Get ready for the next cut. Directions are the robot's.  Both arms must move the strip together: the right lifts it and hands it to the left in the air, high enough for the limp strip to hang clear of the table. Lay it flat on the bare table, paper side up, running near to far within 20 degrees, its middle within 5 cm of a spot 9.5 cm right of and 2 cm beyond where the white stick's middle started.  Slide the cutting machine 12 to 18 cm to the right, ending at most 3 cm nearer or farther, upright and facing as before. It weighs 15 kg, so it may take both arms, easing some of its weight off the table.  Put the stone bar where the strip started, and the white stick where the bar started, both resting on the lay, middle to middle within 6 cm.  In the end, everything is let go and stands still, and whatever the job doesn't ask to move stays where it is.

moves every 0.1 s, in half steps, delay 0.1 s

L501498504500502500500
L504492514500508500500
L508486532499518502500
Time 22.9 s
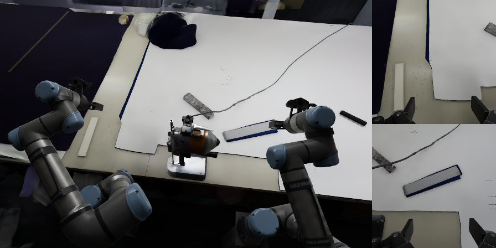C556 R613709386504589545599502488088 L389710413510588546599497485088

L514476556499530502500
L522470582499544504500
L532466609499558504500
L544466634501570504500
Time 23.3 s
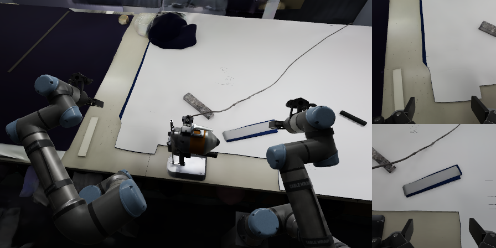C556 R613709386504589545599502488088 L390707420515589544596498472088

L560472661501580504500
L579484685502590505500
L601502707502598505500
L627524723505604504500
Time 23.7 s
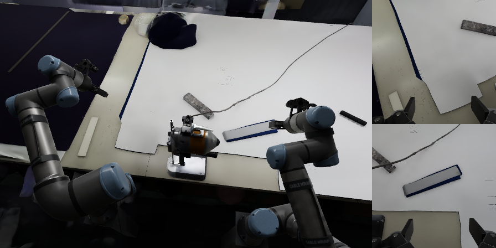C556 R613709386504589545599502488088 L397704439527589537581499441088

L606526675506582502500
L629548681506586500500
L657572685506590500500
L631564646506572500500
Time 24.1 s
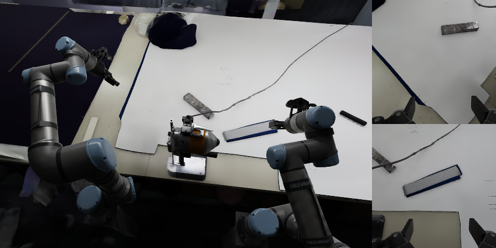C556 R613709386504589545599502488088 L412707463538589526554502416088

L666590656507582498500
L699618657510588497500
L666600624508572496500
L701628626508580494500
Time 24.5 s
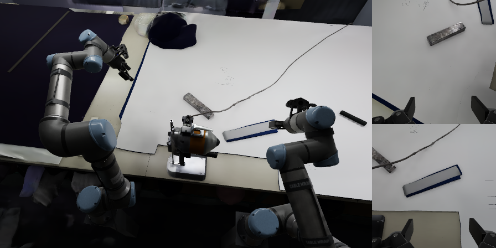C556 R613709386504589545599502488088 L432718482546588514522504403088

L652600587506558496500
L689630588508568494500
L726662582509576493500
L688636562506564494500
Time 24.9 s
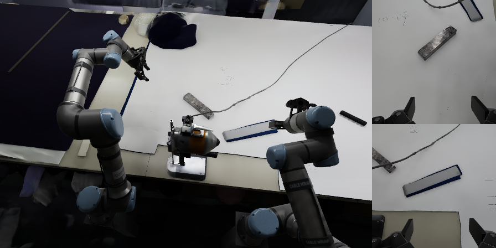C556 R613709386504589545599502488088 L452732493550586504494507400088

L719664552509570493500
L663624532506552494500
L689650522507558492500
L712672507508564490500
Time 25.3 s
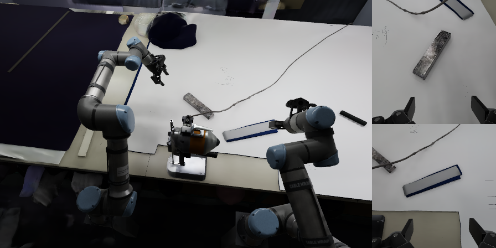C556 R613709386504589545599502488088 L476750500552585493469511406088

L673642502505552491500
L689660488506556489500
L687664475506556489500
L687670464506556489500
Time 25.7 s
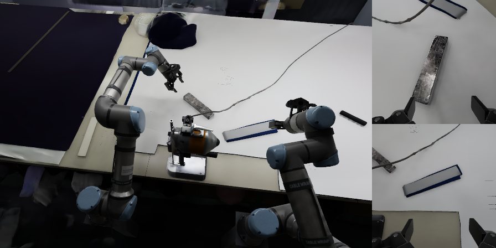C556 R613709386504589545599502488088 L498768500553583482448515416088

L675662456506552489500
L648640455505544491500
L611606463503532492500
L571570474501520496500
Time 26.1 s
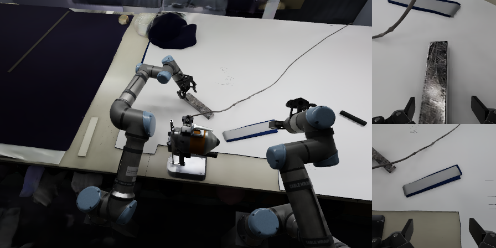C556 R613709386504589545599502488088 L518786495551582474433520429088

L542542483501512498500
L522522491501506498500
L512512496
L507506498
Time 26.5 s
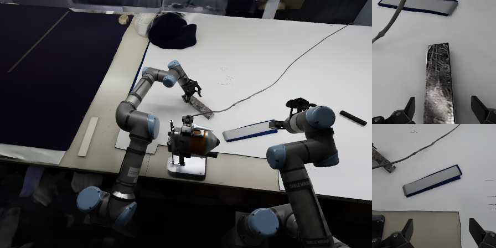C556 R613709386504589545599502488088 L523791493551581471429520432088

L504504499
hold
hold
hold
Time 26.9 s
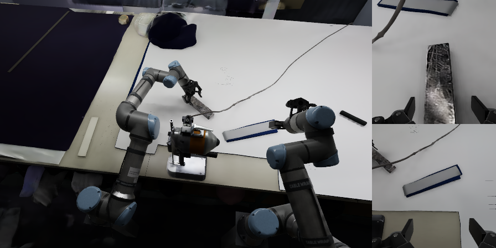C556 R613709386504589545599502488088 L524792493551581471429521433088

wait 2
L502508501
L506516502
L508522503
L509524503
L509524505
L507522505
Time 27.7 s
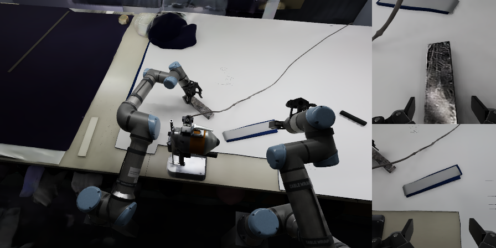C556 R613709386504589545599502488088 L524794493551581471429521432088

L505522504
L505520504
L503518503
L503518503
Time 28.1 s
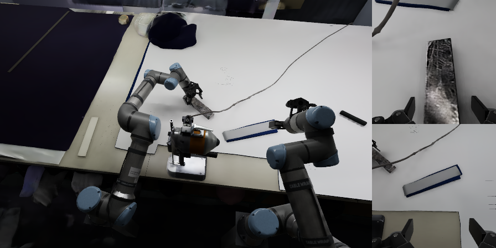C556 R613709386504589545599502488088 L525797494551581471429521432088

L503516503
L503514503
L501510503
L501508503
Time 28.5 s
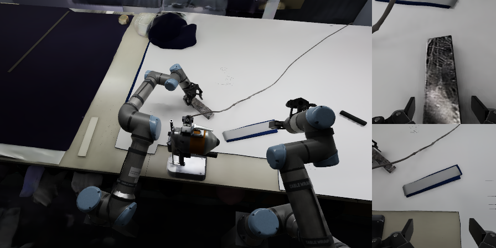C556 R613709386504589545599502488087 L525799494551581471429521432088

L502508501
L502508501
L502508501
L502508501
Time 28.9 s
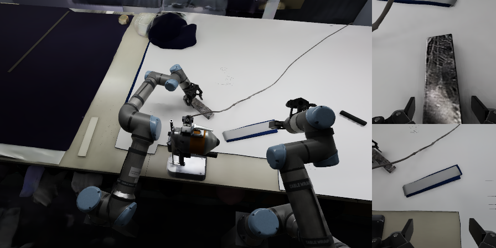C556 R613709386504589545599502488087 L526800494551581471429521433088

L502508501
L502508501
L501508503
L501508503
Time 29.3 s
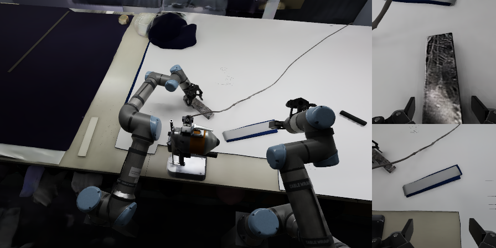C556 R613709386504589545599502488087 L526801494551581471429521432088

L501508503
L501508503
L501508503
L501506503
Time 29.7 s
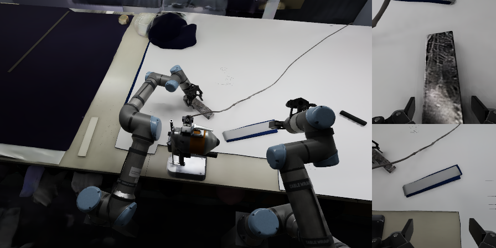C556 R613709386504589545599502488087 L526802494551581471429521432088

L502504501500500500460
L500502500500500500460
L500500500500500500460
hold
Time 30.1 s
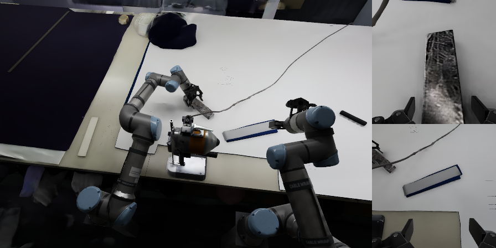C556 R613709386504589545599502488087 L526803495551581471429521433076

L500500500500500500460
L500500500500500500460
L500500500500500500460
L500500500500500500460
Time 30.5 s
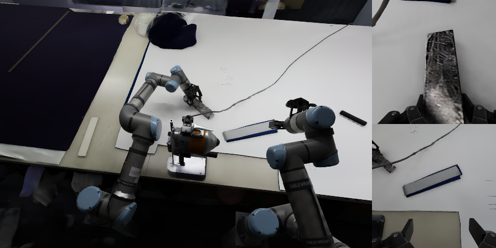C556 R613709386504589545599502488087 L526803495551581471429521433062

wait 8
L499496496
L498492493
L496490486
L496486482
L497488480
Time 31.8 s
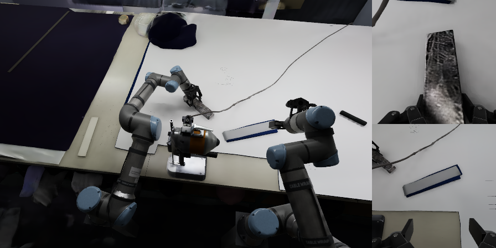C556 R613709386504589545599502488087 L526803493551581471429521432062

L497488480
L497488480
L497488478
L497488478
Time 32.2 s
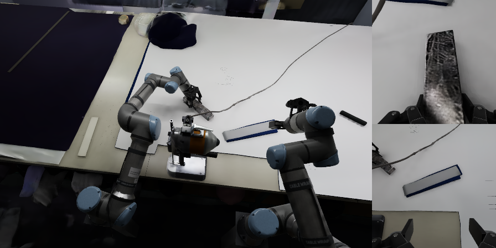C556 R613709386504589545599502488087 L525803491551581471429520432062

L497488478
L497488478
L496488475502498501490
L497488473
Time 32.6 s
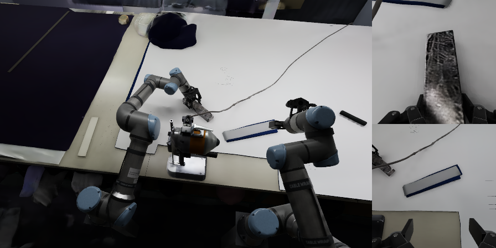C556 R613709386504589545599502488087 L525802488551581471429520432062

L497488471
L497488471
L498488470
L498488470
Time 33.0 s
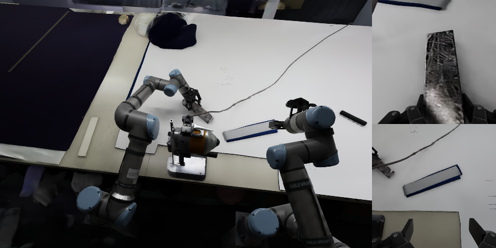C556 R613709386504589545599502488087 L524802484551581471430520432062

L498488470501498498490
L499488478
L499488478
L501488479
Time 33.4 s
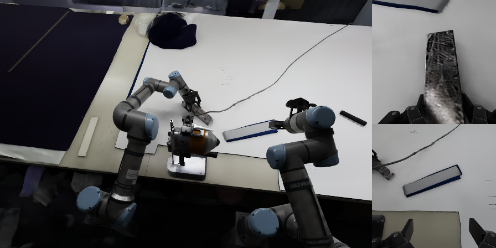C556 R613709386504589545599502488087 L523802481551581471430520431062

L501488479
L502490482
L502490484
L502490484
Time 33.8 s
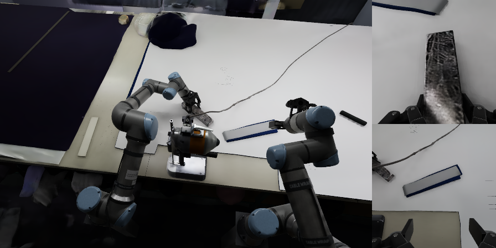C556 R613709386504589545599502488087 L523802478551581471430520431062

L502490484
L501490485
L503490486
L502490488503498499490
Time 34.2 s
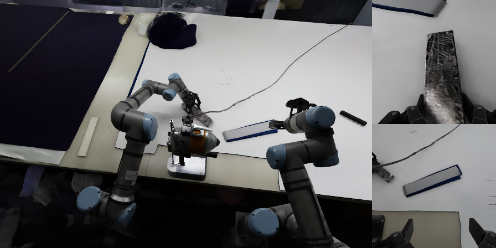C556 R613709386504589545599502488087 L523802476551581471430520431062

L501490490
L501490490
L503490492
L503490492
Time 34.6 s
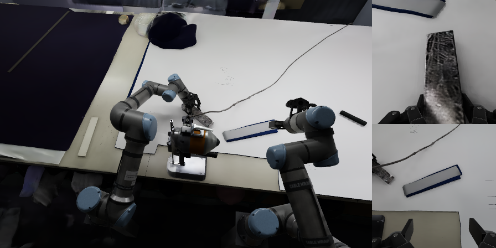C556 R613709386504589545599502488087 L523802475551581472431520431062

L503490492
L503490492
L503490492
L503490492
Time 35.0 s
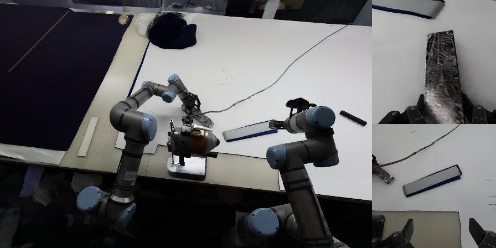C556 R613709386504589545599502488087 L523802474552581472431520431062

L502490494
L502490494
L502490494
L503490492
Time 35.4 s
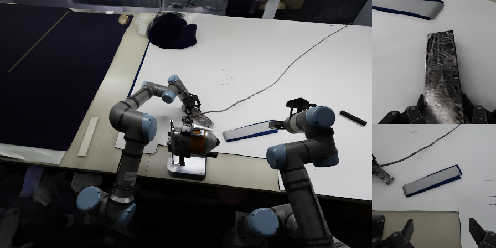C556 R613709386504589545599502488087 L523802473551581472431520431062

L502490494
L501490496
L503490499
L503490499
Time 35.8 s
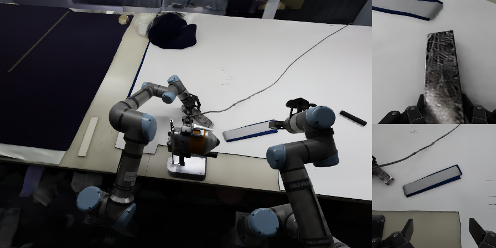C556 R613709386504589545599502488087 L523802472551581472431520431062

L502490501
L504490501
L501492503
L501496503
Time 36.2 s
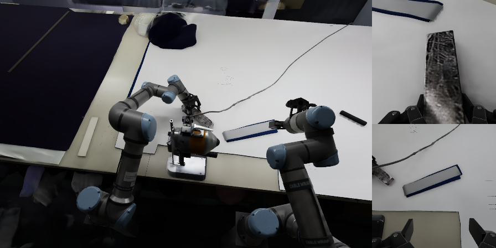C556 R613709386504589545599502488087 L523801472552581473431521431062

hold
hold
hold
L500502487
L500504475499498502490
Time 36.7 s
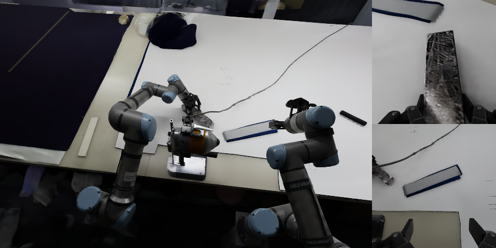C556 R613709386504589545599502488087 L524800472552581473431521431062

L500504464
L501502456
L502502452
L503502450500498500490
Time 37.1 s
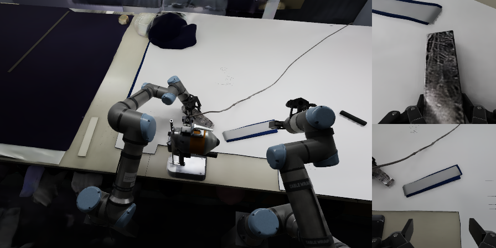C556 R613709386504589545599502488087 L524801468552581473431521430062

L503502450
L505502449
L505502449
L507502450500498500490
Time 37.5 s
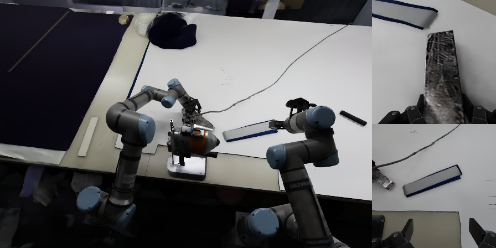C556 R613709386504589545599502488087 L524801462552581473432521430062

L507502450
L507502450
L507502450500496500490
L510502448
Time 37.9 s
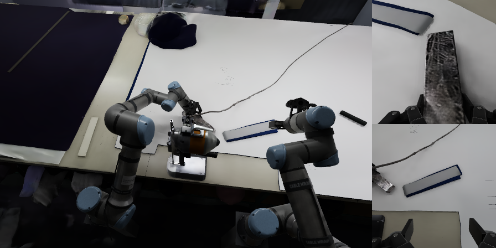C556 R613709386504589545599502488087 L525801456552581474432521429062

L510500448
L512500449
L512500449
L511502451
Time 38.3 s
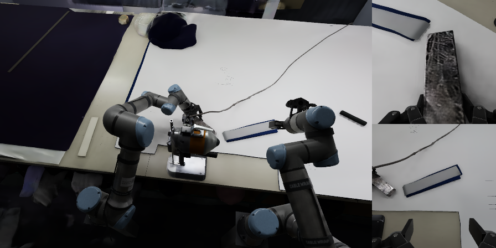C556 R613709386504589545599502488087 L526801450553581475433521428062

L510502461
L508502465
L508502467500498500490
L509502469
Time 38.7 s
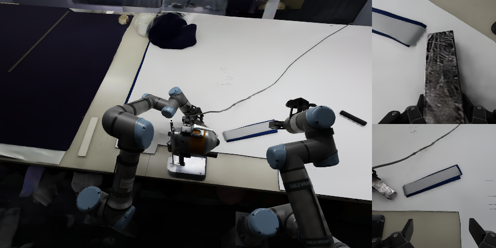C556 R613709386504589545599502488087 L527801446553581475433521428062

L509502469
L508504471
L508504471
L507504473
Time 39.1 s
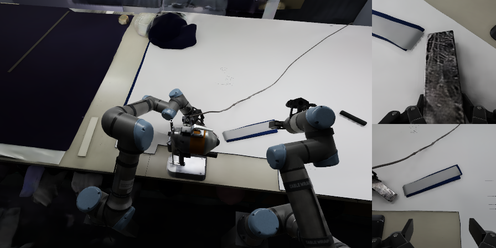C556 R613709386504589545599502488087 L529801442553581475434521428062

L507504475
L505504479
L505504480
L506504483
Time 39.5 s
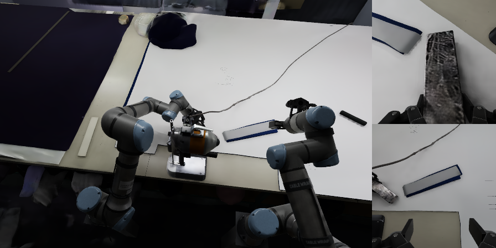C556 R613709386504589545599502488087 L529801440553581475434521428062

L506502483500498500490
L505502485
L505502487
L503502486
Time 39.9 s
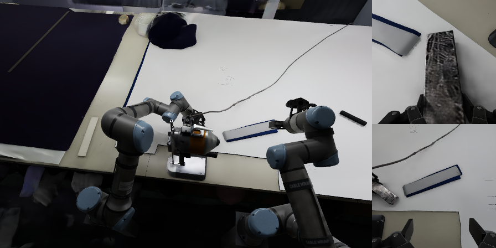C556 R613709386504589545599502488087 L530801438553581475434521427062

L502502488
L502504488
L501504490
L501504490
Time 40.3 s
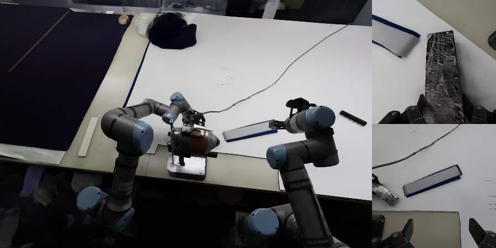C556 R613709386504589545599502488087 L530801437553581476435521427062

L503502491
L503502491
L503502491
L503502491
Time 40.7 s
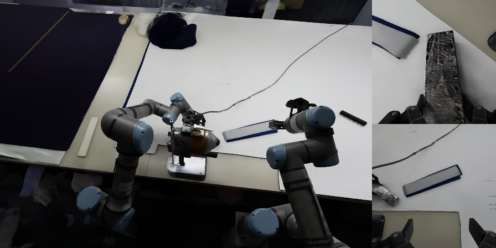C556 R613709386504589545599502488087 L531802436553581476435521427062

L501502490
L501504490
L501502490
L501502492
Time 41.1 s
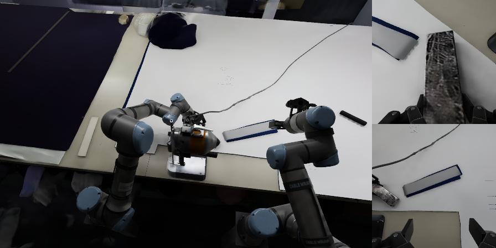C556 R613709386504589545599502488087 L531802435553581476435521427062

L500502494
L499502496
hold
hold
L501502498500500500526
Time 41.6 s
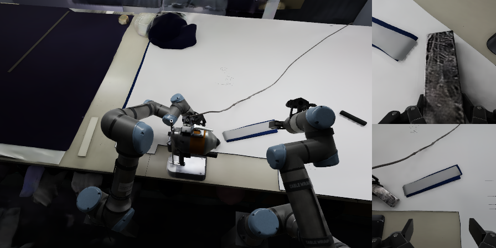C556 R613709386504589545599502488087 L531802435553581476435521427062

L500502500500500500526
L500500500500500500526
L500500500500500500526
L500500500500500500525
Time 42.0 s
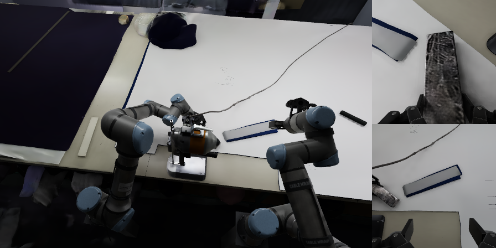C556 R613709386504589545599502488087 L531801435553581476435521427078

L498504499497500501509
L498504499
L498504499
L498504499
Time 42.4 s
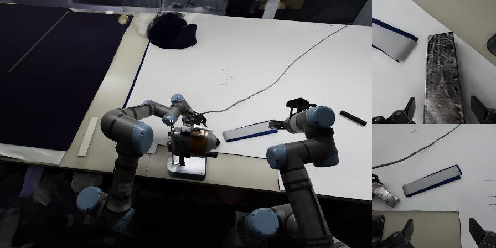C556 R613709386504589545599502488087 L531801435553581475435521427087

L499506502
L499504502
hold
hold
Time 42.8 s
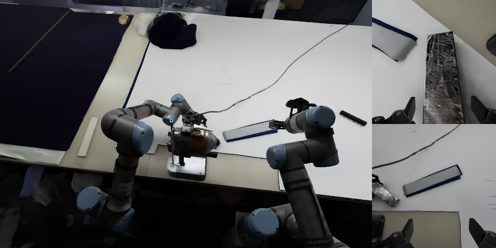C556 R613709386504589545599502488087 L531802434553581475435520427087

L498488499
L495476496
L494464494
L494454494
L493452491
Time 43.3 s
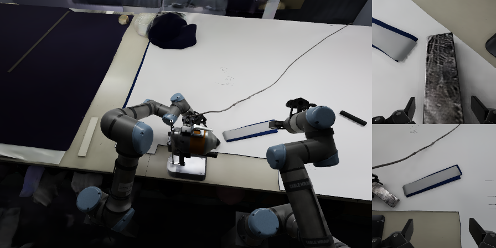C556 R613709386504589545599502488087 L531800434553581475435520427087

L493450491
L493448491
L494456492
L496468494
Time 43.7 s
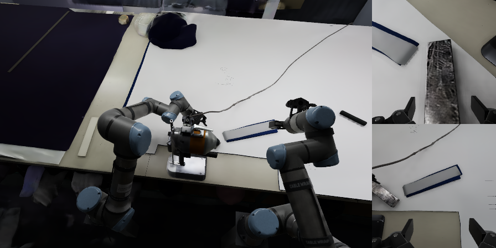C556 R613709386504589545599502488087 L530794433553581475435520427087

L498478495
L499486497
L499492497
L501494498
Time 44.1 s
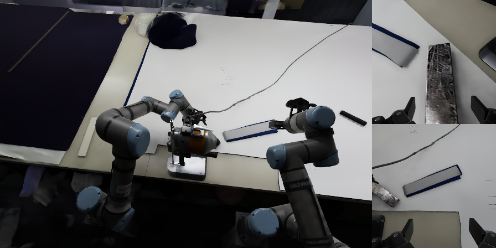C556 R613709386504589545599502488087 L530792433553581475435520427087

L501494498
L501496498
hold
hold
hold
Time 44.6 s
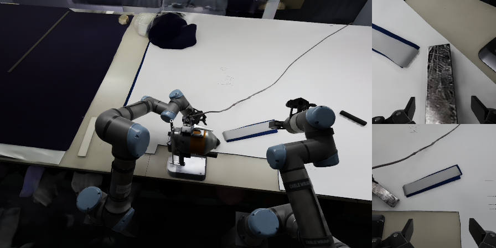C556 R613709386504589545599502488087 L530792433553581475435520427087

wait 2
L491500507500496500500
L464502530500488500500
L421504561499474502500
L365506601497456503500
L305510633496438505500
L331508612496446505500
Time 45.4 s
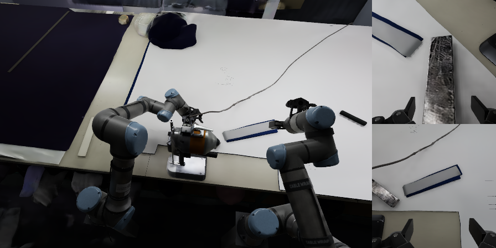C556 R613709386504589545599502488087 L519792441555581481444519419087

L286510626494434504500
L238512630492420504500
L279510604494434504500
L225512606492418504500
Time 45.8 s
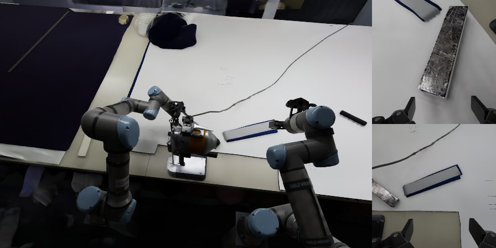C556 R613709386504589545599502488087 L493793456557582495469516406087

L291510575495438502500
L232510573493422502500
L293508552494440500500
L229510546492420499500
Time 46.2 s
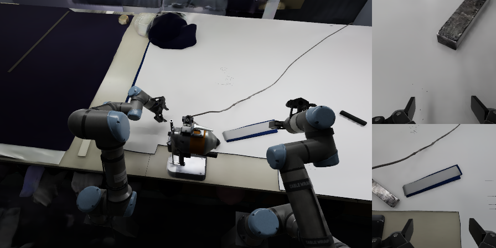C556 R613709386504589545599502488087 L464794466555583510497514401087

L289508532494438500500
L226510520492418499500
L287508510494436498500
L229510493494416498500
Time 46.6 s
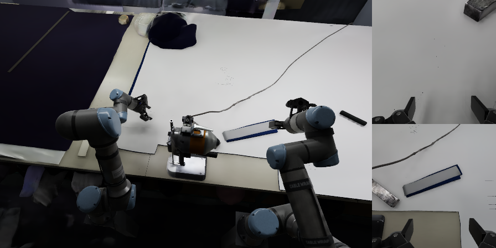C556 R613709386504589545599502488087 L436795470551583523526511404087

L290508489496436499500
L238508467495416496500
L299506469497436497500
L255508443496418494500
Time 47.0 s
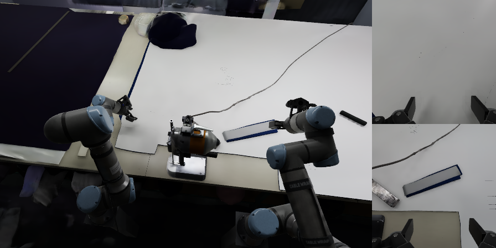C556 R613709386504589545599502488087 L408796468543583536554508416087

L228508417496406494500
L278508426496422494500
L263508403496412492500
L269508385496410492500
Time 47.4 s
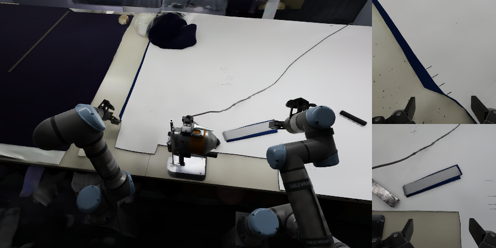C556 R613709386504589545599502488087 L379797460530583547579506439087

L320506404498428493500
L322504391498424493500
L338504388500428494500
L350504385500430494500
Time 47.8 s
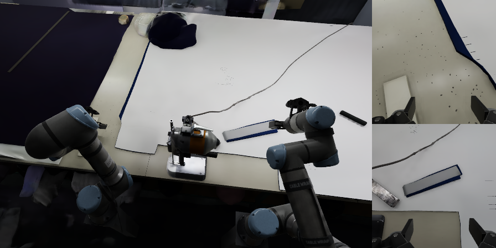C556 R613709386504589545599502488087 L356798448516582554595502468087

L372504395502436494500
L404504417501452496500
L437502444501468496500
L463502466501480498500
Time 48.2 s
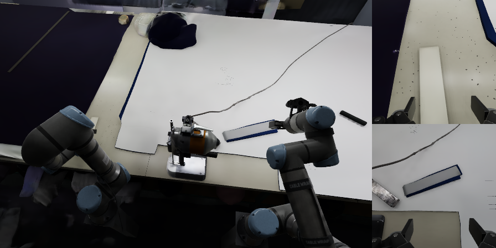C556 R613709386504589545599502488087 L342798436504582557600500492087

L481500483500490500500
L491500490
L495500496
L497500497
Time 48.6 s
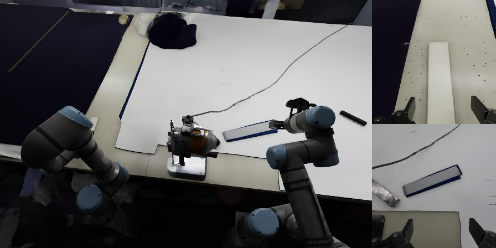C556 R613709386504589545599502488087 L340798434502582558600500496087

hold
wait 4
L499510502501500498494
L499516502501500498494
L499522502501500498494
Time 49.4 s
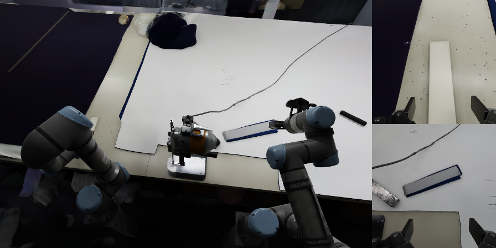C556 R613709386504589545599502488087 L339798434502582557600500497087

L501526503
L502524501
L502522501500500500495
L502522501500500500495
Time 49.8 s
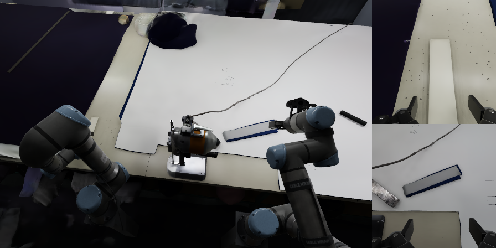C556 R613709386504589545599502488087 L339801434502582558600500497081

L502520501500500500495
L502520501
L502518501
L502518501
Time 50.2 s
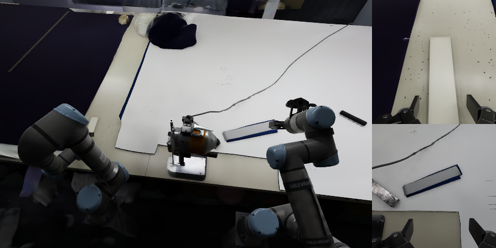C556 R613709386504589545599502488087 L339803434502582558600500497076

L502516501
L502514501
L502514501
L502512501
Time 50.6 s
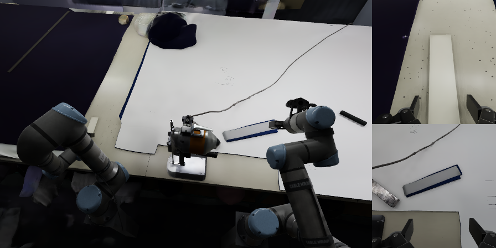C556 R613709386504589545599502488087 L339805434502582558600500497076

L502512501
L502512501
L502510501
L502510501
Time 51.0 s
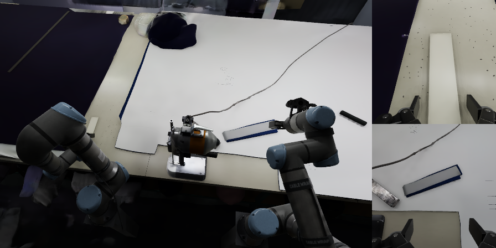C556 R613709386504589545599502488087 L339806434502582558600500497076

L504510501
L504510501
L504510501
L502510501
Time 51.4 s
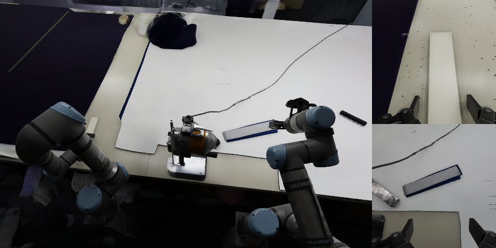C556 R613709386504589545599502488087 L339807434502582558600500497076

L502512501
L502510501
L502508501498500499460
L503506499498500499460
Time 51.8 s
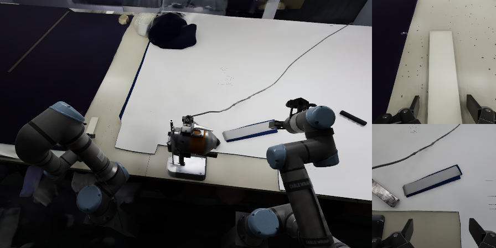C556 R613709386504589545599502488087 L339808434502582558600500497076

L503504499498500499460
hold
L502502501500500500460
L502500501500500500460
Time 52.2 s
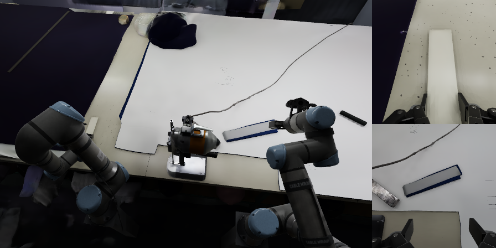C556 R613709386504589545599502488087 L339808434502582557600500497051

L502500501500500500460
L502500501500500500460
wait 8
L500488500
L500476500
L500464500
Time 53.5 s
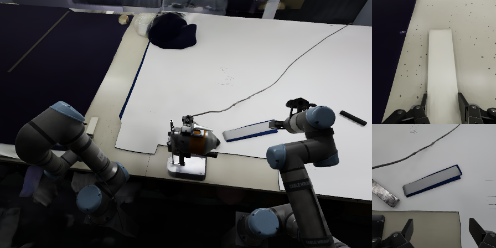C556 R613709386504589545599502488087 L339808434502582557600500497051

L497466501
L497460501
L497458501
L497458501
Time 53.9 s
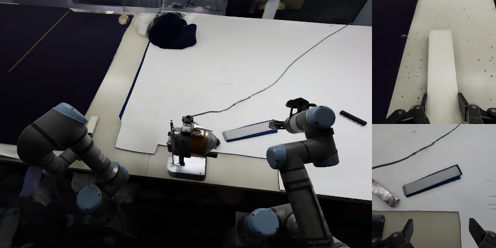C556 R613709386504589545599502488087 L339804434502582557600500497051

L497466501
L497476501
L497484501
L497490501
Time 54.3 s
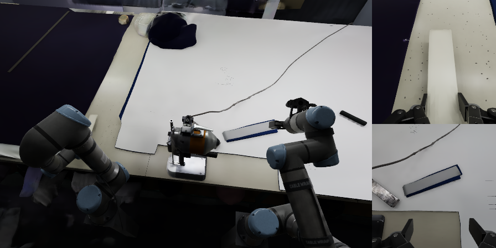C556 R613709386504589545599502488087 L339800434502582557600500497051

L497494501
L497496501
hold
hold
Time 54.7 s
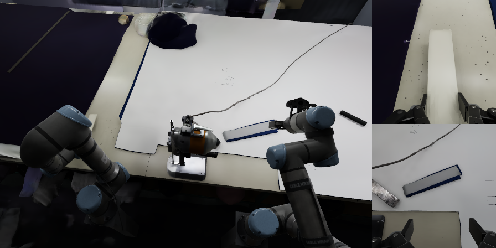C556 R613709386504589545599502488087 L339799434502582557600500497051

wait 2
L504500508500502500490
L512498527500508500490
L527496561500516500490
L551496601500524500490
L580494645500534500490
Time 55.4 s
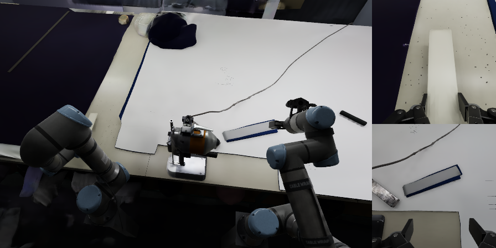C556 R613709386504589545599502488087 L341799438504582557600500493051

L618492684498544499490
L661492718498552499490
L639494676498542499490
L681496691498548499490
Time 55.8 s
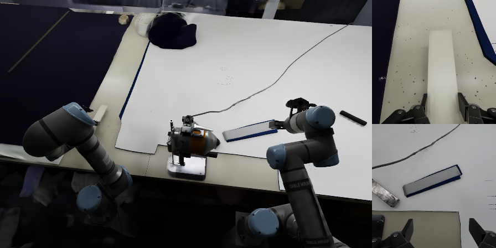C556 R613709386504589545599502488087 L354797461514582556597500475051

L730496702498552499490
L696498660500542500490
L754500675500550500490
L698502623500536500490
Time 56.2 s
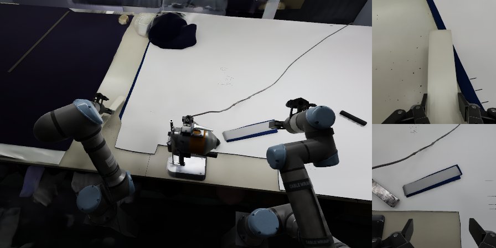C556 R613709386504589545599502488087 L377797482524582552590500457051

L764504636498546499490
L708504597498534499490
L781506606498544499490
L722506574498534499490
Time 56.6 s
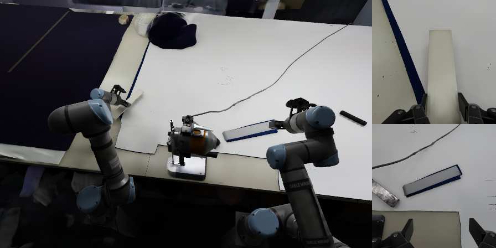C556 R613709386504589545599502488087 L404796497533582547582500443051

L798506575500542500490
L734506551500534500490
L807508545500542500490
L739508527500532500490
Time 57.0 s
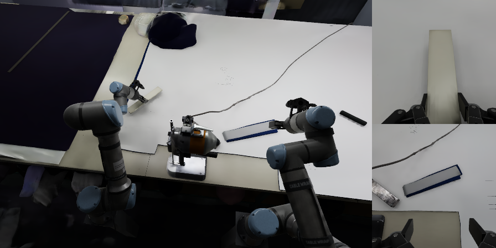C556 R613709386504589545599502488087 L435797506540582541572500430051

L803510514500540500490
L735510502498530499490
L789512486498536499490
L720512482498528499490
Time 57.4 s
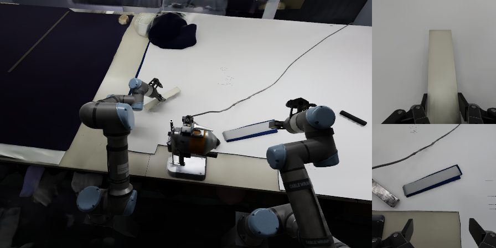C556 R613709386504589545599502488087 L467797508546582535561500421051

L763512464500532500490
L700512467500524500490
L730512450500528500490
L736512439499528502490
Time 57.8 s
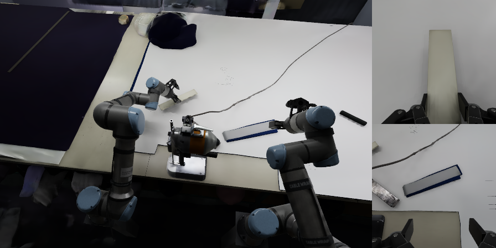C556 R613709386504589545599502488087 L495798505550582530551500414051

L728512432499528502490
L687512439499522502490
L629510454498516499490
L578508470498510499490
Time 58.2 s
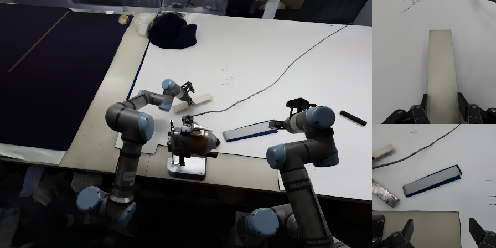C556 R613709386504589545599502488087 L520799498552582524542500409051

L542508483
L520506490
L511506493
L506506496
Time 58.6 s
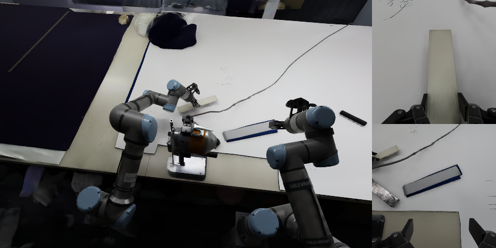C556 R613709386504589545599502488087 L525799496553582523540500408051

L504506495
L503504497
hold
hold
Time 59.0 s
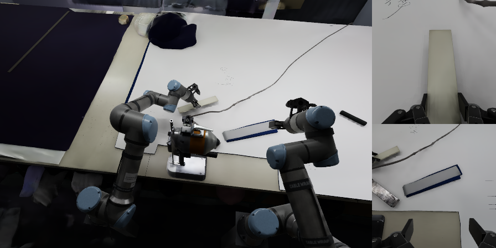C556 R613709386504589545599502488087 L525800496553582522539499408051

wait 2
L497504501
L497508501
L497510501
L497514501
L497514501
L497514501
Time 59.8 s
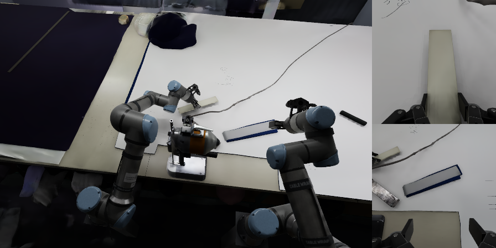C556 R613709386504589545599502488087 L525801496553582522539499408051

L497512501
L497512501
L497510501
L497510501
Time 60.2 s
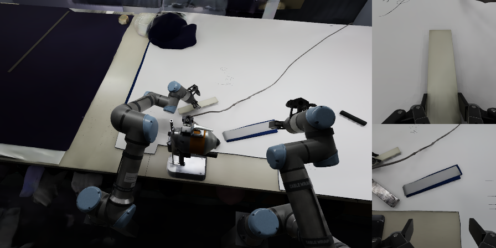C556 R613709386504589545599502488087 L525802496553582522539499408051

L497510501
L497510501
L497510501
L497508501
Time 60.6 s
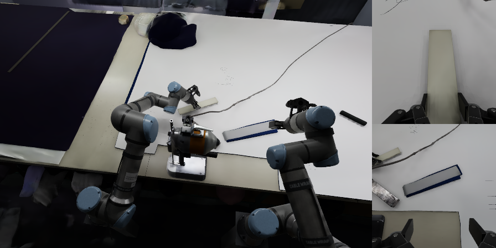C556 R613709386504589545599502488087 L525803496553582522539499408051

L497508501
L497508501
L497510501
L497508501
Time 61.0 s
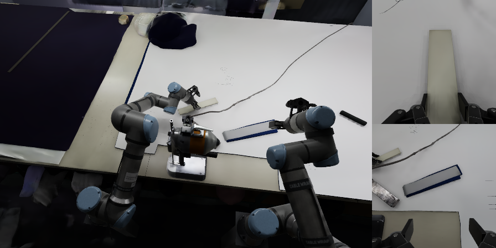C556 R613709386504589545599502488087 L525804496553582522539499408051

L497506501
L497504501
hold
hold
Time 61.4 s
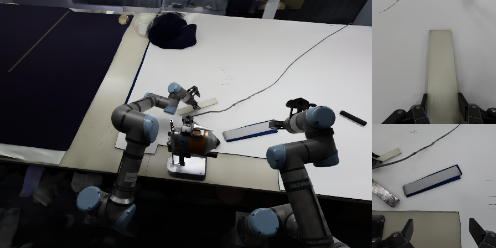C556 R613709386504589545599502488087 L525805496553582522539499408051

hold
L499502502500500500524
L499500502500500500524
L500500500500500500524
L500500500500500500524
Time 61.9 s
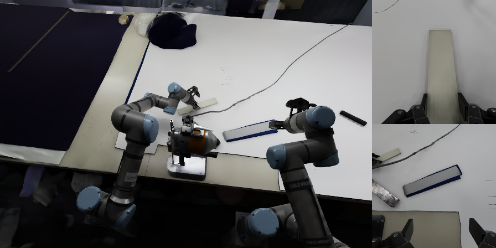C556 R613709386504589545599502488087 L525805496553582522539500408052

L500500500500500500522
L502498501500500500506
hold
hold
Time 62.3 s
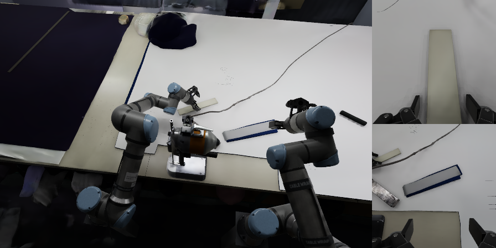C556 R613709386504589545599502488087 L525805496553582522539500408074

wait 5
L501490498500500500508
L501478498500500500508
L501468498500500500508
L500456500502500501514
L500448500502500501508
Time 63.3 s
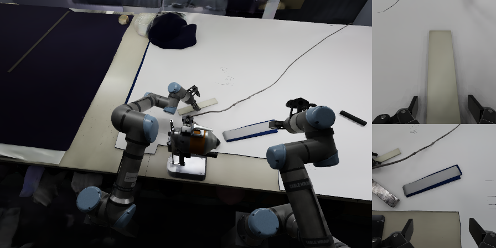C556 R613709386504589545599502488087 L525803496553582522539499408082

L499454502502500501505
L499464502502500501505
L499476502
L499484502
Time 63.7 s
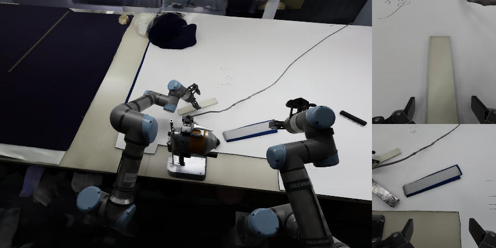C556 R613709386504589545599502488087 L525799496552582522539500408088

L500488500
L500490500
L502492501
L500496500
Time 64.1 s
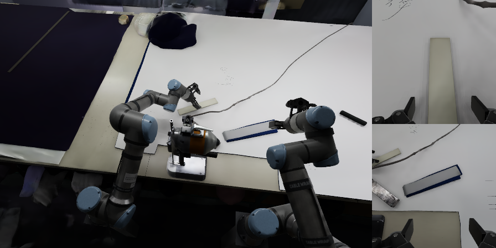C556 R613709386504589545599502488087 L525798496552582523539500408088

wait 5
L499498502
L497486503498504499500
L494468506497508497500
L490442511495512496500
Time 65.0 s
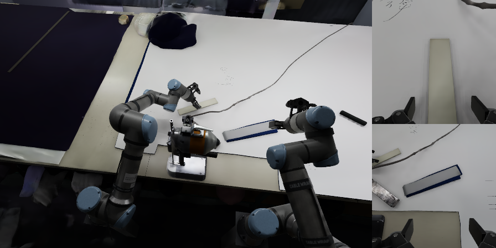C556 R613709386504589545599502488087 L525797496553582522539500408088

L484414516496518494500
L477386517494522494500
L471360515493526491500
L464334513493530489500
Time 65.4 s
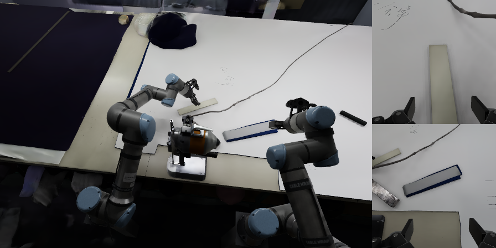C556 R613709386504589545599502488087 L523787497556581516531497405088

L458308506493532485500
L449286499494534481500
L445264489495534477500
L437246480497534473500
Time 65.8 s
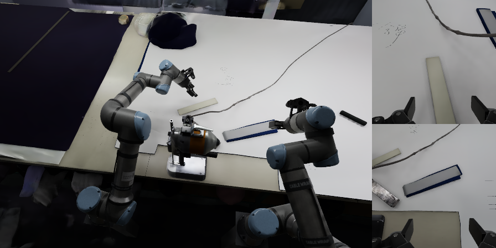C556 R613709386504589545599502488087 L518764498562578505518492402088

L452300481497524478500
L448290473498524476500
L445280464499522474500
L438256453502522471500
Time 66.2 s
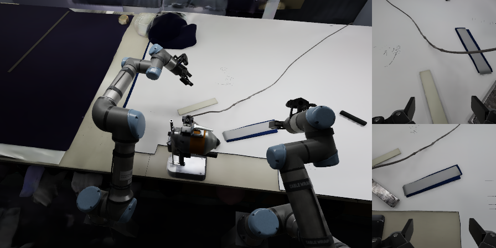C556 R613709386504589545599502488087 L512738495570571497505490401088

L451304459502518475500
L447292452503516473500
L445288445504514472500
L442272435505514468500
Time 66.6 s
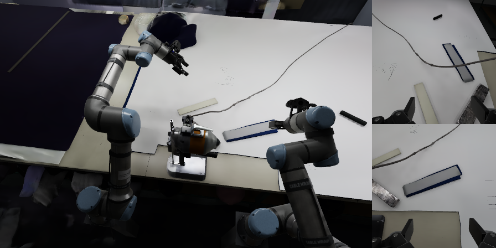C556 R613709386504589545599502488087 L506713490577563491496491401088

L441264428508512467500
L442270424508510467500
L446286424509508469500
L453308428510506472500
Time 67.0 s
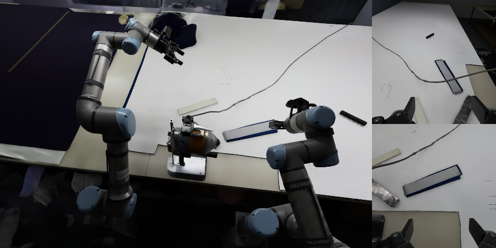C556 R613709386504589545599502488087 L499685482584552489490494401088

L461338437509504475500
L467370448507502479500
L477406462505500485500
L485438476503500491500
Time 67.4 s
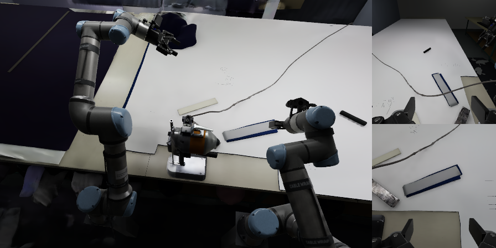C556 R613709386504589545599502488087 L494667474589544489488499401088

L490464486
L494480492
L497490497
L496494499
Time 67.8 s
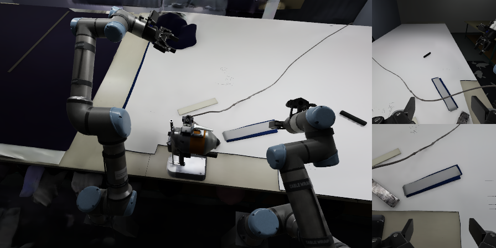C556 R613709386504589545599502488087 L494663473590542489488500401088

L498496499
hold
hold
hold
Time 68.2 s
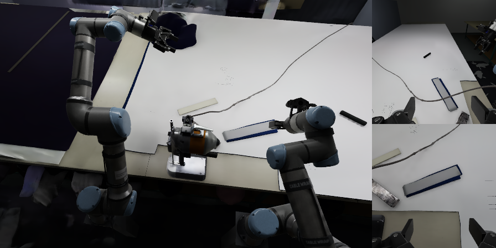C556 R613709386504589545599502488087 L493662473590542489488500401088

hold
R501502504
R503504522496498499500
R507510547493494495500
R513520579487492493500
R520534611482488490500
R530552642476484489500
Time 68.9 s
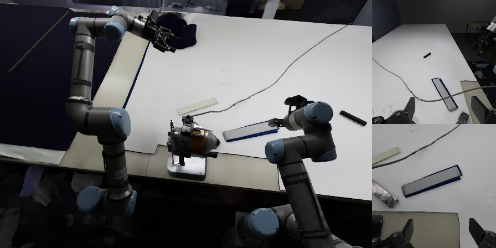C556 R614711392505591542600499490087 L493662473590542489488500401088

R544576668472482488500
R561604689470478489500
R577636703467476491500
R565616659475482493500
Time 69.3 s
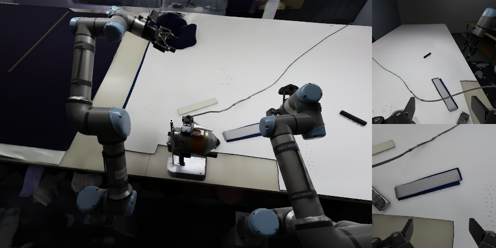C556 R619720412507595531600493499087 L493662473590542489488500401088

R579640661472480494500
R593668658471480498500
R577638625477484498500
R593668626477482500500
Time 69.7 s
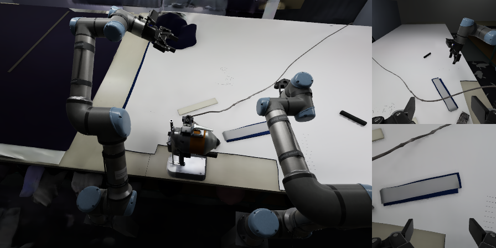C556 R628737431506598520599492508087 L493662473590542489488500401088

R605694622476482502500
R586658594480486502500
R597684592479484505500
R601696580479484505500
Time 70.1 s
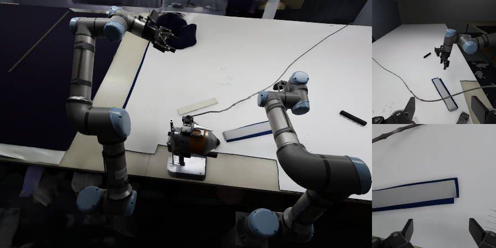C556 R639757445505599512599493515087 L493662473590542489488500401088

R606710573478484507500
R604708560480484508500
R590684545483486507500
R570642531487490506500
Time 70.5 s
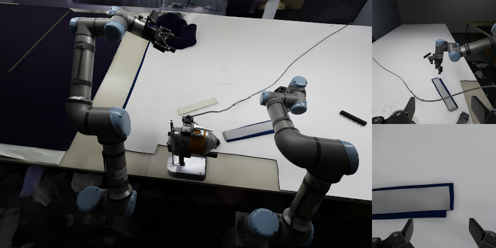C556 R651781453502600503598498522087 L493662473590542489488500401088

R546594519492494504500
R526556509495496502500
R515530505
R508514503
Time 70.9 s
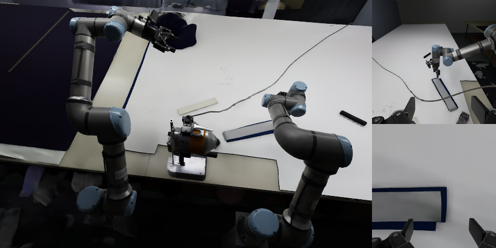C556 R657792455500600500597500525087 L493662473590542489488500401088

R504506501
hold
hold
hold
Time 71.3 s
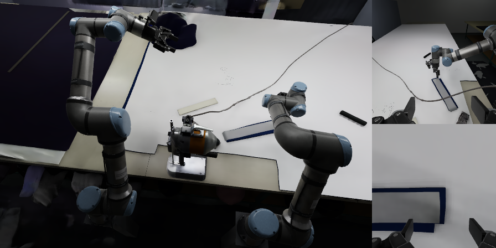C556 R657793455500600499597500525087 L493662473590542489488500401088

hold
R502508501500500500463
R503516499500500500463
R504524499500500500463
R504528499
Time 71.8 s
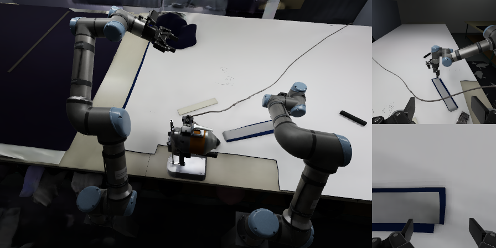C556 R657794455500600500597500525075 L493662473590542489488500401088

R505530498500500500475
R503522499500500500490
R503520499500500500489
R501520498500500500489
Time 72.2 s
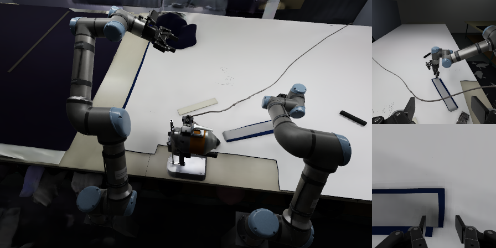C556 R658797455500600500597500525050 L493662473590542489488500401088

R501520498500500500489
R501520498
R501518498
R501516498
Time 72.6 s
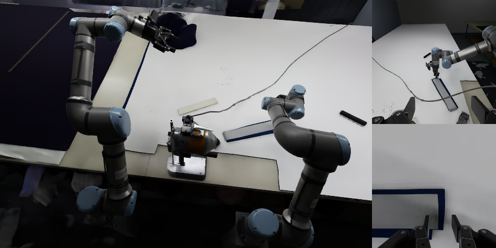C556 R658799455500600500597500525039 L493662473590542489488500401088

R501516498
R501514498
R501512498
R501512498
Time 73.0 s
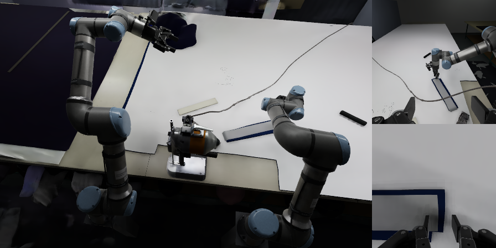C556 R658801455500600500597500525039 L493662473590542489488500401088

R498510499
R498510499
R498510499
R498510499
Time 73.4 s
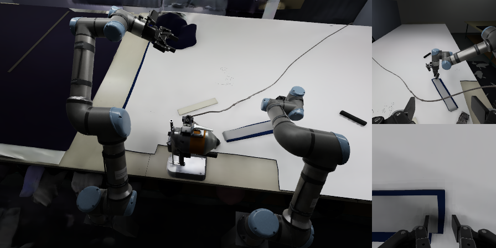C556 R658802455500600500597500525039 L493662473590542489488500401088

R498510499
R498510499
R498510499
R498510499
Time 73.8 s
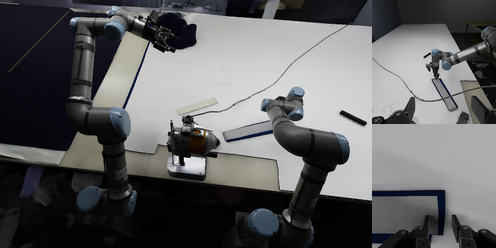C556 R658803455500600500597500525039 L493662473590542489488500401088

R499510497
R499510497
R499508497500500500460
R498506499500500500460
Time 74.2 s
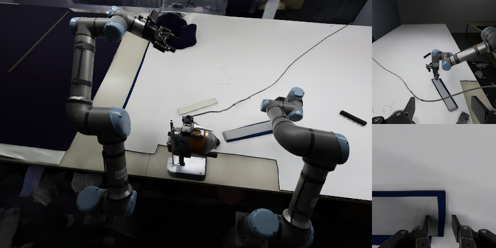C556 R658804455500600500597500525039 L493662473590542489488500401088

R498504499500500500460
hold
R498502499500500500472
R498502499500500500487
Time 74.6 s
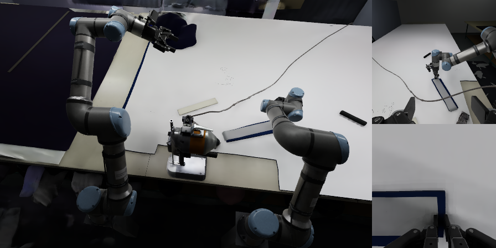C556 R658804455500600500597500525009 L493662473590542489488500401088

R500500500500500500491
R500500500500500500491
R500500500500500500491
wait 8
R498488499
R494476498
R492464497
R492456499
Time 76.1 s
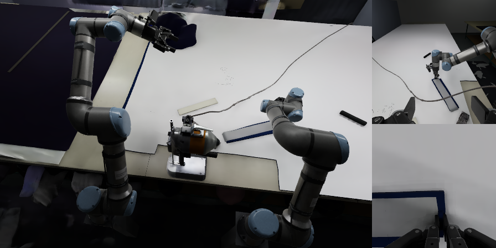C556 R658804455500600499597501525009 L493662473590542489488500401088

R490450499
R487448500
R487446500
R485446499
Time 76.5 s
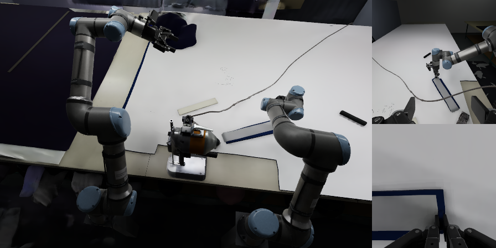C556 R657798454500600499597501525009 L493662473590542489488500401088

R485446499
R484446498
R484446498
R488454498
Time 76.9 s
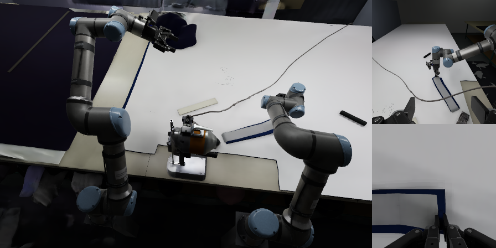C556 R655793454500600499597501525009 L493662473590542489488500401088

R488454498
R488454498
R485452499
R484448498
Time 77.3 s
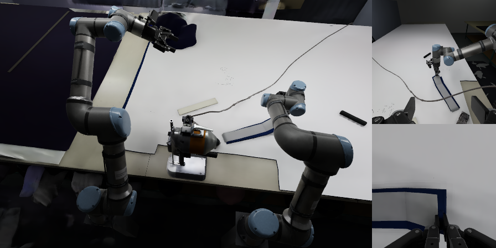C556 R653788453500600499597501525009 L493662473590542489488500401088

R484448498
R482446498
R482446498
R484450498
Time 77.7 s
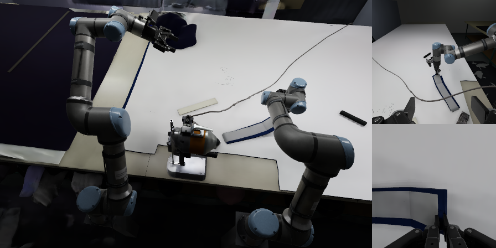C556 R651783453500600499597501525009 L493662473590542489488500401088

R484450498
R484450498
R484450497
R484448497
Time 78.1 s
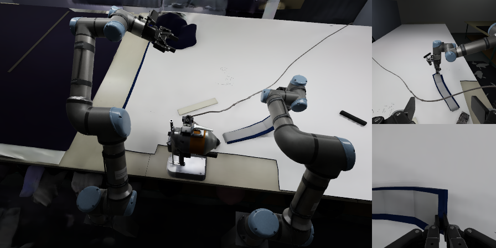C556 R649777453500600499597501525009 L493662473590542489488500401088

R484448497
R484446498
R482446498
R484450498
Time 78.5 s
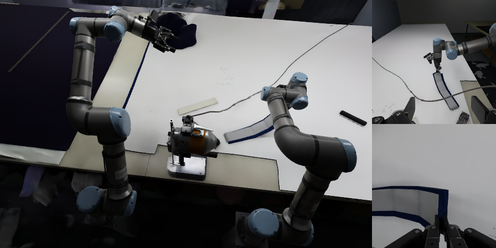C556 R647772452500600499597501525009 L493662473590542489488500401088

R484450497
R484450497
R484450497
R484448497
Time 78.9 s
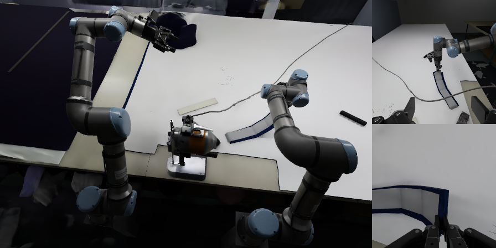C556 R645767452500600499597501525009 L493662473590542489488500401088

R482448498
R482446498
R482446498
R484450497
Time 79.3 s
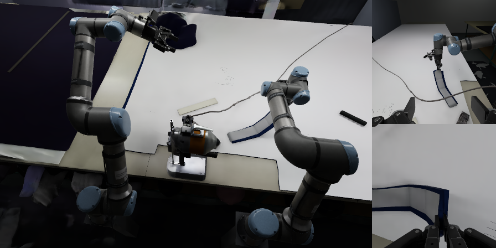C556 R643761451500600499597500525009 L493662473590542489488500401088

R484452497
R484452497
R482450496
R482448496
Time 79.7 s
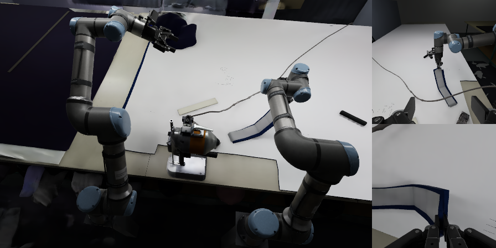C556 R641756451500600499597500525009 L493662473590542489488500401088

R482446496
R482446496
R482446496
R482452496
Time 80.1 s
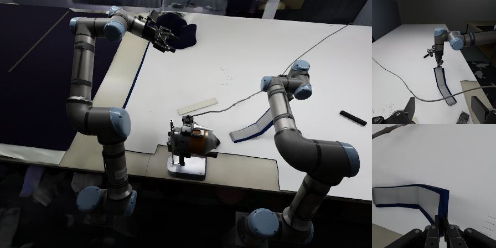C556 R639751450500600499597500525009 L493662473590542489488500401088

R482452496
R482452496
R480450497
R480448497
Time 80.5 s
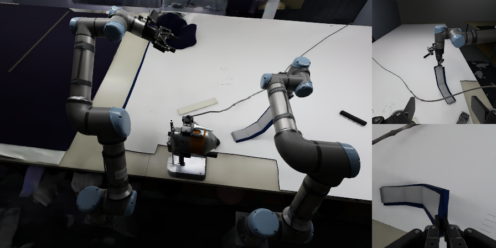C556 R637746450500600499597500525009 L493662473590542489488500401088

R479448495
R479448495
R479448495
R480452495
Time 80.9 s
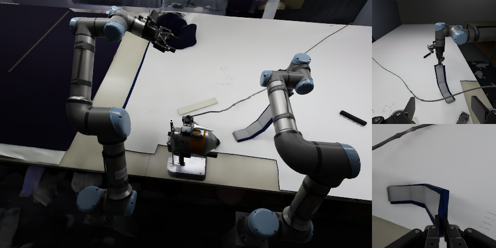C556 R635741449500600499597500525009 L493662473590542489488500401088

R482452496
R480452495
R480450495
R480450495
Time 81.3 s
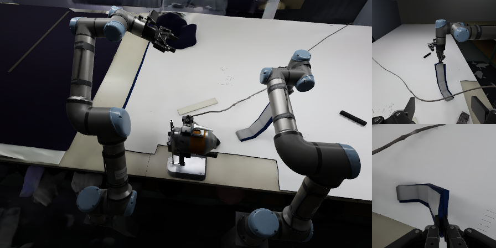C556 R632736448500600499597500525009 L493662473590542489488500401088

R479448495
R479448495
R479448495
R480452495
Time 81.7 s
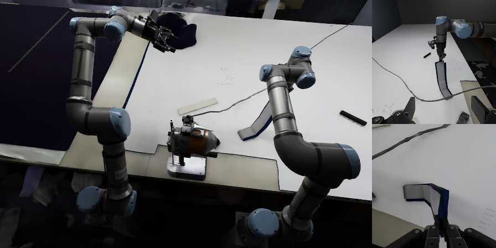C556 R630730448500600499597500525009 L493662473590542489488500401088

R480452495
R480452495
R480452495
R481450493
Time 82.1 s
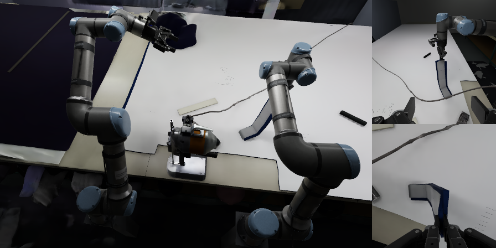C556 R628725447500600499597500525009 L493662473590542489488500401088

R481448493
R479448493
R479448495
R480452495
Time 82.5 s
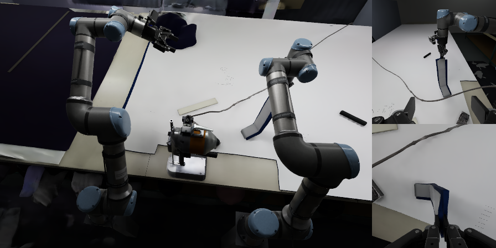C556 R625720447500600499597500525009 L493662473590542489488500401088

R480452495
R481452493
R481452493
R479450493
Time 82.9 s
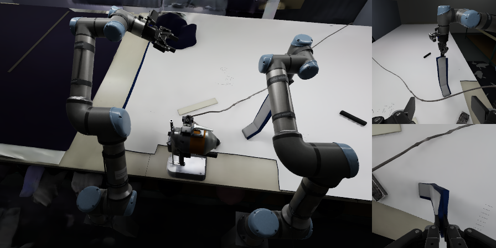C556 R623715446500600499597500525009 L493662473590542489488500401088

R479450493
R479448495
R479450495
R479450495
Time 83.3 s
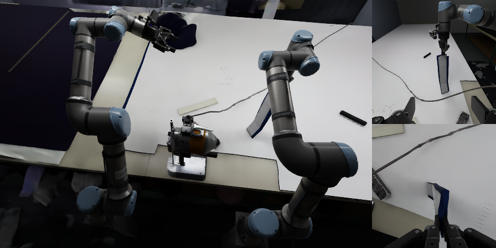C556 R620709446500600499597500525009 L493662473590542489488500401088

R479452495
R479452495
R482460496
R489472496
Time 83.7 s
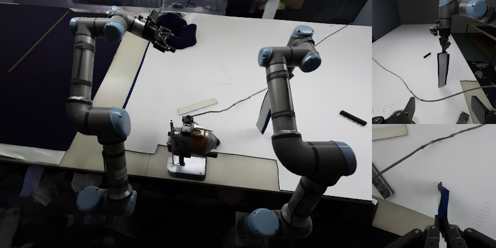C556 R618704445500600499597500525009 L493662473590542489488500401088

R492482497
R496490499
R498494499
R500496500
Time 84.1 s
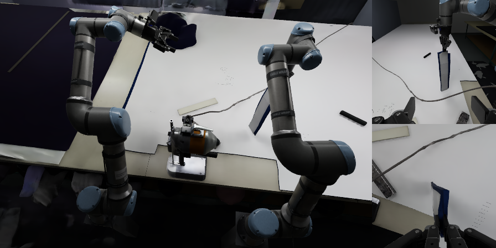C556 R617702445500600499597500525009 L493662473590542489488500401088

hold
hold
hold
hold
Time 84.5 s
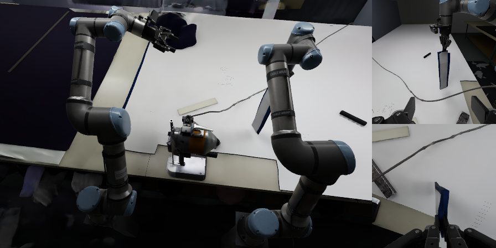C556 R617702445500600500597500525009 L493662473590542489488500401088

hold
hold
hold
hold
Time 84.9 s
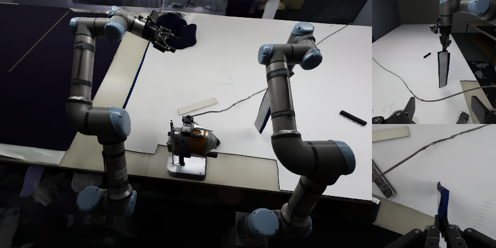C556 R617702445500600500597500525009 L493662473590542489488500401088

hold
hold
hold
hold
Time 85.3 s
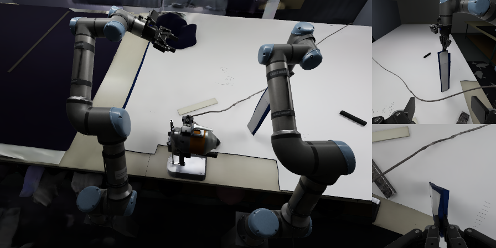C556 R617702445500600500597500525009 L493662473590542489488500401088

hold
hold
hold
hold
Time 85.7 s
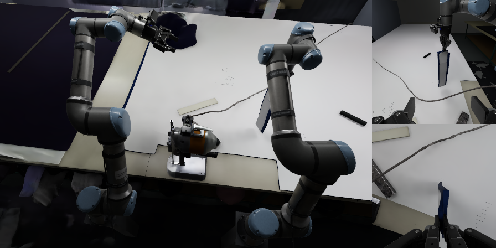C556 R617702445500600500597500525009 L493662473590542489488500401088

hold
hold
hold
hold
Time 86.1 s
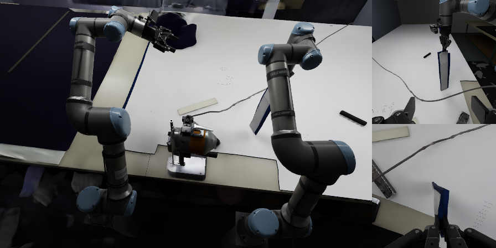C556 R617702445500600500597500525009 L493662473590542489488500401088

hold
hold
hold
hold
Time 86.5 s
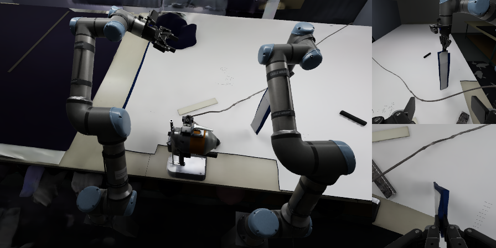C556 R617702445500600500597500525009 L493662473590542489488500401088

hold
hold
hold
hold
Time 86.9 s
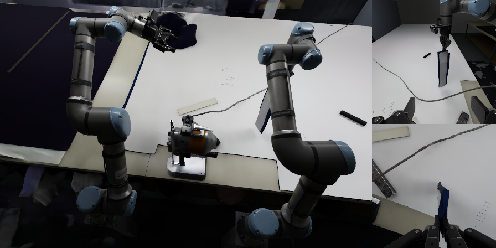C556 R617702445500600500597500525009 L493662473590542489488500401088

hold
hold
hold
hold
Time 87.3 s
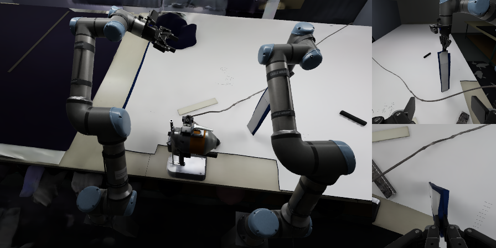C556 R617702445500600500597500525009 L493662473590542489488500401088

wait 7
R497498503503502499491
R490492511505506498491
R481484525513514494491
R467470539520524492491
R453458555529532489491
R438444567537542490491
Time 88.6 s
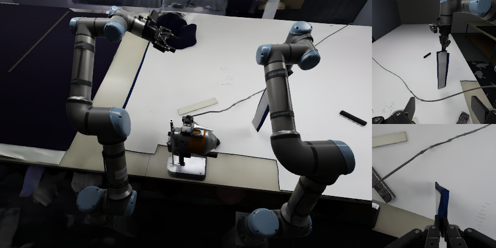C556 R615700448503600505598497518009 L493662473590542489488500401088

R424430577546550491491
R411416583553556495491
R400404586558562499491
R390392584561564507491
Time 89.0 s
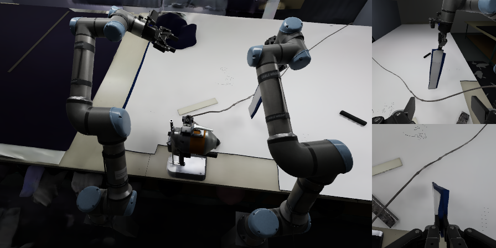C556 R606692458509597522600491496009 L493662473590542489488500401088

R385384578565566514491
R382378569567566521491
R384376559565562527491
R388378547563558533491
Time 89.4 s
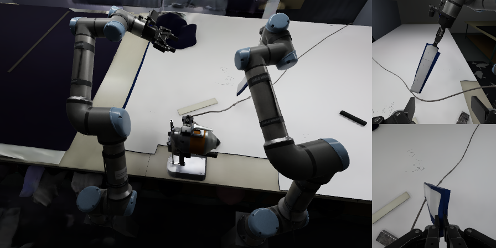C556 R592678467514589544595501468009 L493662473590542489488500401088

R397386538556552533491
R410398528550544533491
R426414518541536529491
R445436510530526523491
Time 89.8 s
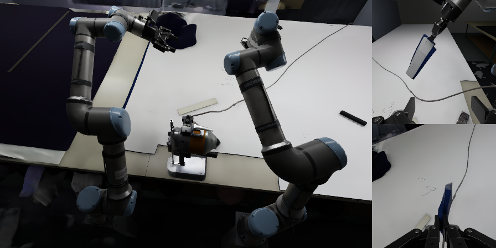C556 R580665472514578561585522452009 L493662473590542489488500401088

R466458505520516516491
R480474502512508508491
R489486500507504505491
R496492501
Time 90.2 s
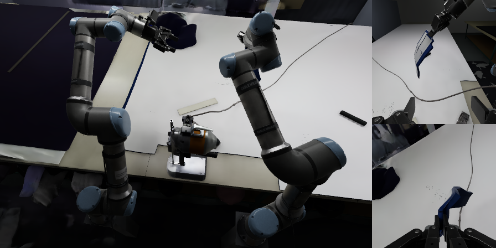C556 R576661472513574566580531449009 L493662473590542489488500401088

R498494499
R498496499
hold
hold
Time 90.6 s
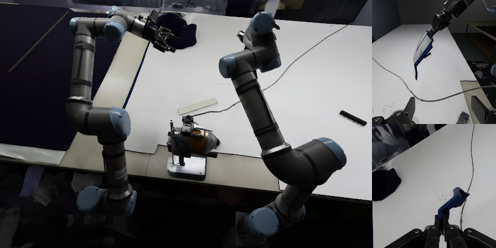C556 R576660472513574566580532449009 L493662473590542489488500401088

R498498499
R489498500501504504491
R474498501503510510491
R456496504505516515491
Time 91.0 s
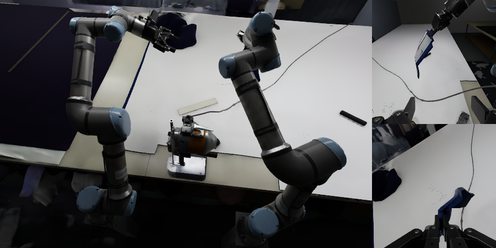C556 R575660472513574566579533448009 L493662473590542489488500401088

R439492506508522520491
R419492507510528525491
R402490506511532529491
R388488505513536534491
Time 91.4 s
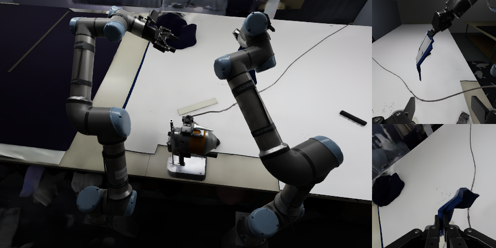C556 R567659473513572568570542442009 L493662473590542489488500401088

R376486503516540539491
R367484500516542544491
R360482495518544546491
R355482491519544549491
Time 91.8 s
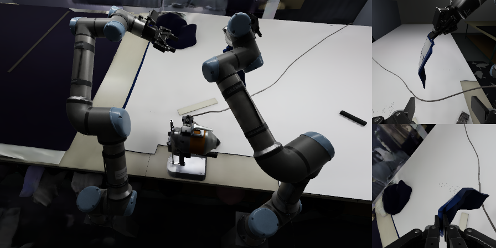C556 R552657473513570571552556435009 L493662473590542489488500401088

R354482487519544549491
R355482483519542549491
R359482480519540549491
R366482478517536548491
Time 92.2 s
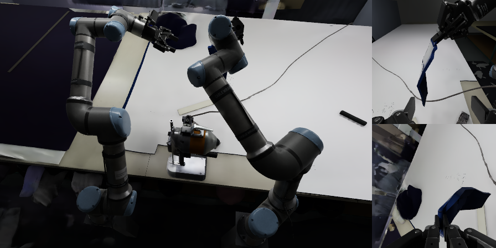C556 R535654471512566574527570433009 L493662473590542489488500401088

R375484477516534546491
R387486477515530541491
R404488479513526536491
R422490481509520529491
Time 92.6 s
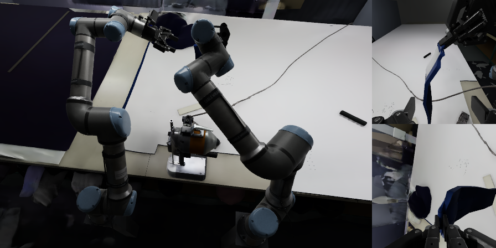C556 R520652468510563577504577436009 L493662473590542489488500401088

R443494486508514520491
R463496491504510512491
R478500496502506507491
R489500500
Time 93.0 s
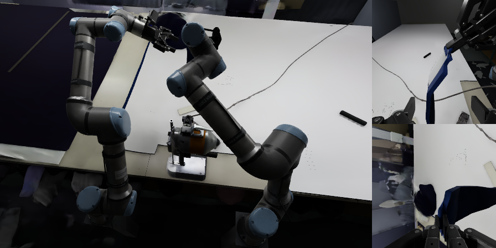C556 R514651466509562578494579439009 L493662473590542489488500401088

R496502501
R497502501
hold
hold
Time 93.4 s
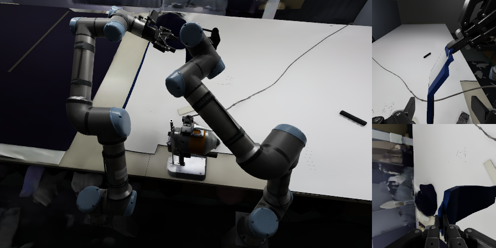C556 R513651466509562578492579439009 L493662473590542489488500401088

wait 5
L502500501507500498500
L504500501513500498500
L508498501525500496500
L513498500536500496500
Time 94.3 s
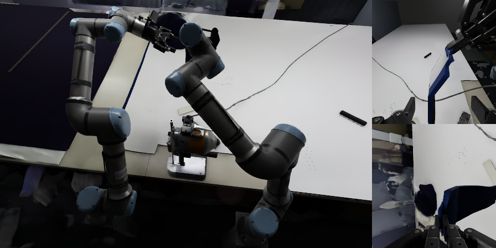C556 R513651467509562578493579439009 L493663473590542491488503401088

L524498498540500495500
L535498497540500495500
L536498496536500496500
L539498492524500498500
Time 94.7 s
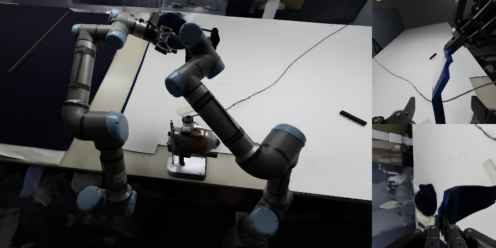C556 R513651467509562578493579439009 L496663473591541497489519403088

L539498492515500499500
L539498492509500499500
L537498492
L534498493
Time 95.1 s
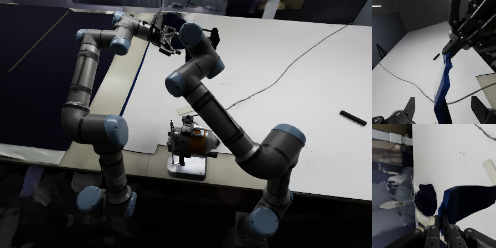C556 R513651467509562578493579439009 L501662473591541500489525404088

L530498494
L527498495
L525500494
L523502495
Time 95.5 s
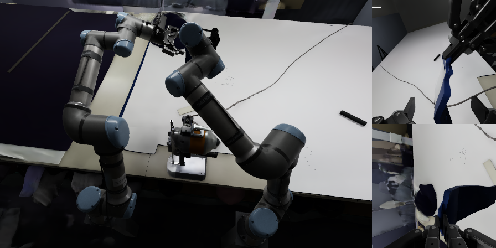C556 R513651466509562578493579439009 L504662472591541500489526404088

L520504497
L518504498
L517504500
L515504499
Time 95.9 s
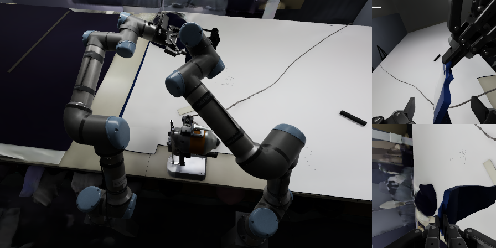C556 R513651466509562578493579439009 L507662471591541500489526404088

L515504499
L513502500
L511502500
L511502500
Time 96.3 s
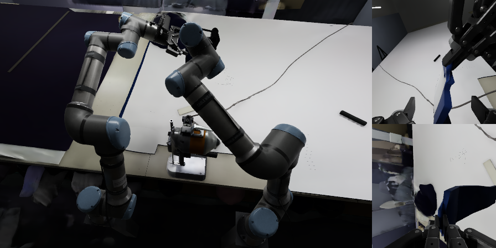C556 R513651466509562578493579439009 L508662471591541500489526404088

L511502500
L511502500
L509502499
L509502499
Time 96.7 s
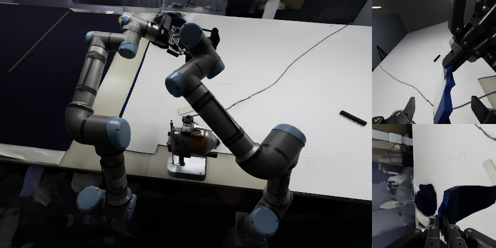C556 R513651466509562578493579439009 L509662471591541500489526404088

L508502501
L508502501
L508504501
L509502499
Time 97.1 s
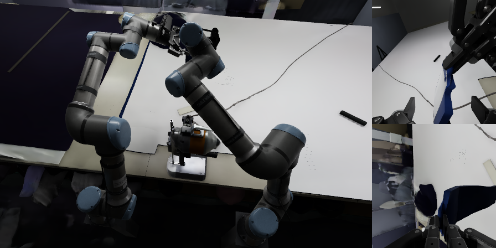C556 R513651466509562578493579439009 L510662471591541500489526404088

L509502499
L506502500500500500460
L504502501500500500460
L504502501500500500460
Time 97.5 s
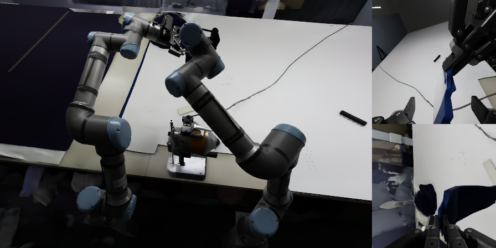C556 R513651466509562578493579439009 L511662470591541500489526404088

L502504501
L502502501499500502460
L502502501499500502460
L502502501499500502460
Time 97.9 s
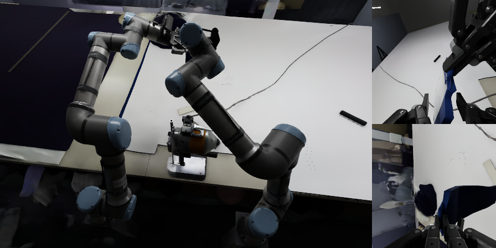C556 R513651466509562578493579439009 L511662471591541500489526404047

L500500500500500500460
L500500500500500500460
L500500500500500500473
L498500499500500500486
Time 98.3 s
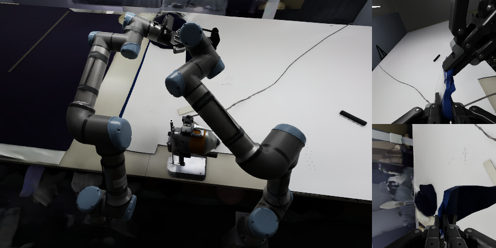C556 R514651467510562578493579439009 L512662470591541500488526404013

L497500501500500500488
L497500501500500500488
L497500501500500500488
hold
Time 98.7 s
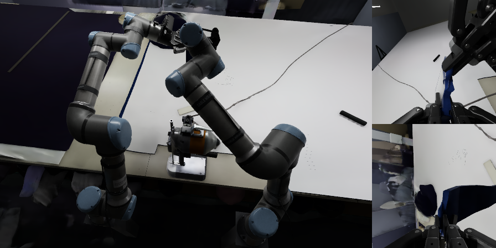C556 R514651467510562578493579439009 L512662470591541500488526404012

hold
hold
hold
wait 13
R498502499500498500526
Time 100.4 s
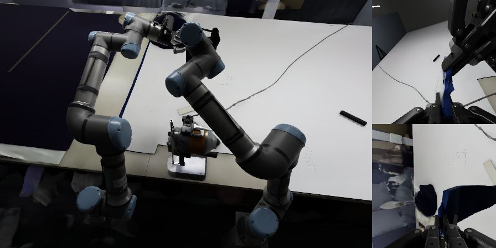C556 R514651467510562578493579439009 L512662470591541500488526404012

R498502499500498500526
R498502499500498500526
R498502499500498500526
R498500499500500500518 L497498501500500500490
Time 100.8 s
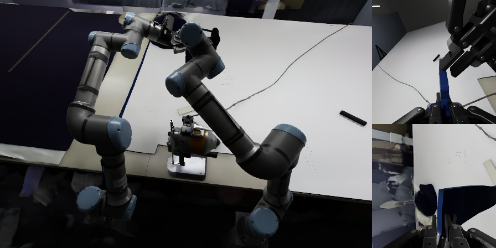C556 R513651467509562578493579439032 L512662470591541500488526404009

L497498501501500498491
L497498501500500500491
hold
hold
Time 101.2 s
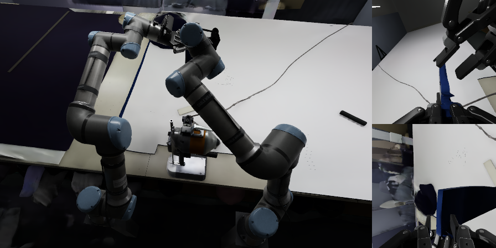C556 R513651467509562578493579439035 L511662471591541500488526404009

hold
hold
hold
hold
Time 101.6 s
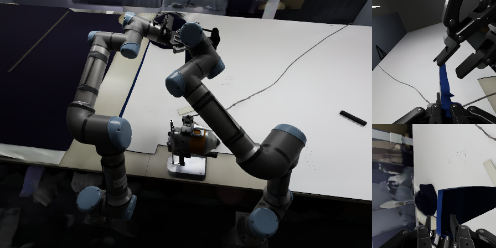C556 R513651466509562578493579439035 L511662471591541500488526404009

R505494493500500500528
R508486484500500500528
R513478475500500500528
R518470468500500500528
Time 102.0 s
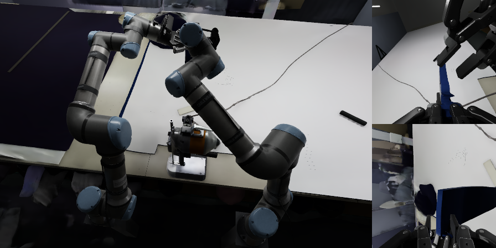C556 R514650466509562578493579439047 L511662471591541500488526404009

R516474472500500500516
R516472472500500500526
R517470470500500500525
R518468468500500500525
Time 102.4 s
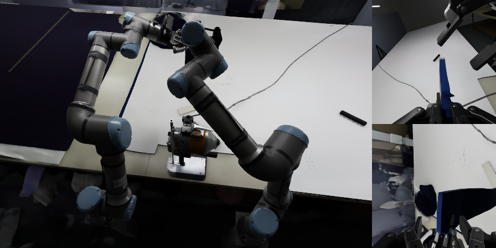C556 R515647462510562578493579438063 L511662471591541500488526404009

R517468470502500501525
R512476477502500501513
R510482484
R506490489
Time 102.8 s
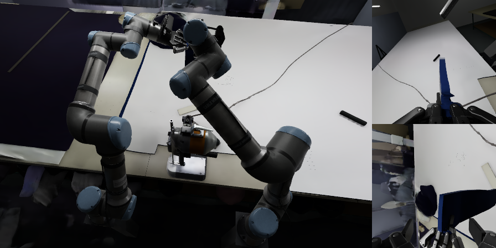C556 R517644459510561578493579439087 L511662471591541500488526404009

R505496493
R503498497
R503498497
hold
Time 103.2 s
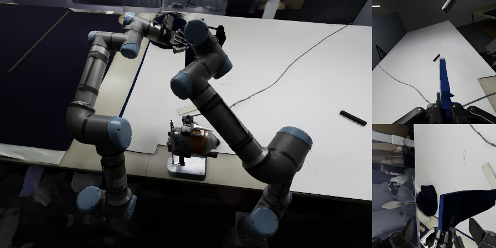C556 R517643458510561578493579439087 L511662471591541500488526404009

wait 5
L491506507
L466518530500496500491
L422540564501492503491
L369564602500488506491
L310590635499486508491
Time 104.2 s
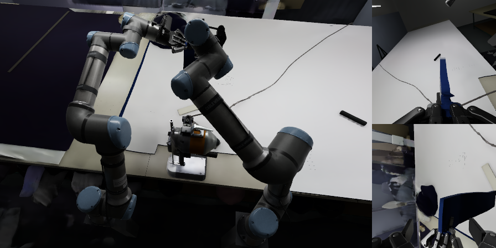C556 R517643458510561578493579439087 L506665475591542502490526404009

L335578612499488508491
L293592624499486508491
L249606628499484508491
L290588602500488506491
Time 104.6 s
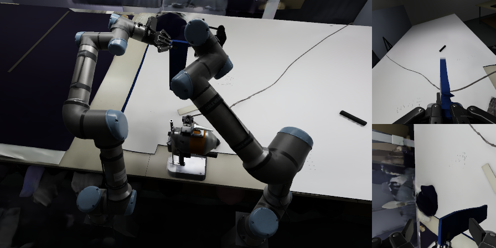C556 R517643458509561578493579439087 L484675490589545507494525403009

L241602604500486506491
L303576572499490504491
L251592573499488504491
L308570551499490502491
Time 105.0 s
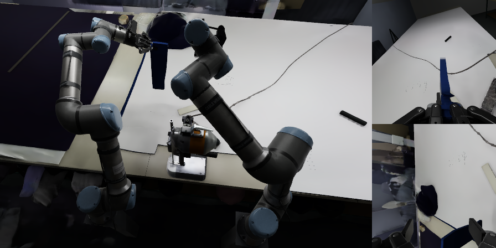C556 R517643458509561578493579439087 L456686501588547511499525403009

L254586549499488502491
L310566535500492500491
L257582527498490499491
L219590515499488497491
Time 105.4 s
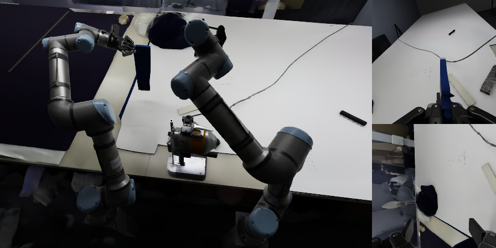C556 R517643458509561578493579439087 L431696507587547515503525403009

L266574507499490497491
L241578494500488494491
L239576478501488492491
L294560478502490494491
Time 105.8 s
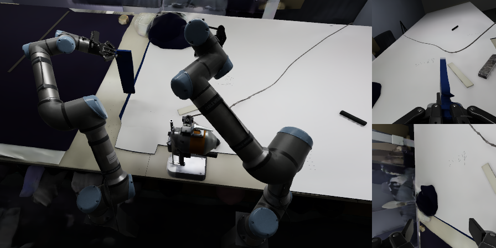C556 R517643458509561578493579439087 L400705508587546518508524403009

L291558468503490492491
L308552462503490492491
L325544460503490492491
L360534465503492492491
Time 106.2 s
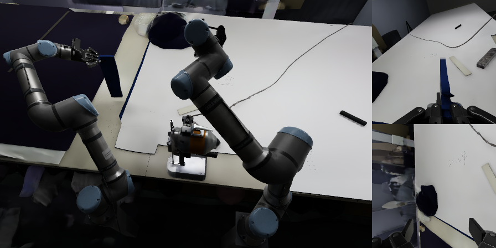C556 R517643458509561578493579439087 L376712504587543523512525404009

L405524475502494494491
L442514484
L469508491
L483504494
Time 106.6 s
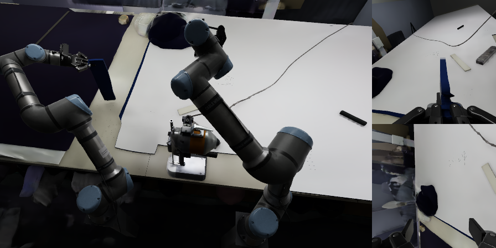C556 R517643458509561578493579439087 L365715501588541525515526405009

L491502497
L494502498
L496502499
hold
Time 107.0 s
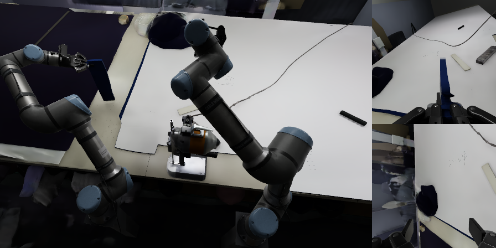C556 R517643458509561578493579439087 L364715501588540525516526405009

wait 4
L503506491502504501491
L507512481502508501491
L510520472502510501491
L510524465502512501491
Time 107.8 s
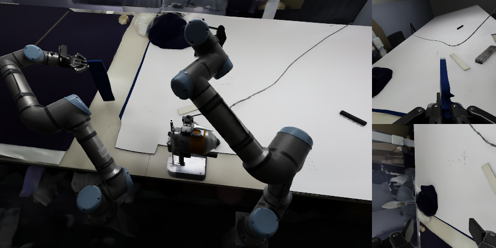C556 R517643458509561578493579439087 L364716500588540524514526404009

L508518471502510501491
L509516469504510501491
L509516467504510501491
L511520464504510501491
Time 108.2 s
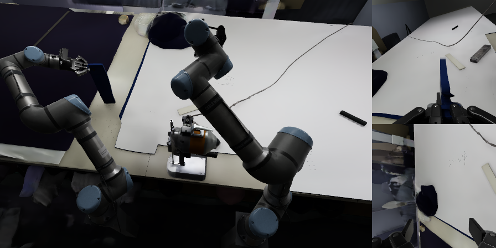C556 R517643458509561578493579439087 L365719496589540520510527404009

L511522462504512499491
L510524459504512499491
L510524459504512499491
L511524457504512501491
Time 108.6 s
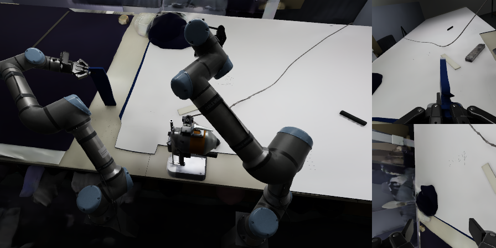C556 R517643458509561578493579439087 L366722492590540516505528404009

L511520464504510501491
L509520463502510501491
L507520462504508501491
L505524462504508501491
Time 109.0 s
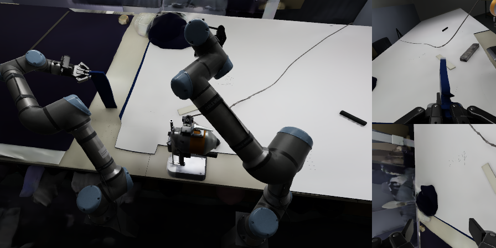C556 R517643458509561578493579439087 L367725487591540513501529404009

L504524459504508501491
L504524459504508501491
L504526459504508499491
L504526459504508499491
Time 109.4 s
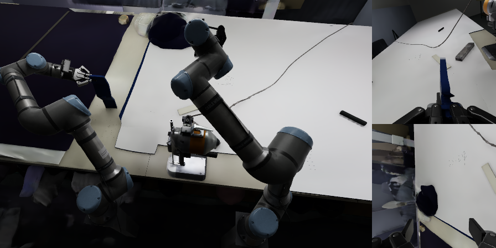C556 R517643458509561578493579439087 L368729482591540510498530405009

L503524461504506499491
L503524461
L501524460
L499524460
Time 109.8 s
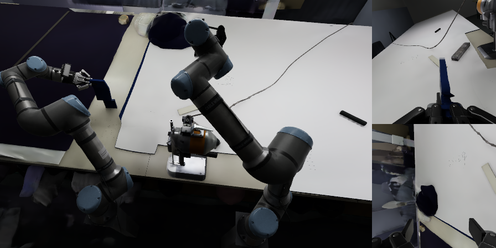C556 R517643458509561578493579439087 L368732478591539509495532405009

L498524459504502501491
L498526459
L498526459
L498526459
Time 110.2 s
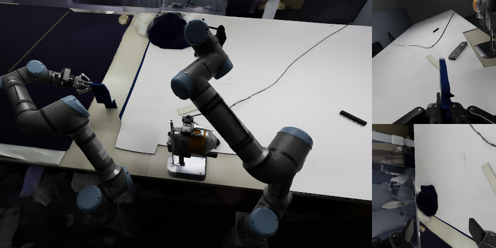C556 R517643458509561578493579439087 L368736473591540508495532406009

L497524461
L497524461504502501491
L497524461
L497526461
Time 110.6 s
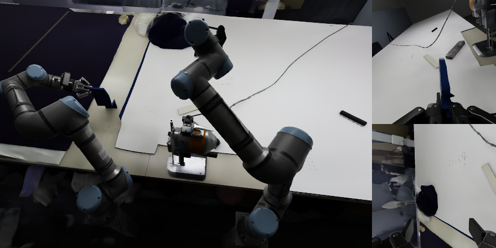C556 R517643458509561578493579439087 L367739468591540508494533406009

L496526458
L496526458504500499491
L496526458
L498526459
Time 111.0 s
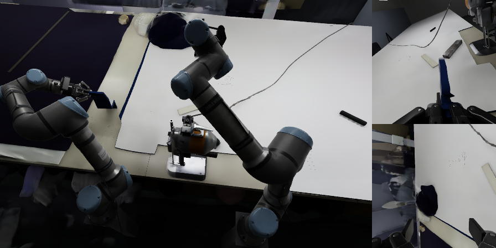C556 R517643458509561578493579439087 L367742463591539508494534406009

L497524461
L497524461504502501491
L497524461
L497526461
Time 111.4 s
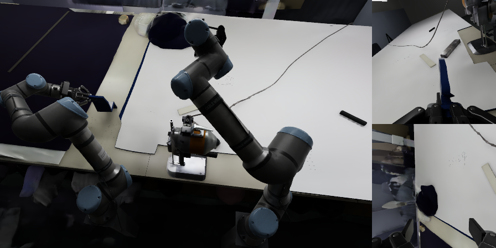C556 R517643458509561578493579439087 L367746459592539509494535407009

L498526459504502499491
L498526459
L498526459
L496526458
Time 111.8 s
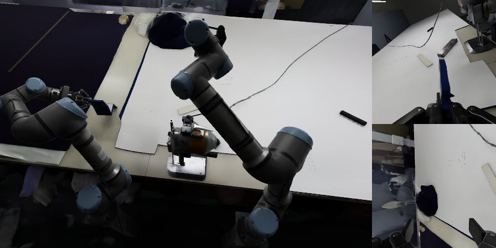C556 R517643458509561578493579439087 L366749454592539508493536407009

L497526461
L497526461504500501491
L497526461
L497526461
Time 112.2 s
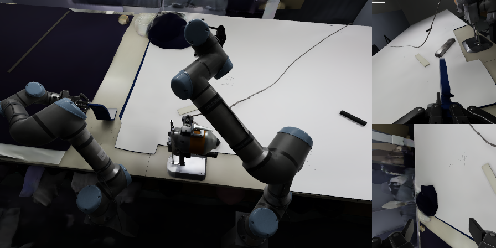C556 R517643458509561578493579439087 L366752449592539509493537407009

L495526460
L495526460504500501491
L495526460
L498526459504502499491
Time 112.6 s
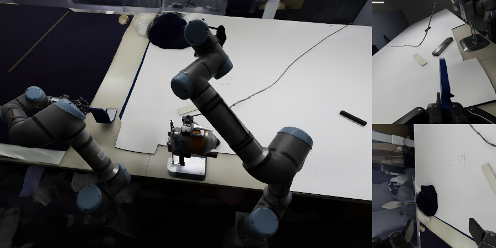C556 R517643458509561578493579439087 L365756444592539509493538408009

L497526461
L497524461
L497524461
L497524461504500501491
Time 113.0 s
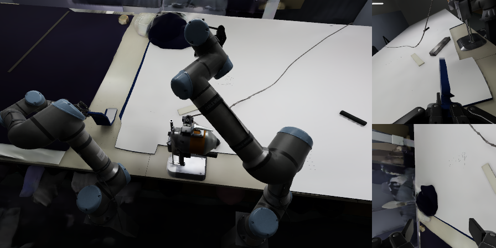C556 R517643458509561578493579439087 L365759440592538509493539408009

L496526458
L496526458
L496526458504500501491
L496526458
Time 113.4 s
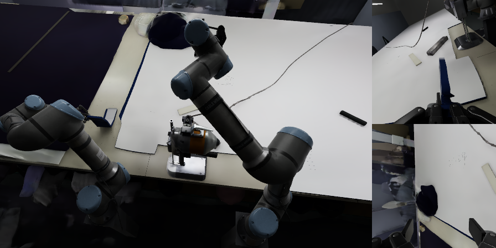C556 R517643458509561578493579439087 L365762435592538509493540409009

L497524461504500499491
L497524461
L498524459504500499491
L498524459
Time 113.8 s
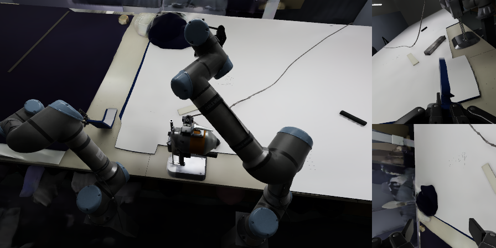C556 R517643458509561578493579439087 L364766430592538510493541409009

L496524458506500500491
L496524458
L496524458
L496524456
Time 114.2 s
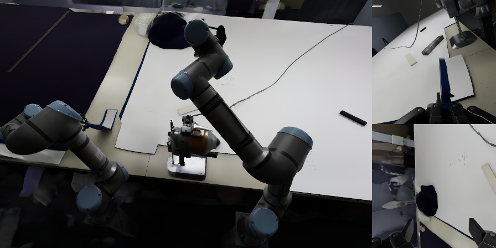C556 R517643458509561578493579439087 L364769425592537510493543410009

L496522458504500501491
L498524459
L497526461
L497528461504500501491
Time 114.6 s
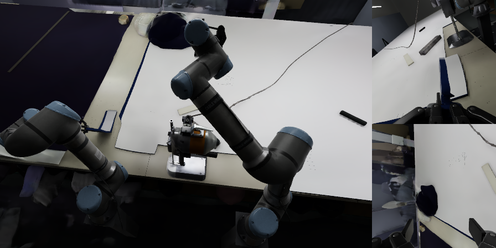C556 R517643458509561578493579439087 L363772420592537511493544410009

L496528463
L496530463
L496530463504500499491
L496530463
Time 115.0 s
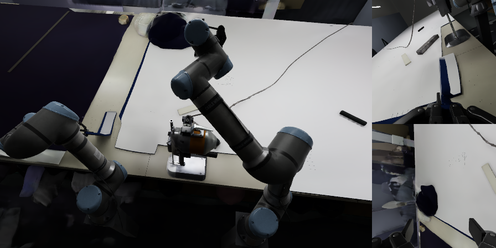C556 R517643458509561578493579439087 L363775415592537511493545411009

L496528463
L497532465
L498534470
L497536471
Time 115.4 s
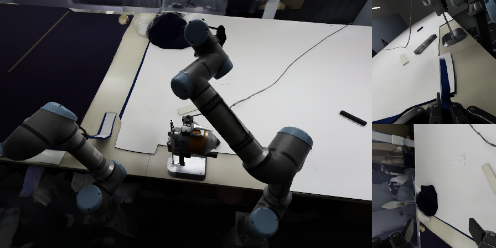C556 R517643458509561578493579439087 L362779411592537512493546411009

L498536476
L497536478502500501491
L498534480
L498530482
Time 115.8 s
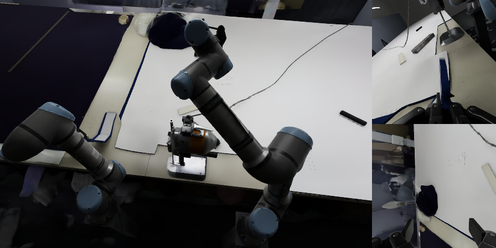C556 R517643458509561578493579439087 L362783408592537512493546412009

L500528483
L499524485
L498522487
L498518487
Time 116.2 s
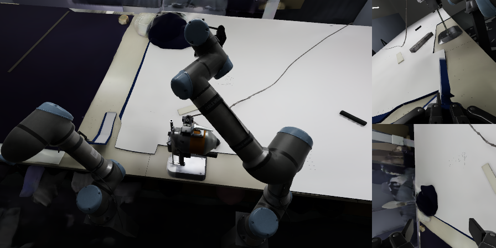C556 R517643458509561578493579439087 L362786406592537512493546412009

L500518489
L499516491
L500516494
L500514494
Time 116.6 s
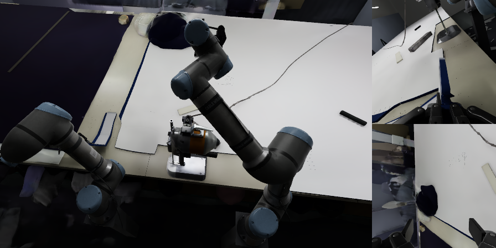C556 R517643458509561578493579439087 L362788405592537512493547412009

L499514496
L499512496
L499510496
L499510496
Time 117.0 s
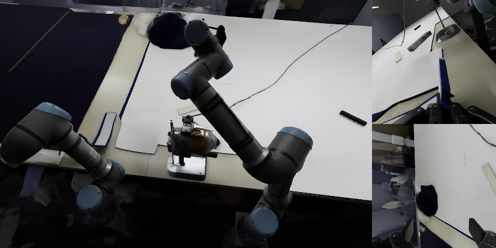C556 R517643458509561578493579439087 L362790405592537512493547412009

L499510496
L499508497
L499508497
L499508497
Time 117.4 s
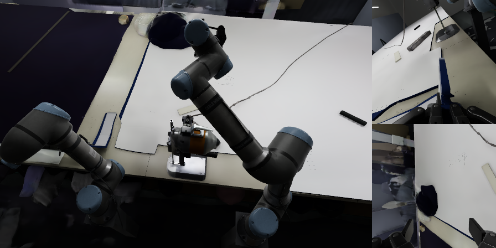C556 R517643458509561578493579439087 L362791404592537512493547412009

L499508497
L499508496
L499508496
L499508496
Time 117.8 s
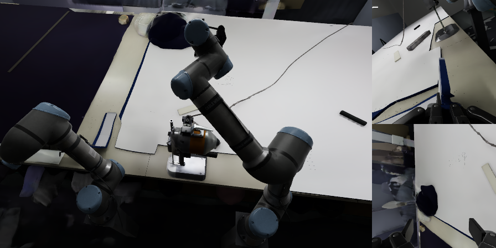C556 R517643458509561578493579439087 L362792404592537512493547412009

L501508498
L501506498
L501504498
hold
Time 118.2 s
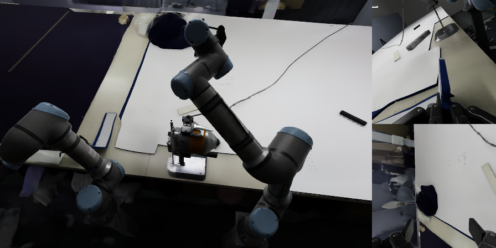C556 R517643458509561578493579439087 L362792403592537512493547412009

hold
hold
L500500500502500501540
L500500500502500501540
L499500502500500500540
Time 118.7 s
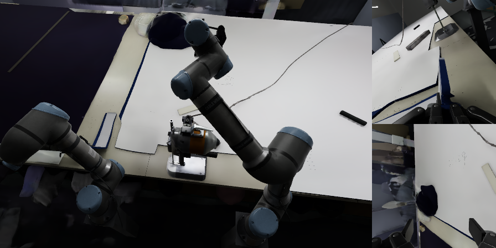C556 R517643458509561578493579439087 L362793403592537512493547412009

L499500502500500500540
L499500502500500500540
L499500502500500500540
L499500502500500500540
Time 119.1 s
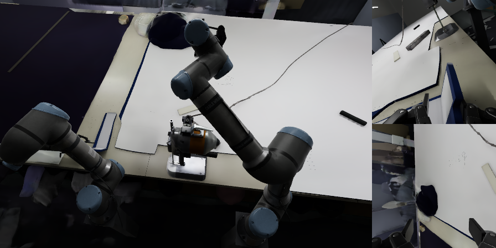C556 R517643458509561578493579439087 L362793403592537512493547412049

L500500500500500500539
L500500500500500500533
L500500500500500500520
L500500500500500500505
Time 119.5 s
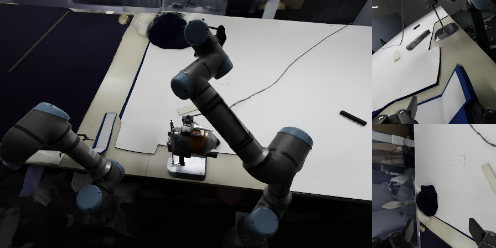C556 R517643458509561578493579439087 L362793403592537512493547412087

hold
hold
hold
hold
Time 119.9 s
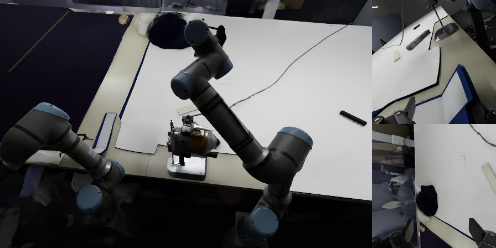C556 R517643458509561578493579439087 L362793403592537512493547412087

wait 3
L488498498
L478496496
L466494494
L458494494
L464496494
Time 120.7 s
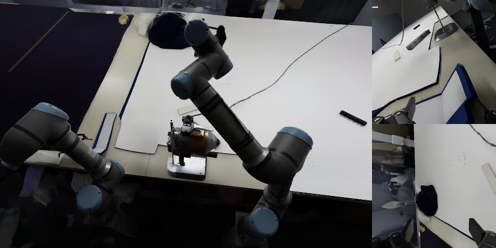C556 R517643458509561578493579439087 L359792403592537512493547412087

L462496495
L462494495
L460494494
L460494494
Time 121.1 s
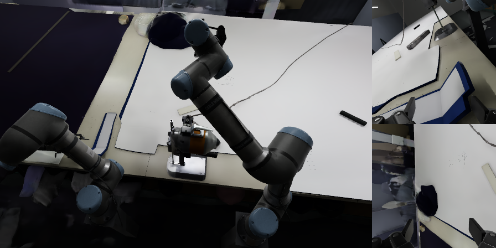C556 R517643458509561578493579439087 L355792403592537512493547412087

L460494492
L464494494
L466496494
L470496496
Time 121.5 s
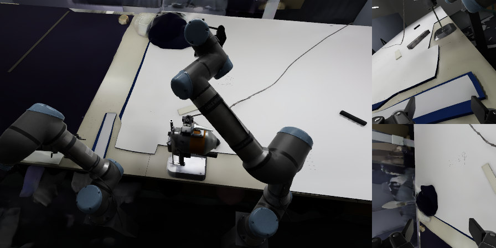C556 R517643458509561578493579439087 L350791402592537512493547412087

L472496494
L474496495
L478496496
L480498497
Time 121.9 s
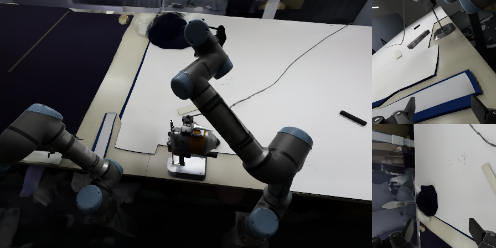C556 R517643458509561578493579439087 L347791402592537512493547412087

L482498496
L484498497
L484498497
L486498497
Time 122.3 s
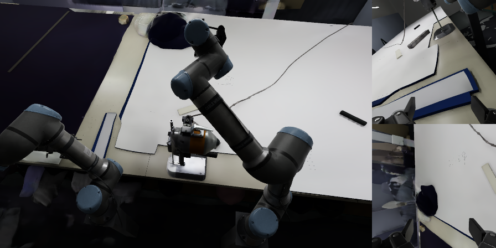C556 R517643458509561578493579439087 L345790401592537512493547412087

L486498497
L488498498
L488498498
L491498497
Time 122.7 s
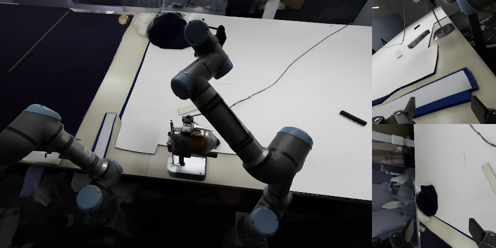C556 R517643458509561578493579439087 L344790401592537512493547412087

L491498497
L491498497
L491498497
L491500497
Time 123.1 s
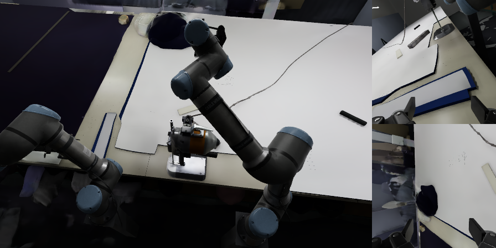C556 R517643458509561578493579439087 L343790401592537512493547412087

L490500499
L490500499
L490498499
L492498497
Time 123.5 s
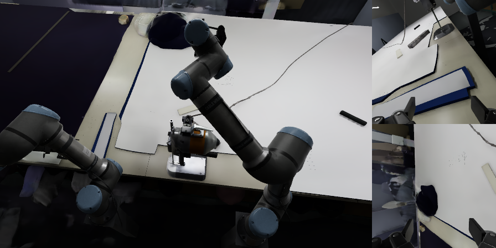C556 R517643458509561578493579439087 L342790401592537512493547412087

L494498498
L496500499
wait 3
R500504500498498499500
R503512503498496499500
R506524506495492496500
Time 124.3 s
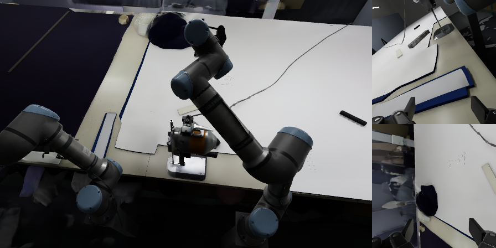C556 R517644458509561578493579439087 L341790401592537512493547412087

R512542513494486494500
R520560516493480489500
R527578520492474487500
R535594521493466485500
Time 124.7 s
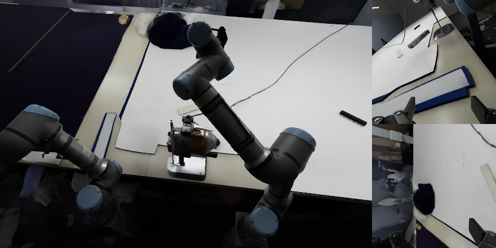C556 R519649460506563577499577437087 L341790401592537512493547412087

R542610519491460482500
R550624515494454481500
R558636510495450477500
R567646502500446477500
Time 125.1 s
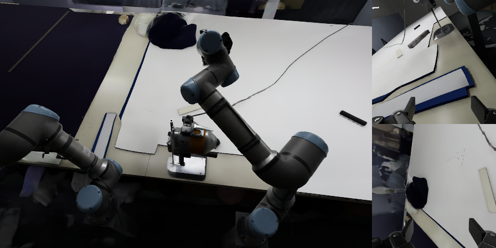C556 R524662462498566575516575435087 L341790401592537512493547412087

R577654491502442475500
R586660479507438475500
R592662467510436472500
R598664452514434471500
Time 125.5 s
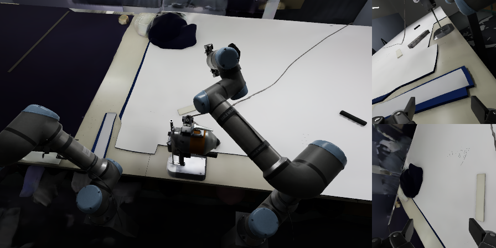C556 R533681461486566574538573443087 L341790401592537512493547412087

R601662436519434471500
R603658420523434470500
R602654404528436469500
R600646391532438469500
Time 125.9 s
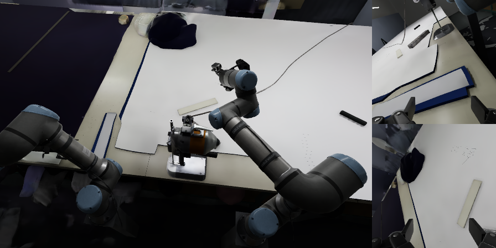C556 R545700454474562574560570462087 L341790401592537512493547412087

R597638382534440470500
R591628373536444470500
R585616369538448471500
R576604368537452473500
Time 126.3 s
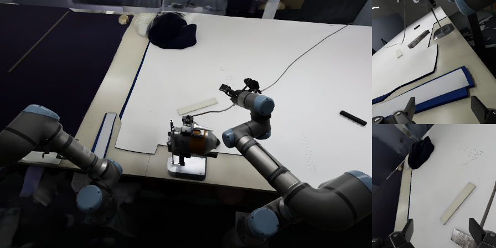C556 R556716440463556574575565489087 L341790401592537512493547412087

R566592373535458474500
R556580382531464477500
R546566395528470480500
R537552413522476485500
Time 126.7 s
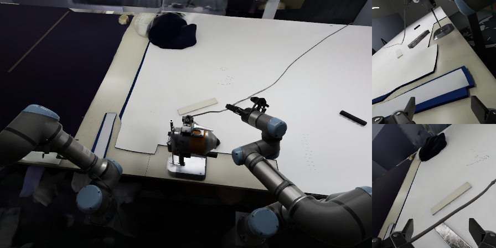C556 R564727425455549575581557511087 L341790401592537512493547412087

R525536435517484489500
R517524459511490493500
R509514475506494496500
R505508487
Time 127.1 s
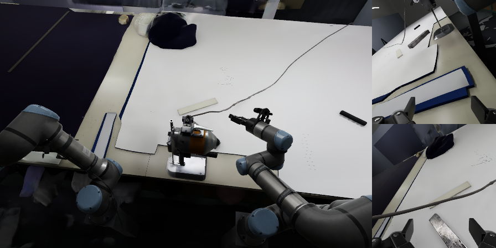C556 R567731418452546575583553520087 L341790401592537512493547412087

R502504494
R501502496
hold
hold
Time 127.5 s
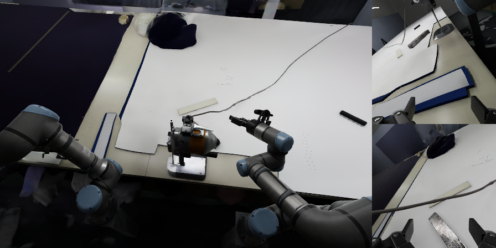C556 R567731417452546575583552521087 L341790401592537512493547412087

R497510503501498496500
R485532514503490491500
R468568525505480479500
R449612537509468467500
R430654541513456456500
R418692541516444448500
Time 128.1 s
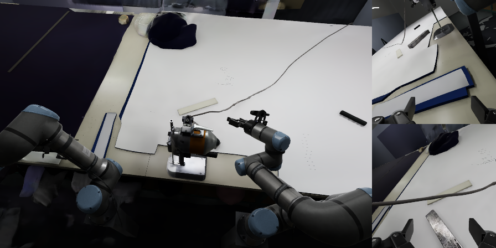C556 R563740420450549572585543530087 L341790401592537512493547412087

R412720533520436443500
R411734517521432442500
R418734503522432444500
R427720489522436450500
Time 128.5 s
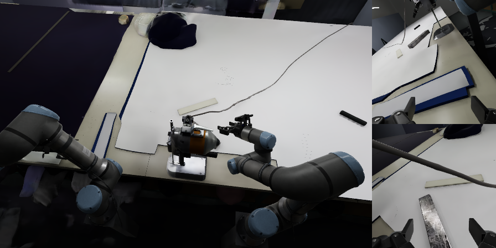C556 R553766424445556562581520555087 L341790401592537512493547412087

R441690481518444460500
R458644481514458471500
R472596484509472480500
R484556490506484489500
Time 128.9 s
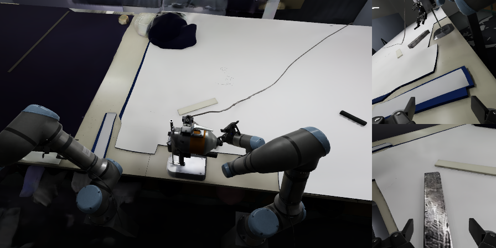C556 R546787422442561554569503572087 L341790401592537512493547412087

R489530494502490494500
R494516498
R496508499
R497504501
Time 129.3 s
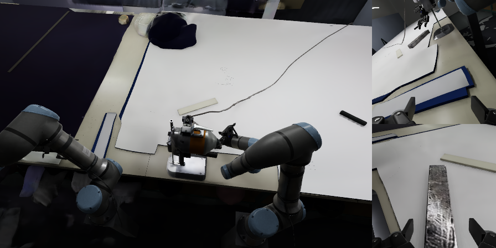C556 R545791421441562552566500575087 L341790401592537512493547412087

hold
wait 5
R501508498
R501516496
R503522497
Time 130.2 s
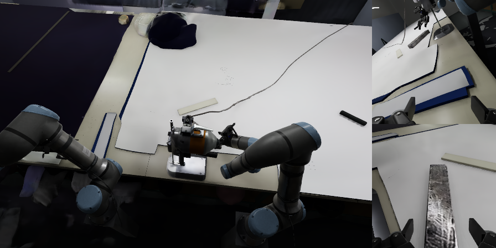C556 R545791422441562552566500575087 L341790401592537512493547412087

R504526495
R503528497
R503526497
R501526496
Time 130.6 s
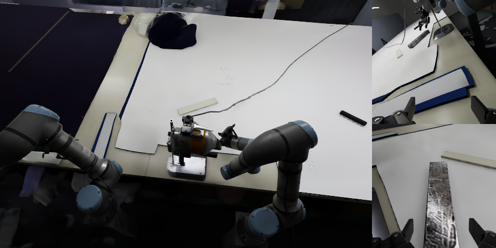C556 R546794422441562552566500575087 L341790401592537512493547412087

R501522498
R501522498
R501518498
R501518498
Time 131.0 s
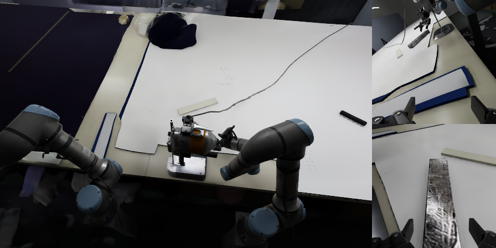C556 R546797421441562552566500575087 L341790401592537512493547412087

R501514498
R498512499
R498510499
R498510499
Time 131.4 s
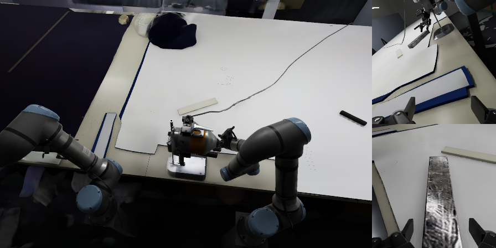C556 R546799421441562552566501575087 L341790401592537512493547412087

R498508499
R500508500
R500508500
R500508500
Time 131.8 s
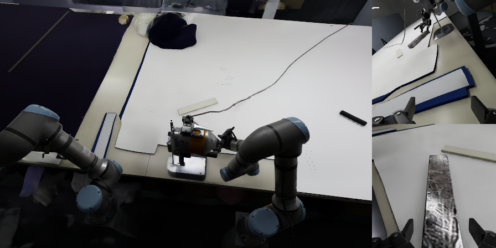C556 R546800421441562552566501575087 L341790401592537512493547412087

R500508500
R498508499
R498508499
R498508499
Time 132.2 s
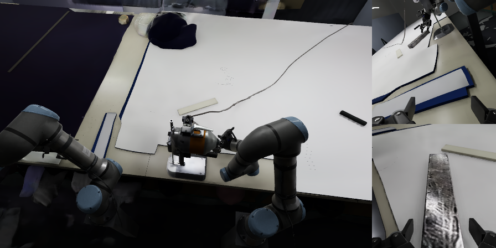C556 R546801421441562552566501575087 L341790401592537512493547412087

R498508499
R500508500
R500506500
R500504500500500500460
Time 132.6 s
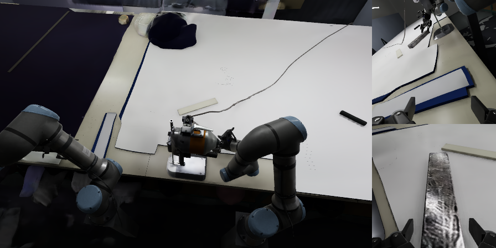C556 R546802421441562552566501575087 L341790401592537512493547412087

R500502500500500500460
R498502499500500500460
hold
R498500499500500500460
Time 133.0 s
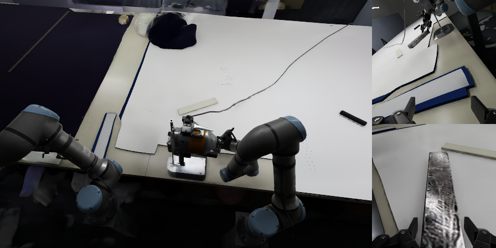C556 R546802421441562552566501575060 L341790401592537512493547412087

R500500500500500500460
R498500499500500500460
R500500500500500500460
R500500500500500500460
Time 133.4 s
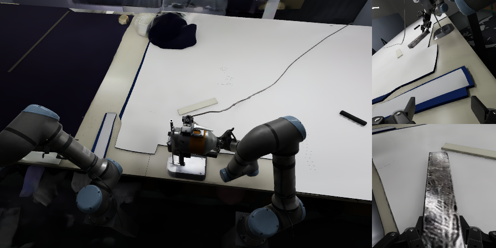C556 R546802421441562552566500575059 L341790401592537512493547412087

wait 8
R504496499
R508492501
R515490501
R518488502
R527488503
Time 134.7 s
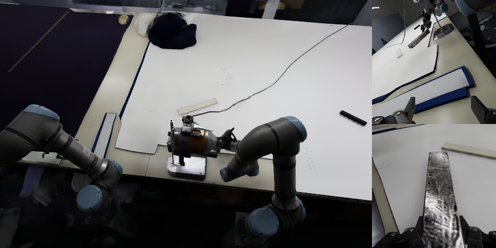C556 R547802421441562552566501575059 L341790401592537512493547412087

R530488504
R534490506
R537492504
R540494506
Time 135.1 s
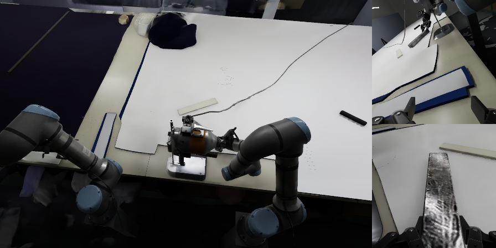C556 R550801421441562551566501575059 L341790401592537512493547412087

R544496507
R536496506
R538496507
R540496506
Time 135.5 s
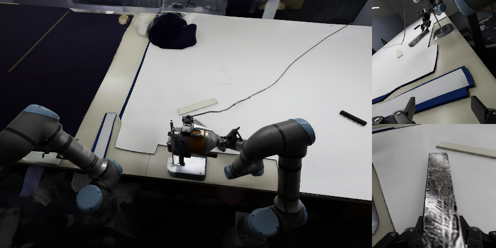C556 R555801422441562551566501575059 L341790401592537512493547412087

R544496507
R540494506
R542494506
R544494507
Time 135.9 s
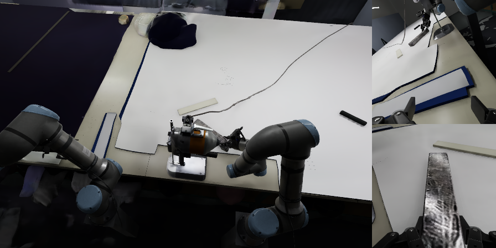C556 R559801422441562551566501575059 L341790401592537512493547412087

R546494508
R542496506
R544496507
R544496507
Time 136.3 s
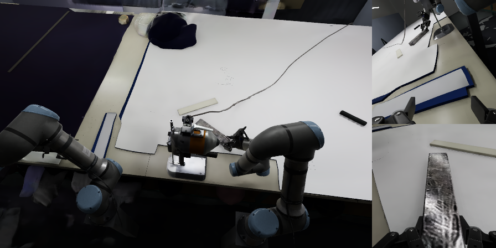C556 R565801423441562551566501575059 L341790401592537512493547412087

R546496508
R542496506
R544494507
R544494507
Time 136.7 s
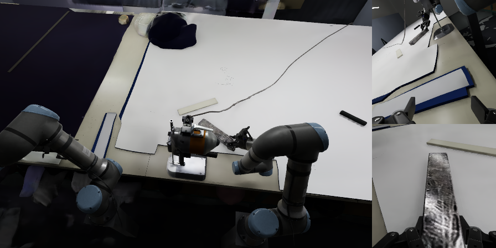C556 R570801423441562551566501575059 L341790401592537512493547412087

R548494508
R542496506
R544496507
R544496507
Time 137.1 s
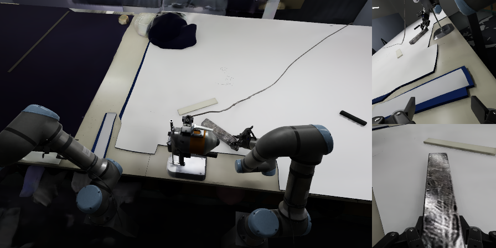C556 R575801424441562551566501575059 L341790401592537512493547412087

R546496508
R542496506
R544494507
R544494507
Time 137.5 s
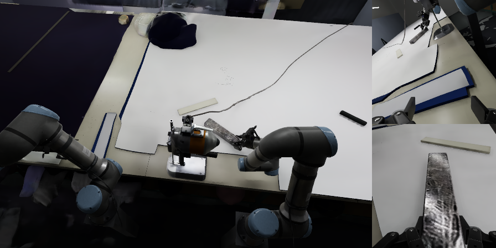C556 R580801424441562551566501575059 L341790401592537512493547412087

R549494507
R542496506
R544496507
R544496507
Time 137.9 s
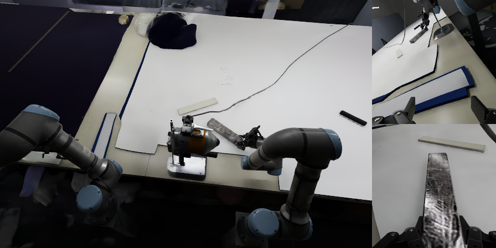C556 R585801425441562552566501575059 L341790401592537512493547412087

R547496506
R542496506
R544494507
R544494507
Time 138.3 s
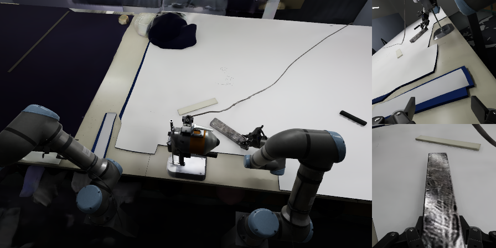C556 R590801425441562551566501575059 L341790401592537512493547412087

R549494507
R542496506
R544496507
R544496507
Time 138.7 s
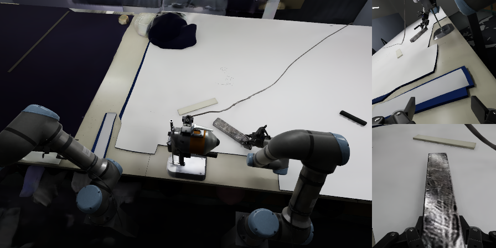C556 R595801426441562552566501575059 L341790401592537512493547412087

R549496507
R542496506
R545496505
R545496505
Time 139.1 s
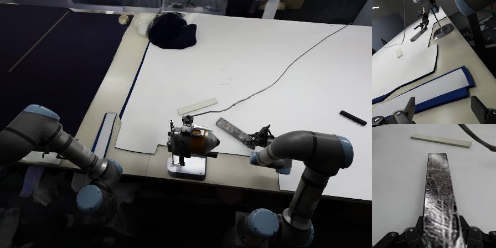C556 R600801426441562552566501575059 L341790401592537512493547412087

R549496507
R542496506
R544496507
R544496507
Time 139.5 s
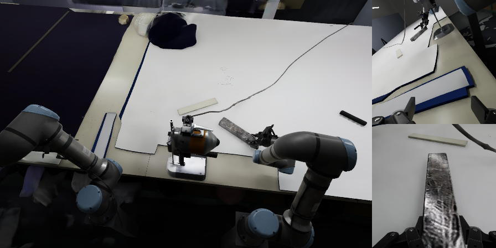C556 R605801427441562552566501575059 L341790401592537512493547412087

R547496506
R543496505
R545498505
R545498505
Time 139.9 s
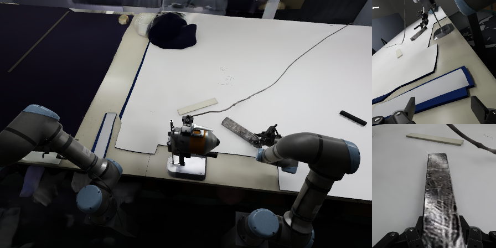C556 R610801427441562552566501575059 L341790401592537512493547412087

R547498506
R542498506
R540498506
R538500505
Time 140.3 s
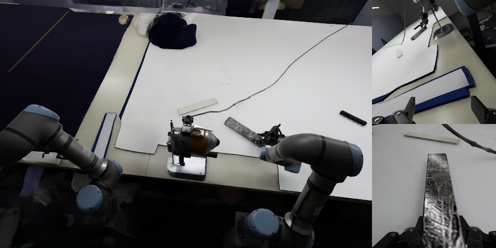C556 R615801428441562552566501575059 L341790401592537512493547412087

R537500504
R535500504
R528500504
R527500503
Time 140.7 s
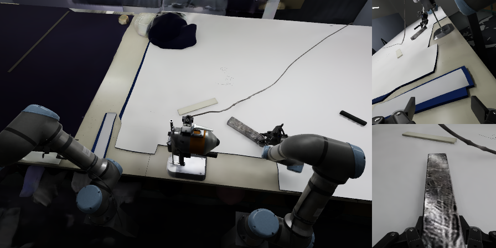C556 R620801428441562552566501575059 L341790401592537512493547412087

R524500504
R522500504
R522500504
R520500503
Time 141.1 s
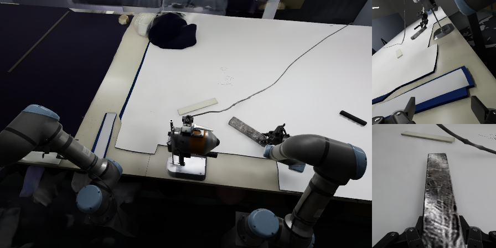C556 R622801428441562552566501575059 L341790401592537512493547412087

R518500502
R516500503
R514500503
R514500503
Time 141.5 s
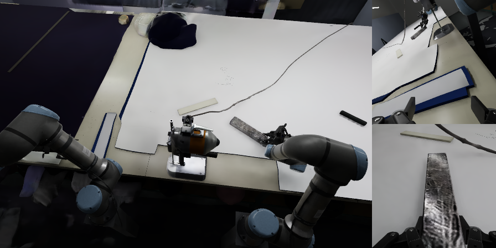C556 R624801428441562552566501575059 L341790401592537512493547412087

R514500503
R512500502
R512500502
R512500502
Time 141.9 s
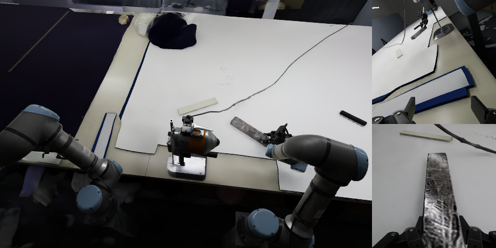C556 R625801429441562552566501575059 L341790401592537512493547412087

R510500501
R510500501
R510500501
R510500501
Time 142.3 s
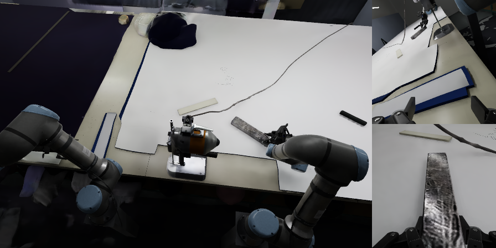C556 R626801429441562552566501575059 L341790401592537512493547412087

R512500502
R511500504
R509500503
R508500503
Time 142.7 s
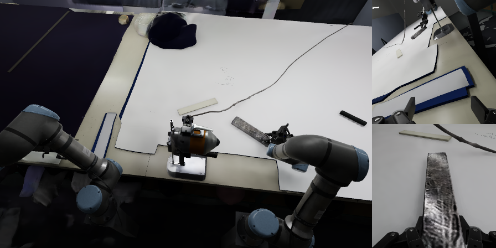C556 R627801429441562552566501575059 L341790401592537512493547412087

R506500502
R504500501
hold
hold
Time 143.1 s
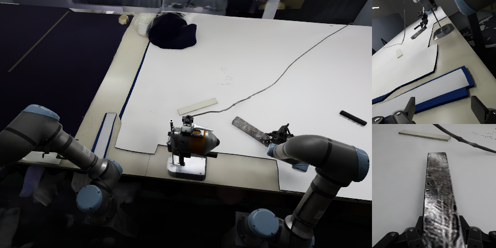C556 R628802429441562552566501575059 L341790401592537512493547412087

R502498501500500500529
R500498500500500500529
R500498500500500500529
R500498500500500500529
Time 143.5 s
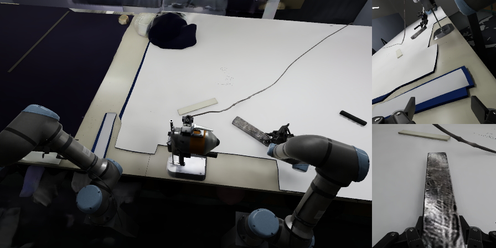C556 R628801429441562552566501575062 L341790401592537512493547412087

R500500500500500500525
R498500499500500500510
hold
hold
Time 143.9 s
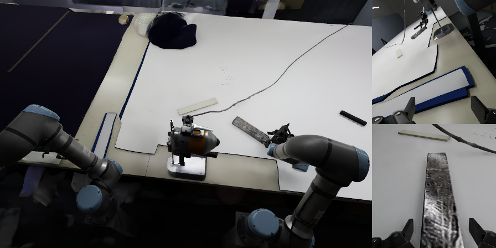C556 R628801429441562552566501575087 L341790401592537512493547412087

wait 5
R500488500
R500476500
R502464501
R502460501
R502456501
R502454501
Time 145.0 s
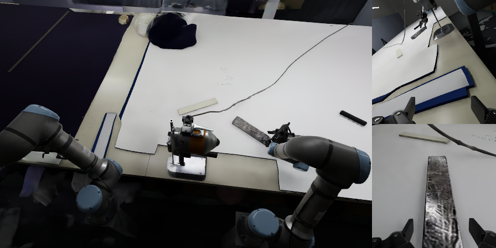C556 R628797429441562552566501575087 L341790401592537512493547412087

R502450501
R502458501
R502470501
R502482501
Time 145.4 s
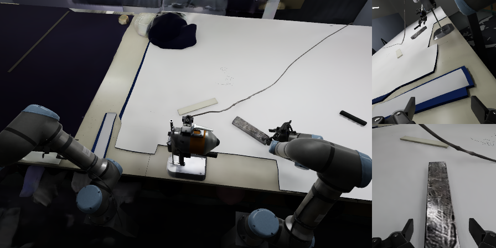C556 R628792429441562552566501575087 L341790401592537512493547412087

R502490501
R501494503
R501496503
hold
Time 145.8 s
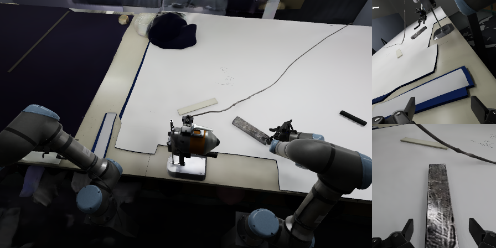C556 R628791429441562552566501575087 L341790401592537512493547412087

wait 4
R494502498497500501500
R476498496488502504500
R450492493473504512500
R417482483456506516500
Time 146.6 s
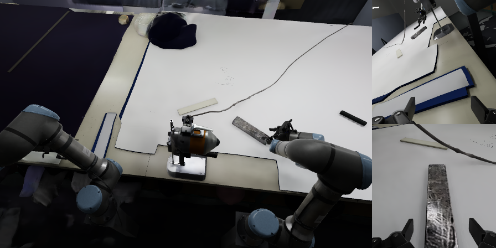C556 R627791429441562551567503574087 L341790401592537512493547412087

R385474470440508521500
R361466455424510522500
R344458437414512521500
R338452417407512518500
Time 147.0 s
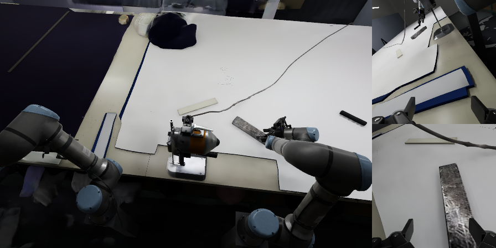C556 R613788425436568536568528568087 L341790401592537512493547412087

R342448402405514511500
R352448390409512506500
R370450388417512500500
R394456397429510498500
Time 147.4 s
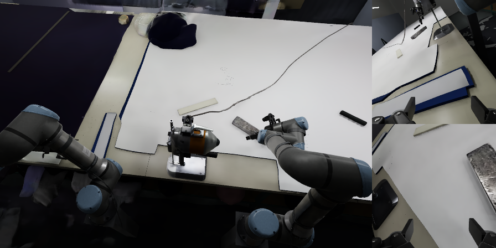C556 R594782414434574511569554548087 L341790401592537512493547412087

R423464418446508496500
R452476443465504496500
R471486467480502497500
R485492482490502499500
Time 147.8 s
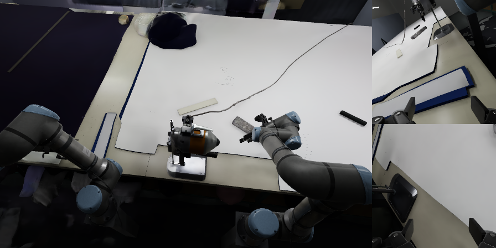C556 R585778405435576497571562534087 L341790401592537512493547412087

R493496491
R497498497
hold
hold
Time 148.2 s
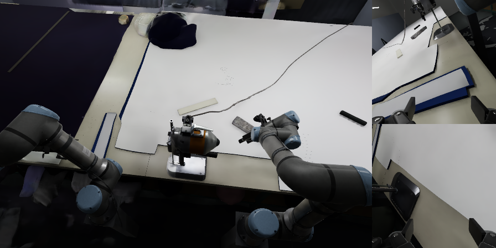C556 R585777404435576496571562532087 L341790401592537512493547412087

hold
R498502495497500501500
R493506489489504502500
R486510480475508506500
R475514468457516508500
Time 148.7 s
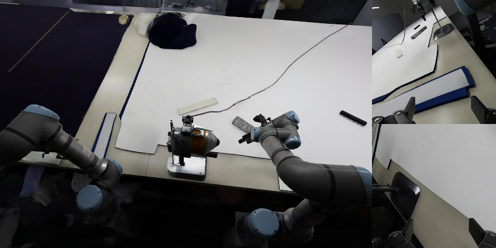C556 R584777403435576495571563530087 L341790401592537512493547412087

R466518458437524510500
R457518447418530509500
R449518435402538508500
R442512429385542506500
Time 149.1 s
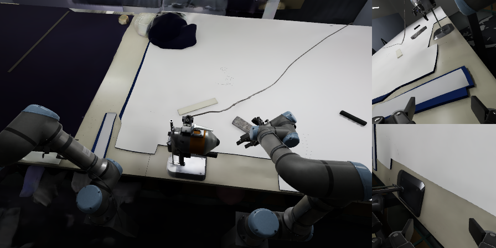C556 R580780397431570482570571504087 L341790401592537512493547412087

R438504423370546501500
R434494422357550496500
R433484425346550490500
R433474432338550483500
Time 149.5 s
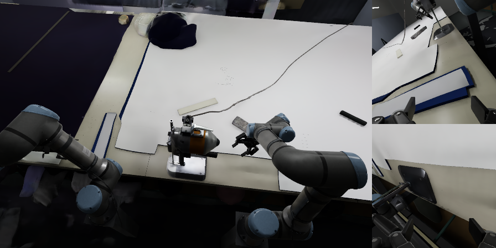C556 R572780387425553461566559453087 L341790401592537512493547412087

R434464441332548477500
R434456451328546471500
R436450465325542466500
R438448478325536461500
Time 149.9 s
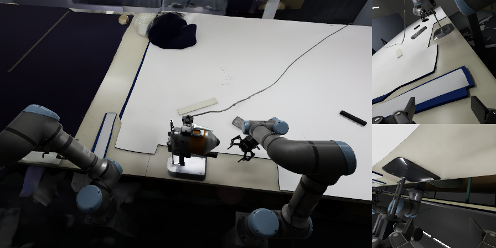C556 R564776380419528448555505417087 L341790401592537512493547412087

R441450492328532458500
R444452503332526458500
R449458514341520457500
R452462521351516458500
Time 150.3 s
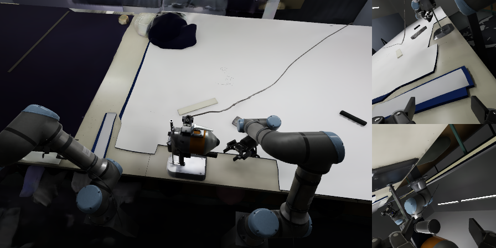C556 R557770378415504448540440431087 L341790401592537512493547412087

R457470527363512460500
R460476528379508464500
R467482527396506470500
R474488525418504475500
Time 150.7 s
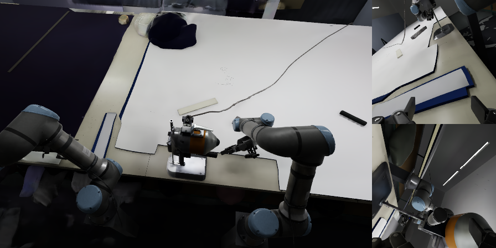C556 R552766381412490454525407473087 L341790401592537512493547412087

R481494519441502481500
R488498515462502489500
R492500510479502493500
R495500507491502497500
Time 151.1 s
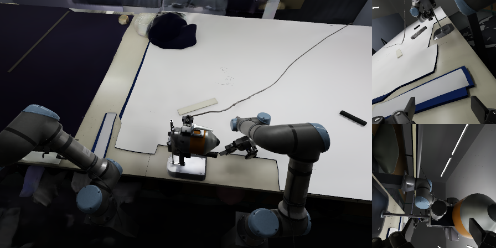C556 R550765383411485457518402496087 L341790401592537512493547412087

R499502504
hold
hold
hold
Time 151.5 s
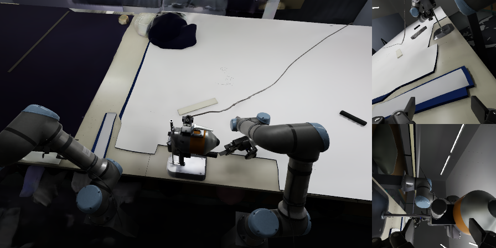C556 R550765383410485458517401498087 L341790401592537512493547412087

hold
L506500500503506503500
L525500502512522513500
L550502503525546526500
L576504506541574540500
L597504507554600551500
L608502506567624557500
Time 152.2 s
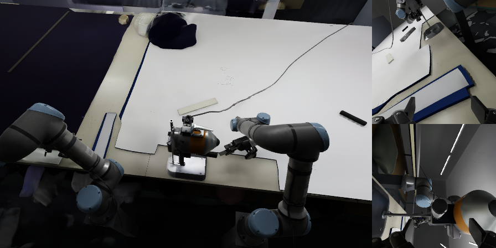C556 R550765383410486458517402497087 L347790401588547498469554422087

L609498509572640559500
L604492511576650556500
L594484516571650552500
L580478520564640546500
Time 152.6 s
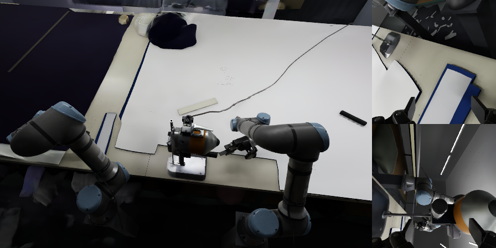C556 R550765383410485458517402497087 L361790402564571471423557472087

L565476521552622540500
L547478517539592529500
L530484513525562519500
L516490508515536512500
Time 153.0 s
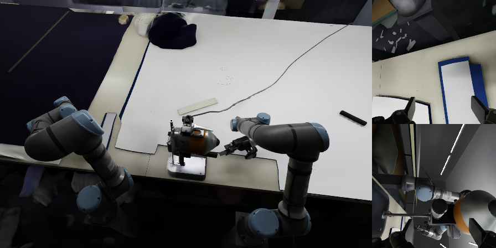C556 R550765383410485458517402497087 L368787404536586464414545523087

L509494505508518507500
L504498501503508503500
hold
hold
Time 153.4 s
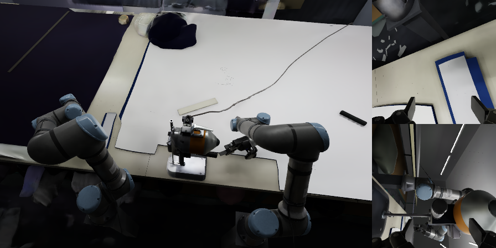C556 R550765383410485458517402498087 L369787405531588464415542531087

hold
L504502501502504501500
L516506503506512500500
L533512508510528501500
L555520511516546502500
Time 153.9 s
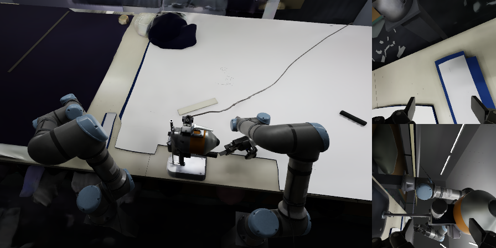C556 R550765383410485458517402498087 L370787405529589464416541534087

L578526515524566504500
L600534516530584504500
L622538514537602504500
L643540510540618506500
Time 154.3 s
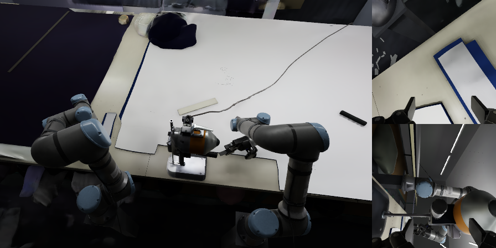C556 R550765383410485458517402498087 L380791407517593467429535561087

L661538502542634506500
L673536491544644507500
L684532478545654510500
L691528464545660510500
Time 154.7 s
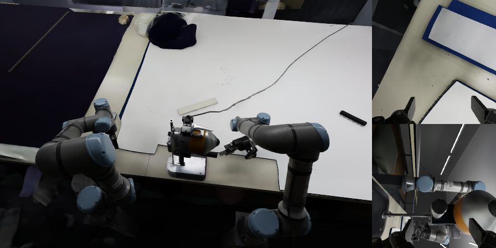C556 R550765383410485458517402498087 L399795407499598480473519594087

L693520447547664512500
L692514432546666514500
L685506415546664514500
L675498401545660516500
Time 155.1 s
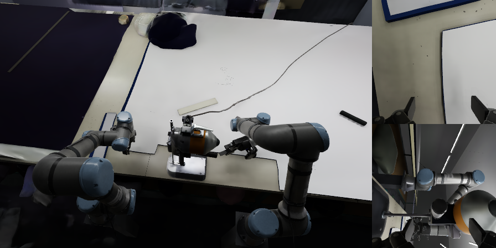C556 R550765383410485458517402498087 L422798401488599504540501592087

L660492389545654518500
L643486383543646517500
L625484381543634517500
L605482382539620516500
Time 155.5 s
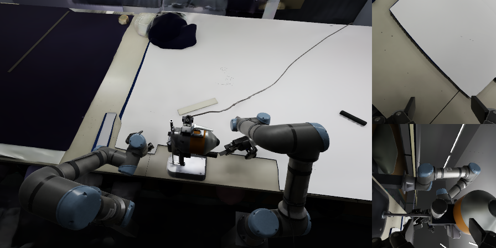C556 R550765383410485458517402498087 L441797388493595529587492549087

L585480390537606515500
L566482402531588513500
L549484420526570509500
L534488440519550507500
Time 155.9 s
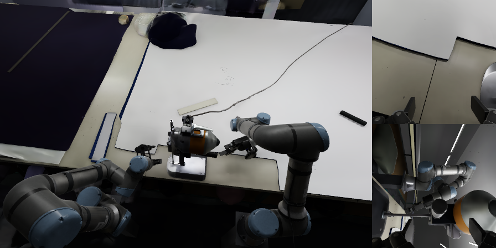C556 R550765383410485458517402498087 L451794375503590544600493507087

L520492461511532504500
L512496477508518503500
L506498489504510501500
L502500494
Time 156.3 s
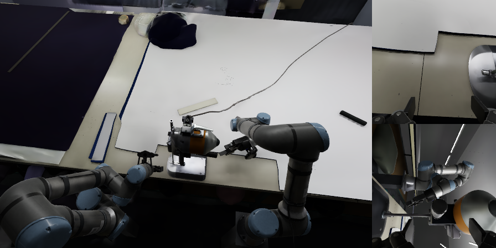C556 R550765383410485458517402497087 L454793371508587548600495494087

hold
hold
L502500501
L508498507503502499500
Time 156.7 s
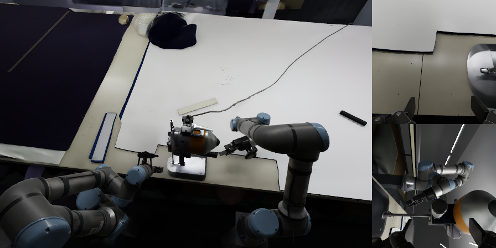C556 R550765383410485458517402497087 L454793371508587549600495492087

L517496512508506501500
L529492521513510500500
L539488527521514501500
L549484530525516500500
L560482530530518498500
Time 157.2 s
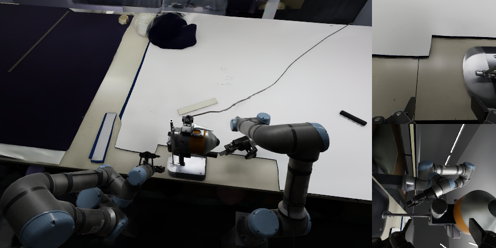C556 R550765383410485458517402497087 L458792373510584553599496488087

L567480528535520497500
L570480523537522496500
L572480517539522497500
L571480510540522495500
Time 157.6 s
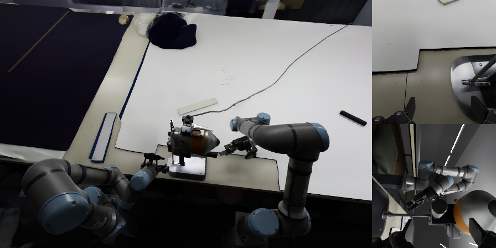C556 R550765383410485458517402497087 L466790376516575564598497478087

L568482501538522494500
L561482494537520492500
L556484486535518491500
L546486482532516492500
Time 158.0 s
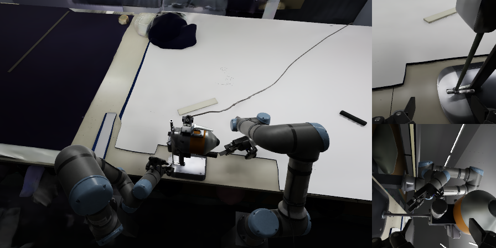C556 R550765383410485458517402497087 L474788376524564573595499469087

L539488480531514492500
L531492479526512492500
L522494480521510495500
L516496484515506495500
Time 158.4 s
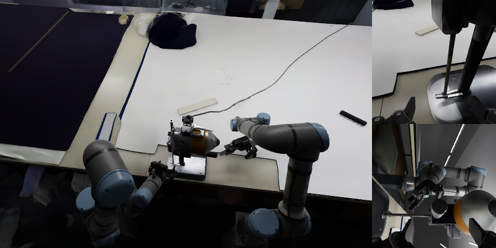C556 R550765383410485458517402497087 L478786374531554579593500464087

L510498491510504497500
L506500494
L503500497
hold
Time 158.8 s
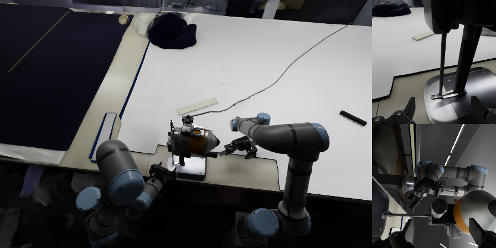C556 R550765383410485458517402497087 L479786372533550580592500462087

hold
hold
hold
hold
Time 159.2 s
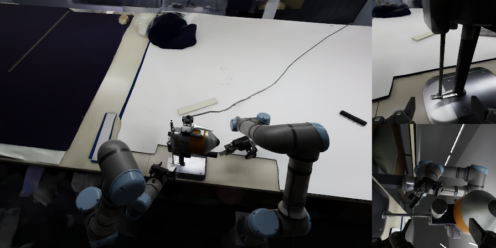C556 R550765383410485458517402497087 L479786372533550580592500462087

hold
R489498496500500500477 L503506510500500500460
R477496492500500500477 L508512520500500500460
R468496489500500500477 L511518529500500500460
R462494487 L513522534
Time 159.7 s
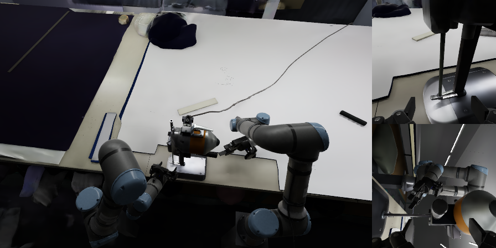C556 R548765383410485458517402498075 L480787374533550580592500462076

R470496487500500500489 L512518527500500500469
R470496487500500500491 L512516527500500500467
R472496488500500500490 L510516525500500500481
R472494488500500500490 L510516525500500500481
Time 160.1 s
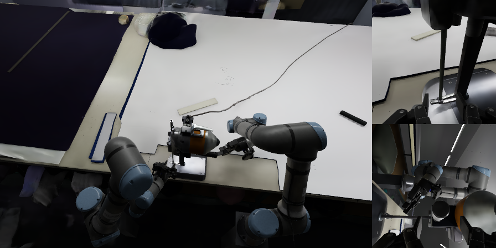C556 R545765381410485458517402498064 L481789377533550580592500462046

R472494488 L510516525500500500482
R476496489 L509514522500500500494
R478496490 L507512522
R480496491 L508510520
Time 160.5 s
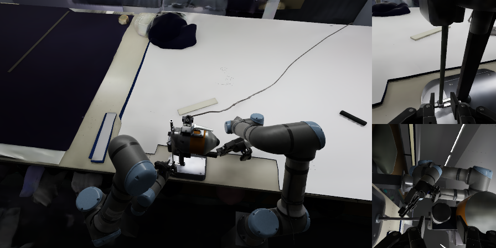C556 R541764380410485458517401498054 L483791380533550580592500462028

R480496491 L506510519
R482496491 L507510517
R484496492 L507510517
R484496492 L505508515
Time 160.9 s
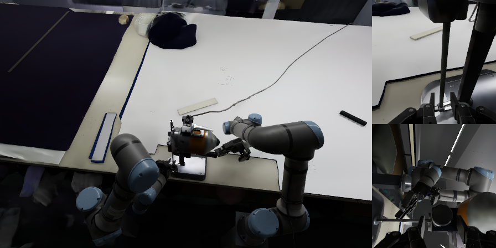C556 R539764379410485458517401498054 L484792382533550580592500462028

R486496493 L506508513
R487496493500500500494 L504506512500500500494
R489498494500500500494 L504506512500500500494
R489498494500500500494 L503506510500500500494
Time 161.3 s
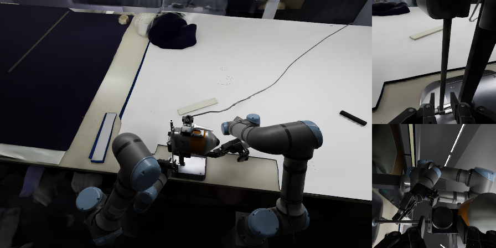C556 R537763378410486458517401498054 L484793383533550580592500462028

R491498495 L503506510
R491498495 L503504510
R493498495 L502504507
R493498495 L502504507
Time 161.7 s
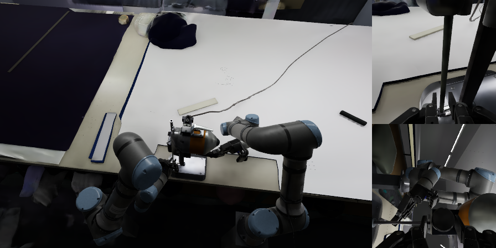C556 R536763378410486458517401498048 L485794384533550580592500462022

R493498495 L502504507
R493498495 L502504507
R493498495 L504504508
R493498495 L504504508
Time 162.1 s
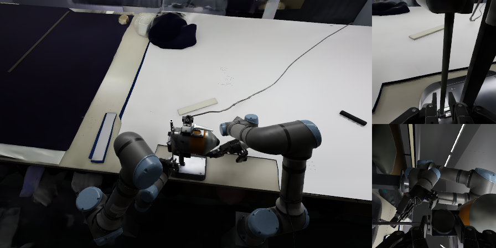C556 R536763377410486458517401498048 L485794385533550580592500462022

R492498497 L504504508
R492498497 L502504507
R492498497 L502504507
R494498498 L501502504
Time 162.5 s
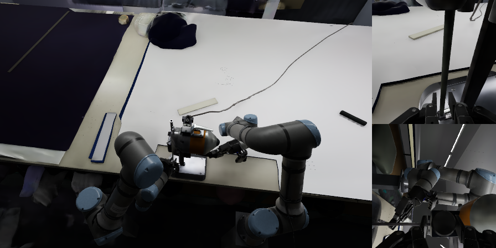C556 R535763377410486458517401498048 L485795386533550580592500462022

hold
hold
hold
R500498500500498500493 L499500502500500500495
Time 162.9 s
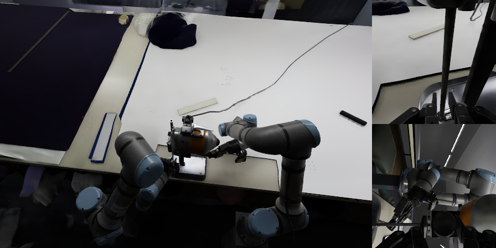C556 R534763377410486458517401498048 L485795386533550580592500462022

R500498500500498500493 L499500502500500500495
R500498500500498500490 L499500502500500500492
R502498501500500500490
R502500501500500500493 L500500500500500500493
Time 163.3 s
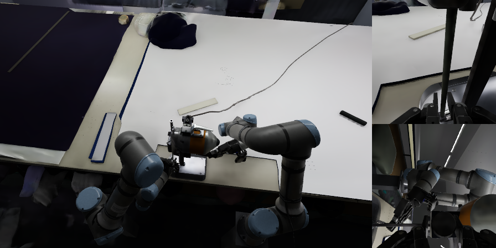C556 R534763377411486458517401498041 L485795387533550580592500462017

R502500501500500500495 L500500500500500500494
R502500501500500500495 L500500500500500500494
L500500500500500500495
R500500500500500500495 L500500500500500500495
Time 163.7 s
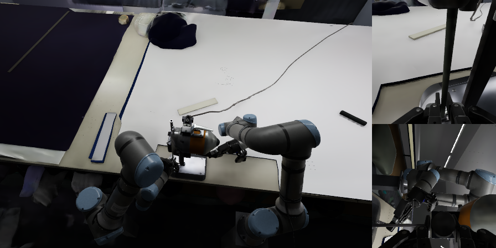C556 R534763377411486458517401498036 L485795387533550580592500462012

hold
R500500500500500500495 L500500500500500500495
R500500500500500500495
hold
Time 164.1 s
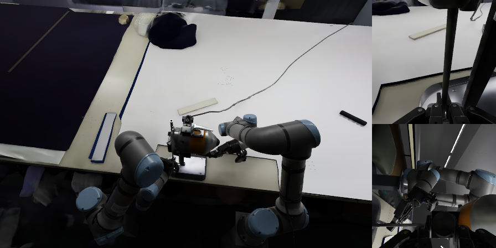C556 R534763377411486458517401498034 L485795387533550580593500462009

hold
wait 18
R500498500500500500466 L503498499498500499490
R503498499 L504498499
R503496499 L507496498
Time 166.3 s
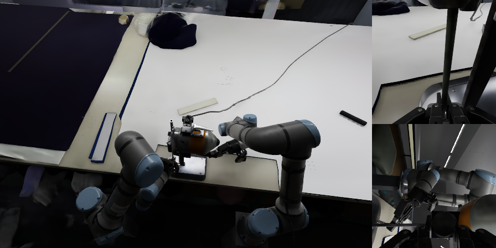C556 R534763377411486458517401498034 L485795387533550580593500462009

R503496499 L511494500
R503494497 L513492498
R503494497 L515492499
R503494497 L516490497
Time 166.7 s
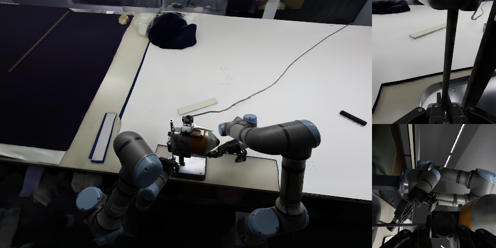C556 R534763377410486458517401498034 L485795387532551580593501463009

R504492495 L518490498
R506492496 L518490498
R506492496 L520490498
R508492496 L520490498
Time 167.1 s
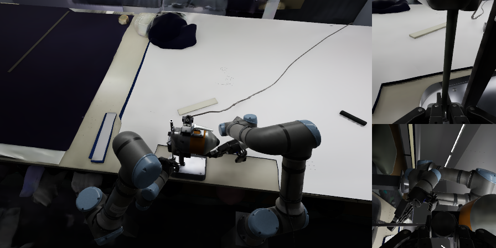C556 R534763377410486458516401498034 L485795387531551580593501463009

R500500500 L500500500500500500492
hold
R489500500 L499500502
R480500502 L489500502
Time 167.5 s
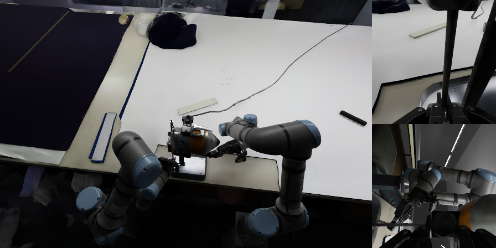C556 R534763377410486458517401498034 L485795387532551580593501463009

R471500505 L480502503
R460500505 L480502503
R464500504 L480500503
R467500503 L482500504
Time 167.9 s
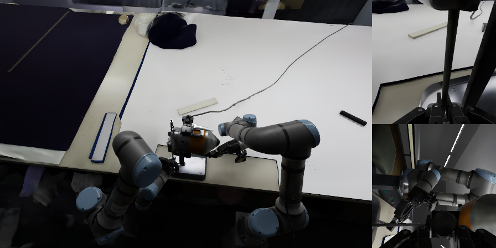C556 R534763377410485458517401498034 L485795387533551579592500461009

R471500503 L484502503
R463500504 L484500503
R464500504 L483498500
R454500505 L481498500
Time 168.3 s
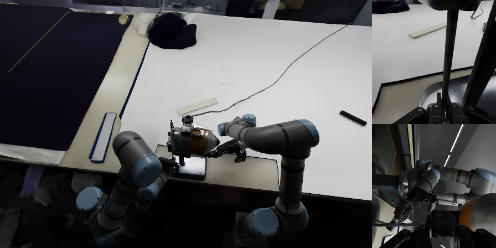C556 R534763377410485458517401499034 L485795387532551579592500462009

R445500506 L472498501
R449502505 L474498501
R449500505 L474498501
R452502504 L474498501
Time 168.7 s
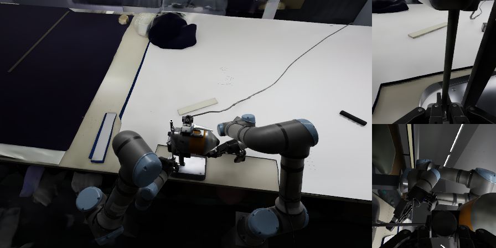C556 R533763377410485458517401499034 L485795386534551579592500461009

R452502504 L474498501501494503492
R461502503 L474500501501494503492
R471504503 L474500501
R471504503 L474498501
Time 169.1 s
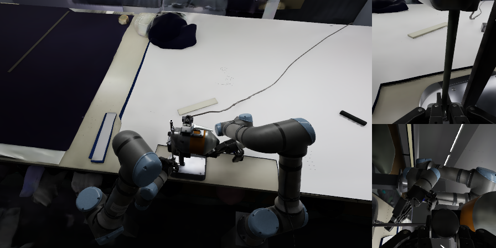C556 R530762377410485458517402499034 L485795386534551579592499461009

R471504503 L475500504501494503492
R476504502 L473500503
R480506502 L475500504
R480506502 L475500504
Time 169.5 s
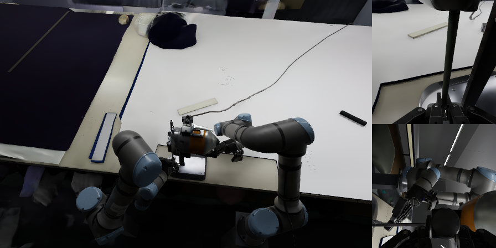C556 R529762378410485458517402499034 L485795386534551579592499461009

R483506500 L475500504
R485506499 L473500503
R485506499 L473500503
R485506499 L473500503
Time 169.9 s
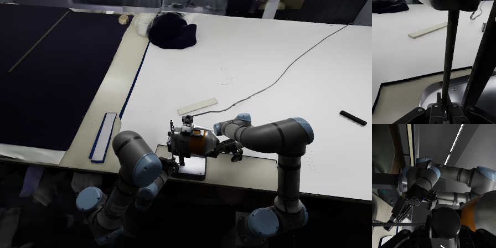C556 R528762378410485458517402498034 L485795386533551579592499461009

R489506500 L475500504
R489506500 L475500504
R489506500 L475500504
R489506500 L475500504501496504492
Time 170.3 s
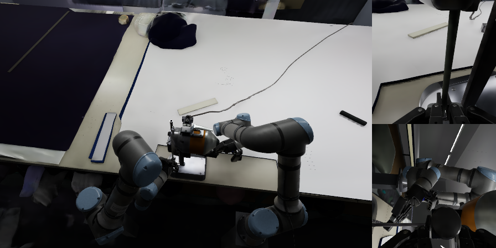C556 R528762378411485458517402498034 L485795386534551579592499461009

R490506499 L475500504501496504492
R492506499 L475500504501496504492
R492506499 L475500504
R492506499 L475500504501496504492
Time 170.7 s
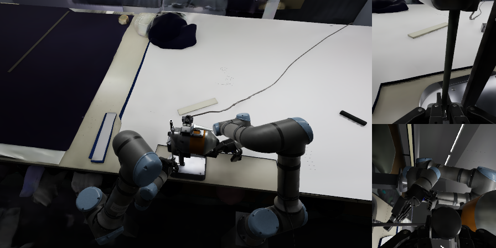C556 R528762378411485458517402498034 L485795386534551579592499461009

R492506499 L475500504501494504492
R492506499 L475500504501494504492
R492506499 L475500504501494503492
R492506499 L475500504501494503492
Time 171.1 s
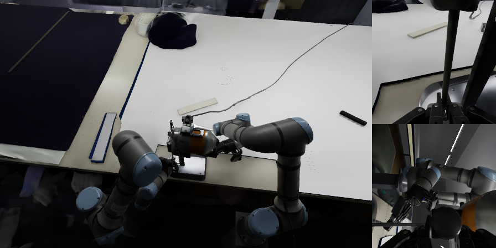C556 R528762378411485458517402498034 L485795386534551579592500461009

R492506499 L475500504501494503492
R505506498 L475500504501494503492
R529506495 L475500504
R542506494 L475500504
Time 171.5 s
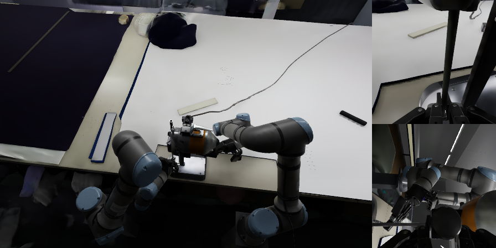C556 R528762378411485458517401498034 L485795386534551579592499461009

R542506494 L475500504501494503492
R534504495 L475500504501494503492
R529504495 L475500504501496503492
R529504495 L475500504
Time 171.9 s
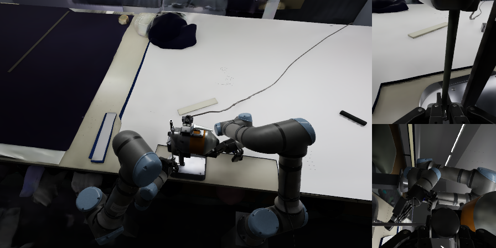C556 R530762378411486458517401498034 L485795386534551579592499461009

R525504496 L475500504501494504492
R520502497 L475500504501494504492
R520504497 L475500504
R520502497 L475500504
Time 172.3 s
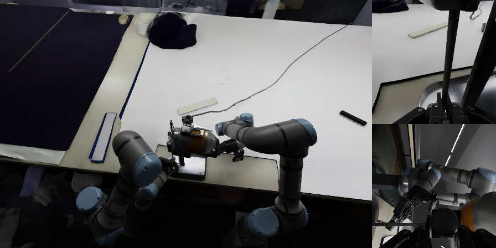C556 R531762377411486458517401498034 L485795386534551579592499461009

R518502496 L475500504501496503492
R518502496 L475500504501496503492
R517502495 L475500504
R514502496 L475500504
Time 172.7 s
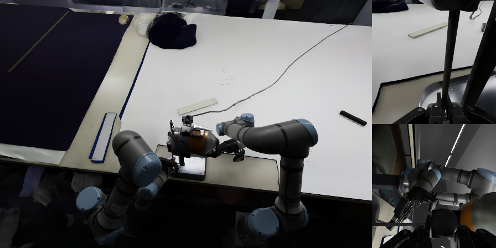C556 R531762377410486458517401498034 L485795386534551579592499461009

R514502496 L475500504501494504492
R514502496 L475500504501494504492
R511502498 L475500504501494504492
R511502498 L475500504501494503492
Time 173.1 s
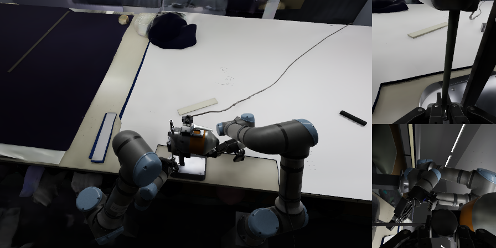C556 R532762377410486458517401498034 L485795386534551579592499461009

R511502498 L475500504501494503492
R511502498 L475500504501494503492
R510502497 L475500504
R511502498 L475500504
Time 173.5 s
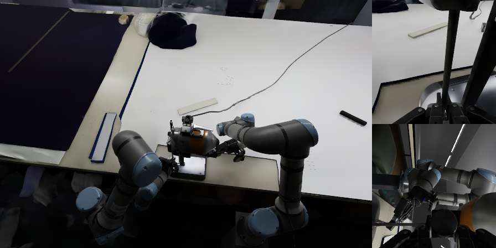C556 R532762377410486458517401498034 L485795386534551579592499461009

R510502497 L477500505501494504492
R510502497 L475500504501494504492
R510502497 L475500504
R510502497 L477500505
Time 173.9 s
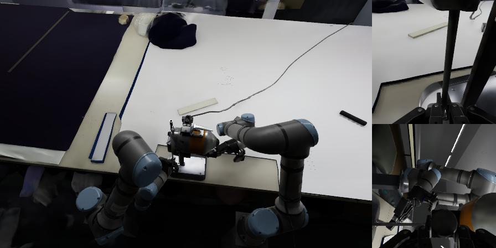C556 R532762377410486458517401498034 L485795386534551579592499461009

R510502497 L477500505
R507500498 L475500504501496503492
R507500498 L475500504
R507500498 L477500505
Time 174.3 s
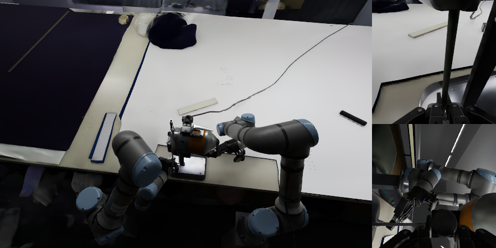C556 R532762377411486458517401498034 L485795386534552579592499461009

R507500498 L477500505501496503492
R507500498 L477500505501494503492
R507500498 L475500504501494503492
R507500498 L477500505501496503492
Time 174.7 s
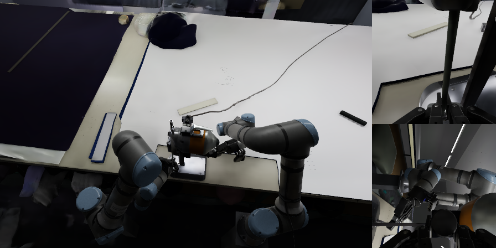C556 R532762377411486458517401498034 L485795386534551579592499461009

R507500498 L482500504503496503492
R507500498 L500500500500500500492
R507500498
R507500498 L510500497
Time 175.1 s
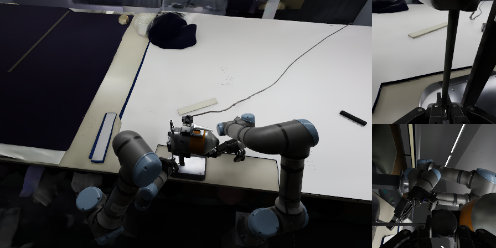C556 R532762377410486458517401498034 L485795386534551579592500461009

R507500498 L510500497
R507500498 L510500497
R507500498 L509500499
R507500498 L509500499
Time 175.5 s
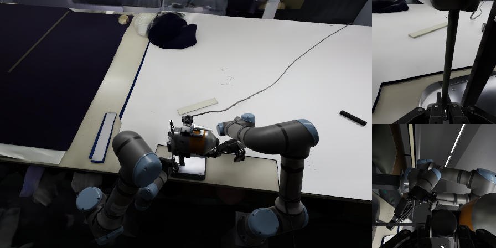C556 R532762377410486458517401498034 L485795386533551579592500462009

R507500498 L509500499
R507500498 L510500497
R507500498 L509500499
R507500498 L509500499
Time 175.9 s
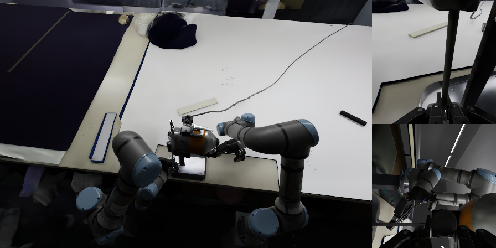C556 R532762377410486458517401498034 L485795386533551579592500462009

R507500498499500502519 L509500499500500500518
R507500498499500502519 L509500499500500500518
R507500498499500502519 L510500497500500500518
R507500498499500502519 L509500499500500500518
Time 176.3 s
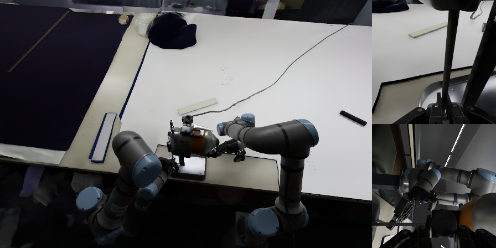C556 R533762377411485458517401498036 L485795386533552579592499461014

R504502499500500500516 L504500499500500500512
R500504500
R500504500
hold
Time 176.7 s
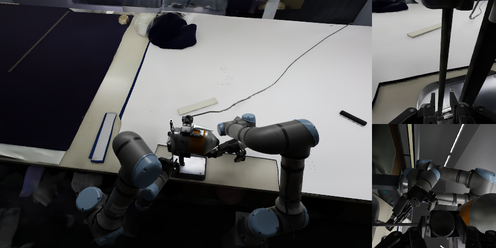C556 R533762377411485458517402498053 L486795386533552579592499461027

hold
hold
hold
hold
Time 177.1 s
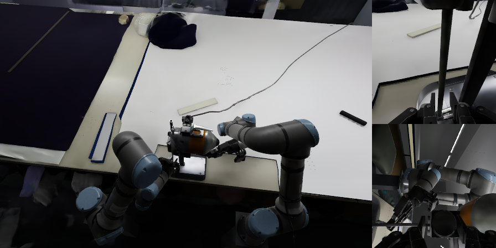C556 R533763377411485458517401498052 L486795386533552579592499461027

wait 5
L499500502
L494500504503498499500
L494500506
L494500504
L495502502
hold
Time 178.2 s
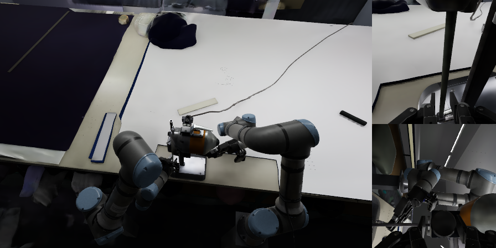C556 R533762377411485458517401498052 L485795386533551580593499462027

hold
hold
hold
R500500500500500500493 L500500500502500501493
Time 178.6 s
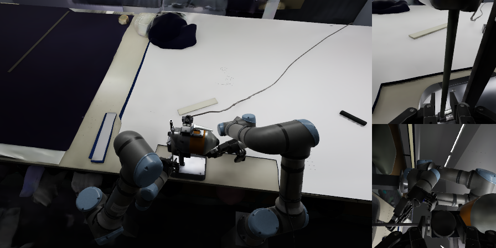C556 R533762377411485458517401498052 L485795386533550580593499462027

R500500500500500500493 L500500500502500501493
R500500500500500500487 L500500500502500501487
R500500500500500500487 L503500499500500500487
R500500500500500500490 L503500499500500500490
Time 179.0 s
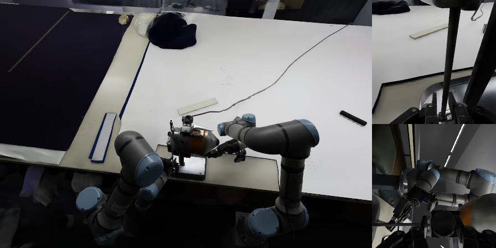C556 R533762377411485458517401498045 L485795387533550580593500462019

R500500500500500500492 L503500499500500500492
R500500500500500500495 L502500501500500500495
hold
hold
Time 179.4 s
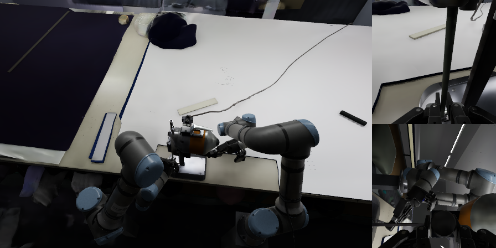C556 R533762377411485458517401498037 L485795386533550580593500462012

hold
hold
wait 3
L500498500500500500495
L500500500500500500495
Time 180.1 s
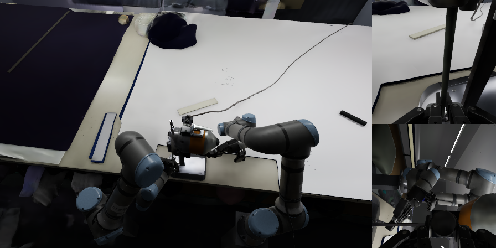C556 R533762377411485458517401498036 L485795387533550580593500462011

R500500500500500500494 L498500499500500500493
R500500500500500500494
R500500500500500500490 L501500498500500500492
R500500500500500500490 L501500498500500500492
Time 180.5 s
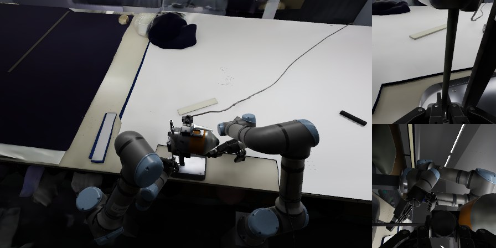C556 R533763377411485458517401498034 L485795387533550580593500462009

R500500500500500500483 L501500498500500500492
R500500500500500500483
R500500500500500500466
R500500500500500500466
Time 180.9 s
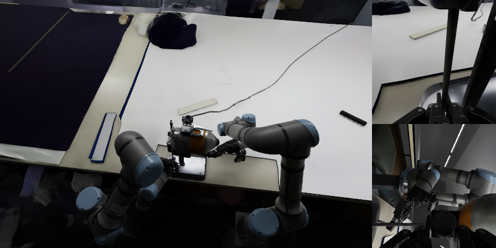C556 R533763377411485458517401498034 L485795387533550580593500463009

R500500500500500500466
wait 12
L500500500
hold
hold
hold
hold
hold
hold
L502498501
R501498498 L504496499
R503498499 L506494500
R503496497 L509492499
R503496497 L511492500
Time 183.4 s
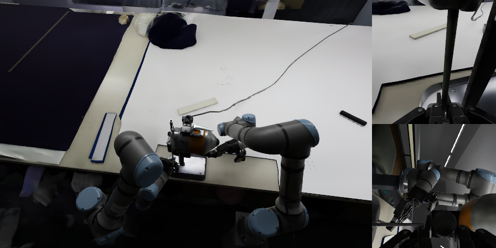C556 R533763377411486458517401498034 L485795387532550580593501463009

R503494497 L513490500
R506494496 L515488499
R506494496 L515488499
R506494496 L517488500
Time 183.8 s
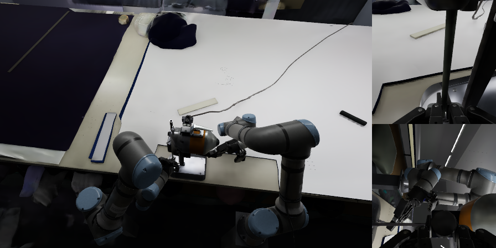C556 R533763377410486458517401497034 L485795387531551580593501463009

R508494496 L517488500
R508494494 L520488498
R510494495 L522488499
R510494495 L522488499
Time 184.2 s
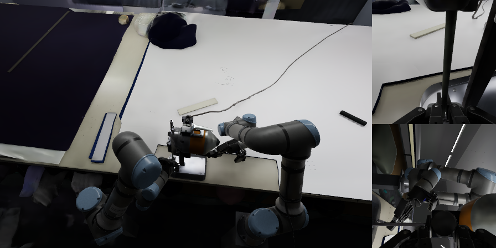C556 R533763377410486458517401497034 L485795387531551580593501463009

R512494496 L523488500
R512494496 L523488500
R512494496 L523488500
R512494496 L523488500
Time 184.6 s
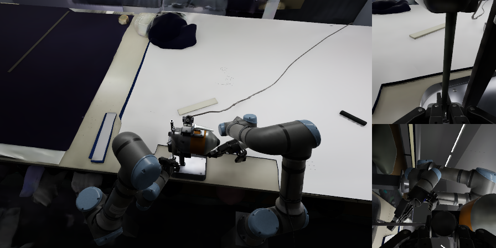C556 R534763377410486458517401498034 L486795387531551580593501463008

R512494496 L524488498
R512494496 L523488500
R512494496 L524490498
R512494496 L524490498
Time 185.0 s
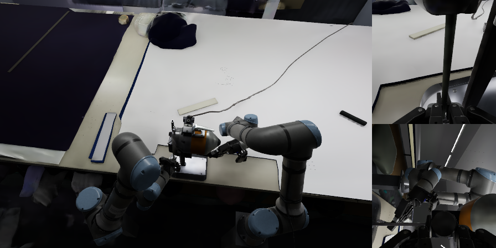C556 R535763377410486458517401498034 L487795387531551580593501463009

R512494496 L524490498
R510494497 L523490500
R508494496 L522490499
R506494496 L520490498
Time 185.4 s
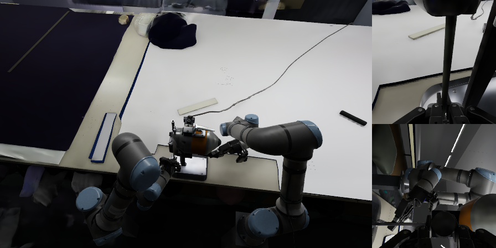C556 R536763377410486458517401498034 L487794387531551580593501463008

R505494498 L520490498
R505494498 L520490498
R505494498 L520492498
R505494498 L520492498
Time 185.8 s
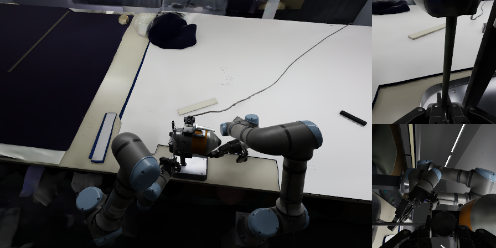C556 R536763377410486458517401498034 L487794387531551580593501463008

R500500500 L500500500500500500492
hold
R498500499 L489500500
R496500499 L480502502
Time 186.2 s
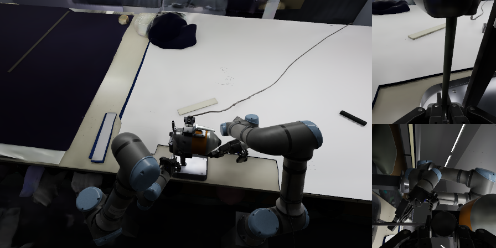C556 R536763377410486458517401498034 L487794387531551580593501463008

R487500500 L470502502
R487500500 L471502503
R477498500 L475502506
R481500500 L477502505
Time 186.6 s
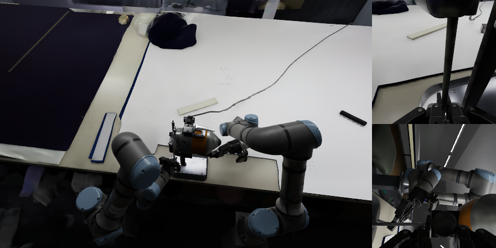C556 R535763377410485458517402498034 L487794386533551580592501462009

R474500501 L480502503
R463498502 L482502504
R463496502 L483502505
R467498503 L483502505
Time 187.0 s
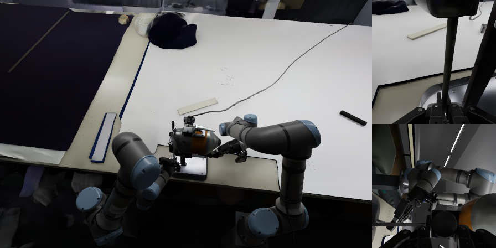C556 R534762377410485458517402498034 L487794386533551580592500462009

R478498503 L475504506
R467498503 L464504506
R470498502 L466504507
R470498502 L466504507
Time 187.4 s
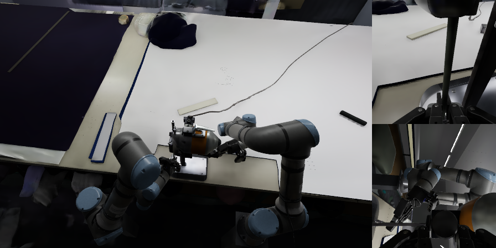C556 R534762377411485458517402498034 L487794386533551580592501462009

R470498502 L464504506
R474498501 L464504506
R474498501501500498518 L464504504500500500518
R474498501501500498519 L466504507501496503518
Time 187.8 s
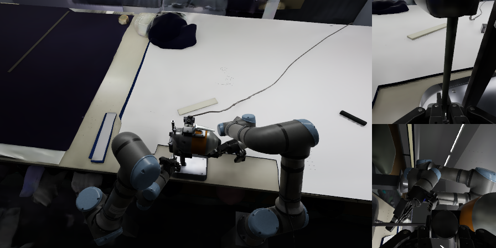C556 R533762377410485458517402498034 L487794386534551579592500461009

R500500500500500500518 L500500500500500500518
R500500500500500500519 L500500500500500500518
R504500499500500500516 L500500500500500500512
R504500499
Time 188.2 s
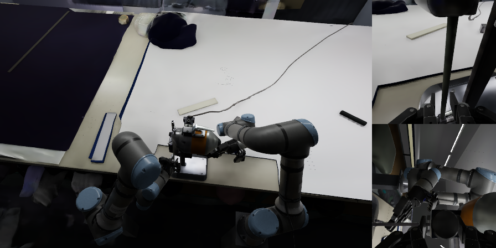C556 R532762377410485458517402498053 L487794386534551579592500461026

R504500499
hold
hold
hold
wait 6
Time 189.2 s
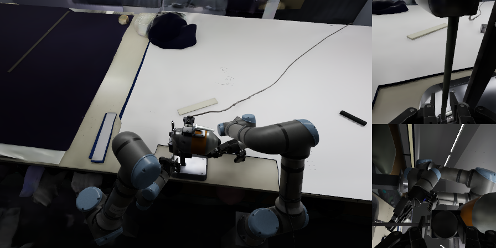C556 R533762377410485458517402498052 L487794386533551579592500461026

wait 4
R500500500500500500493 L501500498501500498494
R500500500500500500493 L503500499501500498494
R500500500500500500487 L501500498500500500488
R500500500500500500487 L501500498500500500488
R500500500500500500490 L500500500500500500489
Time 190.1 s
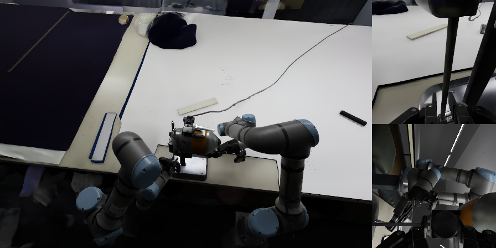C556 R533762377410485458517402498045 L487794386534550580592500461020

R500500500500500500492 L500500500500500500491
R500500500500500500495 L500500500500500500494
hold
hold
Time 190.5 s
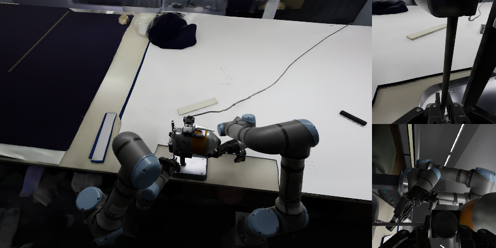C556 R533762377410485458517402498037 L487794386534550580592500461011

hold
hold
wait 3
L500500500500500500495
L500500500500500500495
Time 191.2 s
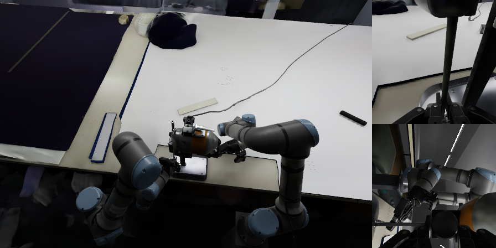C556 R533762377410485458517402498036 L487794386534550580592500461010

R500500500500500500494 L500500500500500500494
R500500500500500500494
R500500500500500500490 L502500501500500500492
R500500500500500500490 L502500501500500500492
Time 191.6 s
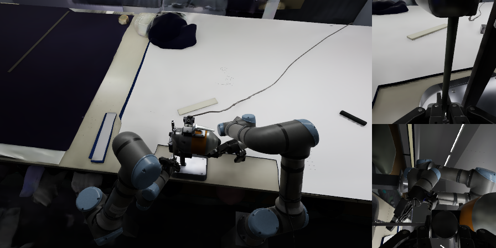C556 R533762377410485458517402498034 L487794386533550580592500461009

R500500500500500500483 L502500501500500500492
R500500500500500500483
R500500500500500500466
R500500500500500500466
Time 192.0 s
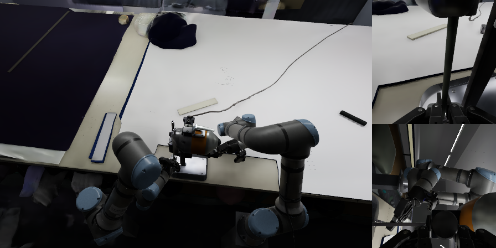C556 R533762377410485458517402498034 L487794386533550580592500462009

R500500500500500500466
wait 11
L500500500
hold
L500500500500498500492
hold
hold
hold
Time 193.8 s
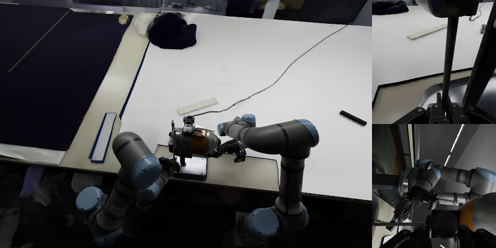C556 R533762377410485458517402498034 L487794386533550580593500462009

hold
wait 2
R501498498 L502498501
R503498499 L504496499
R503496497 L507496498
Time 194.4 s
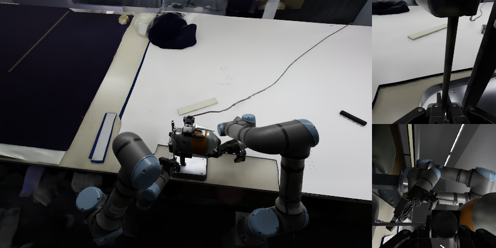C556 R533762377410485458517402498034 L487794386532550580593500462009

R503494497 L509494499
R505494498 L511492498
R506492496 L513492498
R506492496 L515490499
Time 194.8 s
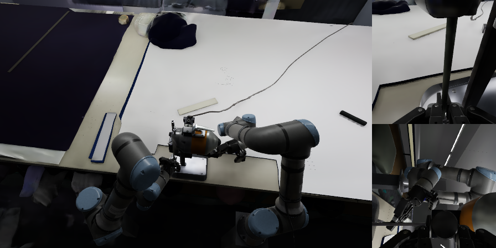C556 R533762377410486459517401498034 L487794386531551580593501463009

R506492496 L516490497
R508492494 L518490498
R508492494 L518490498
R510492495 L520490498
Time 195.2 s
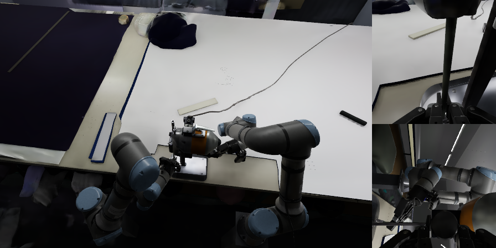C556 R533762377410486459517401498034 L487794386531551580593501463009

R512492496 L522490497
R512492496 L524490498
R515492495 L526490499
R515492495 L526490499
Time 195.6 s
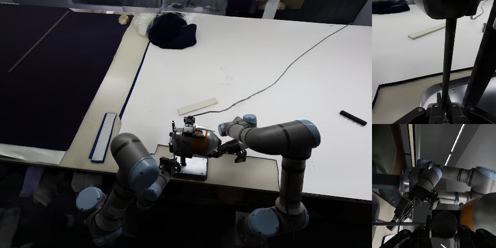C556 R534762377410486459517401498034 L488794386531551580593501463009

R515492495 L526490499
R515492495 L526490499
R515492495 L529490497
R517492495 L528490499
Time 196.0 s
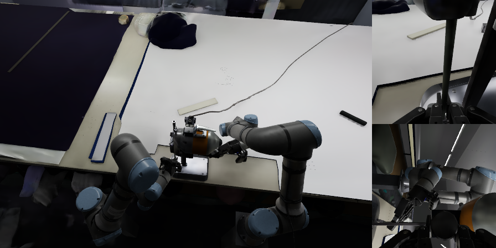C556 R535762376410486459517401498034 L489794386531551580593501463008

R500500500500500500490 L500500500500500500492
R500500500 L500500500
R498500499 L497500501
R487500502 L487500502
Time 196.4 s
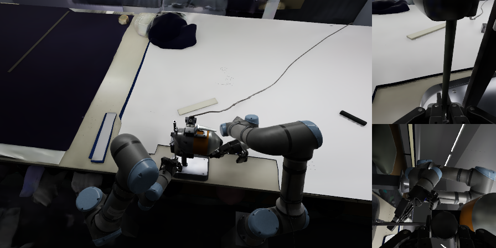C556 R536762376410486459517401498034 L489794386531551580593501463008

R478498503 L478500503
R480498502 L478500503
R484498503 L480500503
R489500500 L483500505
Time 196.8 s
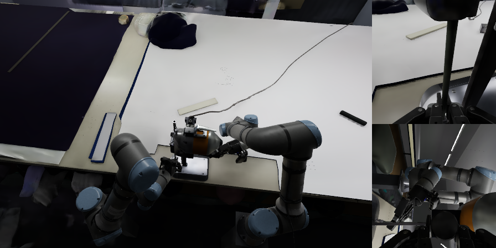C556 R535762376410486459517401498034 L489794386533551579592500462009

R480498503 L485500505
R482498502 L475502506
R473498503 L475500506
R480500503 L477500505
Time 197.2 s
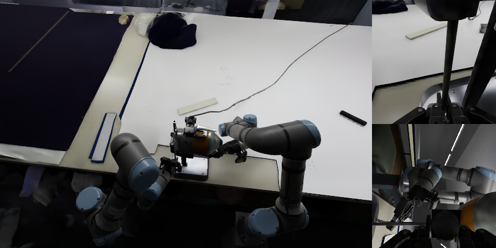C556 R534762376410486459517401498034 L489794386533551579592500461009

R471498505 L479500505
R460498505 L481502506
R462498506 L482502504
R464500504500500500518 L482500504501496503518
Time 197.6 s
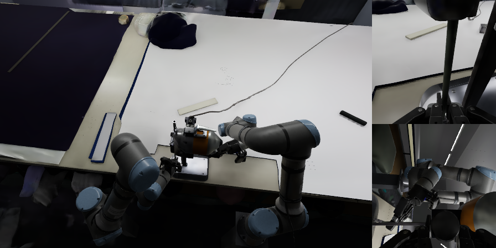C556 R534762377410486459517401498034 L489794386533551579592500461009

R464498504500500500518 L482500504501496503518
R469500504500500500518 L482500504501496503518
R469500504500500500518 L482500504501496503518
R500500500500500500516 L500500500500500500512
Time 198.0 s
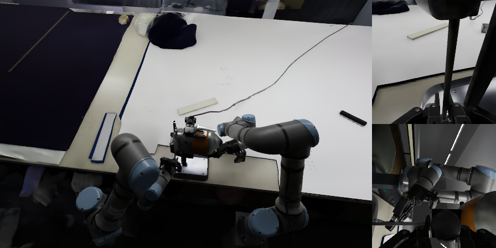C556 R533762377410485459517401498051 L488794386531551580593501463027

L500500500
R504502499
R506502500
R504502499
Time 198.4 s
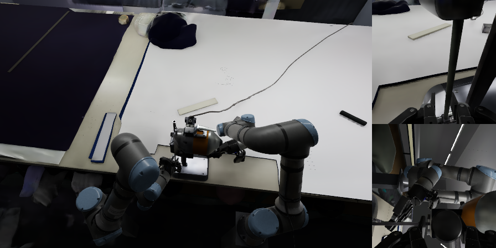C556 R532762377410485459517401498052 L488794386531551580593501463026

hold
hold
hold
hold
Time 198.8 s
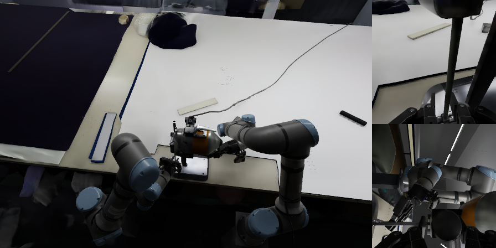C556 R533762377410485459517401498052 L488794386531551580593501463026

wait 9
L502502501
L506506500501502498500
L509506499
L507506498
L504504499
hold
hold
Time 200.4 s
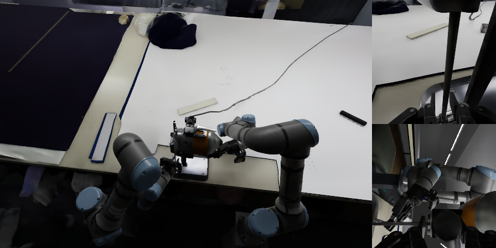C556 R533762377410485459517401498052 L489795386532551580593501462026

hold
R511500500
R529502497500498500500
R537504496
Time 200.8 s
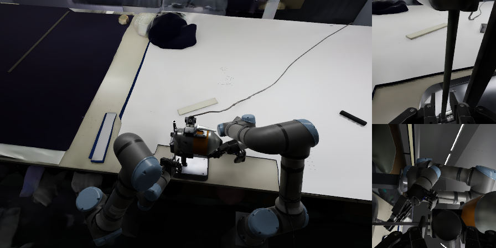C556 R533762377410485459517401498052 L489795386533551580592500462026

R536502496
R525500496
R516500497
R509498499
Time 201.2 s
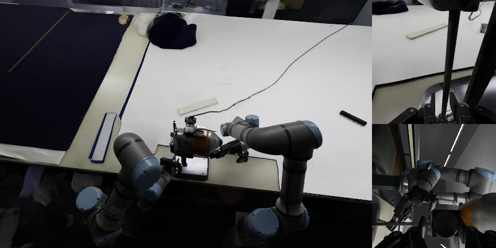C556 R537763376410485459517401498052 L489795386533551580592500462026

R504498499
hold
hold
R501498498502498501493 L500500500501500498494
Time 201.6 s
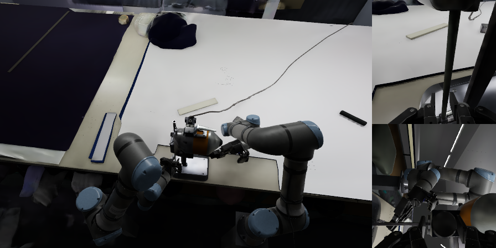C556 R537763376410485459517401498052 L489795386533551580592500462026

R500500500502498501493 L501500498503500499494
R500500500500498500487 L500500500501500498488
R500500500500500500487 L500500500500500500488
R499500502500500500490 L501500498500500500489
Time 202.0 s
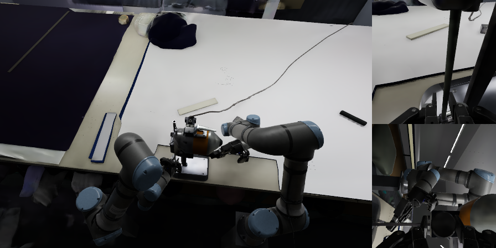C556 R538763376411485458517401498045 L489795386533550580593500462020

R499500502500500500492 L501500498500500500491
R499500502500500500495 L501500498500500500494
hold
hold
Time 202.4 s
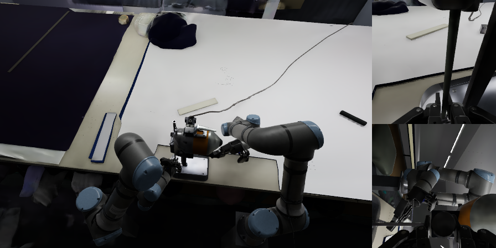C556 R538763376411485458517402498037 L489795386533550580593500462011

hold
hold
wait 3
L501500503500500500495
L501500503500500500495
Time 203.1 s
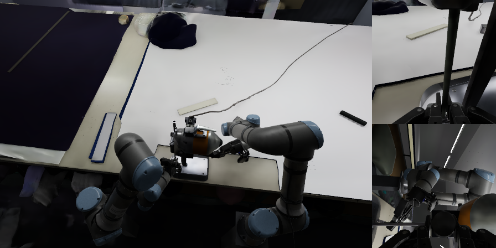C556 R538763376411485458517401498036 L489795386533550580593500462010

R500500500500500500494 L500500500500500500494
R500500500500500500494
R500500500500500500490 L500500500500500500493
R500500500500500500490 L500500500500500500493
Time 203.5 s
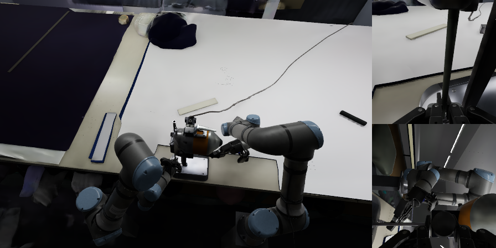C556 R538763376411485458517401498034 L489795386533550580592500462008

R500500500500500500483 L500500500500500500492
R500500500500500500483
R500500500500500500466
R500500500500500500466
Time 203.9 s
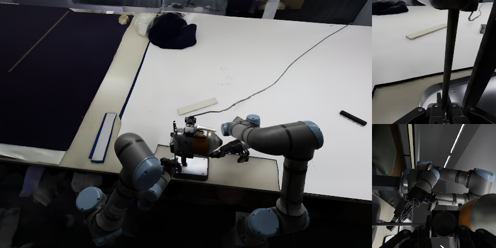C556 R538763376411485458517401498034 L489795386533550580592500462008

R500500500500500500466
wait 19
L502500501
R501498498 L504498499
L504498499
R503496499 L506496500
R503496497 L509496499
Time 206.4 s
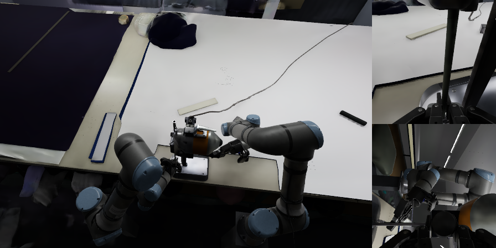C556 R538763376411485458517401498034 L489795386532550580593500462009

R503496497 L509494499
R503494497 L511494500
R504494495 L513492498
R504494495 L513492498
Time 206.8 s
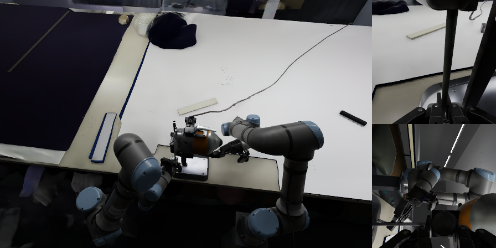C556 R538763376410486458517401498034 L489795386532551580593501463009

R506494496 L515492499
R506494496 L516490497
R506492496 L516490497
R506492496 L516490497
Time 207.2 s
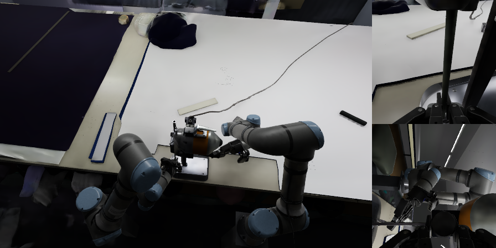C556 R538763376410486458517401498034 L489795386531551580593501463008

R506492496 L516490497
R506494496 L516490497
R506494496 L516490497
R506494496 L516490497
R506494496 L516490497
R506492496 L516490497
R506492496 L516490497
R506492496 L516490497
R506494496 L516490497
R506494496 L516490497
R506494496 L516490497
R506492496 L518490498
R508492494 L518490498
R508492494 L520490498
R508492494 L520490498
R508492494 L520490498
R510492495 L520490498
R510492495 L520490497
R510492495 L522490497
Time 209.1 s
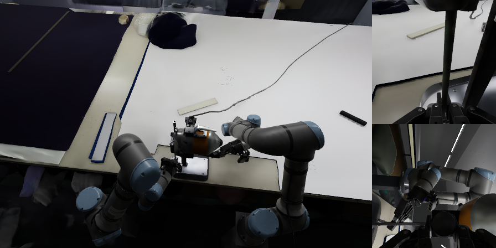C556 R538763376410486458517401498034 L489795386531551580593502463008

R510492495 L522490497
R510492495 L522490497
R500500500 L500500500500500500492
hold
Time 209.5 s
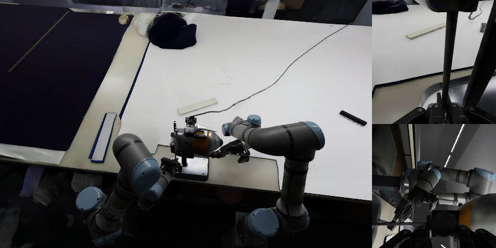C556 R538763376410486458516401498034 L489795386532551580593501463008

R498500499 L489500500
R489500502 L489500500
R478500503 L491500501
R478500503500500500519 L491500501500500500518
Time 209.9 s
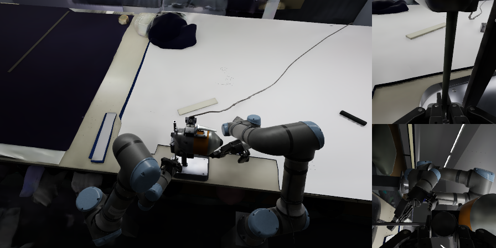C556 R538763376410485458517401498034 L489795386532551580593501462008

R500500500500500500519 L500500500500500500518
R500500500500500500519 L500500500500500500518
R498498499500500500519 L502500501500500500518
R498498499500500500517 L504502499500500500512
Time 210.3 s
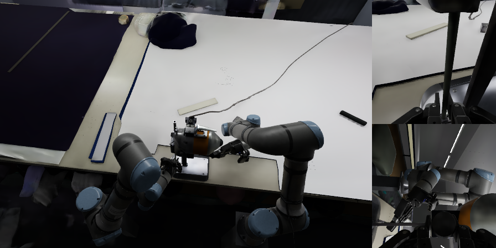C556 R538763376410485458517401498051 L489795386532551580593501462027

L503502499
L503500499
hold
hold
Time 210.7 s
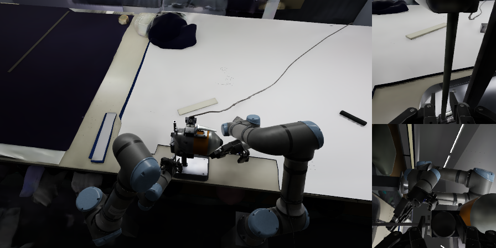C556 R538763376410485458517401498053 L489795386532551580593501462026

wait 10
L499504502498492499500
L497506503498474499500
L495502502501458498500
L496496501503454497500
L498492499505464498500
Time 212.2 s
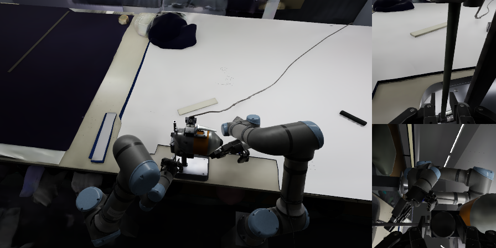C556 R538762376411485458517401498053 L489796386523552582596501473026

L501490498505476498500
L501492498503486499500
L501494498503494499500
L500496500
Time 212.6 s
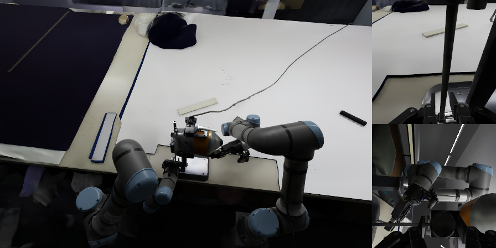C556 R538762376411485458517401498053 L489795386515550585598500483026

hold
hold
hold
hold
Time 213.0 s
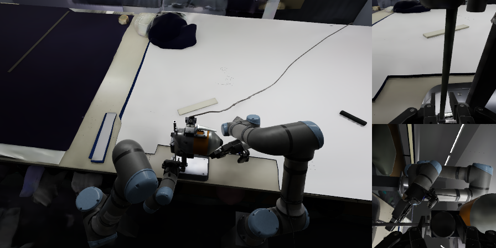C556 R538762376411485458517401498053 L489795386515550586599500483026

hold
hold
hold
R500500500500500500493 L500502500500500500494
R500500500500500500493 L498502499500500500494
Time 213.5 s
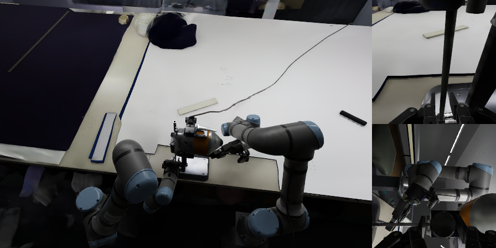C556 R538762376411485458517401498053 L489795386515550586599500483026

R500500500500500500487 L497500501500500500488
R500500500500500500487 L497500501498500499488
R500500500500500500489 L497500501500500500490
R500500500500500500491 L498500499500500500491
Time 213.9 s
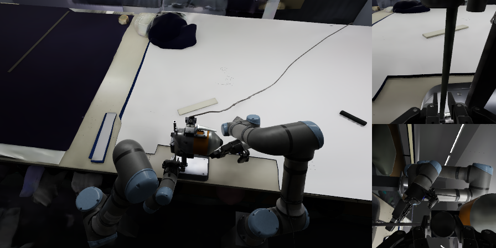C556 R538762376411485458517401498041 L489795386515550585599500483016

R500500500500500500495 L500498500500500500494
hold
hold
hold
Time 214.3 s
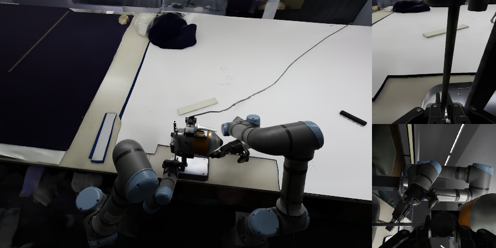C556 R538762376411485458517401498037 L488795386515550585599500483011

hold
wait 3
R500500500500500500495
R500500500500500500495
R500500500500500500493 L500500500500500500494
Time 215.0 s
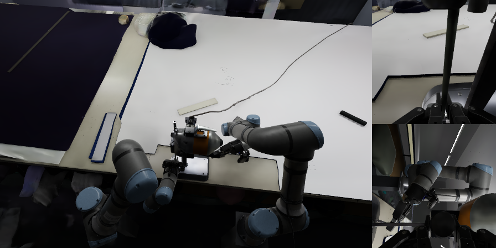C556 R538762376411485458517401498037 L488795386515550585599500483010

L500500500500500500494
R502500501500500500492 L500500500500500500491
R502500501500500500492
R500500500500500500483 L503500499500500500492
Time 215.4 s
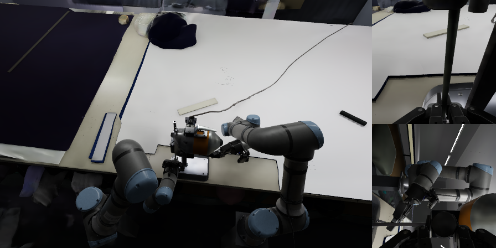C556 R538763376410485458517401498034 L488795386515550585599500483008

R500500500500500500483 L503500499500500500492
R500500500500500500466 L503500499500500500492
R500500500500500500466
R500500500500500500466
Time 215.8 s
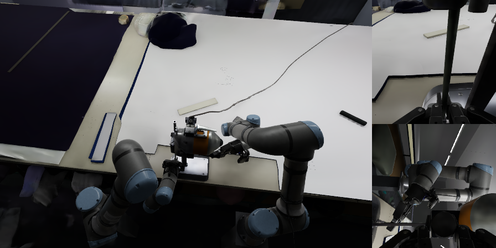C556 R538763376410485458517401498034 L488795386514550586599500483008

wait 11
L501500498
L500500500
hold
hold
hold
hold
hold
hold
R501498498 L504498499
R503498499 L507498498
R503496497 L511496498
R506494496 L513494498
R506494496 L516494497
R506492496 L518494498
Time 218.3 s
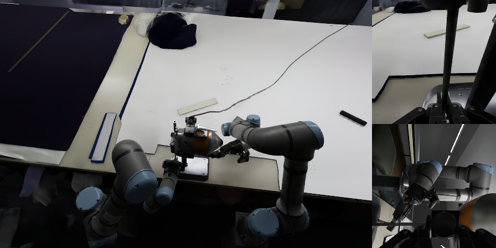C556 R538763376410486458517401498034 L488795386513550586599501484008

R508492494 L518494498
R508492494 L520492497
R512492496 L524492498
R515492495 L527492497
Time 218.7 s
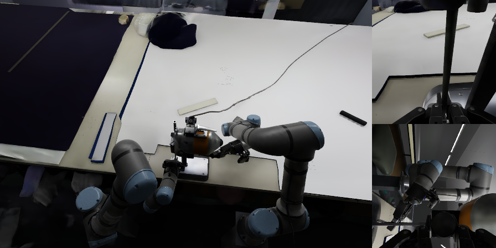C556 R538763376410486458517401498034 L488795386513550585599502484008

R517492493 L529492495
R519492494 L531492496
R521492495 L533492497
R523492495 L535492497
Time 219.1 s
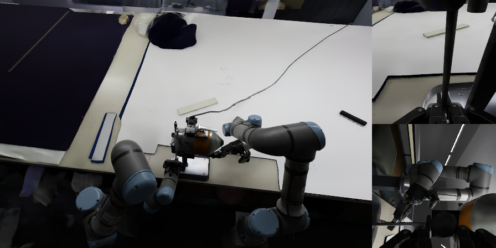C556 R539763376410486459517401498034 L489795386513550585599502484008

R524492493 L537492498
R523494495 L537492496
R521494495 L537492498
R524494493 L539492499
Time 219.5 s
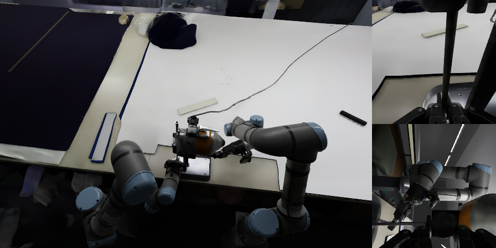C556 R541763376410486458517401498034 L491795386513550585599502484008

R521492495 L537492496
R500500500 L500500500500500500492
R500500500
R496500501 L489500502
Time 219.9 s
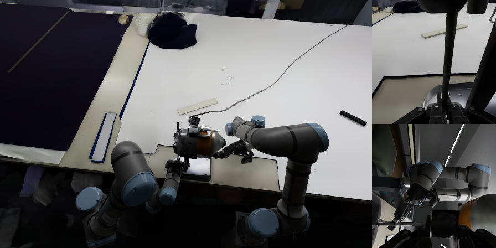C556 R543763376410486458517401498034 L492795386513550586599502484008

R487500502 L487500500
R476500502 L478502503
R476500502 L478500501
R478500503501500498519 L478500501500500500518
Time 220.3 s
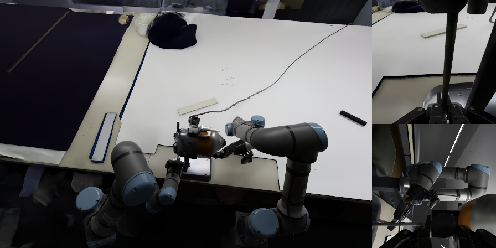C556 R542763376410485458517401498034 L492795386514550585599501483008

R500500500500500500519 L500500500500500500518
R500500500500500500519 L500500500500500500518
R498498499500500500519 L500500500500500500518
R498498499500500500516 L502500501500500500512
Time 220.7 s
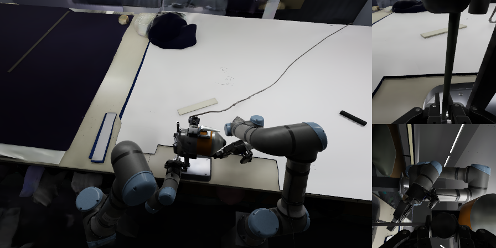C556 R542763376410485458517402498051 L492795386514550585599501483027

hold
hold
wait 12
R500500500500500500493 L500500500500500500494
R500500500500500500493 L500500500502500501494
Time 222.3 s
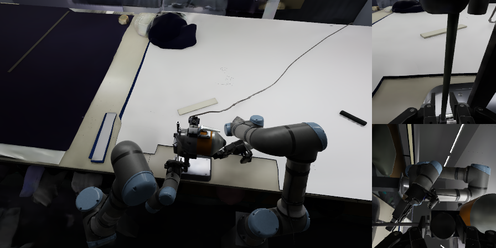C556 R541762376410485458517401499052 L492795386514550585599501483026

R500500500500500500487 L501500498500500500488
R500500500500500500487 L501500498500500500488
R500500500500500500490 L503500499500500500490
R500500500500500500492 L502500501500500500491
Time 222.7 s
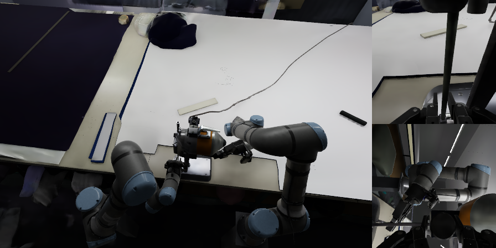C556 R541762376410485458517401499041 L492795385514550585599501483016

R500500500500500500495 L502500501500500500494
hold
hold
hold
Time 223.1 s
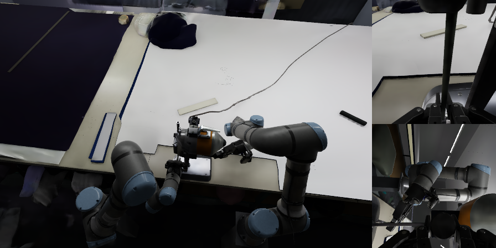C556 R541762376410485458517401499036 L492795386514550585599501483010

hold
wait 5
R500500500500500500494 L498500499500500500494
R500500500500500500494 L500500500500500500494
R500500500500500500490 L500500500500500500491
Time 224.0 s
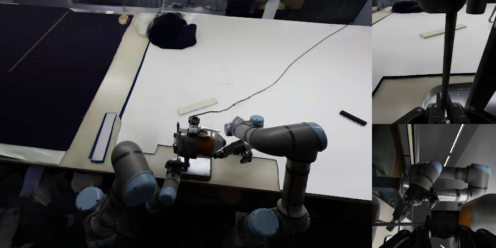C556 R541762376410485458517401499036 L492795386514550585599501483010

R500500500500500500490
R503504499500500500483 L500500500500500500492
R503504499500500500483 L500500500500500500492
R502504501500500500466 L500500500500500500492
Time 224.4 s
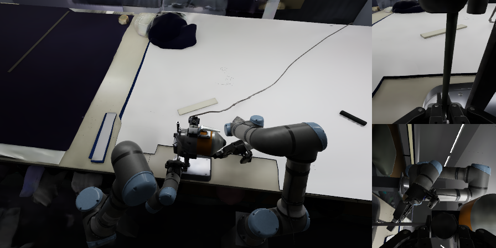C556 R541763376410485458517401498034 L492795386514550585599501483008

R502504501500500500466
R502504501500500500466
R502504501
R503504499
R503504499
R502504501
R502504501
R502504501
R502504501
R502504501
R502504501
R502504501
R502504501
R502504501
hold
R500502500
R500500500
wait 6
L500500500499500497492
hold
hold
hold
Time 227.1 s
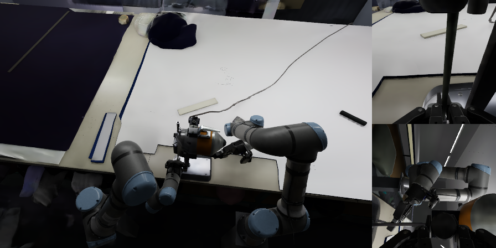C556 R541763376410485458517401498034 L492795386514550585599501483008

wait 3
R501498498 L504498499
R503496499 L507496498
R503496497 L511496500
R506494496 L513494498
R506494496 L515494499
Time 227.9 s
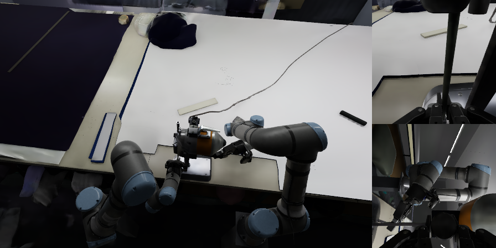C556 R541763376410485458517401498034 L492795386514551585599501484008

R506492496 L518492498
R508492494 L518492498
R508492494 L520492498
R513492494 L524492498
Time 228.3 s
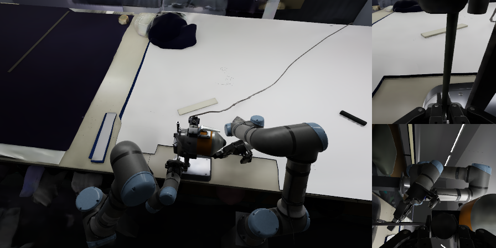C556 R541763375410486459517401498034 L492795386513551585599501484008

R515492495 L527492497
R519492494 L530492498
R521492495 L533492497
R524492493 L535490497
R524492493 L537490498
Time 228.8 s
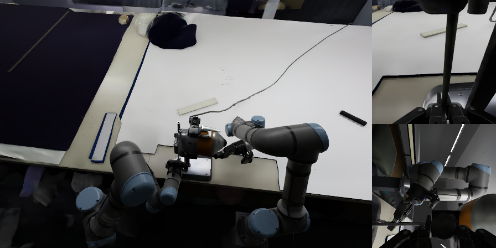C556 R543763375410486459517401498034 L493795385513551585599501484008

R525492494 L537490496
R500500500 L500500500500500500492
R500500500
R496500501 L489500502
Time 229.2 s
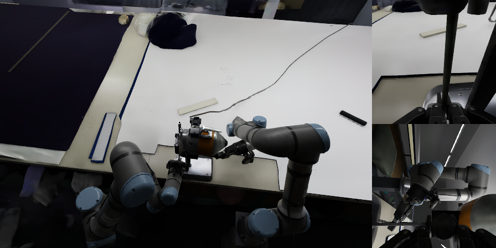C556 R544763375410486459517401498034 L494795385513551585599501484008

R487500502 L489500502
R476498502 L487500500
R478498503 L487500500
R482500504 L489500500
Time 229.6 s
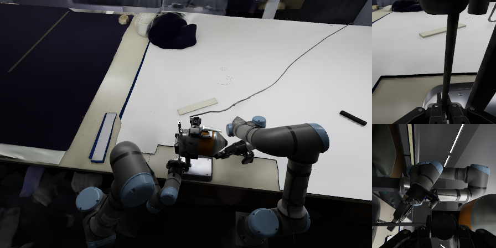C556 R543763375410485458517401498034 L494795385514551585599501483008

R473500505 L491500501
R475500504 L493500502
R483500505 L496498501
R473500505 L496498501
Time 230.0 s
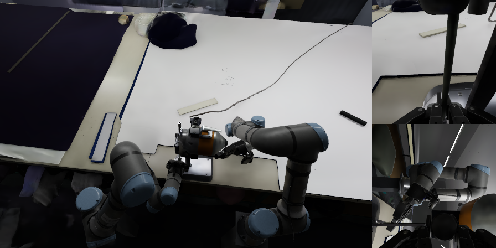C556 R543762375410485458517401499034 L494795385514551585599501483008

R462500506 L498498499
R466500507
R473500505
R473500505
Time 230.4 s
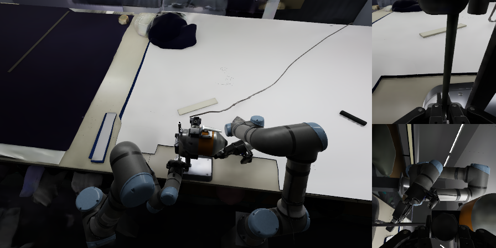C556 R541762375410485458517402499034 L494795385513551585599501484008

R479500505
R500500500 L500500500
hold
R503500499
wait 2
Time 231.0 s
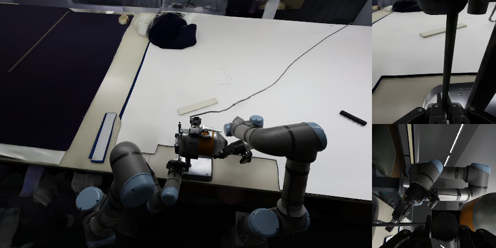C556 R541762375410485458517401499034 L494795385513551585599502484008

hold
L500500500501502496492
hold
hold
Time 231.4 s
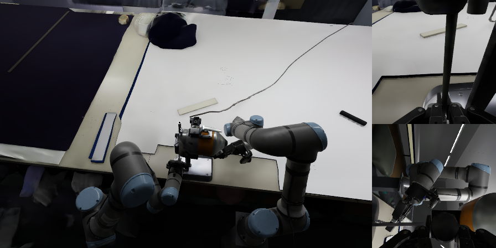C556 R541762375410485458517401498034 L494795385513550585599501484008

hold
hold
hold
hold
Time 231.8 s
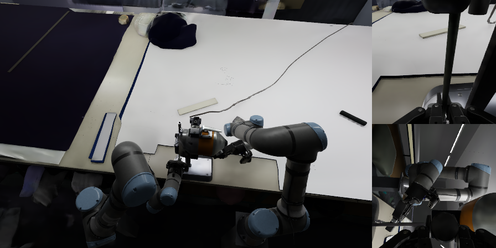C556 R541762375410485458517401498034 L494795385515550585599500483008

hold
hold
R500500500
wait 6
R503498499 L504498499
R503496497 L506496500
R503496497 L509494499
R506494496 L513494500
R506494494 L515492499
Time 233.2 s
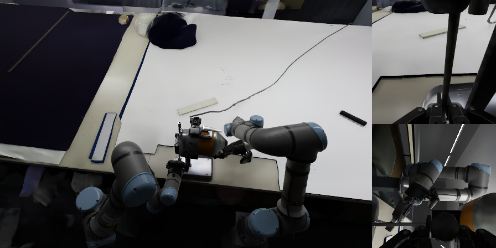C556 R541762375410485458517401498034 L494795385514550585599501483008

R506492494 L515492499
R509492493 L517490500
R511492493 L520490498
R515492493 L524490498
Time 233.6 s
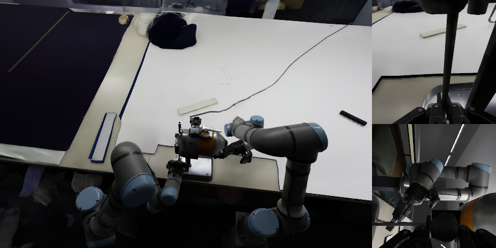C556 R541762375410486459517401498034 L494795385513550585599501484008

R519492494 L526490499
R522494493 L530490498
R524494493 L532490499
R525494494 L533490497
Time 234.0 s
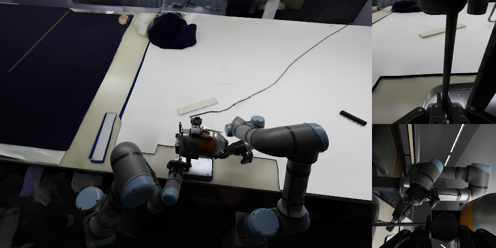C556 R542762375410486459517401498034 L495794385513551585599502484008

R525494494 L535490497
R525494494 L537488498
R527492495 L537488498
R500500500 L500500500500500500492
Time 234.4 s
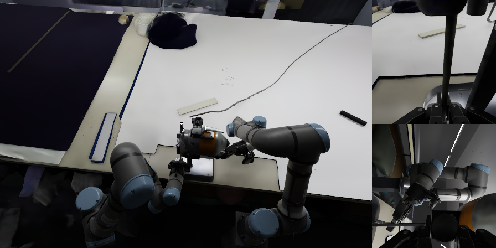C556 R544762374410485459517401498034 L496794385514551585599501484008

R500500500 L500500500
R497500501 L501500503
L503500503
R489500502 L492502504
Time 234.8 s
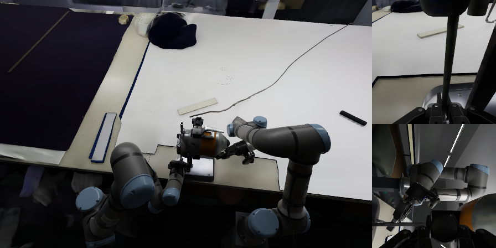C556 R544762374410485459517401498034 L496794385514550585599501483008

R489500502 L492502504
R489500502 L492502504
R500500500 L500500500
L500500500500500500492
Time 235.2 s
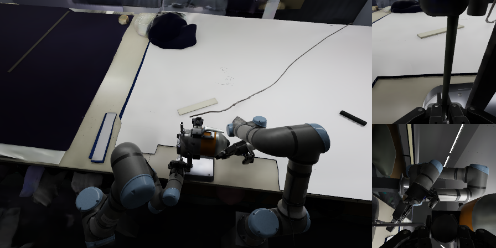C556 R544762374410485458517401499034 L496794385514550585599501483008

hold
R498500499
R496498499
R496498499
R496498499
hold
L500500500501500498492
hold
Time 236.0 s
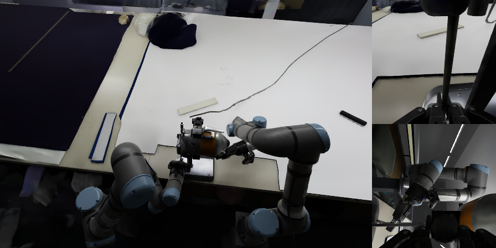C556 R544762374410485458517401498034 L496794385514550585599501483008

hold
hold
hold
hold
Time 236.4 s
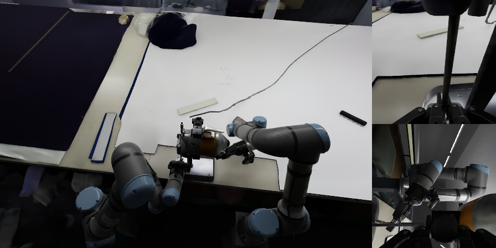C556 R544762374410485458517401498034 L496794385515550585599500483008

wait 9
R498500499
hold
R500500500
hold
hold
hold
hold
hold
R501498498 L503498499
R503496497 L506496500
R503496497 L509494499
R506494496 L511492500
R506494496 L513492498
R506492494 L515490499
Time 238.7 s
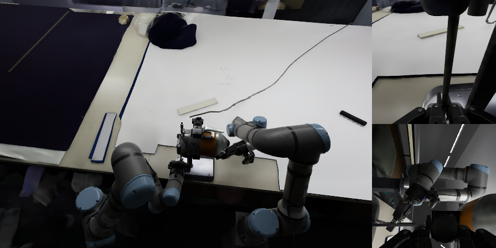C556 R544762374410485458517401498034 L496794385514550585599501484008

R508492494 L517490500
R508492494 L518490498
R510492495 L520490498
R513492494 L522490499
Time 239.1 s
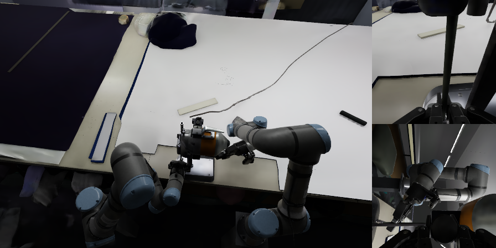C556 R544762374410486459517401498034 L497794385513550585599501484008

R515492495 L524490498
R515492495 L524490498
R515492495 L524490498
R517494495 L526490499
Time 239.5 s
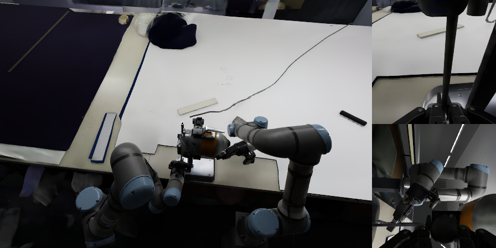C556 R545762374410486459517401498034 L497794384513550585599501484008

R517492495 L526490499
R515494495 L526490499
R515494495 L526488499
R517494495 L525488500
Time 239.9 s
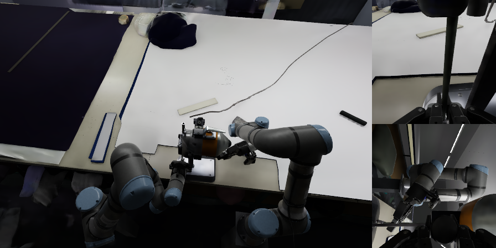C556 R546762374410486459517401498034 L498794384513551585599501484008

R517494495 L527488501
R514494496 L526488499
R514494496 L528488499
R500500500 L500500500500500500492
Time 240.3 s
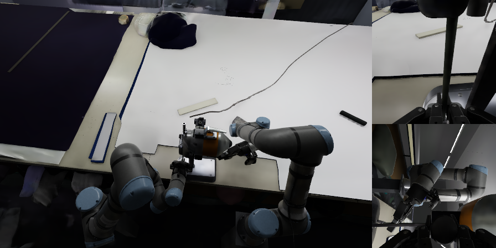C556 R547762374410485458517401498034 L499794384513551585599502484008

hold
R489500500 L498500499
R480500502 L496500499
R480500502 L497500501
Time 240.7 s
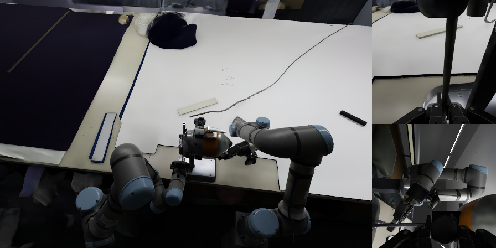C556 R547762374410485458517401498034 L499794384514551585599501484008

R484500503 L499500504
R490500505 L501500504
R479500505 L490500505
R482500504 L490500505
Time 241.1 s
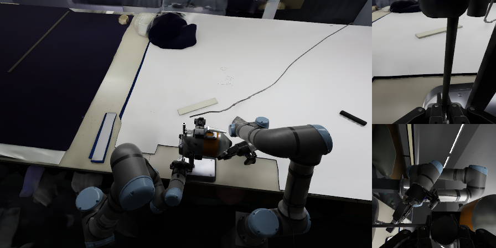C556 R546762373410485458517402499034 L499794384514551585599501483008

R485500505 L490500505
R476500507 L490500505
R479500505 L492500506
R481500506 L494500504
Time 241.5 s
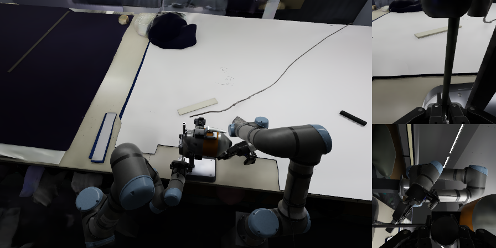C556 R546762373411485458517402499034 L499794384515551585598500482008

R472498507 L497500503
R474500508 L495500502
R500500500 L500500500500500500492
hold
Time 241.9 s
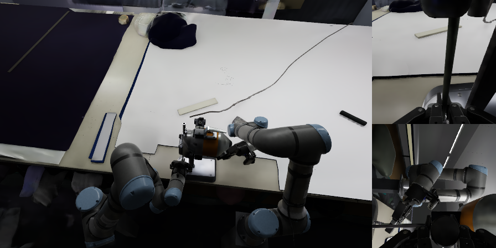C556 R545762373411485458517402499034 L499794384515551585598500483008

R503500499 L501500498
R506500500
R506500500
R506500500
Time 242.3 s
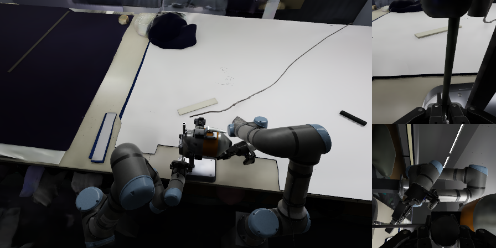C556 R545762373411485458517401499034 L499794384515551585598500483008

R506500500
R506500500
R506500500
R506500500 L500500500503498499492
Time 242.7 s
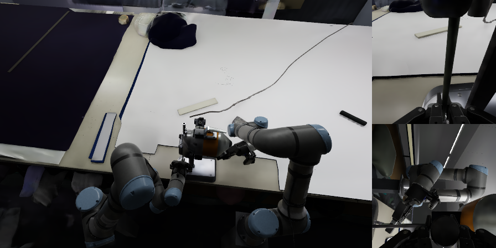C556 R546762373411485458517401499034 L499794384515551585598500483008

R504500499
R504500499
R504500499
R504500499
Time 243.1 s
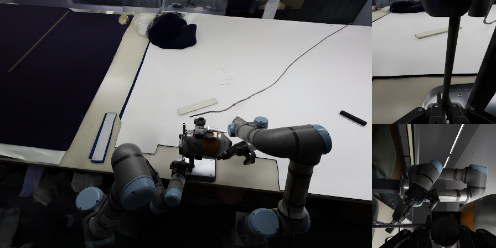C556 R546762373411485458517401499034 L499794384515550585599500483008

R504500499
R504500499
R504500499
R504500499
R504500499
R504500499
R504500499
R504500499
R504500499
R504500499
R504500499
R502500501
R500500500
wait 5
R503498499 L504498499
R503498499 L506496500
R503496497 L509494499
R506494496 L513492498
R506494496 L515492499
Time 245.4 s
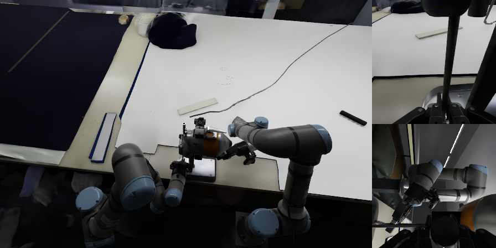C556 R546762373410485458517401498034 L499794384514550586599500484008

R506494496 L515490499
R508494494 L518490498
R510494495 L520490498
R513494494 L524490498
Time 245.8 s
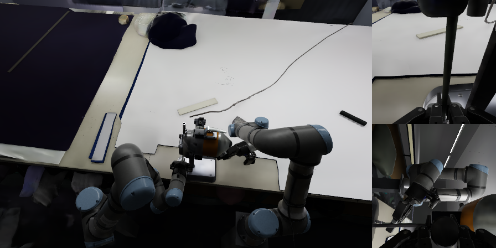C556 R546762373410485459517401498034 L499794384513550586599501484008

R517494495 L526490499
R519494494 L530490498
R521494495 L533490497
R500500500 L500500500500500500492
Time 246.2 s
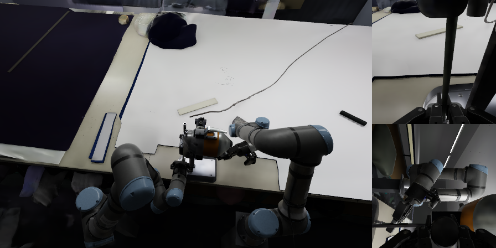C556 R546762373410485459517401498034 L500794384513550586599501484008

hold
R498500499 L498500499
R496500501 L496500501
R494500500 L487500502
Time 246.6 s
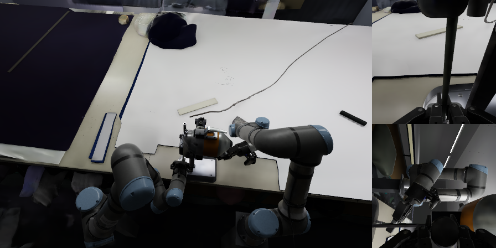C556 R546762373410485459517401498034 L500794384513550585599501484008

R485500501 L487500502
R485500501 L478500503
R487500502 L480500503
R490500503 L482500504
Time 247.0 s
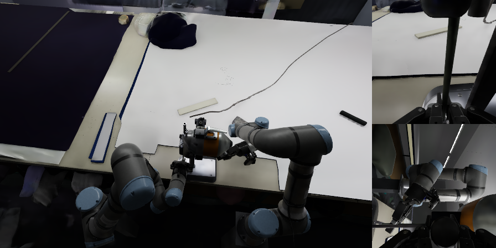C556 R546762373410485458517401499034 L500794384514550585599500483008

R480500503 L482500502
R482500502 L484500503
R486500504 L487500502
R489500502 L489500502
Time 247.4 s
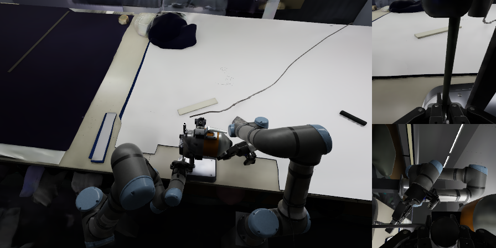C556 R546762373410485458517402499034 L500794384514550585599501483008

R491500501 L480502503
R491500501 L480502503
R500500500 L500500500500500500492
hold
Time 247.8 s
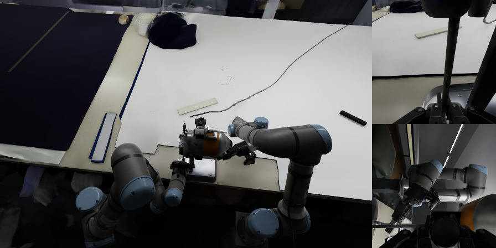C556 R546762373410485458517401499035 L500794384515550585599500483008

L501500498
L503498497
hold
L501500498
hold
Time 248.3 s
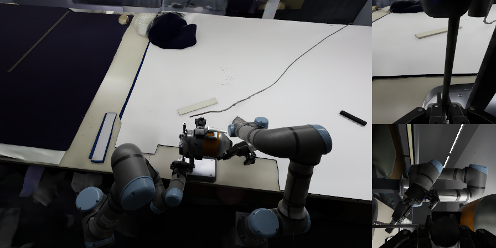C556 R546762373410485458517401499034 L500794384514550585599500484008

L500500500
hold
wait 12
R500500500502500501514
R500500500502500501514
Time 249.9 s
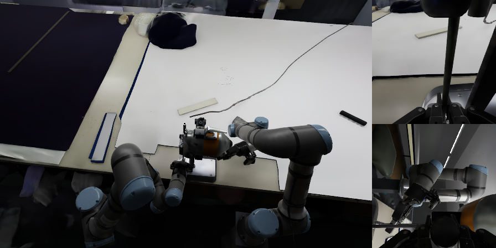C556 R546762373410485458517401498034 L500794384514550585599500483008

R500500500502500501514
R500500500500500500514
R500500500500500500513
hold
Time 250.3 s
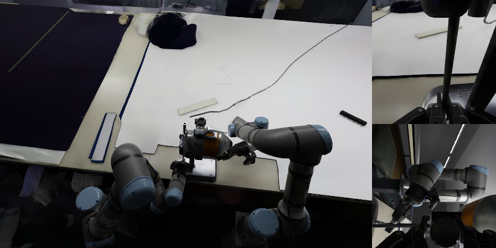C556 R546762373410485458517402498048 L500794384514550585599500483008

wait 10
R508502503
R521504507
R528504510
R526504511
R518504509
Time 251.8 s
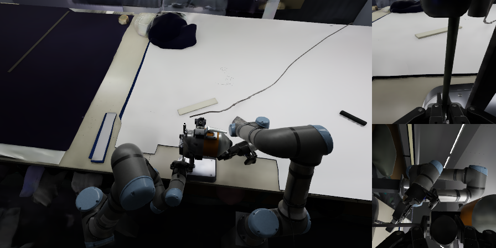C556 R548762374410485458517402498048 L500794384514550585599500483008

R511504506
R505502504
R504502501
hold
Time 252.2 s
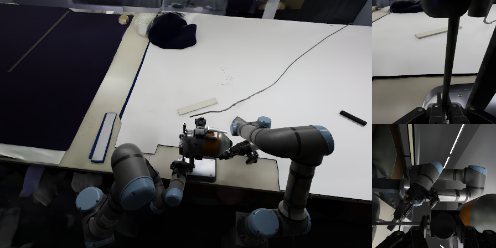C556 R549762374410485458517402498048 L500794384514550585599500483008

hold
R500500500500500500491
R500500500500500500491
R500500500500500500489
hold
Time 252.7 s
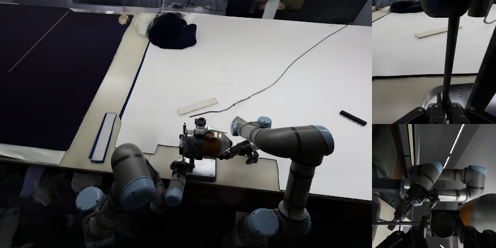C556 R549763374410485458517402498041 L500794384514550585599500483008

R500500500500500500495
hold
hold
hold
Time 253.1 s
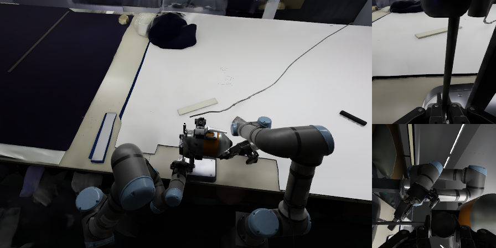C556 R549763374410485458517402498037 L500794384514550585599500483008

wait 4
R498500499500500500495
R500500500500500500495
R500500500500500500494
hold
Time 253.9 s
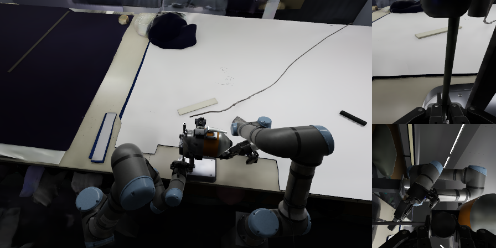C556 R549763374410485458517402498034 L500794384514550585599500483008

R500500500500500500492
R500500500500500500492
R498500499500500500483
R498500499500500500483
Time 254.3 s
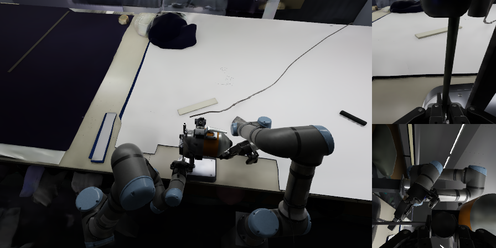C556 R549763374410485458517402498034 L500794384514550585599500483008

R500500500500500500466
R500500500500500500466
R500500500500500500466
hold
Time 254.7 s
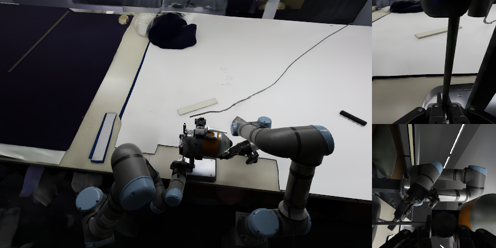C556 R549763374410485458517402498034 L500794384514550585599500483008

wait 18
R501498498 L504498499
R503498499 L507496498
R503496497 L511494500
R504494495 L513492498
R504494495 L516490497
R506494496 L518490498
R508494494 L520490498
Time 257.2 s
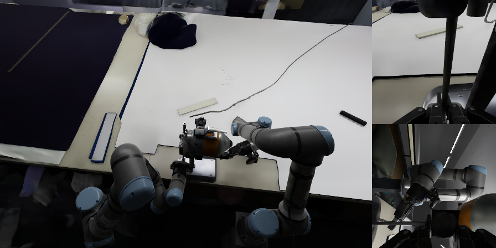C556 R549763374410486458517401498034 L499794384513551585599502484008

R508494494 L522490497
R513494494 L527488497
R515494495 L529488497
R500500500 L500500500500500500492
hold
R498500499 L498500499
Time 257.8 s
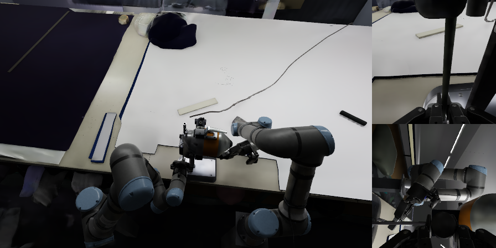C556 R549763374410486458517401498034 L500794384513551585599502484008

R496500501 L496500499
R487500502 L497500501
R487500502 L499500504
R489500502 L499500504
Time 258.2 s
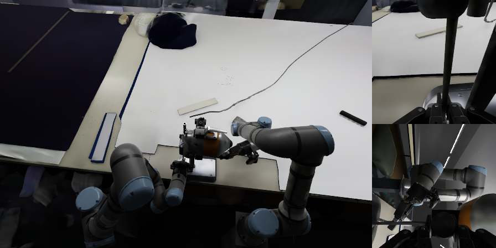C556 R549763374410485458517402498034 L500794384513551585599501484008

R493500502 L490500505
R482500502 L490500505
R482500502 L490500505
R500500500 L500500500
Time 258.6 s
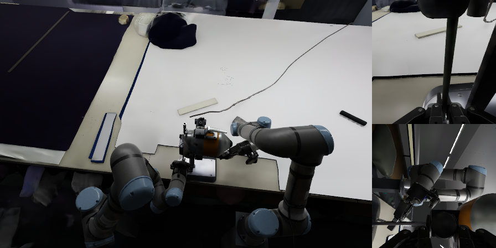C556 R549763374410485458517402498034 L500794384514551585599501483008

L500500500500500500492
R498498499 L502500501
R496498499 L503500499
R496498499
R496498501
L500500500501500498492
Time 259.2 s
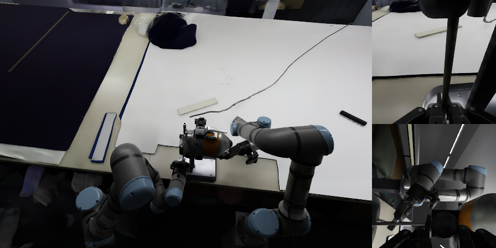C556 R549763374410485458517402498034 L500794384514551585599501483008

hold
hold
hold
hold
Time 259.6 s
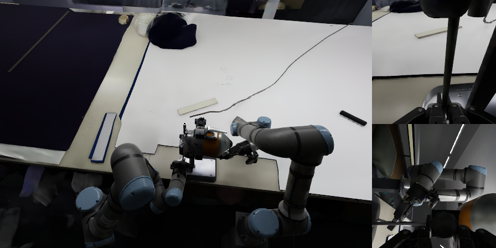C556 R549763374410485458517402498034 L500794384514550585599500483008

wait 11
R498498499
R500500500
hold
hold
hold
hold
hold
hold
R501498498 L504498499
R503498499 L507496498
R503496497 L511494500
R503494497 L513492498
R504494495 L515492499
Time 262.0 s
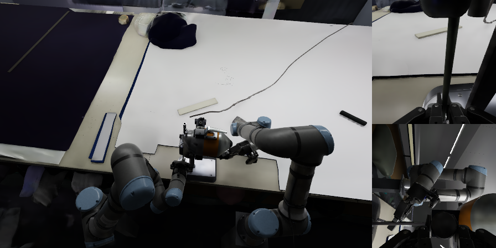C556 R549763374410485458517401498034 L500794384514550585599501484008

R504494495 L518490498
R506494496 L520490498
R508494496 L520490497
R510494495 L522490497
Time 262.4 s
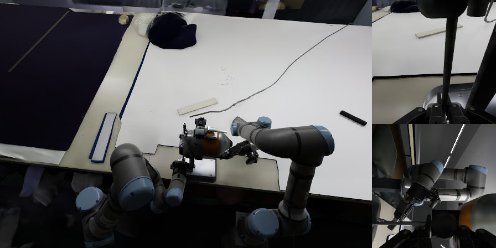C556 R549763374410486458517401497034 L500794384513551585599502484008

R512494496 L525490496
R515494495 L529490497
R515494495 L529488497
R517494495 L531488496
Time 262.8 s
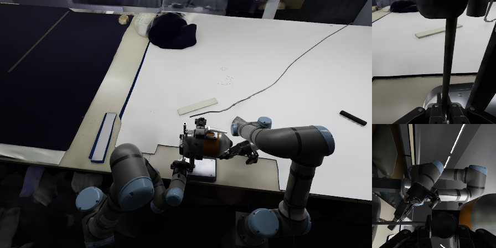C556 R549763374410486458517401498034 L500794384513551585599502484008

R517494495 L531488496
R518494496 L533488497
R518494496 L532488499
R517494495 L530488498
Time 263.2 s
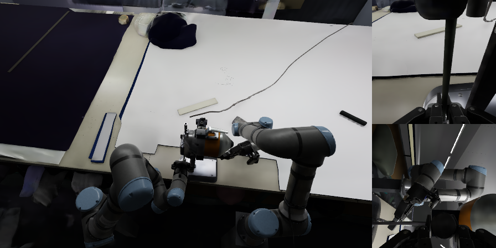C556 R551763374410486458517401498034 L501794384513551585599502484008

R516494497 L532488499
R500500500 L500500500500500500492
hold
R489500500 L498500499
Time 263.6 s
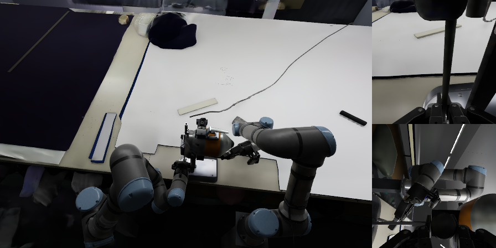C556 R551763374410486458517401498034 L501794384513551585599502484008

R487500500 L496500499
R478500501 L497500501
R480500502 L499500504
R487500502 L499500504
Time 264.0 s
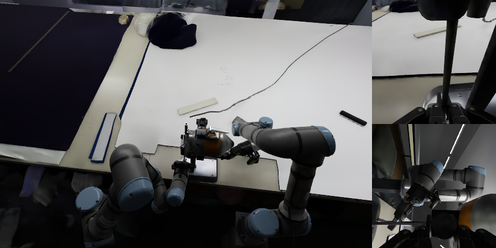C556 R551763374410485458517402498034 L501794384514551585599501483008

R476500502 L490500505
R480500503 L490500505
R484500503 L490500505
R473500503 L490500505
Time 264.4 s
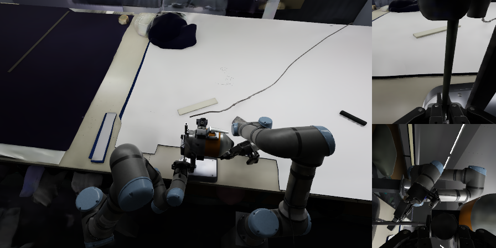C556 R550762374410485458517402498034 L501794384515551585598501483008

R478502503 L490500505
R484502503 L492500504
R473502503 L494500504
R475502504 L494500504
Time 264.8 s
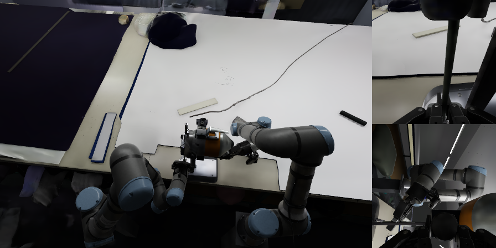C556 R549762374410485458517402498034 L501794384515551585598500482008

R478502503 L494500504
R478502503 L494500504
R480502503 L494500504
R500500500 L500500500500500500492
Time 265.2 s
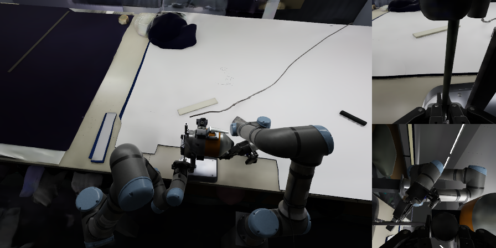C556 R548762374411485458517402498034 L501794384515551585598501483008

hold
R504500501 L501500498
R506500500
R506500500
R504500499
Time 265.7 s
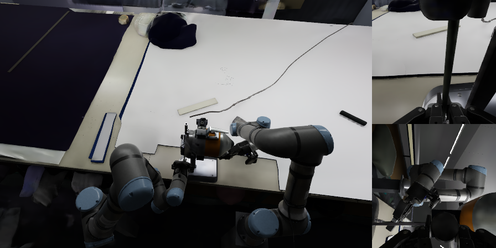C556 R548762374411485458517401498034 L501794384515551585598501483008

R503498499
R501498498
R499498497
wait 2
L500500500503500499492
hold
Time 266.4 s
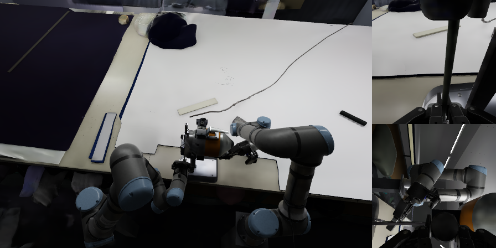C556 R548762374410485458517401498034 L501794384515551585598500483008

hold
hold
hold
hold
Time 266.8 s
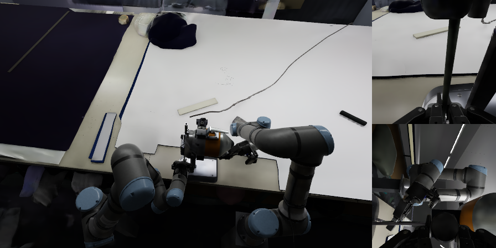C556 R548762374410485458517401498034 L501794384515550585599500483008

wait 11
R500500500
hold
hold
hold
hold
hold
hold
R501498498 L504498499
L509496499
R503496499 L511494498
R503496497 L515492499
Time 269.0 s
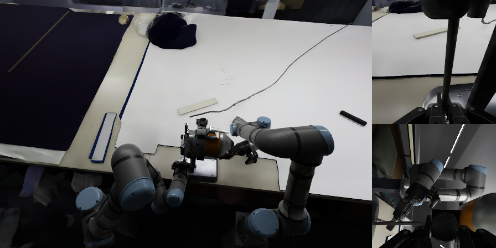C556 R548762374410485458517402498034 L501794384514550585599501483008

R503494497 L516490497
R503494497 L518490498
R506494496 L520490497
R506494496 L522488497
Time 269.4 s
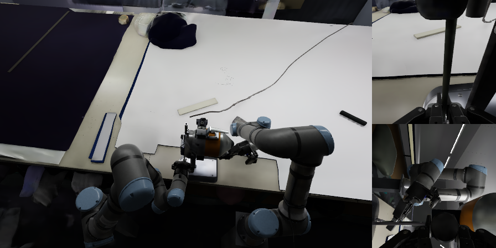C556 R548762374410486458517401498034 L501794384513550585599502483008

R508494494 L524488498
R512494496 L527488497
R515494495 L529488495
R517494495 L531488496
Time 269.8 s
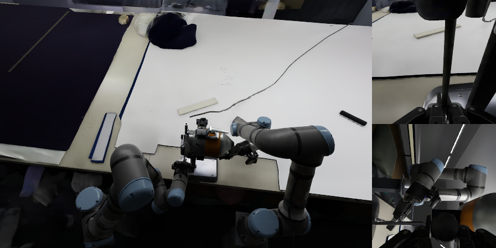C556 R549762374410486458517401498034 L502794384513551585599502483008

R518494496 L533488497
R518494496 L535488497
R521494495 L537488498
R500500500 L500500500500500500492
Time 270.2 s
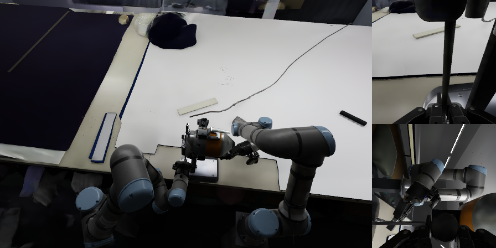C556 R550762374410486458517401497034 L503794383513551585599502483008

hold
L501500503
R496500501 L503500503
R487500502 L492500504
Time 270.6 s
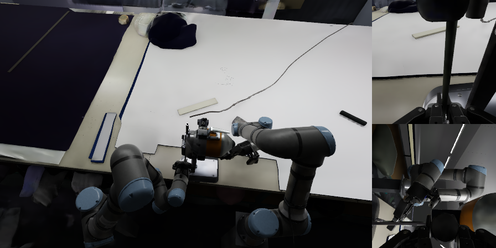C556 R550762374410486458517401497034 L503794383514551585598502483008

R489500502 L493500502
R490500503 L492498499
R493500502 L483500500
R496500501 L483500500
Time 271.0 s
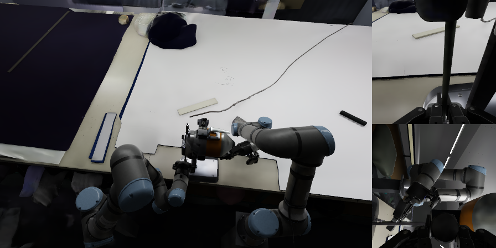C556 R550762374410485458517402498034 L503794383514551585598502483008

R487500502 L484500503
R487500502 L486500504
R490500503 L487498502
R493500502 L485496499
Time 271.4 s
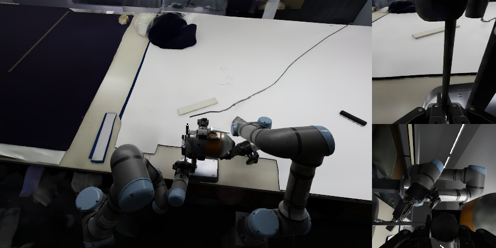C556 R549762374410485458517402498034 L503794384514551585598502483008

R482500502 L484496498
R484500503 L484496498
R500500500 L500500500500500500492
hold
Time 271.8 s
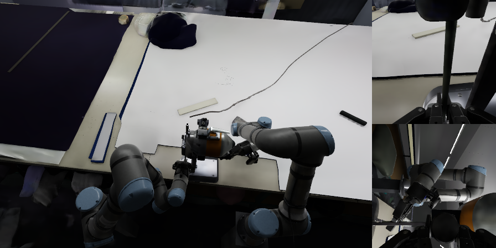C556 R549762374410485458517402498034 L503794384514551585598502482008

R502500501
R504500499
R504500499
R504500499
L500500500501498496492
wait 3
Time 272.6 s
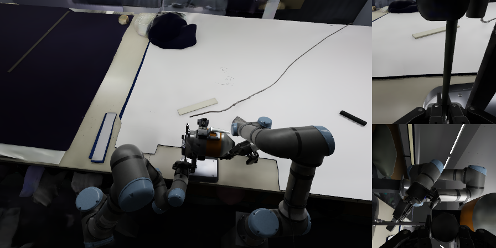C556 R549762374410485458517401498034 L503794384514550585599501483008

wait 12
R502500501
hold
R500500500
hold
hold
hold
hold
hold
R501498498 L503498499
L506494500
R503496497 L509492499
R503496497 L513490500
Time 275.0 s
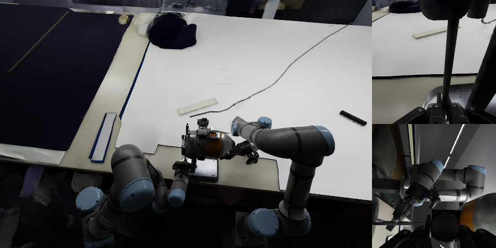C556 R549762374410485458517402498034 L503794384514550585599501484008

R503494497 L513490500
R504494495 L515488499
R506494496 L517488500
R506494496 L519488500
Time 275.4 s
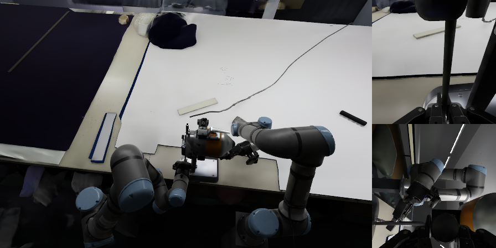C556 R549762374410486458517401498034 L503794384513551585599502484008

R510494495 L522486499
R512494496 L523486500
R515494495 L526486499
R517494495 L530486498
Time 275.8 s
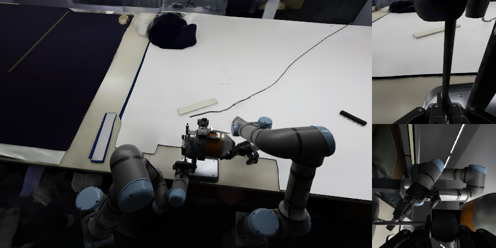C556 R550762374410486458517401498034 L503794384513551585599503484008

R519494494 L532486499502502494492
R521494495 L532486499502502494492
R500500500 L500500500500500500492
R500500500 L500500500
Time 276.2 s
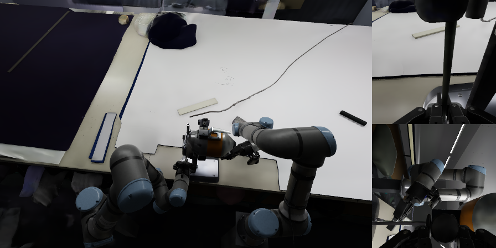C556 R551762374410486458517401498034 L504794383513551585599502483008

R496500501 L498500499
R487500502 L496500499
R489500502 L485500499
R490500503 L485500499
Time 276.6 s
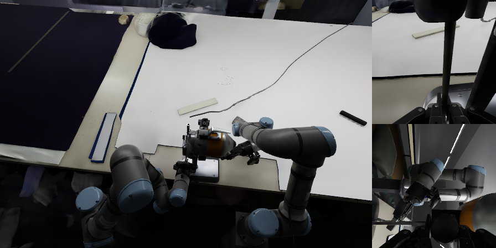C556 R551762374410485458517402498034 L504794383513551585599502483008

R482500504 L485500499
R482500504 L489500502
R484500503 L489500502
R490500503 L480502503
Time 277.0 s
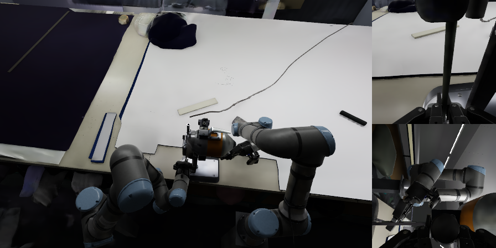C556 R550762374410485458517402498034 L504794383514551585598502483008

R495500502 L469502504
R484500503 L471502505
R486500504 L473502505
R488500504 L473500503
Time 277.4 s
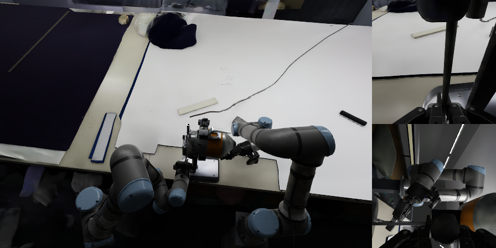C556 R550762374410485458517402498034 L504794383513551585599502483008

R490500503 L473500503
R490500503 L473500503
R490500503 L473500503
R492500504 L473500503
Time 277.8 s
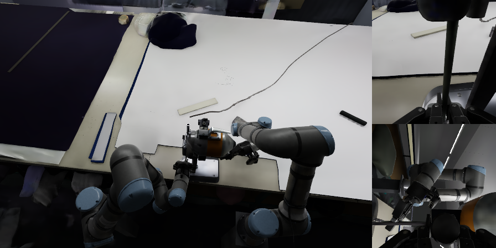C556 R549762374410485458517402498035 L504794383515551585598501482008

R500500500 L500500500500500500492
hold
L502500501
L504500501
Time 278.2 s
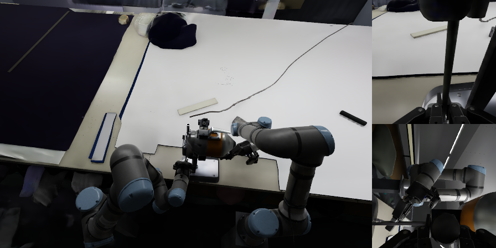C556 R549762374410485458517402498035 L504794383515551585598501482008

L503500499
L501498498
L501498498
L501498498
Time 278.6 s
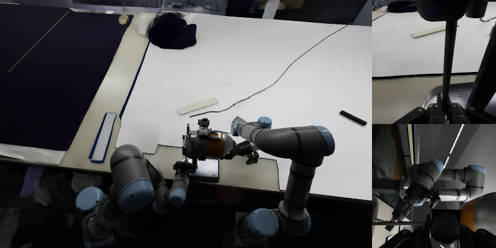C556 R549762374410485458517402498035 L504794383514551585598502482008

hold
L500500500501498496492
hold
hold
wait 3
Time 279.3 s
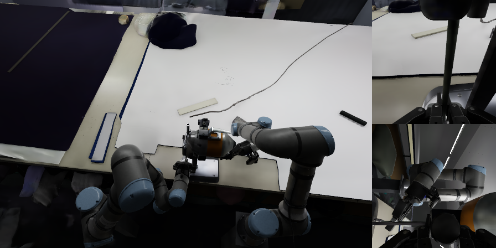C556 R549762374410485458517402498035 L504794383514550585599501483008

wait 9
R501500498 L502498501
R503498499 L506496500
R503496497 L508494501
R504496495 L511492500
R504496495 L513490500
R506494496 L513490498
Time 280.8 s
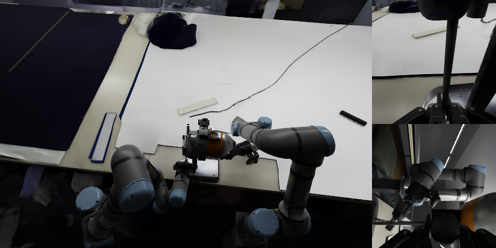C556 R549762374410486458517401498035 L504794383513551585599502484008

R506494494 L515490499
R508494494 L517490500
R510494495 L520490498
R513494494 L522488499
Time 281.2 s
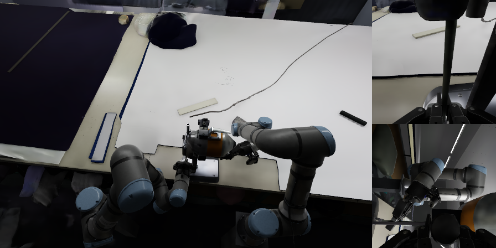C556 R549762374410486459517401497034 L504794383513551585599502484008

R500500500 L500500500500500500492
hold
L499500502
L499500504
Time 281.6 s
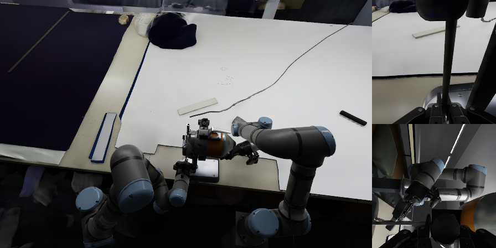C556 R549762374410486458517401497034 L504794383513551585599502484008

hold
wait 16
L500500500501500496492
hold
hold
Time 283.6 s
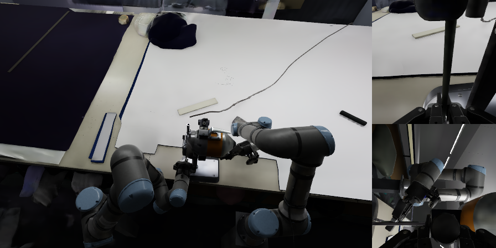C556 R549762374410485458517402498035 L504794383513551585599502484008

hold
hold
hold
hold
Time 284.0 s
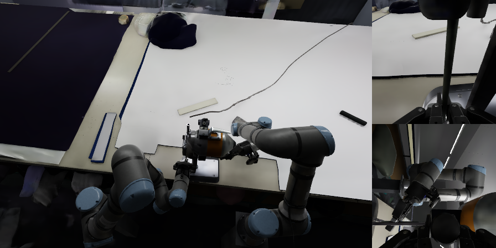C556 R549762374410485458517402498035 L504794383514550585599501484008

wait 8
R500498500 L504498499
R503498499 L507496498
R503496497 L511494500
R503496497 L513492498
R504494495 L516492497
R504494495 L518490498
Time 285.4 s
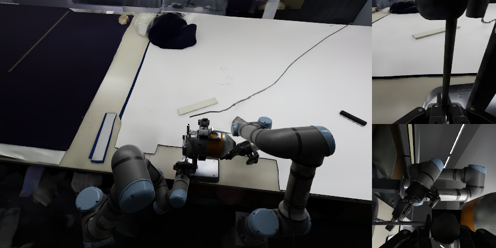C556 R549762374410486458517401498034 L504794383513550586599502484008

R506494496 L520490498
R508494496 L520490497
R510494495 L524490498
R512494496 L527490497
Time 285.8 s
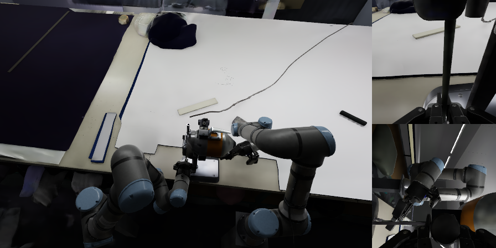C556 R549762374410486458517401497034 L504794383513551585599502484008

R515494495 L529490497
R518494496 L531490496500502494492
R519494494 L533490497500502494492
R521494495 L536490496500502494492
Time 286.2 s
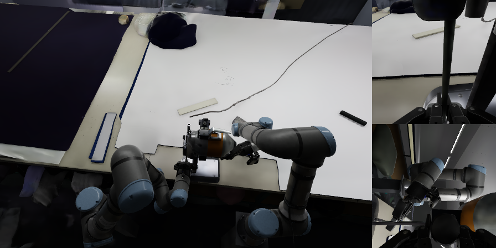C556 R551762373410486458517401498034 L504794383513551585599502484008

R523494495 L539490497
R523494495 L541490498
R500500500 L500500500500500500492
R500500500
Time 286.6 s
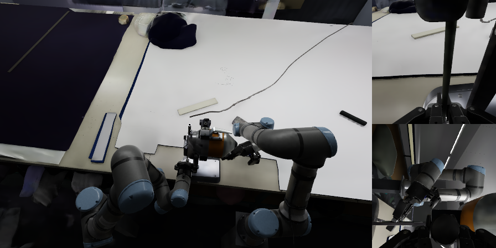C556 R552762373410486458517401498034 L505794383513550585599502484008

R489500500 L498500499
R480500502 L496500501
R482500504 L494500500
R486500504 L494500500
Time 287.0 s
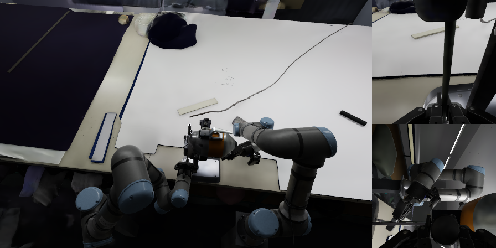C556 R552762373410485458517401498034 L505794383513550585599502484008

R475500506 L494500500
R477500505 L496498501
R481500506 L497498503
R472500507 L499500504
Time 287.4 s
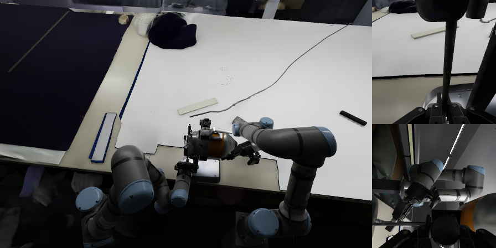C556 R551762373410485458517402498035 L505794383513550585599502484008

R475500506 L501500504
R466500507 L490500505
R470502506 L490500505
R475502506 L490500505
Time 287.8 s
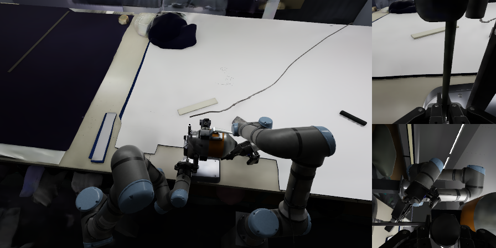C556 R550762373411485458517402498036 L505794383513550585599502483008

R475502506 L490500505
R479502505 L490500505
R479502505 L490500505
R479502505 L490500505
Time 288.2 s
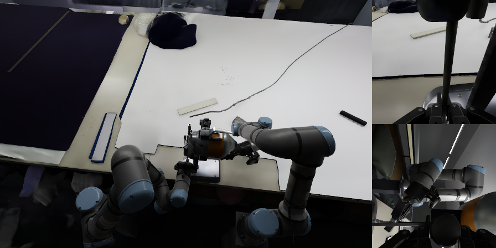C556 R550762373411485458517402498036 L505794383514551585599501483008

R479502505 L490500505
R500500500 L500500500500500500492
hold
L502500501
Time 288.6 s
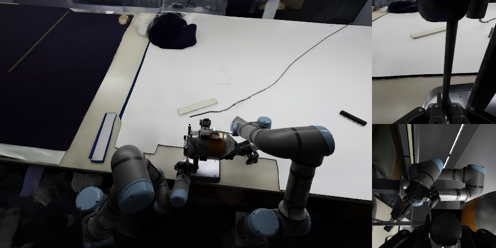C556 R549762374411485458517402498036 L505794383514551585599501483008

hold
hold
L500500500501500498492
hold
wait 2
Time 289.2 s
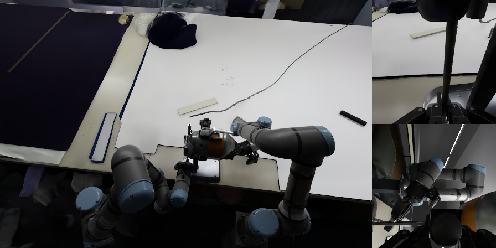C556 R549762374410485458517402498036 L505794383514550585599501483008

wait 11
R501498498 L504498499
R503498499 L507496498
R503496497 L511494500
R503496497 L513492498
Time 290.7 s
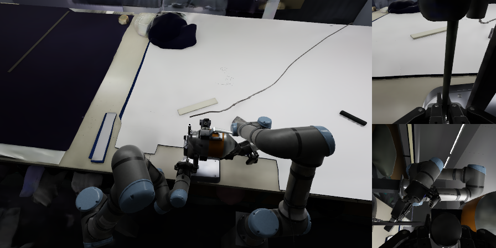C556 R549762374410485458517401498036 L505794383514550585599501483008

R504494495 L516492497
R506494496 L518490498
R506494496 L518490498
R508494494 L520490497
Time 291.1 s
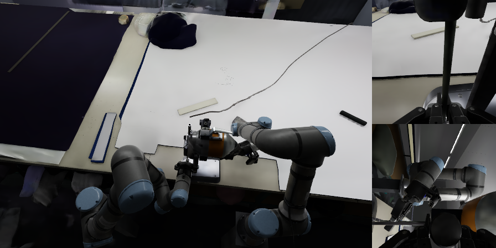C556 R549762374410486458517401497036 L505794383513550585599502484008

R510494495 L522490497
R513494494 L525490496
R515494495 L529490497
R519494494 L531490496
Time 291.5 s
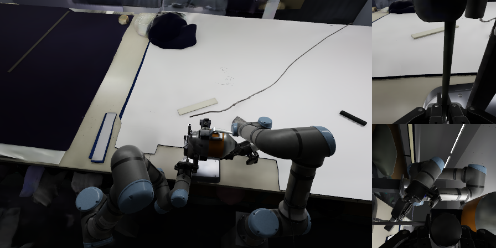C556 R549762373410486458517401498036 L505794383513551585599503484008

R500500500 L500500500500500500492
hold
L497500501
R487500502 L496500501
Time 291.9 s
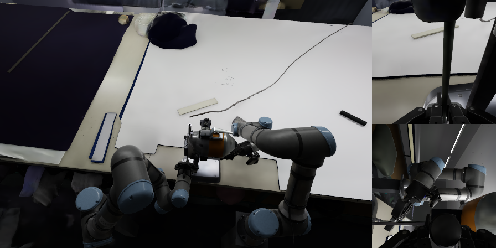C556 R550762373410486458517401498036 L506794383513551585599503484008

R478500503 L485500501
R480500503 L487500502
R482500504 L487500502
R473500505 L489500502
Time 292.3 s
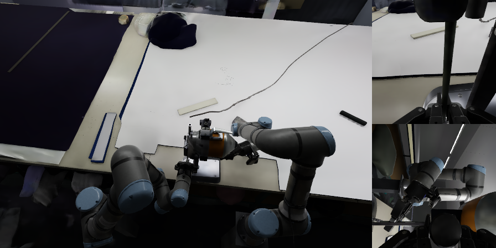C556 R549762373410485458517402498037 L506794383514551585599502483008

R475500504 L490500503
R483502505 L491500501
R473502505 L492498499
R469500504 L494498500
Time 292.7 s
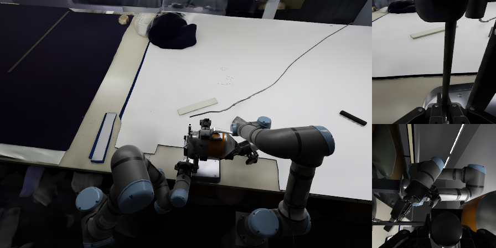C556 R549762374410485458517401498036 L506794383514551585599502483008

R460500505 L496498501
R452500504 L499498502
R452500504
R452500504
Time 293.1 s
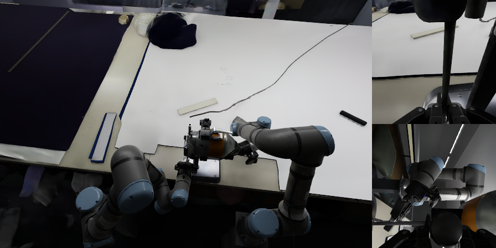C556 R548761374410485458517402498036 L506794383513551585599503483008

R454500503
R456500504
R500500500 L500500500
hold
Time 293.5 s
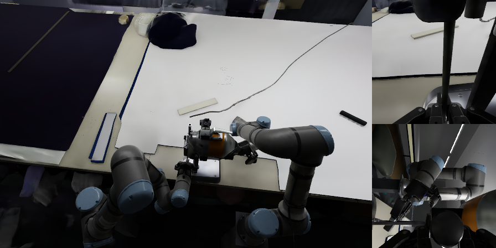C556 R547761374410485458517402498035 L506794383513551585599503484008

R506500500
R506500500
R506500500
R506500500 L500500500499500496492
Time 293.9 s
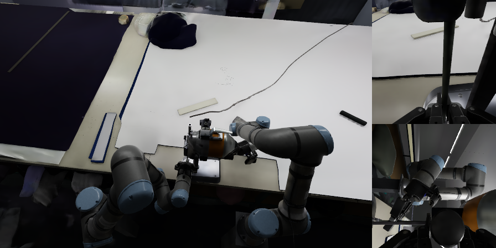C556 R547762374410485458517401498035 L506794383513551585599503484008

R504500499 L500500500500502494492
R504500499 L500500500500502494492
R504500499
R504500499
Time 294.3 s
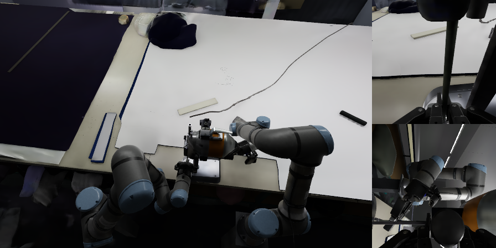C556 R547762374410485458517401498034 L506794383514550585599501483008

R504500499
R504500499
R504500499
R504500499
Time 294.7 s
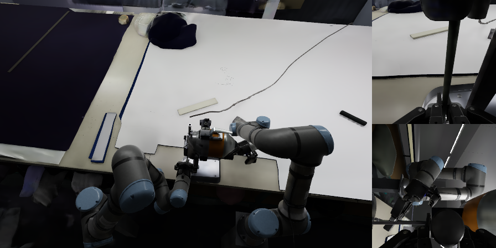C556 R547762374410485458517401498035 L506794383515550585599500483008

R504500499
R504500499
R504500499
R504500499
R504500499
R504500499
R504500499
hold
R502500501
R500500500
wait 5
R500500500500500500518 L500500500500500500518
R500500500500500500518 L500500500500500500518
R500500500500500500518 L500500500500500500518
R500500500500500500518 L500500500500500500518
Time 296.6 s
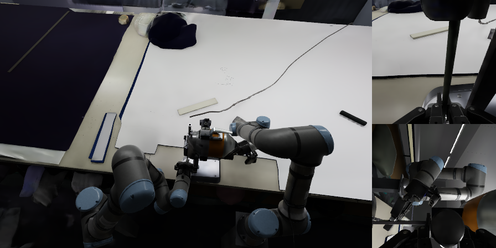C556 R547762374410485458517401498036 L506794383515550585599500483014

R500500500500500500516 L500500500500500500512
hold
hold
hold
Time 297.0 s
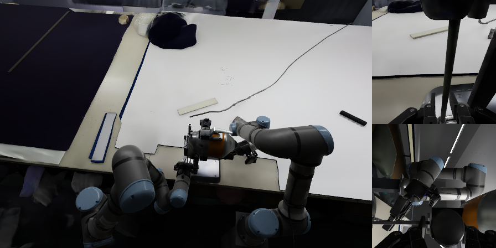C556 R548762374410485458517401498052 L506794383515550585599500483026

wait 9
R517502500500498500500
R549506498500494500500
R567508496500492500500
R560508498500492500500
R543508498
R526506499
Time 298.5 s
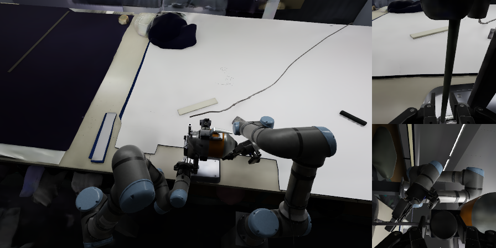C556 R554762374412485455517402498052 L506794383515550585599500483026

R513504500
R506502500
hold
hold
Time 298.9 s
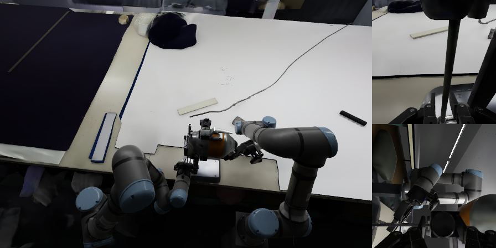C556 R556763373412485454517401499052 L506794383515550585599500483026

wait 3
L500502500500498500500
L500506500500494500500
L498508499500492500500
L500508500500492500500
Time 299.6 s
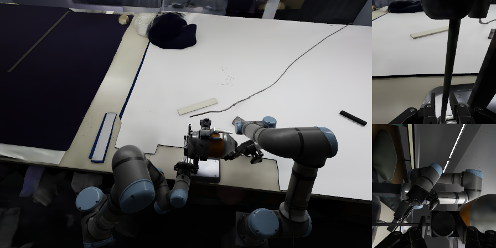C556 R556763374412485455517401499052 L506794383514550585599500484026

L500508500
L500506500
hold
hold
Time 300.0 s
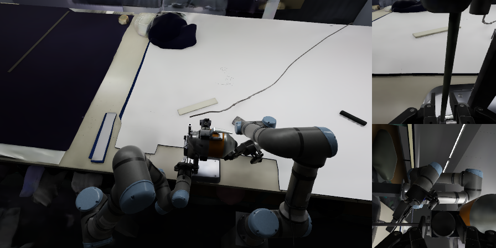C556 R556763374412485455517401499052 L506795383512550586599500487026

hold
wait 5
R500500500500500500493 L501498498500500500494
R500500500500500500493 L499498496502500501494
R500500500500500500493 L500498494502500501494
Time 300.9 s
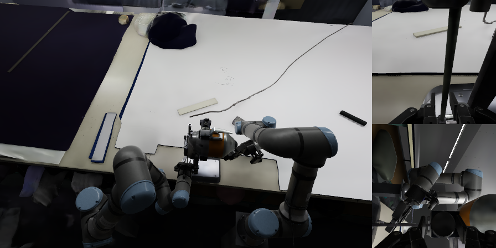C556 R556763374412485454517401499052 L506795383511550586599500487026

L500498494
R500500500500500500492 L499500496500500500492
R500500500500500500494 L501500498500500500494
R500500500500500500492 L500500500500500500491
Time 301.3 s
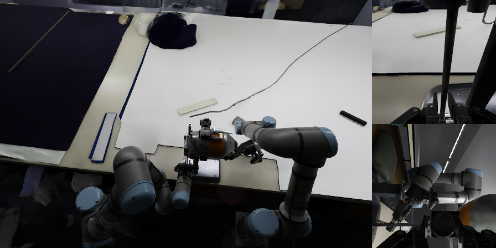C556 R556763374412485454517401499045 L506795382511550586599500487020

R500500500500500500492 L500500500500500500491
R500500500500500500495 L500500500500500500495
hold
hold
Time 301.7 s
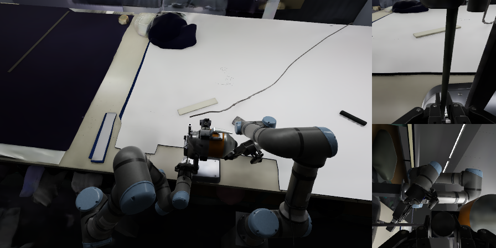C556 R556763374412485454517401499037 L506795382511550586599500487011

hold
hold
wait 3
L500500500500500500495
L500500500498500499495
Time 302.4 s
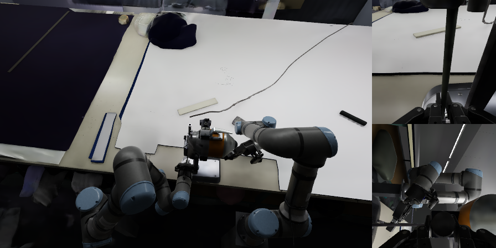C556 R556763374412485454517401499036 L506795382511550586599500487011

R500500500500500500494 L500500500500500500493
R500500500500500500494
R500500500500500500490 L498498499500500500493
R500500500500500500490 L496498499498500499493
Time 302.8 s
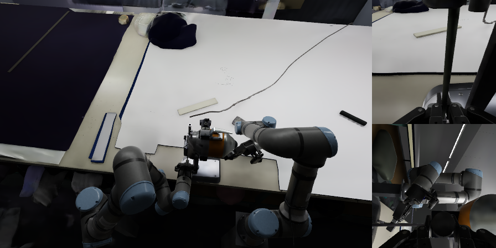C556 R556763374412485454517401498034 L505795382511550586599500487008

R500500500500500500483 L498498499500500500492
R500500500500500500483
R500500500500500500466
R500500500500500500466
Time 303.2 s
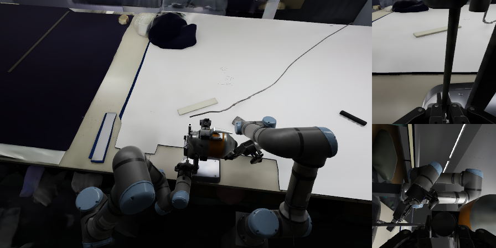C556 R556763374412485454517401498034 L505795382511550586599500487008

R500500500500500500466
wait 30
L500500500
hold
hold
hold
hold
hold
hold
R501498498 L504498499
R503498499 L507496498
R503496497 L509494499
R503496497 L513492498
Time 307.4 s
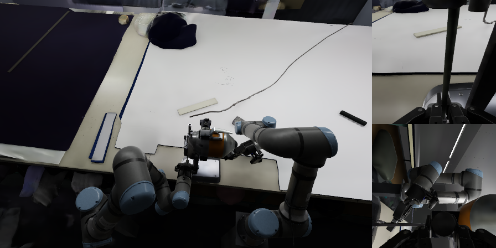C556 R556763374412486454517401498034 L505795382511550586599501487008

R504494495 L515492499
R506494496 L516490497
R506494494 L518490498
R508494494 L520490498
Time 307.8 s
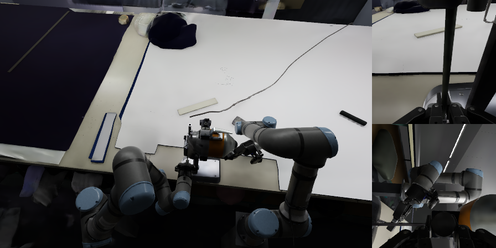C556 R556763373412486455517401498034 L505795382510550586599502488008

R510494495 L522490497
R515494495 L527490497
R517494495 L529490497
R518494496 L531490496
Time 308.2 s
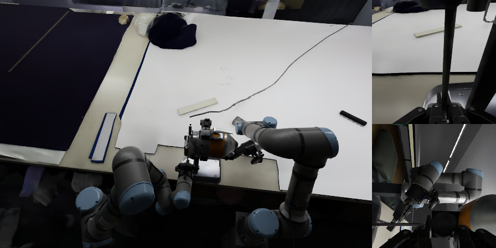C556 R557763373412486455517401498034 L506795382510550586599502487008

R521494495 L533490497
R521494495 L533488497
R520494497 L533490497
R520494497 L533490497
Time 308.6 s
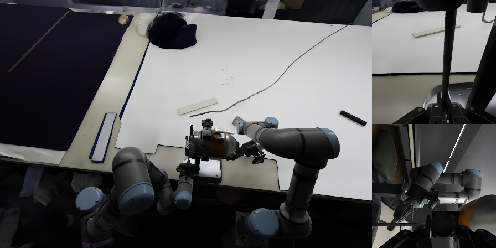C556 R558763373412486455517401498034 L508795382510550586599502487008

R522494497 L535490497
R522494497 L535490497
R520494497 L534490499
R500500500 L500500500500500500492
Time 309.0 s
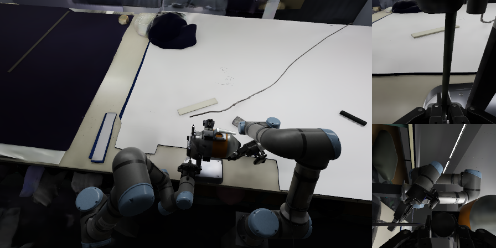C556 R560763373412486455517401498034 L509795381510550586599502487008

hold
R498500499 L498500499
R496500501 L496500499
R497500501 L487500500
R499500502 L487500500
R501500503 L489500502
R503500503 L490500505
R492500504 L490500505
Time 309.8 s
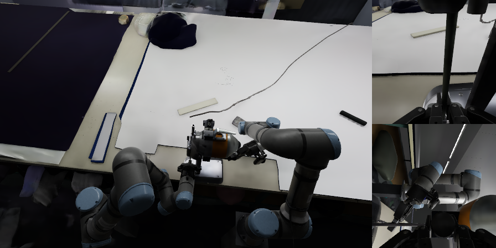C556 R560763373412486455517402498034 L509795381511550586599502487008

R492500504 L481502506
R492500504 L481502506
R492500504 L481500506
R494500504 L481500506
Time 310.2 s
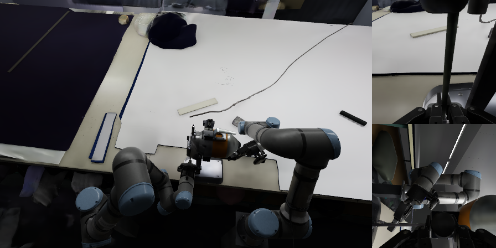C556 R560763373412485454517402498034 L509795381512550586599501486008

R494500504 L481500506
R494500504 L481500506
R494500504 L481500506
R494500504 L481500506
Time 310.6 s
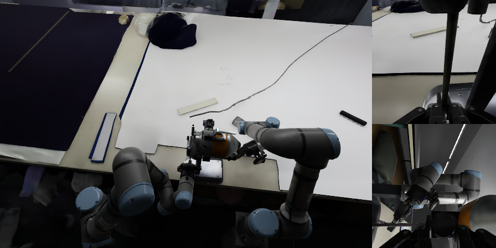C556 R560763373412485454517402498034 L509795381511550586599501486008

R500500500 L500500500500500500492
hold
R502500501 L498500499
R504500499
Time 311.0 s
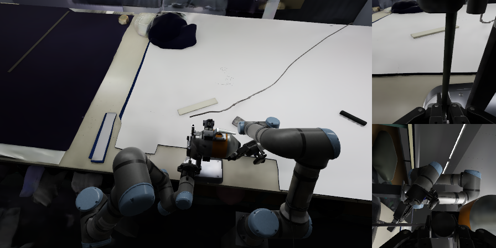C556 R560763373412485454517402498034 L509795381511550586599502487008

hold
L499500502
L501500503
R501500498
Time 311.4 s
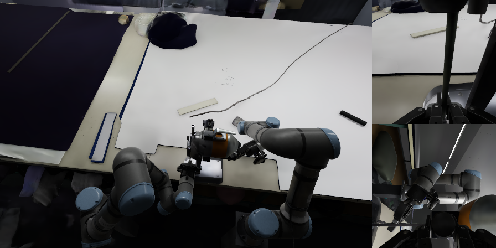C556 R560763373412485454517401498034 L509795381511550586599501486008

R498500499
hold
hold
hold
L500500500
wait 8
R500500500
hold
hold
hold
hold
hold
R501498498 L504498499
R503496499 L507496498
R503496497 L511494500
R503494497 L513492498
R504494495 L515490499
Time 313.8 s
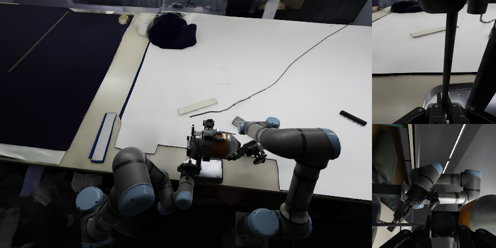C556 R560763373412486455517401498034 L509795381510550586599502487008

R504494495 L516490497
R506494496 L518490498
R508494494 L520490498
R510494495 L522490497
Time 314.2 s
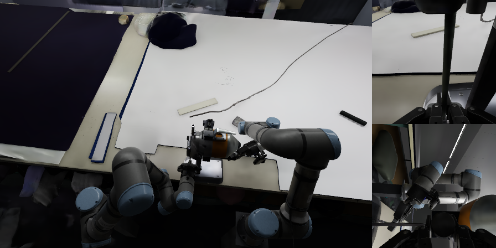C556 R560763373412486455517401498034 L509795381510551586599502487008

R513494494 L527488497
R517494495 L529488497
R519494494 L533488497
R521494495 L533488497500500494492
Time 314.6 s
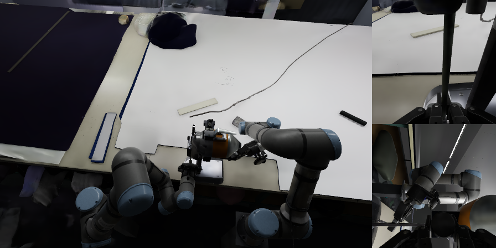C556 R561763372412486455517401498034 L510794381510551586599503487008

R523494495 L535488497
R500500500 L500500500500500500492
R500500500 L500500500
R498500499 L498500499
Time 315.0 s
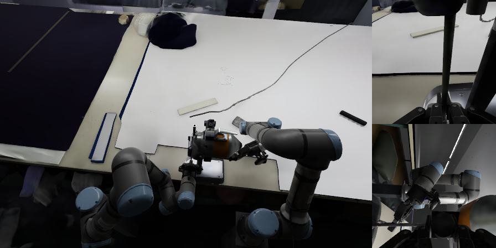C556 R562763372412486455517401498034 L510794381510551586599502487008

R487500502 L489500500
R478500503 L489500502
R478500503 L490500503
R482500502 L492500506
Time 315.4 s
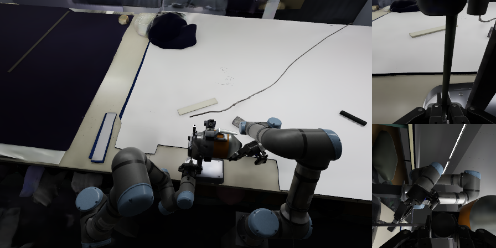C556 R561763372412486455517402498034 L511794381511551585599502486008

R471500503 L494500506
R471500503 L496500505
R473500503 L487502508
R482500504 L485502507
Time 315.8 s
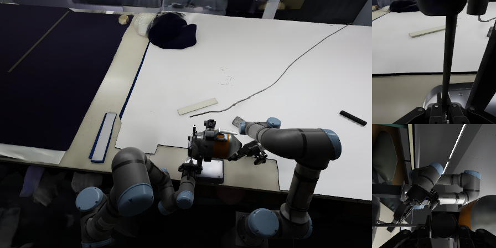C556 R561763372412485454517402498034 L511794381511551585599502486008

R482500504 L487500506
R488500504 L488500504
R490500505 L490500503
R490500505 L490500503
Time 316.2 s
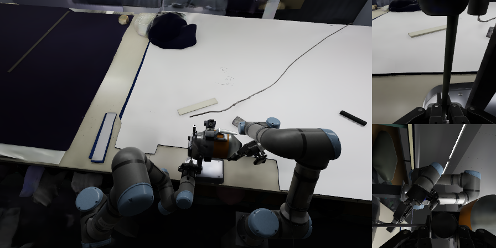C556 R560763372412485454517402498034 L511794381512551585599501486008

R490500505 L490500503
R500500500 L500500500500500500492
hold
L502500501
L504500501
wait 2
L500500500501498498492
L500500500501498496492
hold
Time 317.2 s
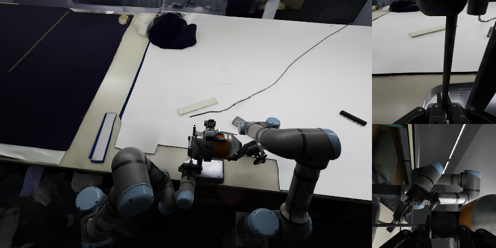C556 R560763372412485454517401498034 L511794381511551585599501486008

hold
hold
hold
hold
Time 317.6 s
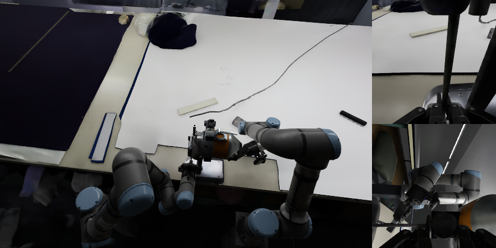C556 R560763372412485454517401498034 L511794381511550586599500487008

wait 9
R501498498 L504498499
R503498499 L507496498
R503496497 L511494500
R503494497 L513492498
R504494495 L515492499
R504494495 L516490497
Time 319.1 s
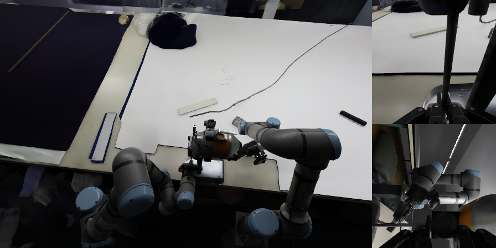C556 R560763372412486455517401498034 L510794381510550586599501488008

R506494496 L518490498
R508494494 L520490497
R510494495 L524490498
R513494494 L527490497
R517494495 L529490497
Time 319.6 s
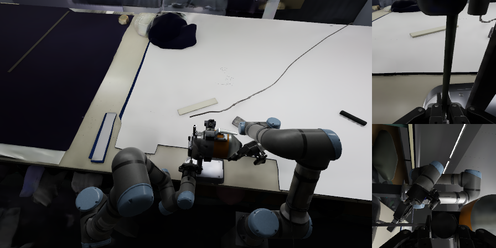C556 R560763372412486455517401498034 L511794381510551586599502487008

R519494494 L531488496
R518494496 L533488497
R521494495 L535488497
R523494495 L535488497
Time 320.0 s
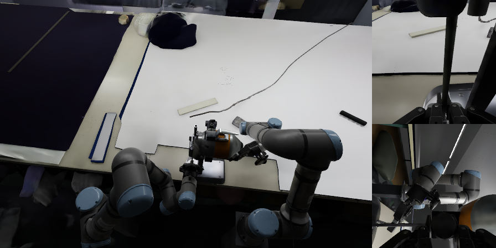C556 R562763371412486455517401498034 L513794381510551586599502487008

R520494497 L533490497
R520494497 L533490497
R500500500 L500500500500500500492
hold
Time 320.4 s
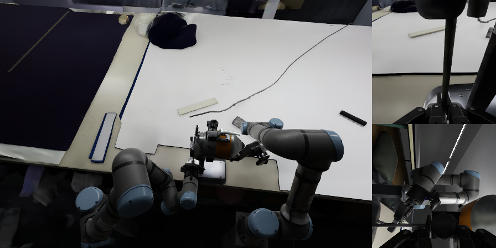C556 R563763371412486455517401498034 L514794381510551586599502488008

R496500501 L496500501
R487500502 L487500502
R476500502 L489500502
R478500503 L490500503
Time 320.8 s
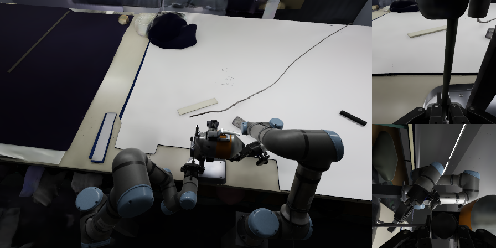C556 R563763371412486455517401498034 L514794381511551585599501487008

R482500504 L492500504
R473500505 L494500504
R473500505 L496500505
R475500504 L499500504
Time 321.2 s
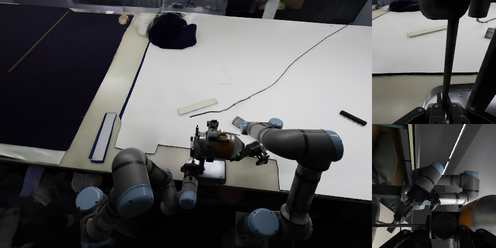C556 R562762371412485454517402498034 L514794381511551585599501487008

R473502505 L487500506
R475502506 L490500505
R477502505 L490500503
R468502506 L493500502
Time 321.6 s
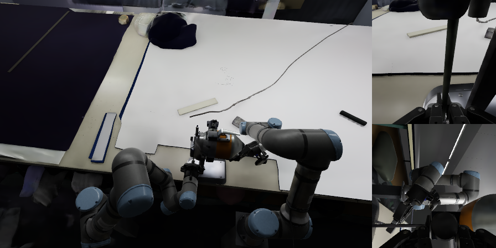C556 R562762371412485454517402498034 L514794381511551585599501486008

R468502506 L493500502
R473502505 L493500502
R473502505 L493500502
R475502506 L493500502
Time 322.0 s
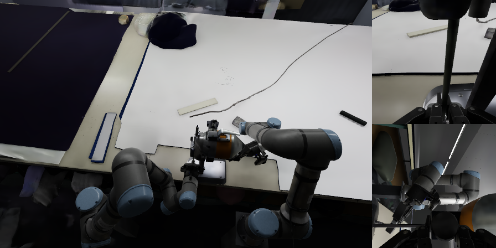C556 R561762371412485454517402499034 L514794381511551585599501487008

R500500500 L500500500500500500492
hold
R502500501 L502500501
R504500499 L504500501
R506500500
R506500500
R506500500
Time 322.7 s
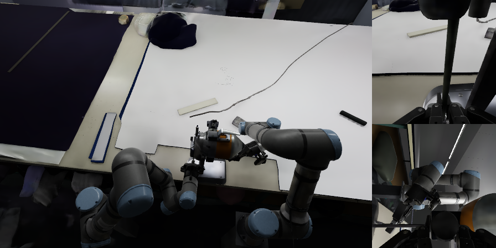C556 R561762371412485454517401499034 L514794381511551585599501487008

R506500500
R506500500 L500500500503500499492
R506500500
R506500500
R506500500
R506500500
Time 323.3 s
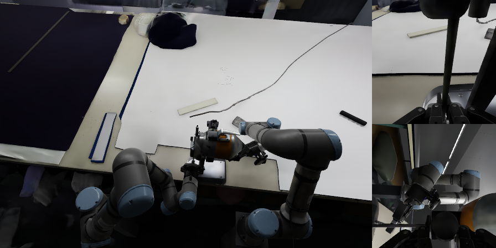C556 R561762371412486454517401499034 L514794381511550586599500487008

R506500500
R506500500
R506500500
R506500500
R506500500
R506500500
R506500500
R506500500
R506500500
R506500500
R506500500
R504500499
R502500501
R500500500
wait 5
R501498498 L504498499
R503498499 L507496498
R503496497 L509494499
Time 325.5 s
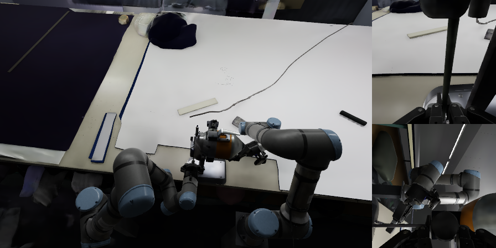C556 R561762371412486454517401498034 L514794381511550586599501487008

R503496497 L513492498
R503496497 L513490498
R504494495 L516490497
R506494496 L518490498
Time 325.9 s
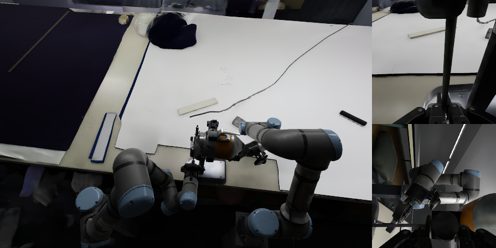C556 R561762371412486455517401498034 L514794381510550586599502487008

R508494496 L520490497
R510494495 L522488497
R512494496 L525488496
R517494495 L529488497
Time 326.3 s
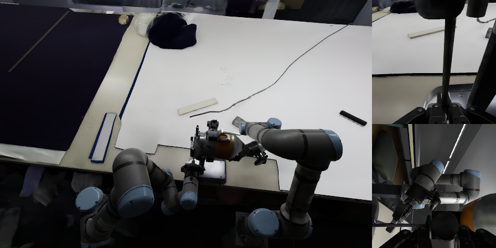C556 R561762371412486455517401498034 L514794381510551586599502487008

R518494496 L531488496
R521494495 L533488497
R520494497 L533488497
R520494497 L535488497
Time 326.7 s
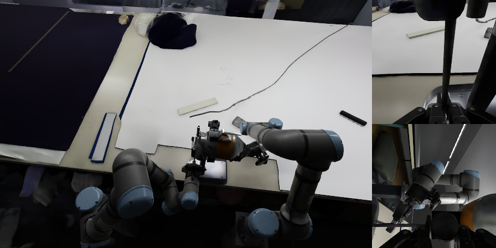C556 R563762371412486455517401498034 L515794380510551586599502487008

R522494497 L535488497
R520494497 L535488497
R500500500 L500500500500500500492
hold
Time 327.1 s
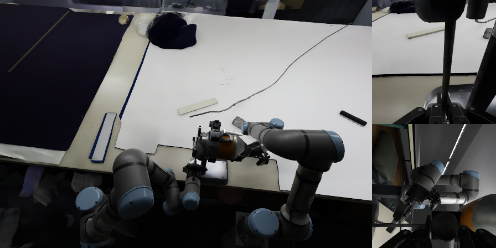C556 R564762371412486455517401498034 L516794380511551586599501487008

R498500499 L501500503
R496500501 L503500503
R497500501 L502498501
R499500502 L503498499
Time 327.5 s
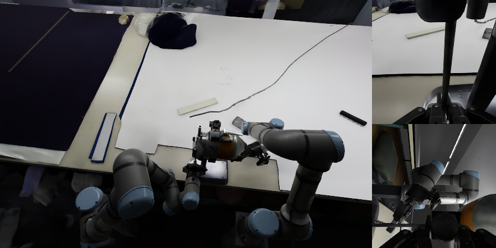C556 R564762371412486455517401498034 L516794380510550586599502487008

R490500503 L492500499
R490500503 L492500499
R490500503 L492500499
R490500503 L494500500
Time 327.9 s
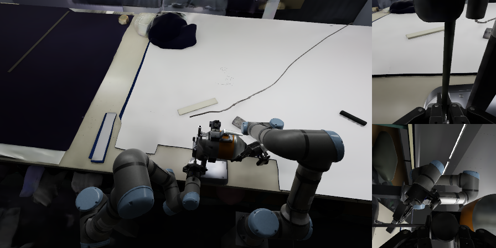C556 R564762371412486455517402498034 L516794380510550586599502487008

R500500500 L500500500
hold
L502500501
R502500501
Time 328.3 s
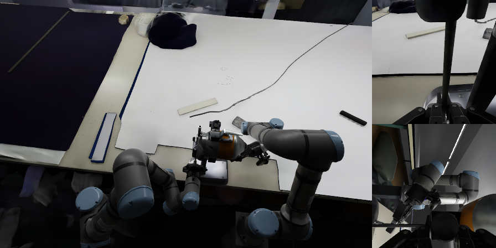C556 R564762371412486455517402498034 L516794380510550586599502487008

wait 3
L502500501499500497492
L500500500499500496492
hold
hold
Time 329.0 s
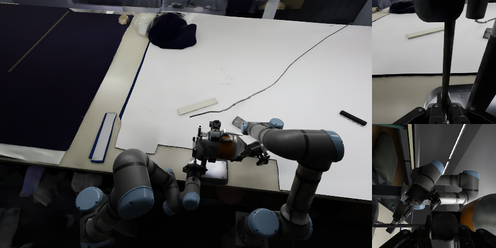C556 R564762371412486454517401498034 L516794380510550586599502487008

hold
hold
hold
hold
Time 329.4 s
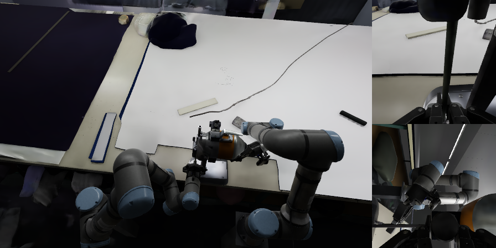C556 R564762371412485454517401498034 L516794380511550586599501487008

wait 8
R500500500500500500527 L500500500501502498527
R500500500500500500527 L500500500501502498527
R500500500500500500527 L500500500501502498527
R500500500500500500527 L500500500500500500527
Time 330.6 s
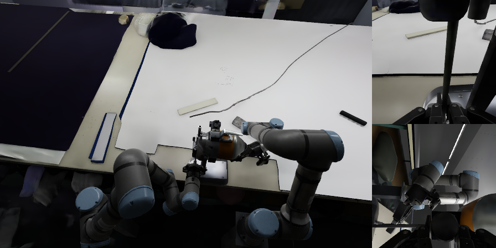C556 R564762371412485454517401499037 L517794380512550586599500487016

R499500502500502500524 L498500499500500500519
R499500502500502500508
hold
hold
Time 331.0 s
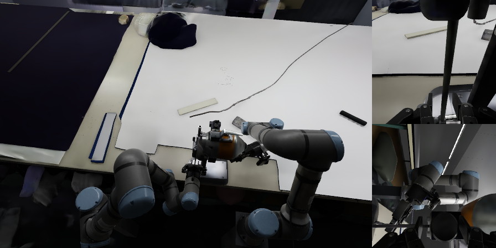C556 R564762371412485455517401499061 L516794380512550586599500486035

hold
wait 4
R511502504 L501494492
R522504510 L499490485
R531506515 L498486476
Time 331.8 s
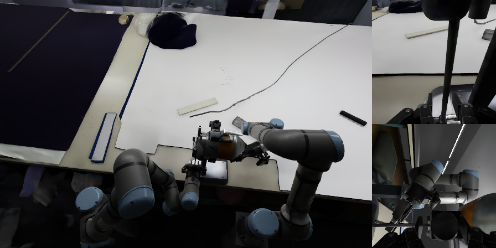C556 R564762371412485455517401498061 L516793380511550586599500487035

R538508520 L496482469
R541508521500498500513 L496480464500500500525
R543508524500498500513 L496480464500500500525
R541508523500498500513 L496482464500500500525
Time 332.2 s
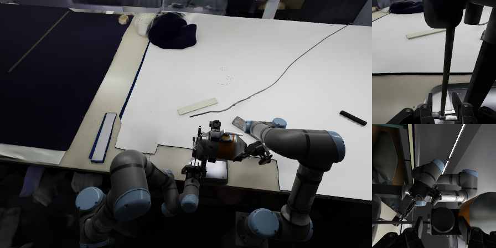C556 R569763373412485455517401498061 L516791376511550586599500487035

R539508520500500500513 L496484469500500500525
R538508520 L497484471500500500513
R534508518 L497486473
R530508517 L498488476
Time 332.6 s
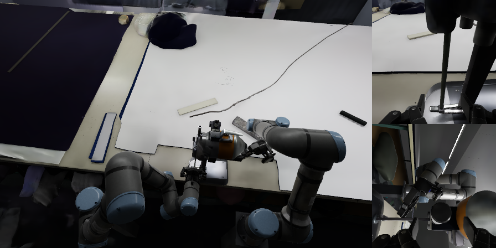C556 R573764376412485455517402498074 L515789373511550586599500487060

R526508516 L497488478
R525506513 L497490480
R521506512 L498490482
R518504509 L499492485
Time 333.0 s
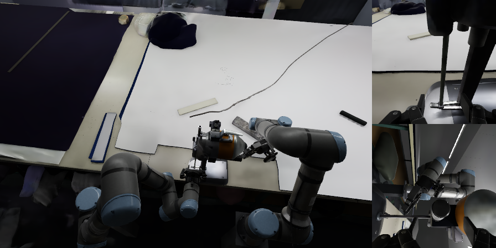C556 R576764377412485455517402498074 L515788370511550586599500487060

R516504508500500500514 L499494485500500500528
R516504508500498500514 L498494487500500500528
R514504507500498500514 L498496487500500500528
R514504509500498500514 L498496489500500500528
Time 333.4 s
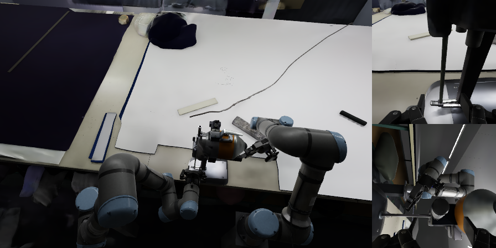C556 R578765378412485455517402498084 L515787369511550586599500487071

R512504508 L500496489500500500517
R512504508 L500496489
R511502506 L499496491
R509502505 L499496491
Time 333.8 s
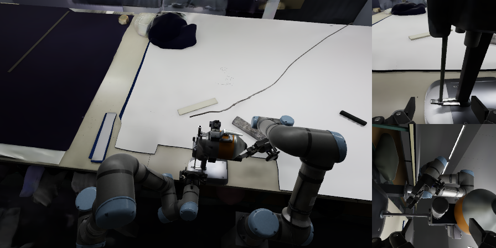C556 R580765379412486455517402498087 L515786368511550586599500487087

R509502505 L501496492
R509502505 L500498494
R509504505 L500498494
R509504505 L500498494
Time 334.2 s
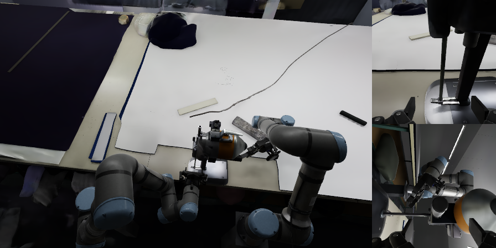C556 R581765379412486455517402498087 L515786367511550586599500487087

R509504505 L500498494
R509504505 L499498491
R507502505 L499498491
R507502505 L499498491
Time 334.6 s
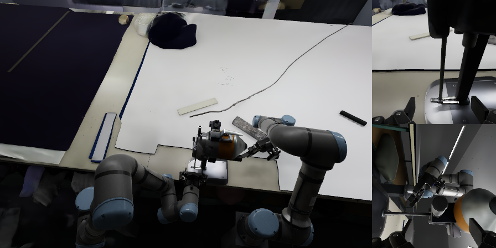C556 R581765380412486455517402498087 L515785366511550586599500487087

R507502505 L500498494
R506502502 L499498496
R504502501
R504502501
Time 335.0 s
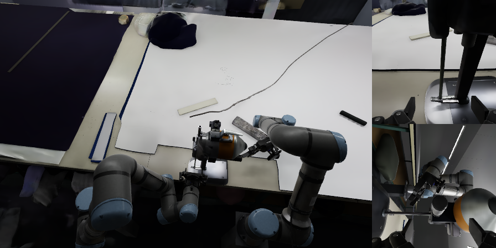C556 R582765380412486455517402498087 L514785366511550586599500487087

hold
hold
hold
hold
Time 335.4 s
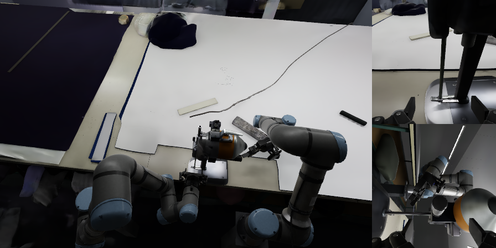C556 R582765380412485454517402498087 L514785365511550586599500487087

hold
hold
hold
hold
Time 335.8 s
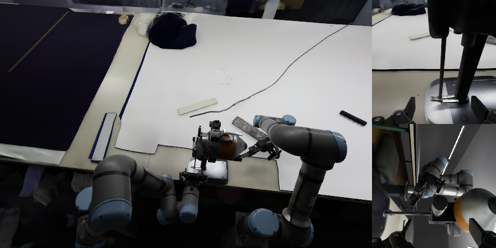C556 R583765380412485454517402498087 L514785365511550586599500487087

hold
hold
hold
hold
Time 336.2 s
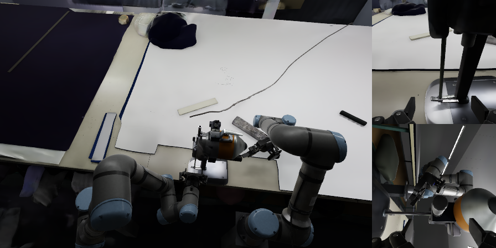C556 R583765380412485454517402498087 L514785365511550586599500487087

done
